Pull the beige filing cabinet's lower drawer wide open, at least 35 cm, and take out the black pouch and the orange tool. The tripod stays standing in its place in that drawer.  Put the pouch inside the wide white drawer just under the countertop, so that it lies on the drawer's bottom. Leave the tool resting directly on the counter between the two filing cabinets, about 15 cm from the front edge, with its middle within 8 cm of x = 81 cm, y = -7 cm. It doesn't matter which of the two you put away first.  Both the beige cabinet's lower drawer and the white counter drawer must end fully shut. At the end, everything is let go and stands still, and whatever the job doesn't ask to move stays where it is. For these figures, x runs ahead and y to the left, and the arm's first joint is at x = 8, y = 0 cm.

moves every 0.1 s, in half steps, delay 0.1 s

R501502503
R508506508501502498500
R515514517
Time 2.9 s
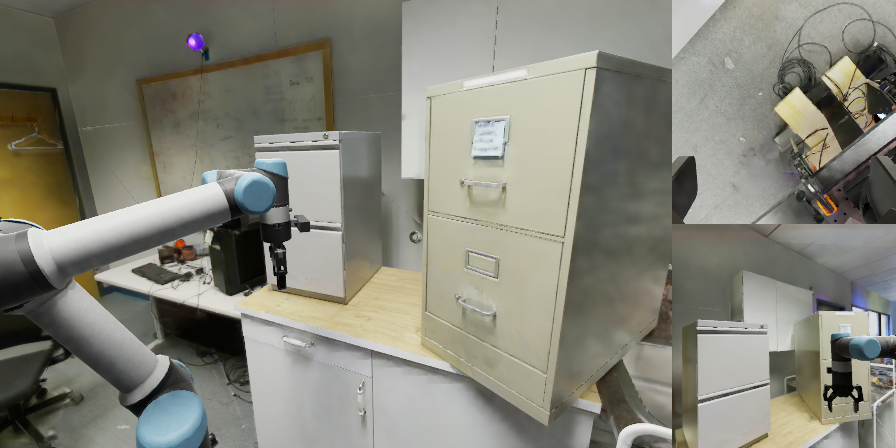C514 R463586444498600499528500404085

R525526530502506494500
R535538542503508493500
R544552557506512492500
R550564568506514490500
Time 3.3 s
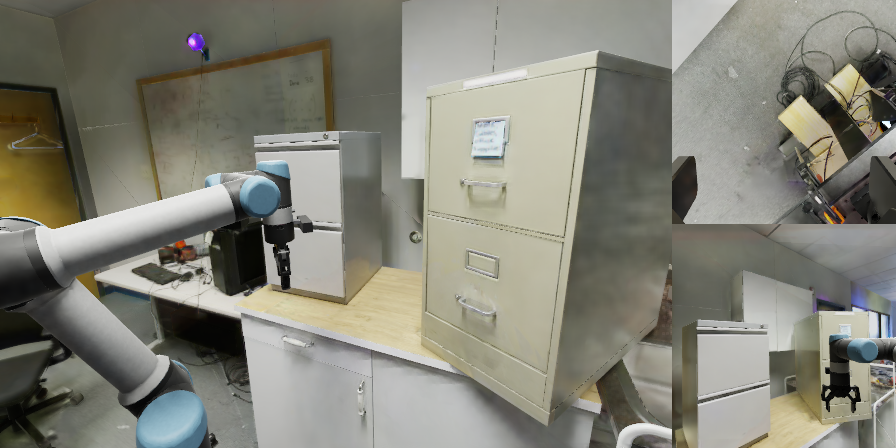C514 R467589449502600501525501403085

R555576581509516489500
R556586590510518487500
R556596601512520487500
R553606608514522486500
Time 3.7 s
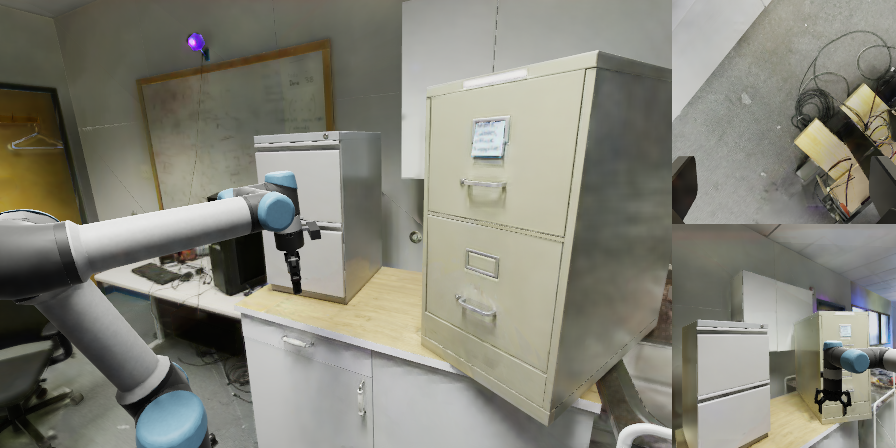C514 R473597458507600505519503402085

R546616614517524485500
R538624617519524486500
R529630620521526485500
R518634620523526486500
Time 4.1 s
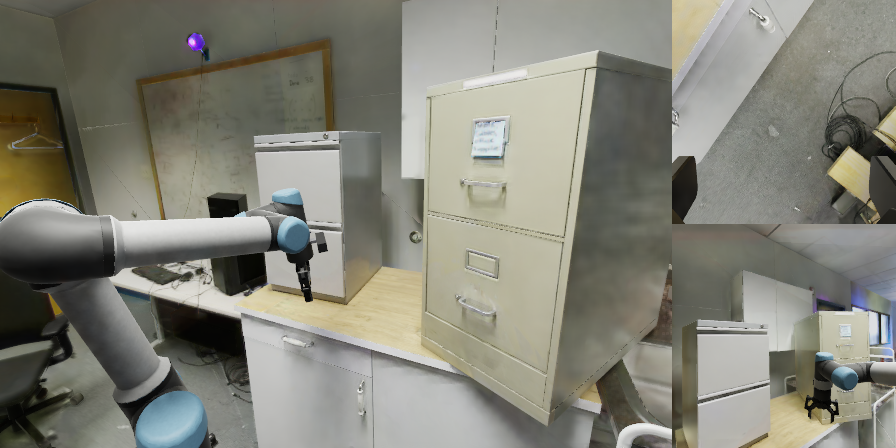C514 R480612474515598512508511401085

R505638619525526486500
R491638615526528489500
R479640610528528490500
R466638603529528492500
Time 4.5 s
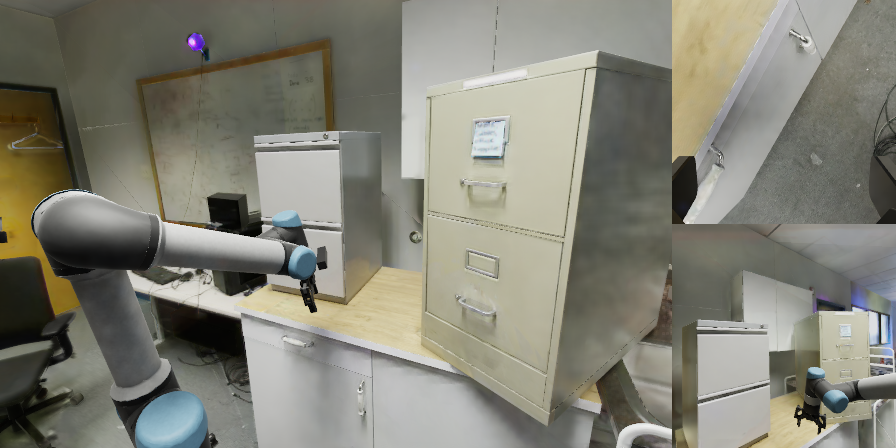C514 R480625487522596520499521402085

R455636594533528494500
R442630582534526497500
R434624572534526497500
R424618559535526499500
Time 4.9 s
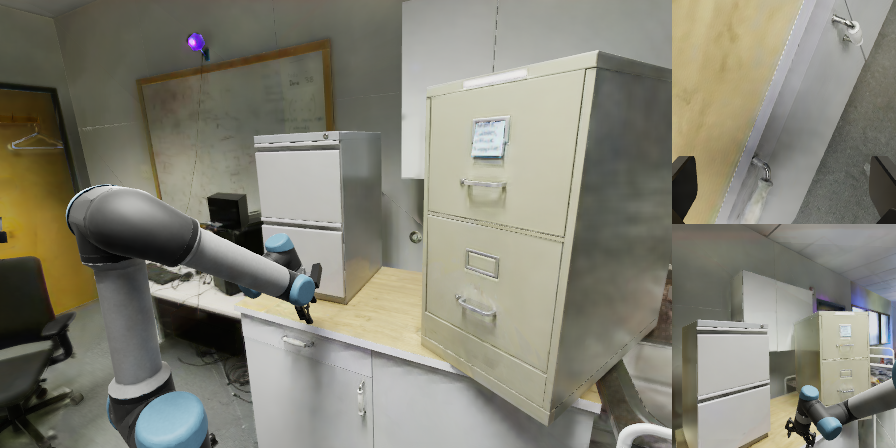C514 R475641499527591530488535407085

R417610548534524501500
R413602538535522504500
R411592528535522504500
R410582519533520505500
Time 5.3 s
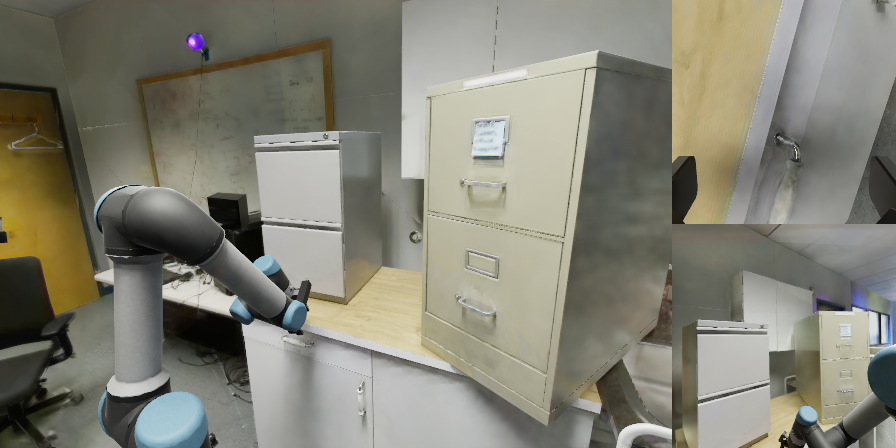C514 R466653505531586541479548415085

R409572510532518507500
R413564501529516508500
R417556496527514509500
R422548490525514508500
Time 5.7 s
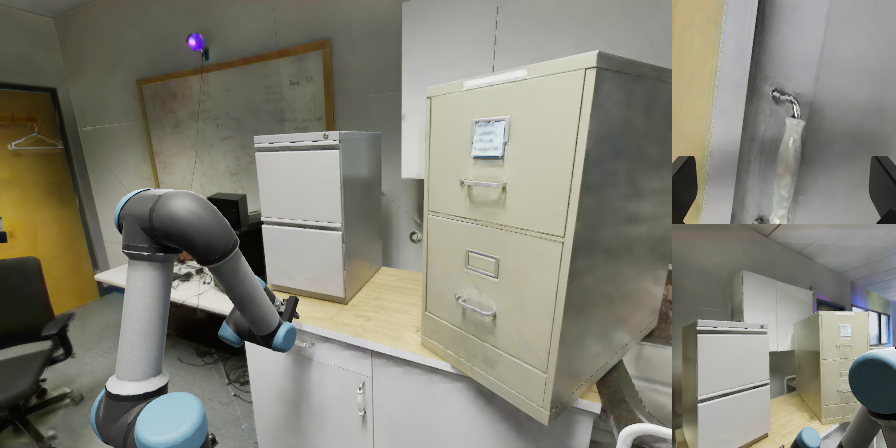C514 R455662507532580551471560425085

R429540488523512507500
R437532485520510508500
R448526485517508507500
R458520487513506505500
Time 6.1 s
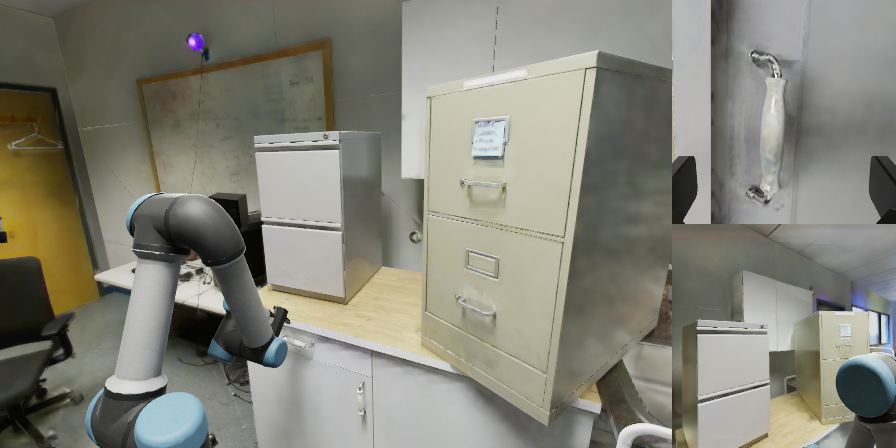C514 R448665506533576556467565432085

R469516487508504506500
R478512491505502504500
R486510492
R492508494
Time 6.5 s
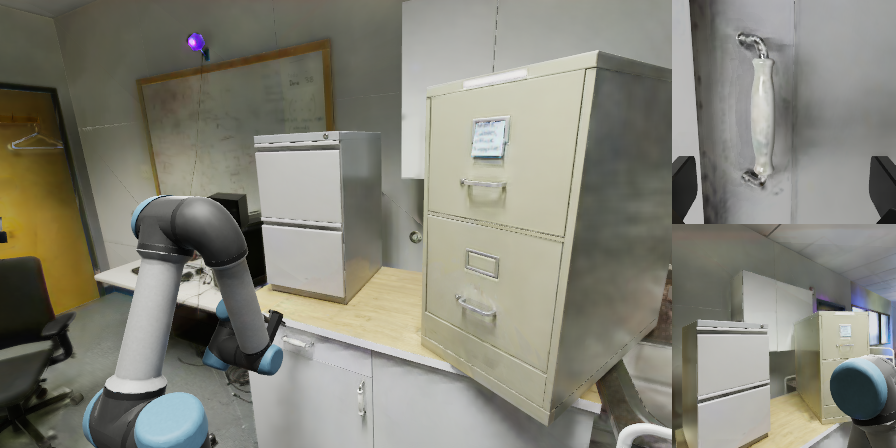C514 R445666506532574559464567435085

R494508493
R496508494
R496506494
R497504497
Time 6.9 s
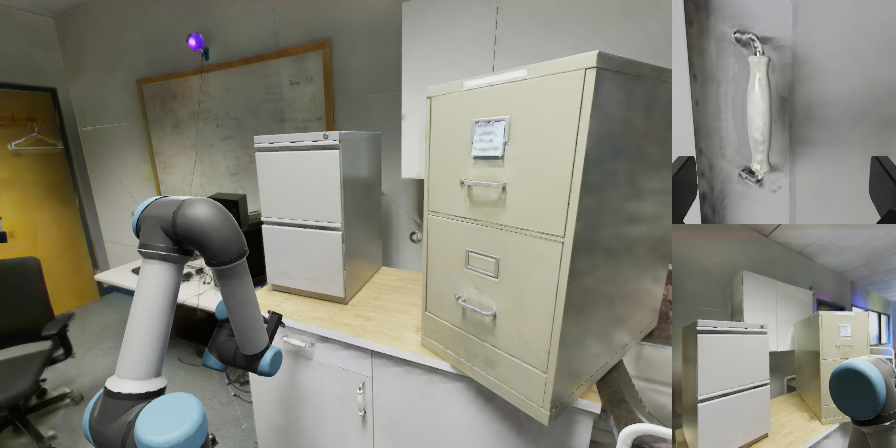C514 R444667505532574559464567435085

hold
hold
hold
hold
R505506509504500495469
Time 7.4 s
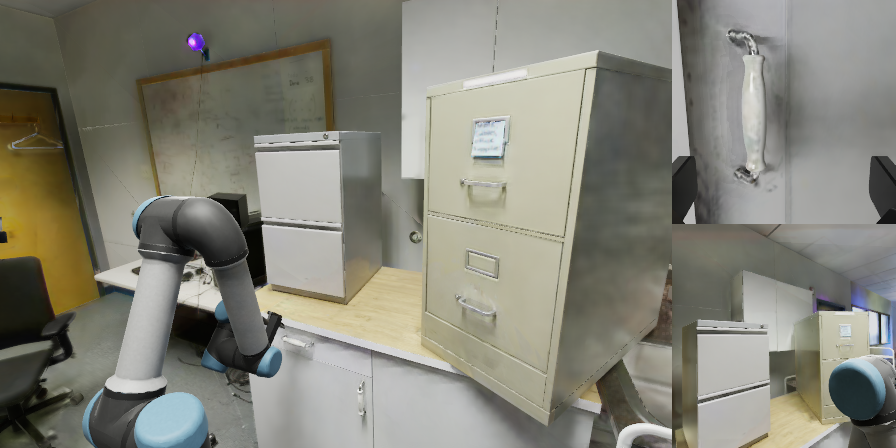C514 R444667505532574559464567435085

R512514518509500493469
R517520527515502491469
R521522533517502490490
R522524535520502489477
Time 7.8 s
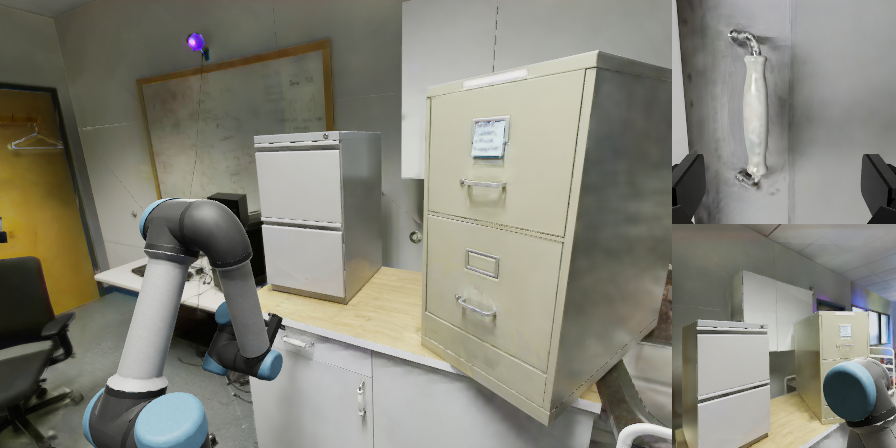C514 R445669507534571561466570437064

R520520530517500490491
R520520530515500491477
R519520532515500491477
R523522533514500493477
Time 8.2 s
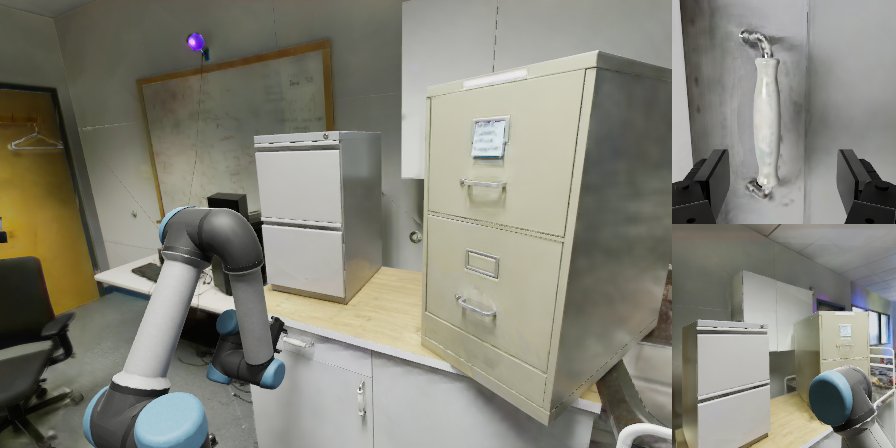C514 R447672510536566566468575442054

R524524536514502493490
R526524537514502493484
R526526537515502491500
R522520531512500492500
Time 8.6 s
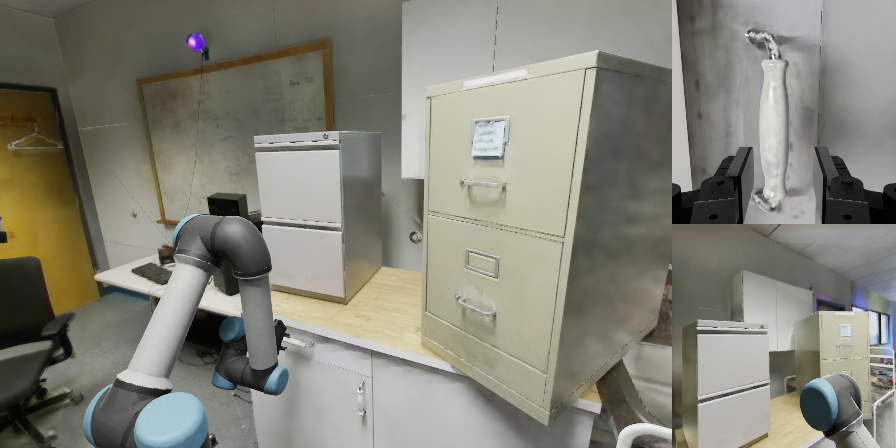C514 R449675514538561569470579446031

R522522531509500495500
R522522531506500496500
R523524533
R524524536
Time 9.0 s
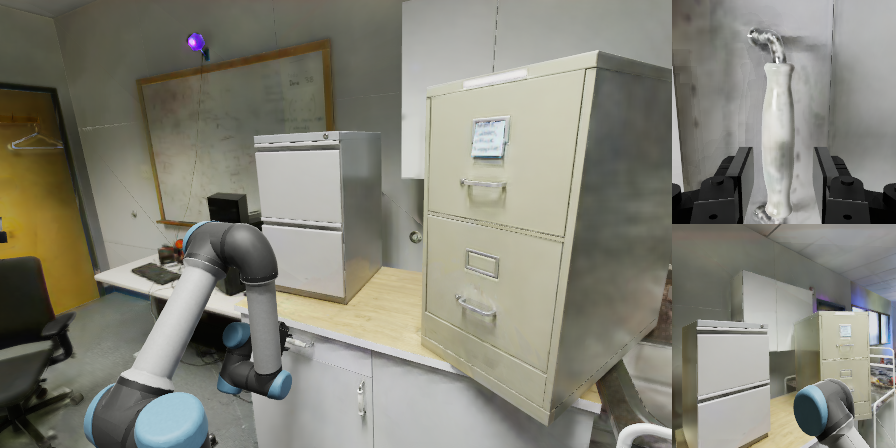C514 R452678518539558571472581449031

R524526536
R523526538
R523526538
R520520530
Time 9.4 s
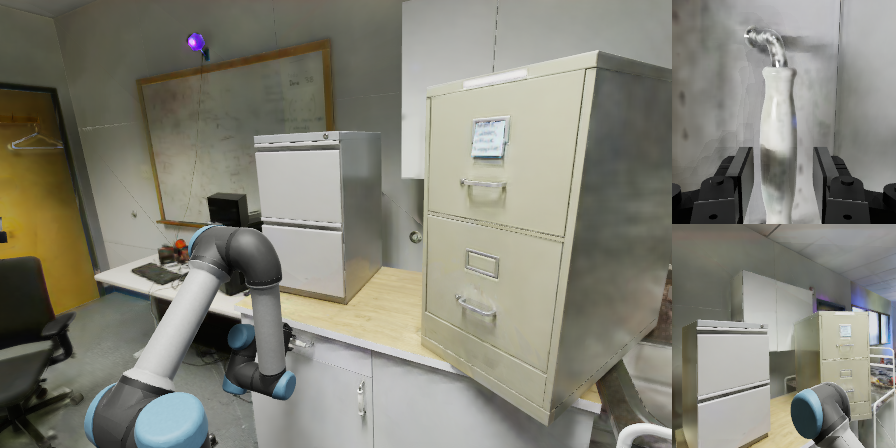C514 R454681522539558572472582449031

R515514521500502500469
R512508513500502500469
R508504508500500500469
R507502505
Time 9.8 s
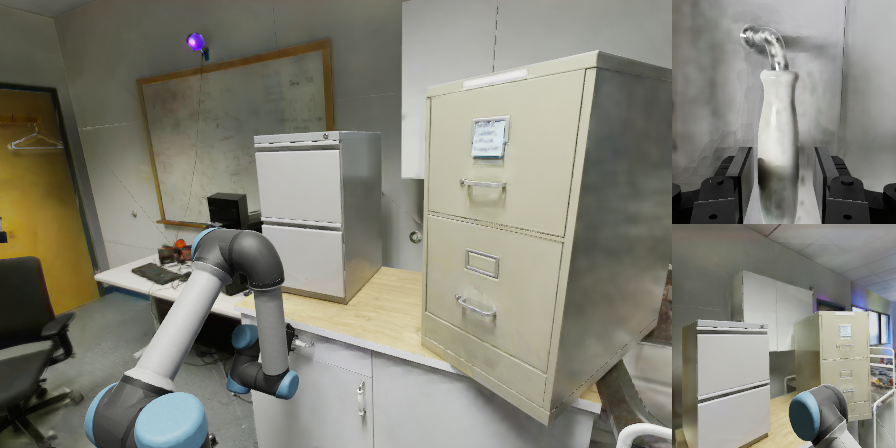C514 R455683525540558571472582449023

R506500502501500498477
R504498500500500500488
R503496497500500500488
R503496497500500500488
R503496497
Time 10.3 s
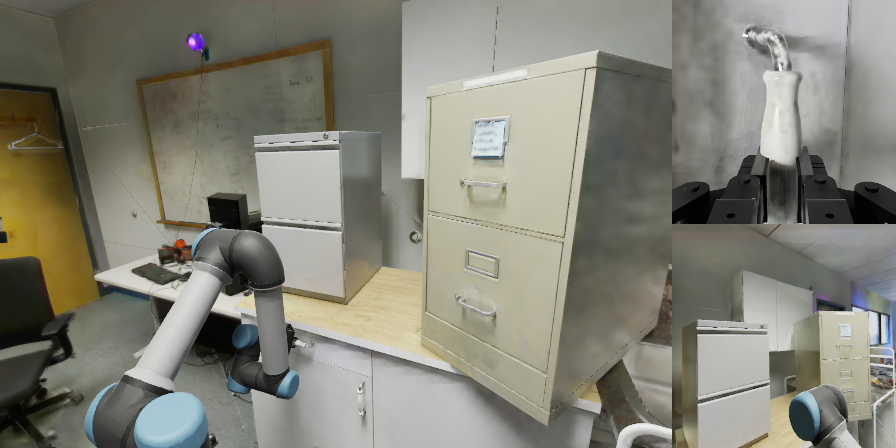C514 R455683525539558572472582450012

R503496497
R503496497
R503496497
R496496488499502497490
R492496477497504497490
R486496466495506496490
R483496458495508496490
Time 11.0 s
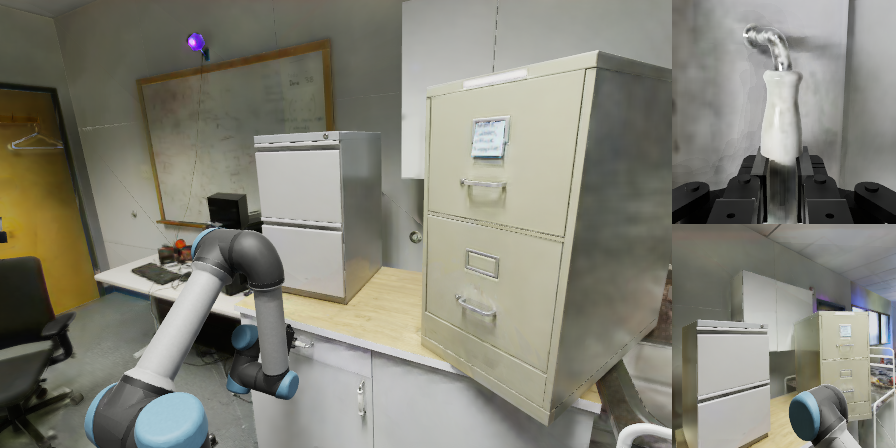C514 R454683523540558571472582449012

R481496456493508495490
R480496453493510495490
R480496453493510495490
R481496456495508496490
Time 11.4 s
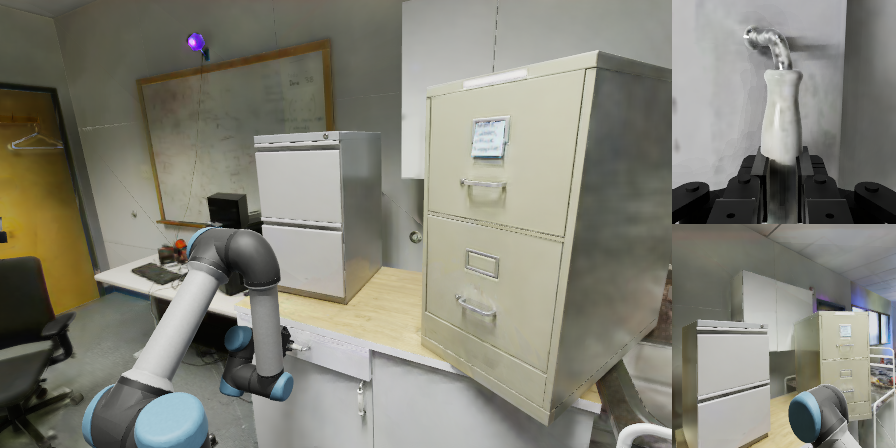C514 R452683519543559569472581448012

R481496456495508496490
R481496456495508496490
R482496454493508495490
R480496453493508495490
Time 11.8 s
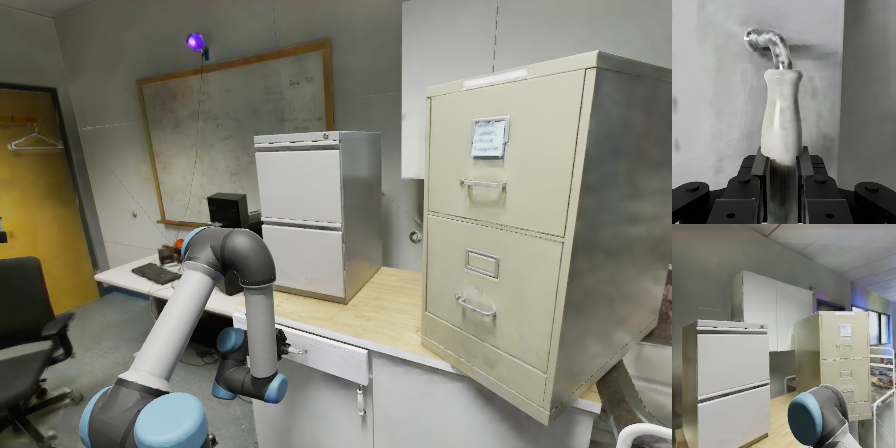C514 R449683513546560566471580447012

R481496451493508495490
R481496451493510495490
R481496451493510495490
R482496454495508496490
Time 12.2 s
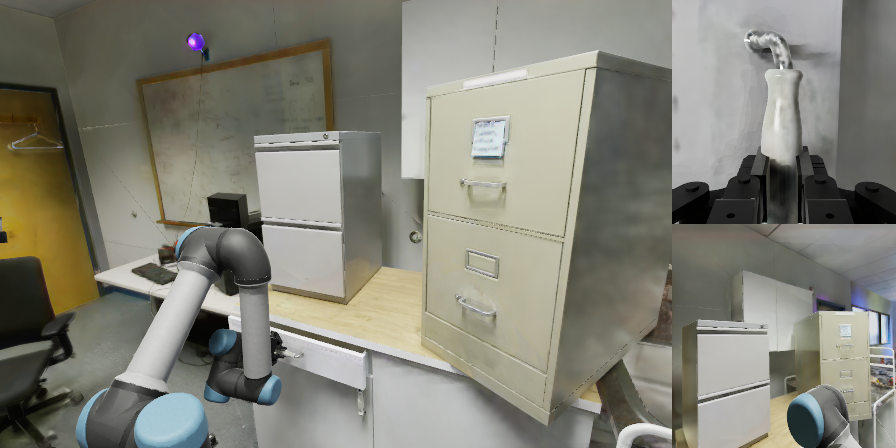C514 R446683509548560563471579446012

R482496454496508494490
R482496454496508494490
R483496452494510493490
R483498452493510495490
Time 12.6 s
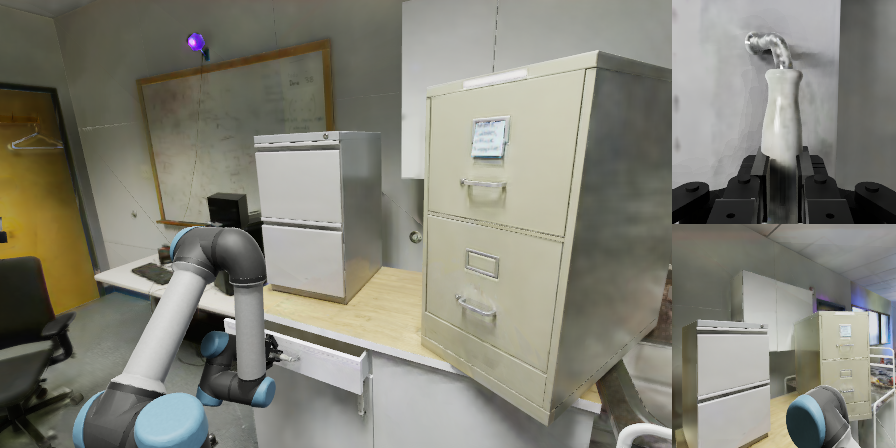C514 R444682504551561561471579446012

R481498451493510495490
R482498449493510495490
R482498449493510495490
R483498452493508495490
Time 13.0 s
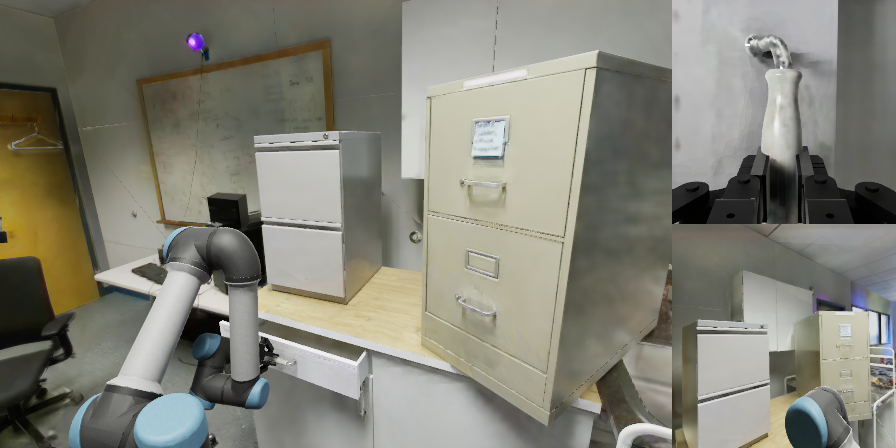C514 R441682498554561558470578445012

R483498452493508495490
R483498452493508495490
R484498450493508495490
R484498450493510495490
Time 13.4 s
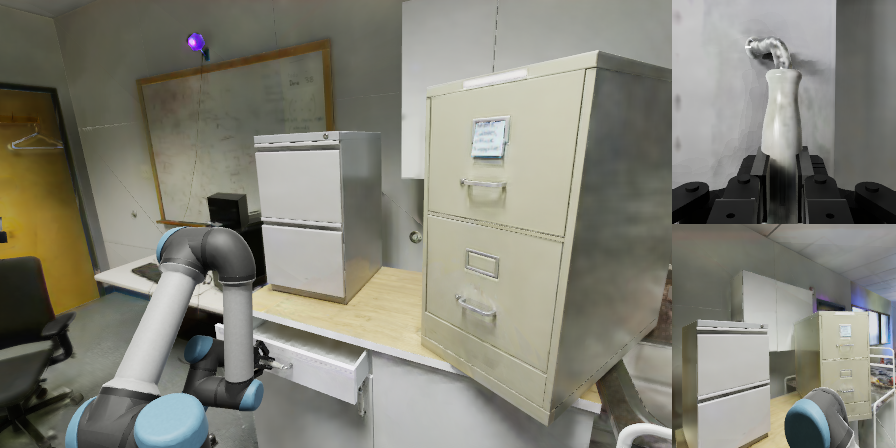C514 R438682494556562555470577444012

R482498449493510495490
R483498447493510495490
R483498447493510495490
R484498450493508495490
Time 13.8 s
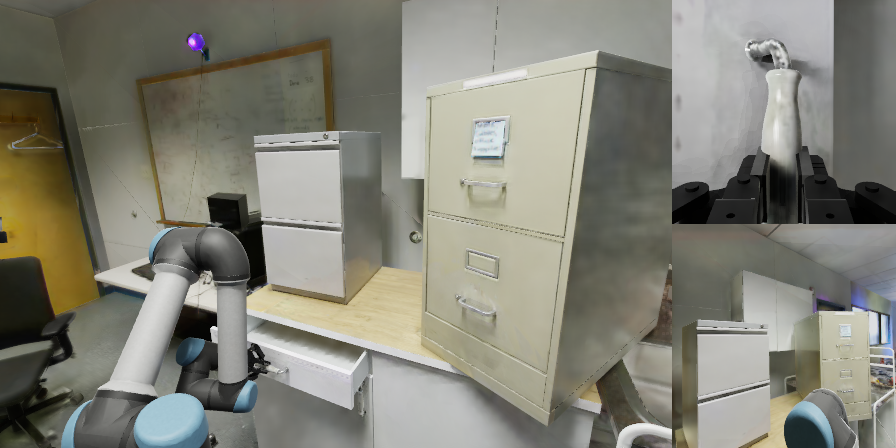C514 R435682488559562552469577444012

R486498451493508495490
R484498450492508494490
R484498450492510494490
R485498448492510494490
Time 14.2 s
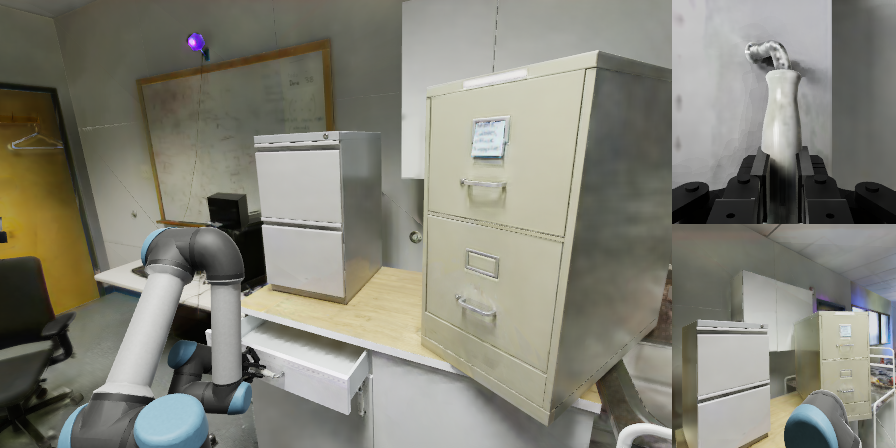C514 R433682484561562549469576443012

R483498447492510492490
R483498447492510492490
R483498447492510492490
R486498451493508495490
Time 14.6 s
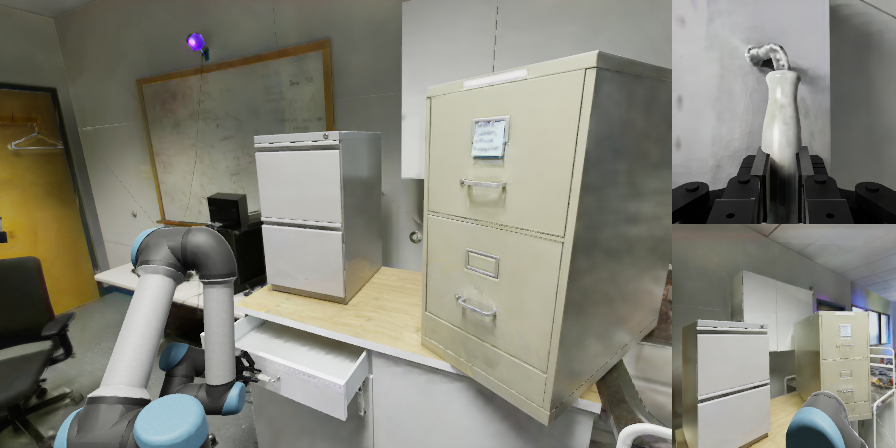C514 R430682478564562545468575442012

R490498461493506495518
R497498471495504496518
R500498478497504497518
R504498484497504497518
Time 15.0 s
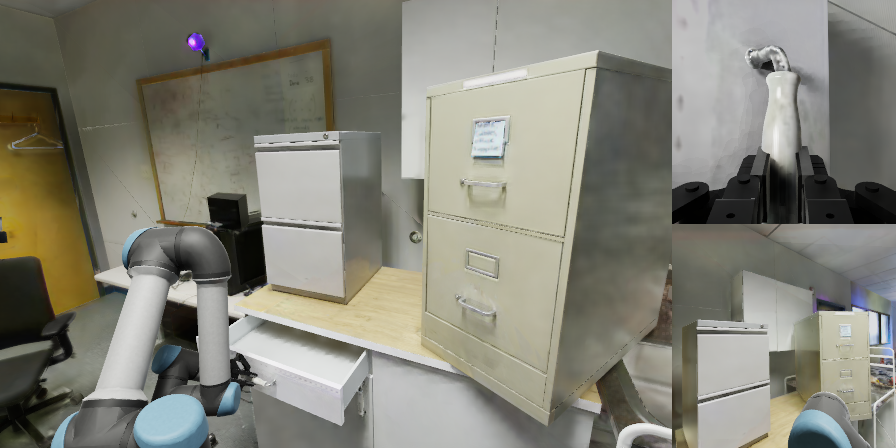C514 R428682475565562543468575442014

R505498487496502498516
R503498493
R502498496
hold
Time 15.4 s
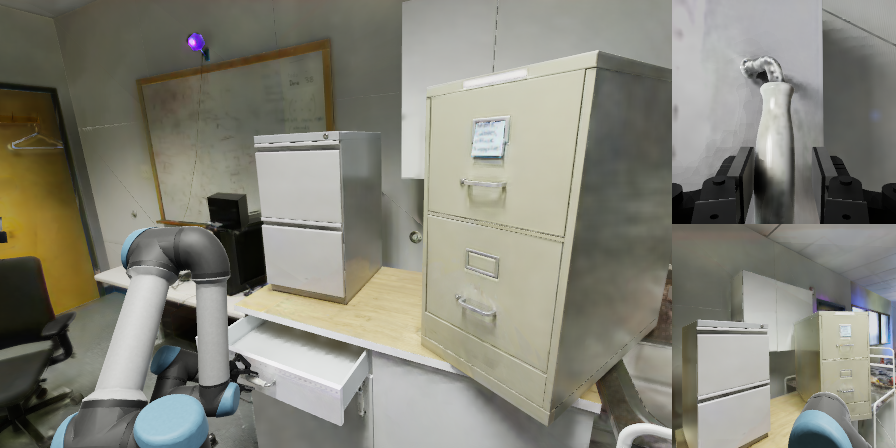C514 R428682473566562542468574441030

hold
hold
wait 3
R480462490
R462422478
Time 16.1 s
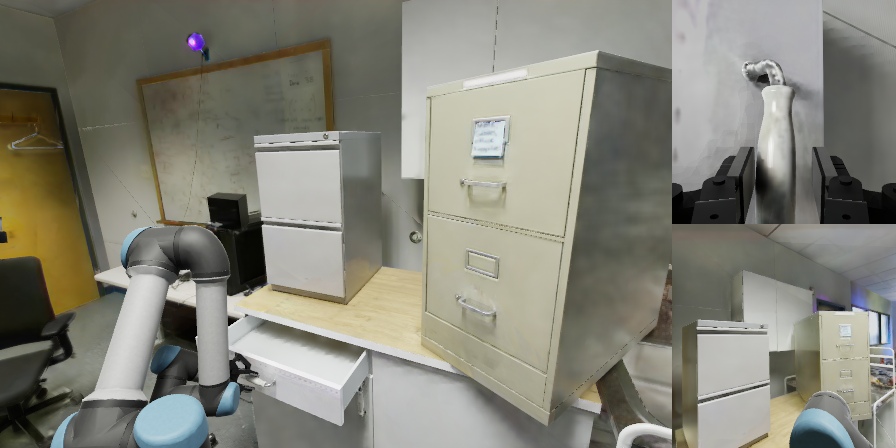C514 R428681473566562542468574441030

R471380490
R484350507
R511340537
R532340565
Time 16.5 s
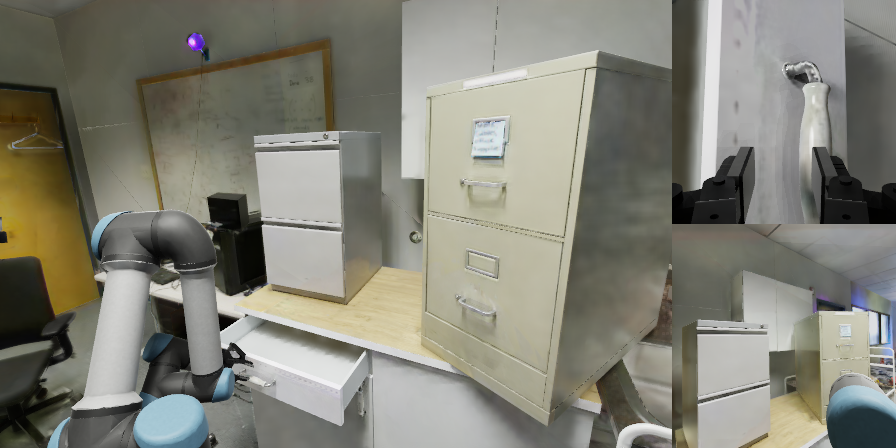C514 R426665474566562542468574441030

R558342569503502499500
R553382556
R567382547
R588390517503506499500
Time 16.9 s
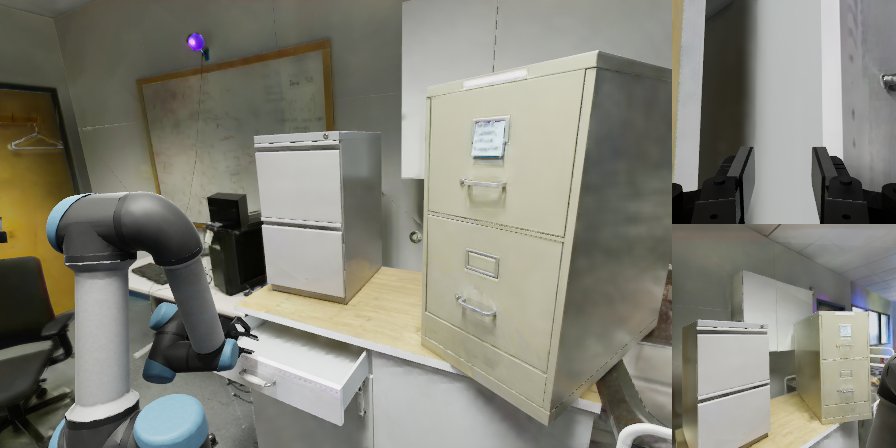C514 R433649481567562542468575442030

R611390492503508499500
R631390465504512500500
R642390448505512498500
R610418452504510500500
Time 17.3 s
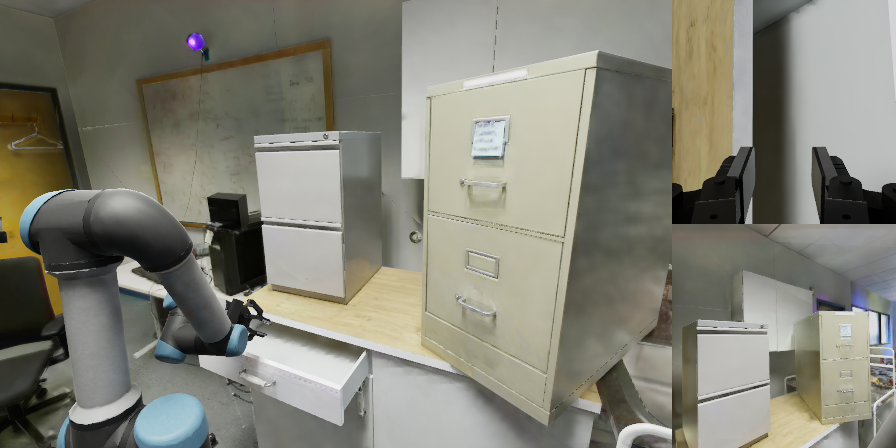C514 R445637480568561541466576444030

R613420447504510500500
R616420444504510500500
R629414438504512500500
R640406432505512498500
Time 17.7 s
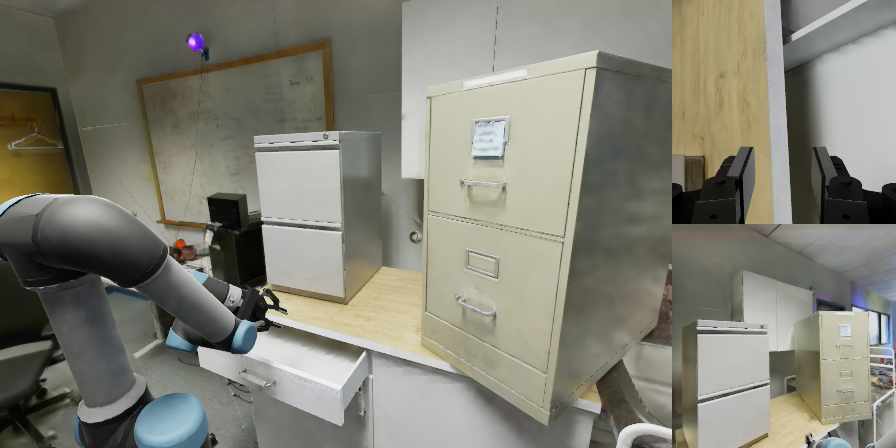C514 R460626474570560539464577447030

R609428445504510500500
R612426444504510500500
R616420444504510500500
R629410438505512498500
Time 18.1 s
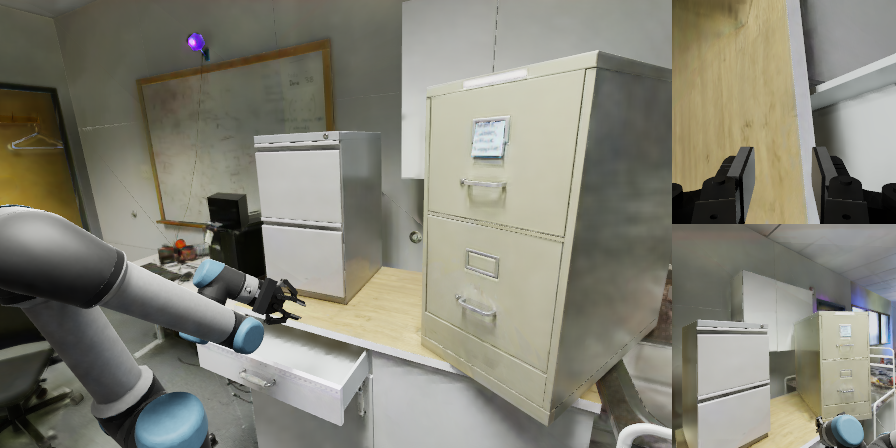C514 R474617466572559537461578451030

R640402434505512498500
R610422448505510498500
R613420445505510498500
R618418445504510500500
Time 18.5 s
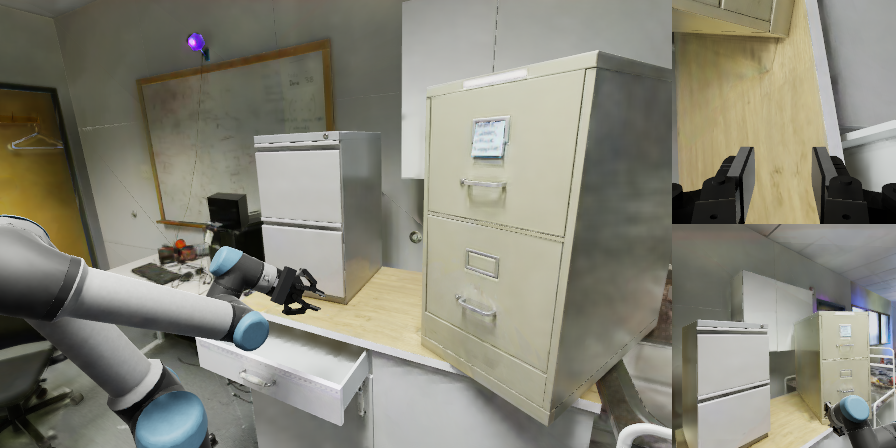C514 R489606459574558535460579454030

R631410439504512500500
R642402433506512500500
R610422448504510500500
R615418446505510498500
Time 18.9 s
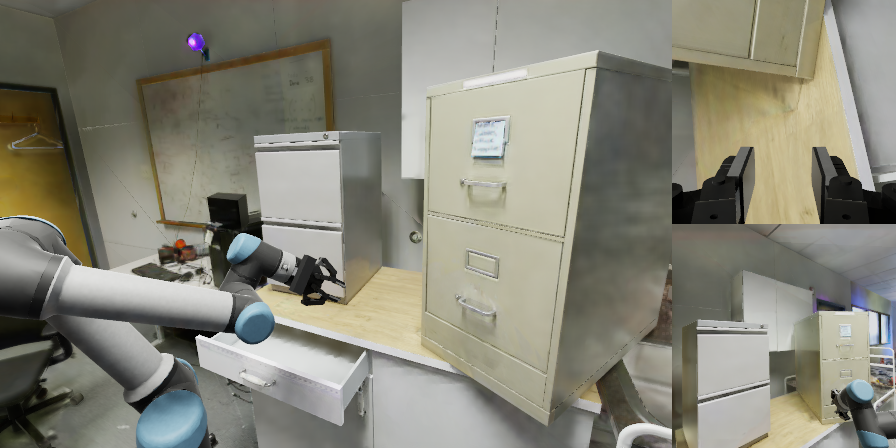C514 R506595452576557532458580458030

R618416445505510498500
R631408439505512498500
R642402433507512499500
R613424447504510500500
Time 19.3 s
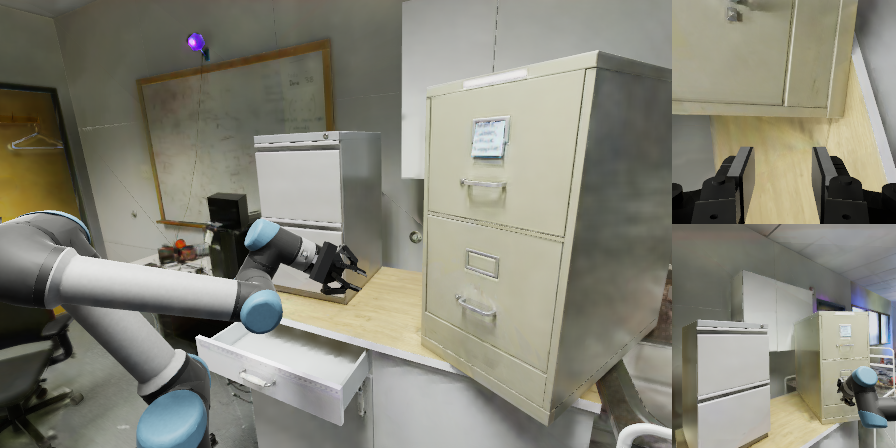C514 R519585446578555530457582462030

R615422446504510500500
R620420444504510500500
R633412440506512500500
R644406434506512500500
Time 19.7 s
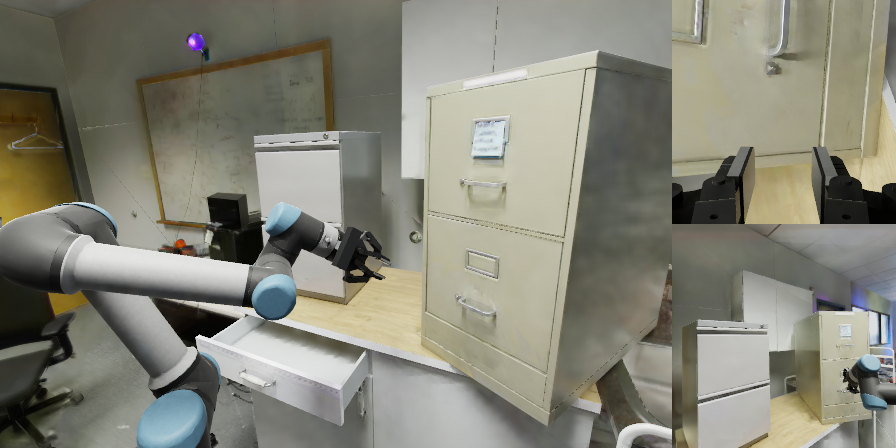C514 R533575439579554528456583465030

R615426448504510500500
R617424447504510500500
R622422444504510500500
R595440457504508502500
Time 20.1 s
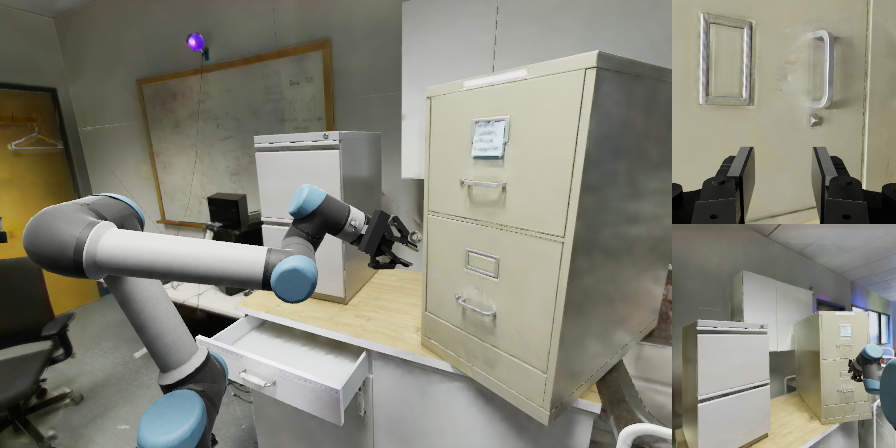C514 R549564431581553525455584470030

R571458469504506502500
R542476483
R523490490
R512496496
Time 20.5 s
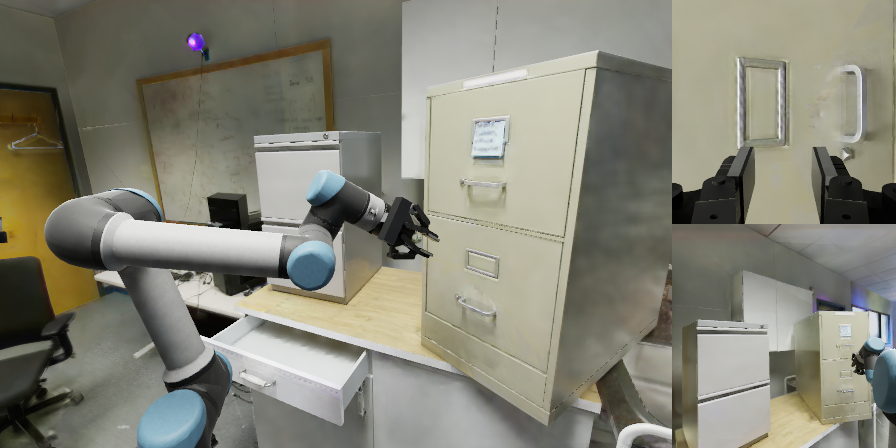C514 R556560428581553524454584472030

R507500499
R504502500
hold
hold
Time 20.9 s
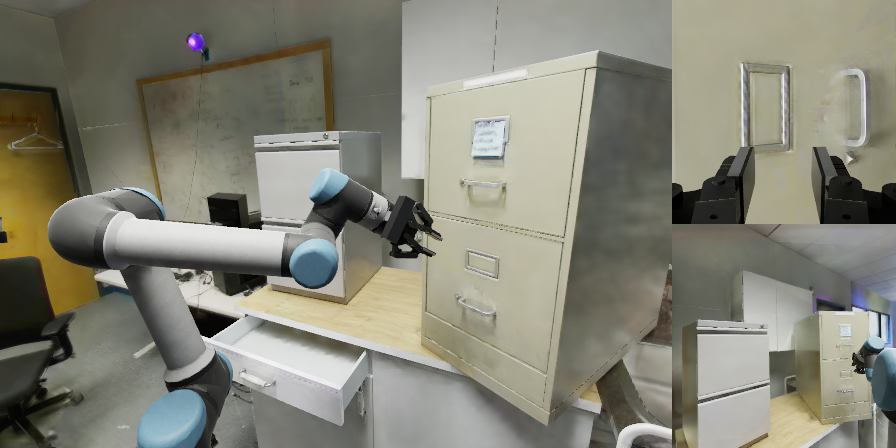C514 R557560428581553524453584472030

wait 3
R504512502
R509522504
R514532503
R517540505
R517546505
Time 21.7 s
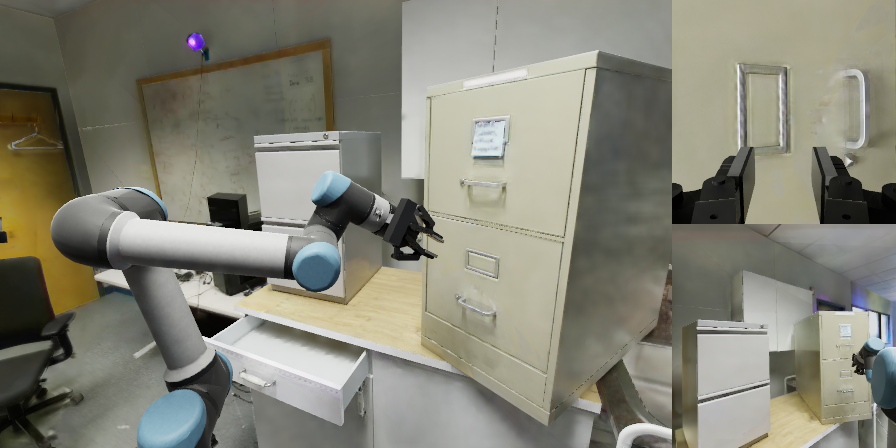C514 R558562428581553524454584472030

R519548506
R519550506
R517544507
R517544507
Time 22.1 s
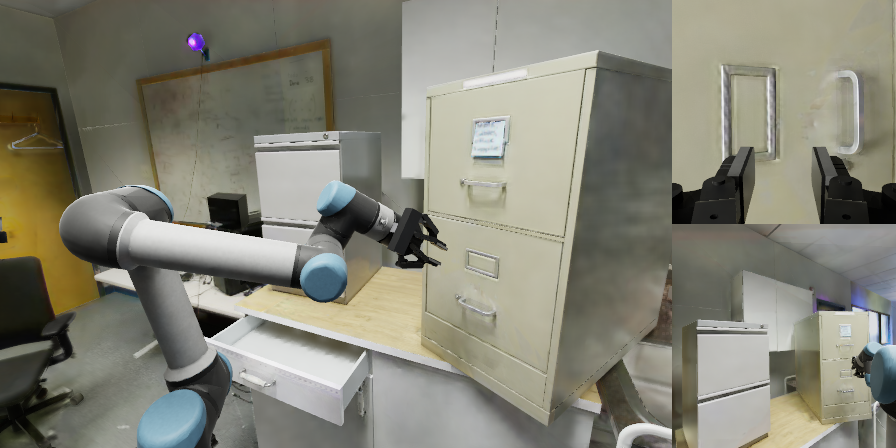C514 R560567429581553524454584472030

R517544507
R517546507
R517548505
R517550505
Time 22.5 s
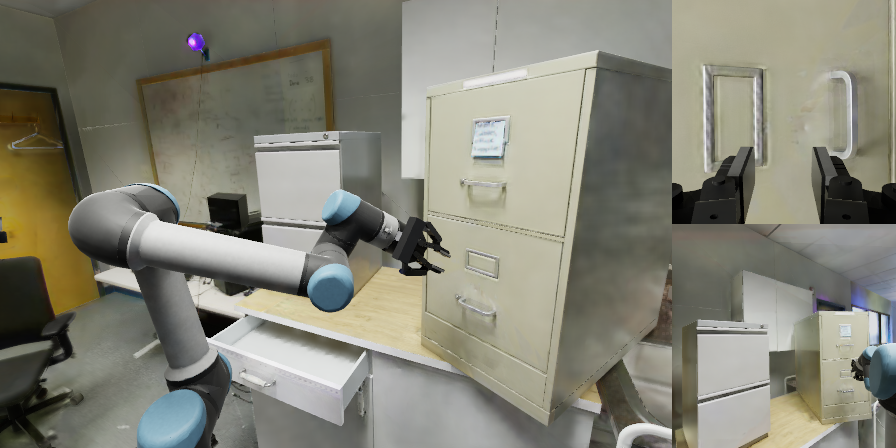C514 R563573430581553524454584472030

R519550506
R519550506
R517544507
R517544507
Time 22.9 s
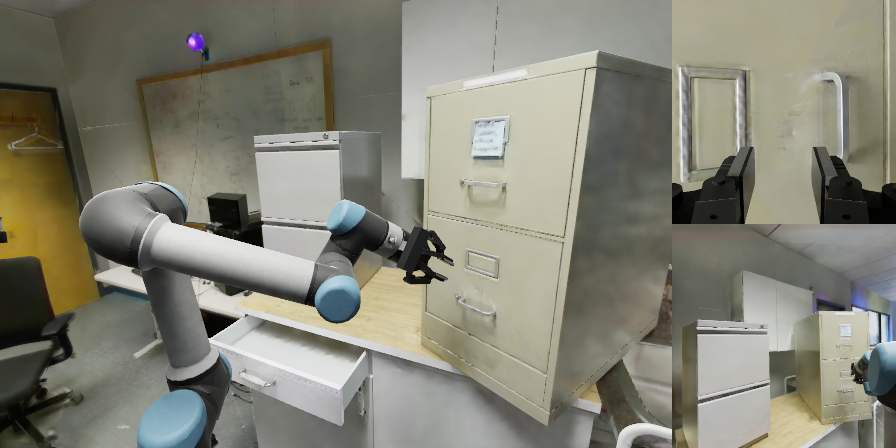C514 R565577430581553524454584472030

R517544507
R517546507500498500500
R517548505
R517550505
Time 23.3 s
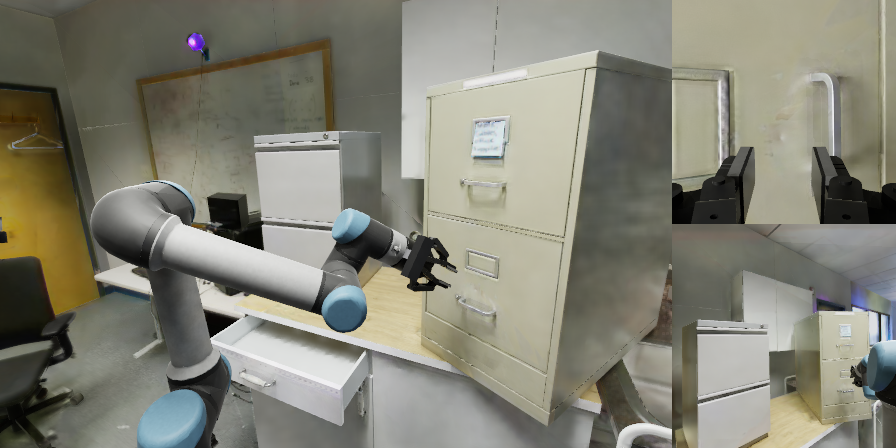C514 R568583431581553525454584472030

R517550505
R519550506
R515544506
R517544507
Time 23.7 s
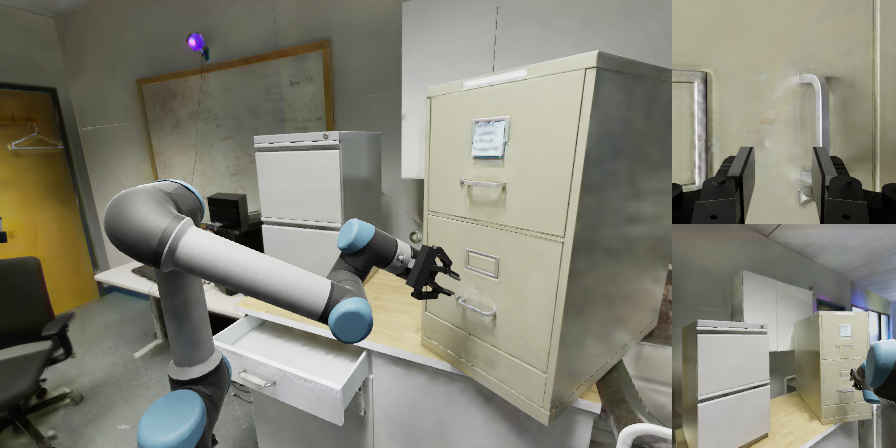C514 R570588431581553525454584472030

R517544507
R518544508
R520546508
R523546507
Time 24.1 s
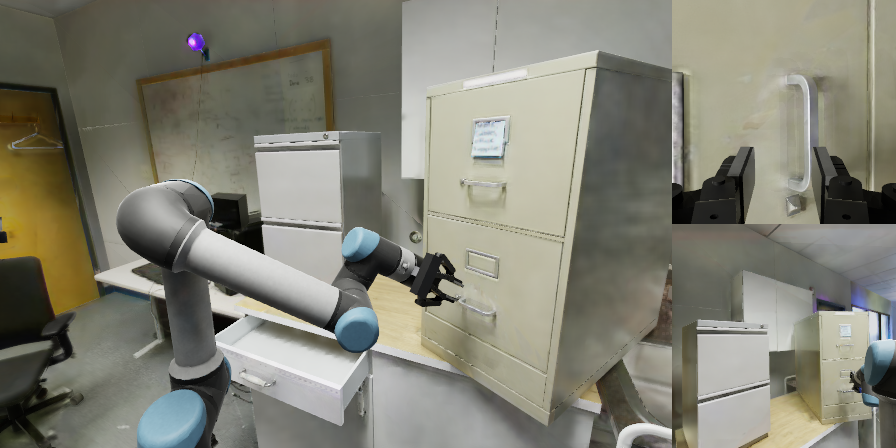C514 R572593432581553525454584472030

R523548507
R523548507
R518540508
R522536509
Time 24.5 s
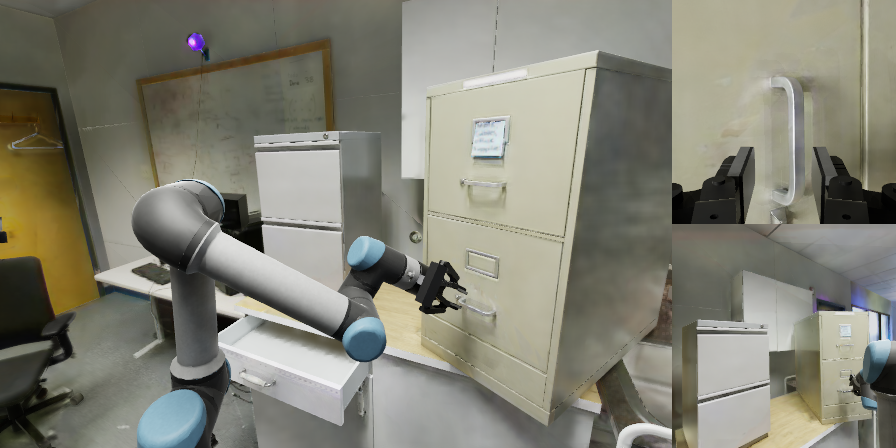C514 R575598433581553525454584472030

R526532511
R532530511
R536528513
R538528513
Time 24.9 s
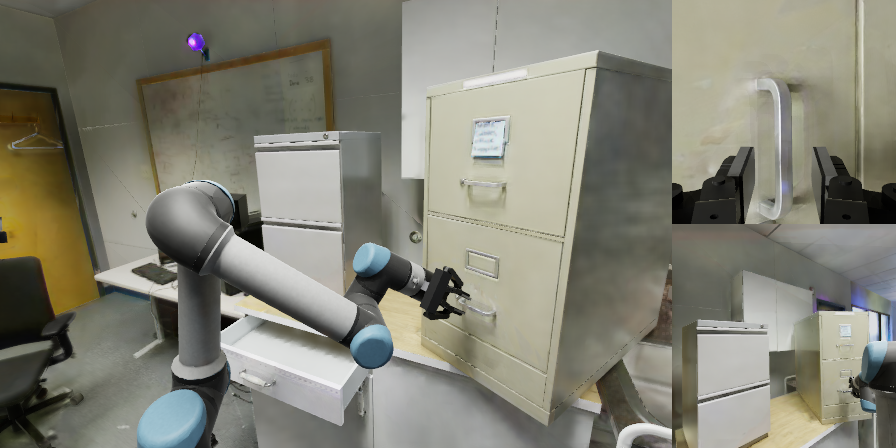C514 R579602434581553525454584472030

R540526514
R540526514
R534524512
R525516508500498500470
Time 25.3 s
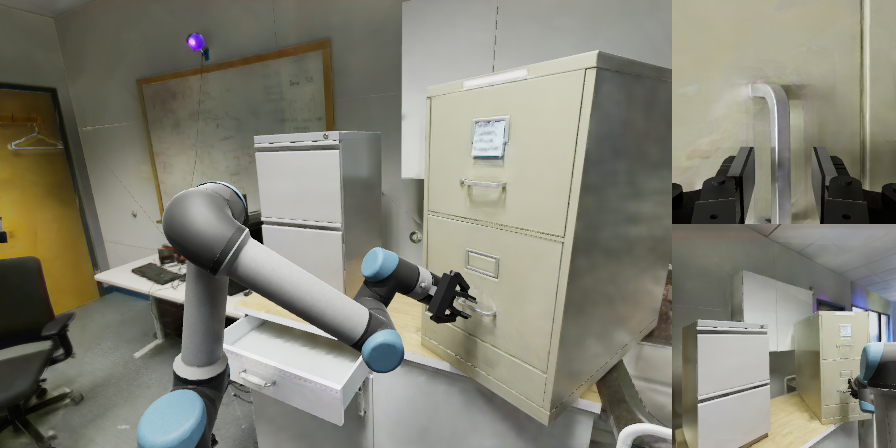C514 R583605435581553525454584472030

R515510506500498500470
R509506504500500500470
R505502504
R504500502500500500478
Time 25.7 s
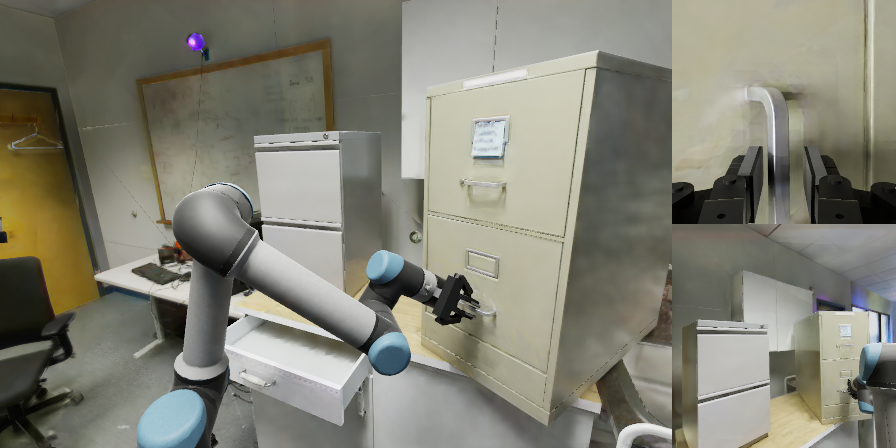C514 R585606436581553526454584472012

R502504501499500502488
R496502498499500502488
R496502498499500502488
R496502498
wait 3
R482500491485494483490
R472500484482494482490
R463500480483494482490
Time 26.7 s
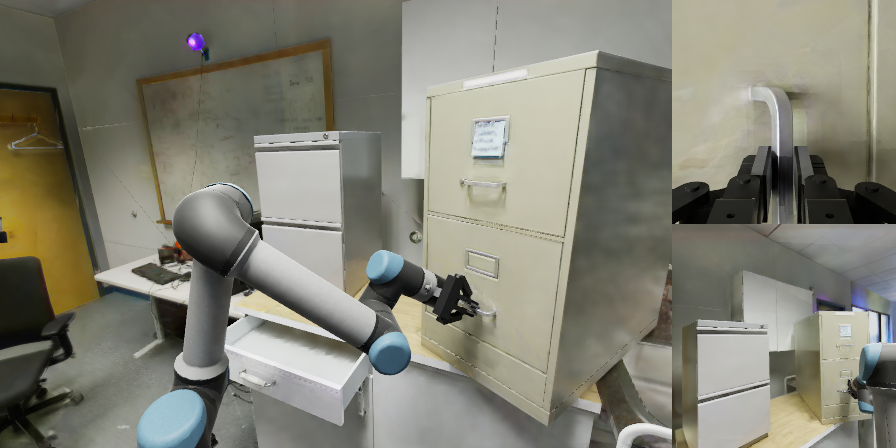C514 R584606435583551525458585468013

R458500476491498490490
R454500475502502496490
R452500474510506502490
R456500475514508503490
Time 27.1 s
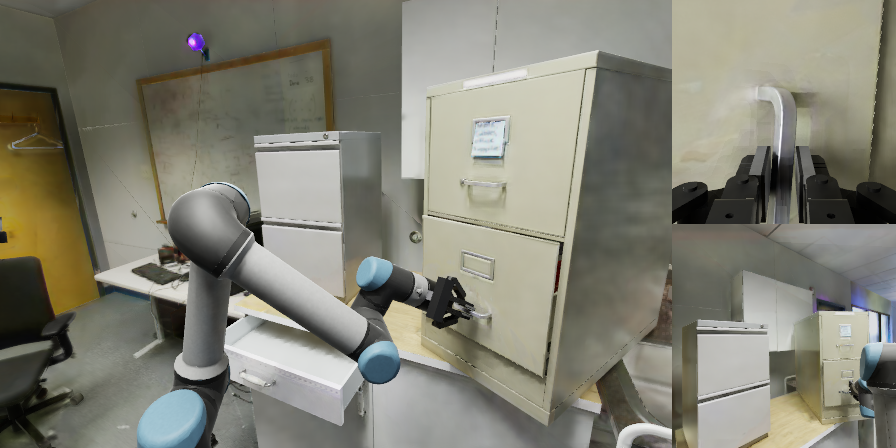C514 R580606432584549524460585466013

R454500475513508505490
R454500475509506504490
R454500475506504502490
R452500474
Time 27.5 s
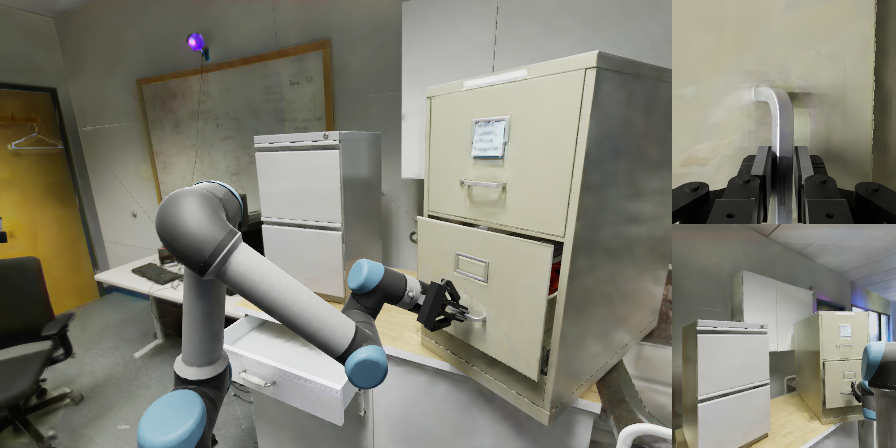C514 R575606430584549524458586472012

R452500474
R452500474
R456500475
R456500475
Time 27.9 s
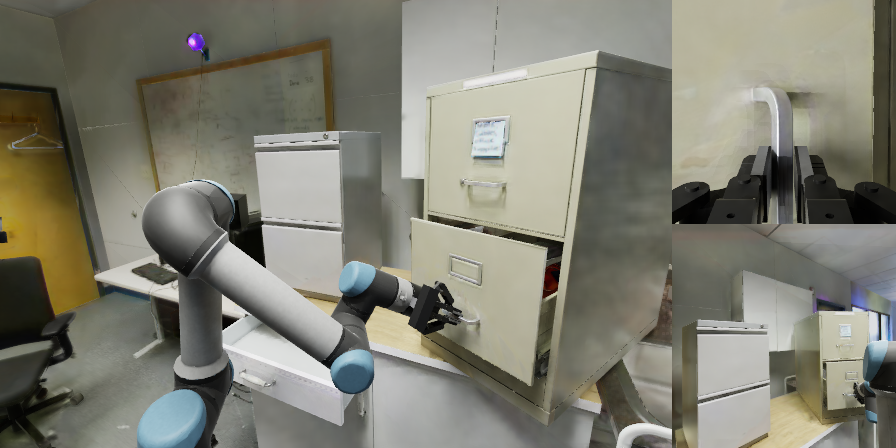C514 R570606426584549524458586473012

R456500475
R454500475
R452500474
R452500474
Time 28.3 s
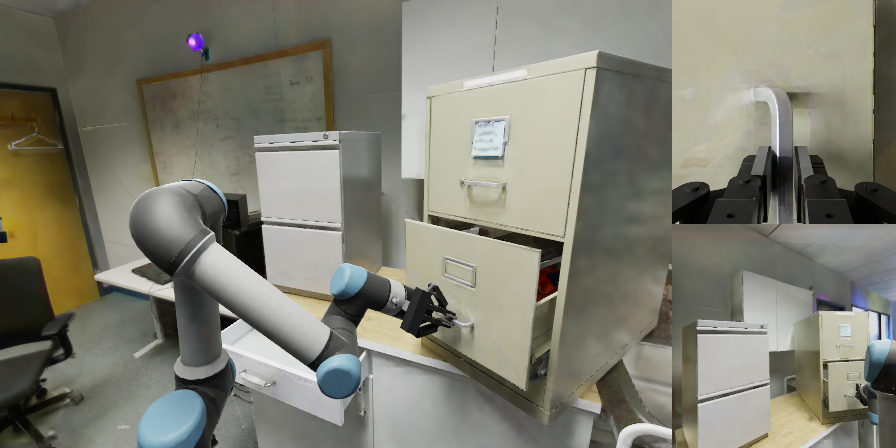C514 R565606424584549524458586473012

R452500474
R456500475
R456500475
R454500475
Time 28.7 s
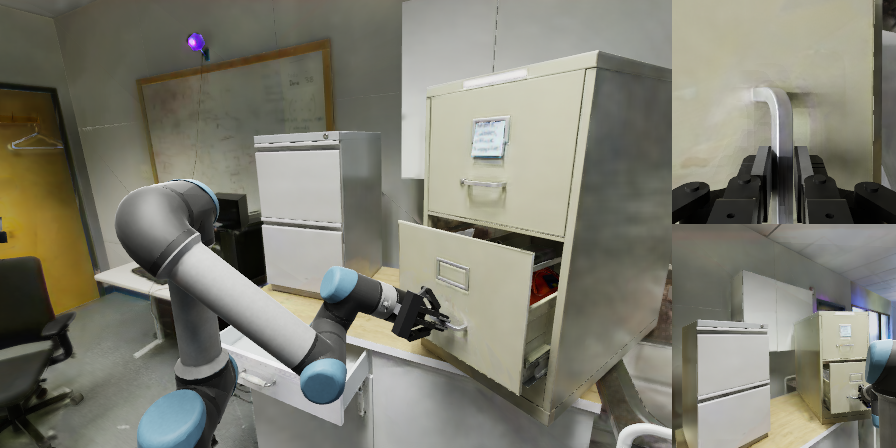C514 R560606420584549524458586473012

R454500475
R452500474
R452500474
R454500475
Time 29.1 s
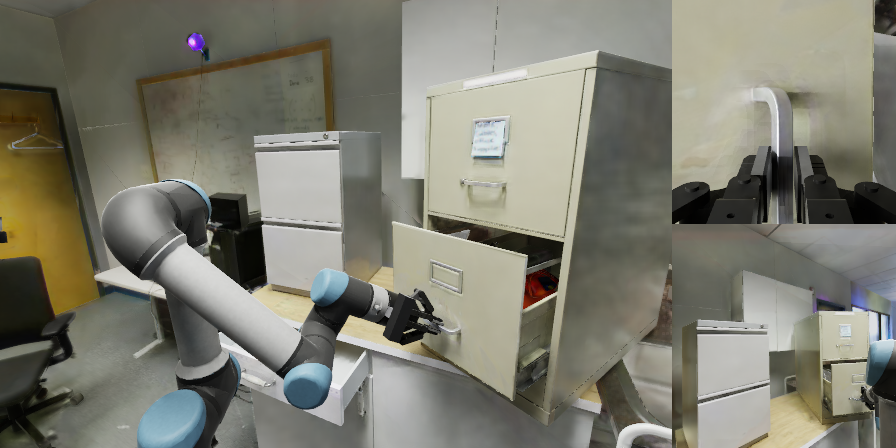C514 R555605417584549524458586473012

R458500476
R466500482
R468500483
R471500486
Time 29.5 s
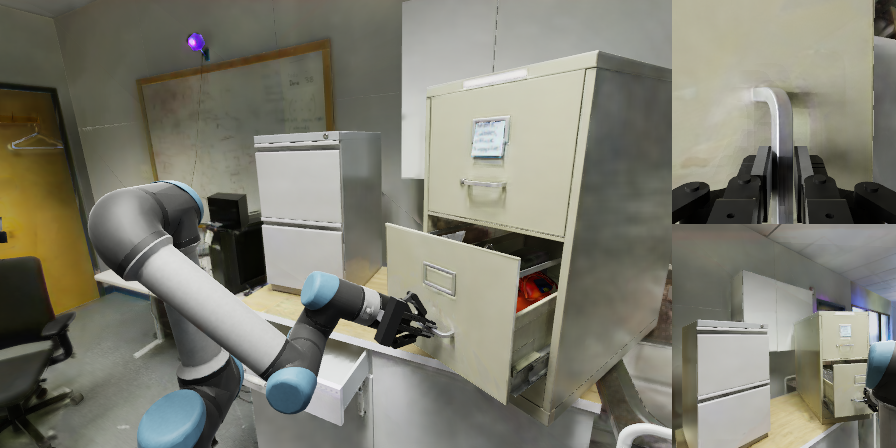C514 R551605415584549524458586473012

R471500486
R471500486
R473500487
R475500488
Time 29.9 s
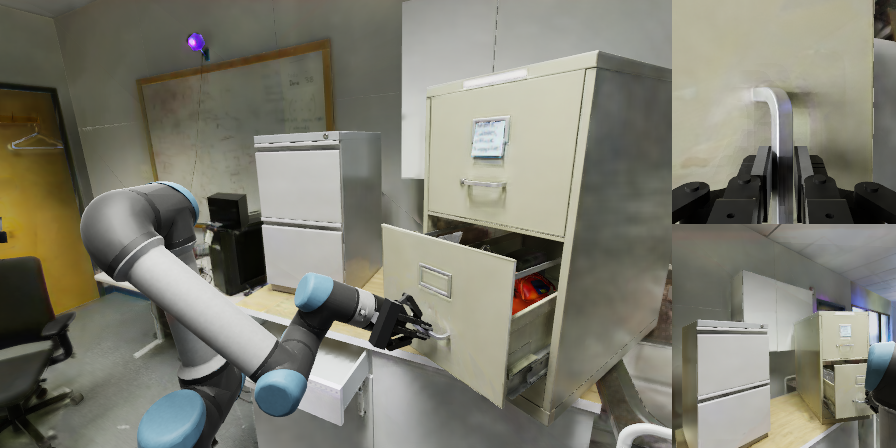C514 R548605413584549524458586473012

R477500488
R479500489
R480500492
R482500492
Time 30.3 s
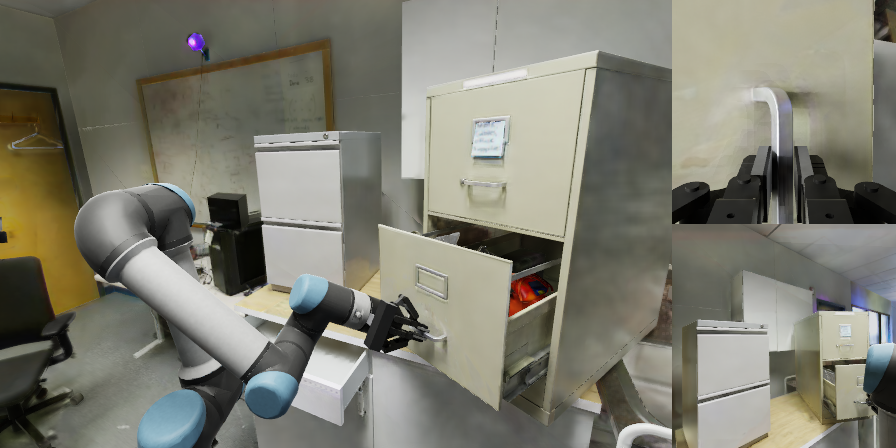C514 R546605412584549524458586473012

R483500493
R485500494
R485500494
R487500495
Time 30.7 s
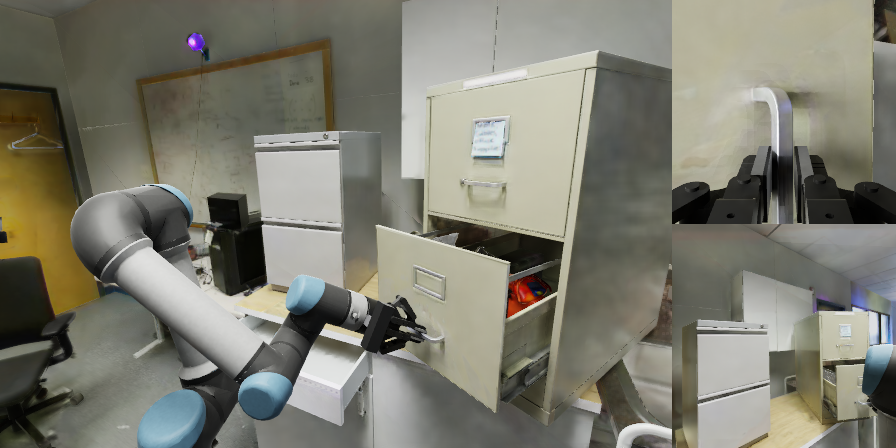C514 R544605411584549524458586473012

R487500495
R487500495
R487500495
R489500495
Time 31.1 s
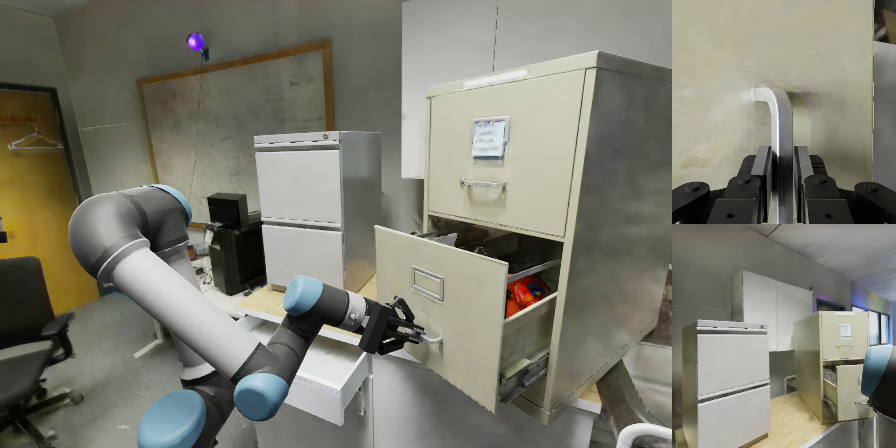C514 R544605410584549524458586473012

R489500495
R489500495
R489500495
R489500495
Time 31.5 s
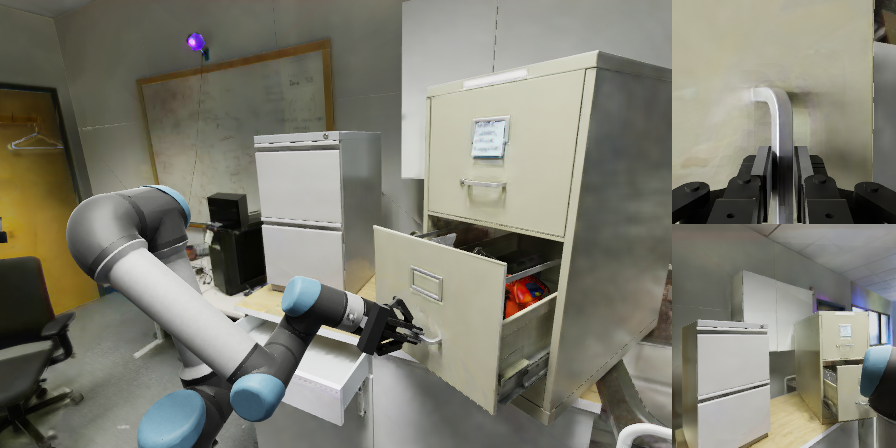C514 R543605410584549524458586473012

R489500495
R488500497
R490500498
R492500499
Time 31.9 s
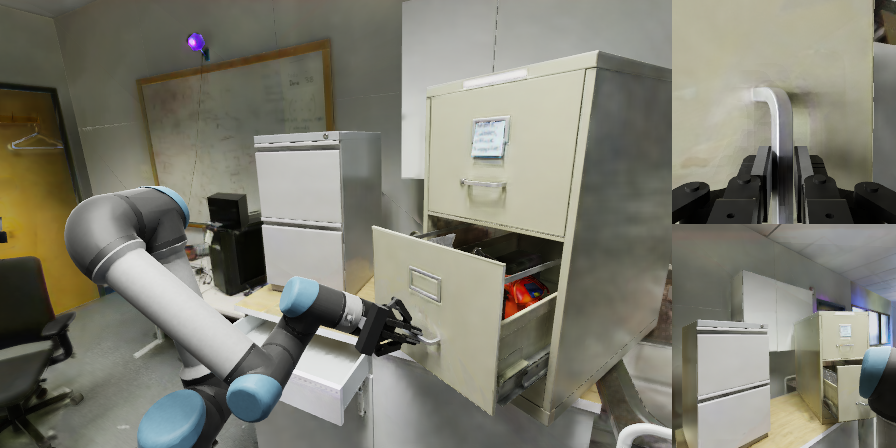C514 R542605409584549524458586473012

R494500500
R496500500
R496500500
R496500500
R496500500
R496500500
R496500500500500500516
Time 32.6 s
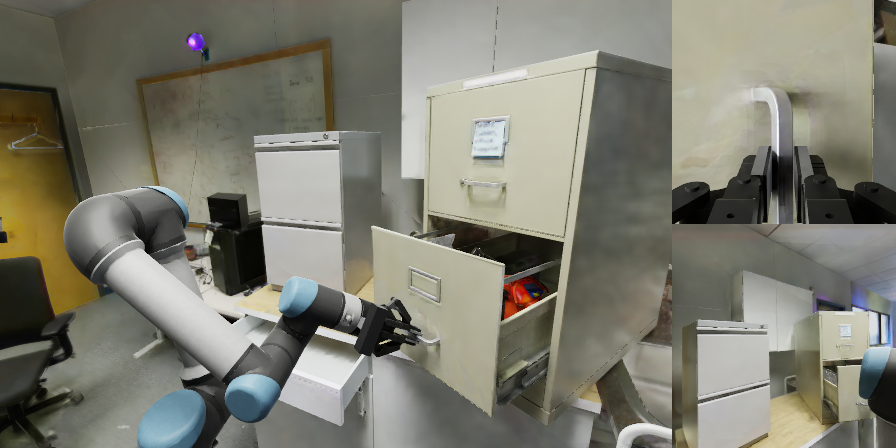C514 R542605409584549524458586473012

R497500501500500500516
R497500501500500500516
R497500501500500500516
R497500501500500500514
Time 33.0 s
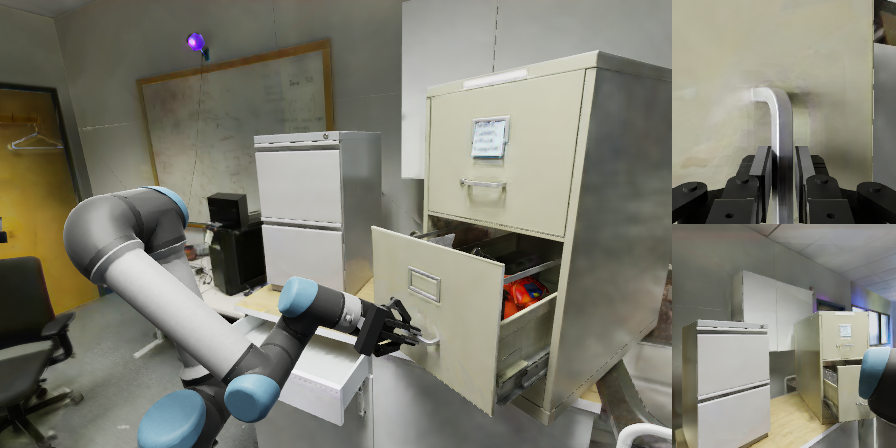C514 R542605409584549524457586473027

hold
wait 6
R480478492502506505500
R459456483506514511500
R462438478509526521508
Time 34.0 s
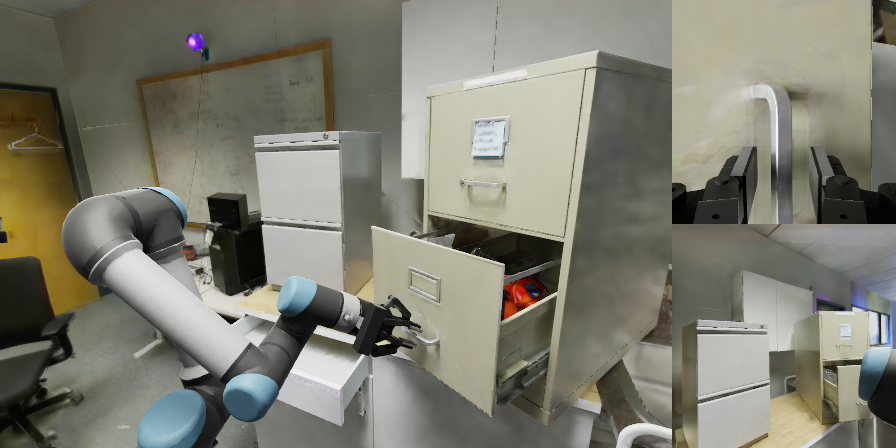C514 R540605409584550523456586474028

R469428474513534527508
R482422475515542532513
R490420477516546535513
R497418477517548537514
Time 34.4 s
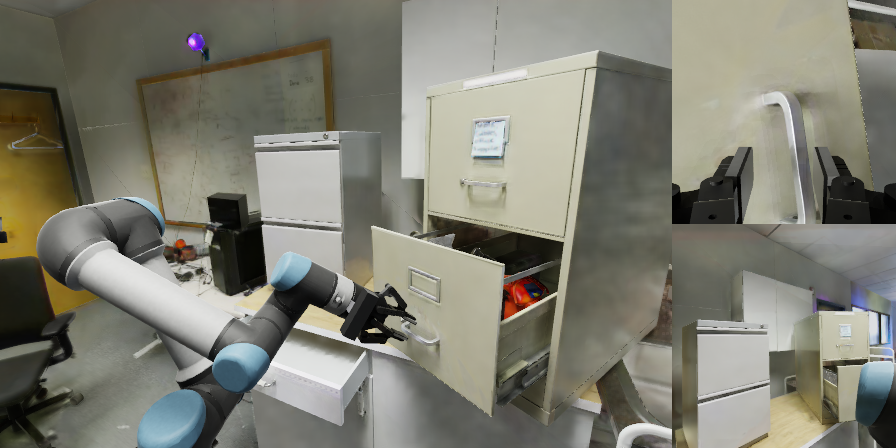C514 R536597406580559514443581486035

R498418478517548537510
R500418478517548537512
R499418480517548537509
R501418481517548537512
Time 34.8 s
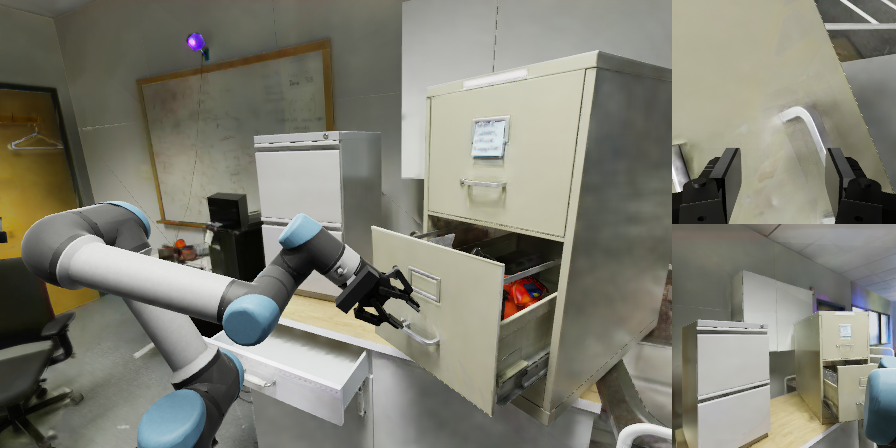C514 R536588403571570504430571504045

R503418482519548538509
R508418486519548538512
R512418487519550538510
R516418492517550537513
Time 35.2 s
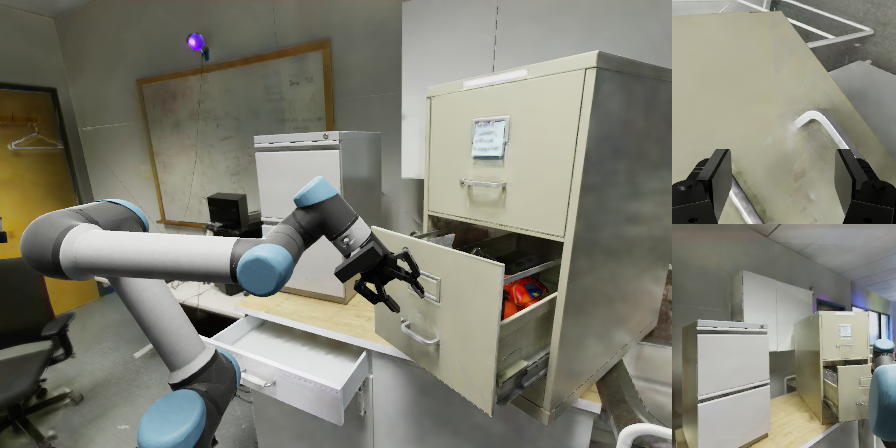C514 R537578401559581497422557525055

R521420496517550537510
R525420497517548537513
R528420501517548537511
R528418501518548540513
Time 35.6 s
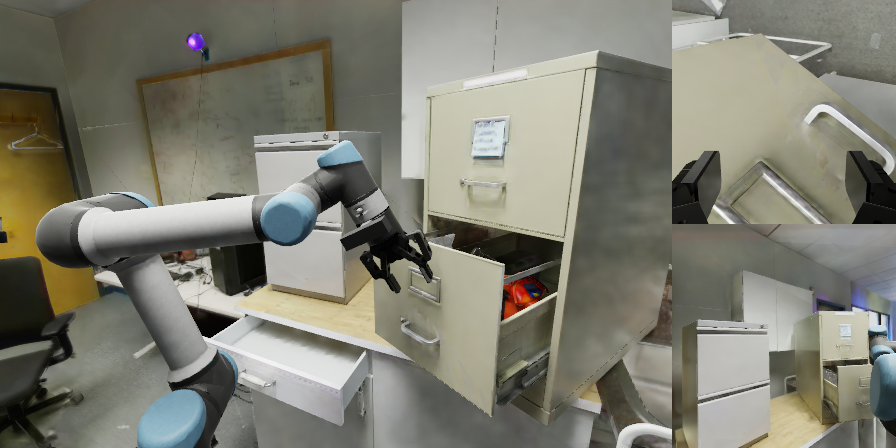C514 R539569401544590492421542545065

R530418501518548540511
R530418501518548540513
R530420501518548540511
R536420506517548537512
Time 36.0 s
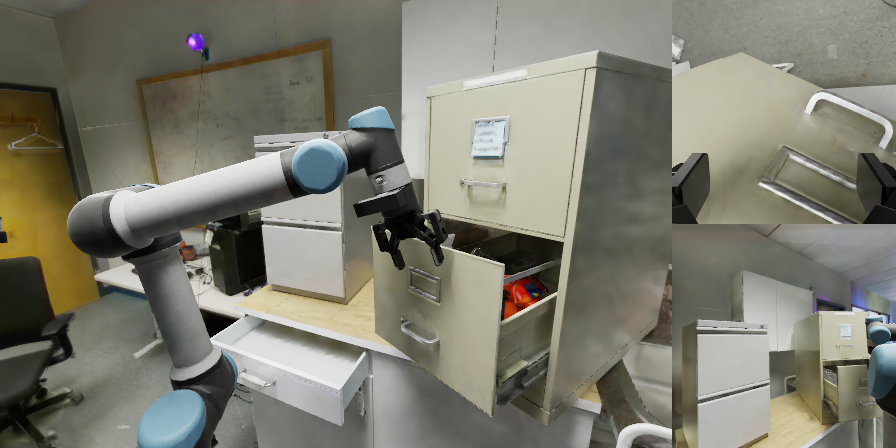C514 R542559401526596493426525563076

R545422512517550537509
R548440515515540532507
R549456518512532524500
R548472520509524519500
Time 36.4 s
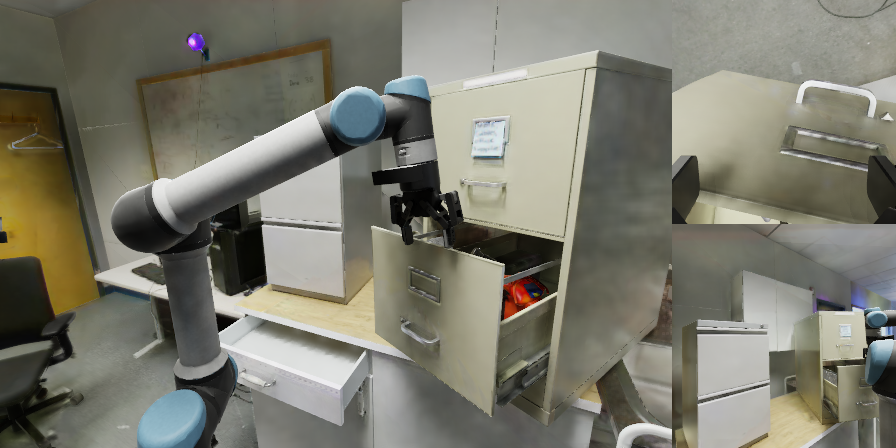C514 R547550403511599496437510577085

R547482522507518514500
R547486523506516511500
R547490523504514510500
R547490523504512510500
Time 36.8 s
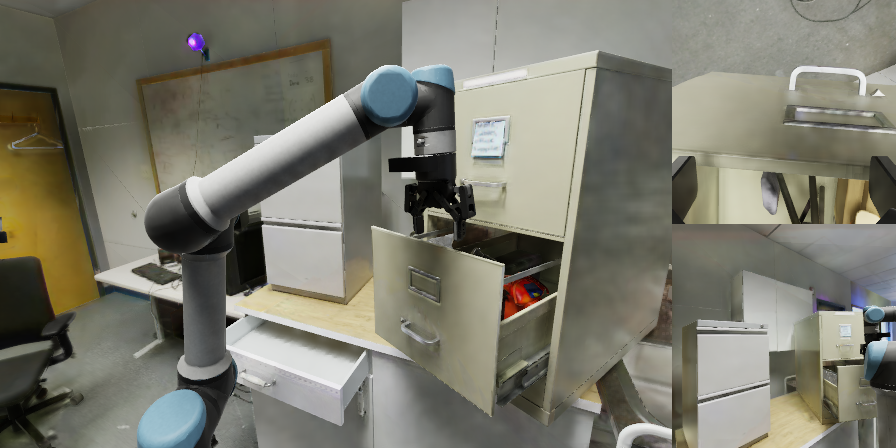C514 R552548405505600498443504582085

R541492521505510509500
R533506516504508506500
R525520512503506503500
R518534508
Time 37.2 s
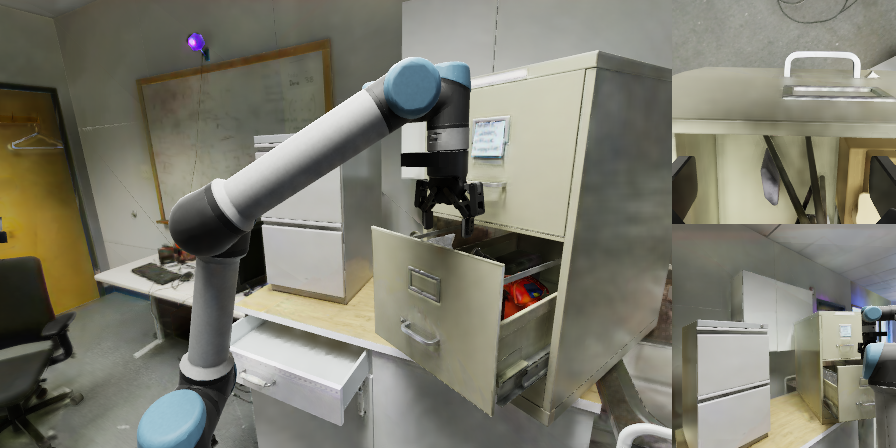C514 R556548407501600499446501584085

R515542506
R513548505501502503500
R509550504
R509548504
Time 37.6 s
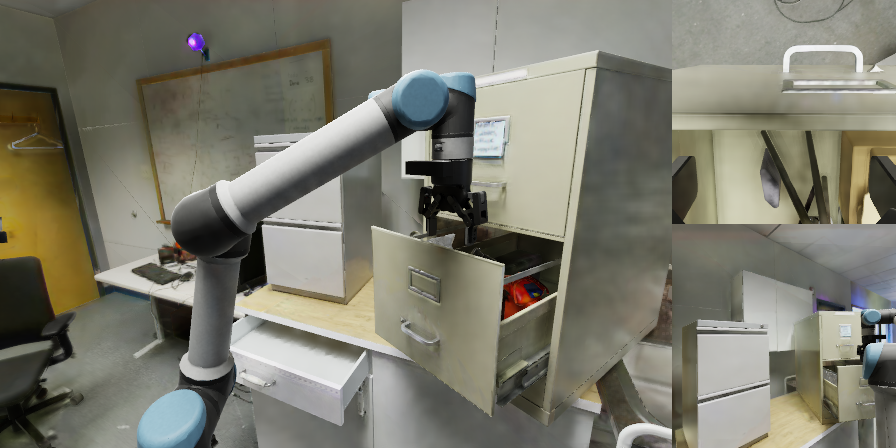C514 R558553408500600499447501585085

R507542505
R502530501
R496518498
R493508497
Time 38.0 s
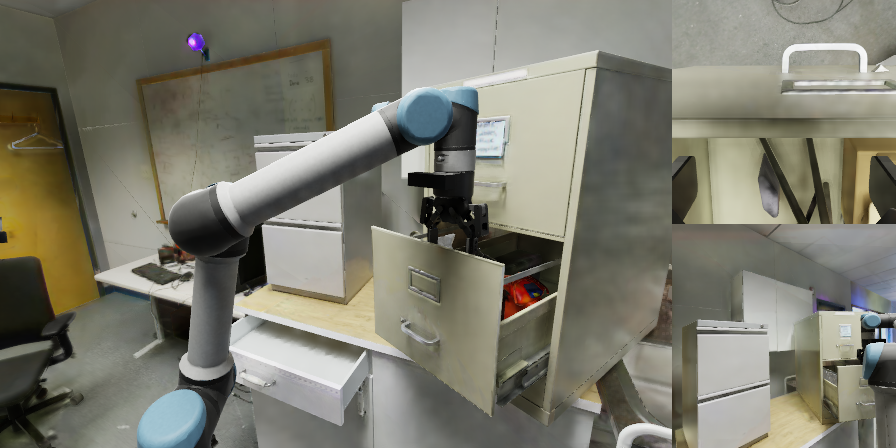C514 R558558408500600500447500585085

R492502494
R490500494
R490498492
R490498492
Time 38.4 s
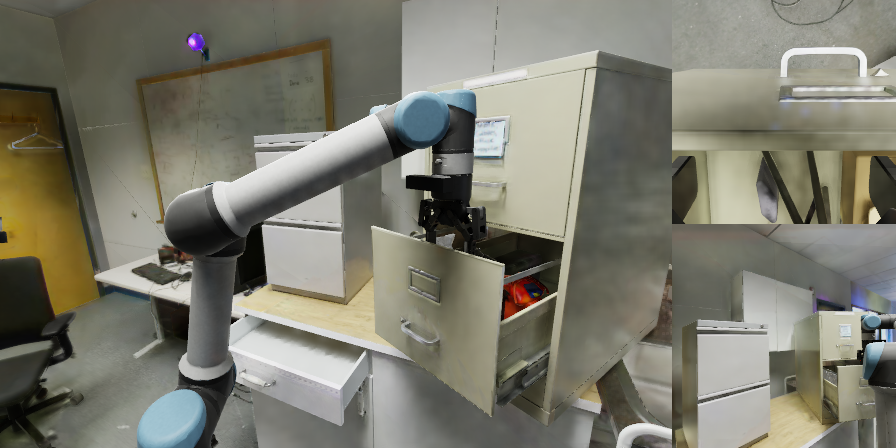C514 R557558408500600500447500585085

R490498492
R490498492
R490498492
R487498490
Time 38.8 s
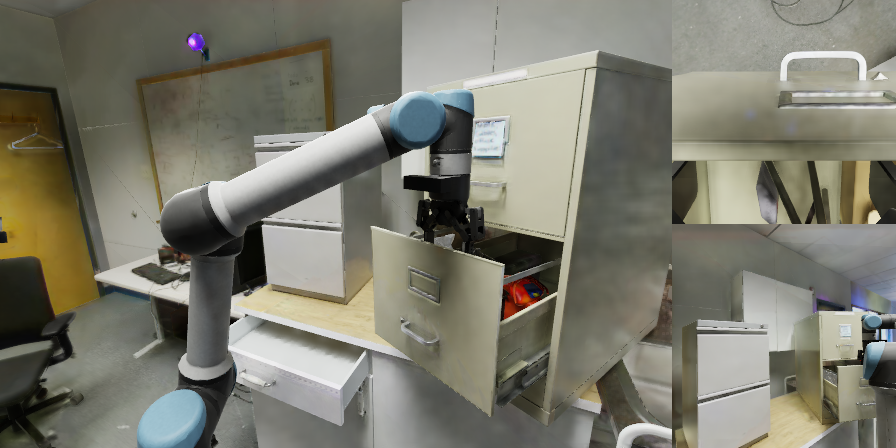C514 R556558407500600500447500585085

R486498488
R480498485
R476498484
R472498480
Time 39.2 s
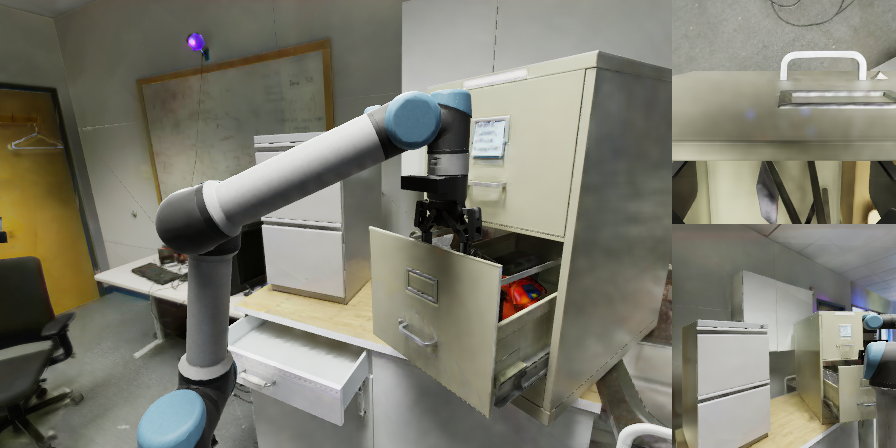C514 R554558406500600500447500585085

R465498475
R461498473
R458498472
R458498472
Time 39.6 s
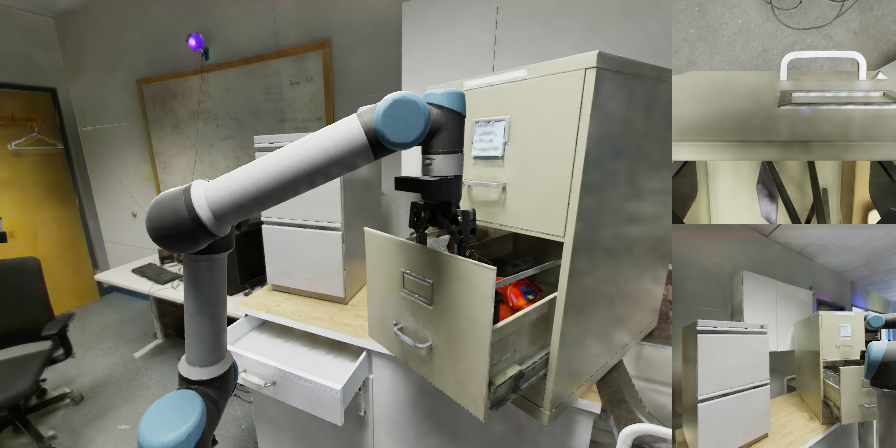C514 R550558404500600500447500585085

R456498471
R456498471
R461498473
R461498473
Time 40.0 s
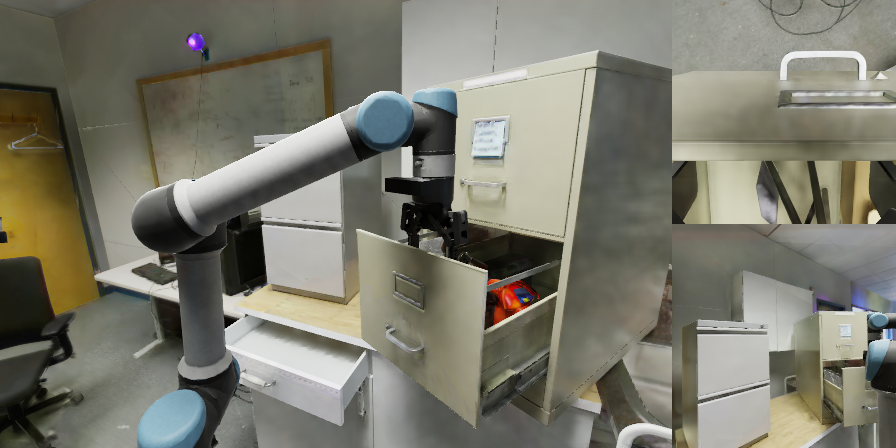C514 R545558400500600500447500585085

R461498473
R459498473
R458498472
R458498472
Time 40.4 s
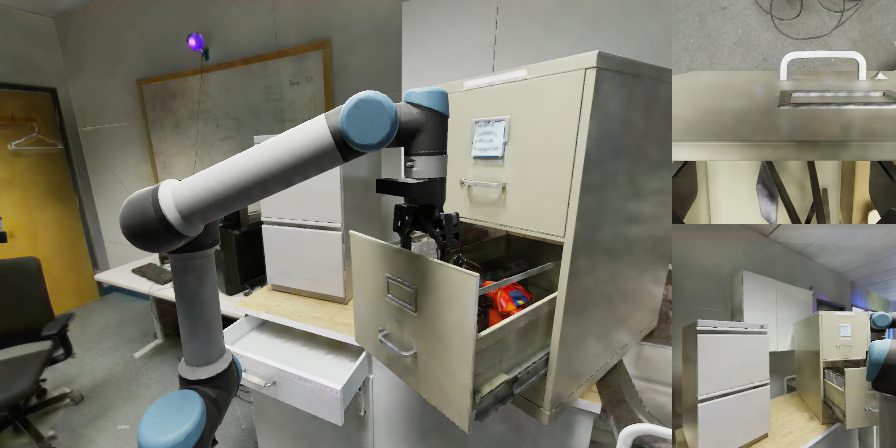C514 R541558398500600500447500585085

R458498472
R456498471
R463498474
R461498473
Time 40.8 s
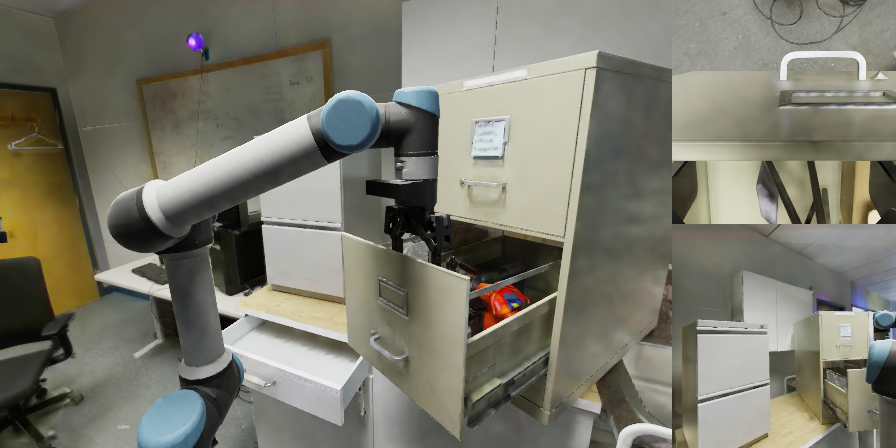C514 R535558394500600500447500585085

R461498473
R459498473
R458498472
R458498472
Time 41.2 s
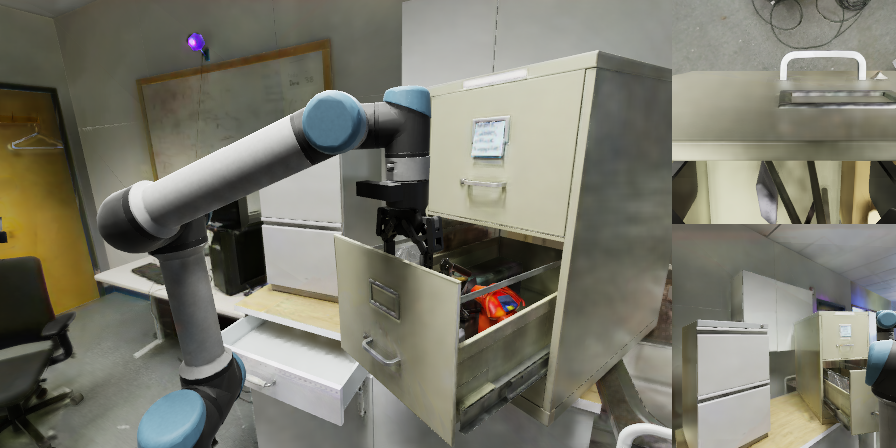C514 R531558391500600500447500585085

R456498471
R456498471
R461498473
R461498473
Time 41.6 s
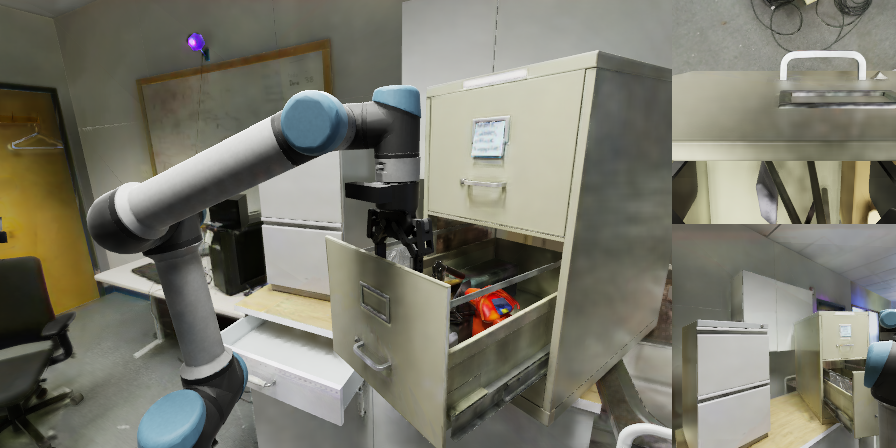C514 R526558388500600500447500585085

R461498473
R459498473
R458498472
R458498472
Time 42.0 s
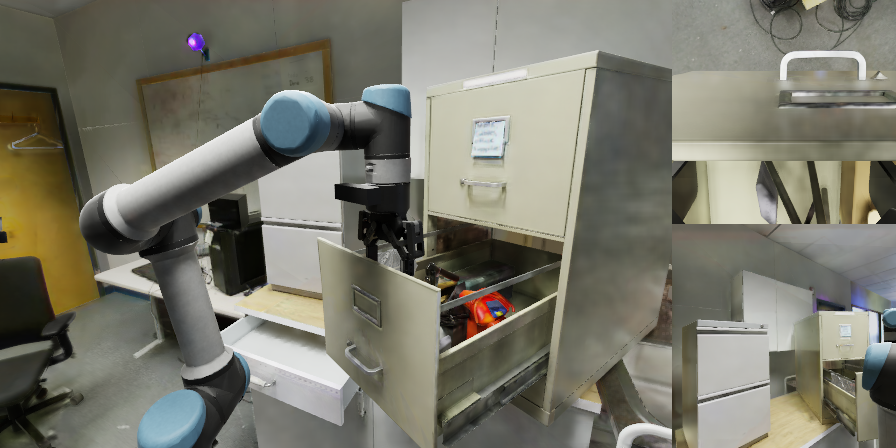C514 R522558386500600500447500585085

R458498472
R456498471
R462498476
R460498475
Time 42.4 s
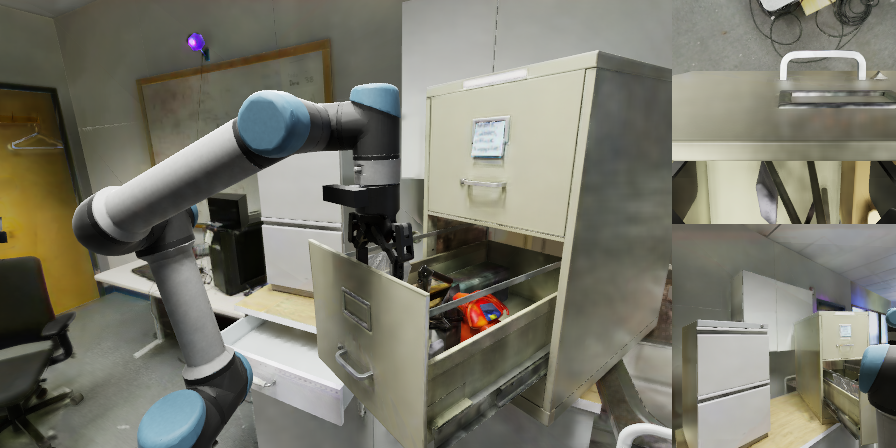C514 R516558383500600500447500585085

R461498473
R459498473
R458498472
R458498472
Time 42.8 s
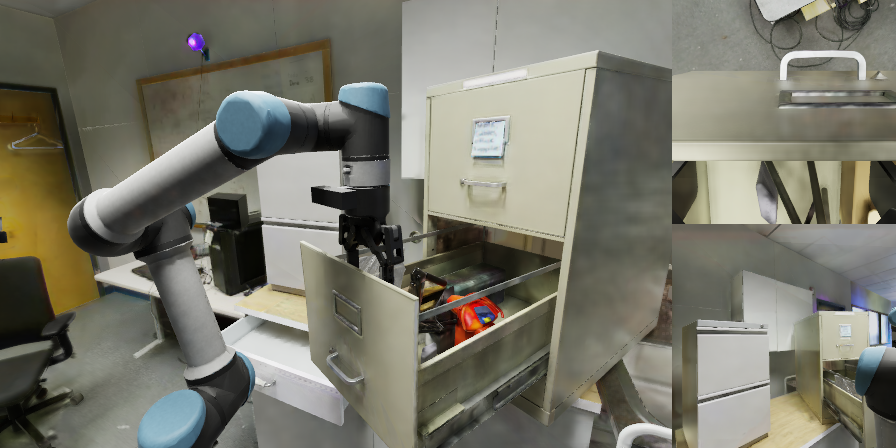C514 R512558380500600500447500585085

R456498471
R456498471
R462498476
R462498476
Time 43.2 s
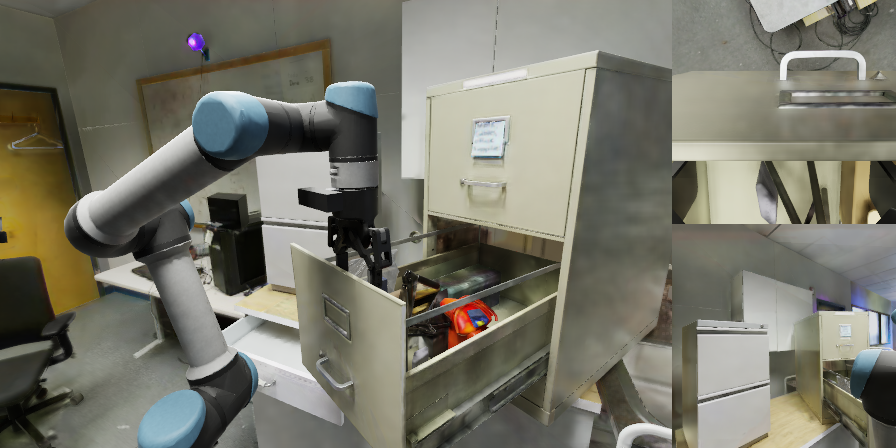C514 R507558377500600500447500585085

R462498476
R459498473
R458498472
R456498471
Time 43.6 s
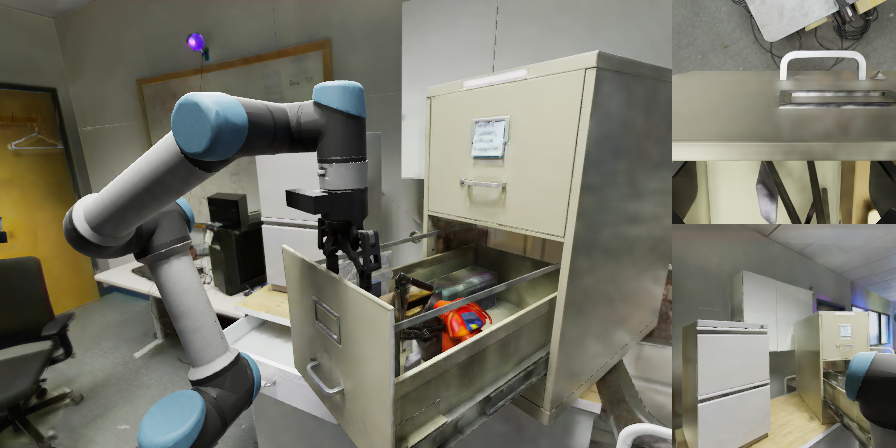C514 R503558374500600500447500585085

R456500471
R456500471
R462500476
R490458492501502498500
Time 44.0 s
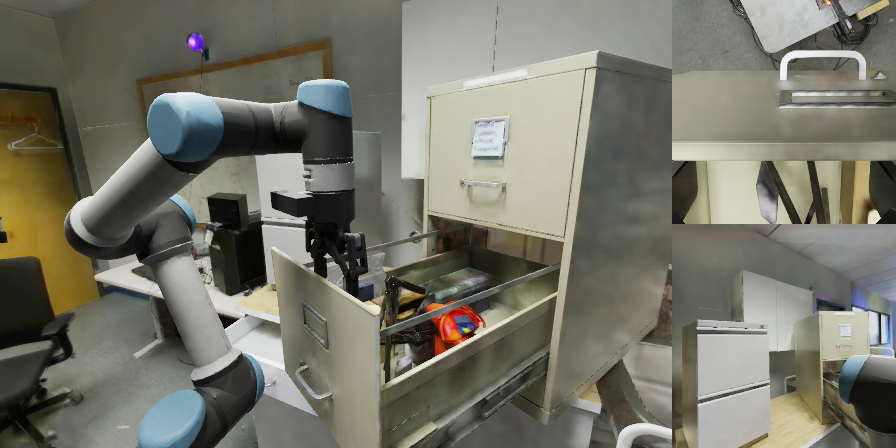C514 R498558371500600500447500585085

R518418509503502497500
R551384528507502488500
R578366541512500481500
R598360551517500475500
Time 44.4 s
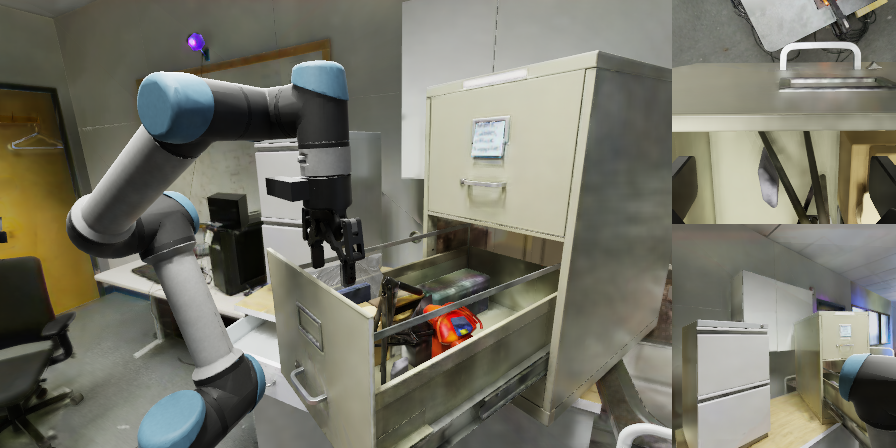C514 R502546373504600503448500585085

R609358556519500469500
R586392544517500475500
R589390545517500475500
R591388546518500473500
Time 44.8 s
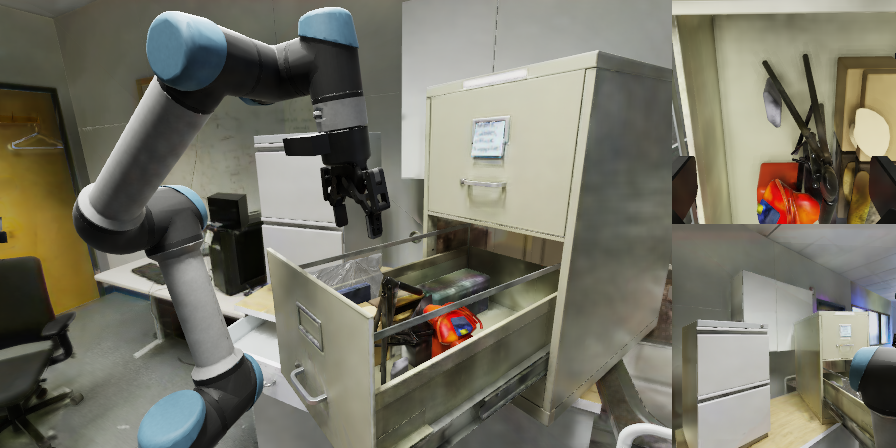C514 R513532379515598510448500585085

R574412537514500477500
R554436527509500484500
R533462516506500490500
R518480508
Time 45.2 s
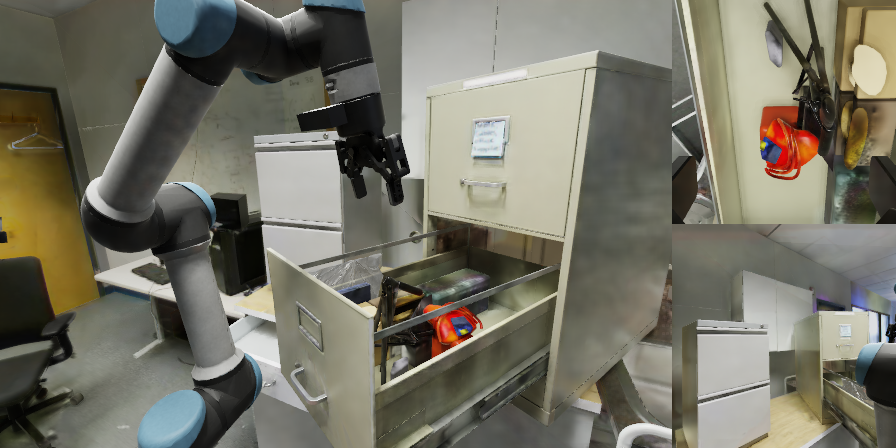C514 R520524383522597514448500585085

R512490503
R508494501
R504496500
hold
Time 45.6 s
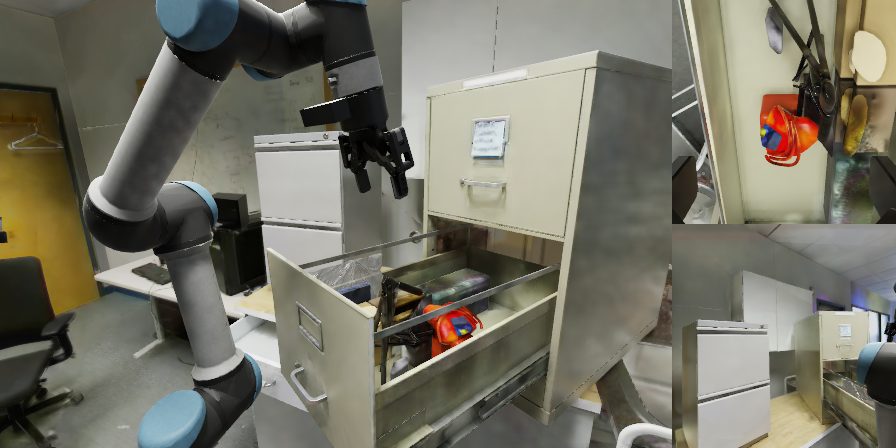C514 R521522383523596515448499585085

hold
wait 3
R523524501498500506500
R590582513495500517500
R672672545489500532500
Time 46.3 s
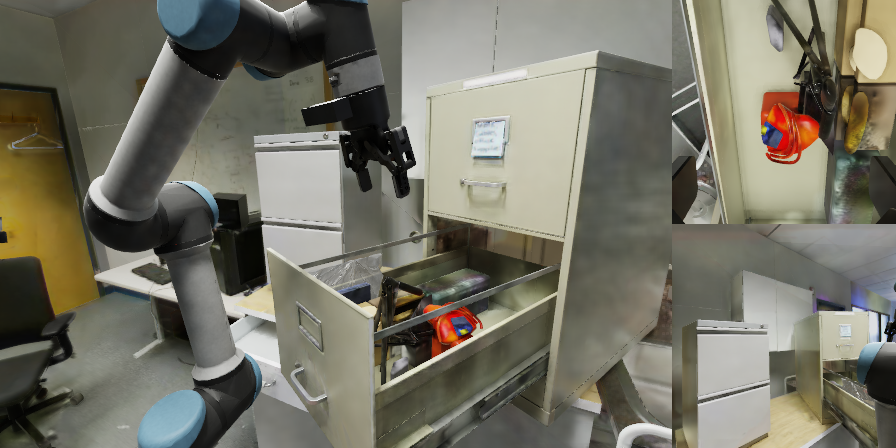C514 R523523383523596515448499585085

R661662545490500530500
R707742596482498538500
R657694586485498531500
R613648572489498521500
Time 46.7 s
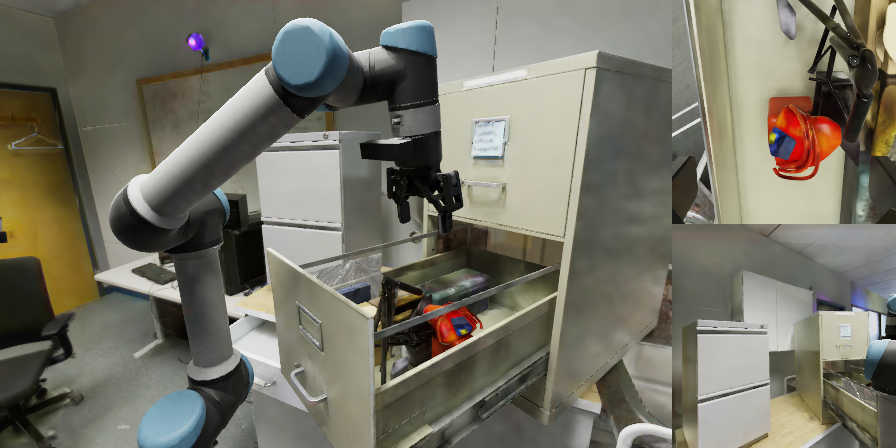C514 R547548391507599509448496585085

R625702616481498525500
R591660594483498519500
R605712634477498523500
R575668607482498517500
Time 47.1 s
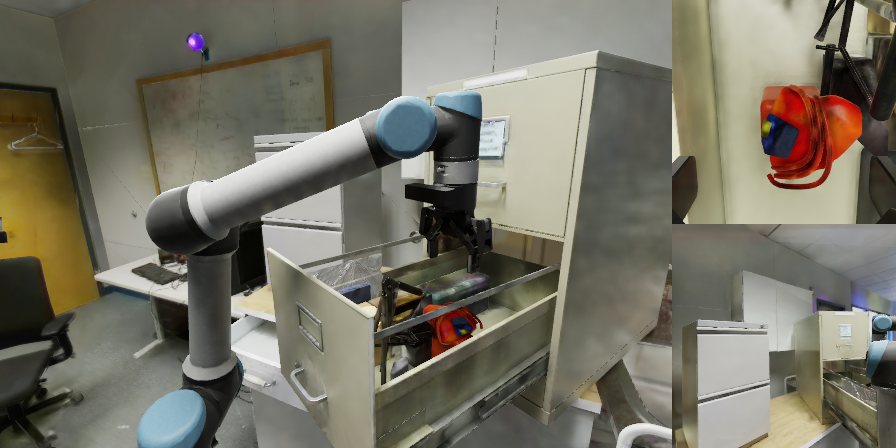C514 R558566401500600503448497585085

R563658606483498515500
R539610574487498510500
R523572550491498505500
R510544528494500504500
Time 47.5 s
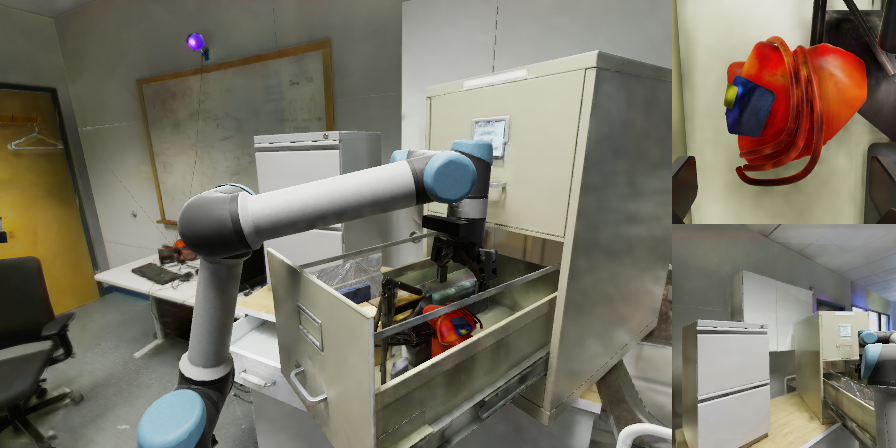C514 R566583412494600497447500585085

R505524515
R501514507
R500510504
R498506504
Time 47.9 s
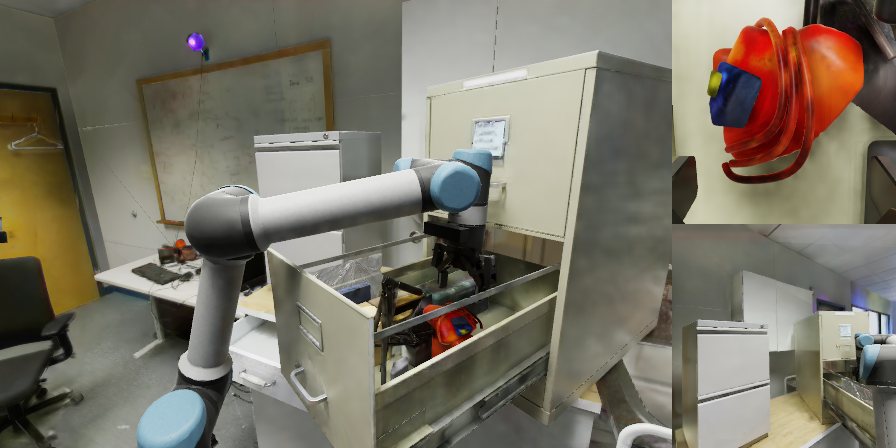C514 R566585414494600496447500585085

R499504502
hold
hold
hold
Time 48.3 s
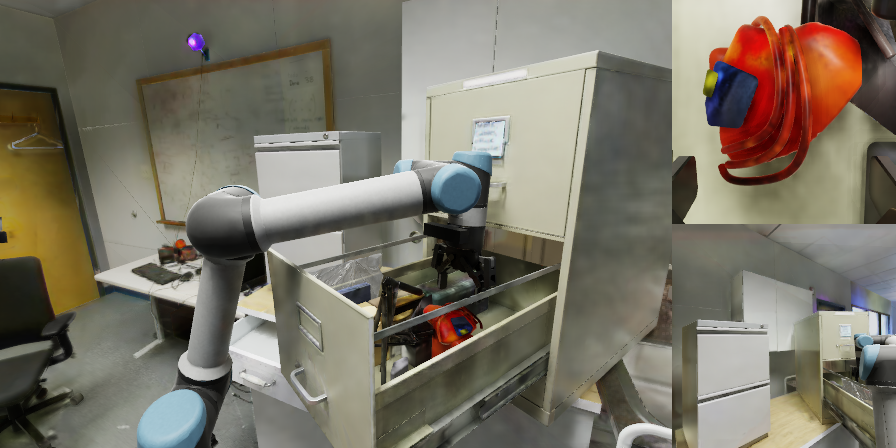C514 R566586414493600495447500585085

hold
R502508494
R504520491
R506530485503500499500
R508536482
R508540480
R507540479
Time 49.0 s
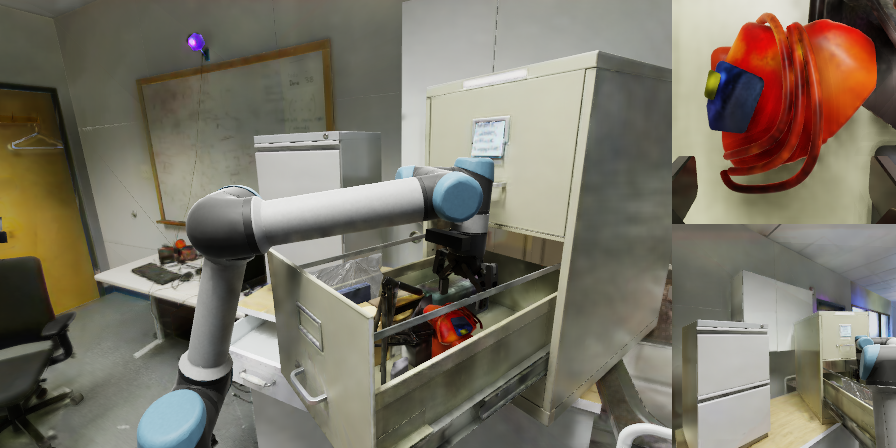C514 R567591412493600496447500585085

R506534481
R504534484
R501536487
R499538491
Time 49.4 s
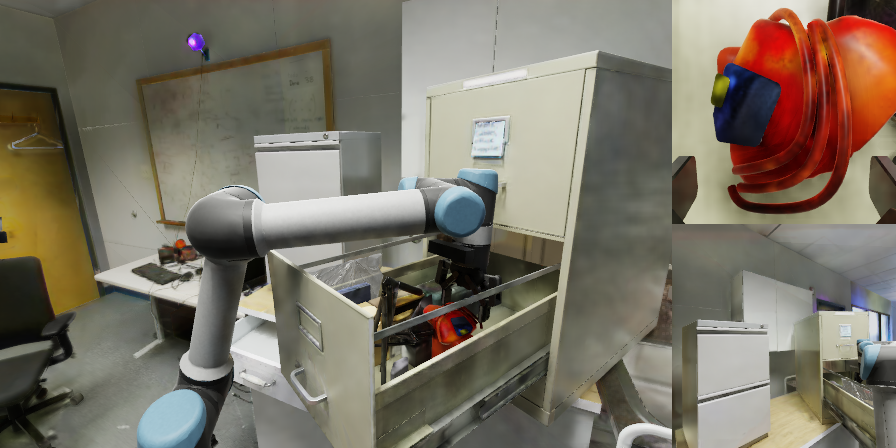C514 R568596411493600496447499585085

R499540493
R499540493
R499542493
R498538495
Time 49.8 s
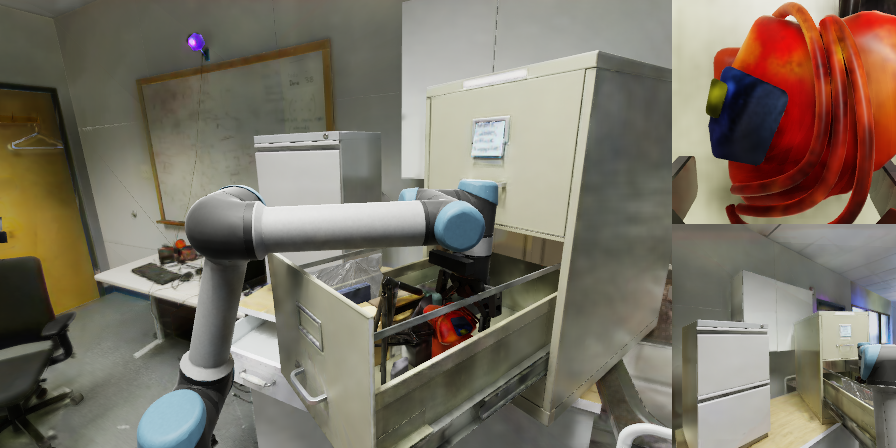C514 R568601410493600496447499585085

R498526495501502498460
R497514497501502498460
R497504497501502498460
hold
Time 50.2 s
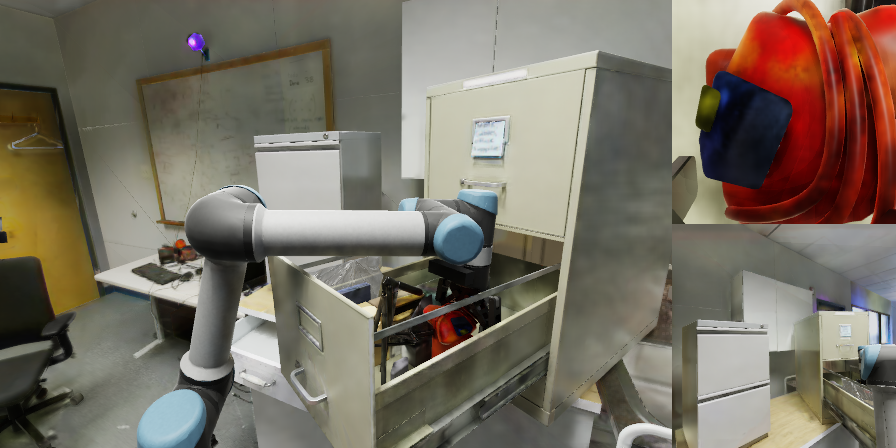C514 R568605410493600496447499585074

R499494497501502498460
R499492497500502500460
R499492497500500500460
R499492497500500500460
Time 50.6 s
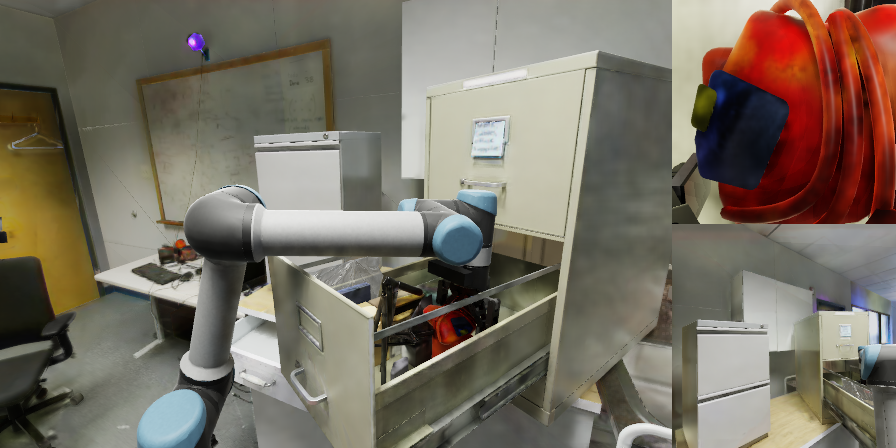C514 R568605410493600497448499585071

R499492497
R501492498
R501492498
R501492498
R511448500
R522404505
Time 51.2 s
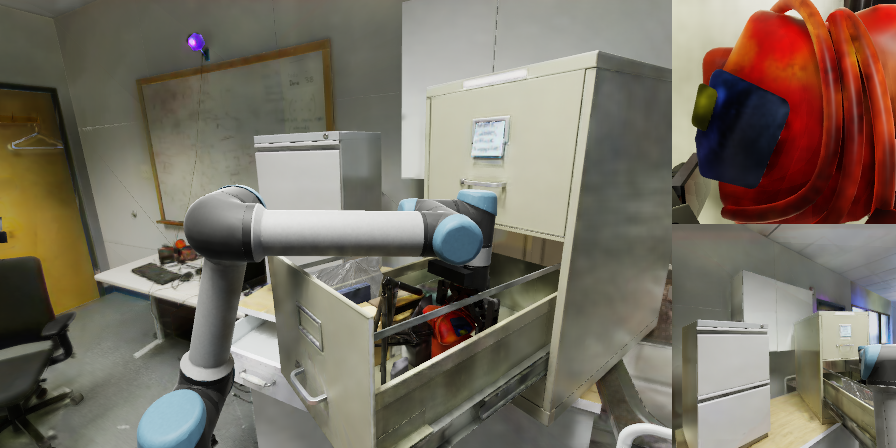C514 R568603410493600497448499585071

R509364495
R493340486
R473330476
R459326468
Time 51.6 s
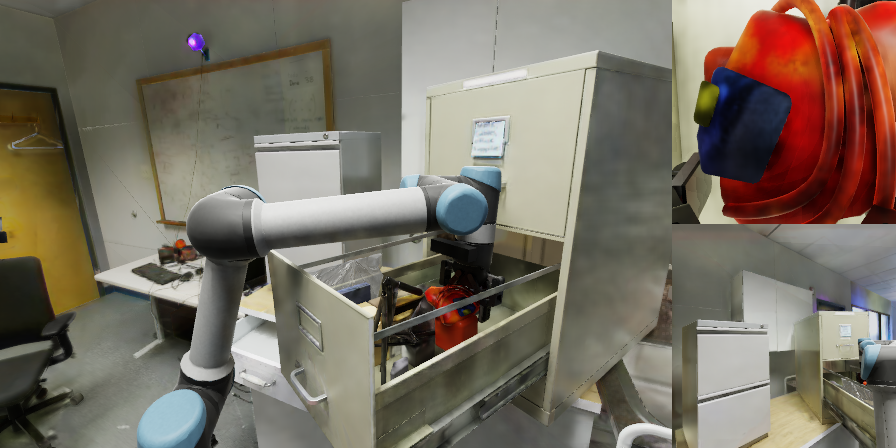C514 R567586408493600497448499585071

R464364472
R460360471
R456356469
R443346470
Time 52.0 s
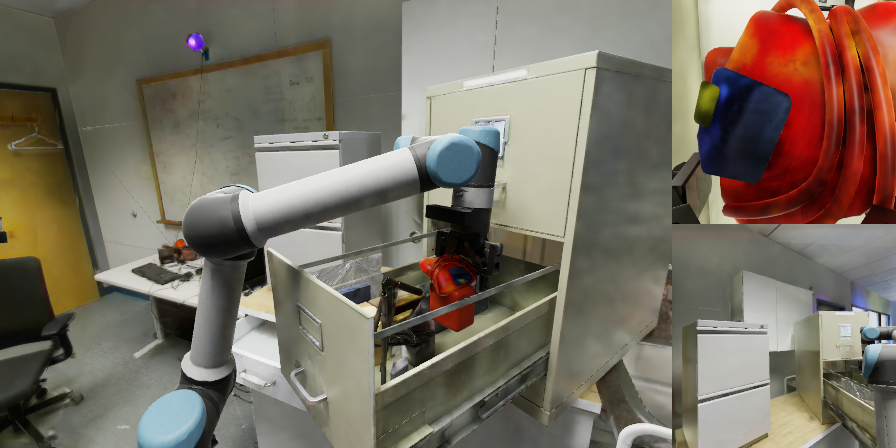C514 R563568405493600497448499585071

R427336472501498498490
R439372479
R419380486501494498490
R404386493501492498490
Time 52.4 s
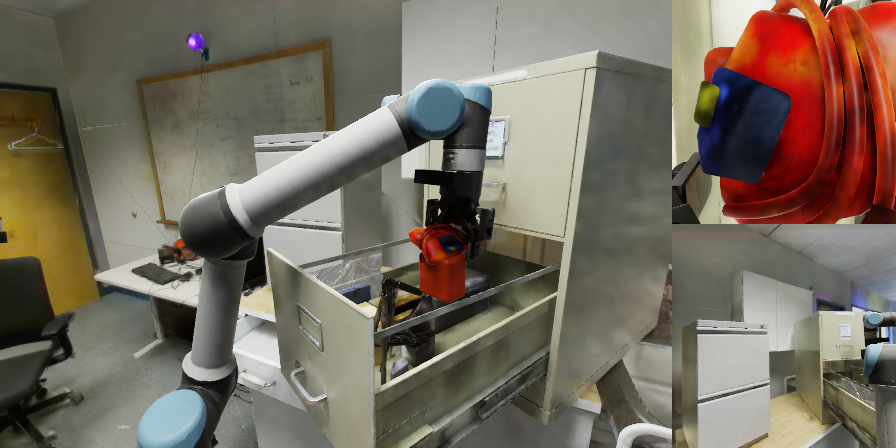C514 R555552402493600497447499585071

R382384499501488498490
R366380501499486497490
R392406501499490497490
R386406503498488499490
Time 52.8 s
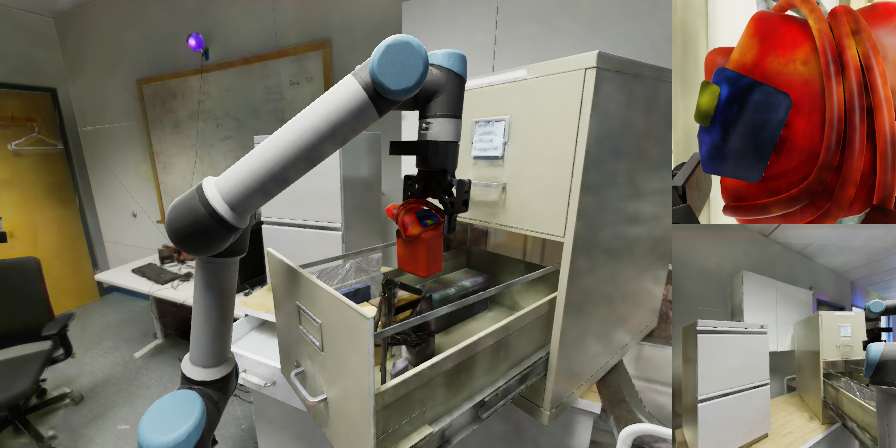C514 R541539402493600497443499582071

R382404503500488500490
R369396502500486500490
R358388504500486500490
R388412504501490498490
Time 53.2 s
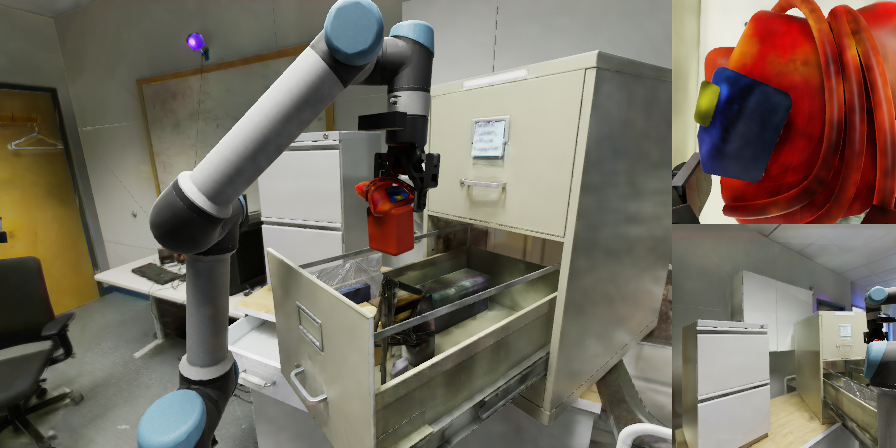C514 R528529402493600496439499579070

R421438502499492497490
R454464501
R478482500
R489490500
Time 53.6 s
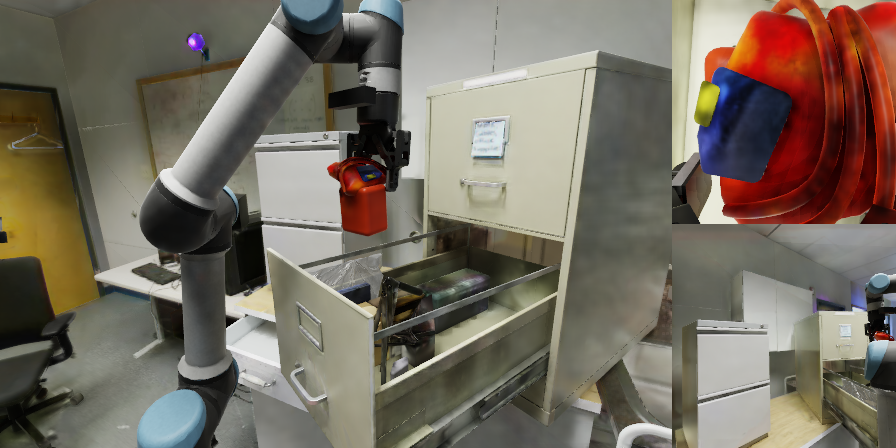C514 R519522402494600496437499577071

R496494500
R497496501
hold
hold
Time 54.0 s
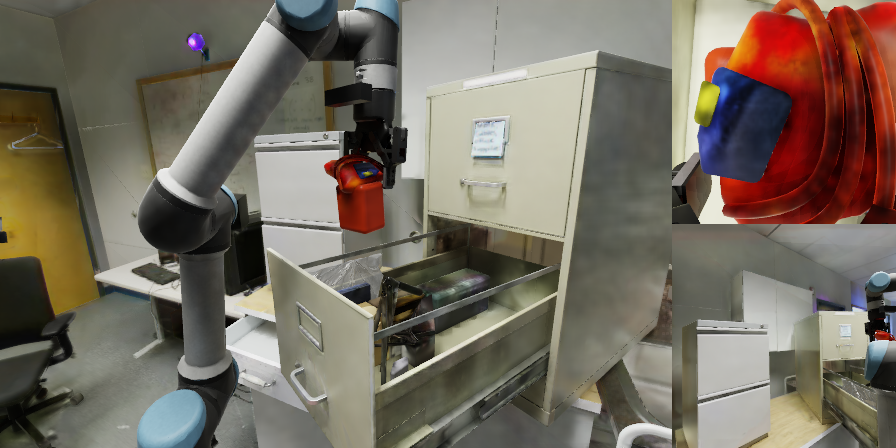C514 R518521402494600496436500577071

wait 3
R503504508500498500490
R506510533500488500490
R507522572499474497490
R506534622499456497490
R498550672498440495490
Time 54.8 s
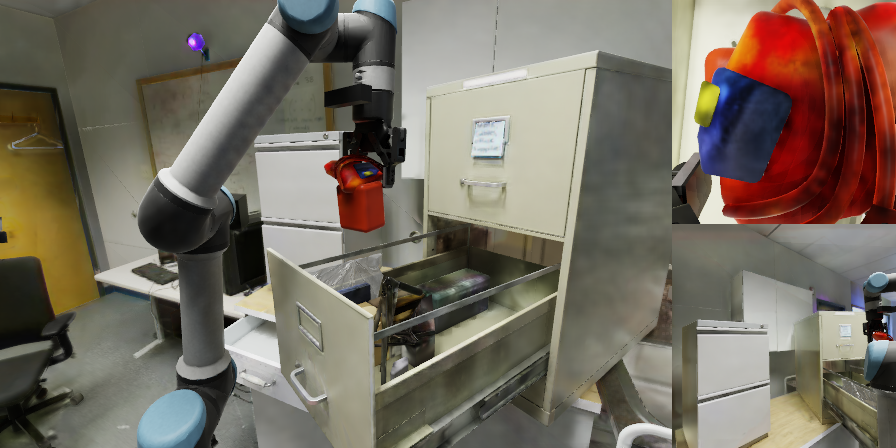C514 R519522407496600495431501573070

R481562719497424492490
R456576759497412490490
R457562709497428492490
R430568728499422491490
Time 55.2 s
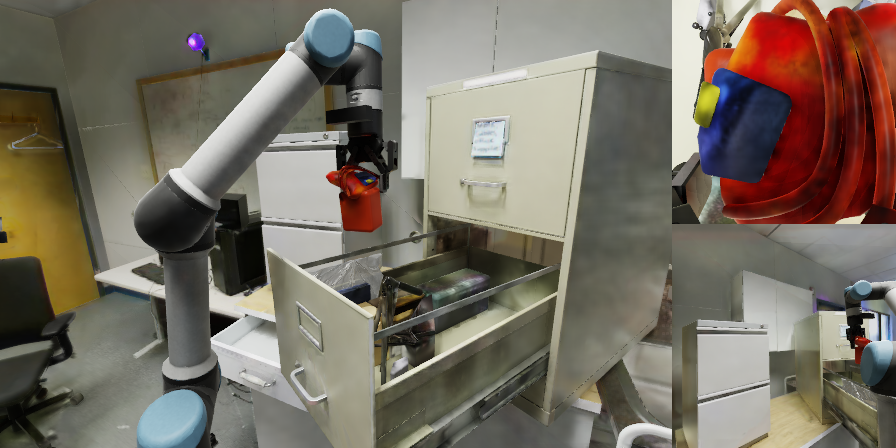C514 R516530437502600493411505544070

R399576742499416491490
R410562692499432493490
R379570710499424491490
R350576713499420491490
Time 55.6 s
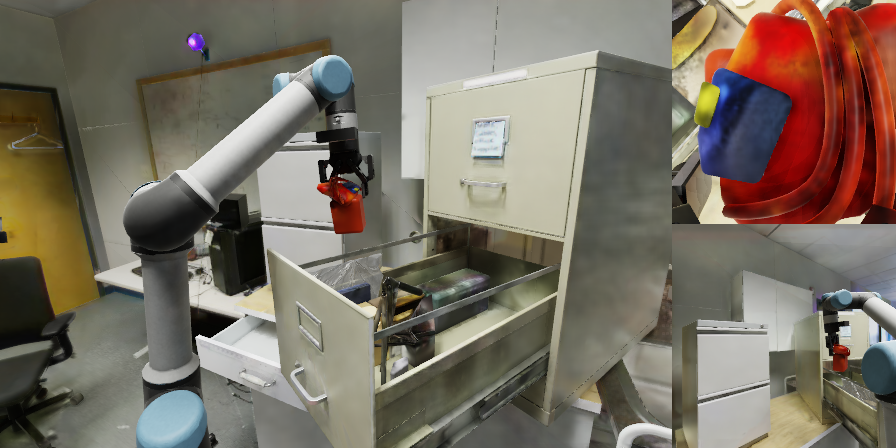C514 R504538463507600494401508515070

R373562668500436494490
R348566671501432492490
R334566661501434492490
R325566651501434492490
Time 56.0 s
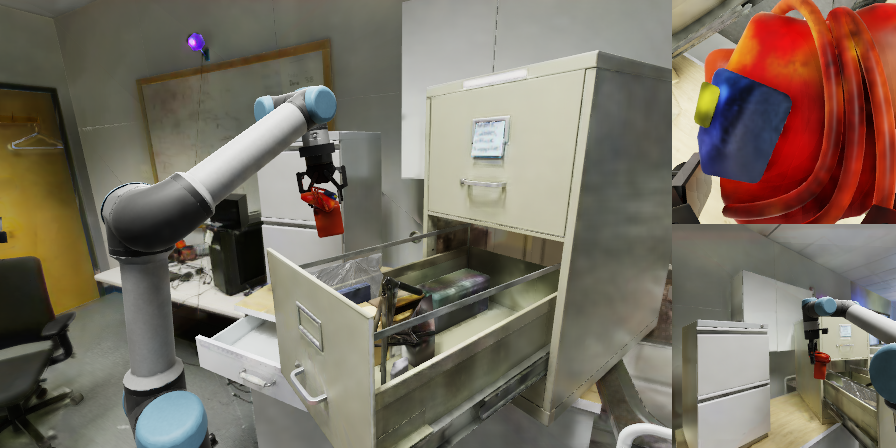C514 R489544482511599497401511489071

R334562631501440492490
R365550596500454494490
R408534562502470496490
R445522534501482498490
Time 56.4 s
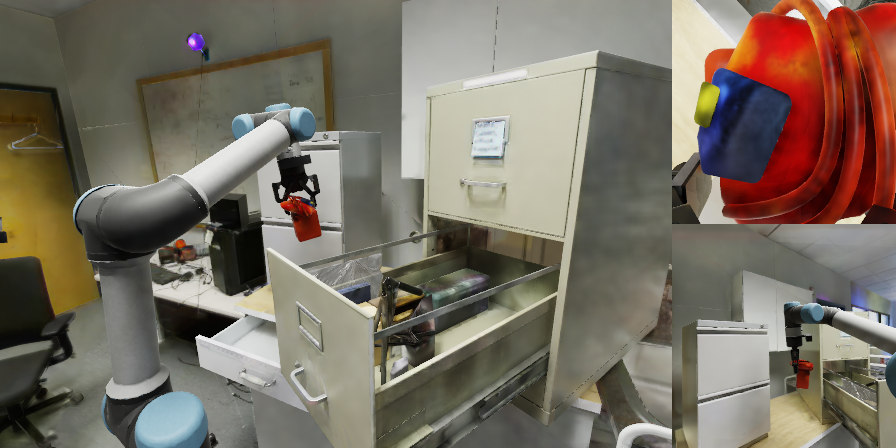C514 R471551497515599501407514467071

R472512516500490500490
R486506507
R495504502
R497504501
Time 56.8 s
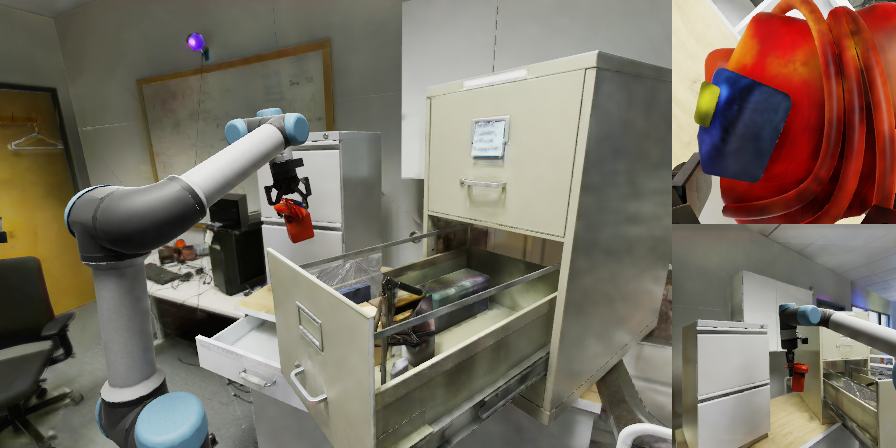C514 R467552499515599502408515463071

hold
hold
hold
hold
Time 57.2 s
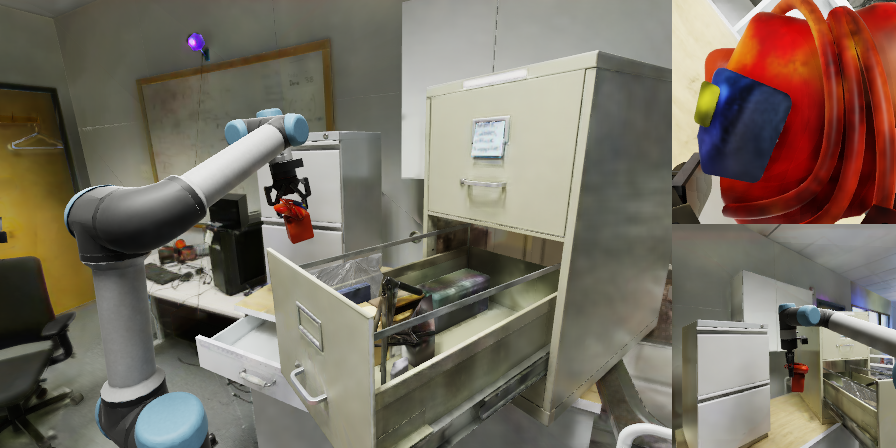C514 R467553499515599501408514463071

hold
R498518521498494499490
R485568578496478500490
R460646656490454503490
R461640646490456503490
R423714704485436505490
R433674658488450504490
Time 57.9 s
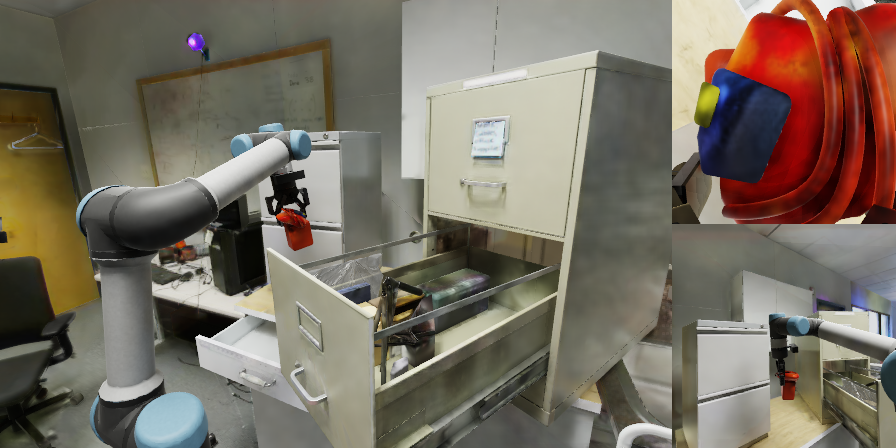C514 R462570518514599500417512445071

R384746697485432505490
R404696649488446504490
R423650609490460503490
R382708624488446502490
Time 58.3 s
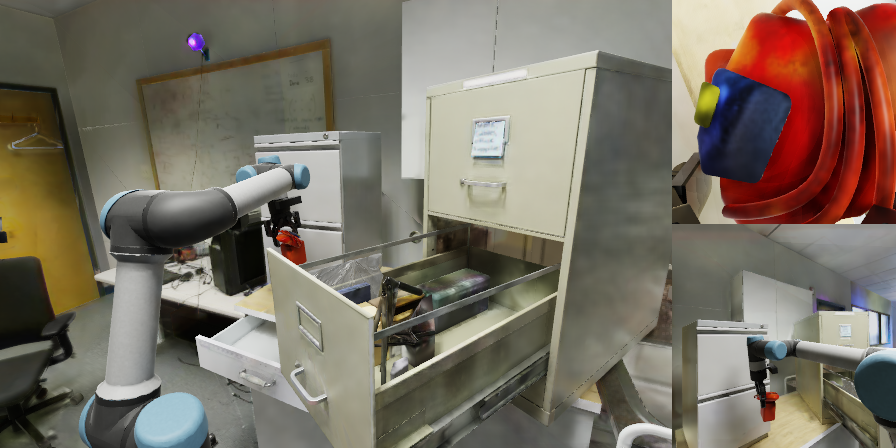C514 R451593537512599499432507427071

R406664593491458501490
R358730615488444502490
R385684585490456503490
R364708583488450502490
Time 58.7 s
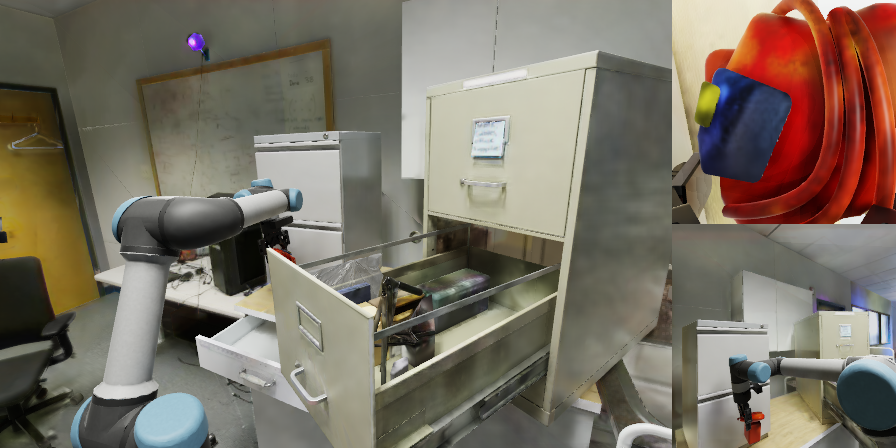C514 R437616549512599497448504415070

R379682563488458502490
R408638544491468501490
R439592527494478500490
R466554514496488500490
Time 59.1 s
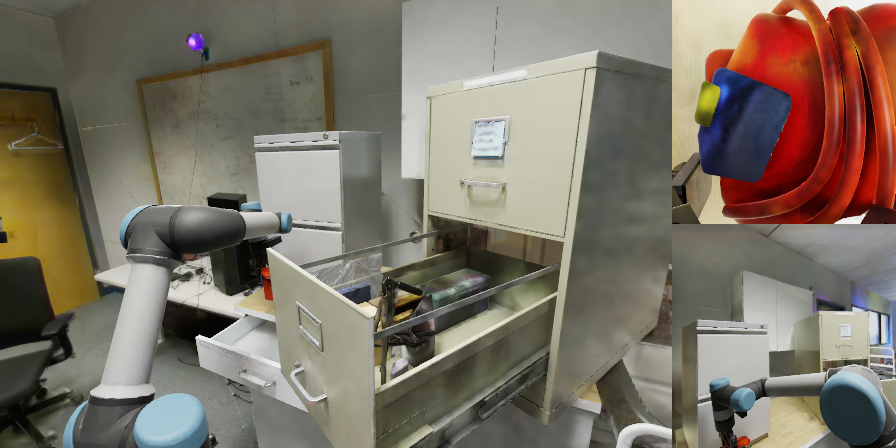C514 R425632555512599496460501408070

R484528507498494499490
R493516501
R497510501
R500508500
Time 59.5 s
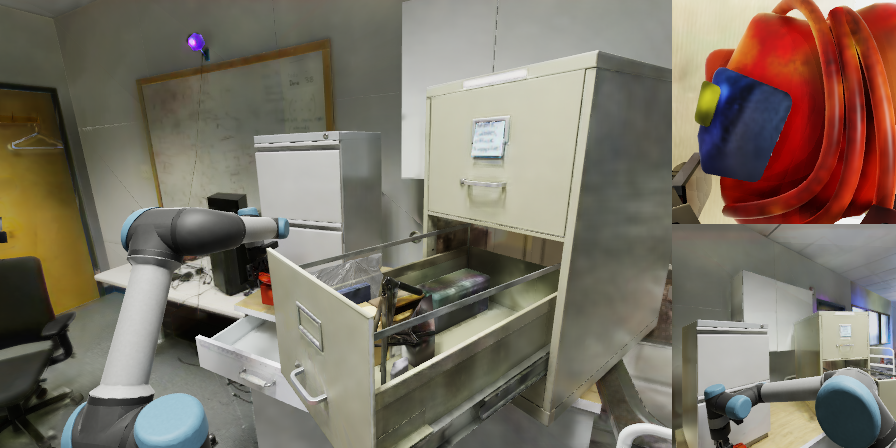C514 R423635556512599495463500407070

R500504500
hold
hold
hold
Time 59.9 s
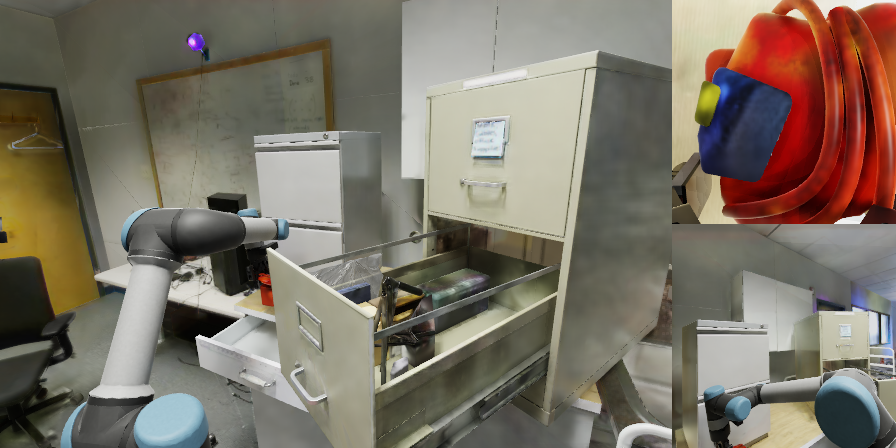C514 R423636556512599495463500407070

hold
R503500499
R503502499
R503504499
R502506501
R502506501
R502508501
R502508501
R503508499
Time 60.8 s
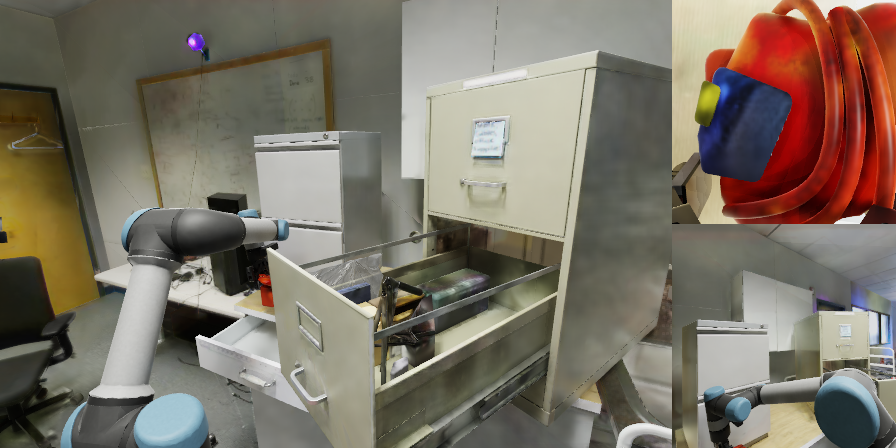C514 R423637556512599495463500407070

R503506499
R503506499
R503508499
R502508501
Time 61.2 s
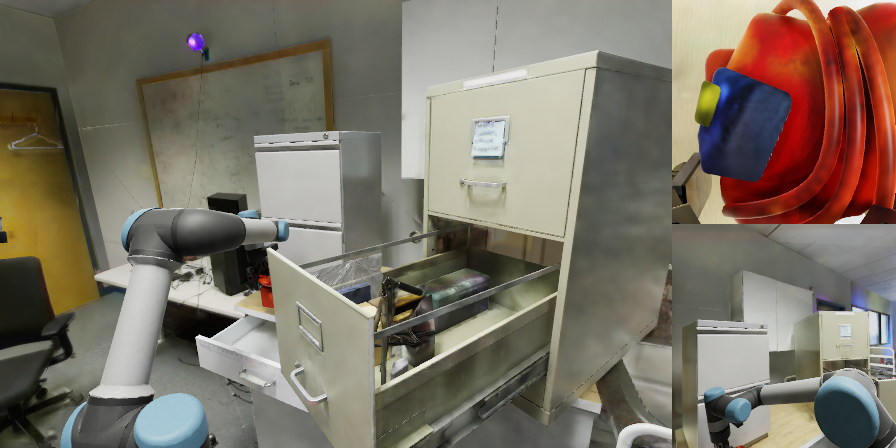C514 R423638556512599495463500407070

R502508501
R504508502
R503508499
R503508499
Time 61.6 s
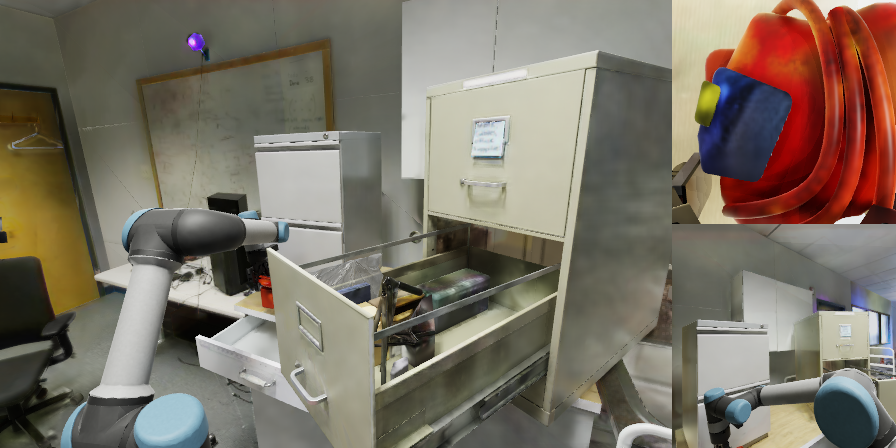C514 R423639556512599495463500407070

R503508499
R502508501
R504508502
R504508502
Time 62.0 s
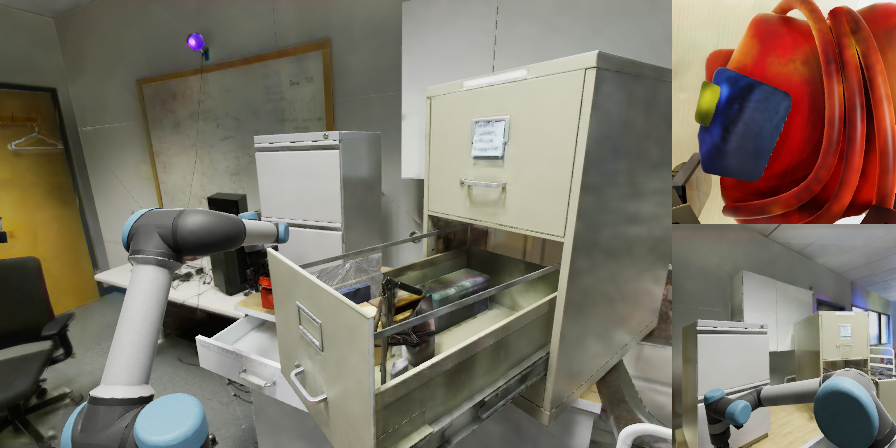C514 R423640556512599495463500407070

R504508502
R503508499
R503508499
R503506499
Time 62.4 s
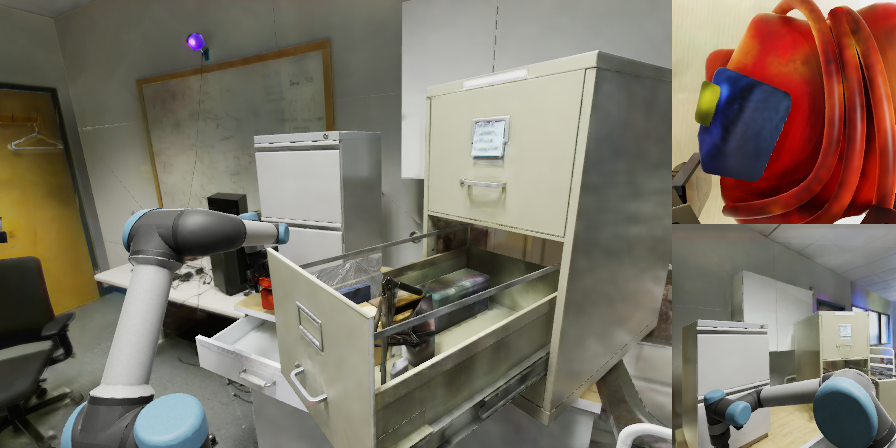C514 R423640556512599495463500407070

R502506501
R504508502
R504506502
R504508502
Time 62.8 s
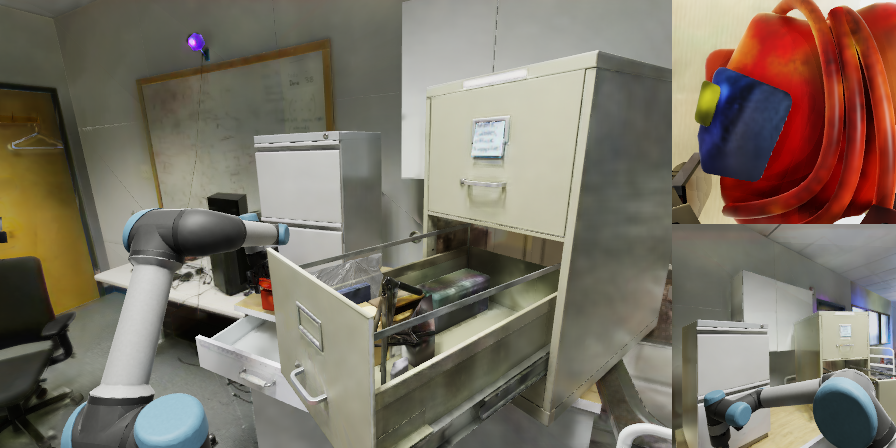C514 R423641556512599495463500407070

R503508499
R503506499
R503504499
R503504499
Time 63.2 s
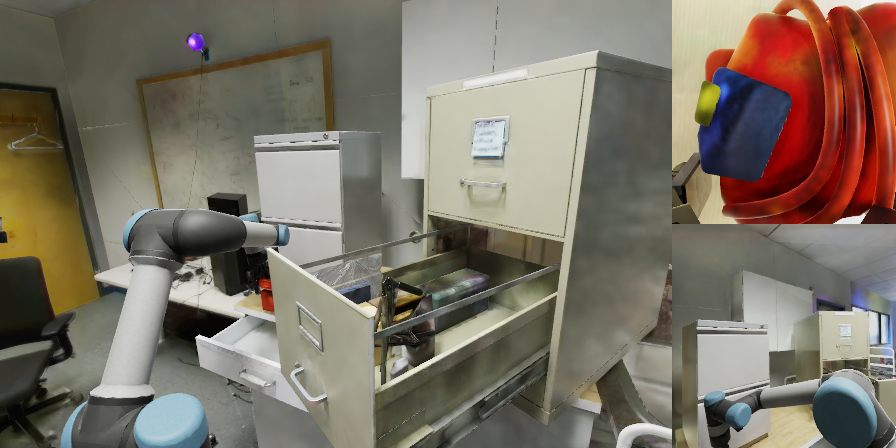C514 R423642556512599495463500407071

R500500500
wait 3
R500500500500500500515
R500500500500500500515
R500500500500500500515
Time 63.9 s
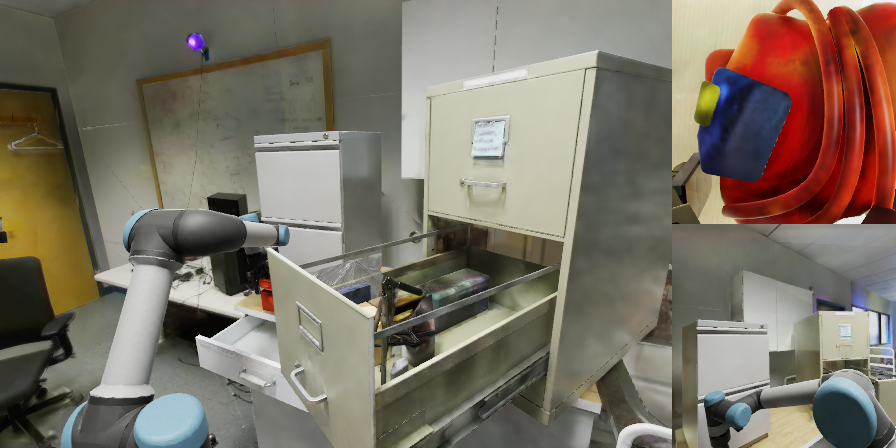C514 R423642556512599495463500407071

R500500500500500500515
R500500500500500500515
hold
hold
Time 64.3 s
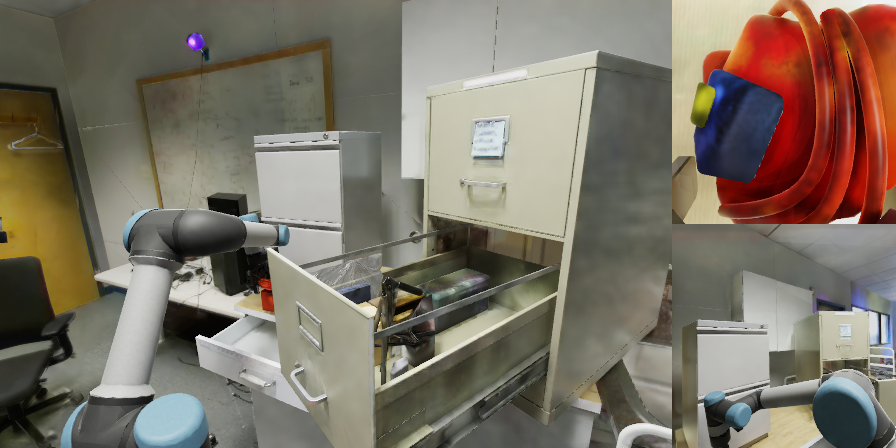C514 R423642556512599495463500407085

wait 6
R500454500
R500410500
R501368492
R500338485
R504326463
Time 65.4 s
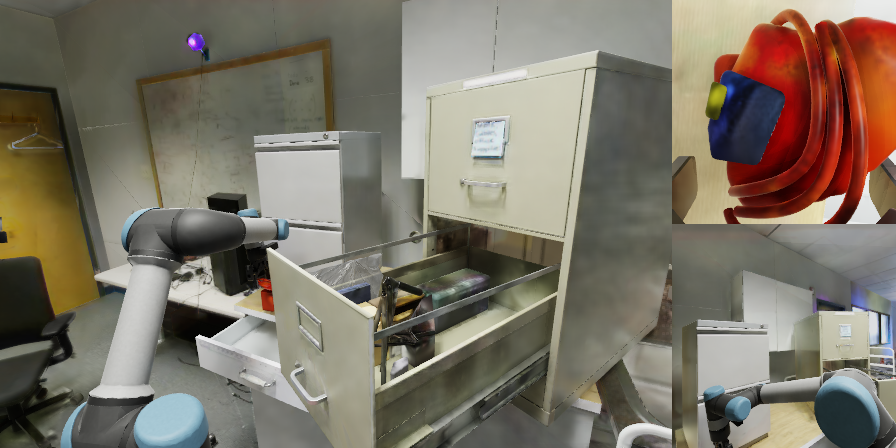C514 R423632556512599495463500407085

R504362465
R508364449500502500500
R538374444497504503500
R566372439492508503500
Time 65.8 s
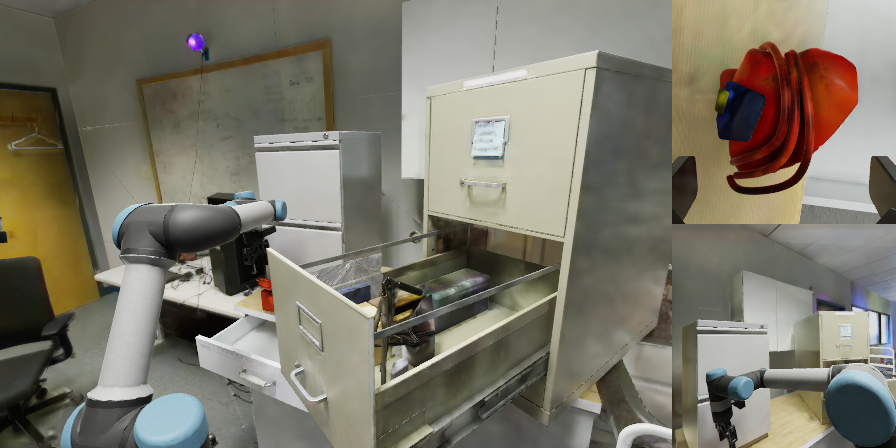C514 R424615551512599494463499407085

R595374433490510504500
R614376428487512505500
R591406442490510504500
R595406437489510506500
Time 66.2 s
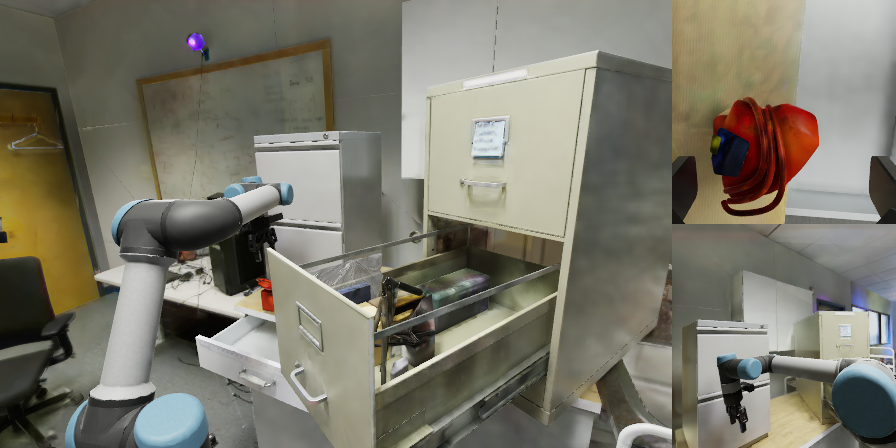C514 R435601543510599489459494409085

R595406433489510506500
R602398421488512508500
R606390410488514508500
R582412428491510507500
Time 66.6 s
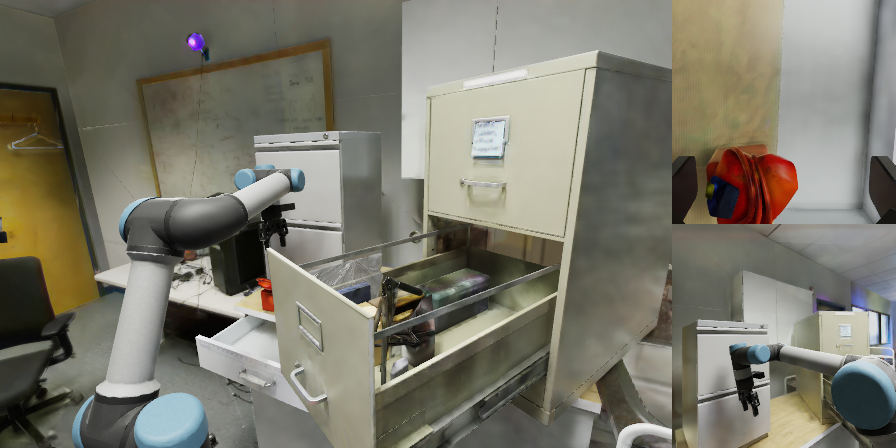C514 R447591535507598483455488411085

R580410421491510507500
R581406414490512509500
R563424431493510506500
R545444449496506505500
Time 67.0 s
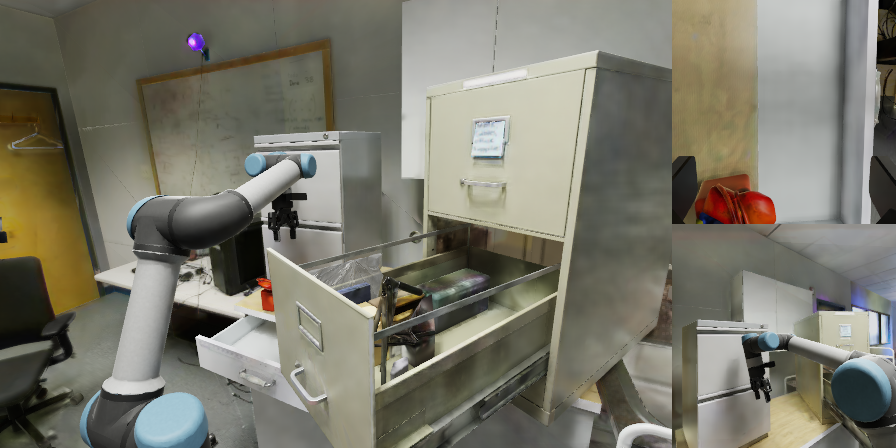C514 R457581526503598478452483414085

R524464467
R512478481
R505486489
R502488494
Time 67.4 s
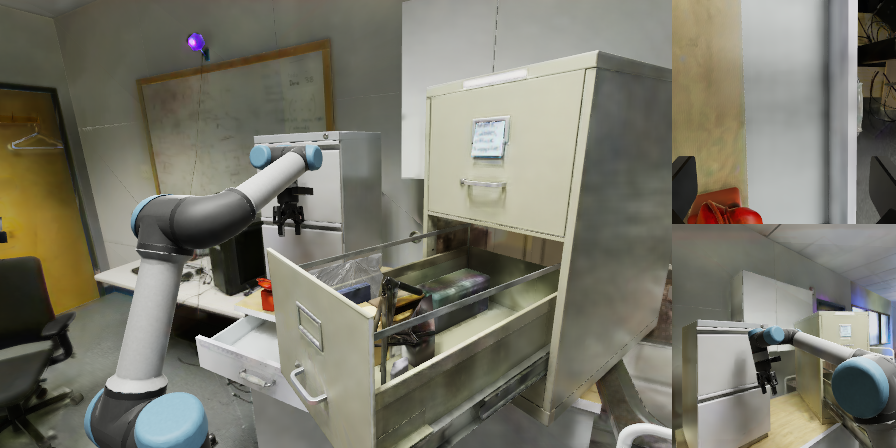C514 R460577522501597477451481415085

R500492496
R499494497
hold
hold
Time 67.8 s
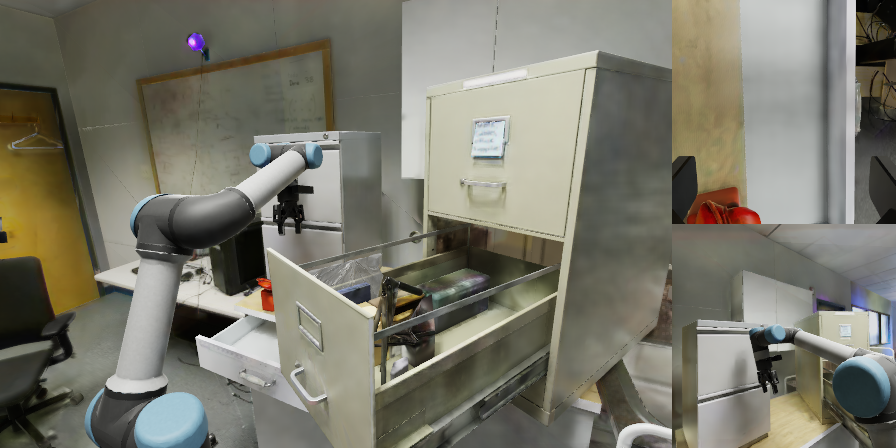C514 R460576522501598478451482415085

hold
hold
R499504502
R499504502
R499504502
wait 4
R514500497
R554488483500504500500
R614474460503506499500
R682454426508510497500
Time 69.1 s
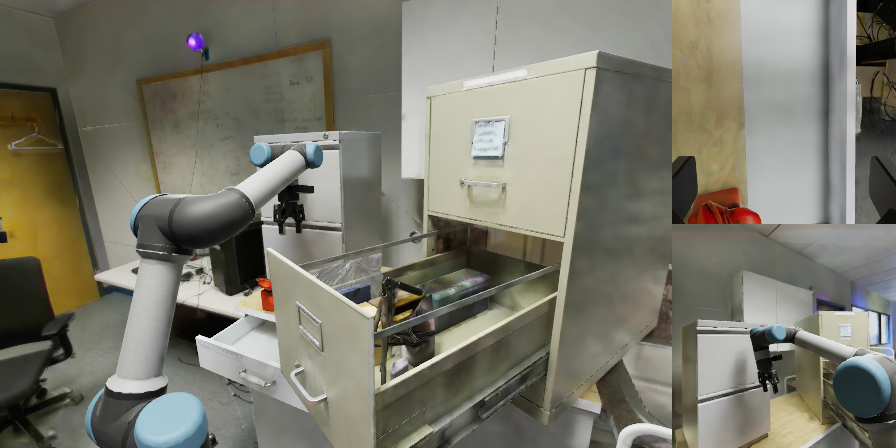C514 R463575521501598478450482415085

R747434383510514496500
R709440396509512495500
R741426357509514493500
R677440385508512492500
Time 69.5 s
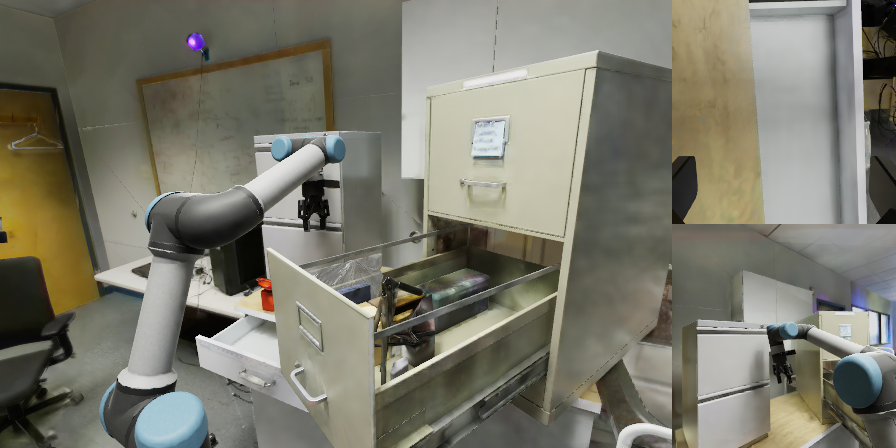C514 R489570509501598481446485417085

R711426340508514490500
R659440371508510492500
R696424319508514490500
R648438355506510492500
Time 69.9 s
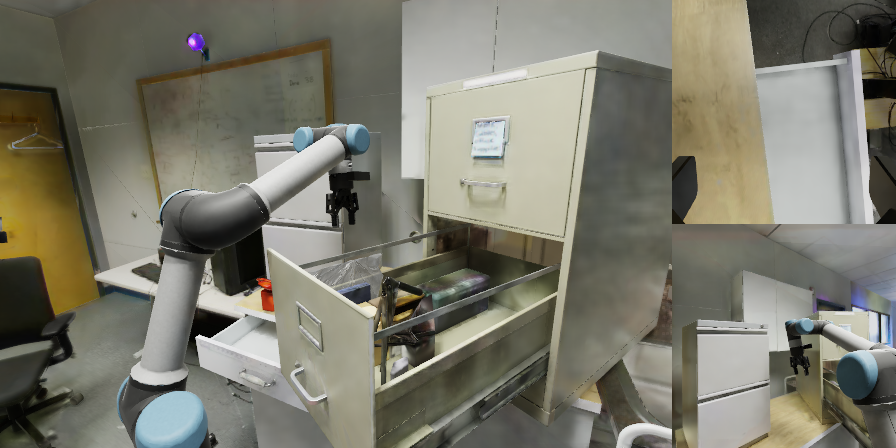C514 R511563493503599484441488420085

R677424300505514489500
R632438342504510491500
R651426292503514488500
R611440336502510490500
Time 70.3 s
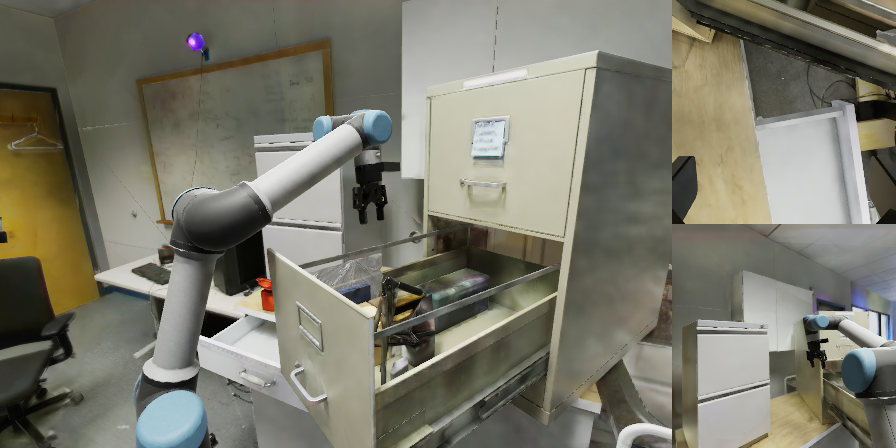C514 R531556473505599485437492423085

R620430292501514487500
R617424267499514487500
R590436308500512489500
R580434299498512488500
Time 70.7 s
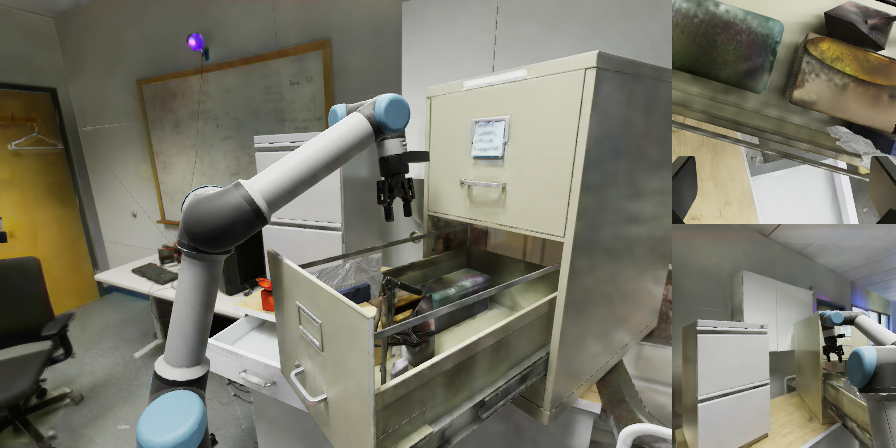C514 R547548446509598485432495427085

R564440319498510488500
R547450349497508490500
R531462392499506493500
R517472433500504496500
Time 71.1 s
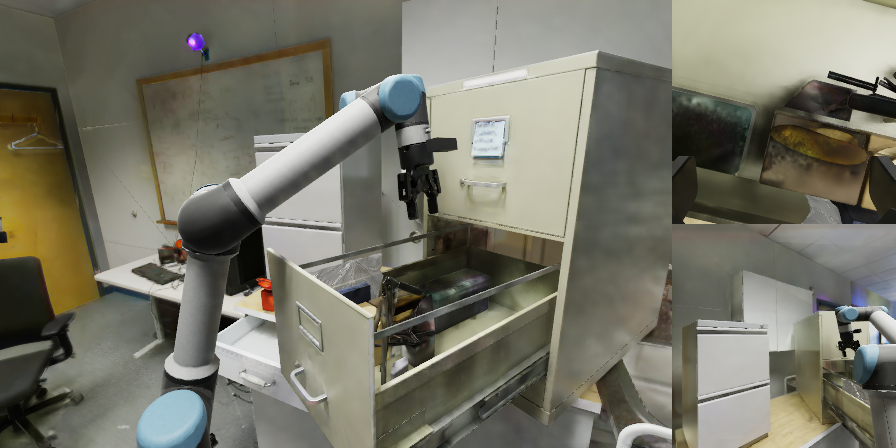C514 R553543429511598484430496429085

R507480462
R502486479
R498488488
R499490493
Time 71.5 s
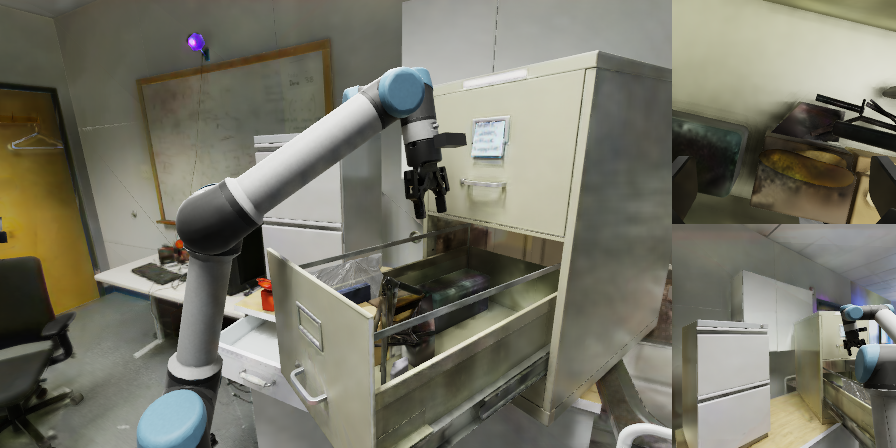C514 R554542424512598484429497430085

R498490495
R497492497
R498496499
hold
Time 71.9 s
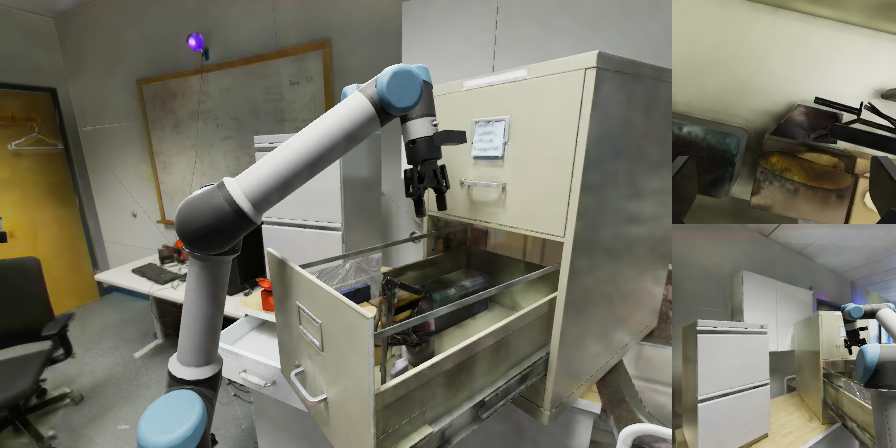C514 R554541424512598484429497430085

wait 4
R506530492503504508500
R513598464514514525500
R517680431529528546500
R512748403544542566500
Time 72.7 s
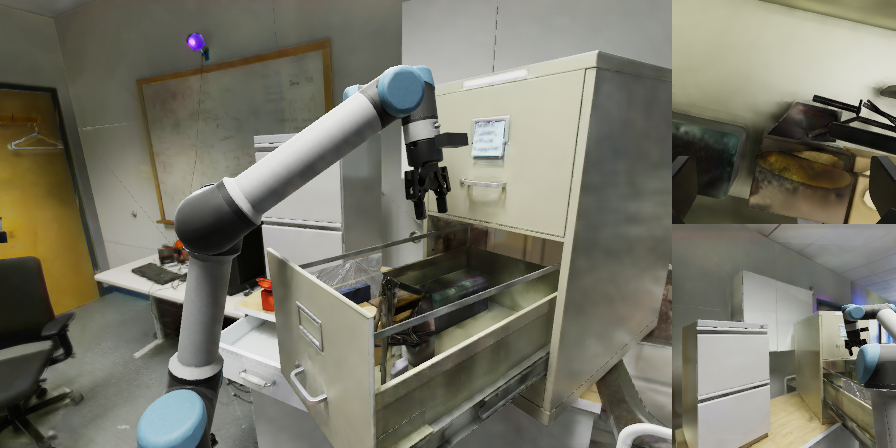C514 R554547422507599487427496432085

R507714414537536556500
R495716413544540557500
R490674429537534546500
R491628449528526533500
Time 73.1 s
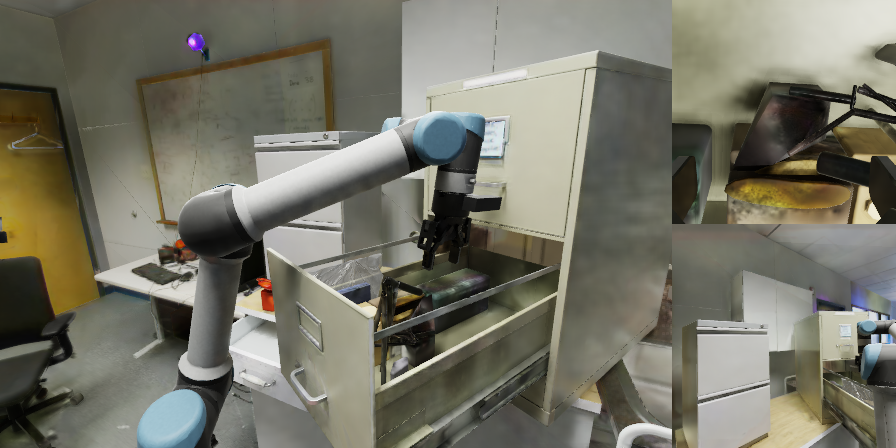C514 R555573411482598505419488443085

R492584466517518522500
R497550481510510513500
R499528491505506509500
R500518494
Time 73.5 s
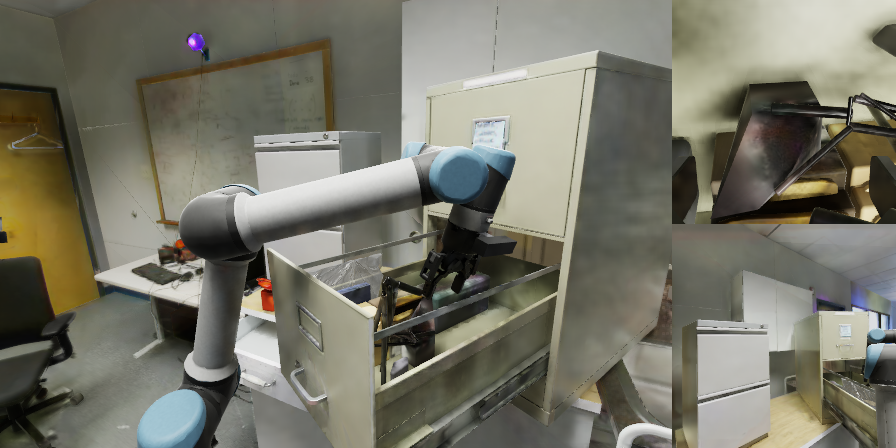C514 R554582407475596513416485448085

R502514496
R501510498
R501506498
hold
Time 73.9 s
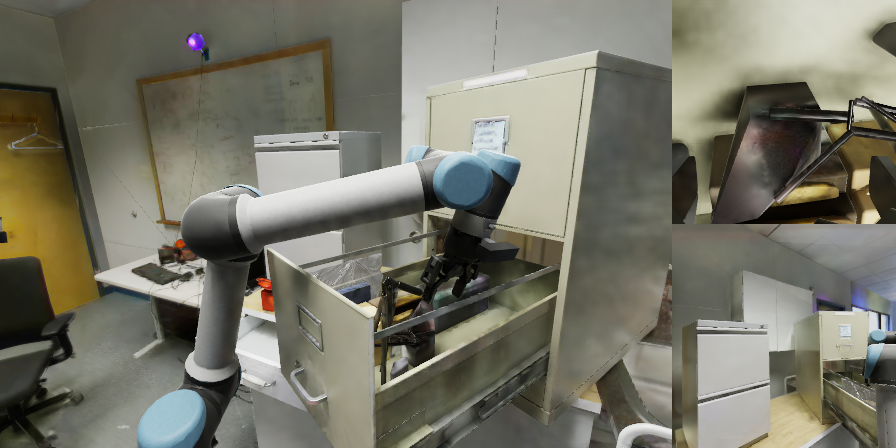C514 R554583407473595514416484449085

hold
hold
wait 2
R496508505498496499495
R492518510498494499495
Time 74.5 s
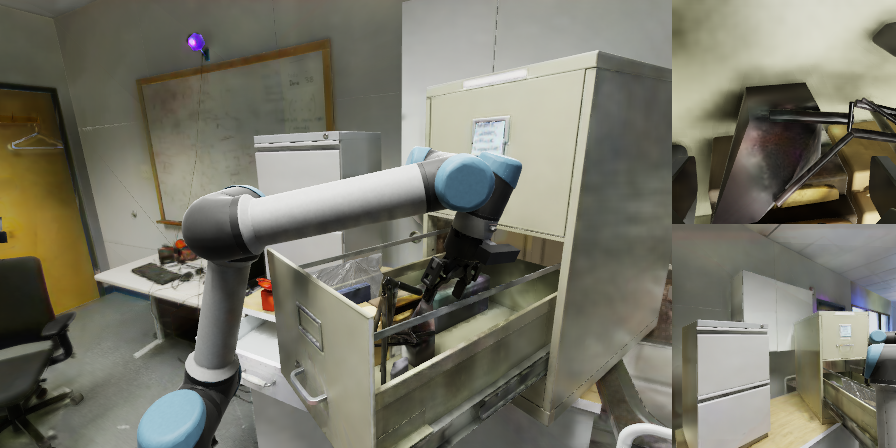C514 R554584407473595514416483449085

R487528512500492500495
R483534515499490502490
R481536516499490502500
R480538518499490502500
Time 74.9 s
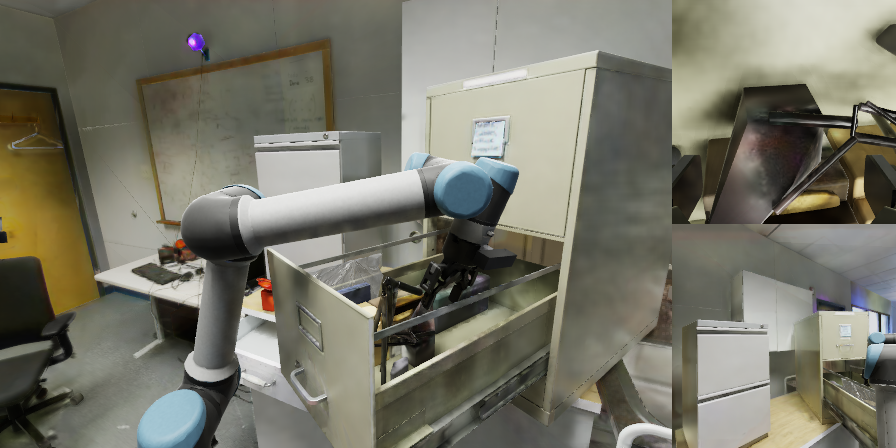C514 R552588408471595513418482446079

R480536518499490502500
R481536516499492502500
R481536516501496503500
R481538516503498503500
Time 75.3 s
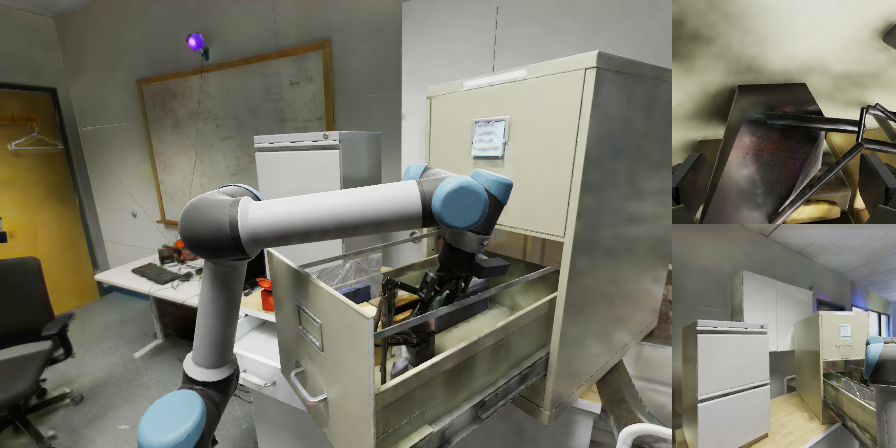C514 R551593410469594512420481443075

R481538516502498505500
R481540516502498505500
R483534515
R483536515504502506500
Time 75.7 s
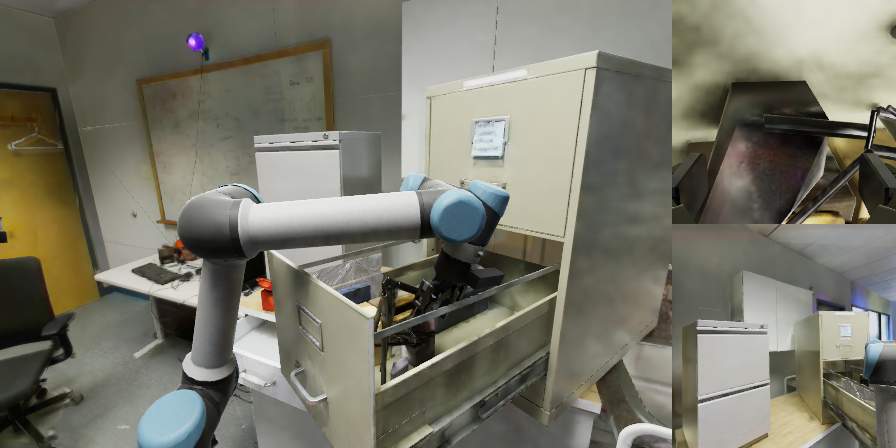C514 R548598411467593513421480443075

R483536515508508508500
R482538512509510510500
R482540512511514511500
R483542510510514513500
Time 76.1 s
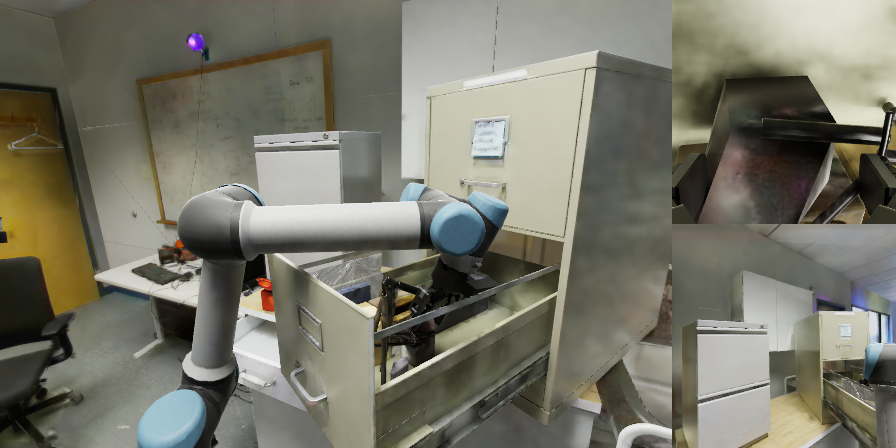C514 R546602413464592516420478444075

R485544511510516513500
R488534508507512509460
R493524506506508507460
R497514503503506503460
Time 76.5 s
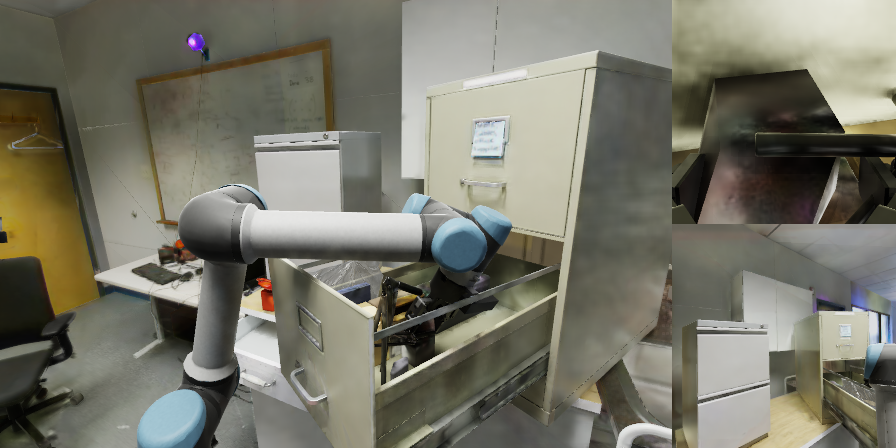C514 R545607414461589521418477448075

R497508501
R500506500502502501460
R500504500500500500460
R500502500500500500460
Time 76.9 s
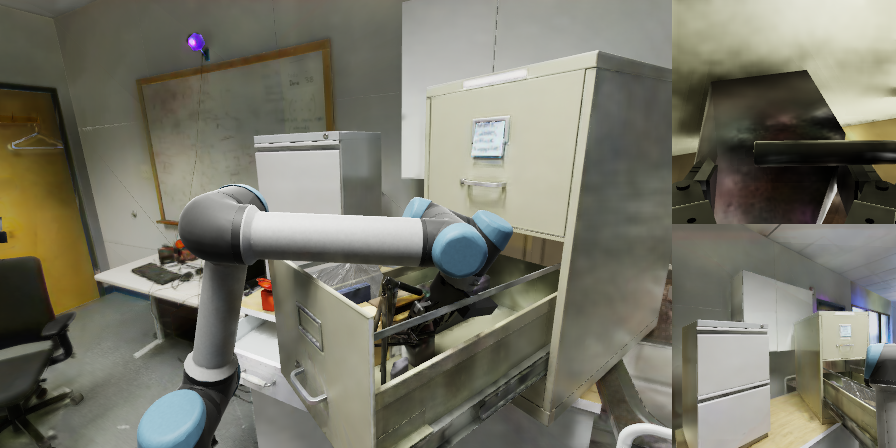C514 R545608414461589523417476449054

R500502500500500500460
R500502500500500500460
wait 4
R509482499497492492490
R520464498493484484490
R532444496489476478490
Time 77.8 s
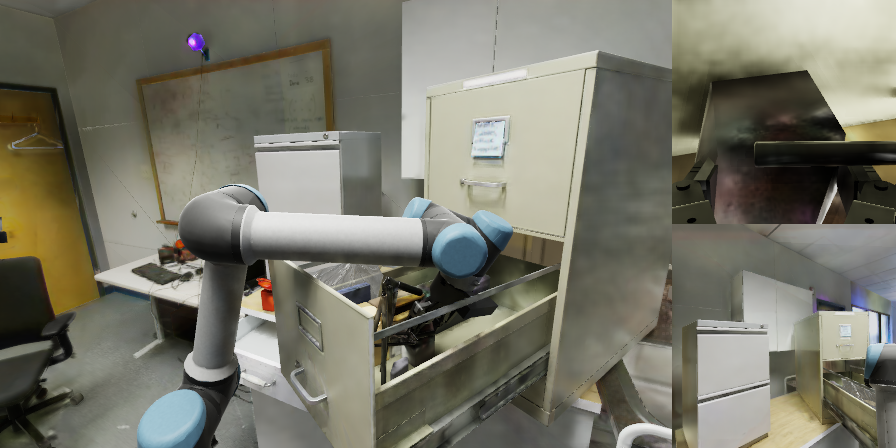C514 R545607414461590522418477448053

R538430496488470471490
R549402477486482475490
R558380459486496477490
R559352451489508478490
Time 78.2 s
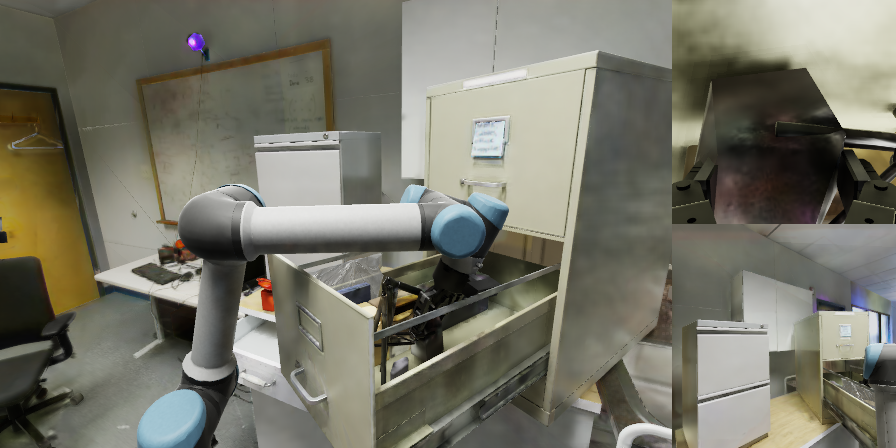C514 R550599412469594514421482442053

R556334447493516480490
R541368458497514486490
R528358473501512481490
R521348487505506476490
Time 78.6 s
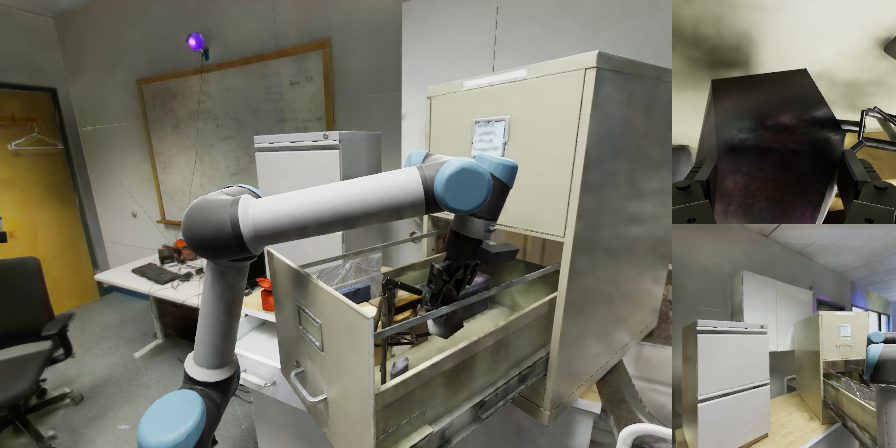C514 R556581407476596513417486446053

R496334498507504473490
R475320507506502470490
R470356509505500476490
R444360516503500477490
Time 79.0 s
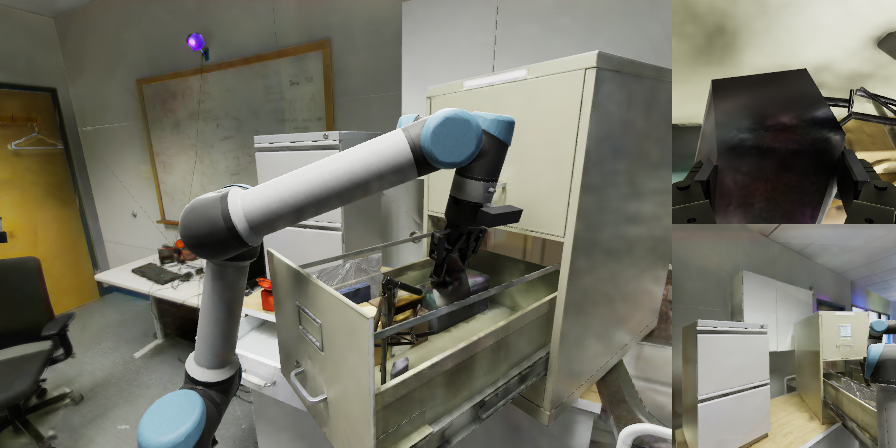C514 R556563406486598515415496448053

R423364520503500477490
R401358526501500477490
R415386521501500481490
R405382526499500480490
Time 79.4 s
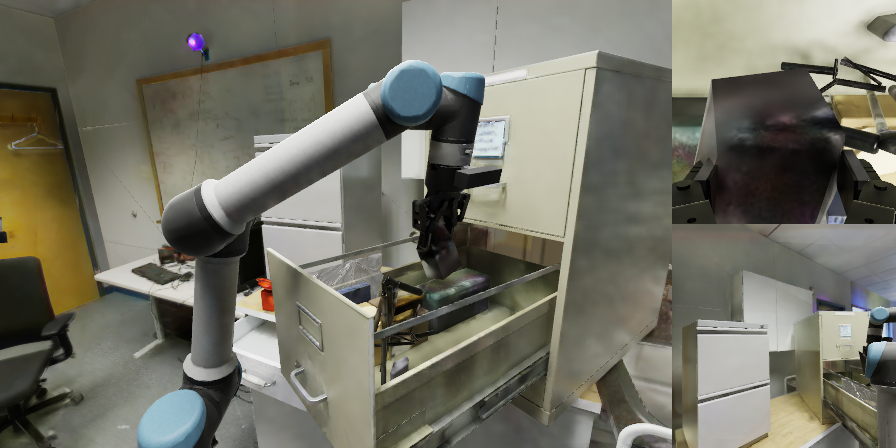C514 R546546409495599516415505448053

R430414519500500485490
R448438515500500489490
R468460510500500494490
R480476507
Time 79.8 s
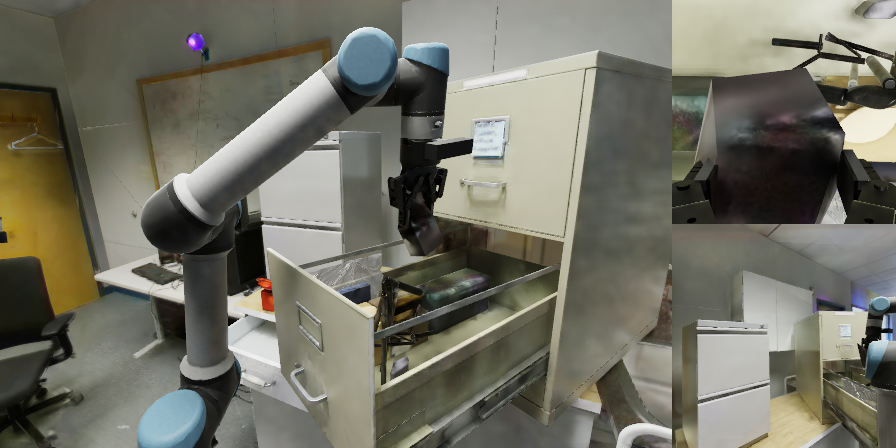C514 R540539410499599516415508448053

R487484505
R492488503
R494490504
R497492503
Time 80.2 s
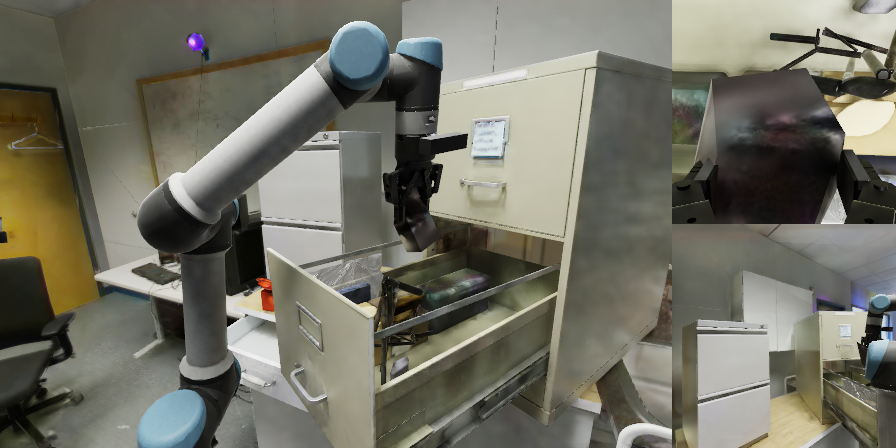C514 R539537411500599516415509448053

R499496502
hold
hold
hold
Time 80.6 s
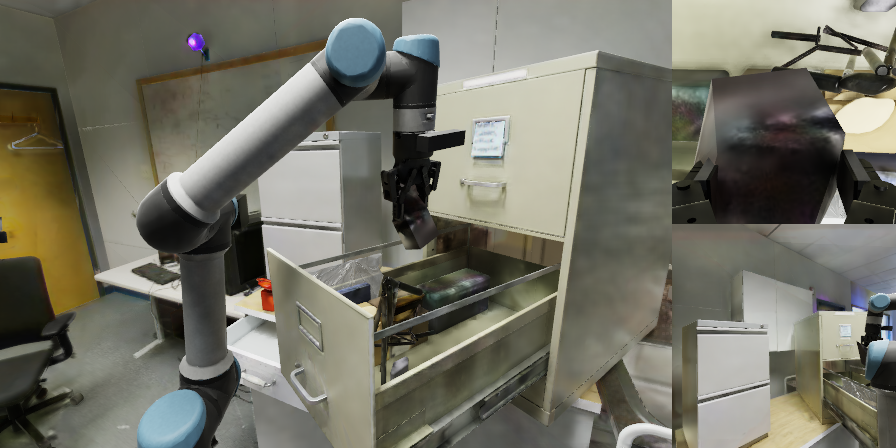C514 R538537411501599516415509447053

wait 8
R498504506496498500490
R485510526489494500490
R466518555479488498490
R445524587467482495490
R422526617454476490490
R403524637447470482490
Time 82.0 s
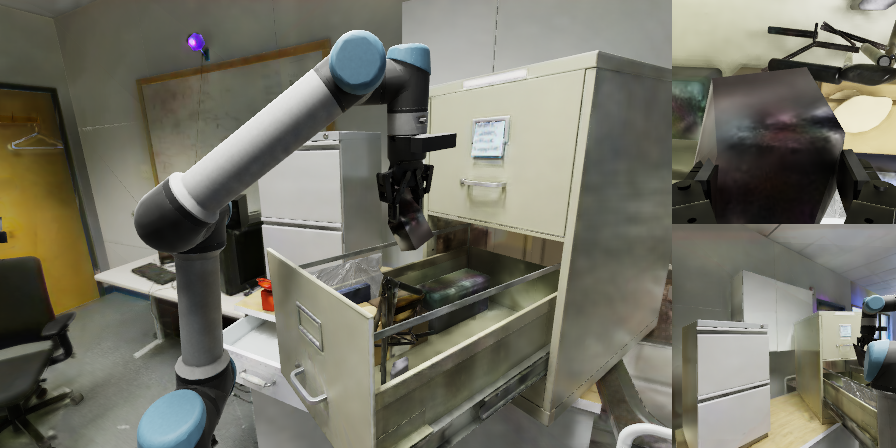C514 R535540418501600506418504442053

R386518650442466474490
R376510654441464465490
R370500652445464456490
R370490643451466452490
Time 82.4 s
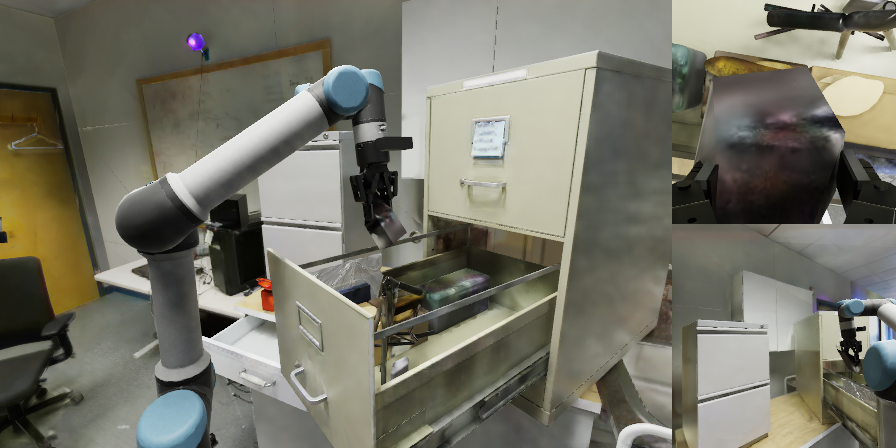C514 R520542439514597480429496430053

R377484627460468449490
R392480605470474453490
R417482576480480464490
R443484548488486476490
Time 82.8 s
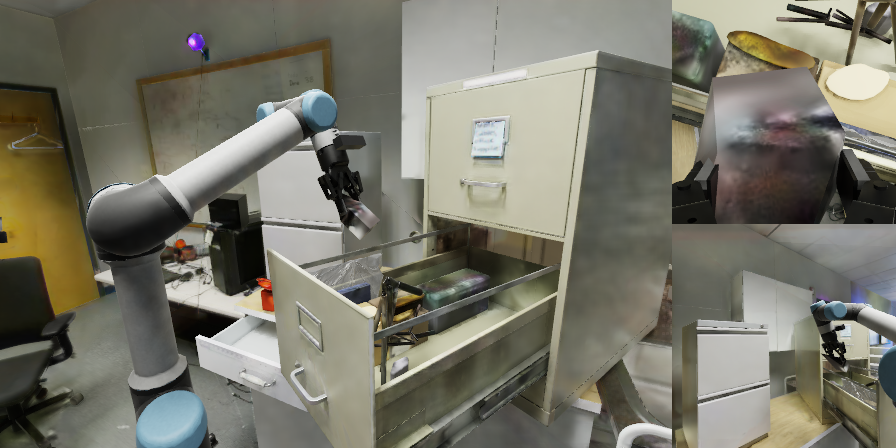C514 R508541452533589470436498423053

R465488527495492485490
R480492511497496492490
R490494504
R494494500
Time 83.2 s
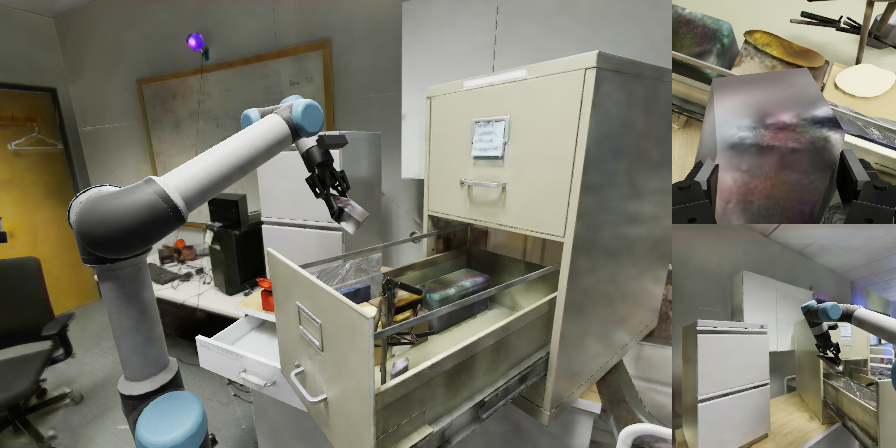C514 R504540455539587469439499421053

R496496498
R496496498
R497496497
hold
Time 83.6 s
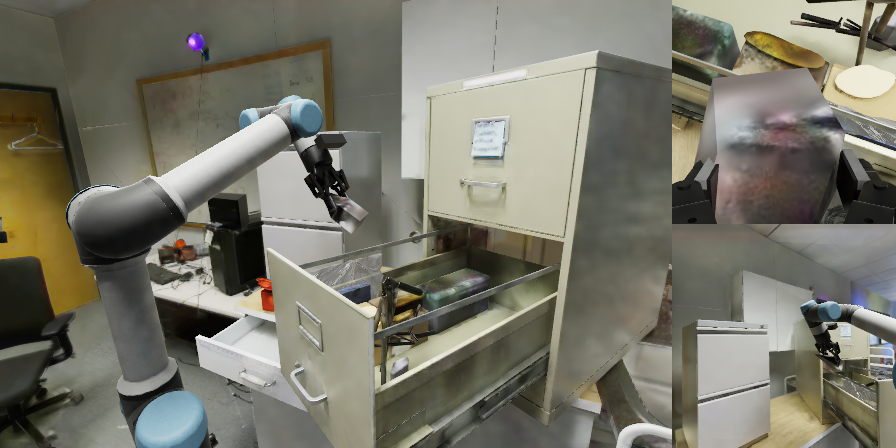C514 R504540455540586469439500421053

hold
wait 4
R501512509500498500490
R499542528496494498490
R492586557493486497490
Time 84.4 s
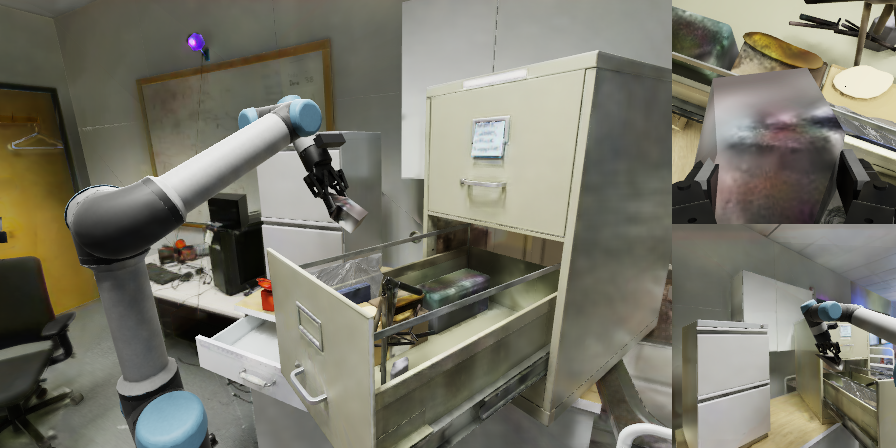C514 R503541456540586469439499421053

R479640589488478493490
R458694613484472491490
R431744625481464488490
R437702600484472491490
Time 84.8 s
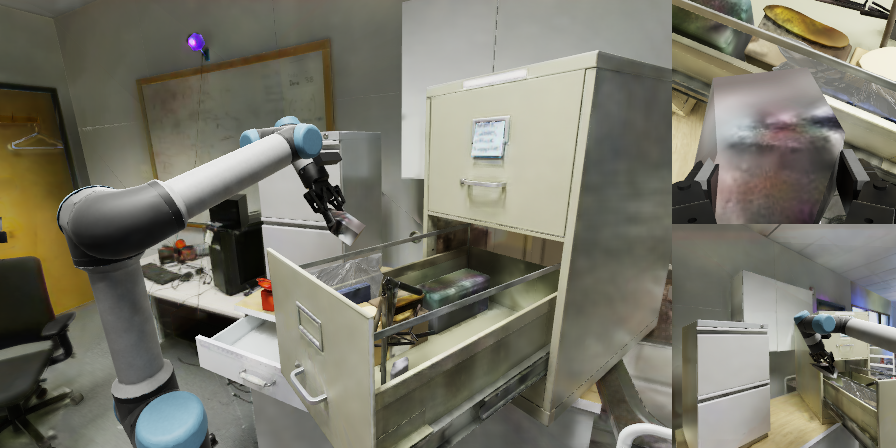C514 R499561468546583468448497415053

R413726592483468489490
R390740574481466488490
R407694553485472489490
R387710538484468487490
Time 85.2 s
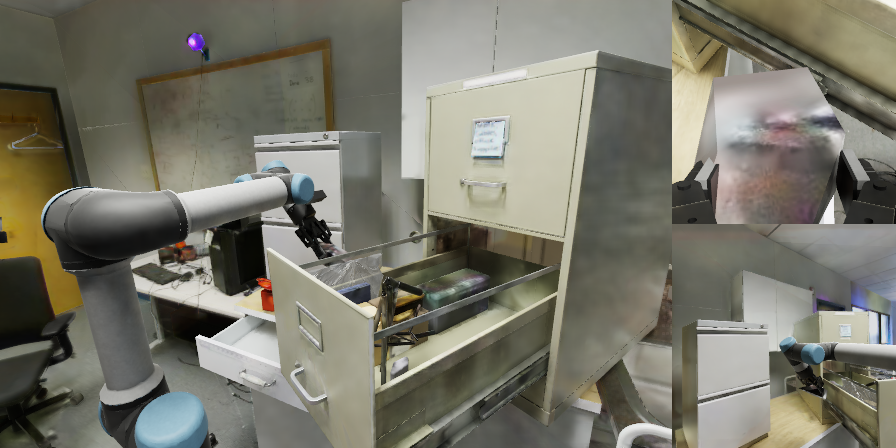C514 R490584477553579469458493409053

R378708519484468487490
R371708503485466485490
R378688491486470486490
R403646484489476489490
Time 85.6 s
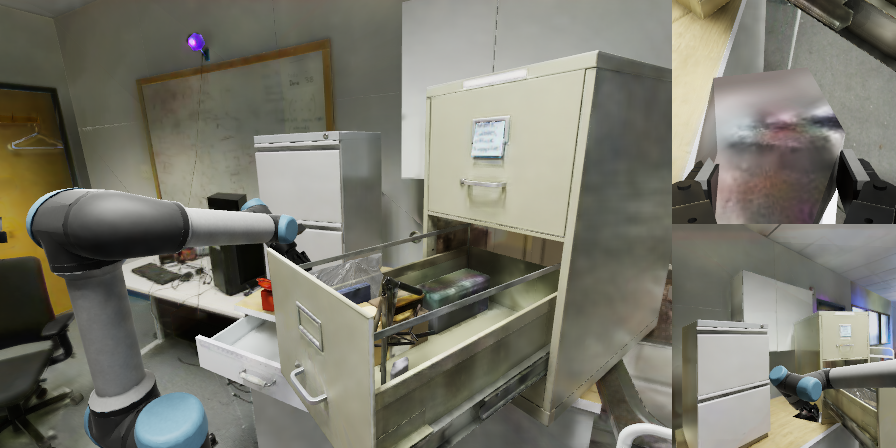C514 R476608479562574472470489405053

R434598486492484492490
R461560488495490496490
R479534493497494497490
R488518497
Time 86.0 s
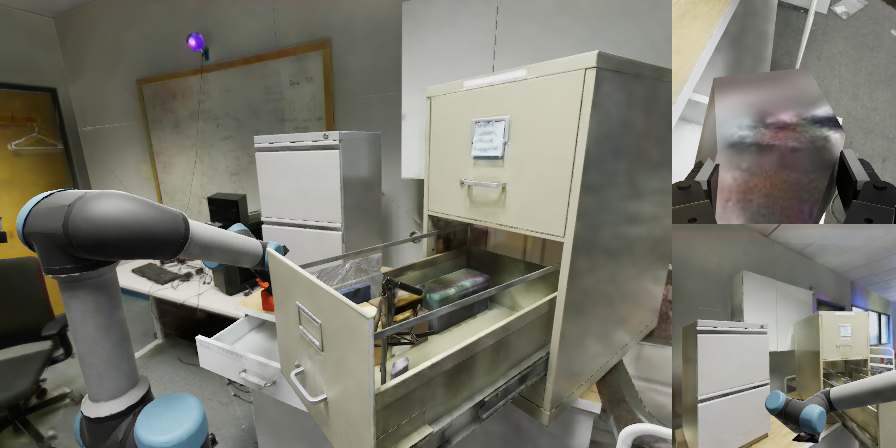C514 R468619477565571474476488404053

R494512500
R497508501
R497506501
hold
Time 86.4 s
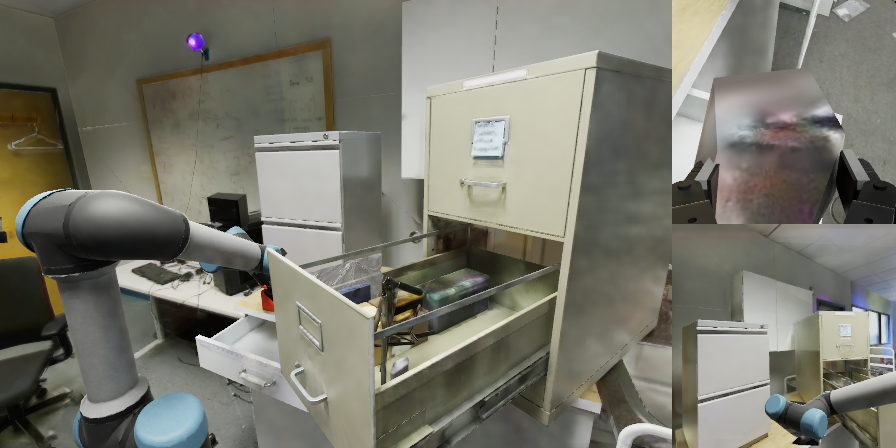C514 R468620477566571475477487404053

hold
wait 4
R502506505
R507530520501500498490
R510564543502498496490
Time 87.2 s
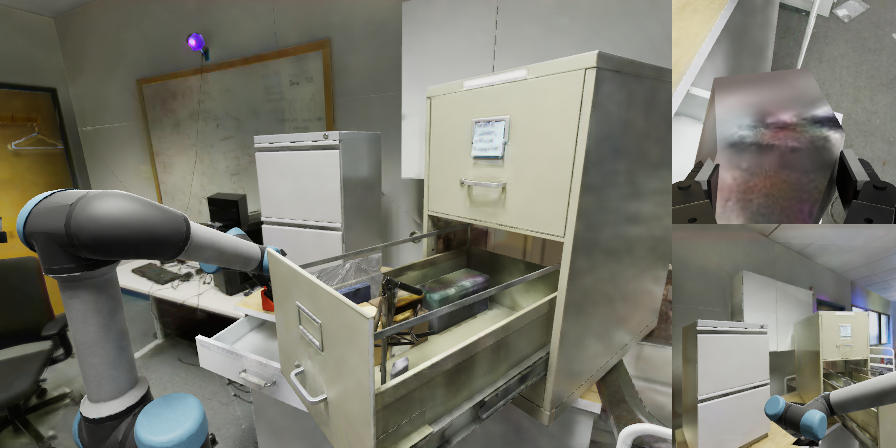C514 R468622478566570475477487404053

R513606564503496493490
R511646578503492488490
R509680584503492486490
R502704579504490484490
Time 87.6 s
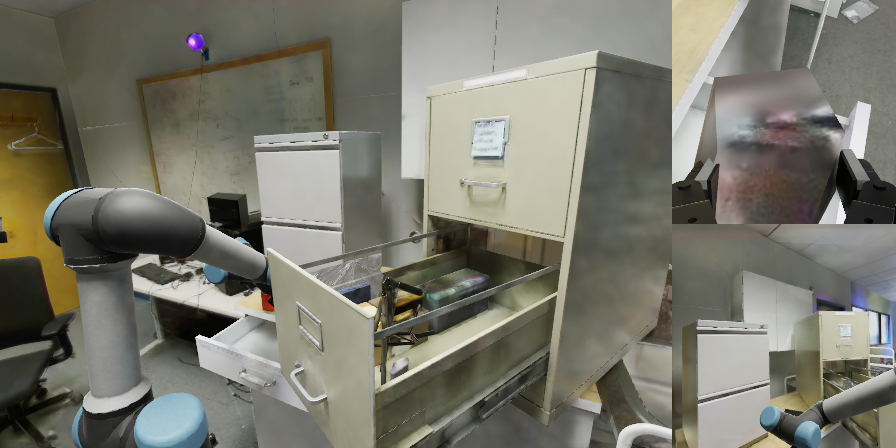C514 R469635486569568477478489403053

R496716568504490484490
R490714550504490484490
R485700531504490484490
R485670515503492486490
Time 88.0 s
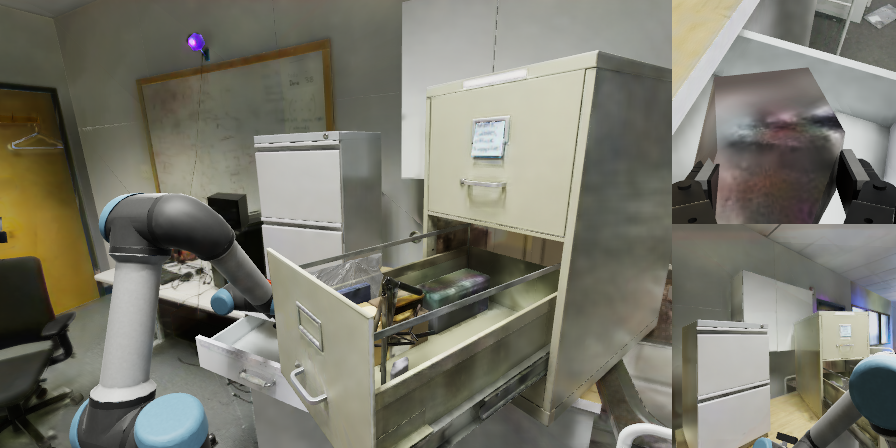C514 R469660494574564481481492402053

R487628505502494490490
R489584500502496494490
R494548500
R496524498
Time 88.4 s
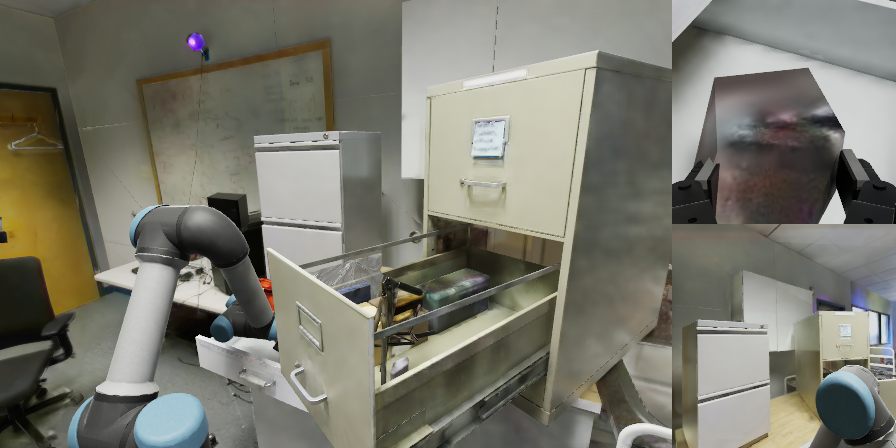C514 R467675495577561483483494402053

R498512499
R498506499
hold
hold
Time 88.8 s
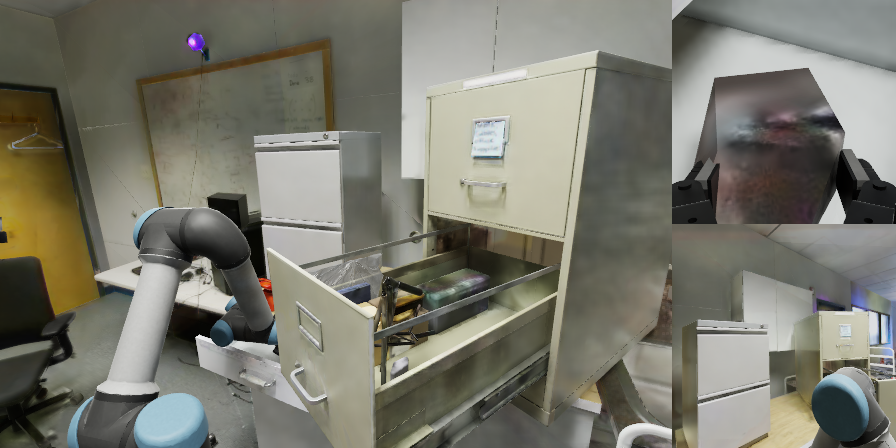C514 R467676495577561484484494402053

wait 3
R500500500
R502502501
R502504501
R502506501499500497490
R502508501
R501508503
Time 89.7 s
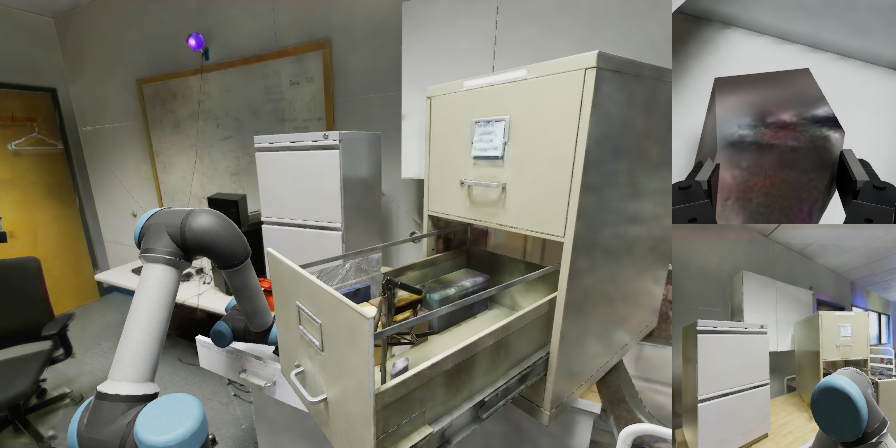C514 R467677494578561483484494402053

R501508503
R502506505
R502504505
R502504505
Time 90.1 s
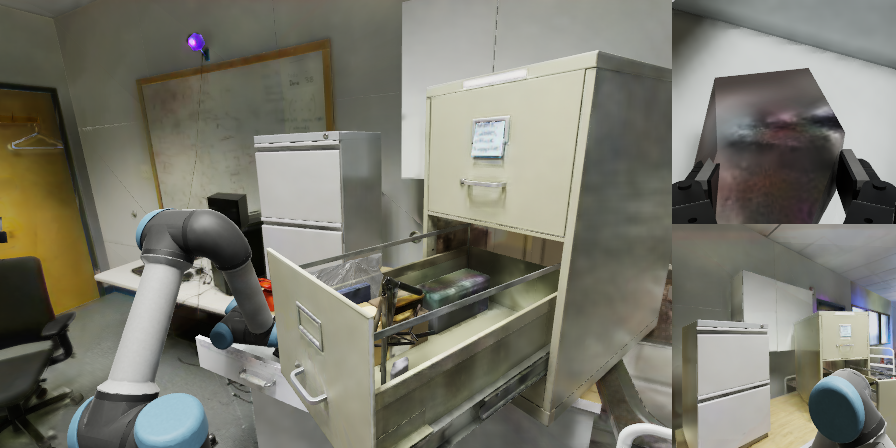C514 R467678494578560483484493402053

R502504505
R502506505
R502506505
R502506505
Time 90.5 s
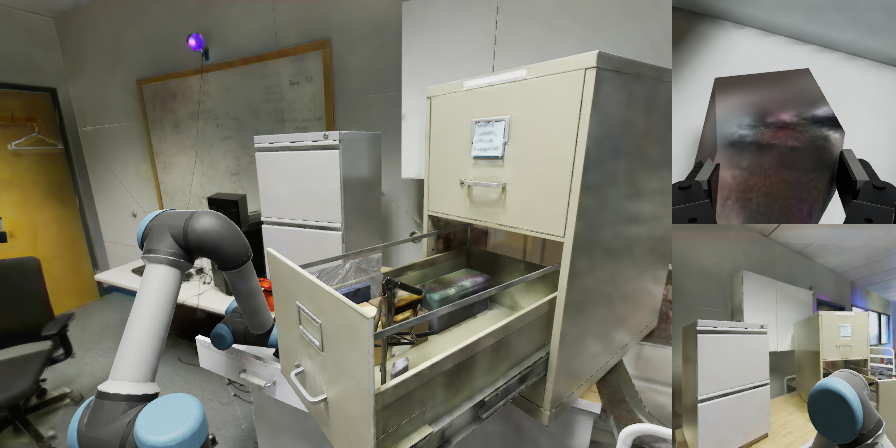C514 R467679494578560483484493402053

R504506506
R503506508
R503506508
R504504506
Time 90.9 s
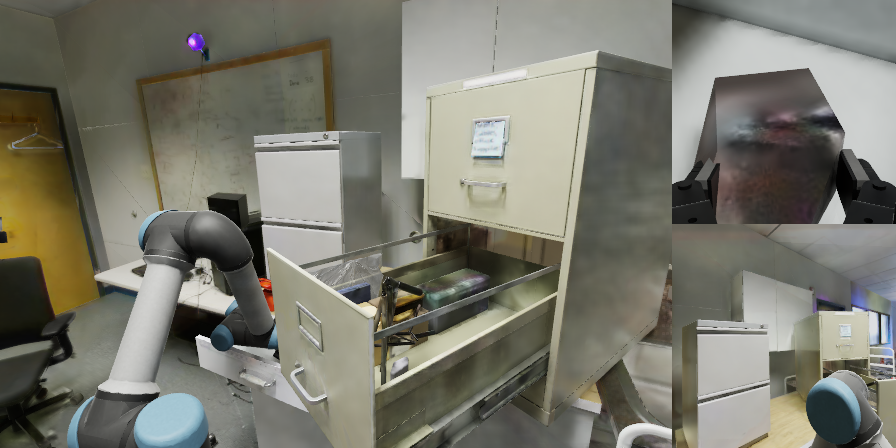C514 R467680495578560483484493402053

R502504505
R502504505
R502504505
R504506506
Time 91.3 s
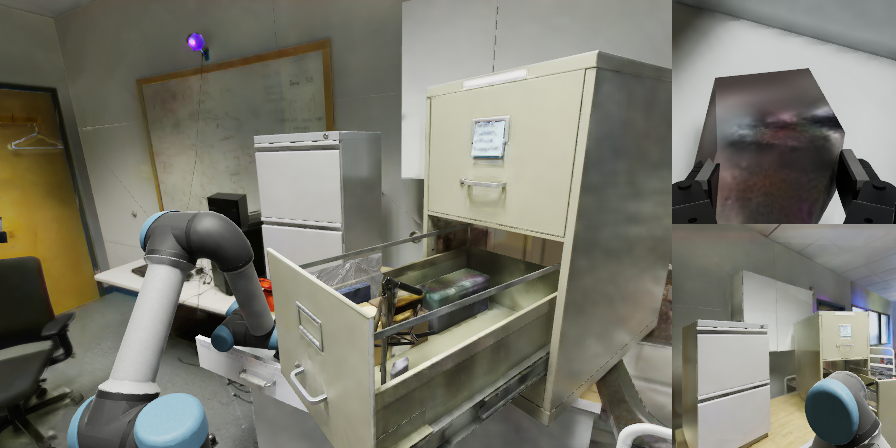C514 R467680495578560483484493402053

R504506506
R504506506
R504506506
R504506506
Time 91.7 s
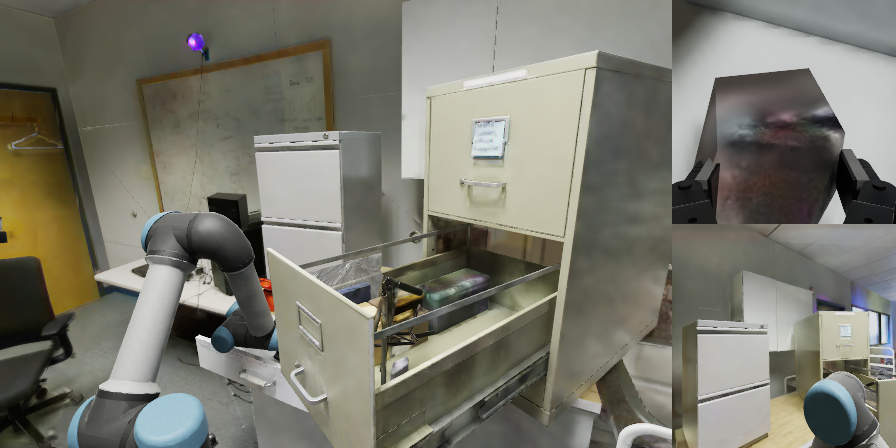C514 R467681495578560483484493402053

R504504506
R504504506
R504504506
R505506504
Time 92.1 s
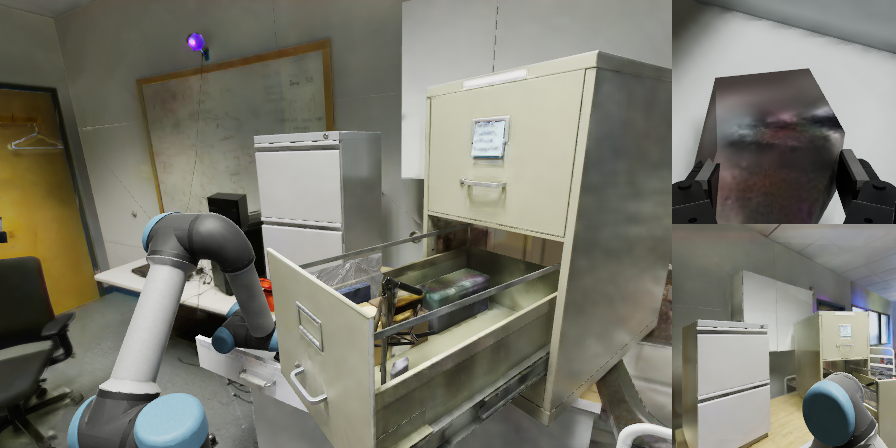C514 R467682495578560483484493402053

R505506504
R505506504
R504506506
R504506506
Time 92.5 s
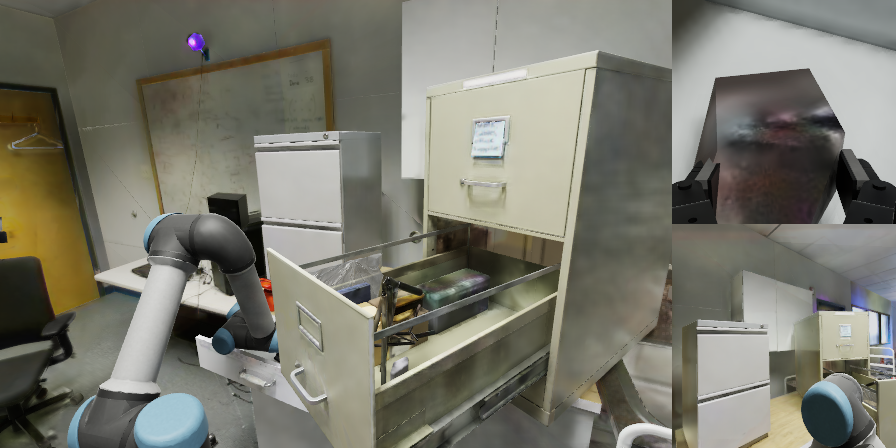C514 R467683496578560483484493401052

R505506504
R503506503
R503504503
R503504503
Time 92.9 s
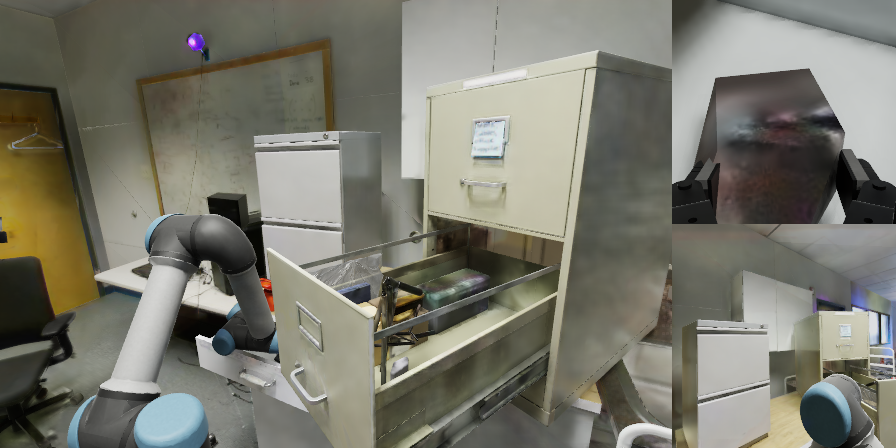C514 R467684496578560483484493401052

R500500500
hold
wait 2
R500500500500500500524
R500500500500500500524
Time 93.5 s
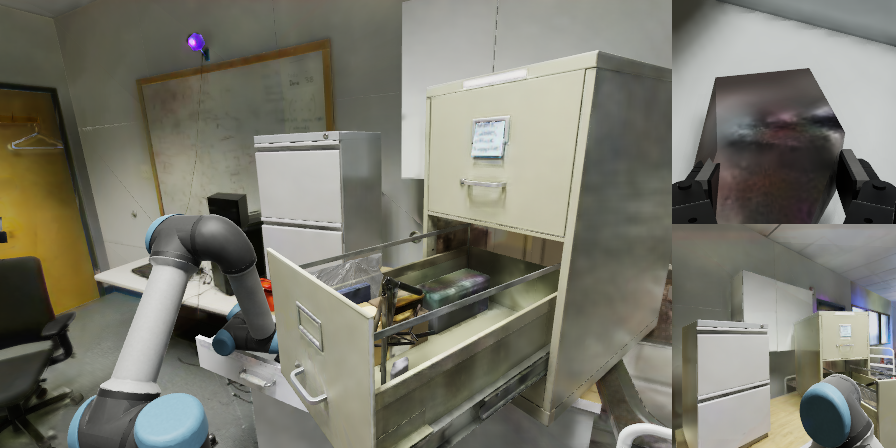C514 R467684496578560483484494402052

R500500500500500500524
R500500500500500500524
R500500500500500500524
R500500500500500500510
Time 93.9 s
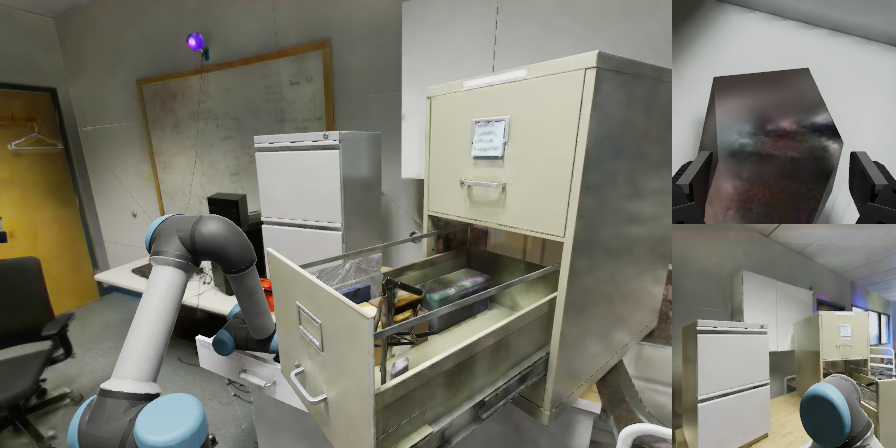C514 R467684496578560483484494402076

hold
hold
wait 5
R472464506
R442426511501500503500
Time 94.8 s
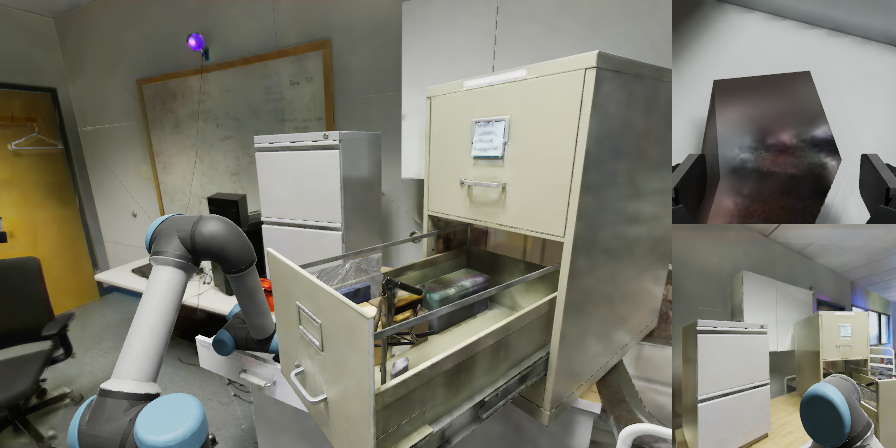C514 R467683496578560483484493402076

R438382505
R444348499
R459326490
R474360489
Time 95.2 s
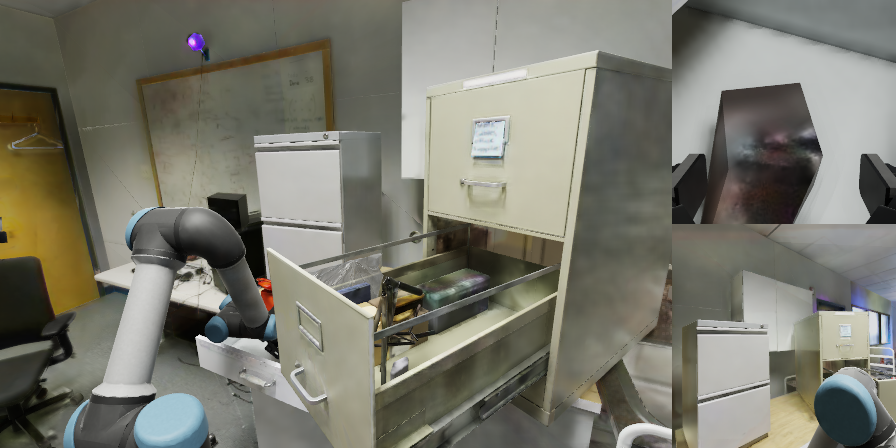C514 R460667496577561483484493402076

R480354485
R483348482
R485332479
R486318477
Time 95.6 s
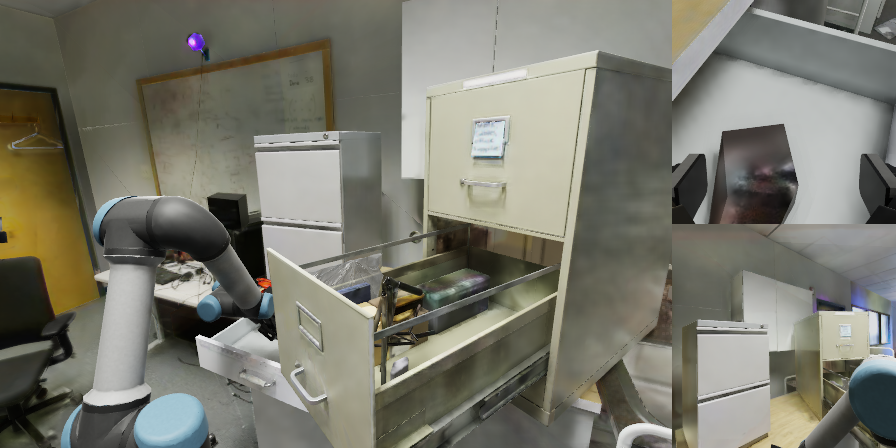C514 R458652494577561483484493402076

R488356482
R488352482
R492392488
R494424493
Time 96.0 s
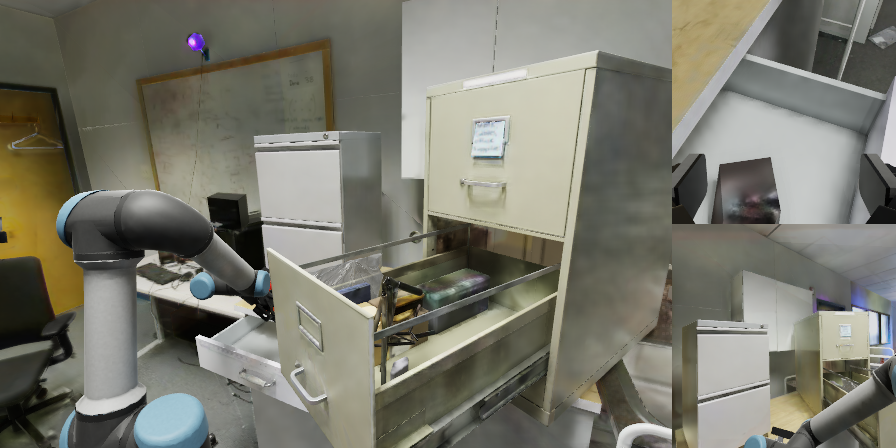C514 R456633491577561483484493402076

R497452497
R498474499
R499484502
R499490502
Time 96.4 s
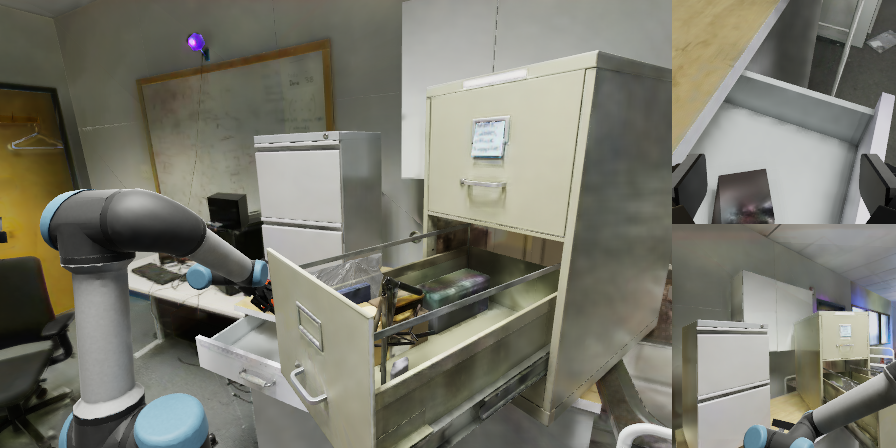C514 R456629490577561483484493402076

R498492504
R499496502
hold
hold
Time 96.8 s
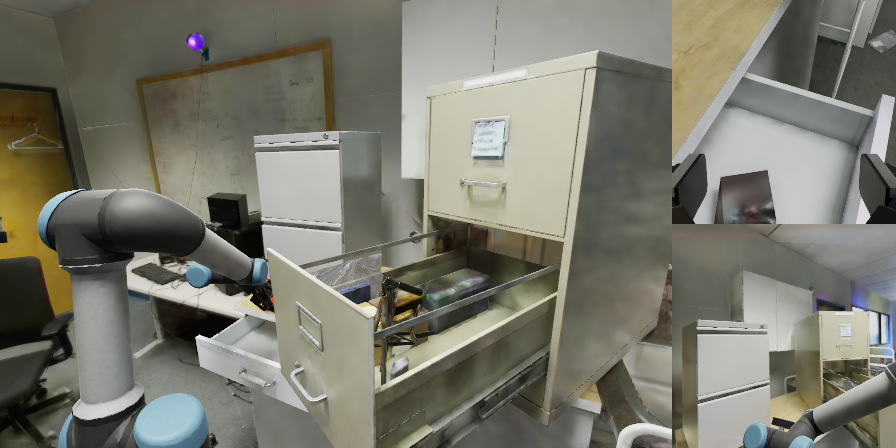C514 R456628491577561484484494401076

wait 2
R508492497502504501500
R530462484507514503500
R561416462518528508500
R594360428530544512500
R619304385541560517500
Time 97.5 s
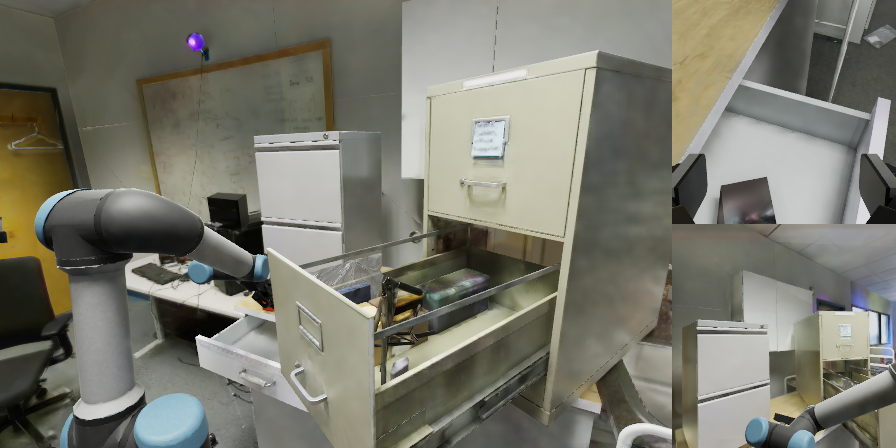C514 R462620487574565480474500403076

R599332396535552514500
R599300355544562514500
R568352383533548509500
R561316337543560511500
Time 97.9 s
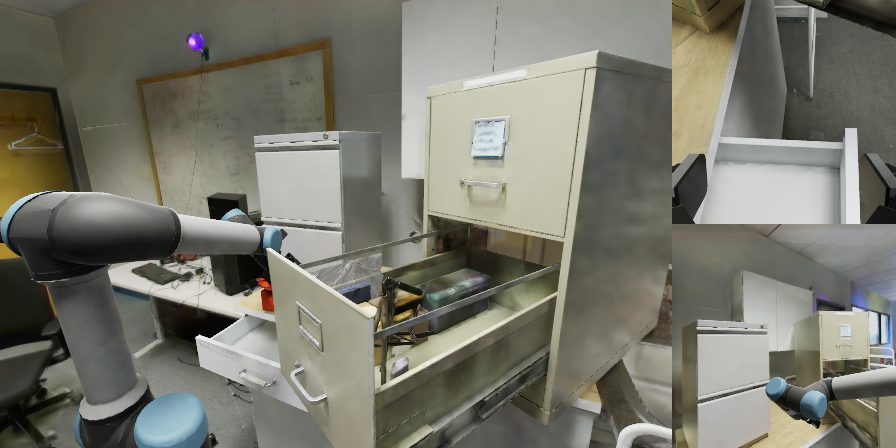C514 R474597473564572475452513413076

R542288288552572511500
R527324319542560509500
R496306278551568508500
R484362333537550504500
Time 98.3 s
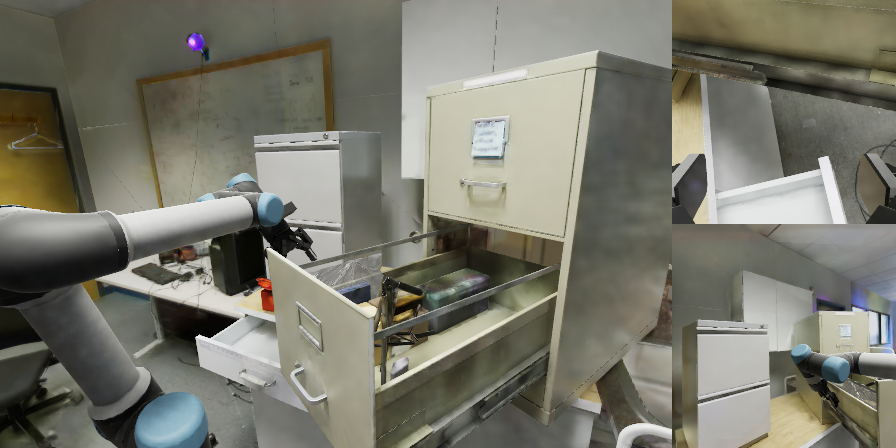C514 R478577453556579474433525430076

R450350302544560503500
R411350286548566500500
R418382326539554501500
R389388323542556498500
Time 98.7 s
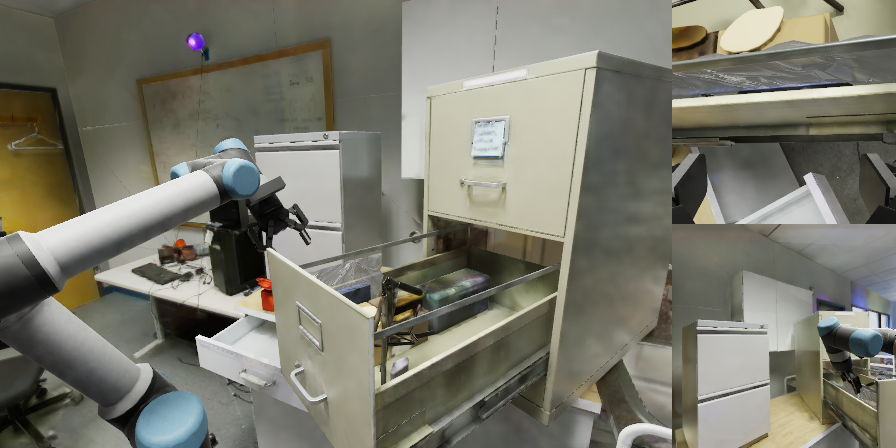C514 R471557426548585477417536457076

R372404339540554497500
R367420356536550496500
R383442389529542497500
R416464426520528498500
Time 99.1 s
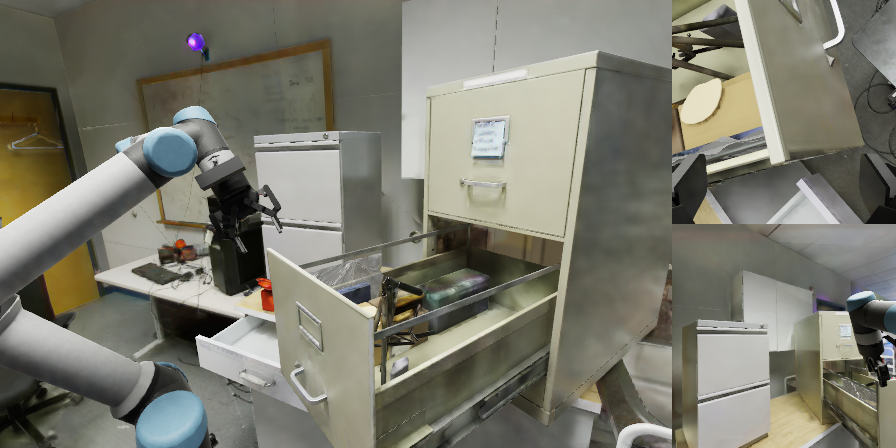C514 R458548410545587480411541479076

R448480457512518498500
R472490478506508500500
R487496490
R495498496
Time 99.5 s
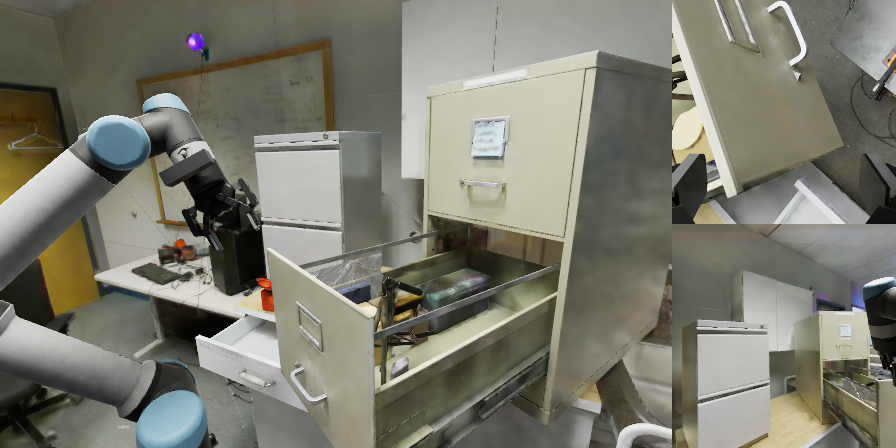C514 R452545406544588482410543487076

hold
hold
hold
hold
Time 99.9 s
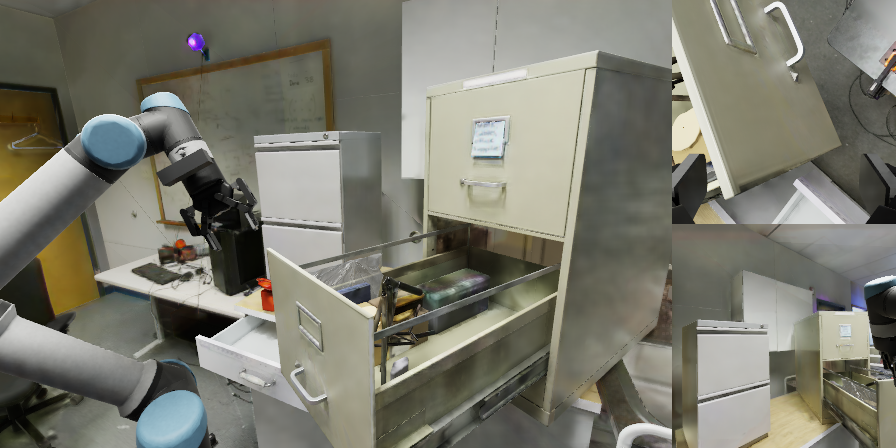C514 R451545405544588482410542488076

hold
R501504498500504500500
R503508497503510503500
R508518492507522509500
R512528487512536513500
R518538483518550520500
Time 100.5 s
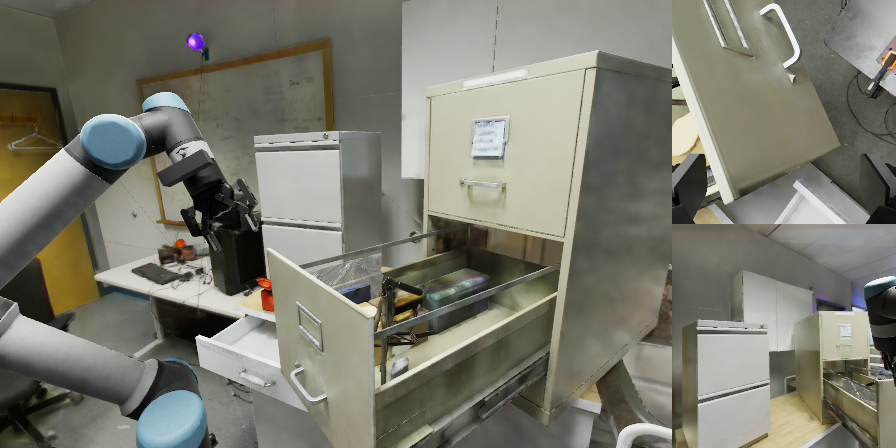C514 R452546404540590481408540496076

R522544479523562523500
R526550478528574527500
R531552476534582527500
R535552478537588526500
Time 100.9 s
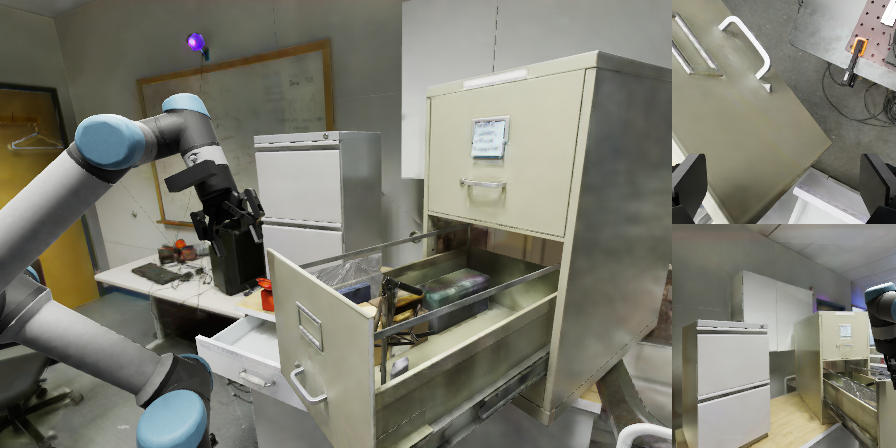C514 R454551402527594481407531522076

R540550477540592523500
R544544477544592520500
R547540476543590517500
R549532477540584512500
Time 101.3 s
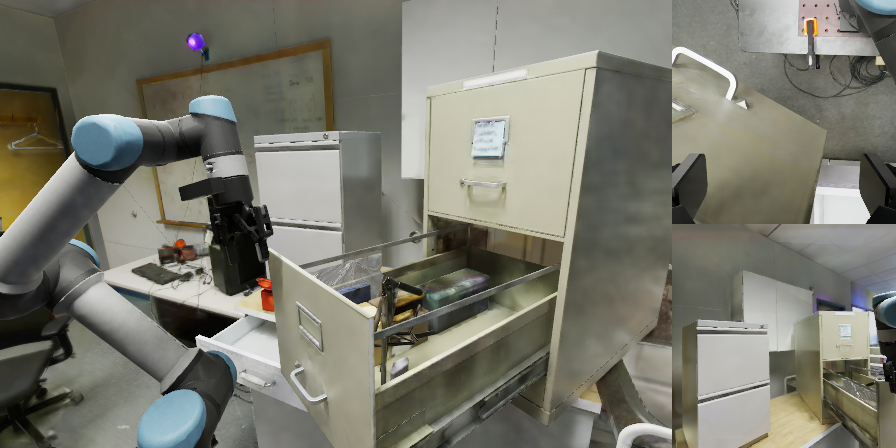C514 R459556399513599490421516559076

R546526478537574511500
R541522480530562506500
R530516484524546505500
R520512489516530504500
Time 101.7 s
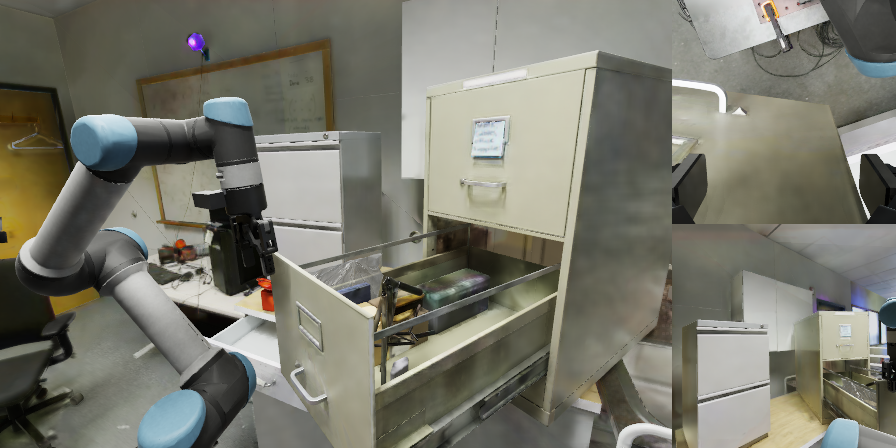C514 R464559397508600501441504581076

R514508493510516502500
R508506497506508502500
R505506498
R503506499
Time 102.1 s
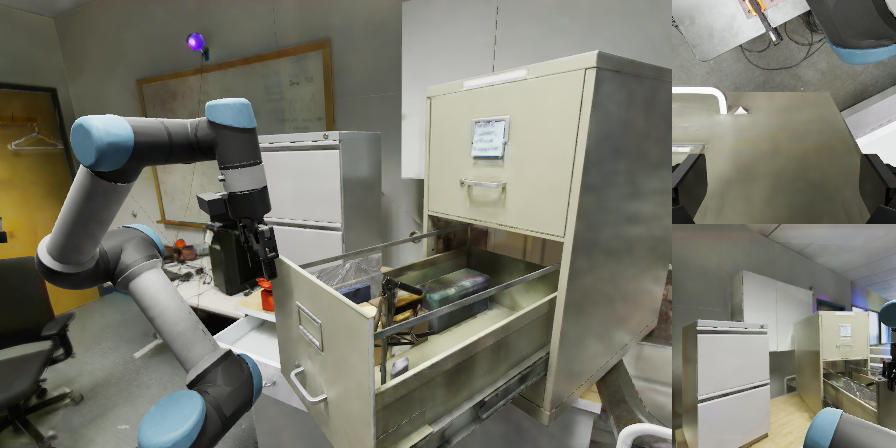C514 R465559396508600504447501585076

R503506499
R501504498
hold
hold
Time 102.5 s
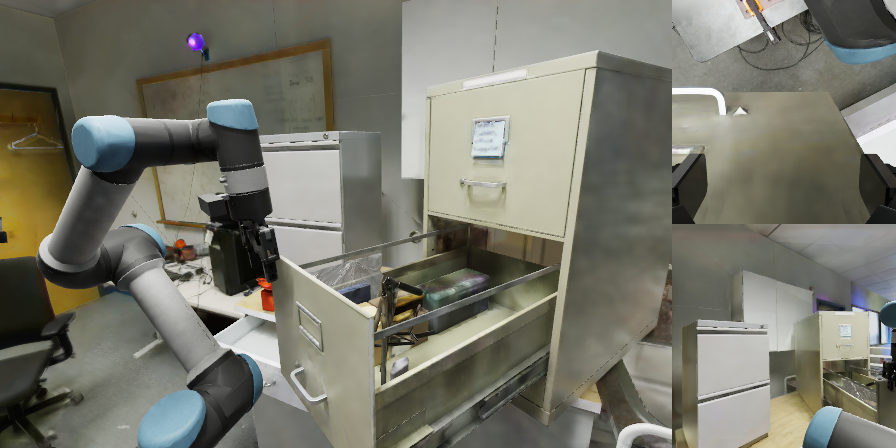C514 R465560396507600505448500585076

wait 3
R507498505498500499509
R513498510498500499509
R517498511498500499509
R517500511500500500509
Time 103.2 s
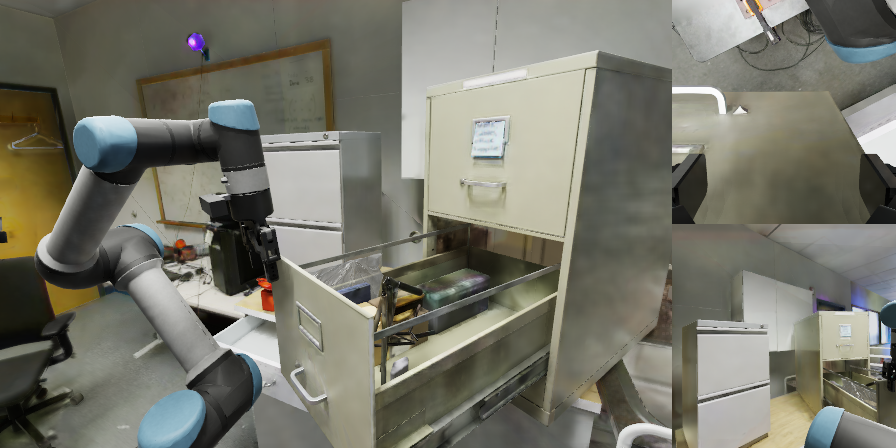C514 R466560397507600505447500585080

R516500509500500500505
R514500508
R512500507
R512498507
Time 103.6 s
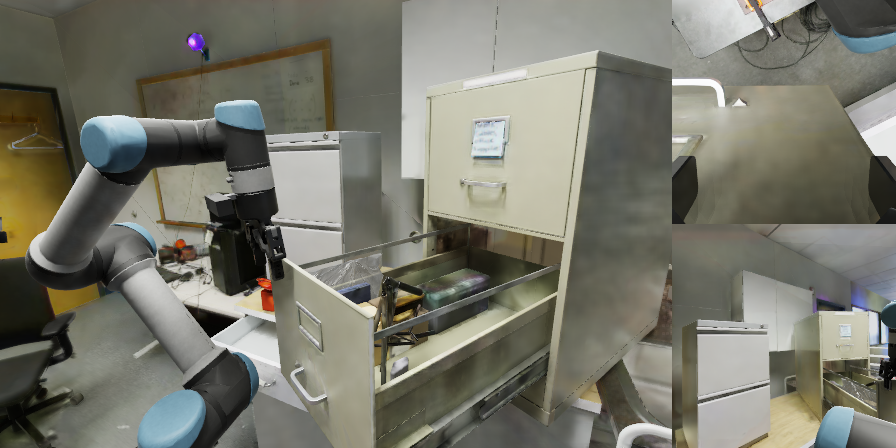C514 R468560398507600505447500585085

R512498507
R512498507
R512498507
R512498507
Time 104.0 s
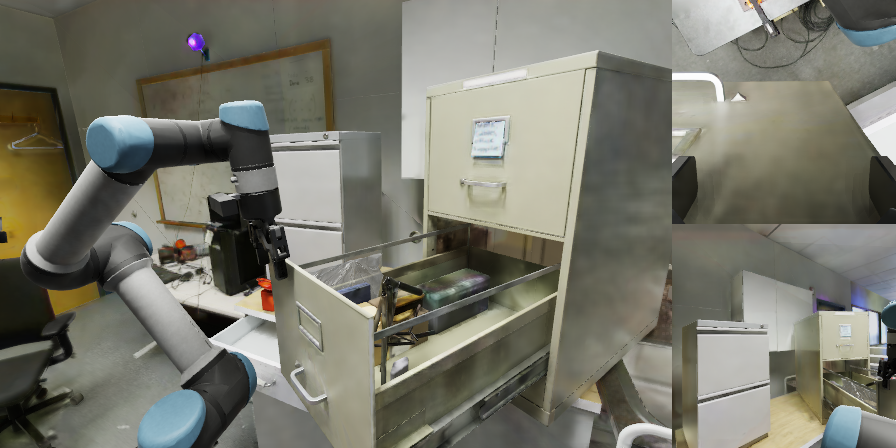C514 R469560399507600505447499585085

R510498506
R510496506
R512496507
R514496508
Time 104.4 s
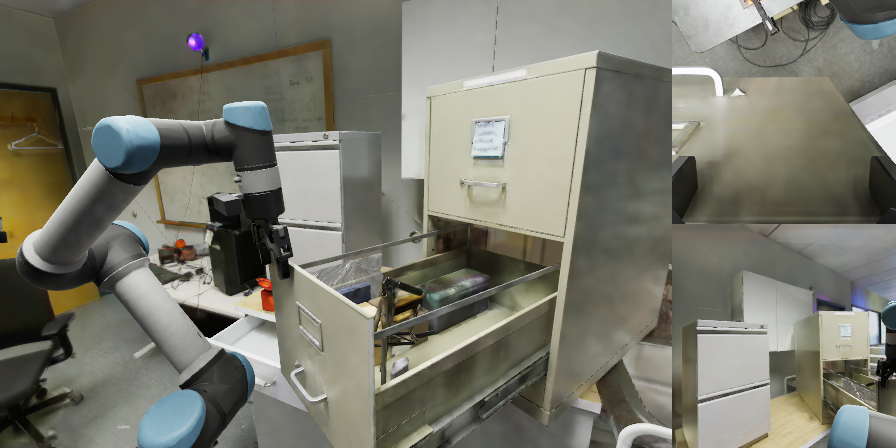C514 R470560399507600505447499585085

R521496511
R524496514
R532496517
R537496522502500494500
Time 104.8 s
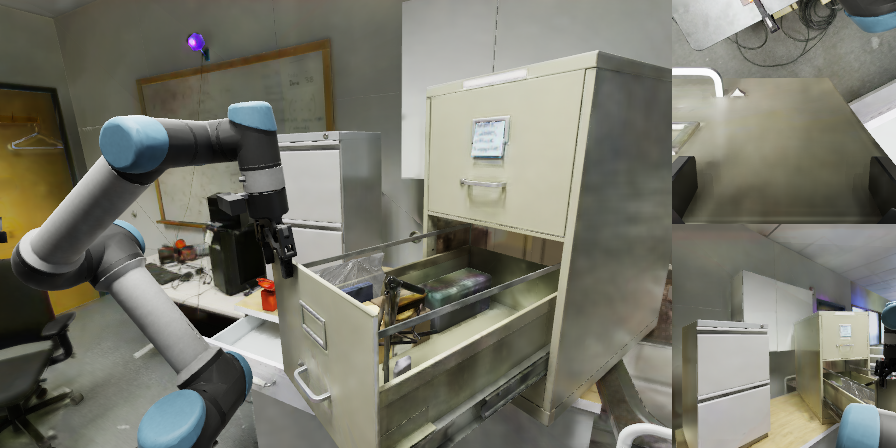C514 R472560401506600505447499585085

R542496524502500494500
R545496527503500493500
R547496528503500493500
R547496528503500493500
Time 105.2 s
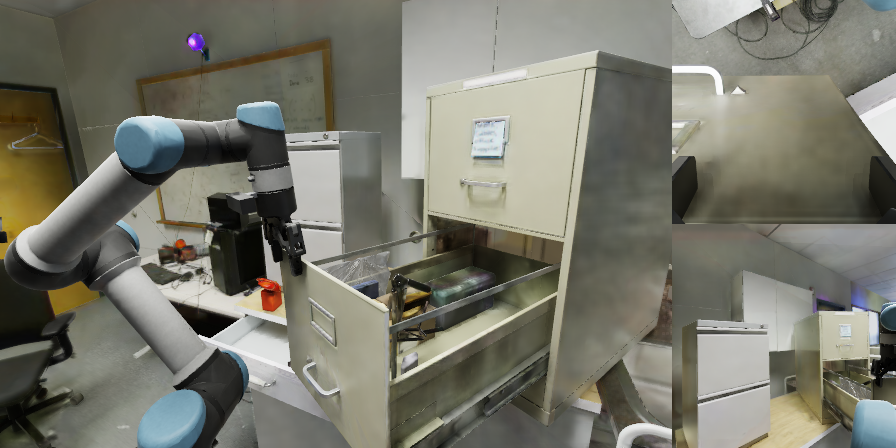C514 R477560403508600506447500585085

R547496528503500493500
R541496526503500493500
R541496526503500493500
R543496526503500493500
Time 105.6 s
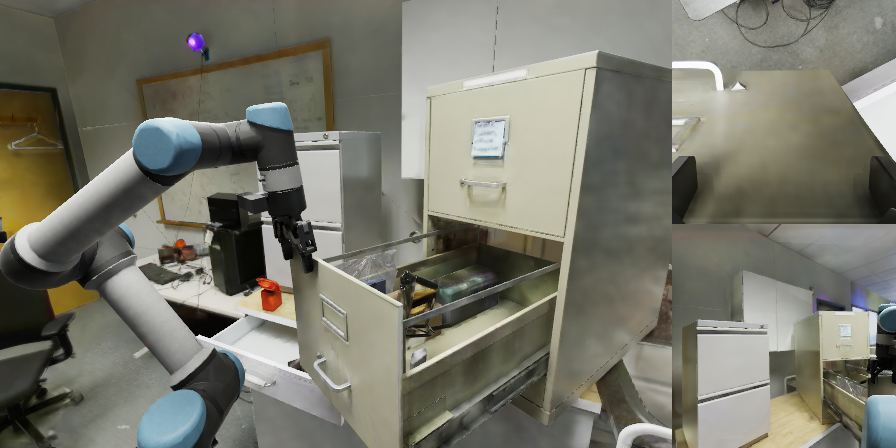C514 R482560406510599507447500585085

R545496527505500493500
R547496528505500493500
R547494528505500493500
R547494528503500493500
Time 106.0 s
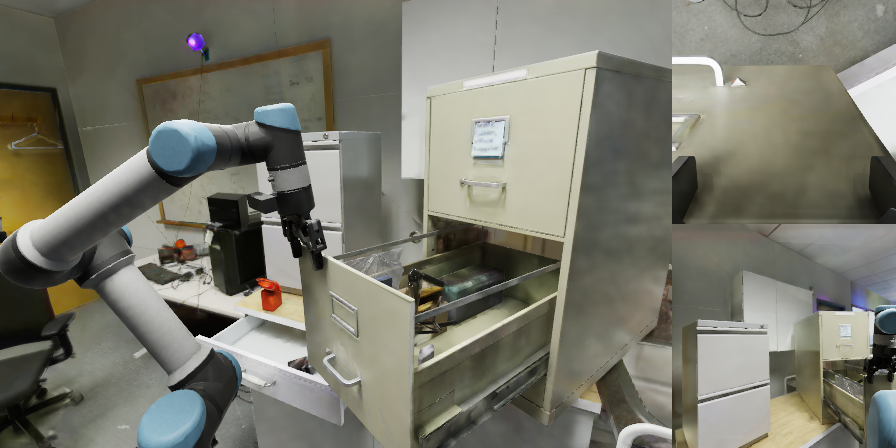C514 R487560409512599508447500585085

R547494528503500493500
R543494526503500493500
R543494526503500493500
R543494526504500491500
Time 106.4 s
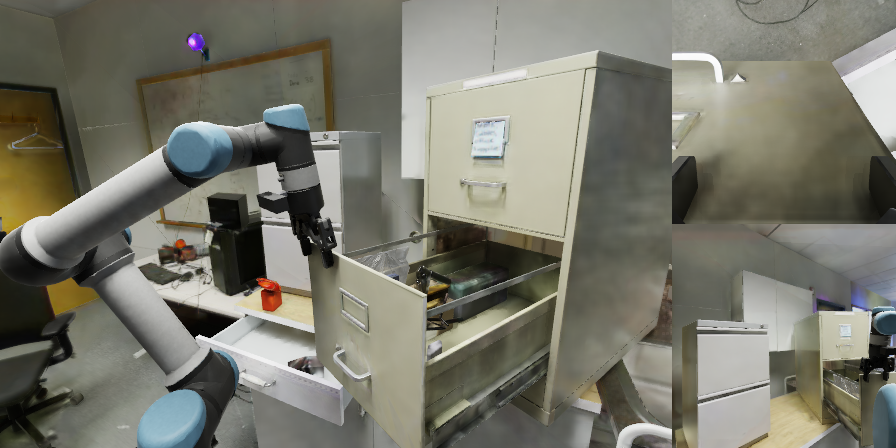C514 R491561412514599509447500585085

R545494527504500491500
R547494528504500491500
R547494528506500492500
R547494528505500493500
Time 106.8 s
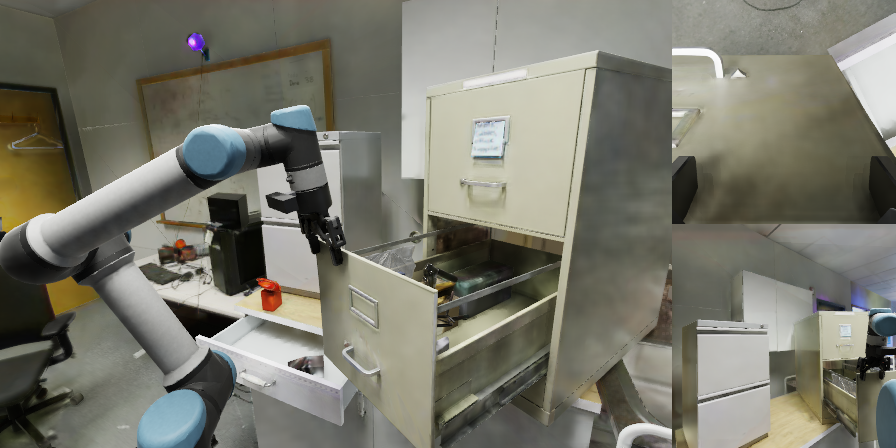C514 R497561416517598511447500585085

R547494528505500493500
R543492526503500493500
R543492526503500493500
R543492526503500493500
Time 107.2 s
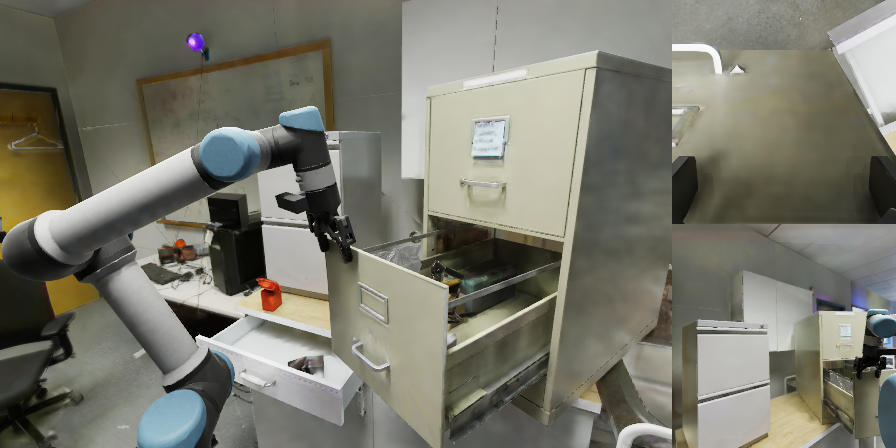C514 R501561418519597512447500585085

R545492527504500491500
R547492528504500491500
R546492530504500491500
R546492530504500491500
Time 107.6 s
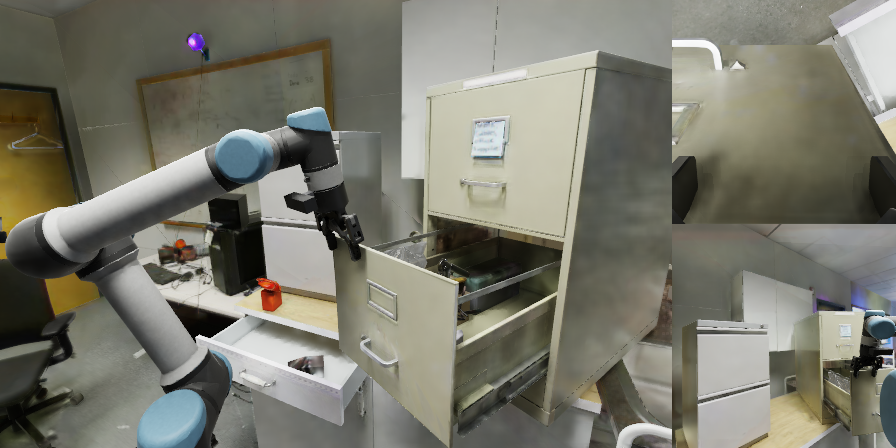C514 R506561421521597513447500585085

R546492530504500491500
R543492526505500493500
R543492526505500493500
R543492526505500493500
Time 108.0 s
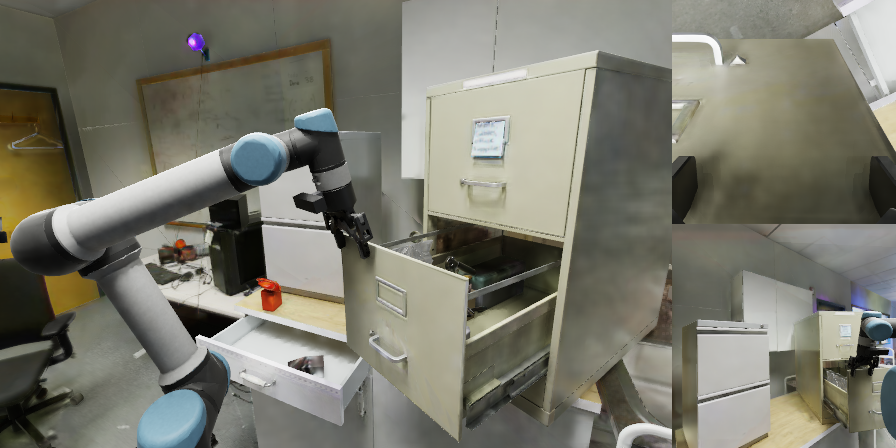C514 R511561424523596515447500585085

R545492527503500493500
R546492530504500491500
R546490530504500491500
R546490530504500491500
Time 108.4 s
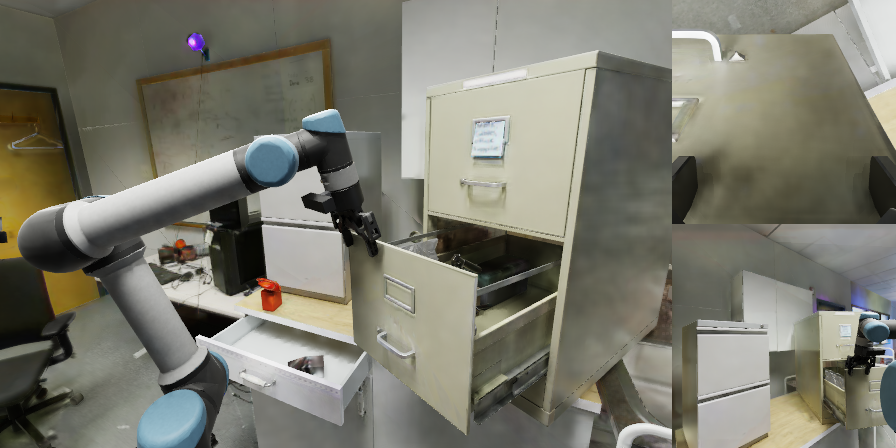C514 R516561427525595516447500585085

R546490530504500491500
R543490526505500493500
R543490526505500493500
R543490526505500493500
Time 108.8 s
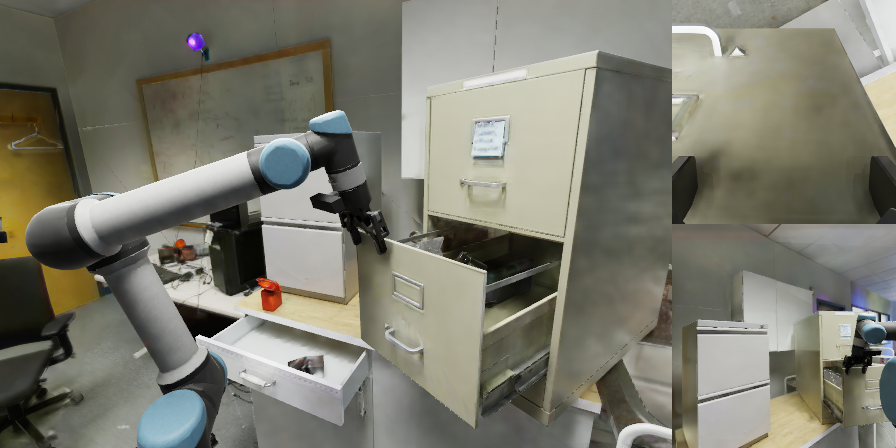C514 R521561430527595517447500585085

R544490529504500491500
R544490529504500491500
R546490530504500491500
R546490530504500491500
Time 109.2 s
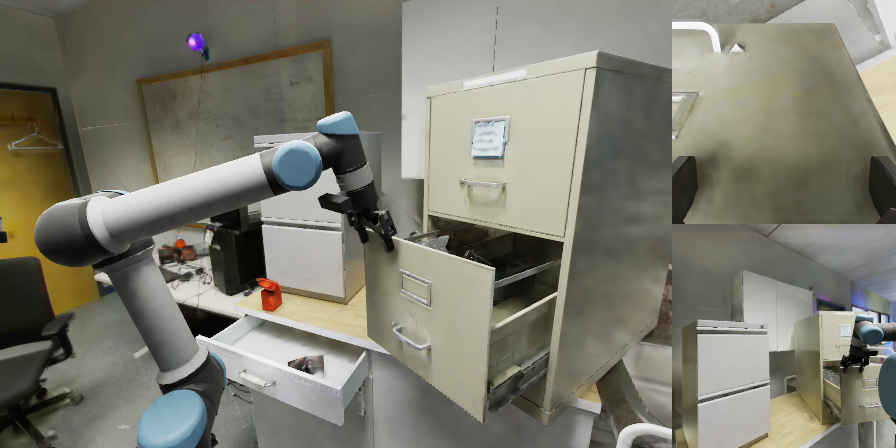C514 R526561434530594519447500585085

R546490530506500492500
R542490528506500492500
R542490528506500492500
R542490528504500491500
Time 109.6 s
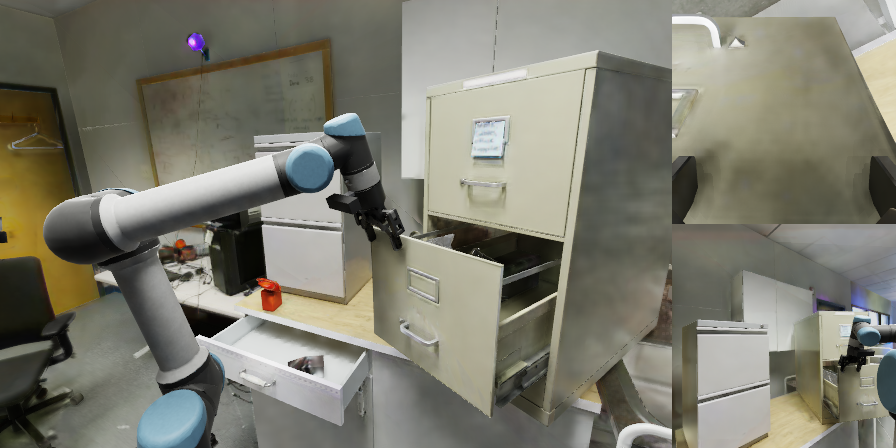C514 R531561437532593520447500585085

R544490529504500491500
R544490529503500493500
R546488530503500493500
R546488530505500493500
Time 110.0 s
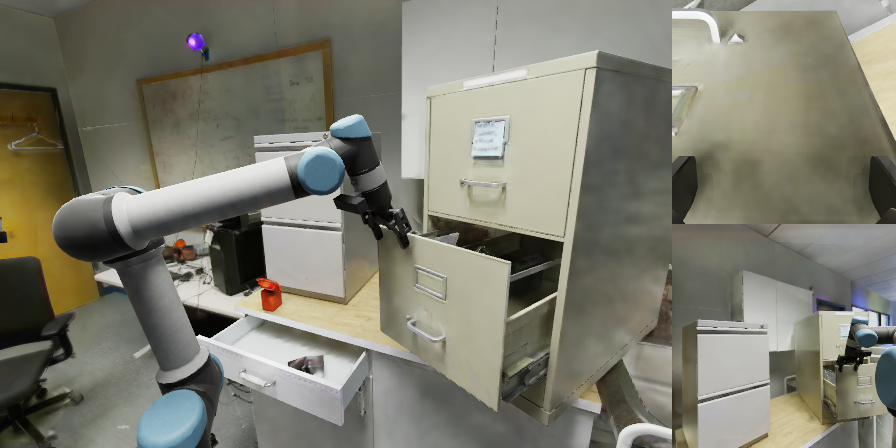C514 R535561439534592521447500585085

R546488530506500492500
R541488526506500492500
R543488526504500491500
R542488528504500491500
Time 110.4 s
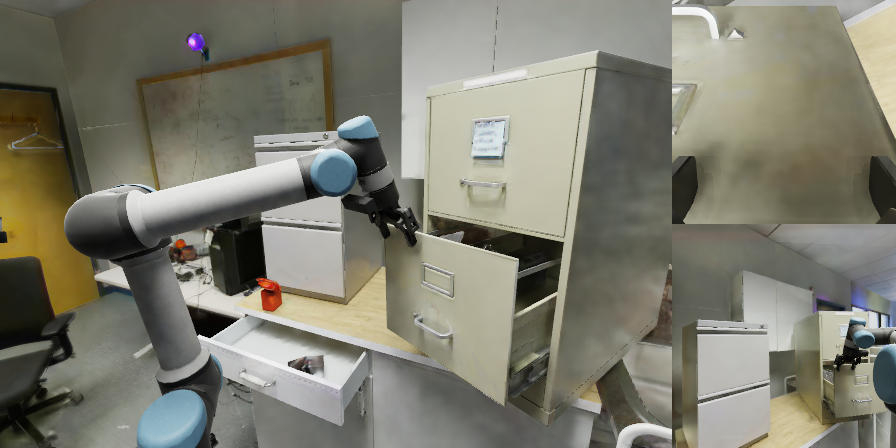C514 R540561442535591522447500585085

R544488529504500491500
R544488529504500491500
R546488530504500491500
R546488530506500492500
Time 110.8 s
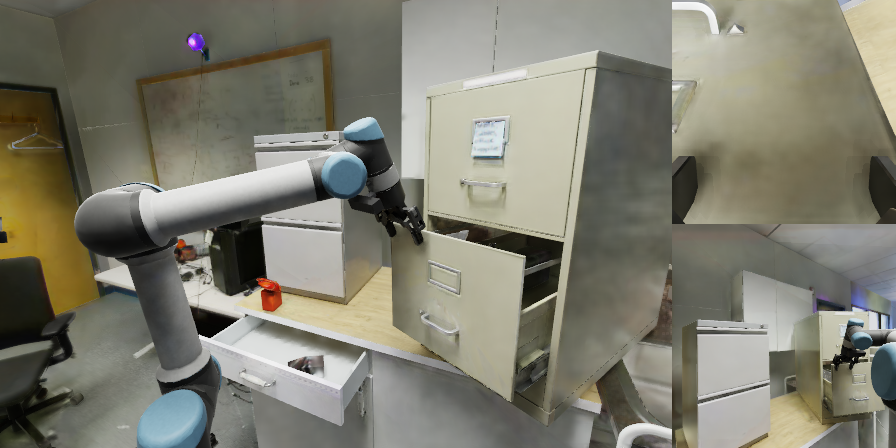C514 R545561445538590523447500585085

R546488530506500492500
R542488528506500492500
R542488528504500491500
R542488528504500491500
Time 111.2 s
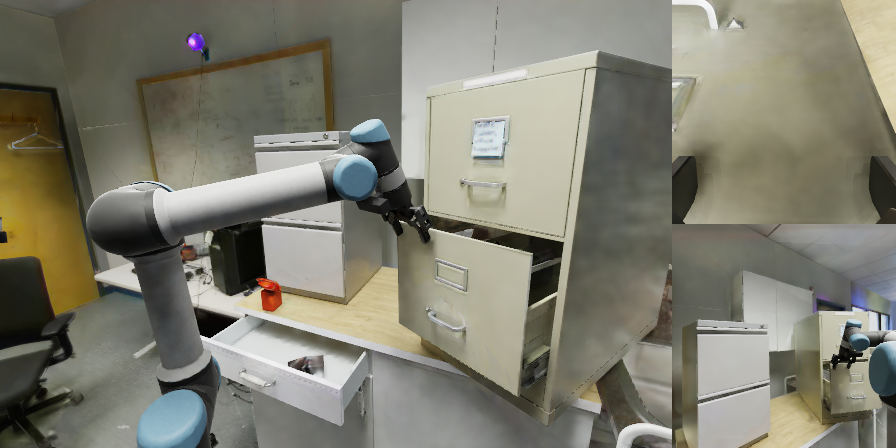C514 R551561449540588525447500585085

R544488529504500491500
R544488529504500491500
R546488530506500492500
R546488530506500492500
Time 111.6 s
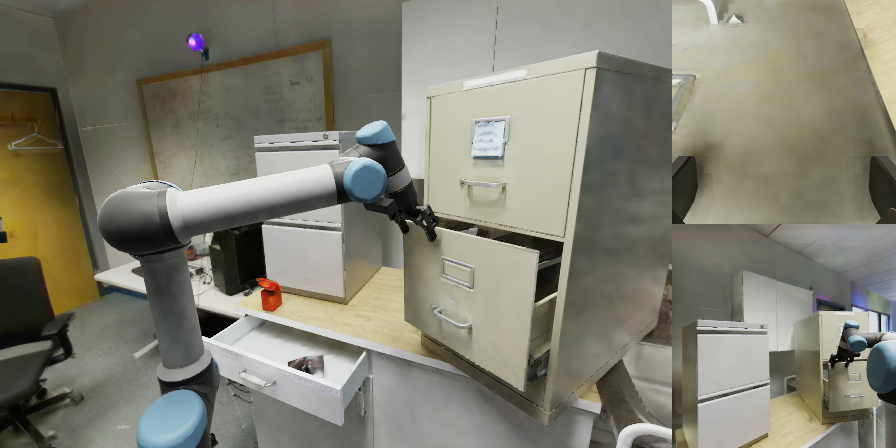C514 R556561452542587526447500585085

R544488529505500493500
R541486526505500493500
R540486525503500493500
R538486524503500493500
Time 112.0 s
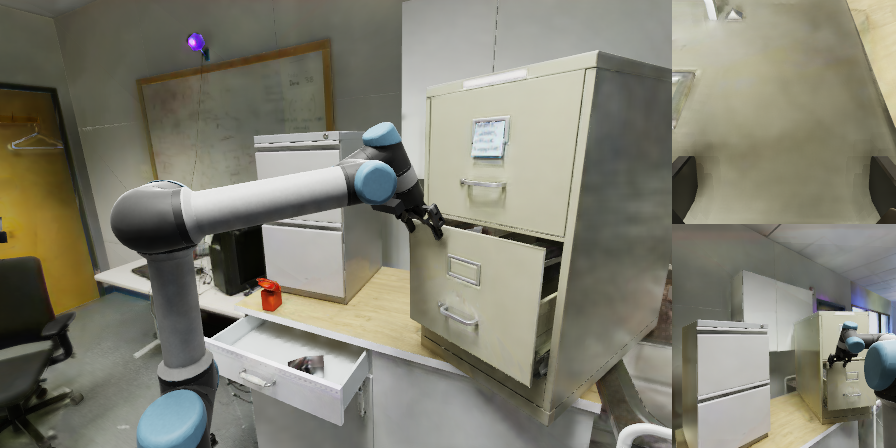C514 R560561455543586527447500585085

R534488523503500493500
R532488522503500493500
R528488520503500493500
R527488518503500493500
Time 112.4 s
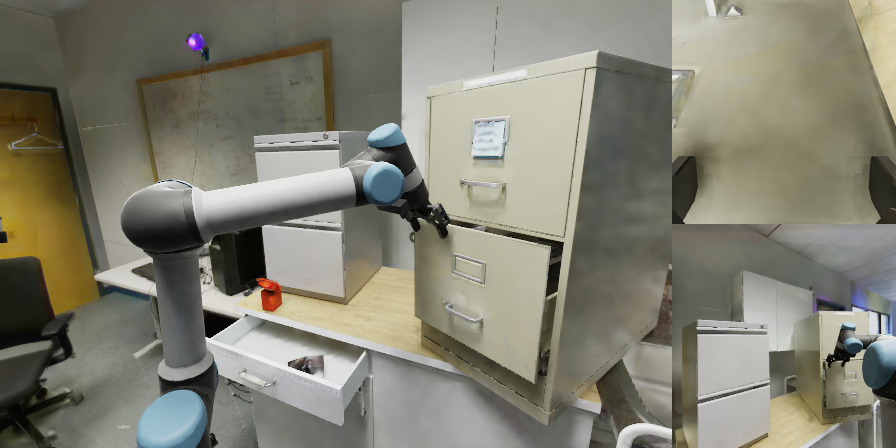C514 R564561457545585528447500585085

R524486516502500494500
R522486515502500494500
R520488515502500494500
R518488514502500494500
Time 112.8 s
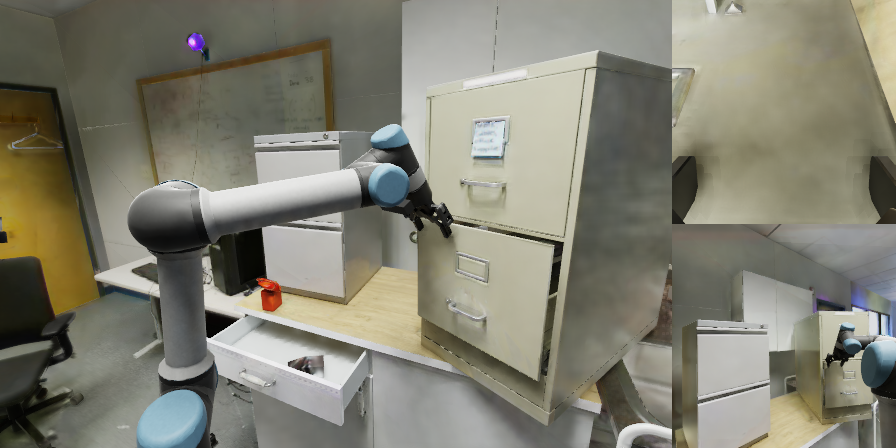C514 R566561458546584528447500585085

R517486511502500494500
R517486511
R515486511
R513486510
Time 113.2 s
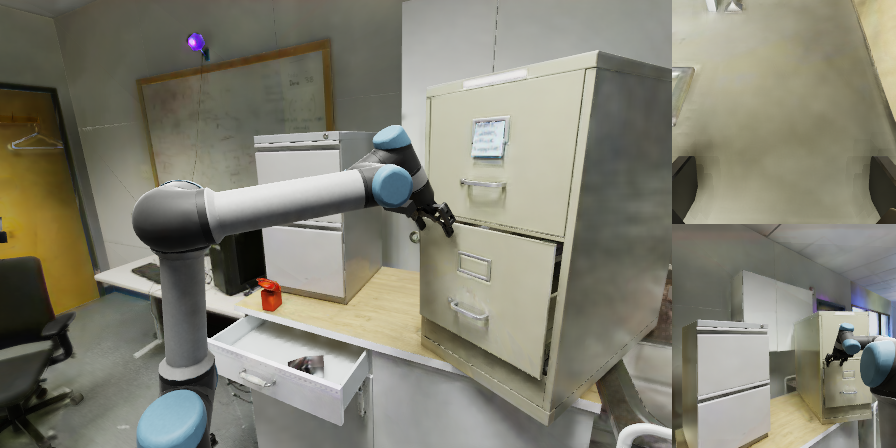C514 R568561459546584529447500585085

R513488510
R511488509
R511488509502500494500
R510488508
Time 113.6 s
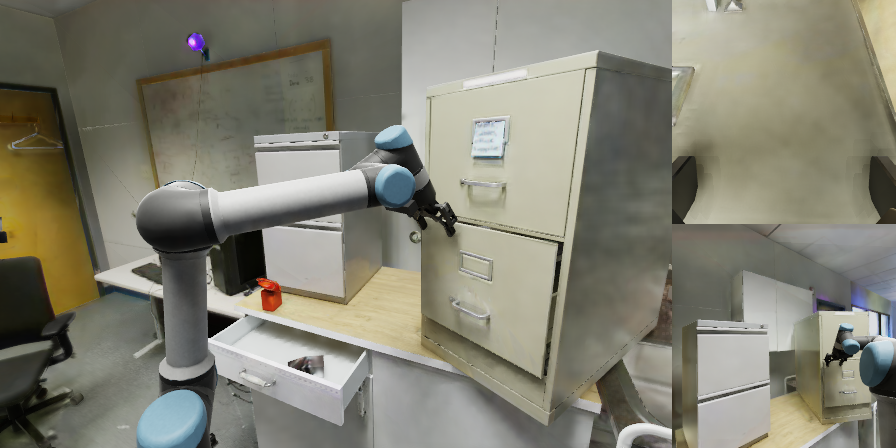C514 R569561460547584529447500585085

R510488508
R510488508
R510488508
R510488508
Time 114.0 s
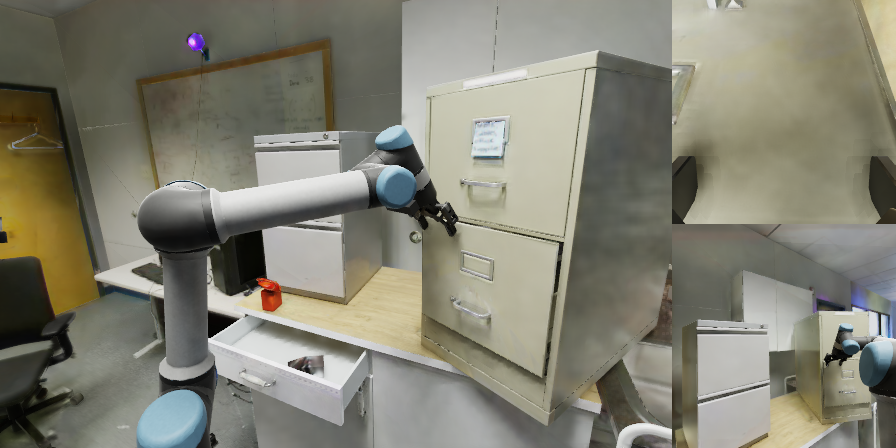C514 R570561460547583529447500585085

R510488508
R510488508
R510488508
R508488508
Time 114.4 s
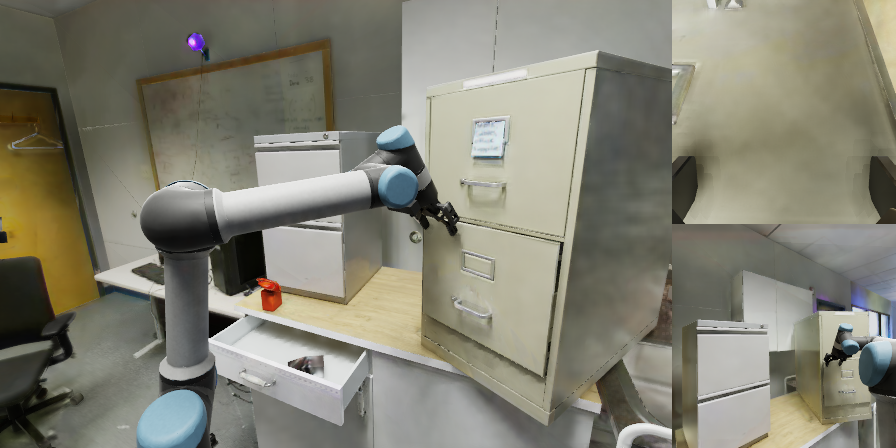C514 R571561461547583529447500585085

R506488507
R505488504
R503488503
R503488503
R503488503
R503488503
R503488503
R503488503
R504488506
R504488506
R506488507
R508488508
R506488507
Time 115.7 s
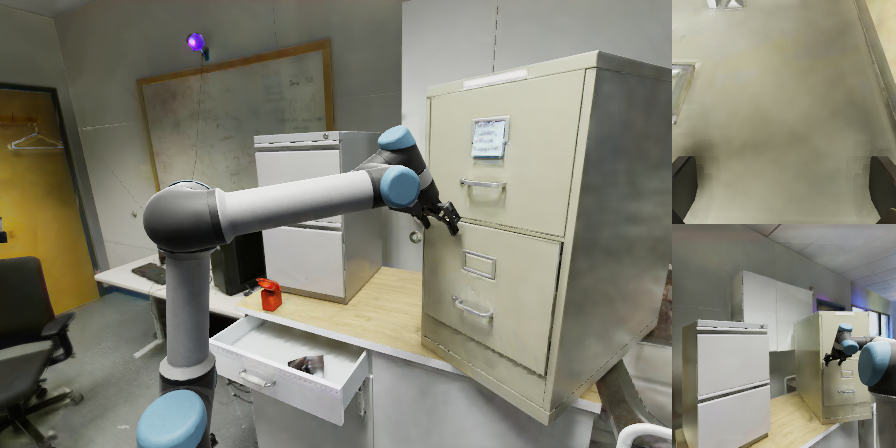C514 R571561461547583529447500585085

R508488508
R508488508
R506488507
R506488507
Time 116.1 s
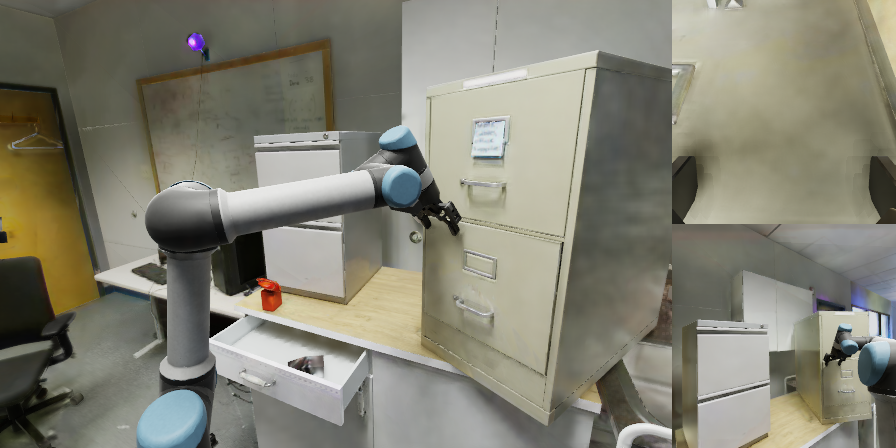C514 R572561462547583529447500585085

R506488507
R506488507
R506488507
R508488508
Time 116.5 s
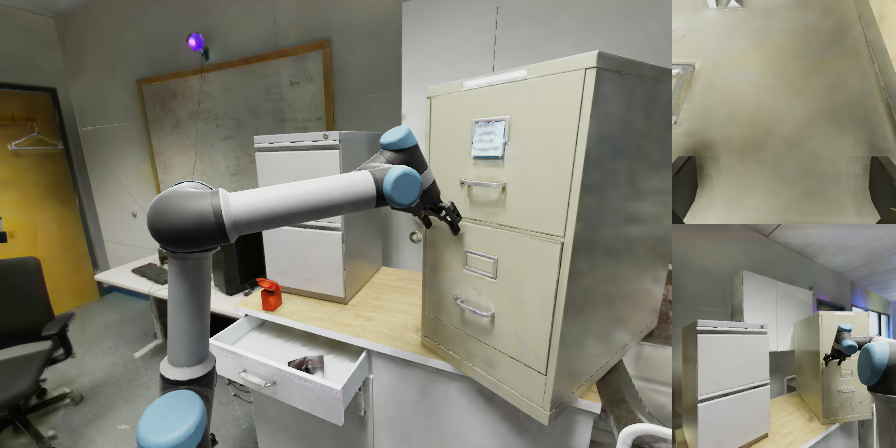C514 R573561462547583529447500585085

R508488508
R508488508
R508488508
R508488508
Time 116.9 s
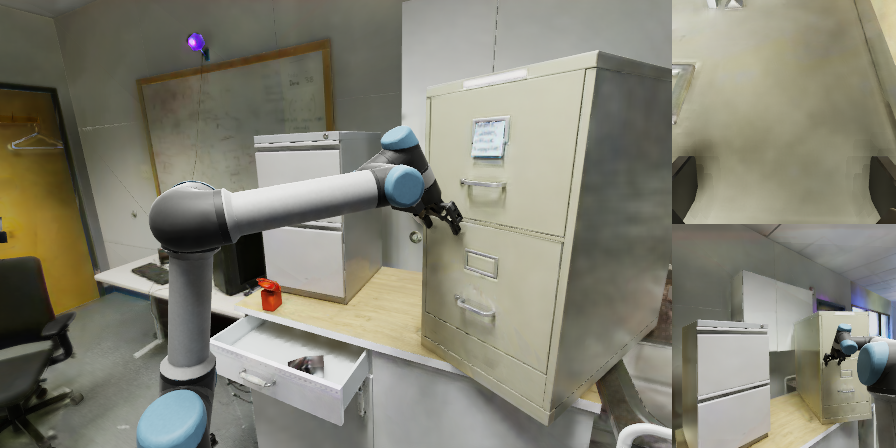C514 R573561462547583529447500585085

R508488508
R508488508
R508488508
R506488507
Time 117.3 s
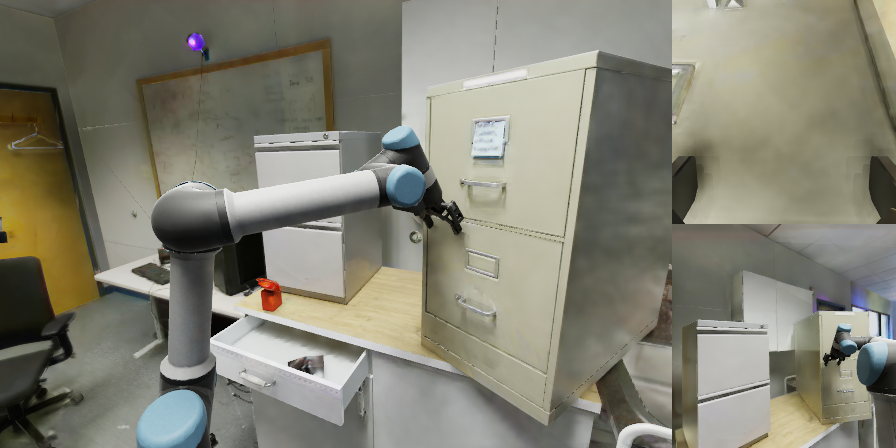C514 R574561463547583529447500585085

R500500500500500500500
hold
R498500499
R496500498
R496496498
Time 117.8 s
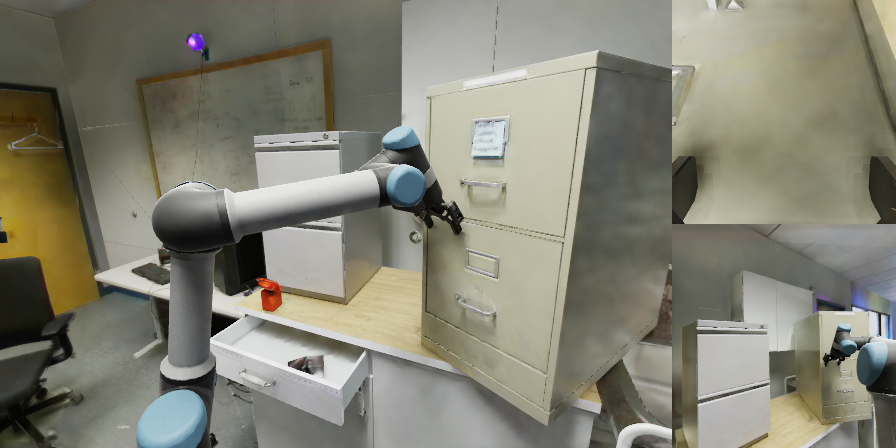C514 R574561463547583529447500585085

R496494498
R479480487
R462466478
R446454469
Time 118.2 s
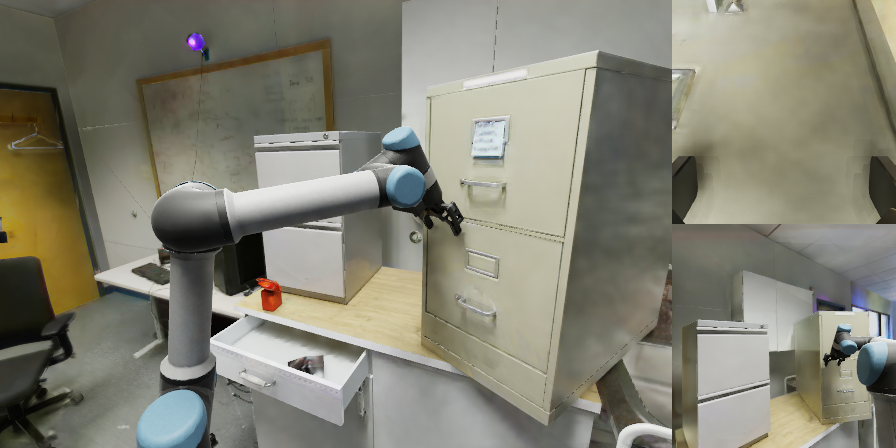C514 R572560462547584529447500585085

R435446463
R448456470
R462466478
R477478486
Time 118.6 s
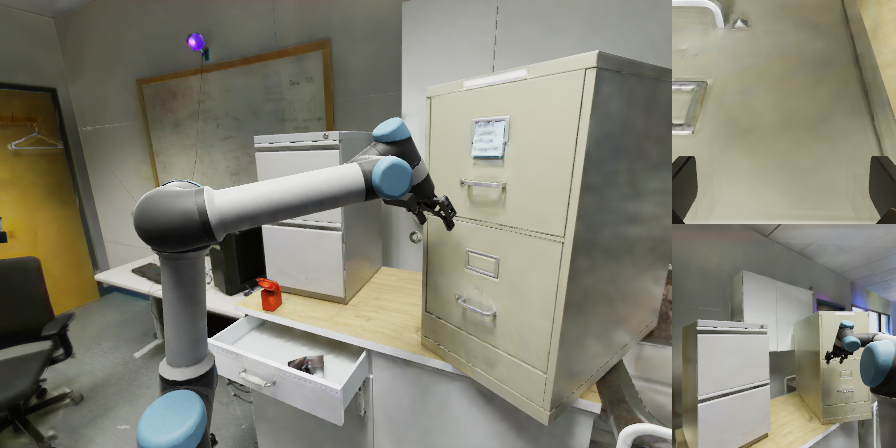C514 R566556458547583529447500585085

R488486493
R493490497
R494492498
R496494500
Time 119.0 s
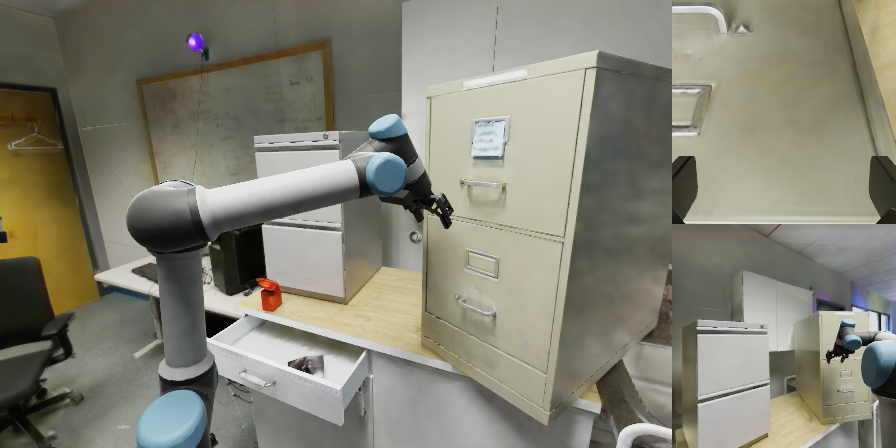C514 R565555457547583529447500585085

R497496501
R498498499
R500498500
hold
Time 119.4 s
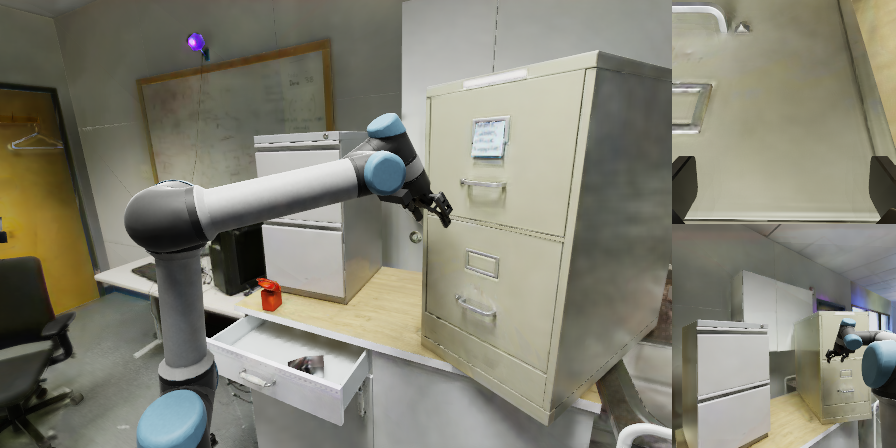C514 R564554457547583529447500585085

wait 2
R496508509
R483528536499498502500
R457560578500494504500
R422600626499488508500
R377644672498484510500
R392624646498486510500
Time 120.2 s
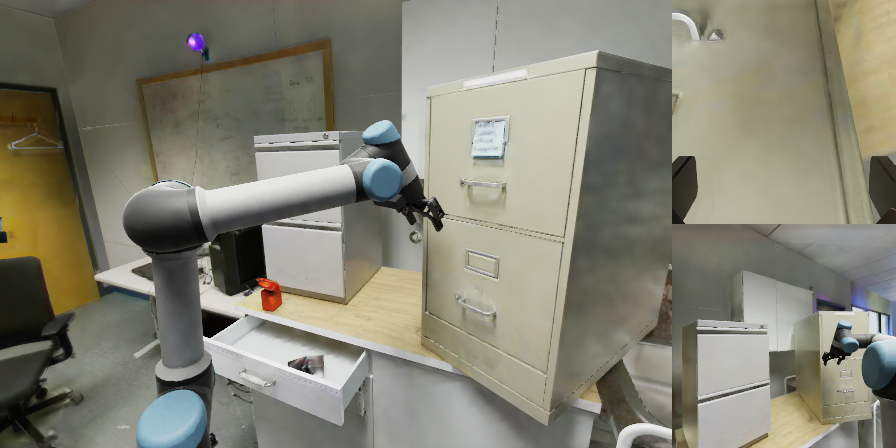C514 R559562467545584531445499583085

R352656671497484512500
R384620625499488508500
R334656652496484509500
R366622616497488507500
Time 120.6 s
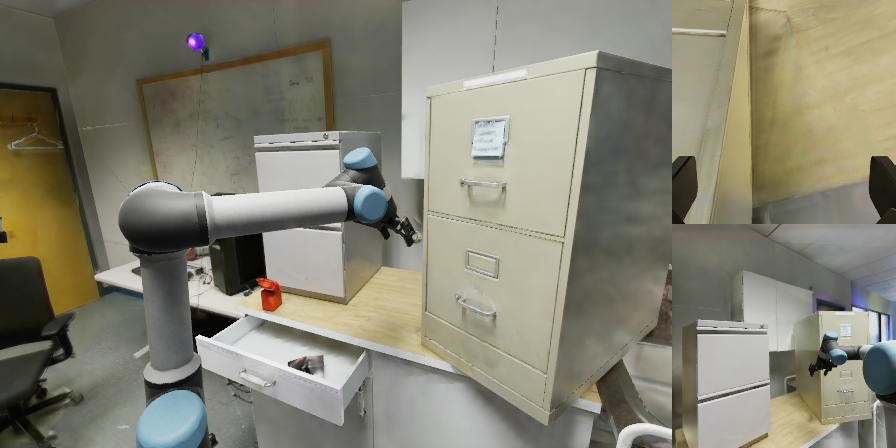C514 R540580488539586533439497579085

R304662640496482509500
R342628606497486507500
R273668621494482510500
R319632588495486507500
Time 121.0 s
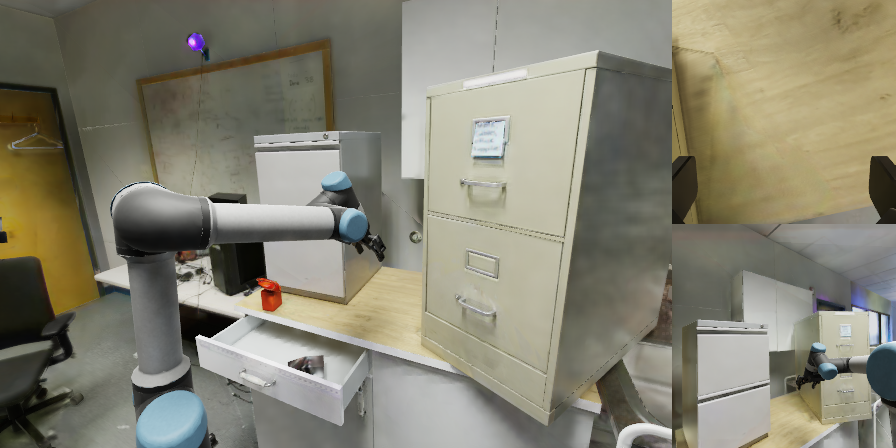C514 R519596503534588534434496575085

R248672593492480508500
R302634566493484506500
R232670558492480508500
R290632537493484506500
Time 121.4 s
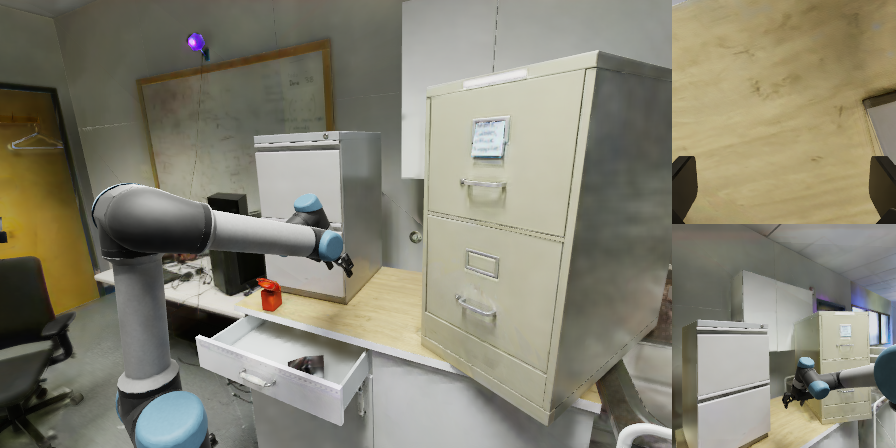C514 R496612511529589534430496571085

R226664519493480506500
R287626508494486504500
R233654481492480503500
R295618478495486502500
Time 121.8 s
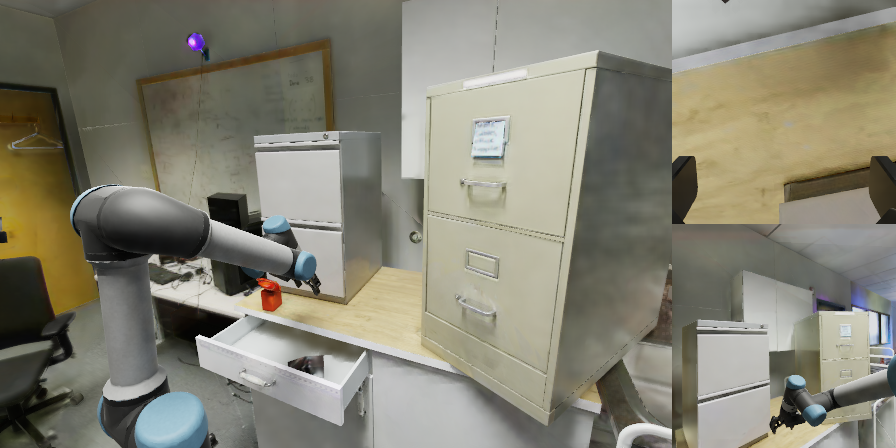C514 R463631514524591534424496565085

R248640446493482501500
R308606451493486501500
R272624419493482501500
R329594432494486500500
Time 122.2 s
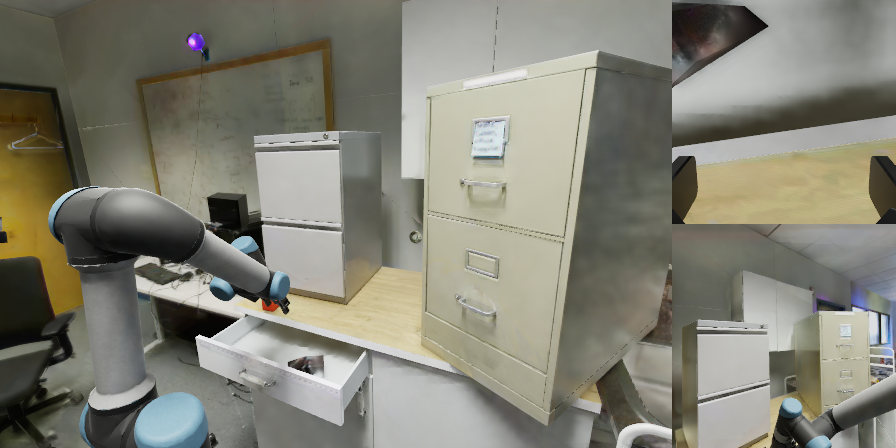C514 R437645508521592534420497560085

R303608400494482500500
R295612373494482498500
R337590392496484498500
R342588374496484498500
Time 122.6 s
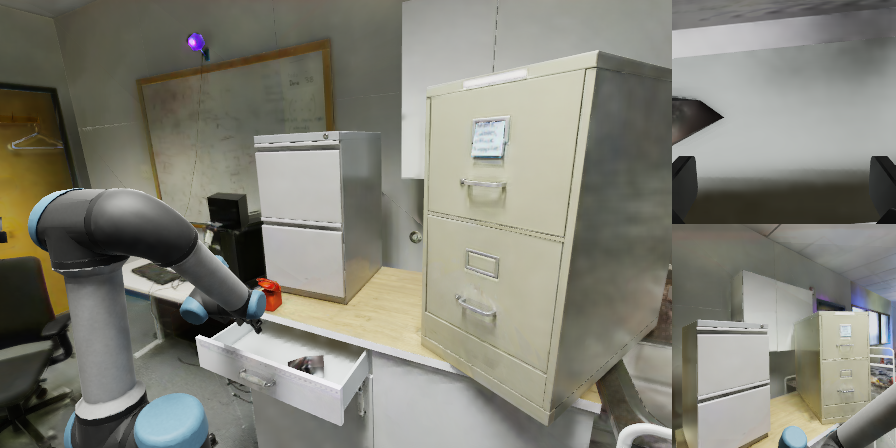C514 R416656497520592533416498555085

R362578374496486498500
R380570377496486498500
R407556399496490498500
R438538429496492498500
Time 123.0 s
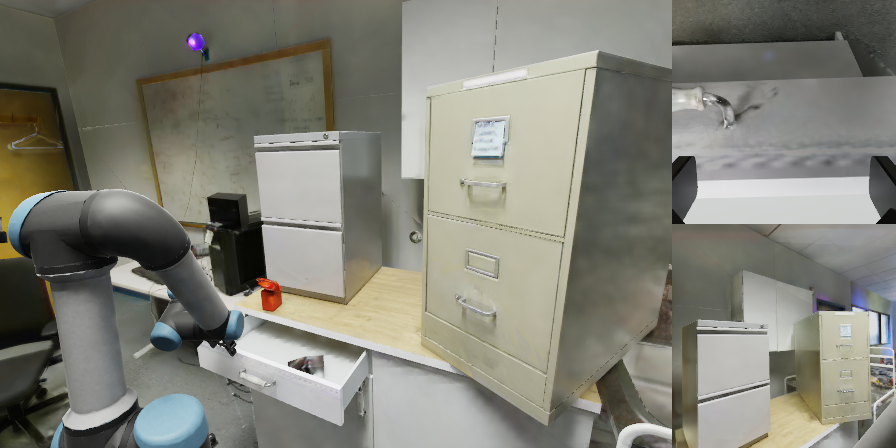C514 R399665482518593533413499550085

R464524455
R482514475
R492508488
R496506494
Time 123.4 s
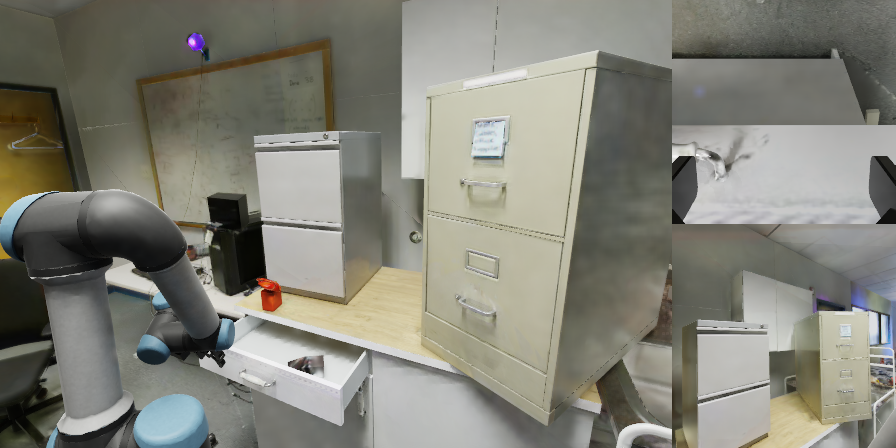C514 R396667478518593533412500548085

R497504497
R499504497
hold
hold
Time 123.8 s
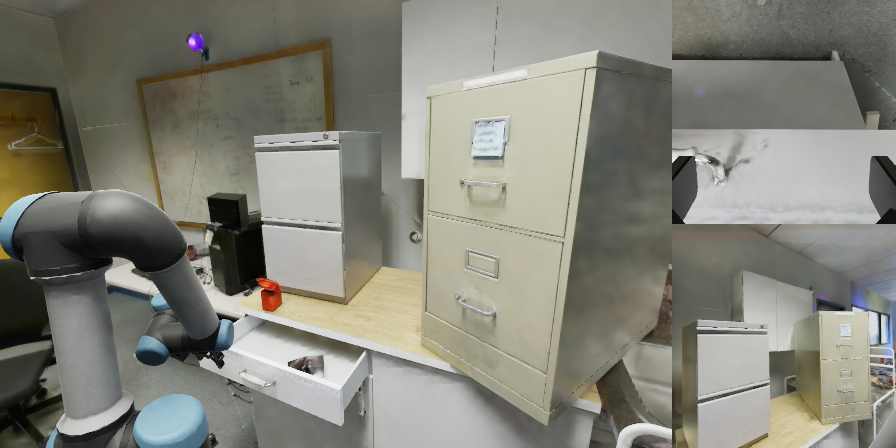C514 R396667478518593532412500548085

hold
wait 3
R501508509505500498500
R499516517509500495500
R498524525511500494500
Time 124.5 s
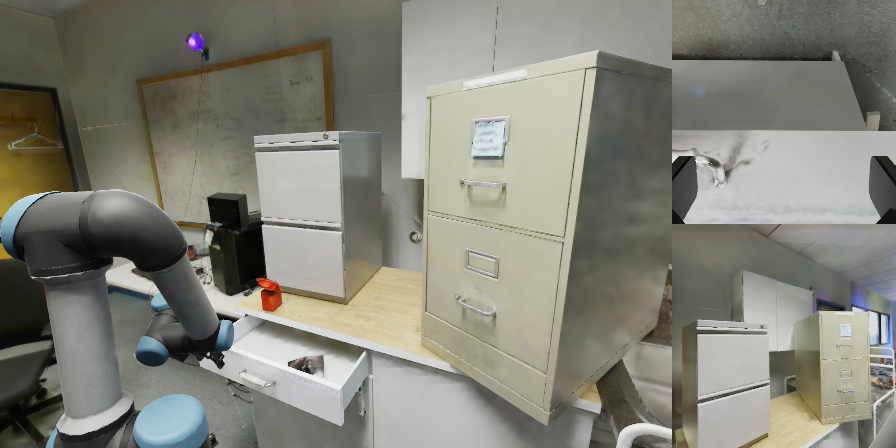C514 R396668479519592534412500548085

R499530530514500493500
R498532532514500493500
R497534533516500492500
R498534532514500493500
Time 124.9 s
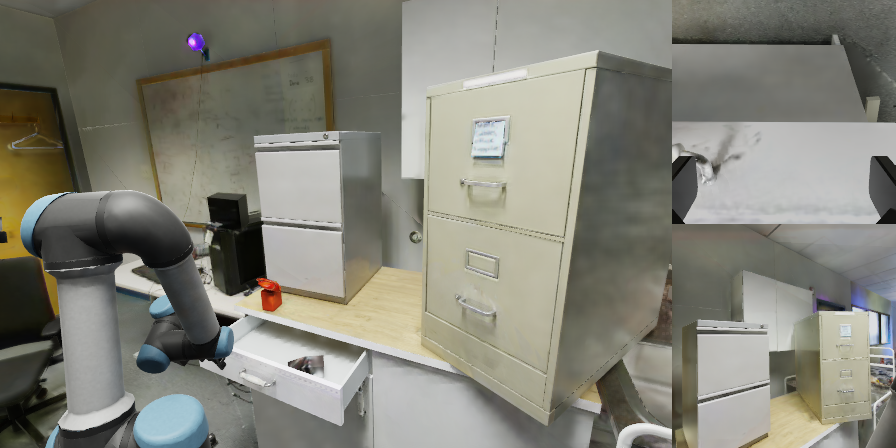C514 R396671482521590538412500548085

R498534532515500491500
R497534533515500491500
R498532536516500492500
R497532538516500492500
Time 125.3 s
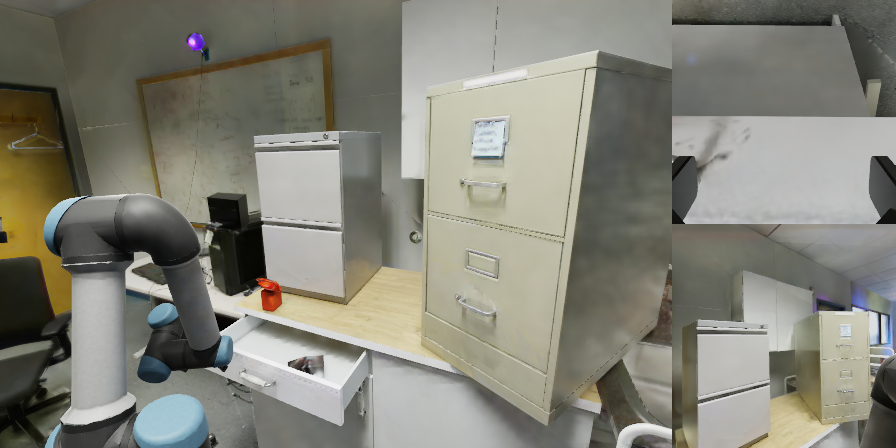C514 R395676485524587544412500548085

R497534538516500492500
R497534538516500492500
R496532535516500493500
R502524533511500494500
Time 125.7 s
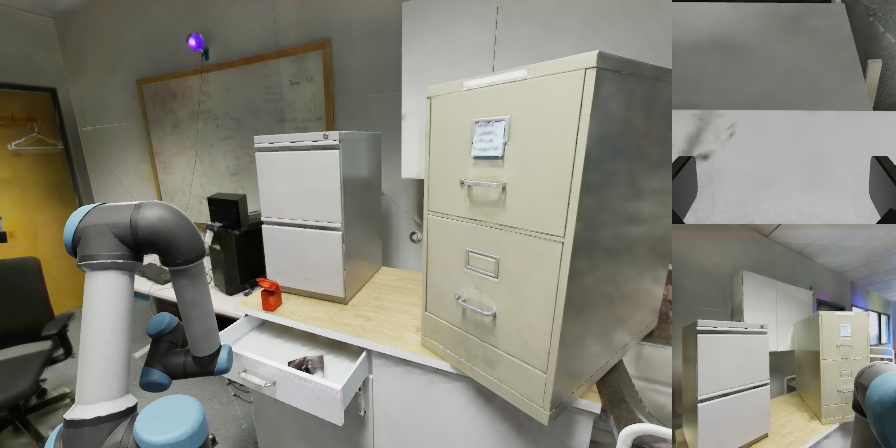C514 R395680489527583549412500548085

R506514533508500497500
R508508529
R509502525
R508500523
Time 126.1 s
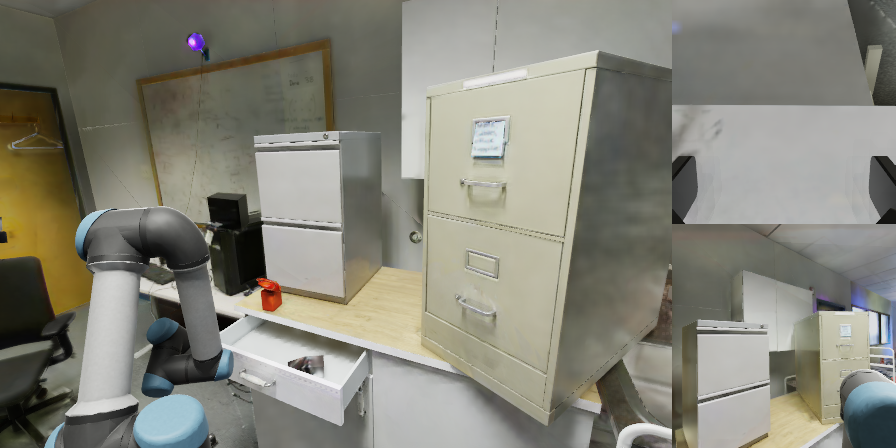C514 R396682493528581552412500548085

R508500518
R508500518
R507500516
R507500516
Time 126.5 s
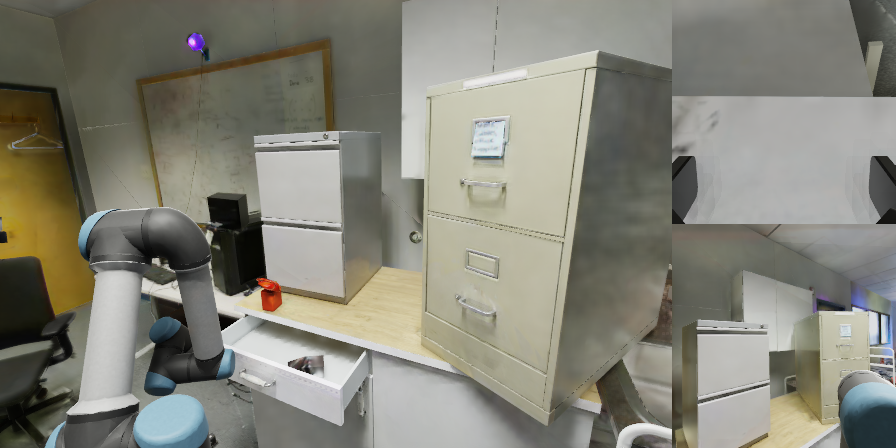C514 R397682495529581552412500548085

R507500516
R507500516
R507500516
R507500514
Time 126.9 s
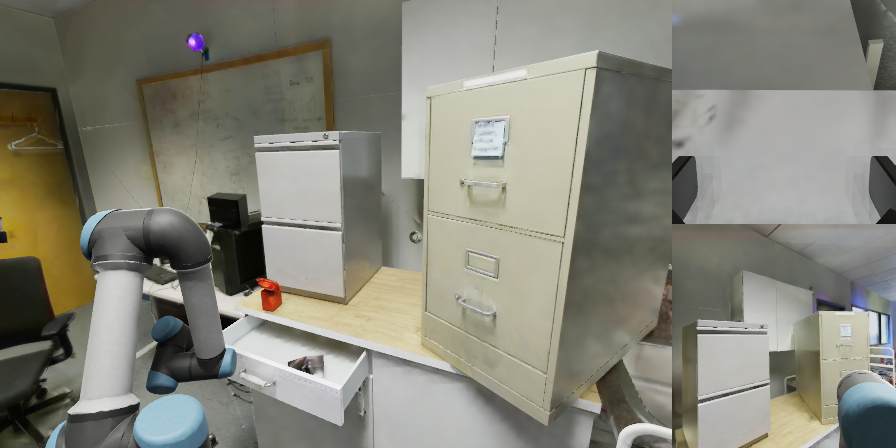C514 R397682496529581552412500548085

R507500514
R507500516
R508500518
R511500522
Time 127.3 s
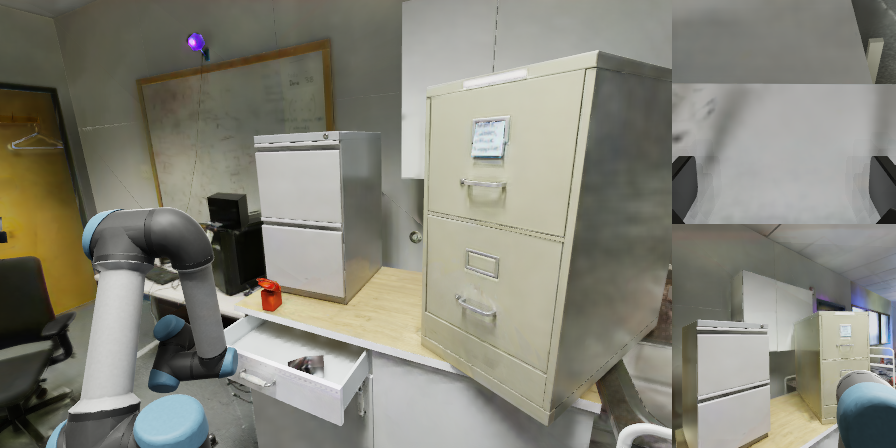C514 R398682498529581552412500548085

R513500527
R517500533503500499500
R521498539
R523498544505500498500
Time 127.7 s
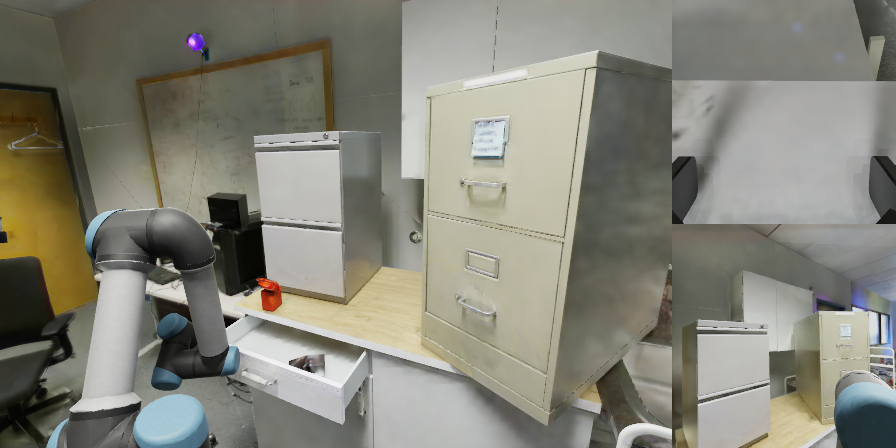C514 R400682501529580552412500548085

R524498547508500497500
R525498549508500497500
R525498549510500496500
R523498549509500495500
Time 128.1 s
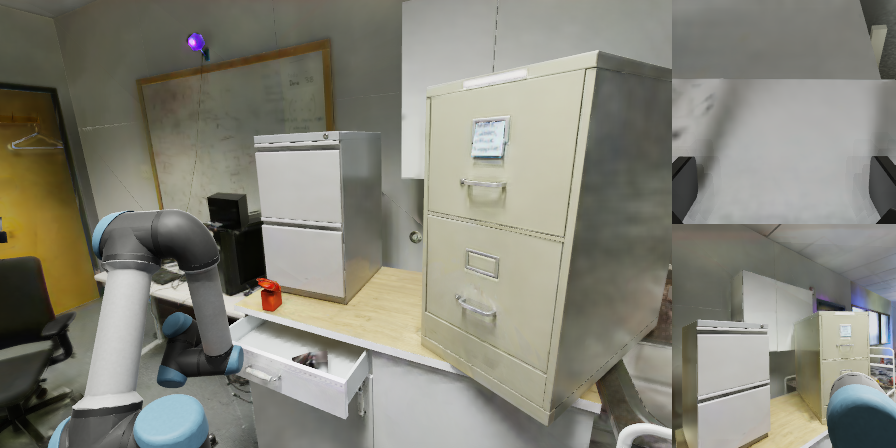C514 R403682506530578554412500548085

R524498547509500495500
R524498547509500495500
R525496549509500495500
R525496549510500496500
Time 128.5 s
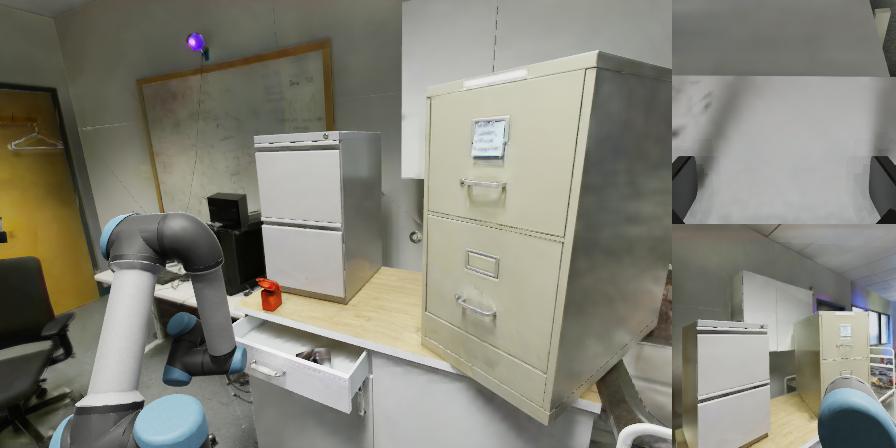C514 R405682510531576557412501548085

R527496550510500496500
R527496550510500496500
R525496549510500497500
R525496549508500497500
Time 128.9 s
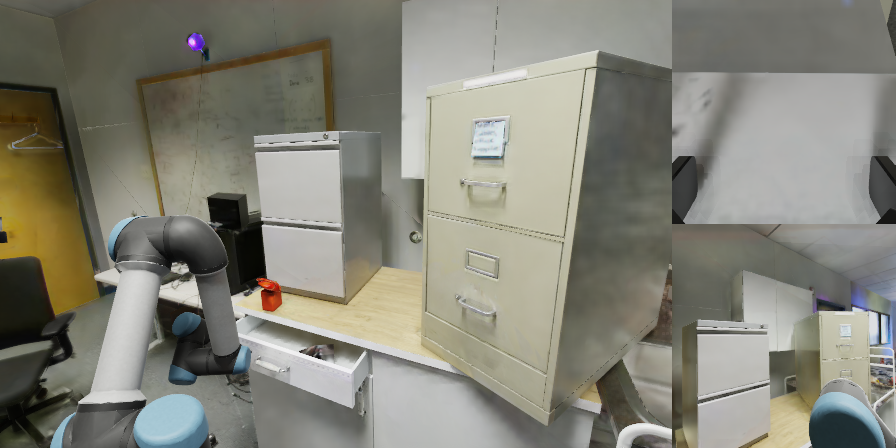C514 R408682516533573560412500548085

R525496549508500497500
R525496549509500495500
R525496549510500496500
R525496549510500496500
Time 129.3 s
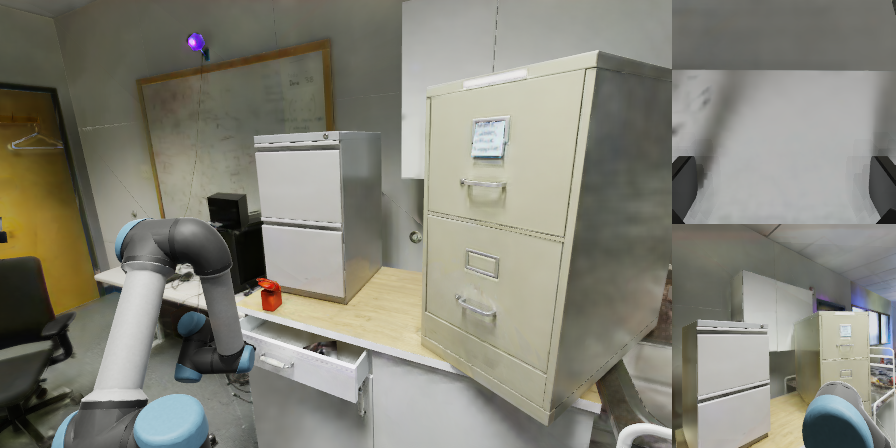C514 R411682520534571561412500548085

R527494550510500496500
R525494549510500496500
R525494549510500496500
R525494549510500496500
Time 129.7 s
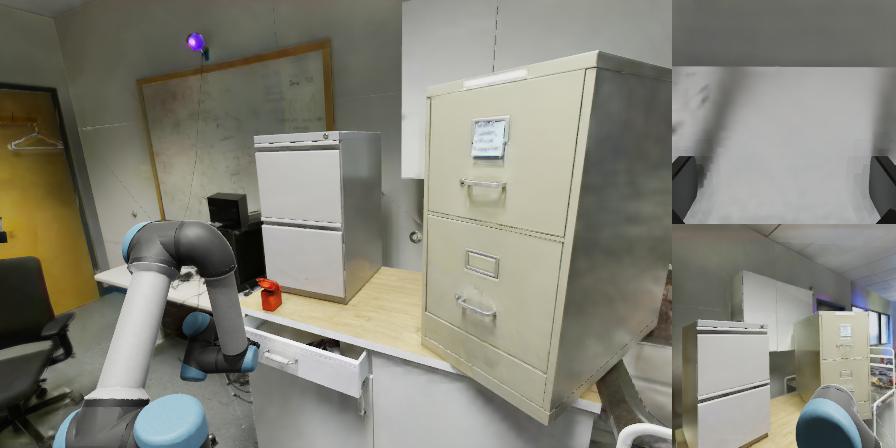C514 R414682526535568564412500548085

R525494549510500496500
R525494549509500495500
R525494549509500495500
R526494547509500495500
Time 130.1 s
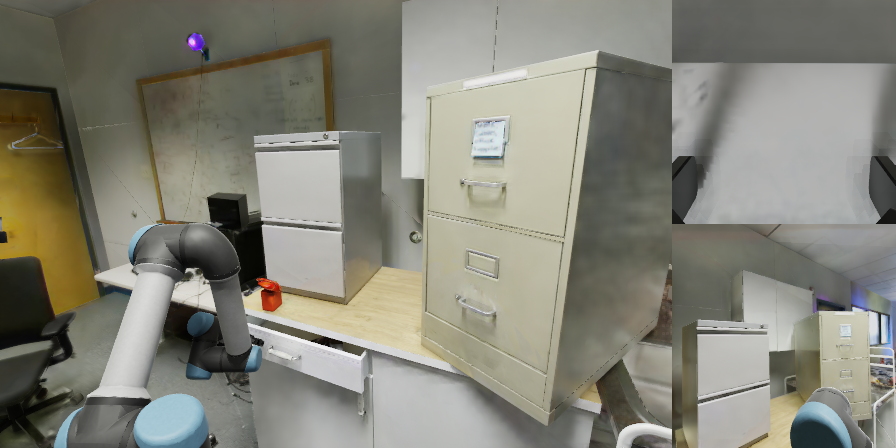C514 R417682531536565566412500548085

R524494547509500495500
R521494539508500497500
R518494535508500497500
R517494533507500499500
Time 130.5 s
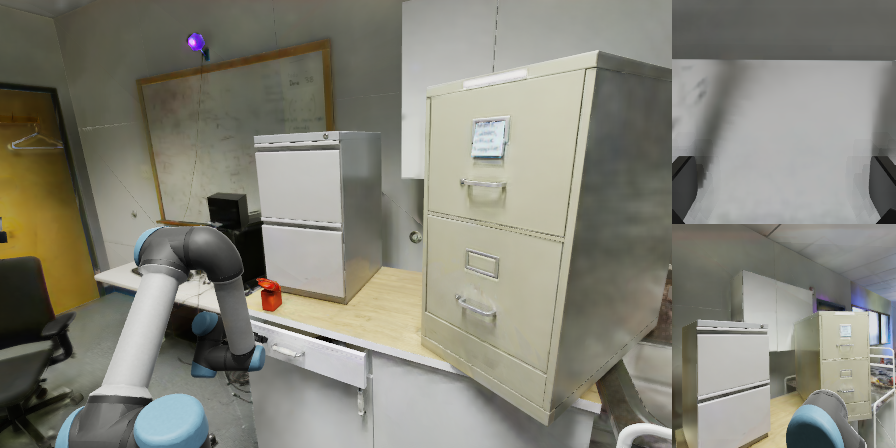C514 R419682535538563568412500548085

R518496531507500499500
R518496531507500499500
R516496528505500498500
R515496528
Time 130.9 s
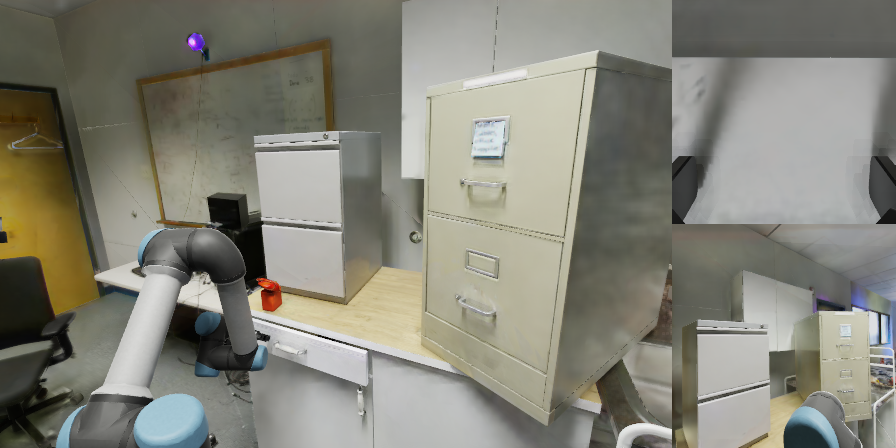C514 R420682538538561569412500548085

R514496525505500498500
R512496522
R511494522
R511494520
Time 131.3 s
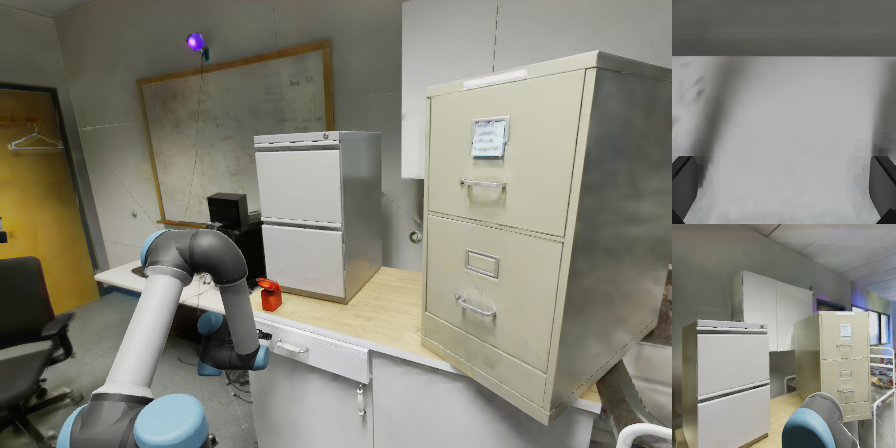C514 R422682541538560570412500548085

R509494519505500498500
R510496517
R508496516
R509496515
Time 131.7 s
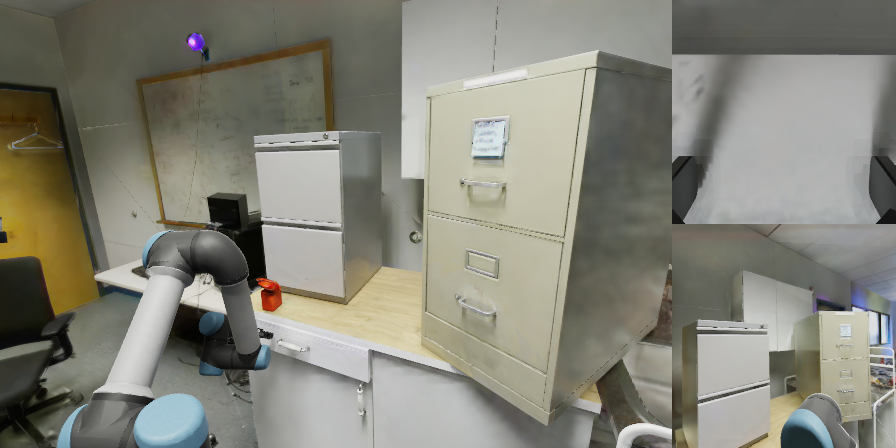C514 R422682542539559571412500548085

R507496514
R507496514
R507496514
R507496514
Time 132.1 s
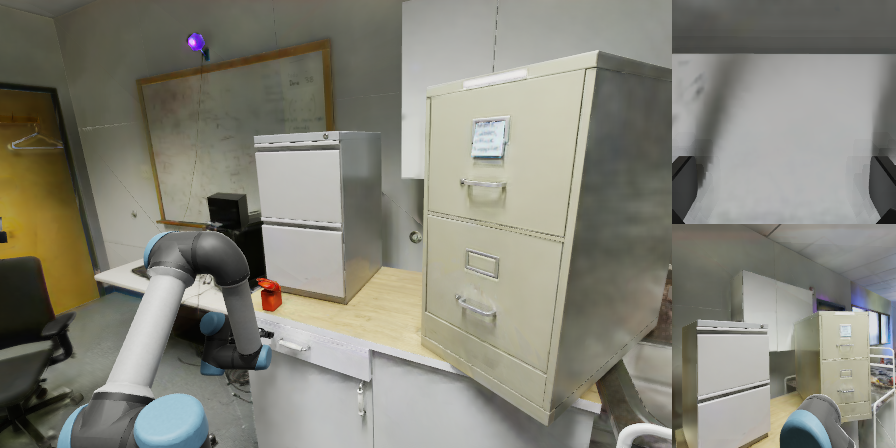C514 R423682543539559571412500548085

R507496514503500499500
R507496514
R507496514
R508496512
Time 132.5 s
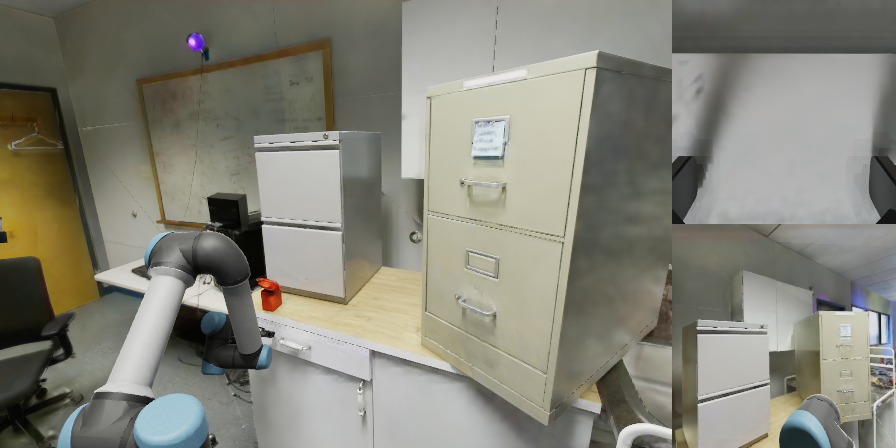C514 R424682544539558571412500548085

R506496511503500499500
R506496511
R505496509
R505496509
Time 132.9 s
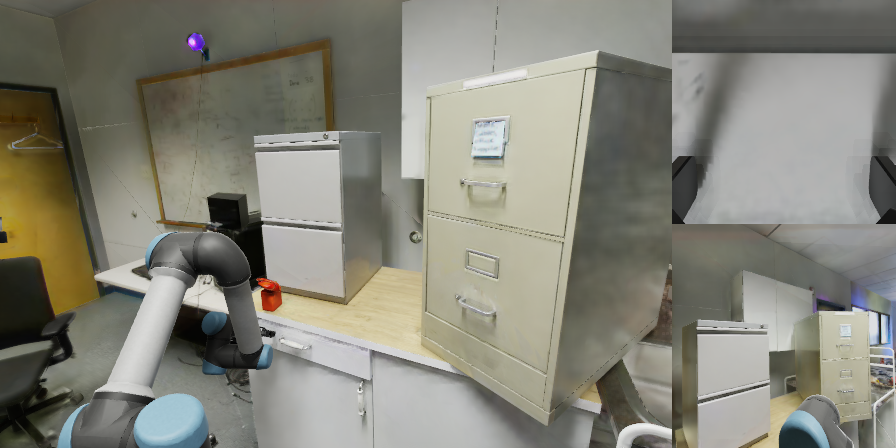C514 R424682545539558571412500548085

R503496508
R504496506
R504496506
R502496505
R502496505
R502496505
R503496508
R505496509
R505496509
R505496509
R506496511
R505496509
R506496511
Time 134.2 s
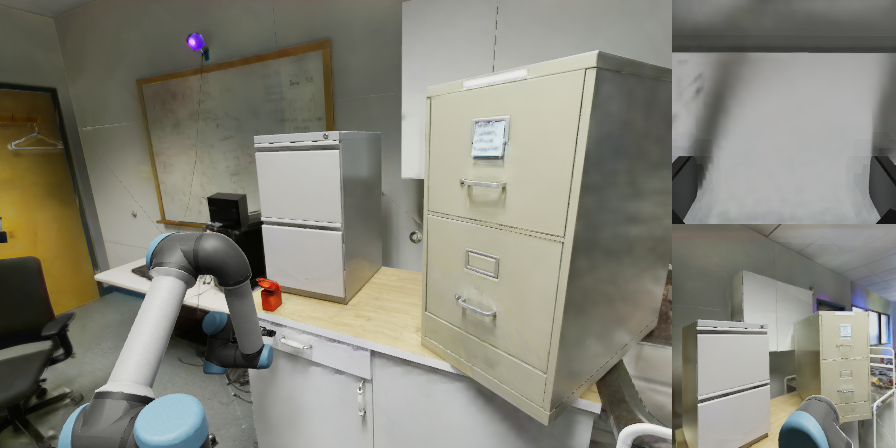C514 R424682545539558572412500548085

R506496511
R506496511
R506496511
R506496511
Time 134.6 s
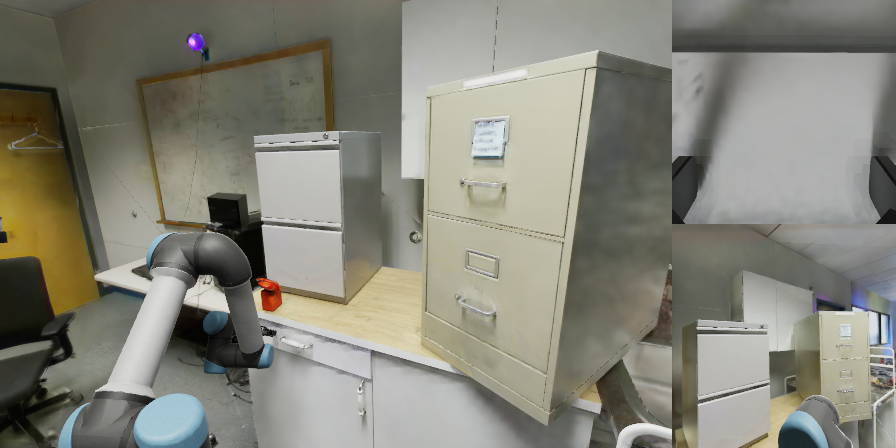C514 R425682546539558572412500548085

R505496509
R504496510
R506496511
R504496510
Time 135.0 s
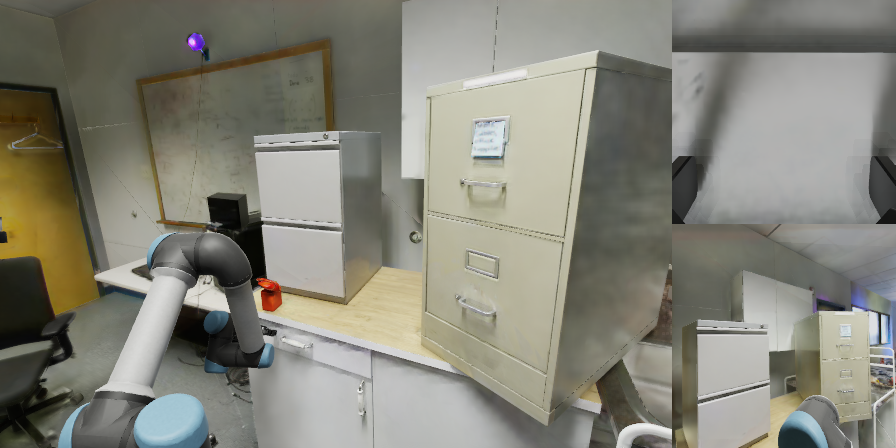C514 R425682547539558572412500548085

R506496511
R506496511
R505496509
R506496511
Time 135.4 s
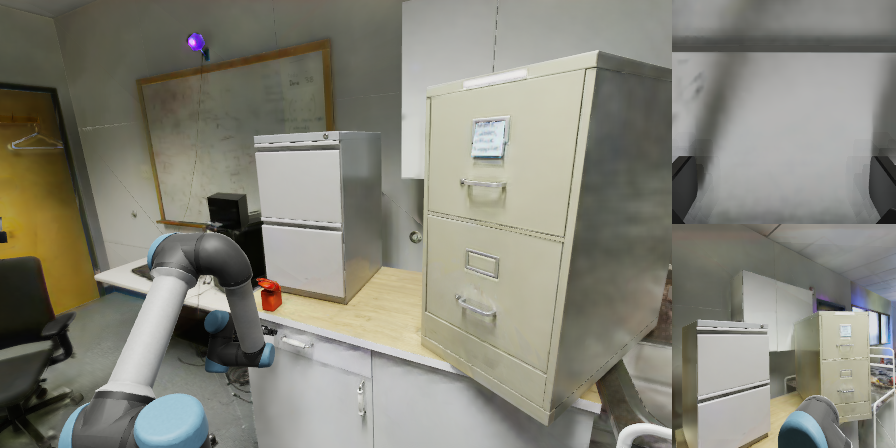C514 R425682547539558572412500548085

R506496511
R504496510
R506496511
R506496511
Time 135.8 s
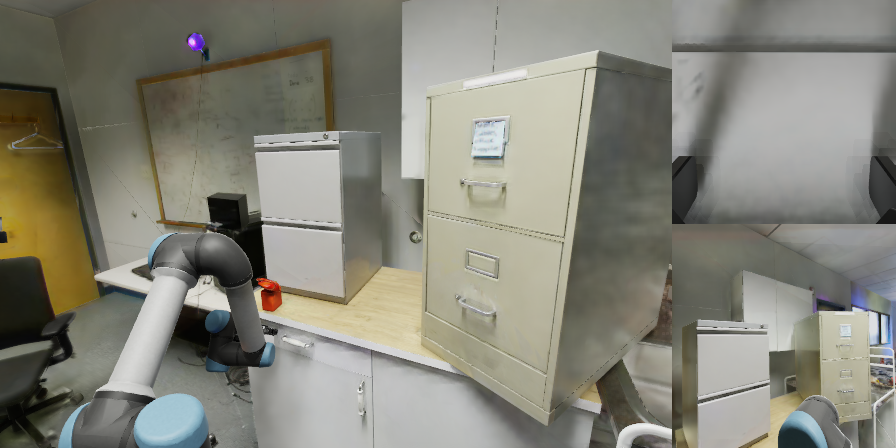C514 R426682548539558572412500548085

R505496509
R506496511
R500500500
hold
R499500497
R499500497
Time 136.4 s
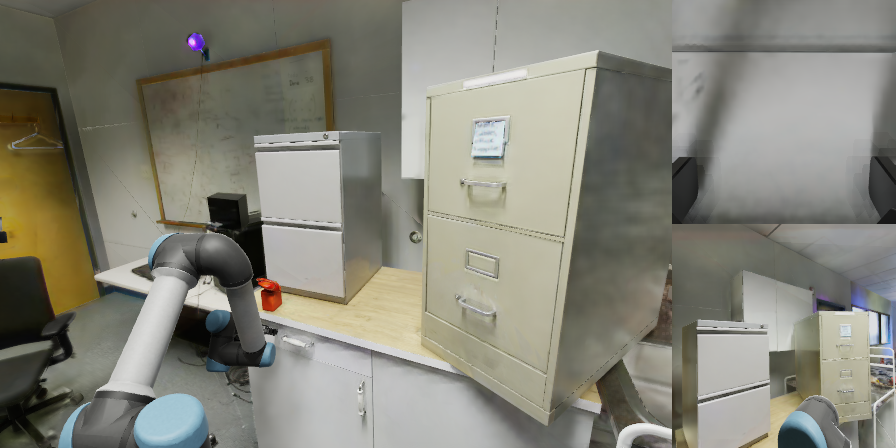C514 R426682548539558572412500548085

hold
R489486480
R479474461
R470460447
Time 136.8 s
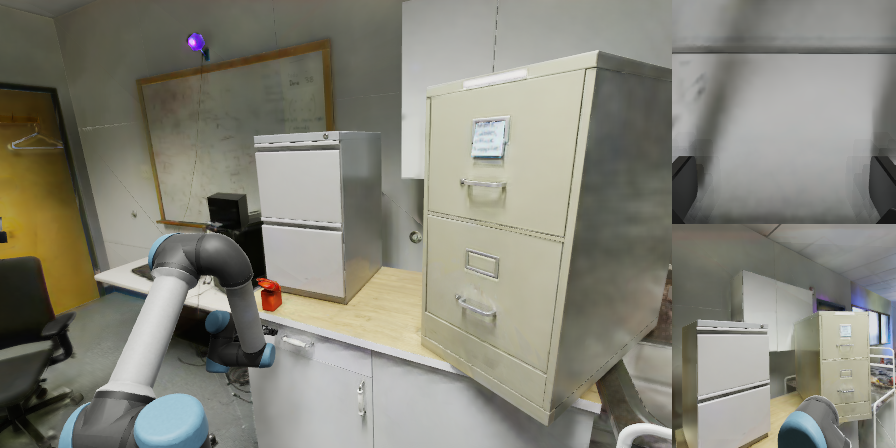C514 R425681546539558572412500548085

R464448435
R469454448
R478464463
R487476479
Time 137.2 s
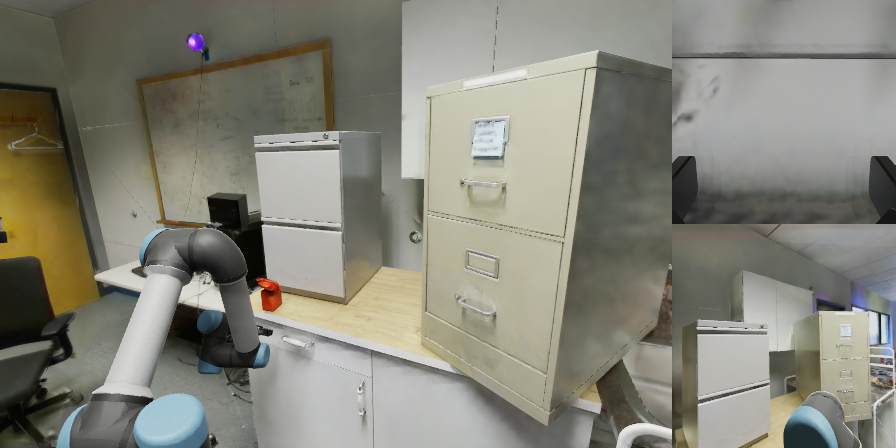C514 R421677539539558571412500548085

R493484491
R497488497
R498490499
R499492502
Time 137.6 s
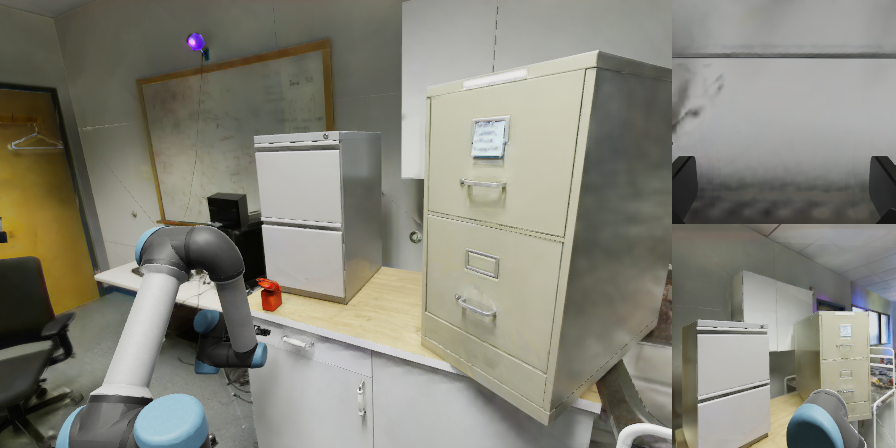C514 R421675538539558572412500548085

R499494502
hold
hold
hold
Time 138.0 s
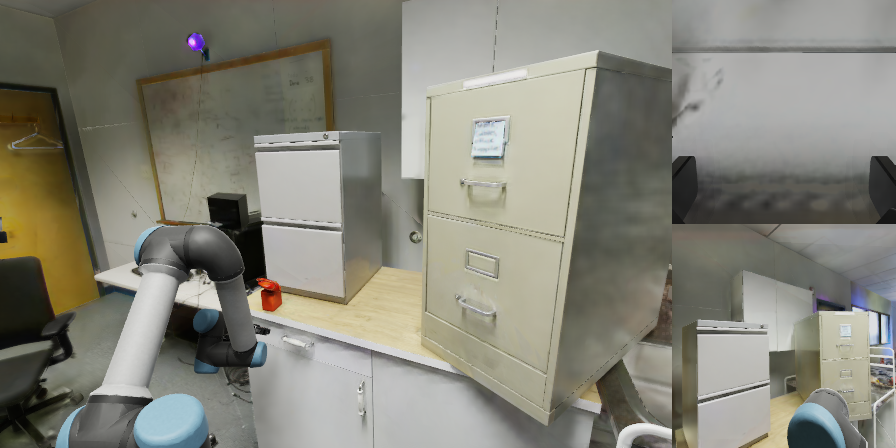C514 R421675538539557572412500548085

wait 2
R491474481488488497500
R479446461479474493500
R467420443471462490500
R460402429466454488500
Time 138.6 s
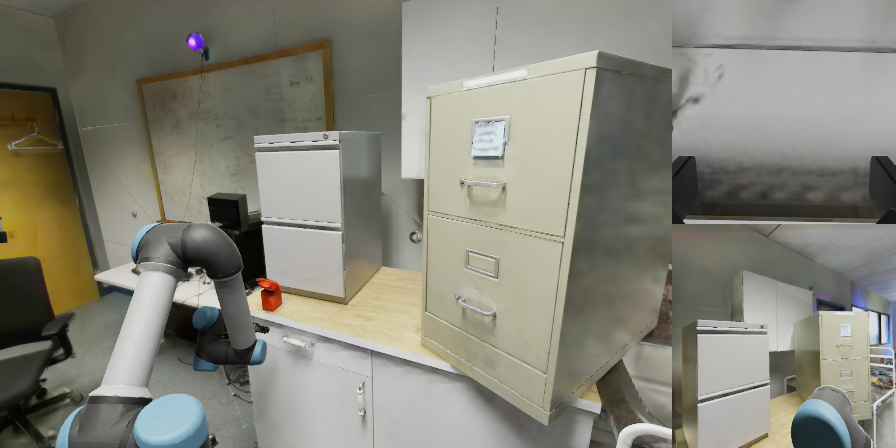C514 R418669535535561571409505540085

R457394422464450487500
R454390416462448487500
R457394420462446487500
R459398425462446487500
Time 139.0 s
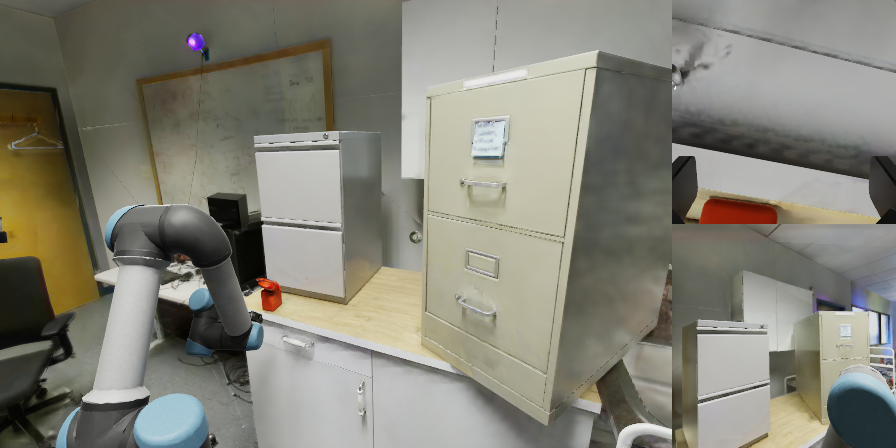C514 R413656526523570567403515518085

R465414442462446487500
R472426458462446487500
R481444479460446486500
R486456497460446486500
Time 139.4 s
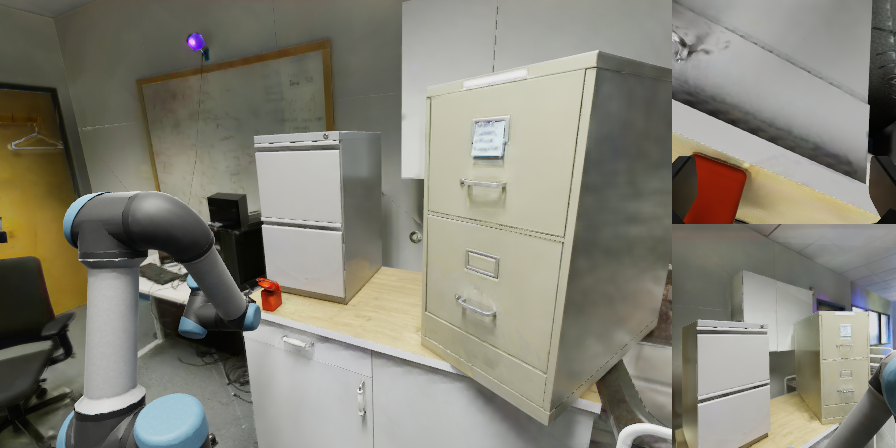C514 R409647521514580559403522493085

R490464509462446487500
R493468517461446488500
R494470519461446488500
R495470522461446488500
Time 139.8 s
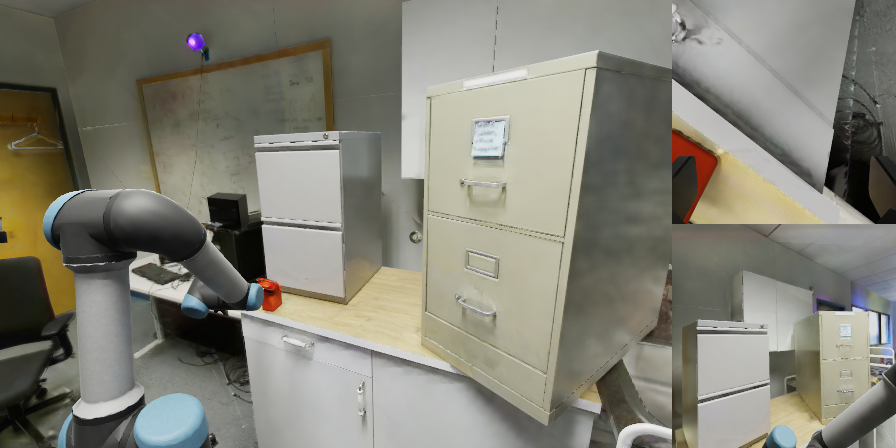C514 R408643522507587549407524471085

R495470522462446487500
R497470523462446487500
R496470524462446487500
R496472524462446487500
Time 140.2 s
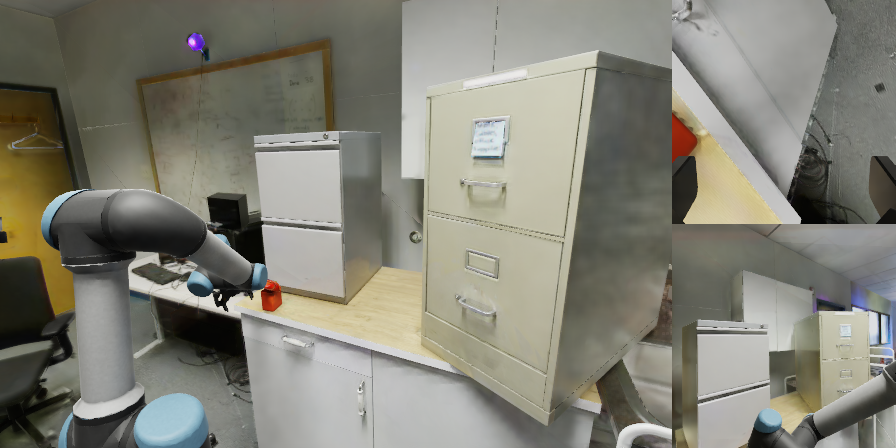C514 R408639525502594534420522445085

R495474524462446487500
R495474524460446486500
R496472526460446486500
R499472530460446488500
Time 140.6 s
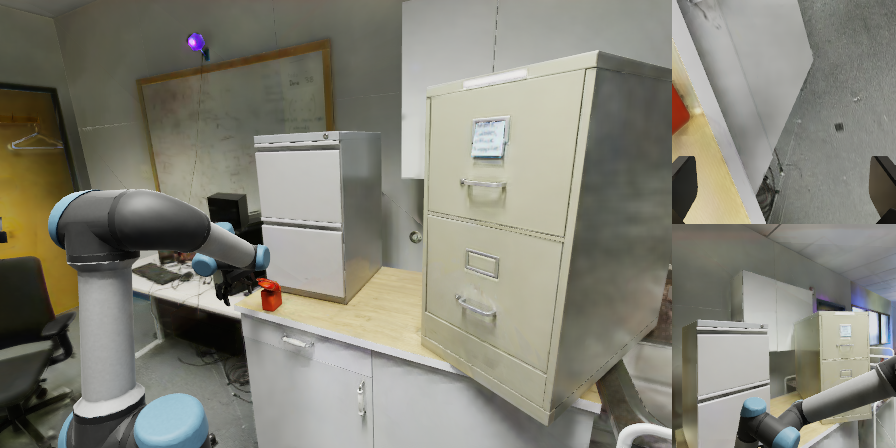C514 R407635528502598519436516425085

R520454558463452489500
R539436585467456491500
R558420612473464491500
R570410628477468493500
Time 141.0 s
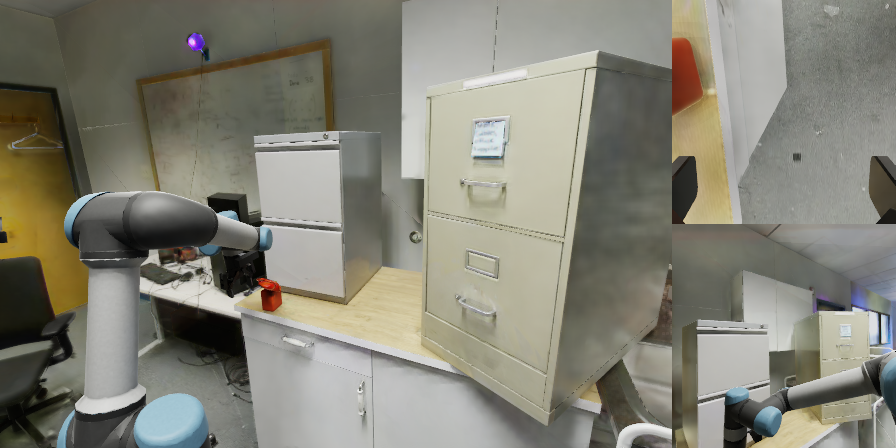C514 R409629535504600507450508414085

R577404638479472493500
R562428608484480496500
R564428608486482497500
R546452577491488496500
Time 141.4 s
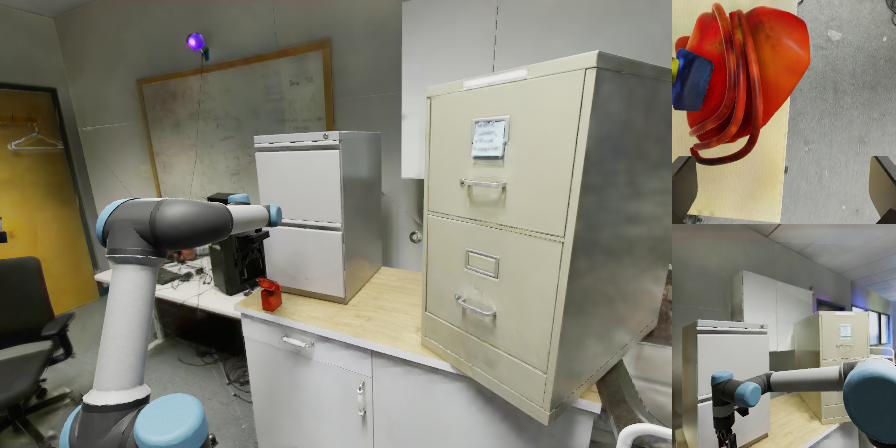C514 R417618550506600500460503409085

R534470553493492497500
R522486531494496498500
R513498516
R510502508
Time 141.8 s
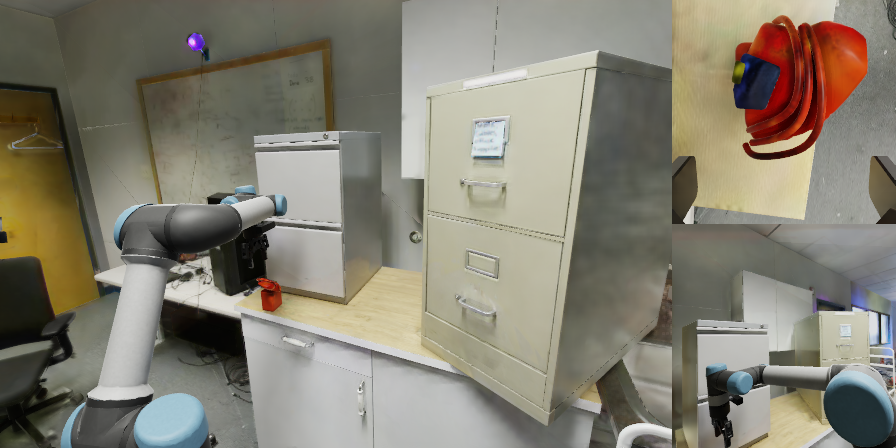C514 R421613556507600498463501407085

R507506505
R506506502
R504506502
R502504501
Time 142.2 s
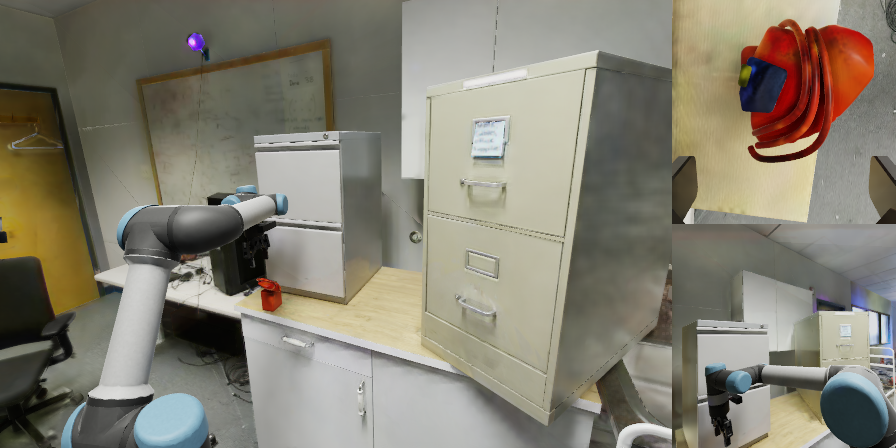C514 R422614557508600497463500407085

hold
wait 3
R499510497
R499524497
R501534498501502503500
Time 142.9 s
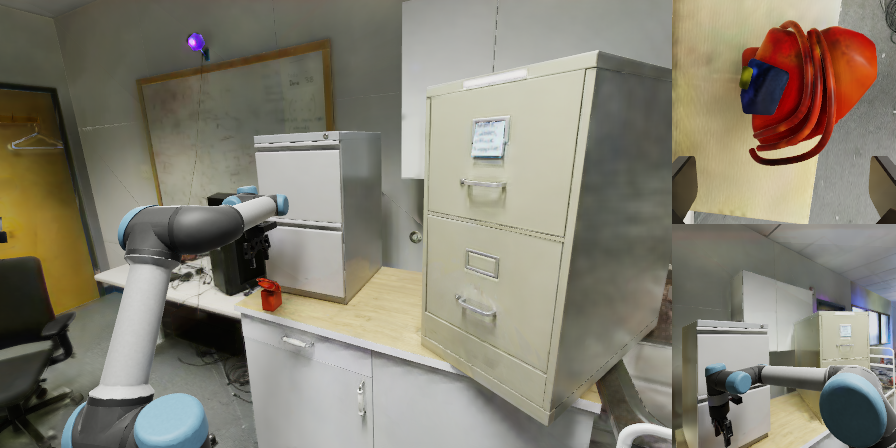C514 R422615557507600497463500407085

R502540496
R502544496
R502546496
R502538496
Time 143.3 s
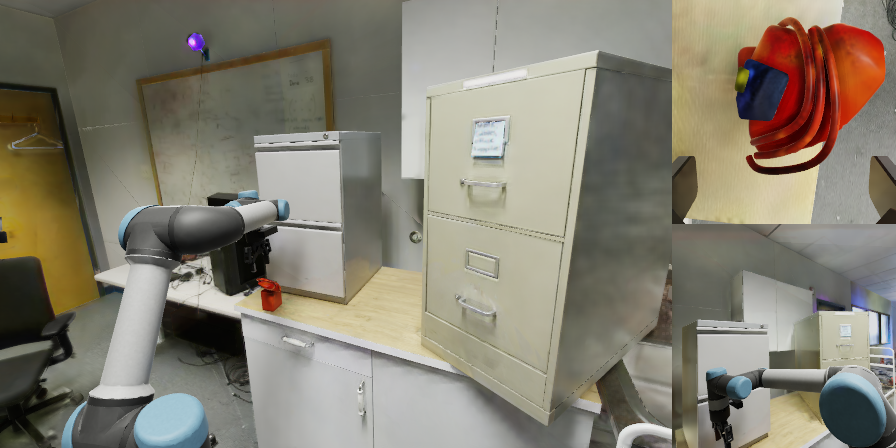C514 R422620557507600497462500407085

R502538496
R502540496
R502544496
R503548497
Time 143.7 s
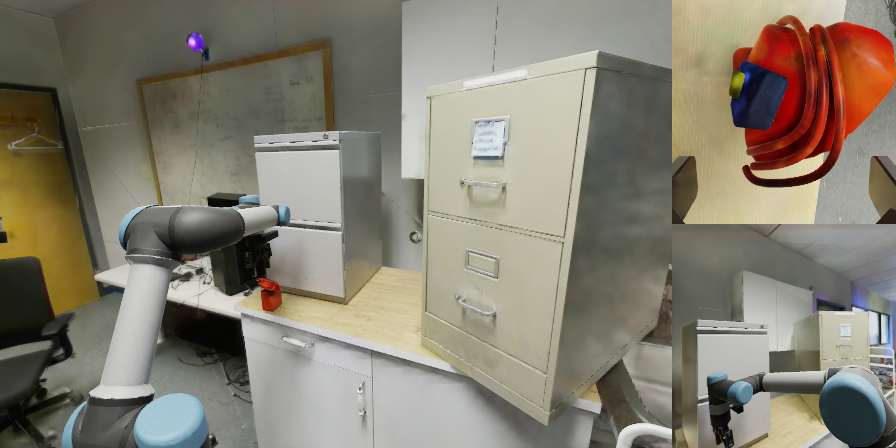C514 R423624557507600498462500408085

R503550499
R503552499
R501544498
R501544498
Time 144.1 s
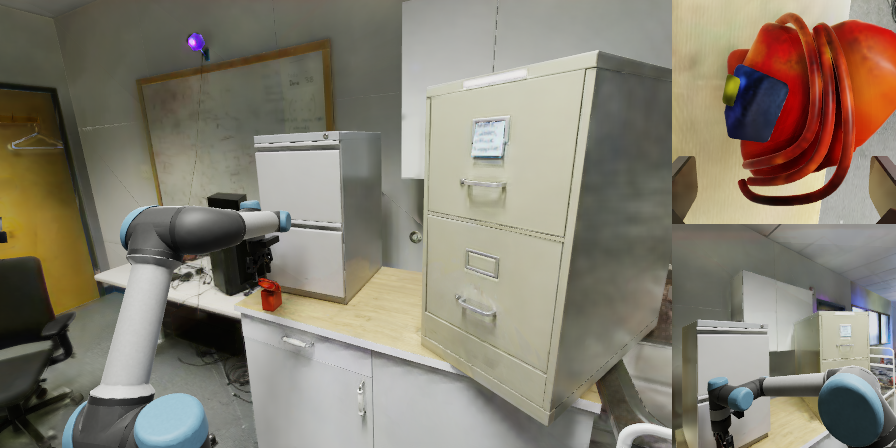C514 R423630557507600498462500408085

R502546496
R502548496
R502552496
R502552496
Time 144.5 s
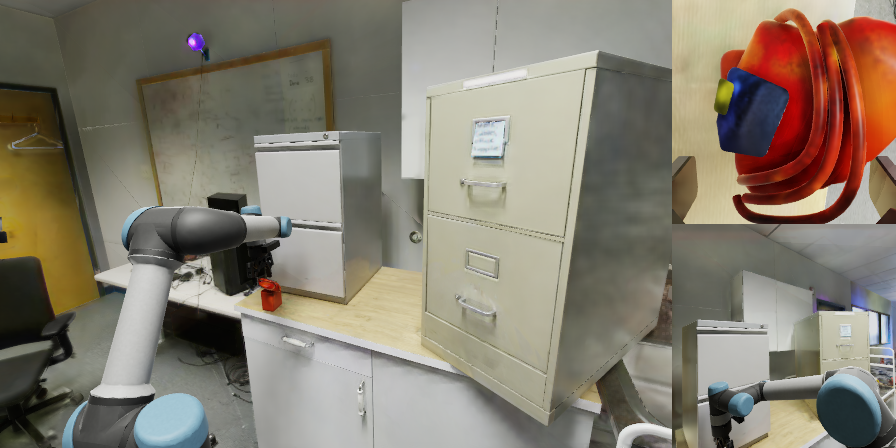C514 R423636556507600498462500408085

R502554496
R502544496
R501532498499502502460
R501522498499502502460
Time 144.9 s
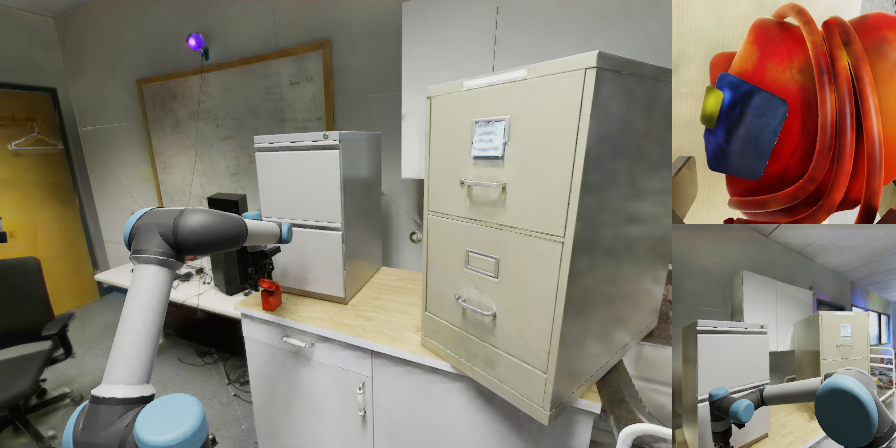C514 R424640556507600498462500408085

R501514498499502502460
R499508497
R499506497500500500460
R499502497500500500460
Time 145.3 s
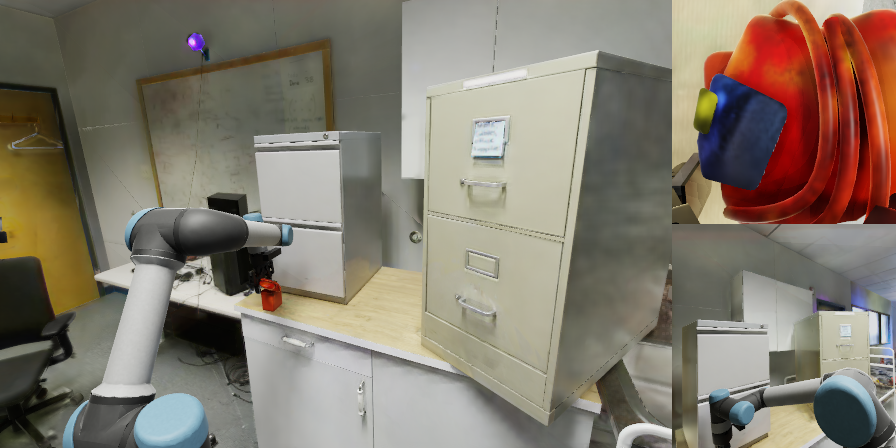C514 R424641556506600498461500408071

R499502497500500500460
R499502497500500500460
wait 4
R508456490
R515412485500502500490
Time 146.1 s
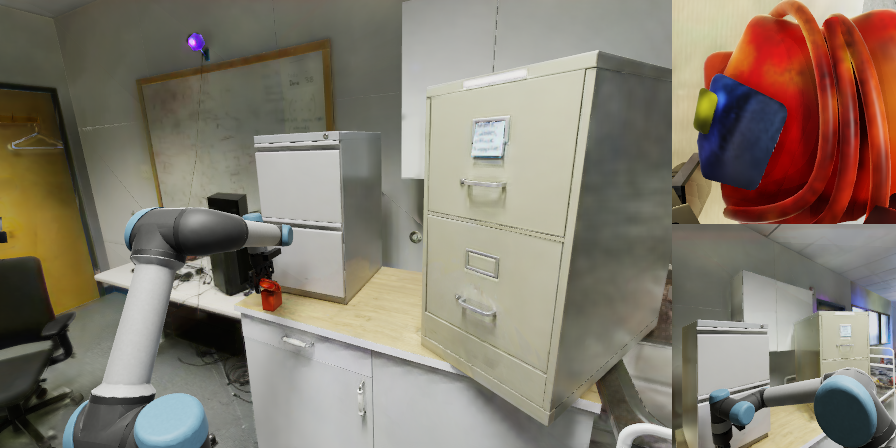C514 R424641556506600498461500408071

R548386461500508500490
R577370443500514500490
R604368426501520498490
R588396439501516498490
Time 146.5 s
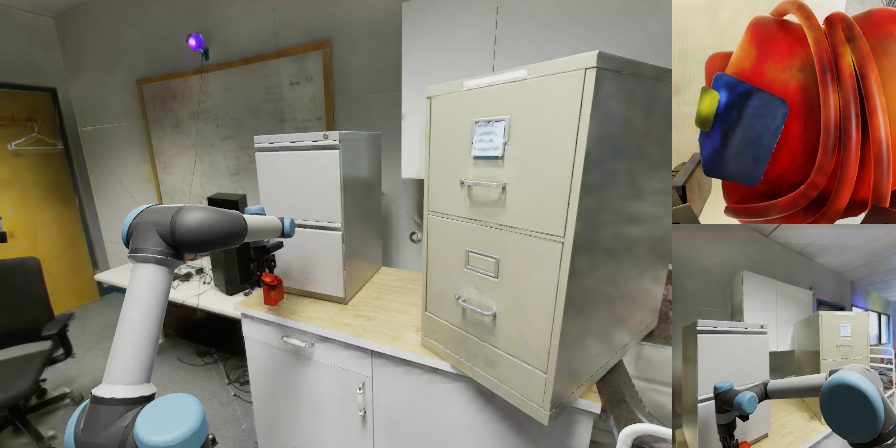C514 R430630551506600496458499409070

R596400429501518498490
R603402423501518498490
R616396413501520498490
R592414430501516498490
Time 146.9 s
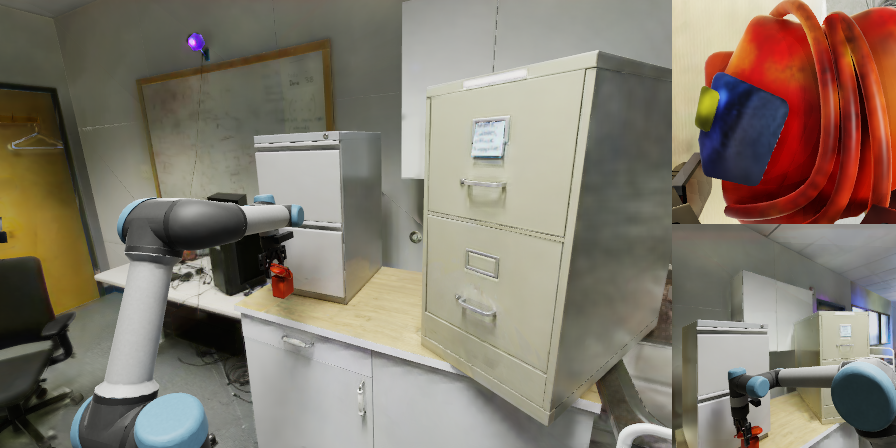C514 R442619543506600496451499413070

R598412426501518498490
R602408421501518498490
R614398413501520498490
R592416430501516498490
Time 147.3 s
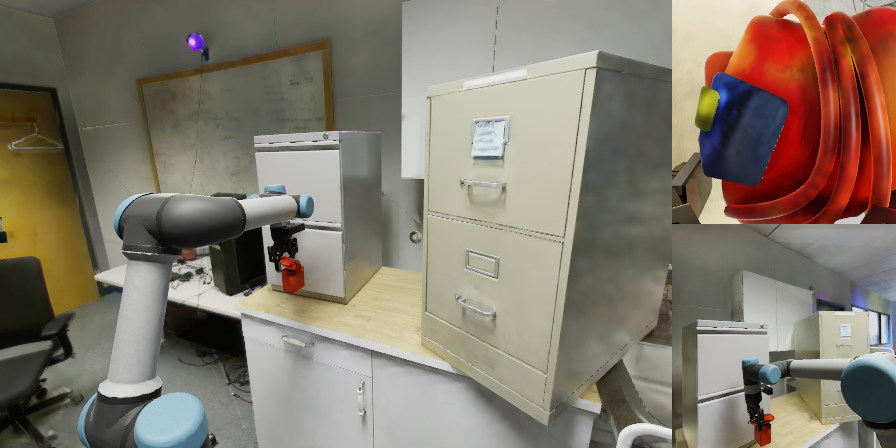C514 R454609534506600495444499417070

R598412426501518498490
R604406421501518498490
R616396413502520496490
R594412430502516496490
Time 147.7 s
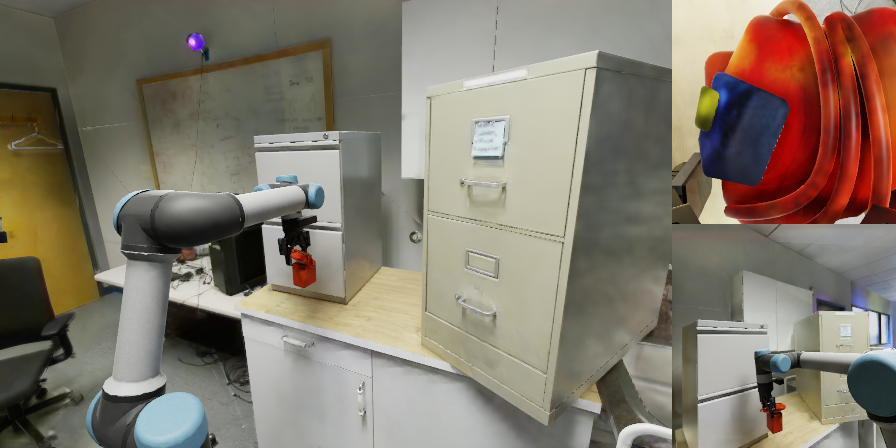C514 R469599524505600494437498422070

R598406426502518496490
R604402421502518496490
R616394413502520496490
R592412430501516498490
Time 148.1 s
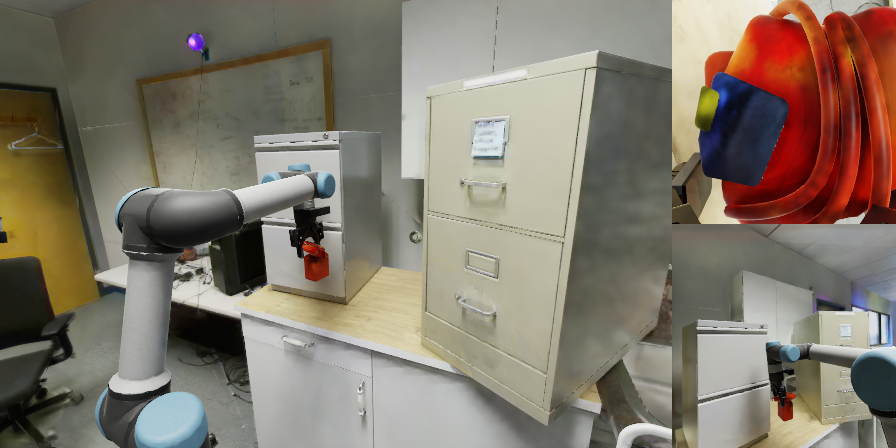C514 R479591516505600493432499426070

R598408426501518498490
R602404421501518498490
R614394413502522496490
R592412430502516496490
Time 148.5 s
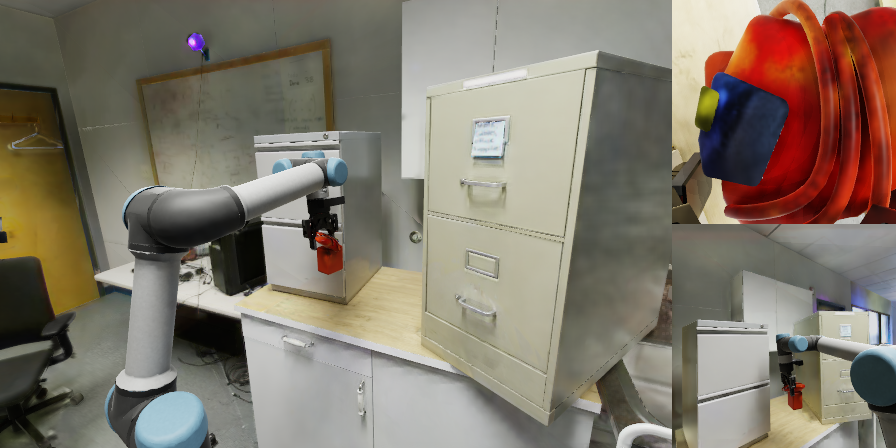C514 R492581507505600492427498432070

R564432449502512496490
R536454470502506496490
R516470483
R506478490
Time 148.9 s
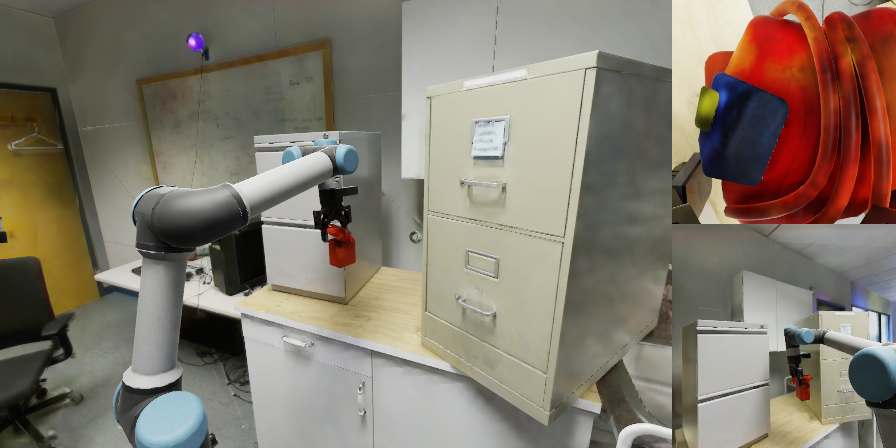C514 R499575501505600492424499436070

R502482494
R500484496
R499488497
R498494499
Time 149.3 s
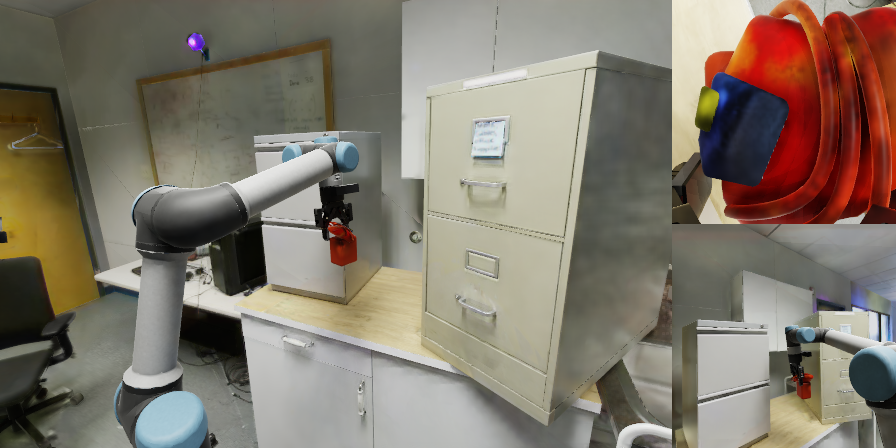C514 R500573501506600492423500436070

hold
hold
hold
R499504502
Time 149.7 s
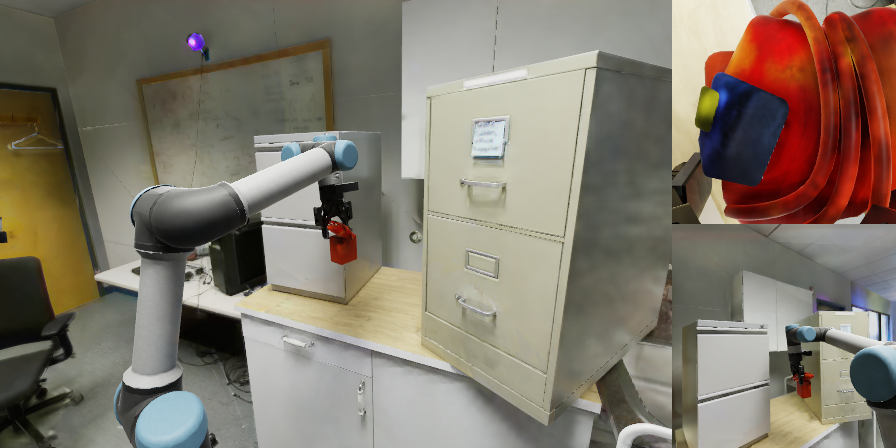C514 R500573501507600493423501436070

R499504502
R517528518
R558592558
R609686608498496499490
R602676598
R631754623497492501490
R598702592497494501490
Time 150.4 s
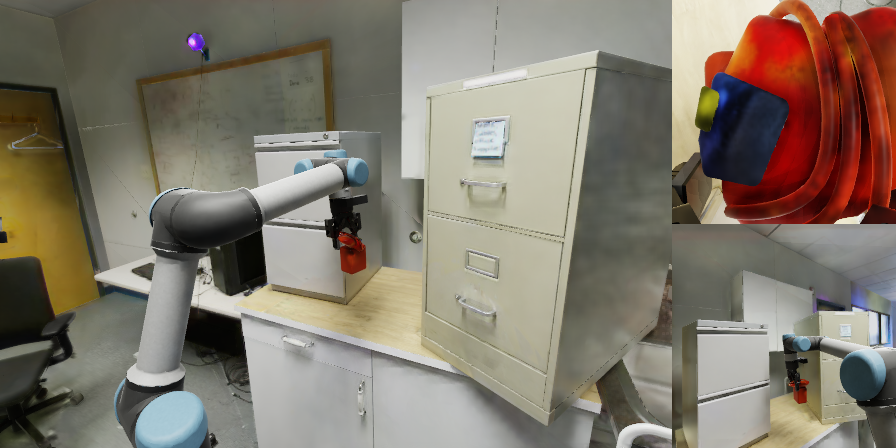C514 R513593513507599493425501434070

R612760602497494501490
R584704574
R585732572497496501490
R570708557497496501490
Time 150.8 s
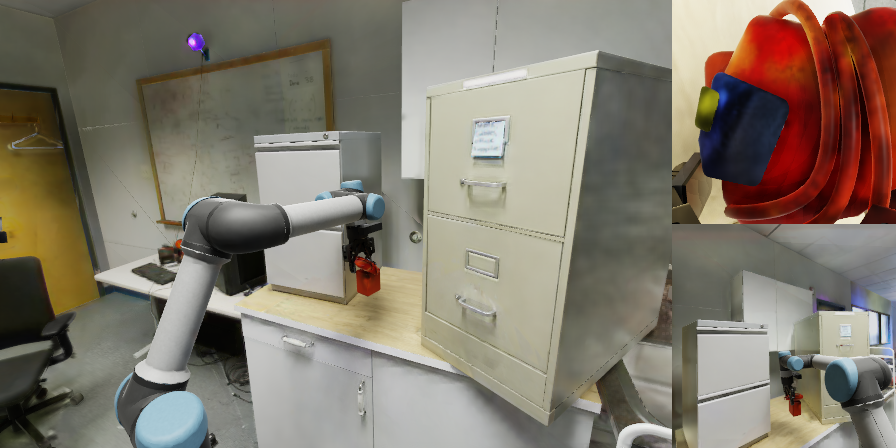C514 R524619524508599493426501433070

R551660540
R533610524
R520566510
R510538502
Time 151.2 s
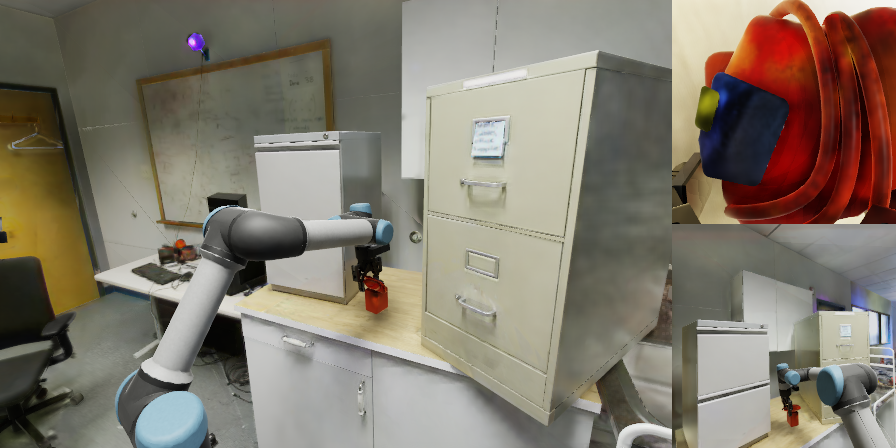C514 R529633528508599492427501432070

R505524498
R503518497
R502512496
R501508498
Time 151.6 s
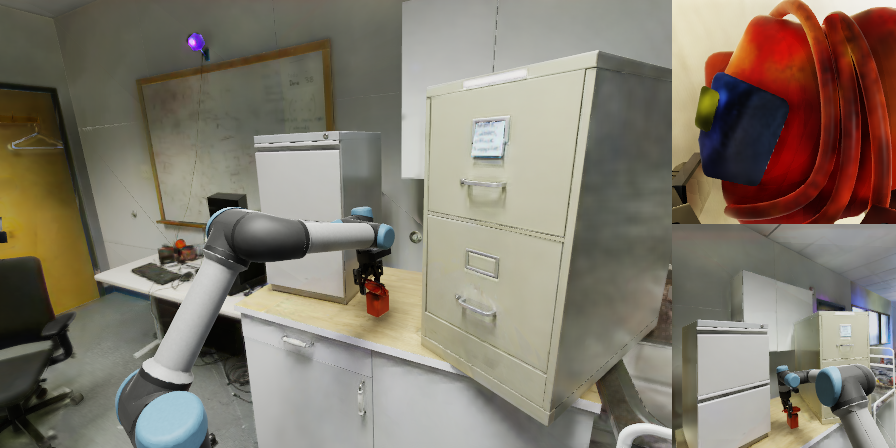C514 R529635528507599492427500432070

hold
hold
hold
hold
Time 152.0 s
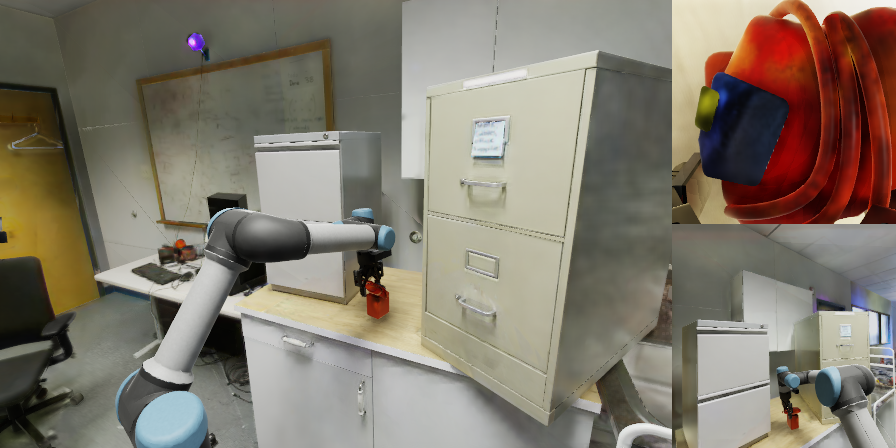C514 R529637528507599492427499432070

hold
R500498500
R500500500
R500502500
R499504502
R499506502
R499508502
R499508502501500498490
R500510500
R500508500
R497508501
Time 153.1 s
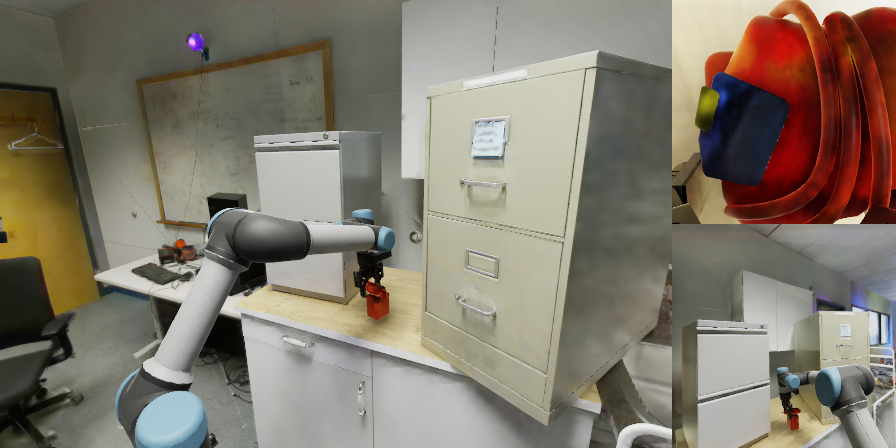C514 R529637528507599492427500432070

R497508501
R497508501
R497508501
R499506502
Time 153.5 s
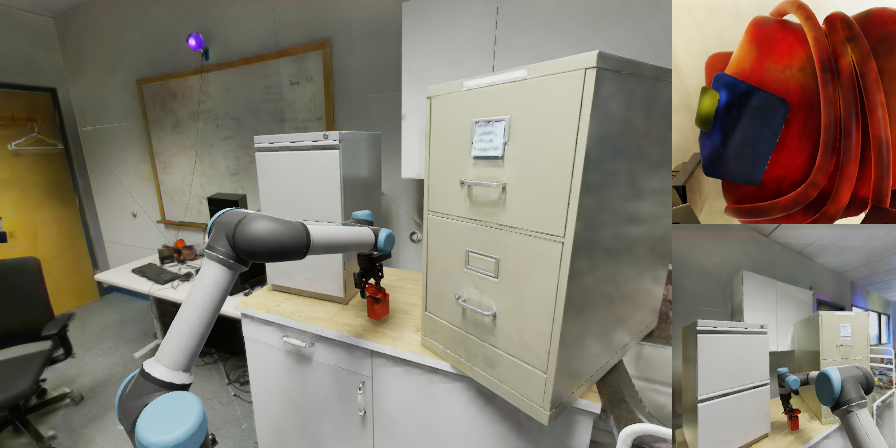C514 R529638528508599492427500432070

R499506502
R498508504
R499508502
R497510501
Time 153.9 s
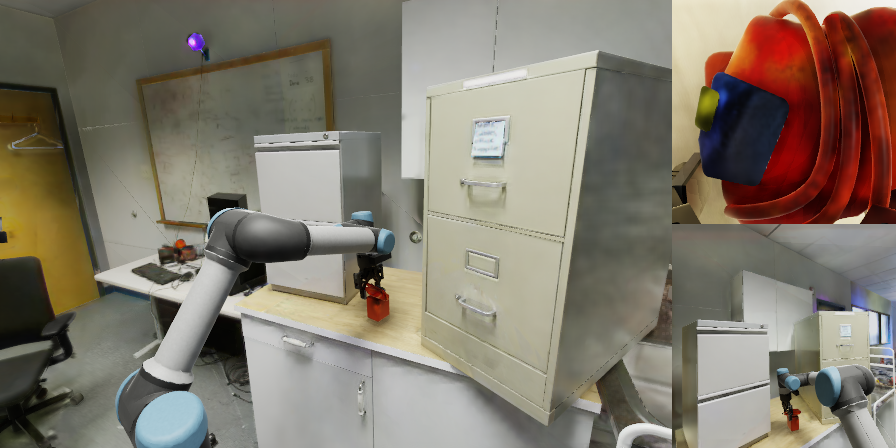C514 R529639528508599492427500432070

R497510501
R497510501
R499510502
R498510504
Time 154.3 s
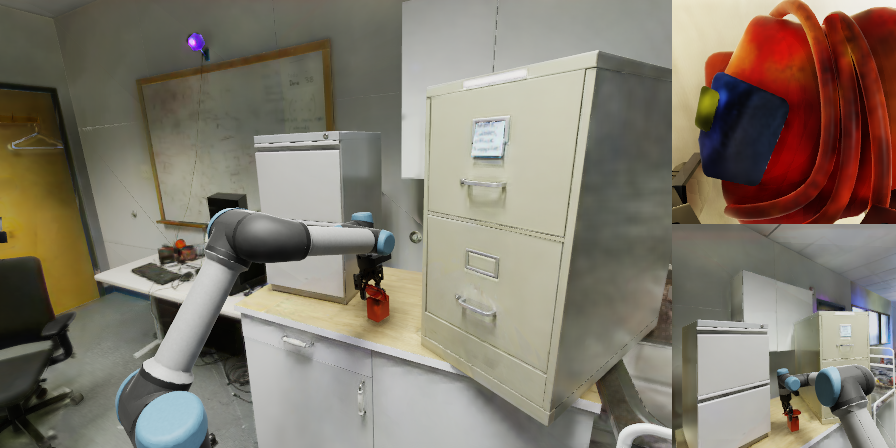C514 R529640528508599492427500432070

R498508504
R499508502
R497510501
R497508501
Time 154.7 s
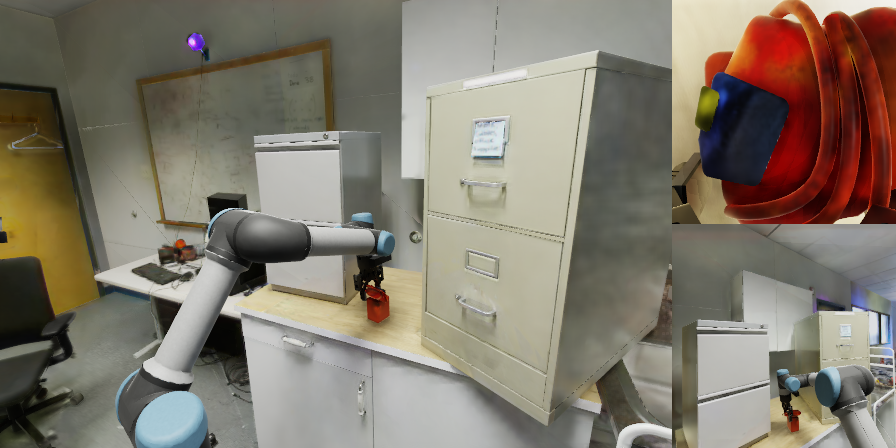C514 R529640528508599492427500432070

R497508501
R497508501
R497506501
R499506502
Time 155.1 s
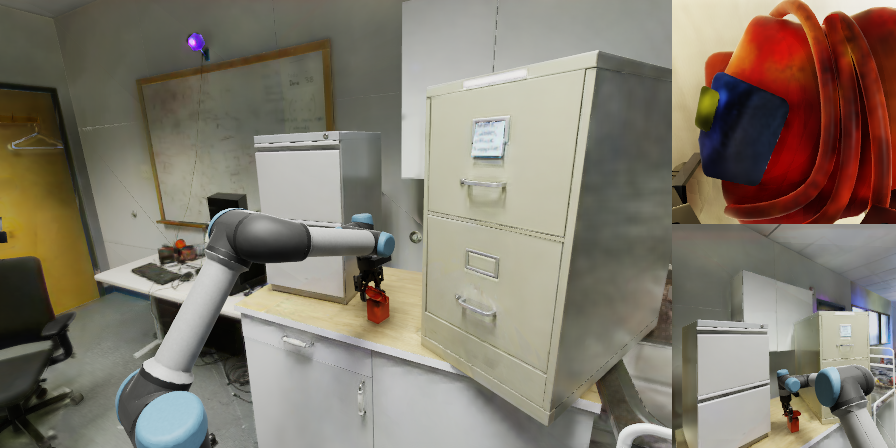C514 R529641528508599492427500432070

R499504502
R500500500
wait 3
R500500500500500500515
R500500500500500500515
R500500500500500500515
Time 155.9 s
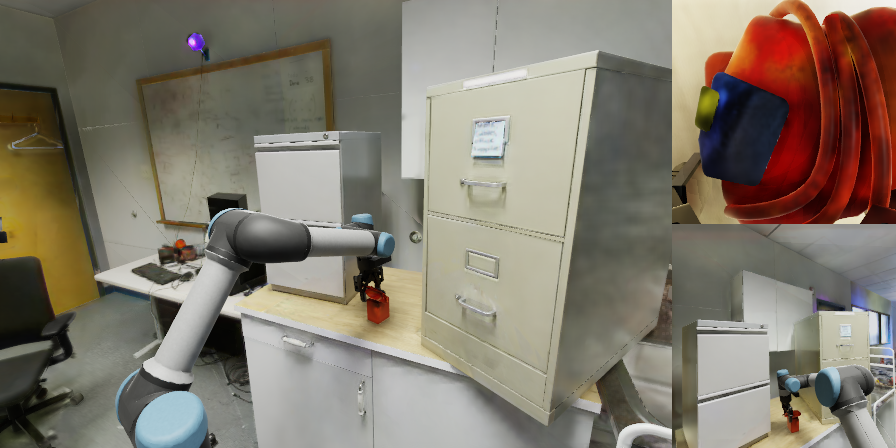C514 R529641528508599492427500432070

R500500500500500500515
R500500500500500500515
hold
hold
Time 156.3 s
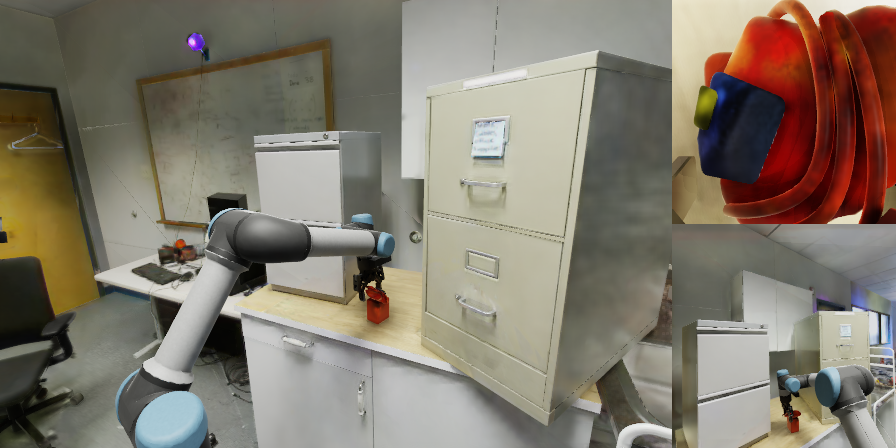C514 R529641528508599492427500432085

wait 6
R500456500
R500412500
R494372493
R489342485
R474334463
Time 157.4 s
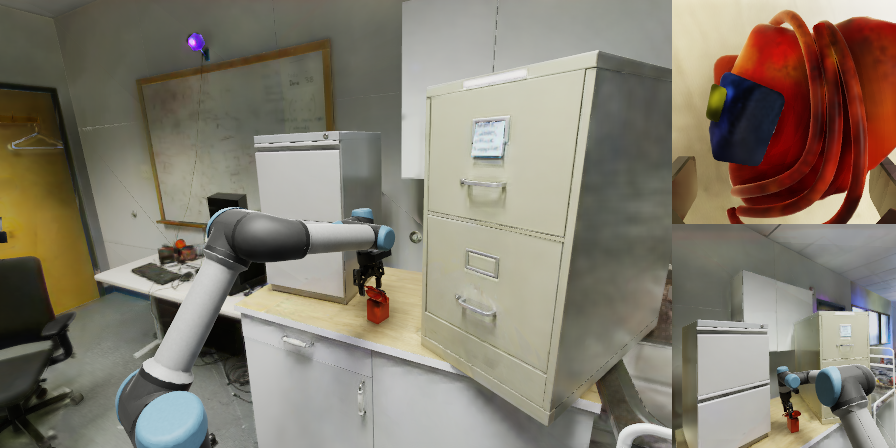C514 R529629527507599491427500432085

R460334445
R464372451
R458376439
R452378433
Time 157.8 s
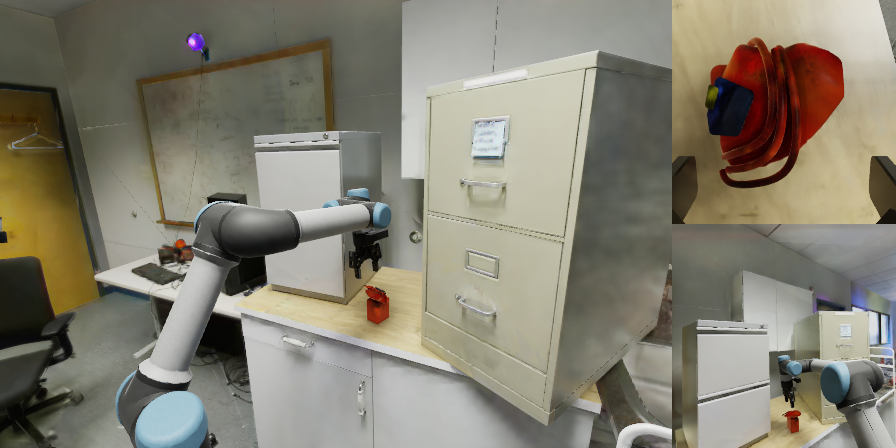C514 R524613521508599492427500432085

R446372421
R440362415
R453392431
R466424451
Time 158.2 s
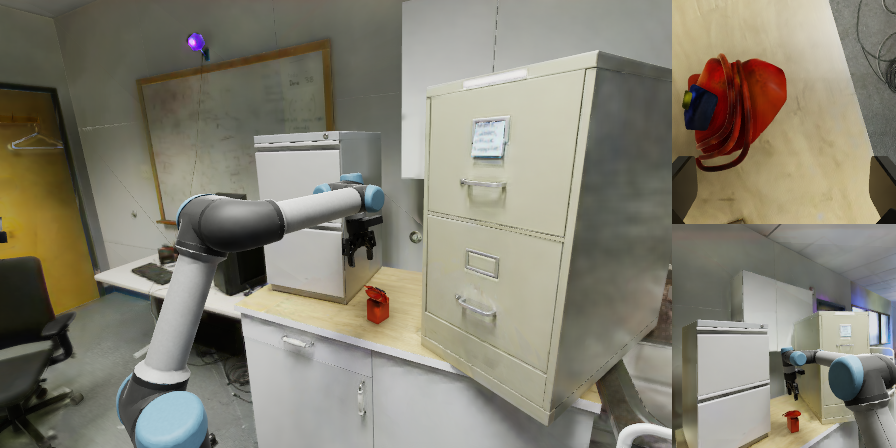C514 R519599513508599492427500432085

R480456470
R490476483
R495488491
R498494495
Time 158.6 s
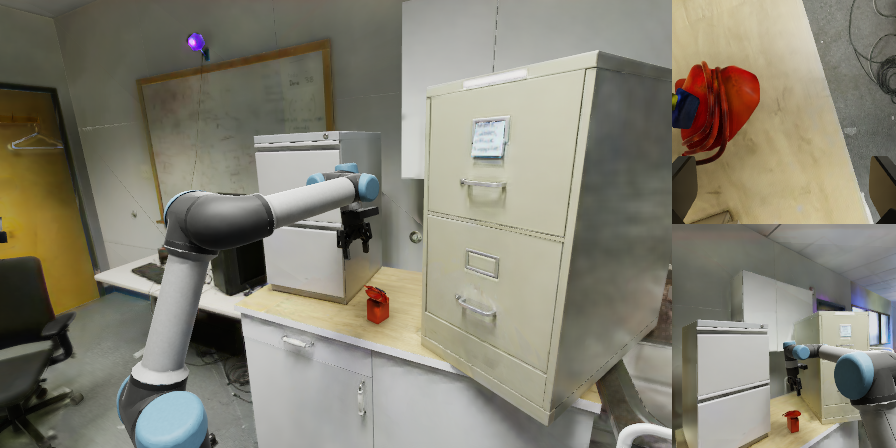C514 R516594510508599492427500432085

hold
hold
hold
R501504503
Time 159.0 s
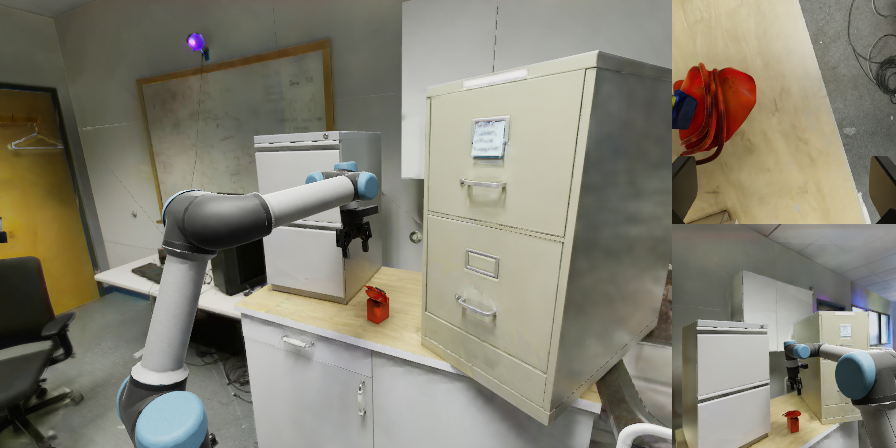C514 R516593509508599492427500432085

R501502503
hold
hold
hold
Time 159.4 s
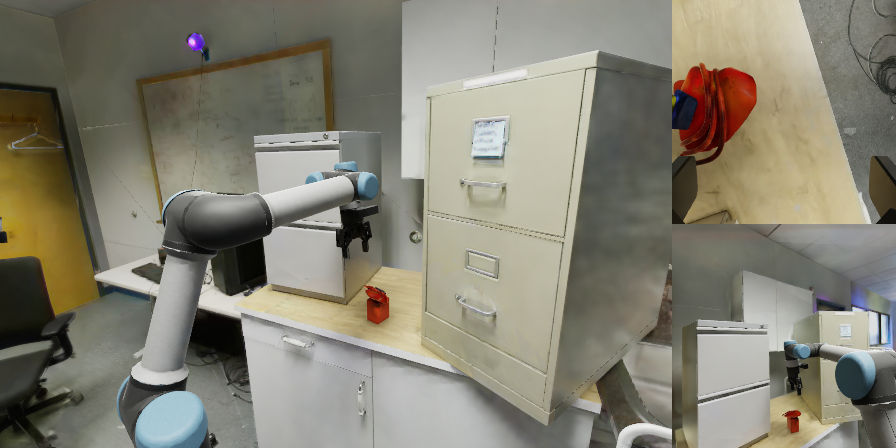C514 R516593509508599492427500432085

hold
hold
hold
hold
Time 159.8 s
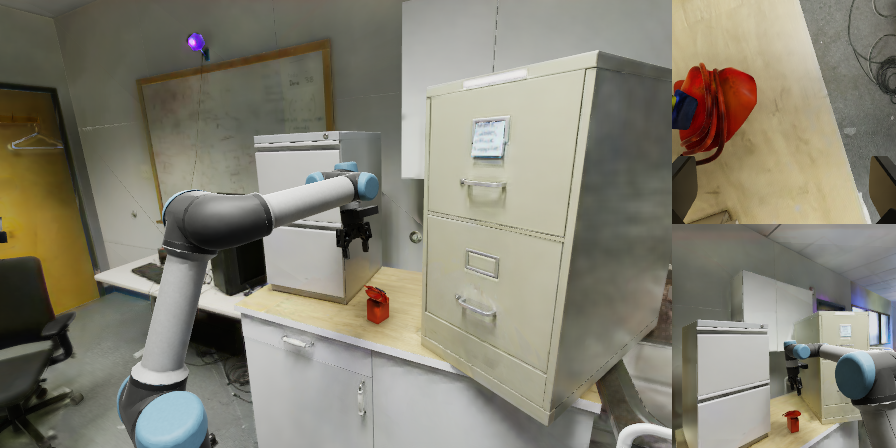C514 R516594509508599492427500432085

hold
hold
hold
hold
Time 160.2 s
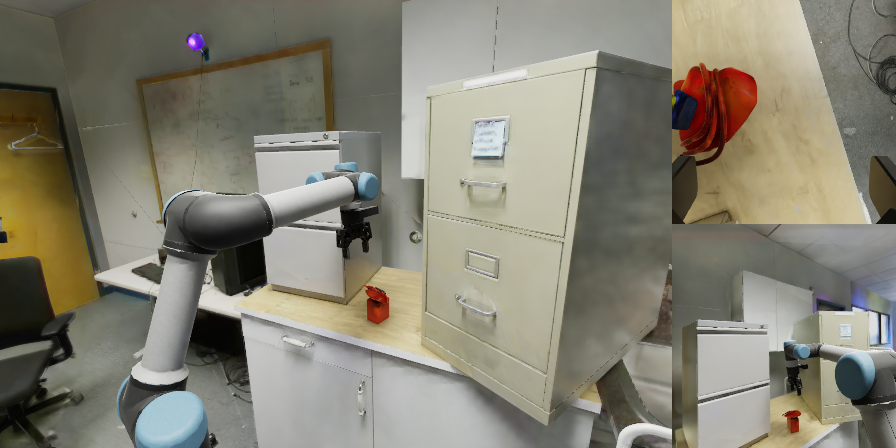C514 R516594509508599492427500432085

done
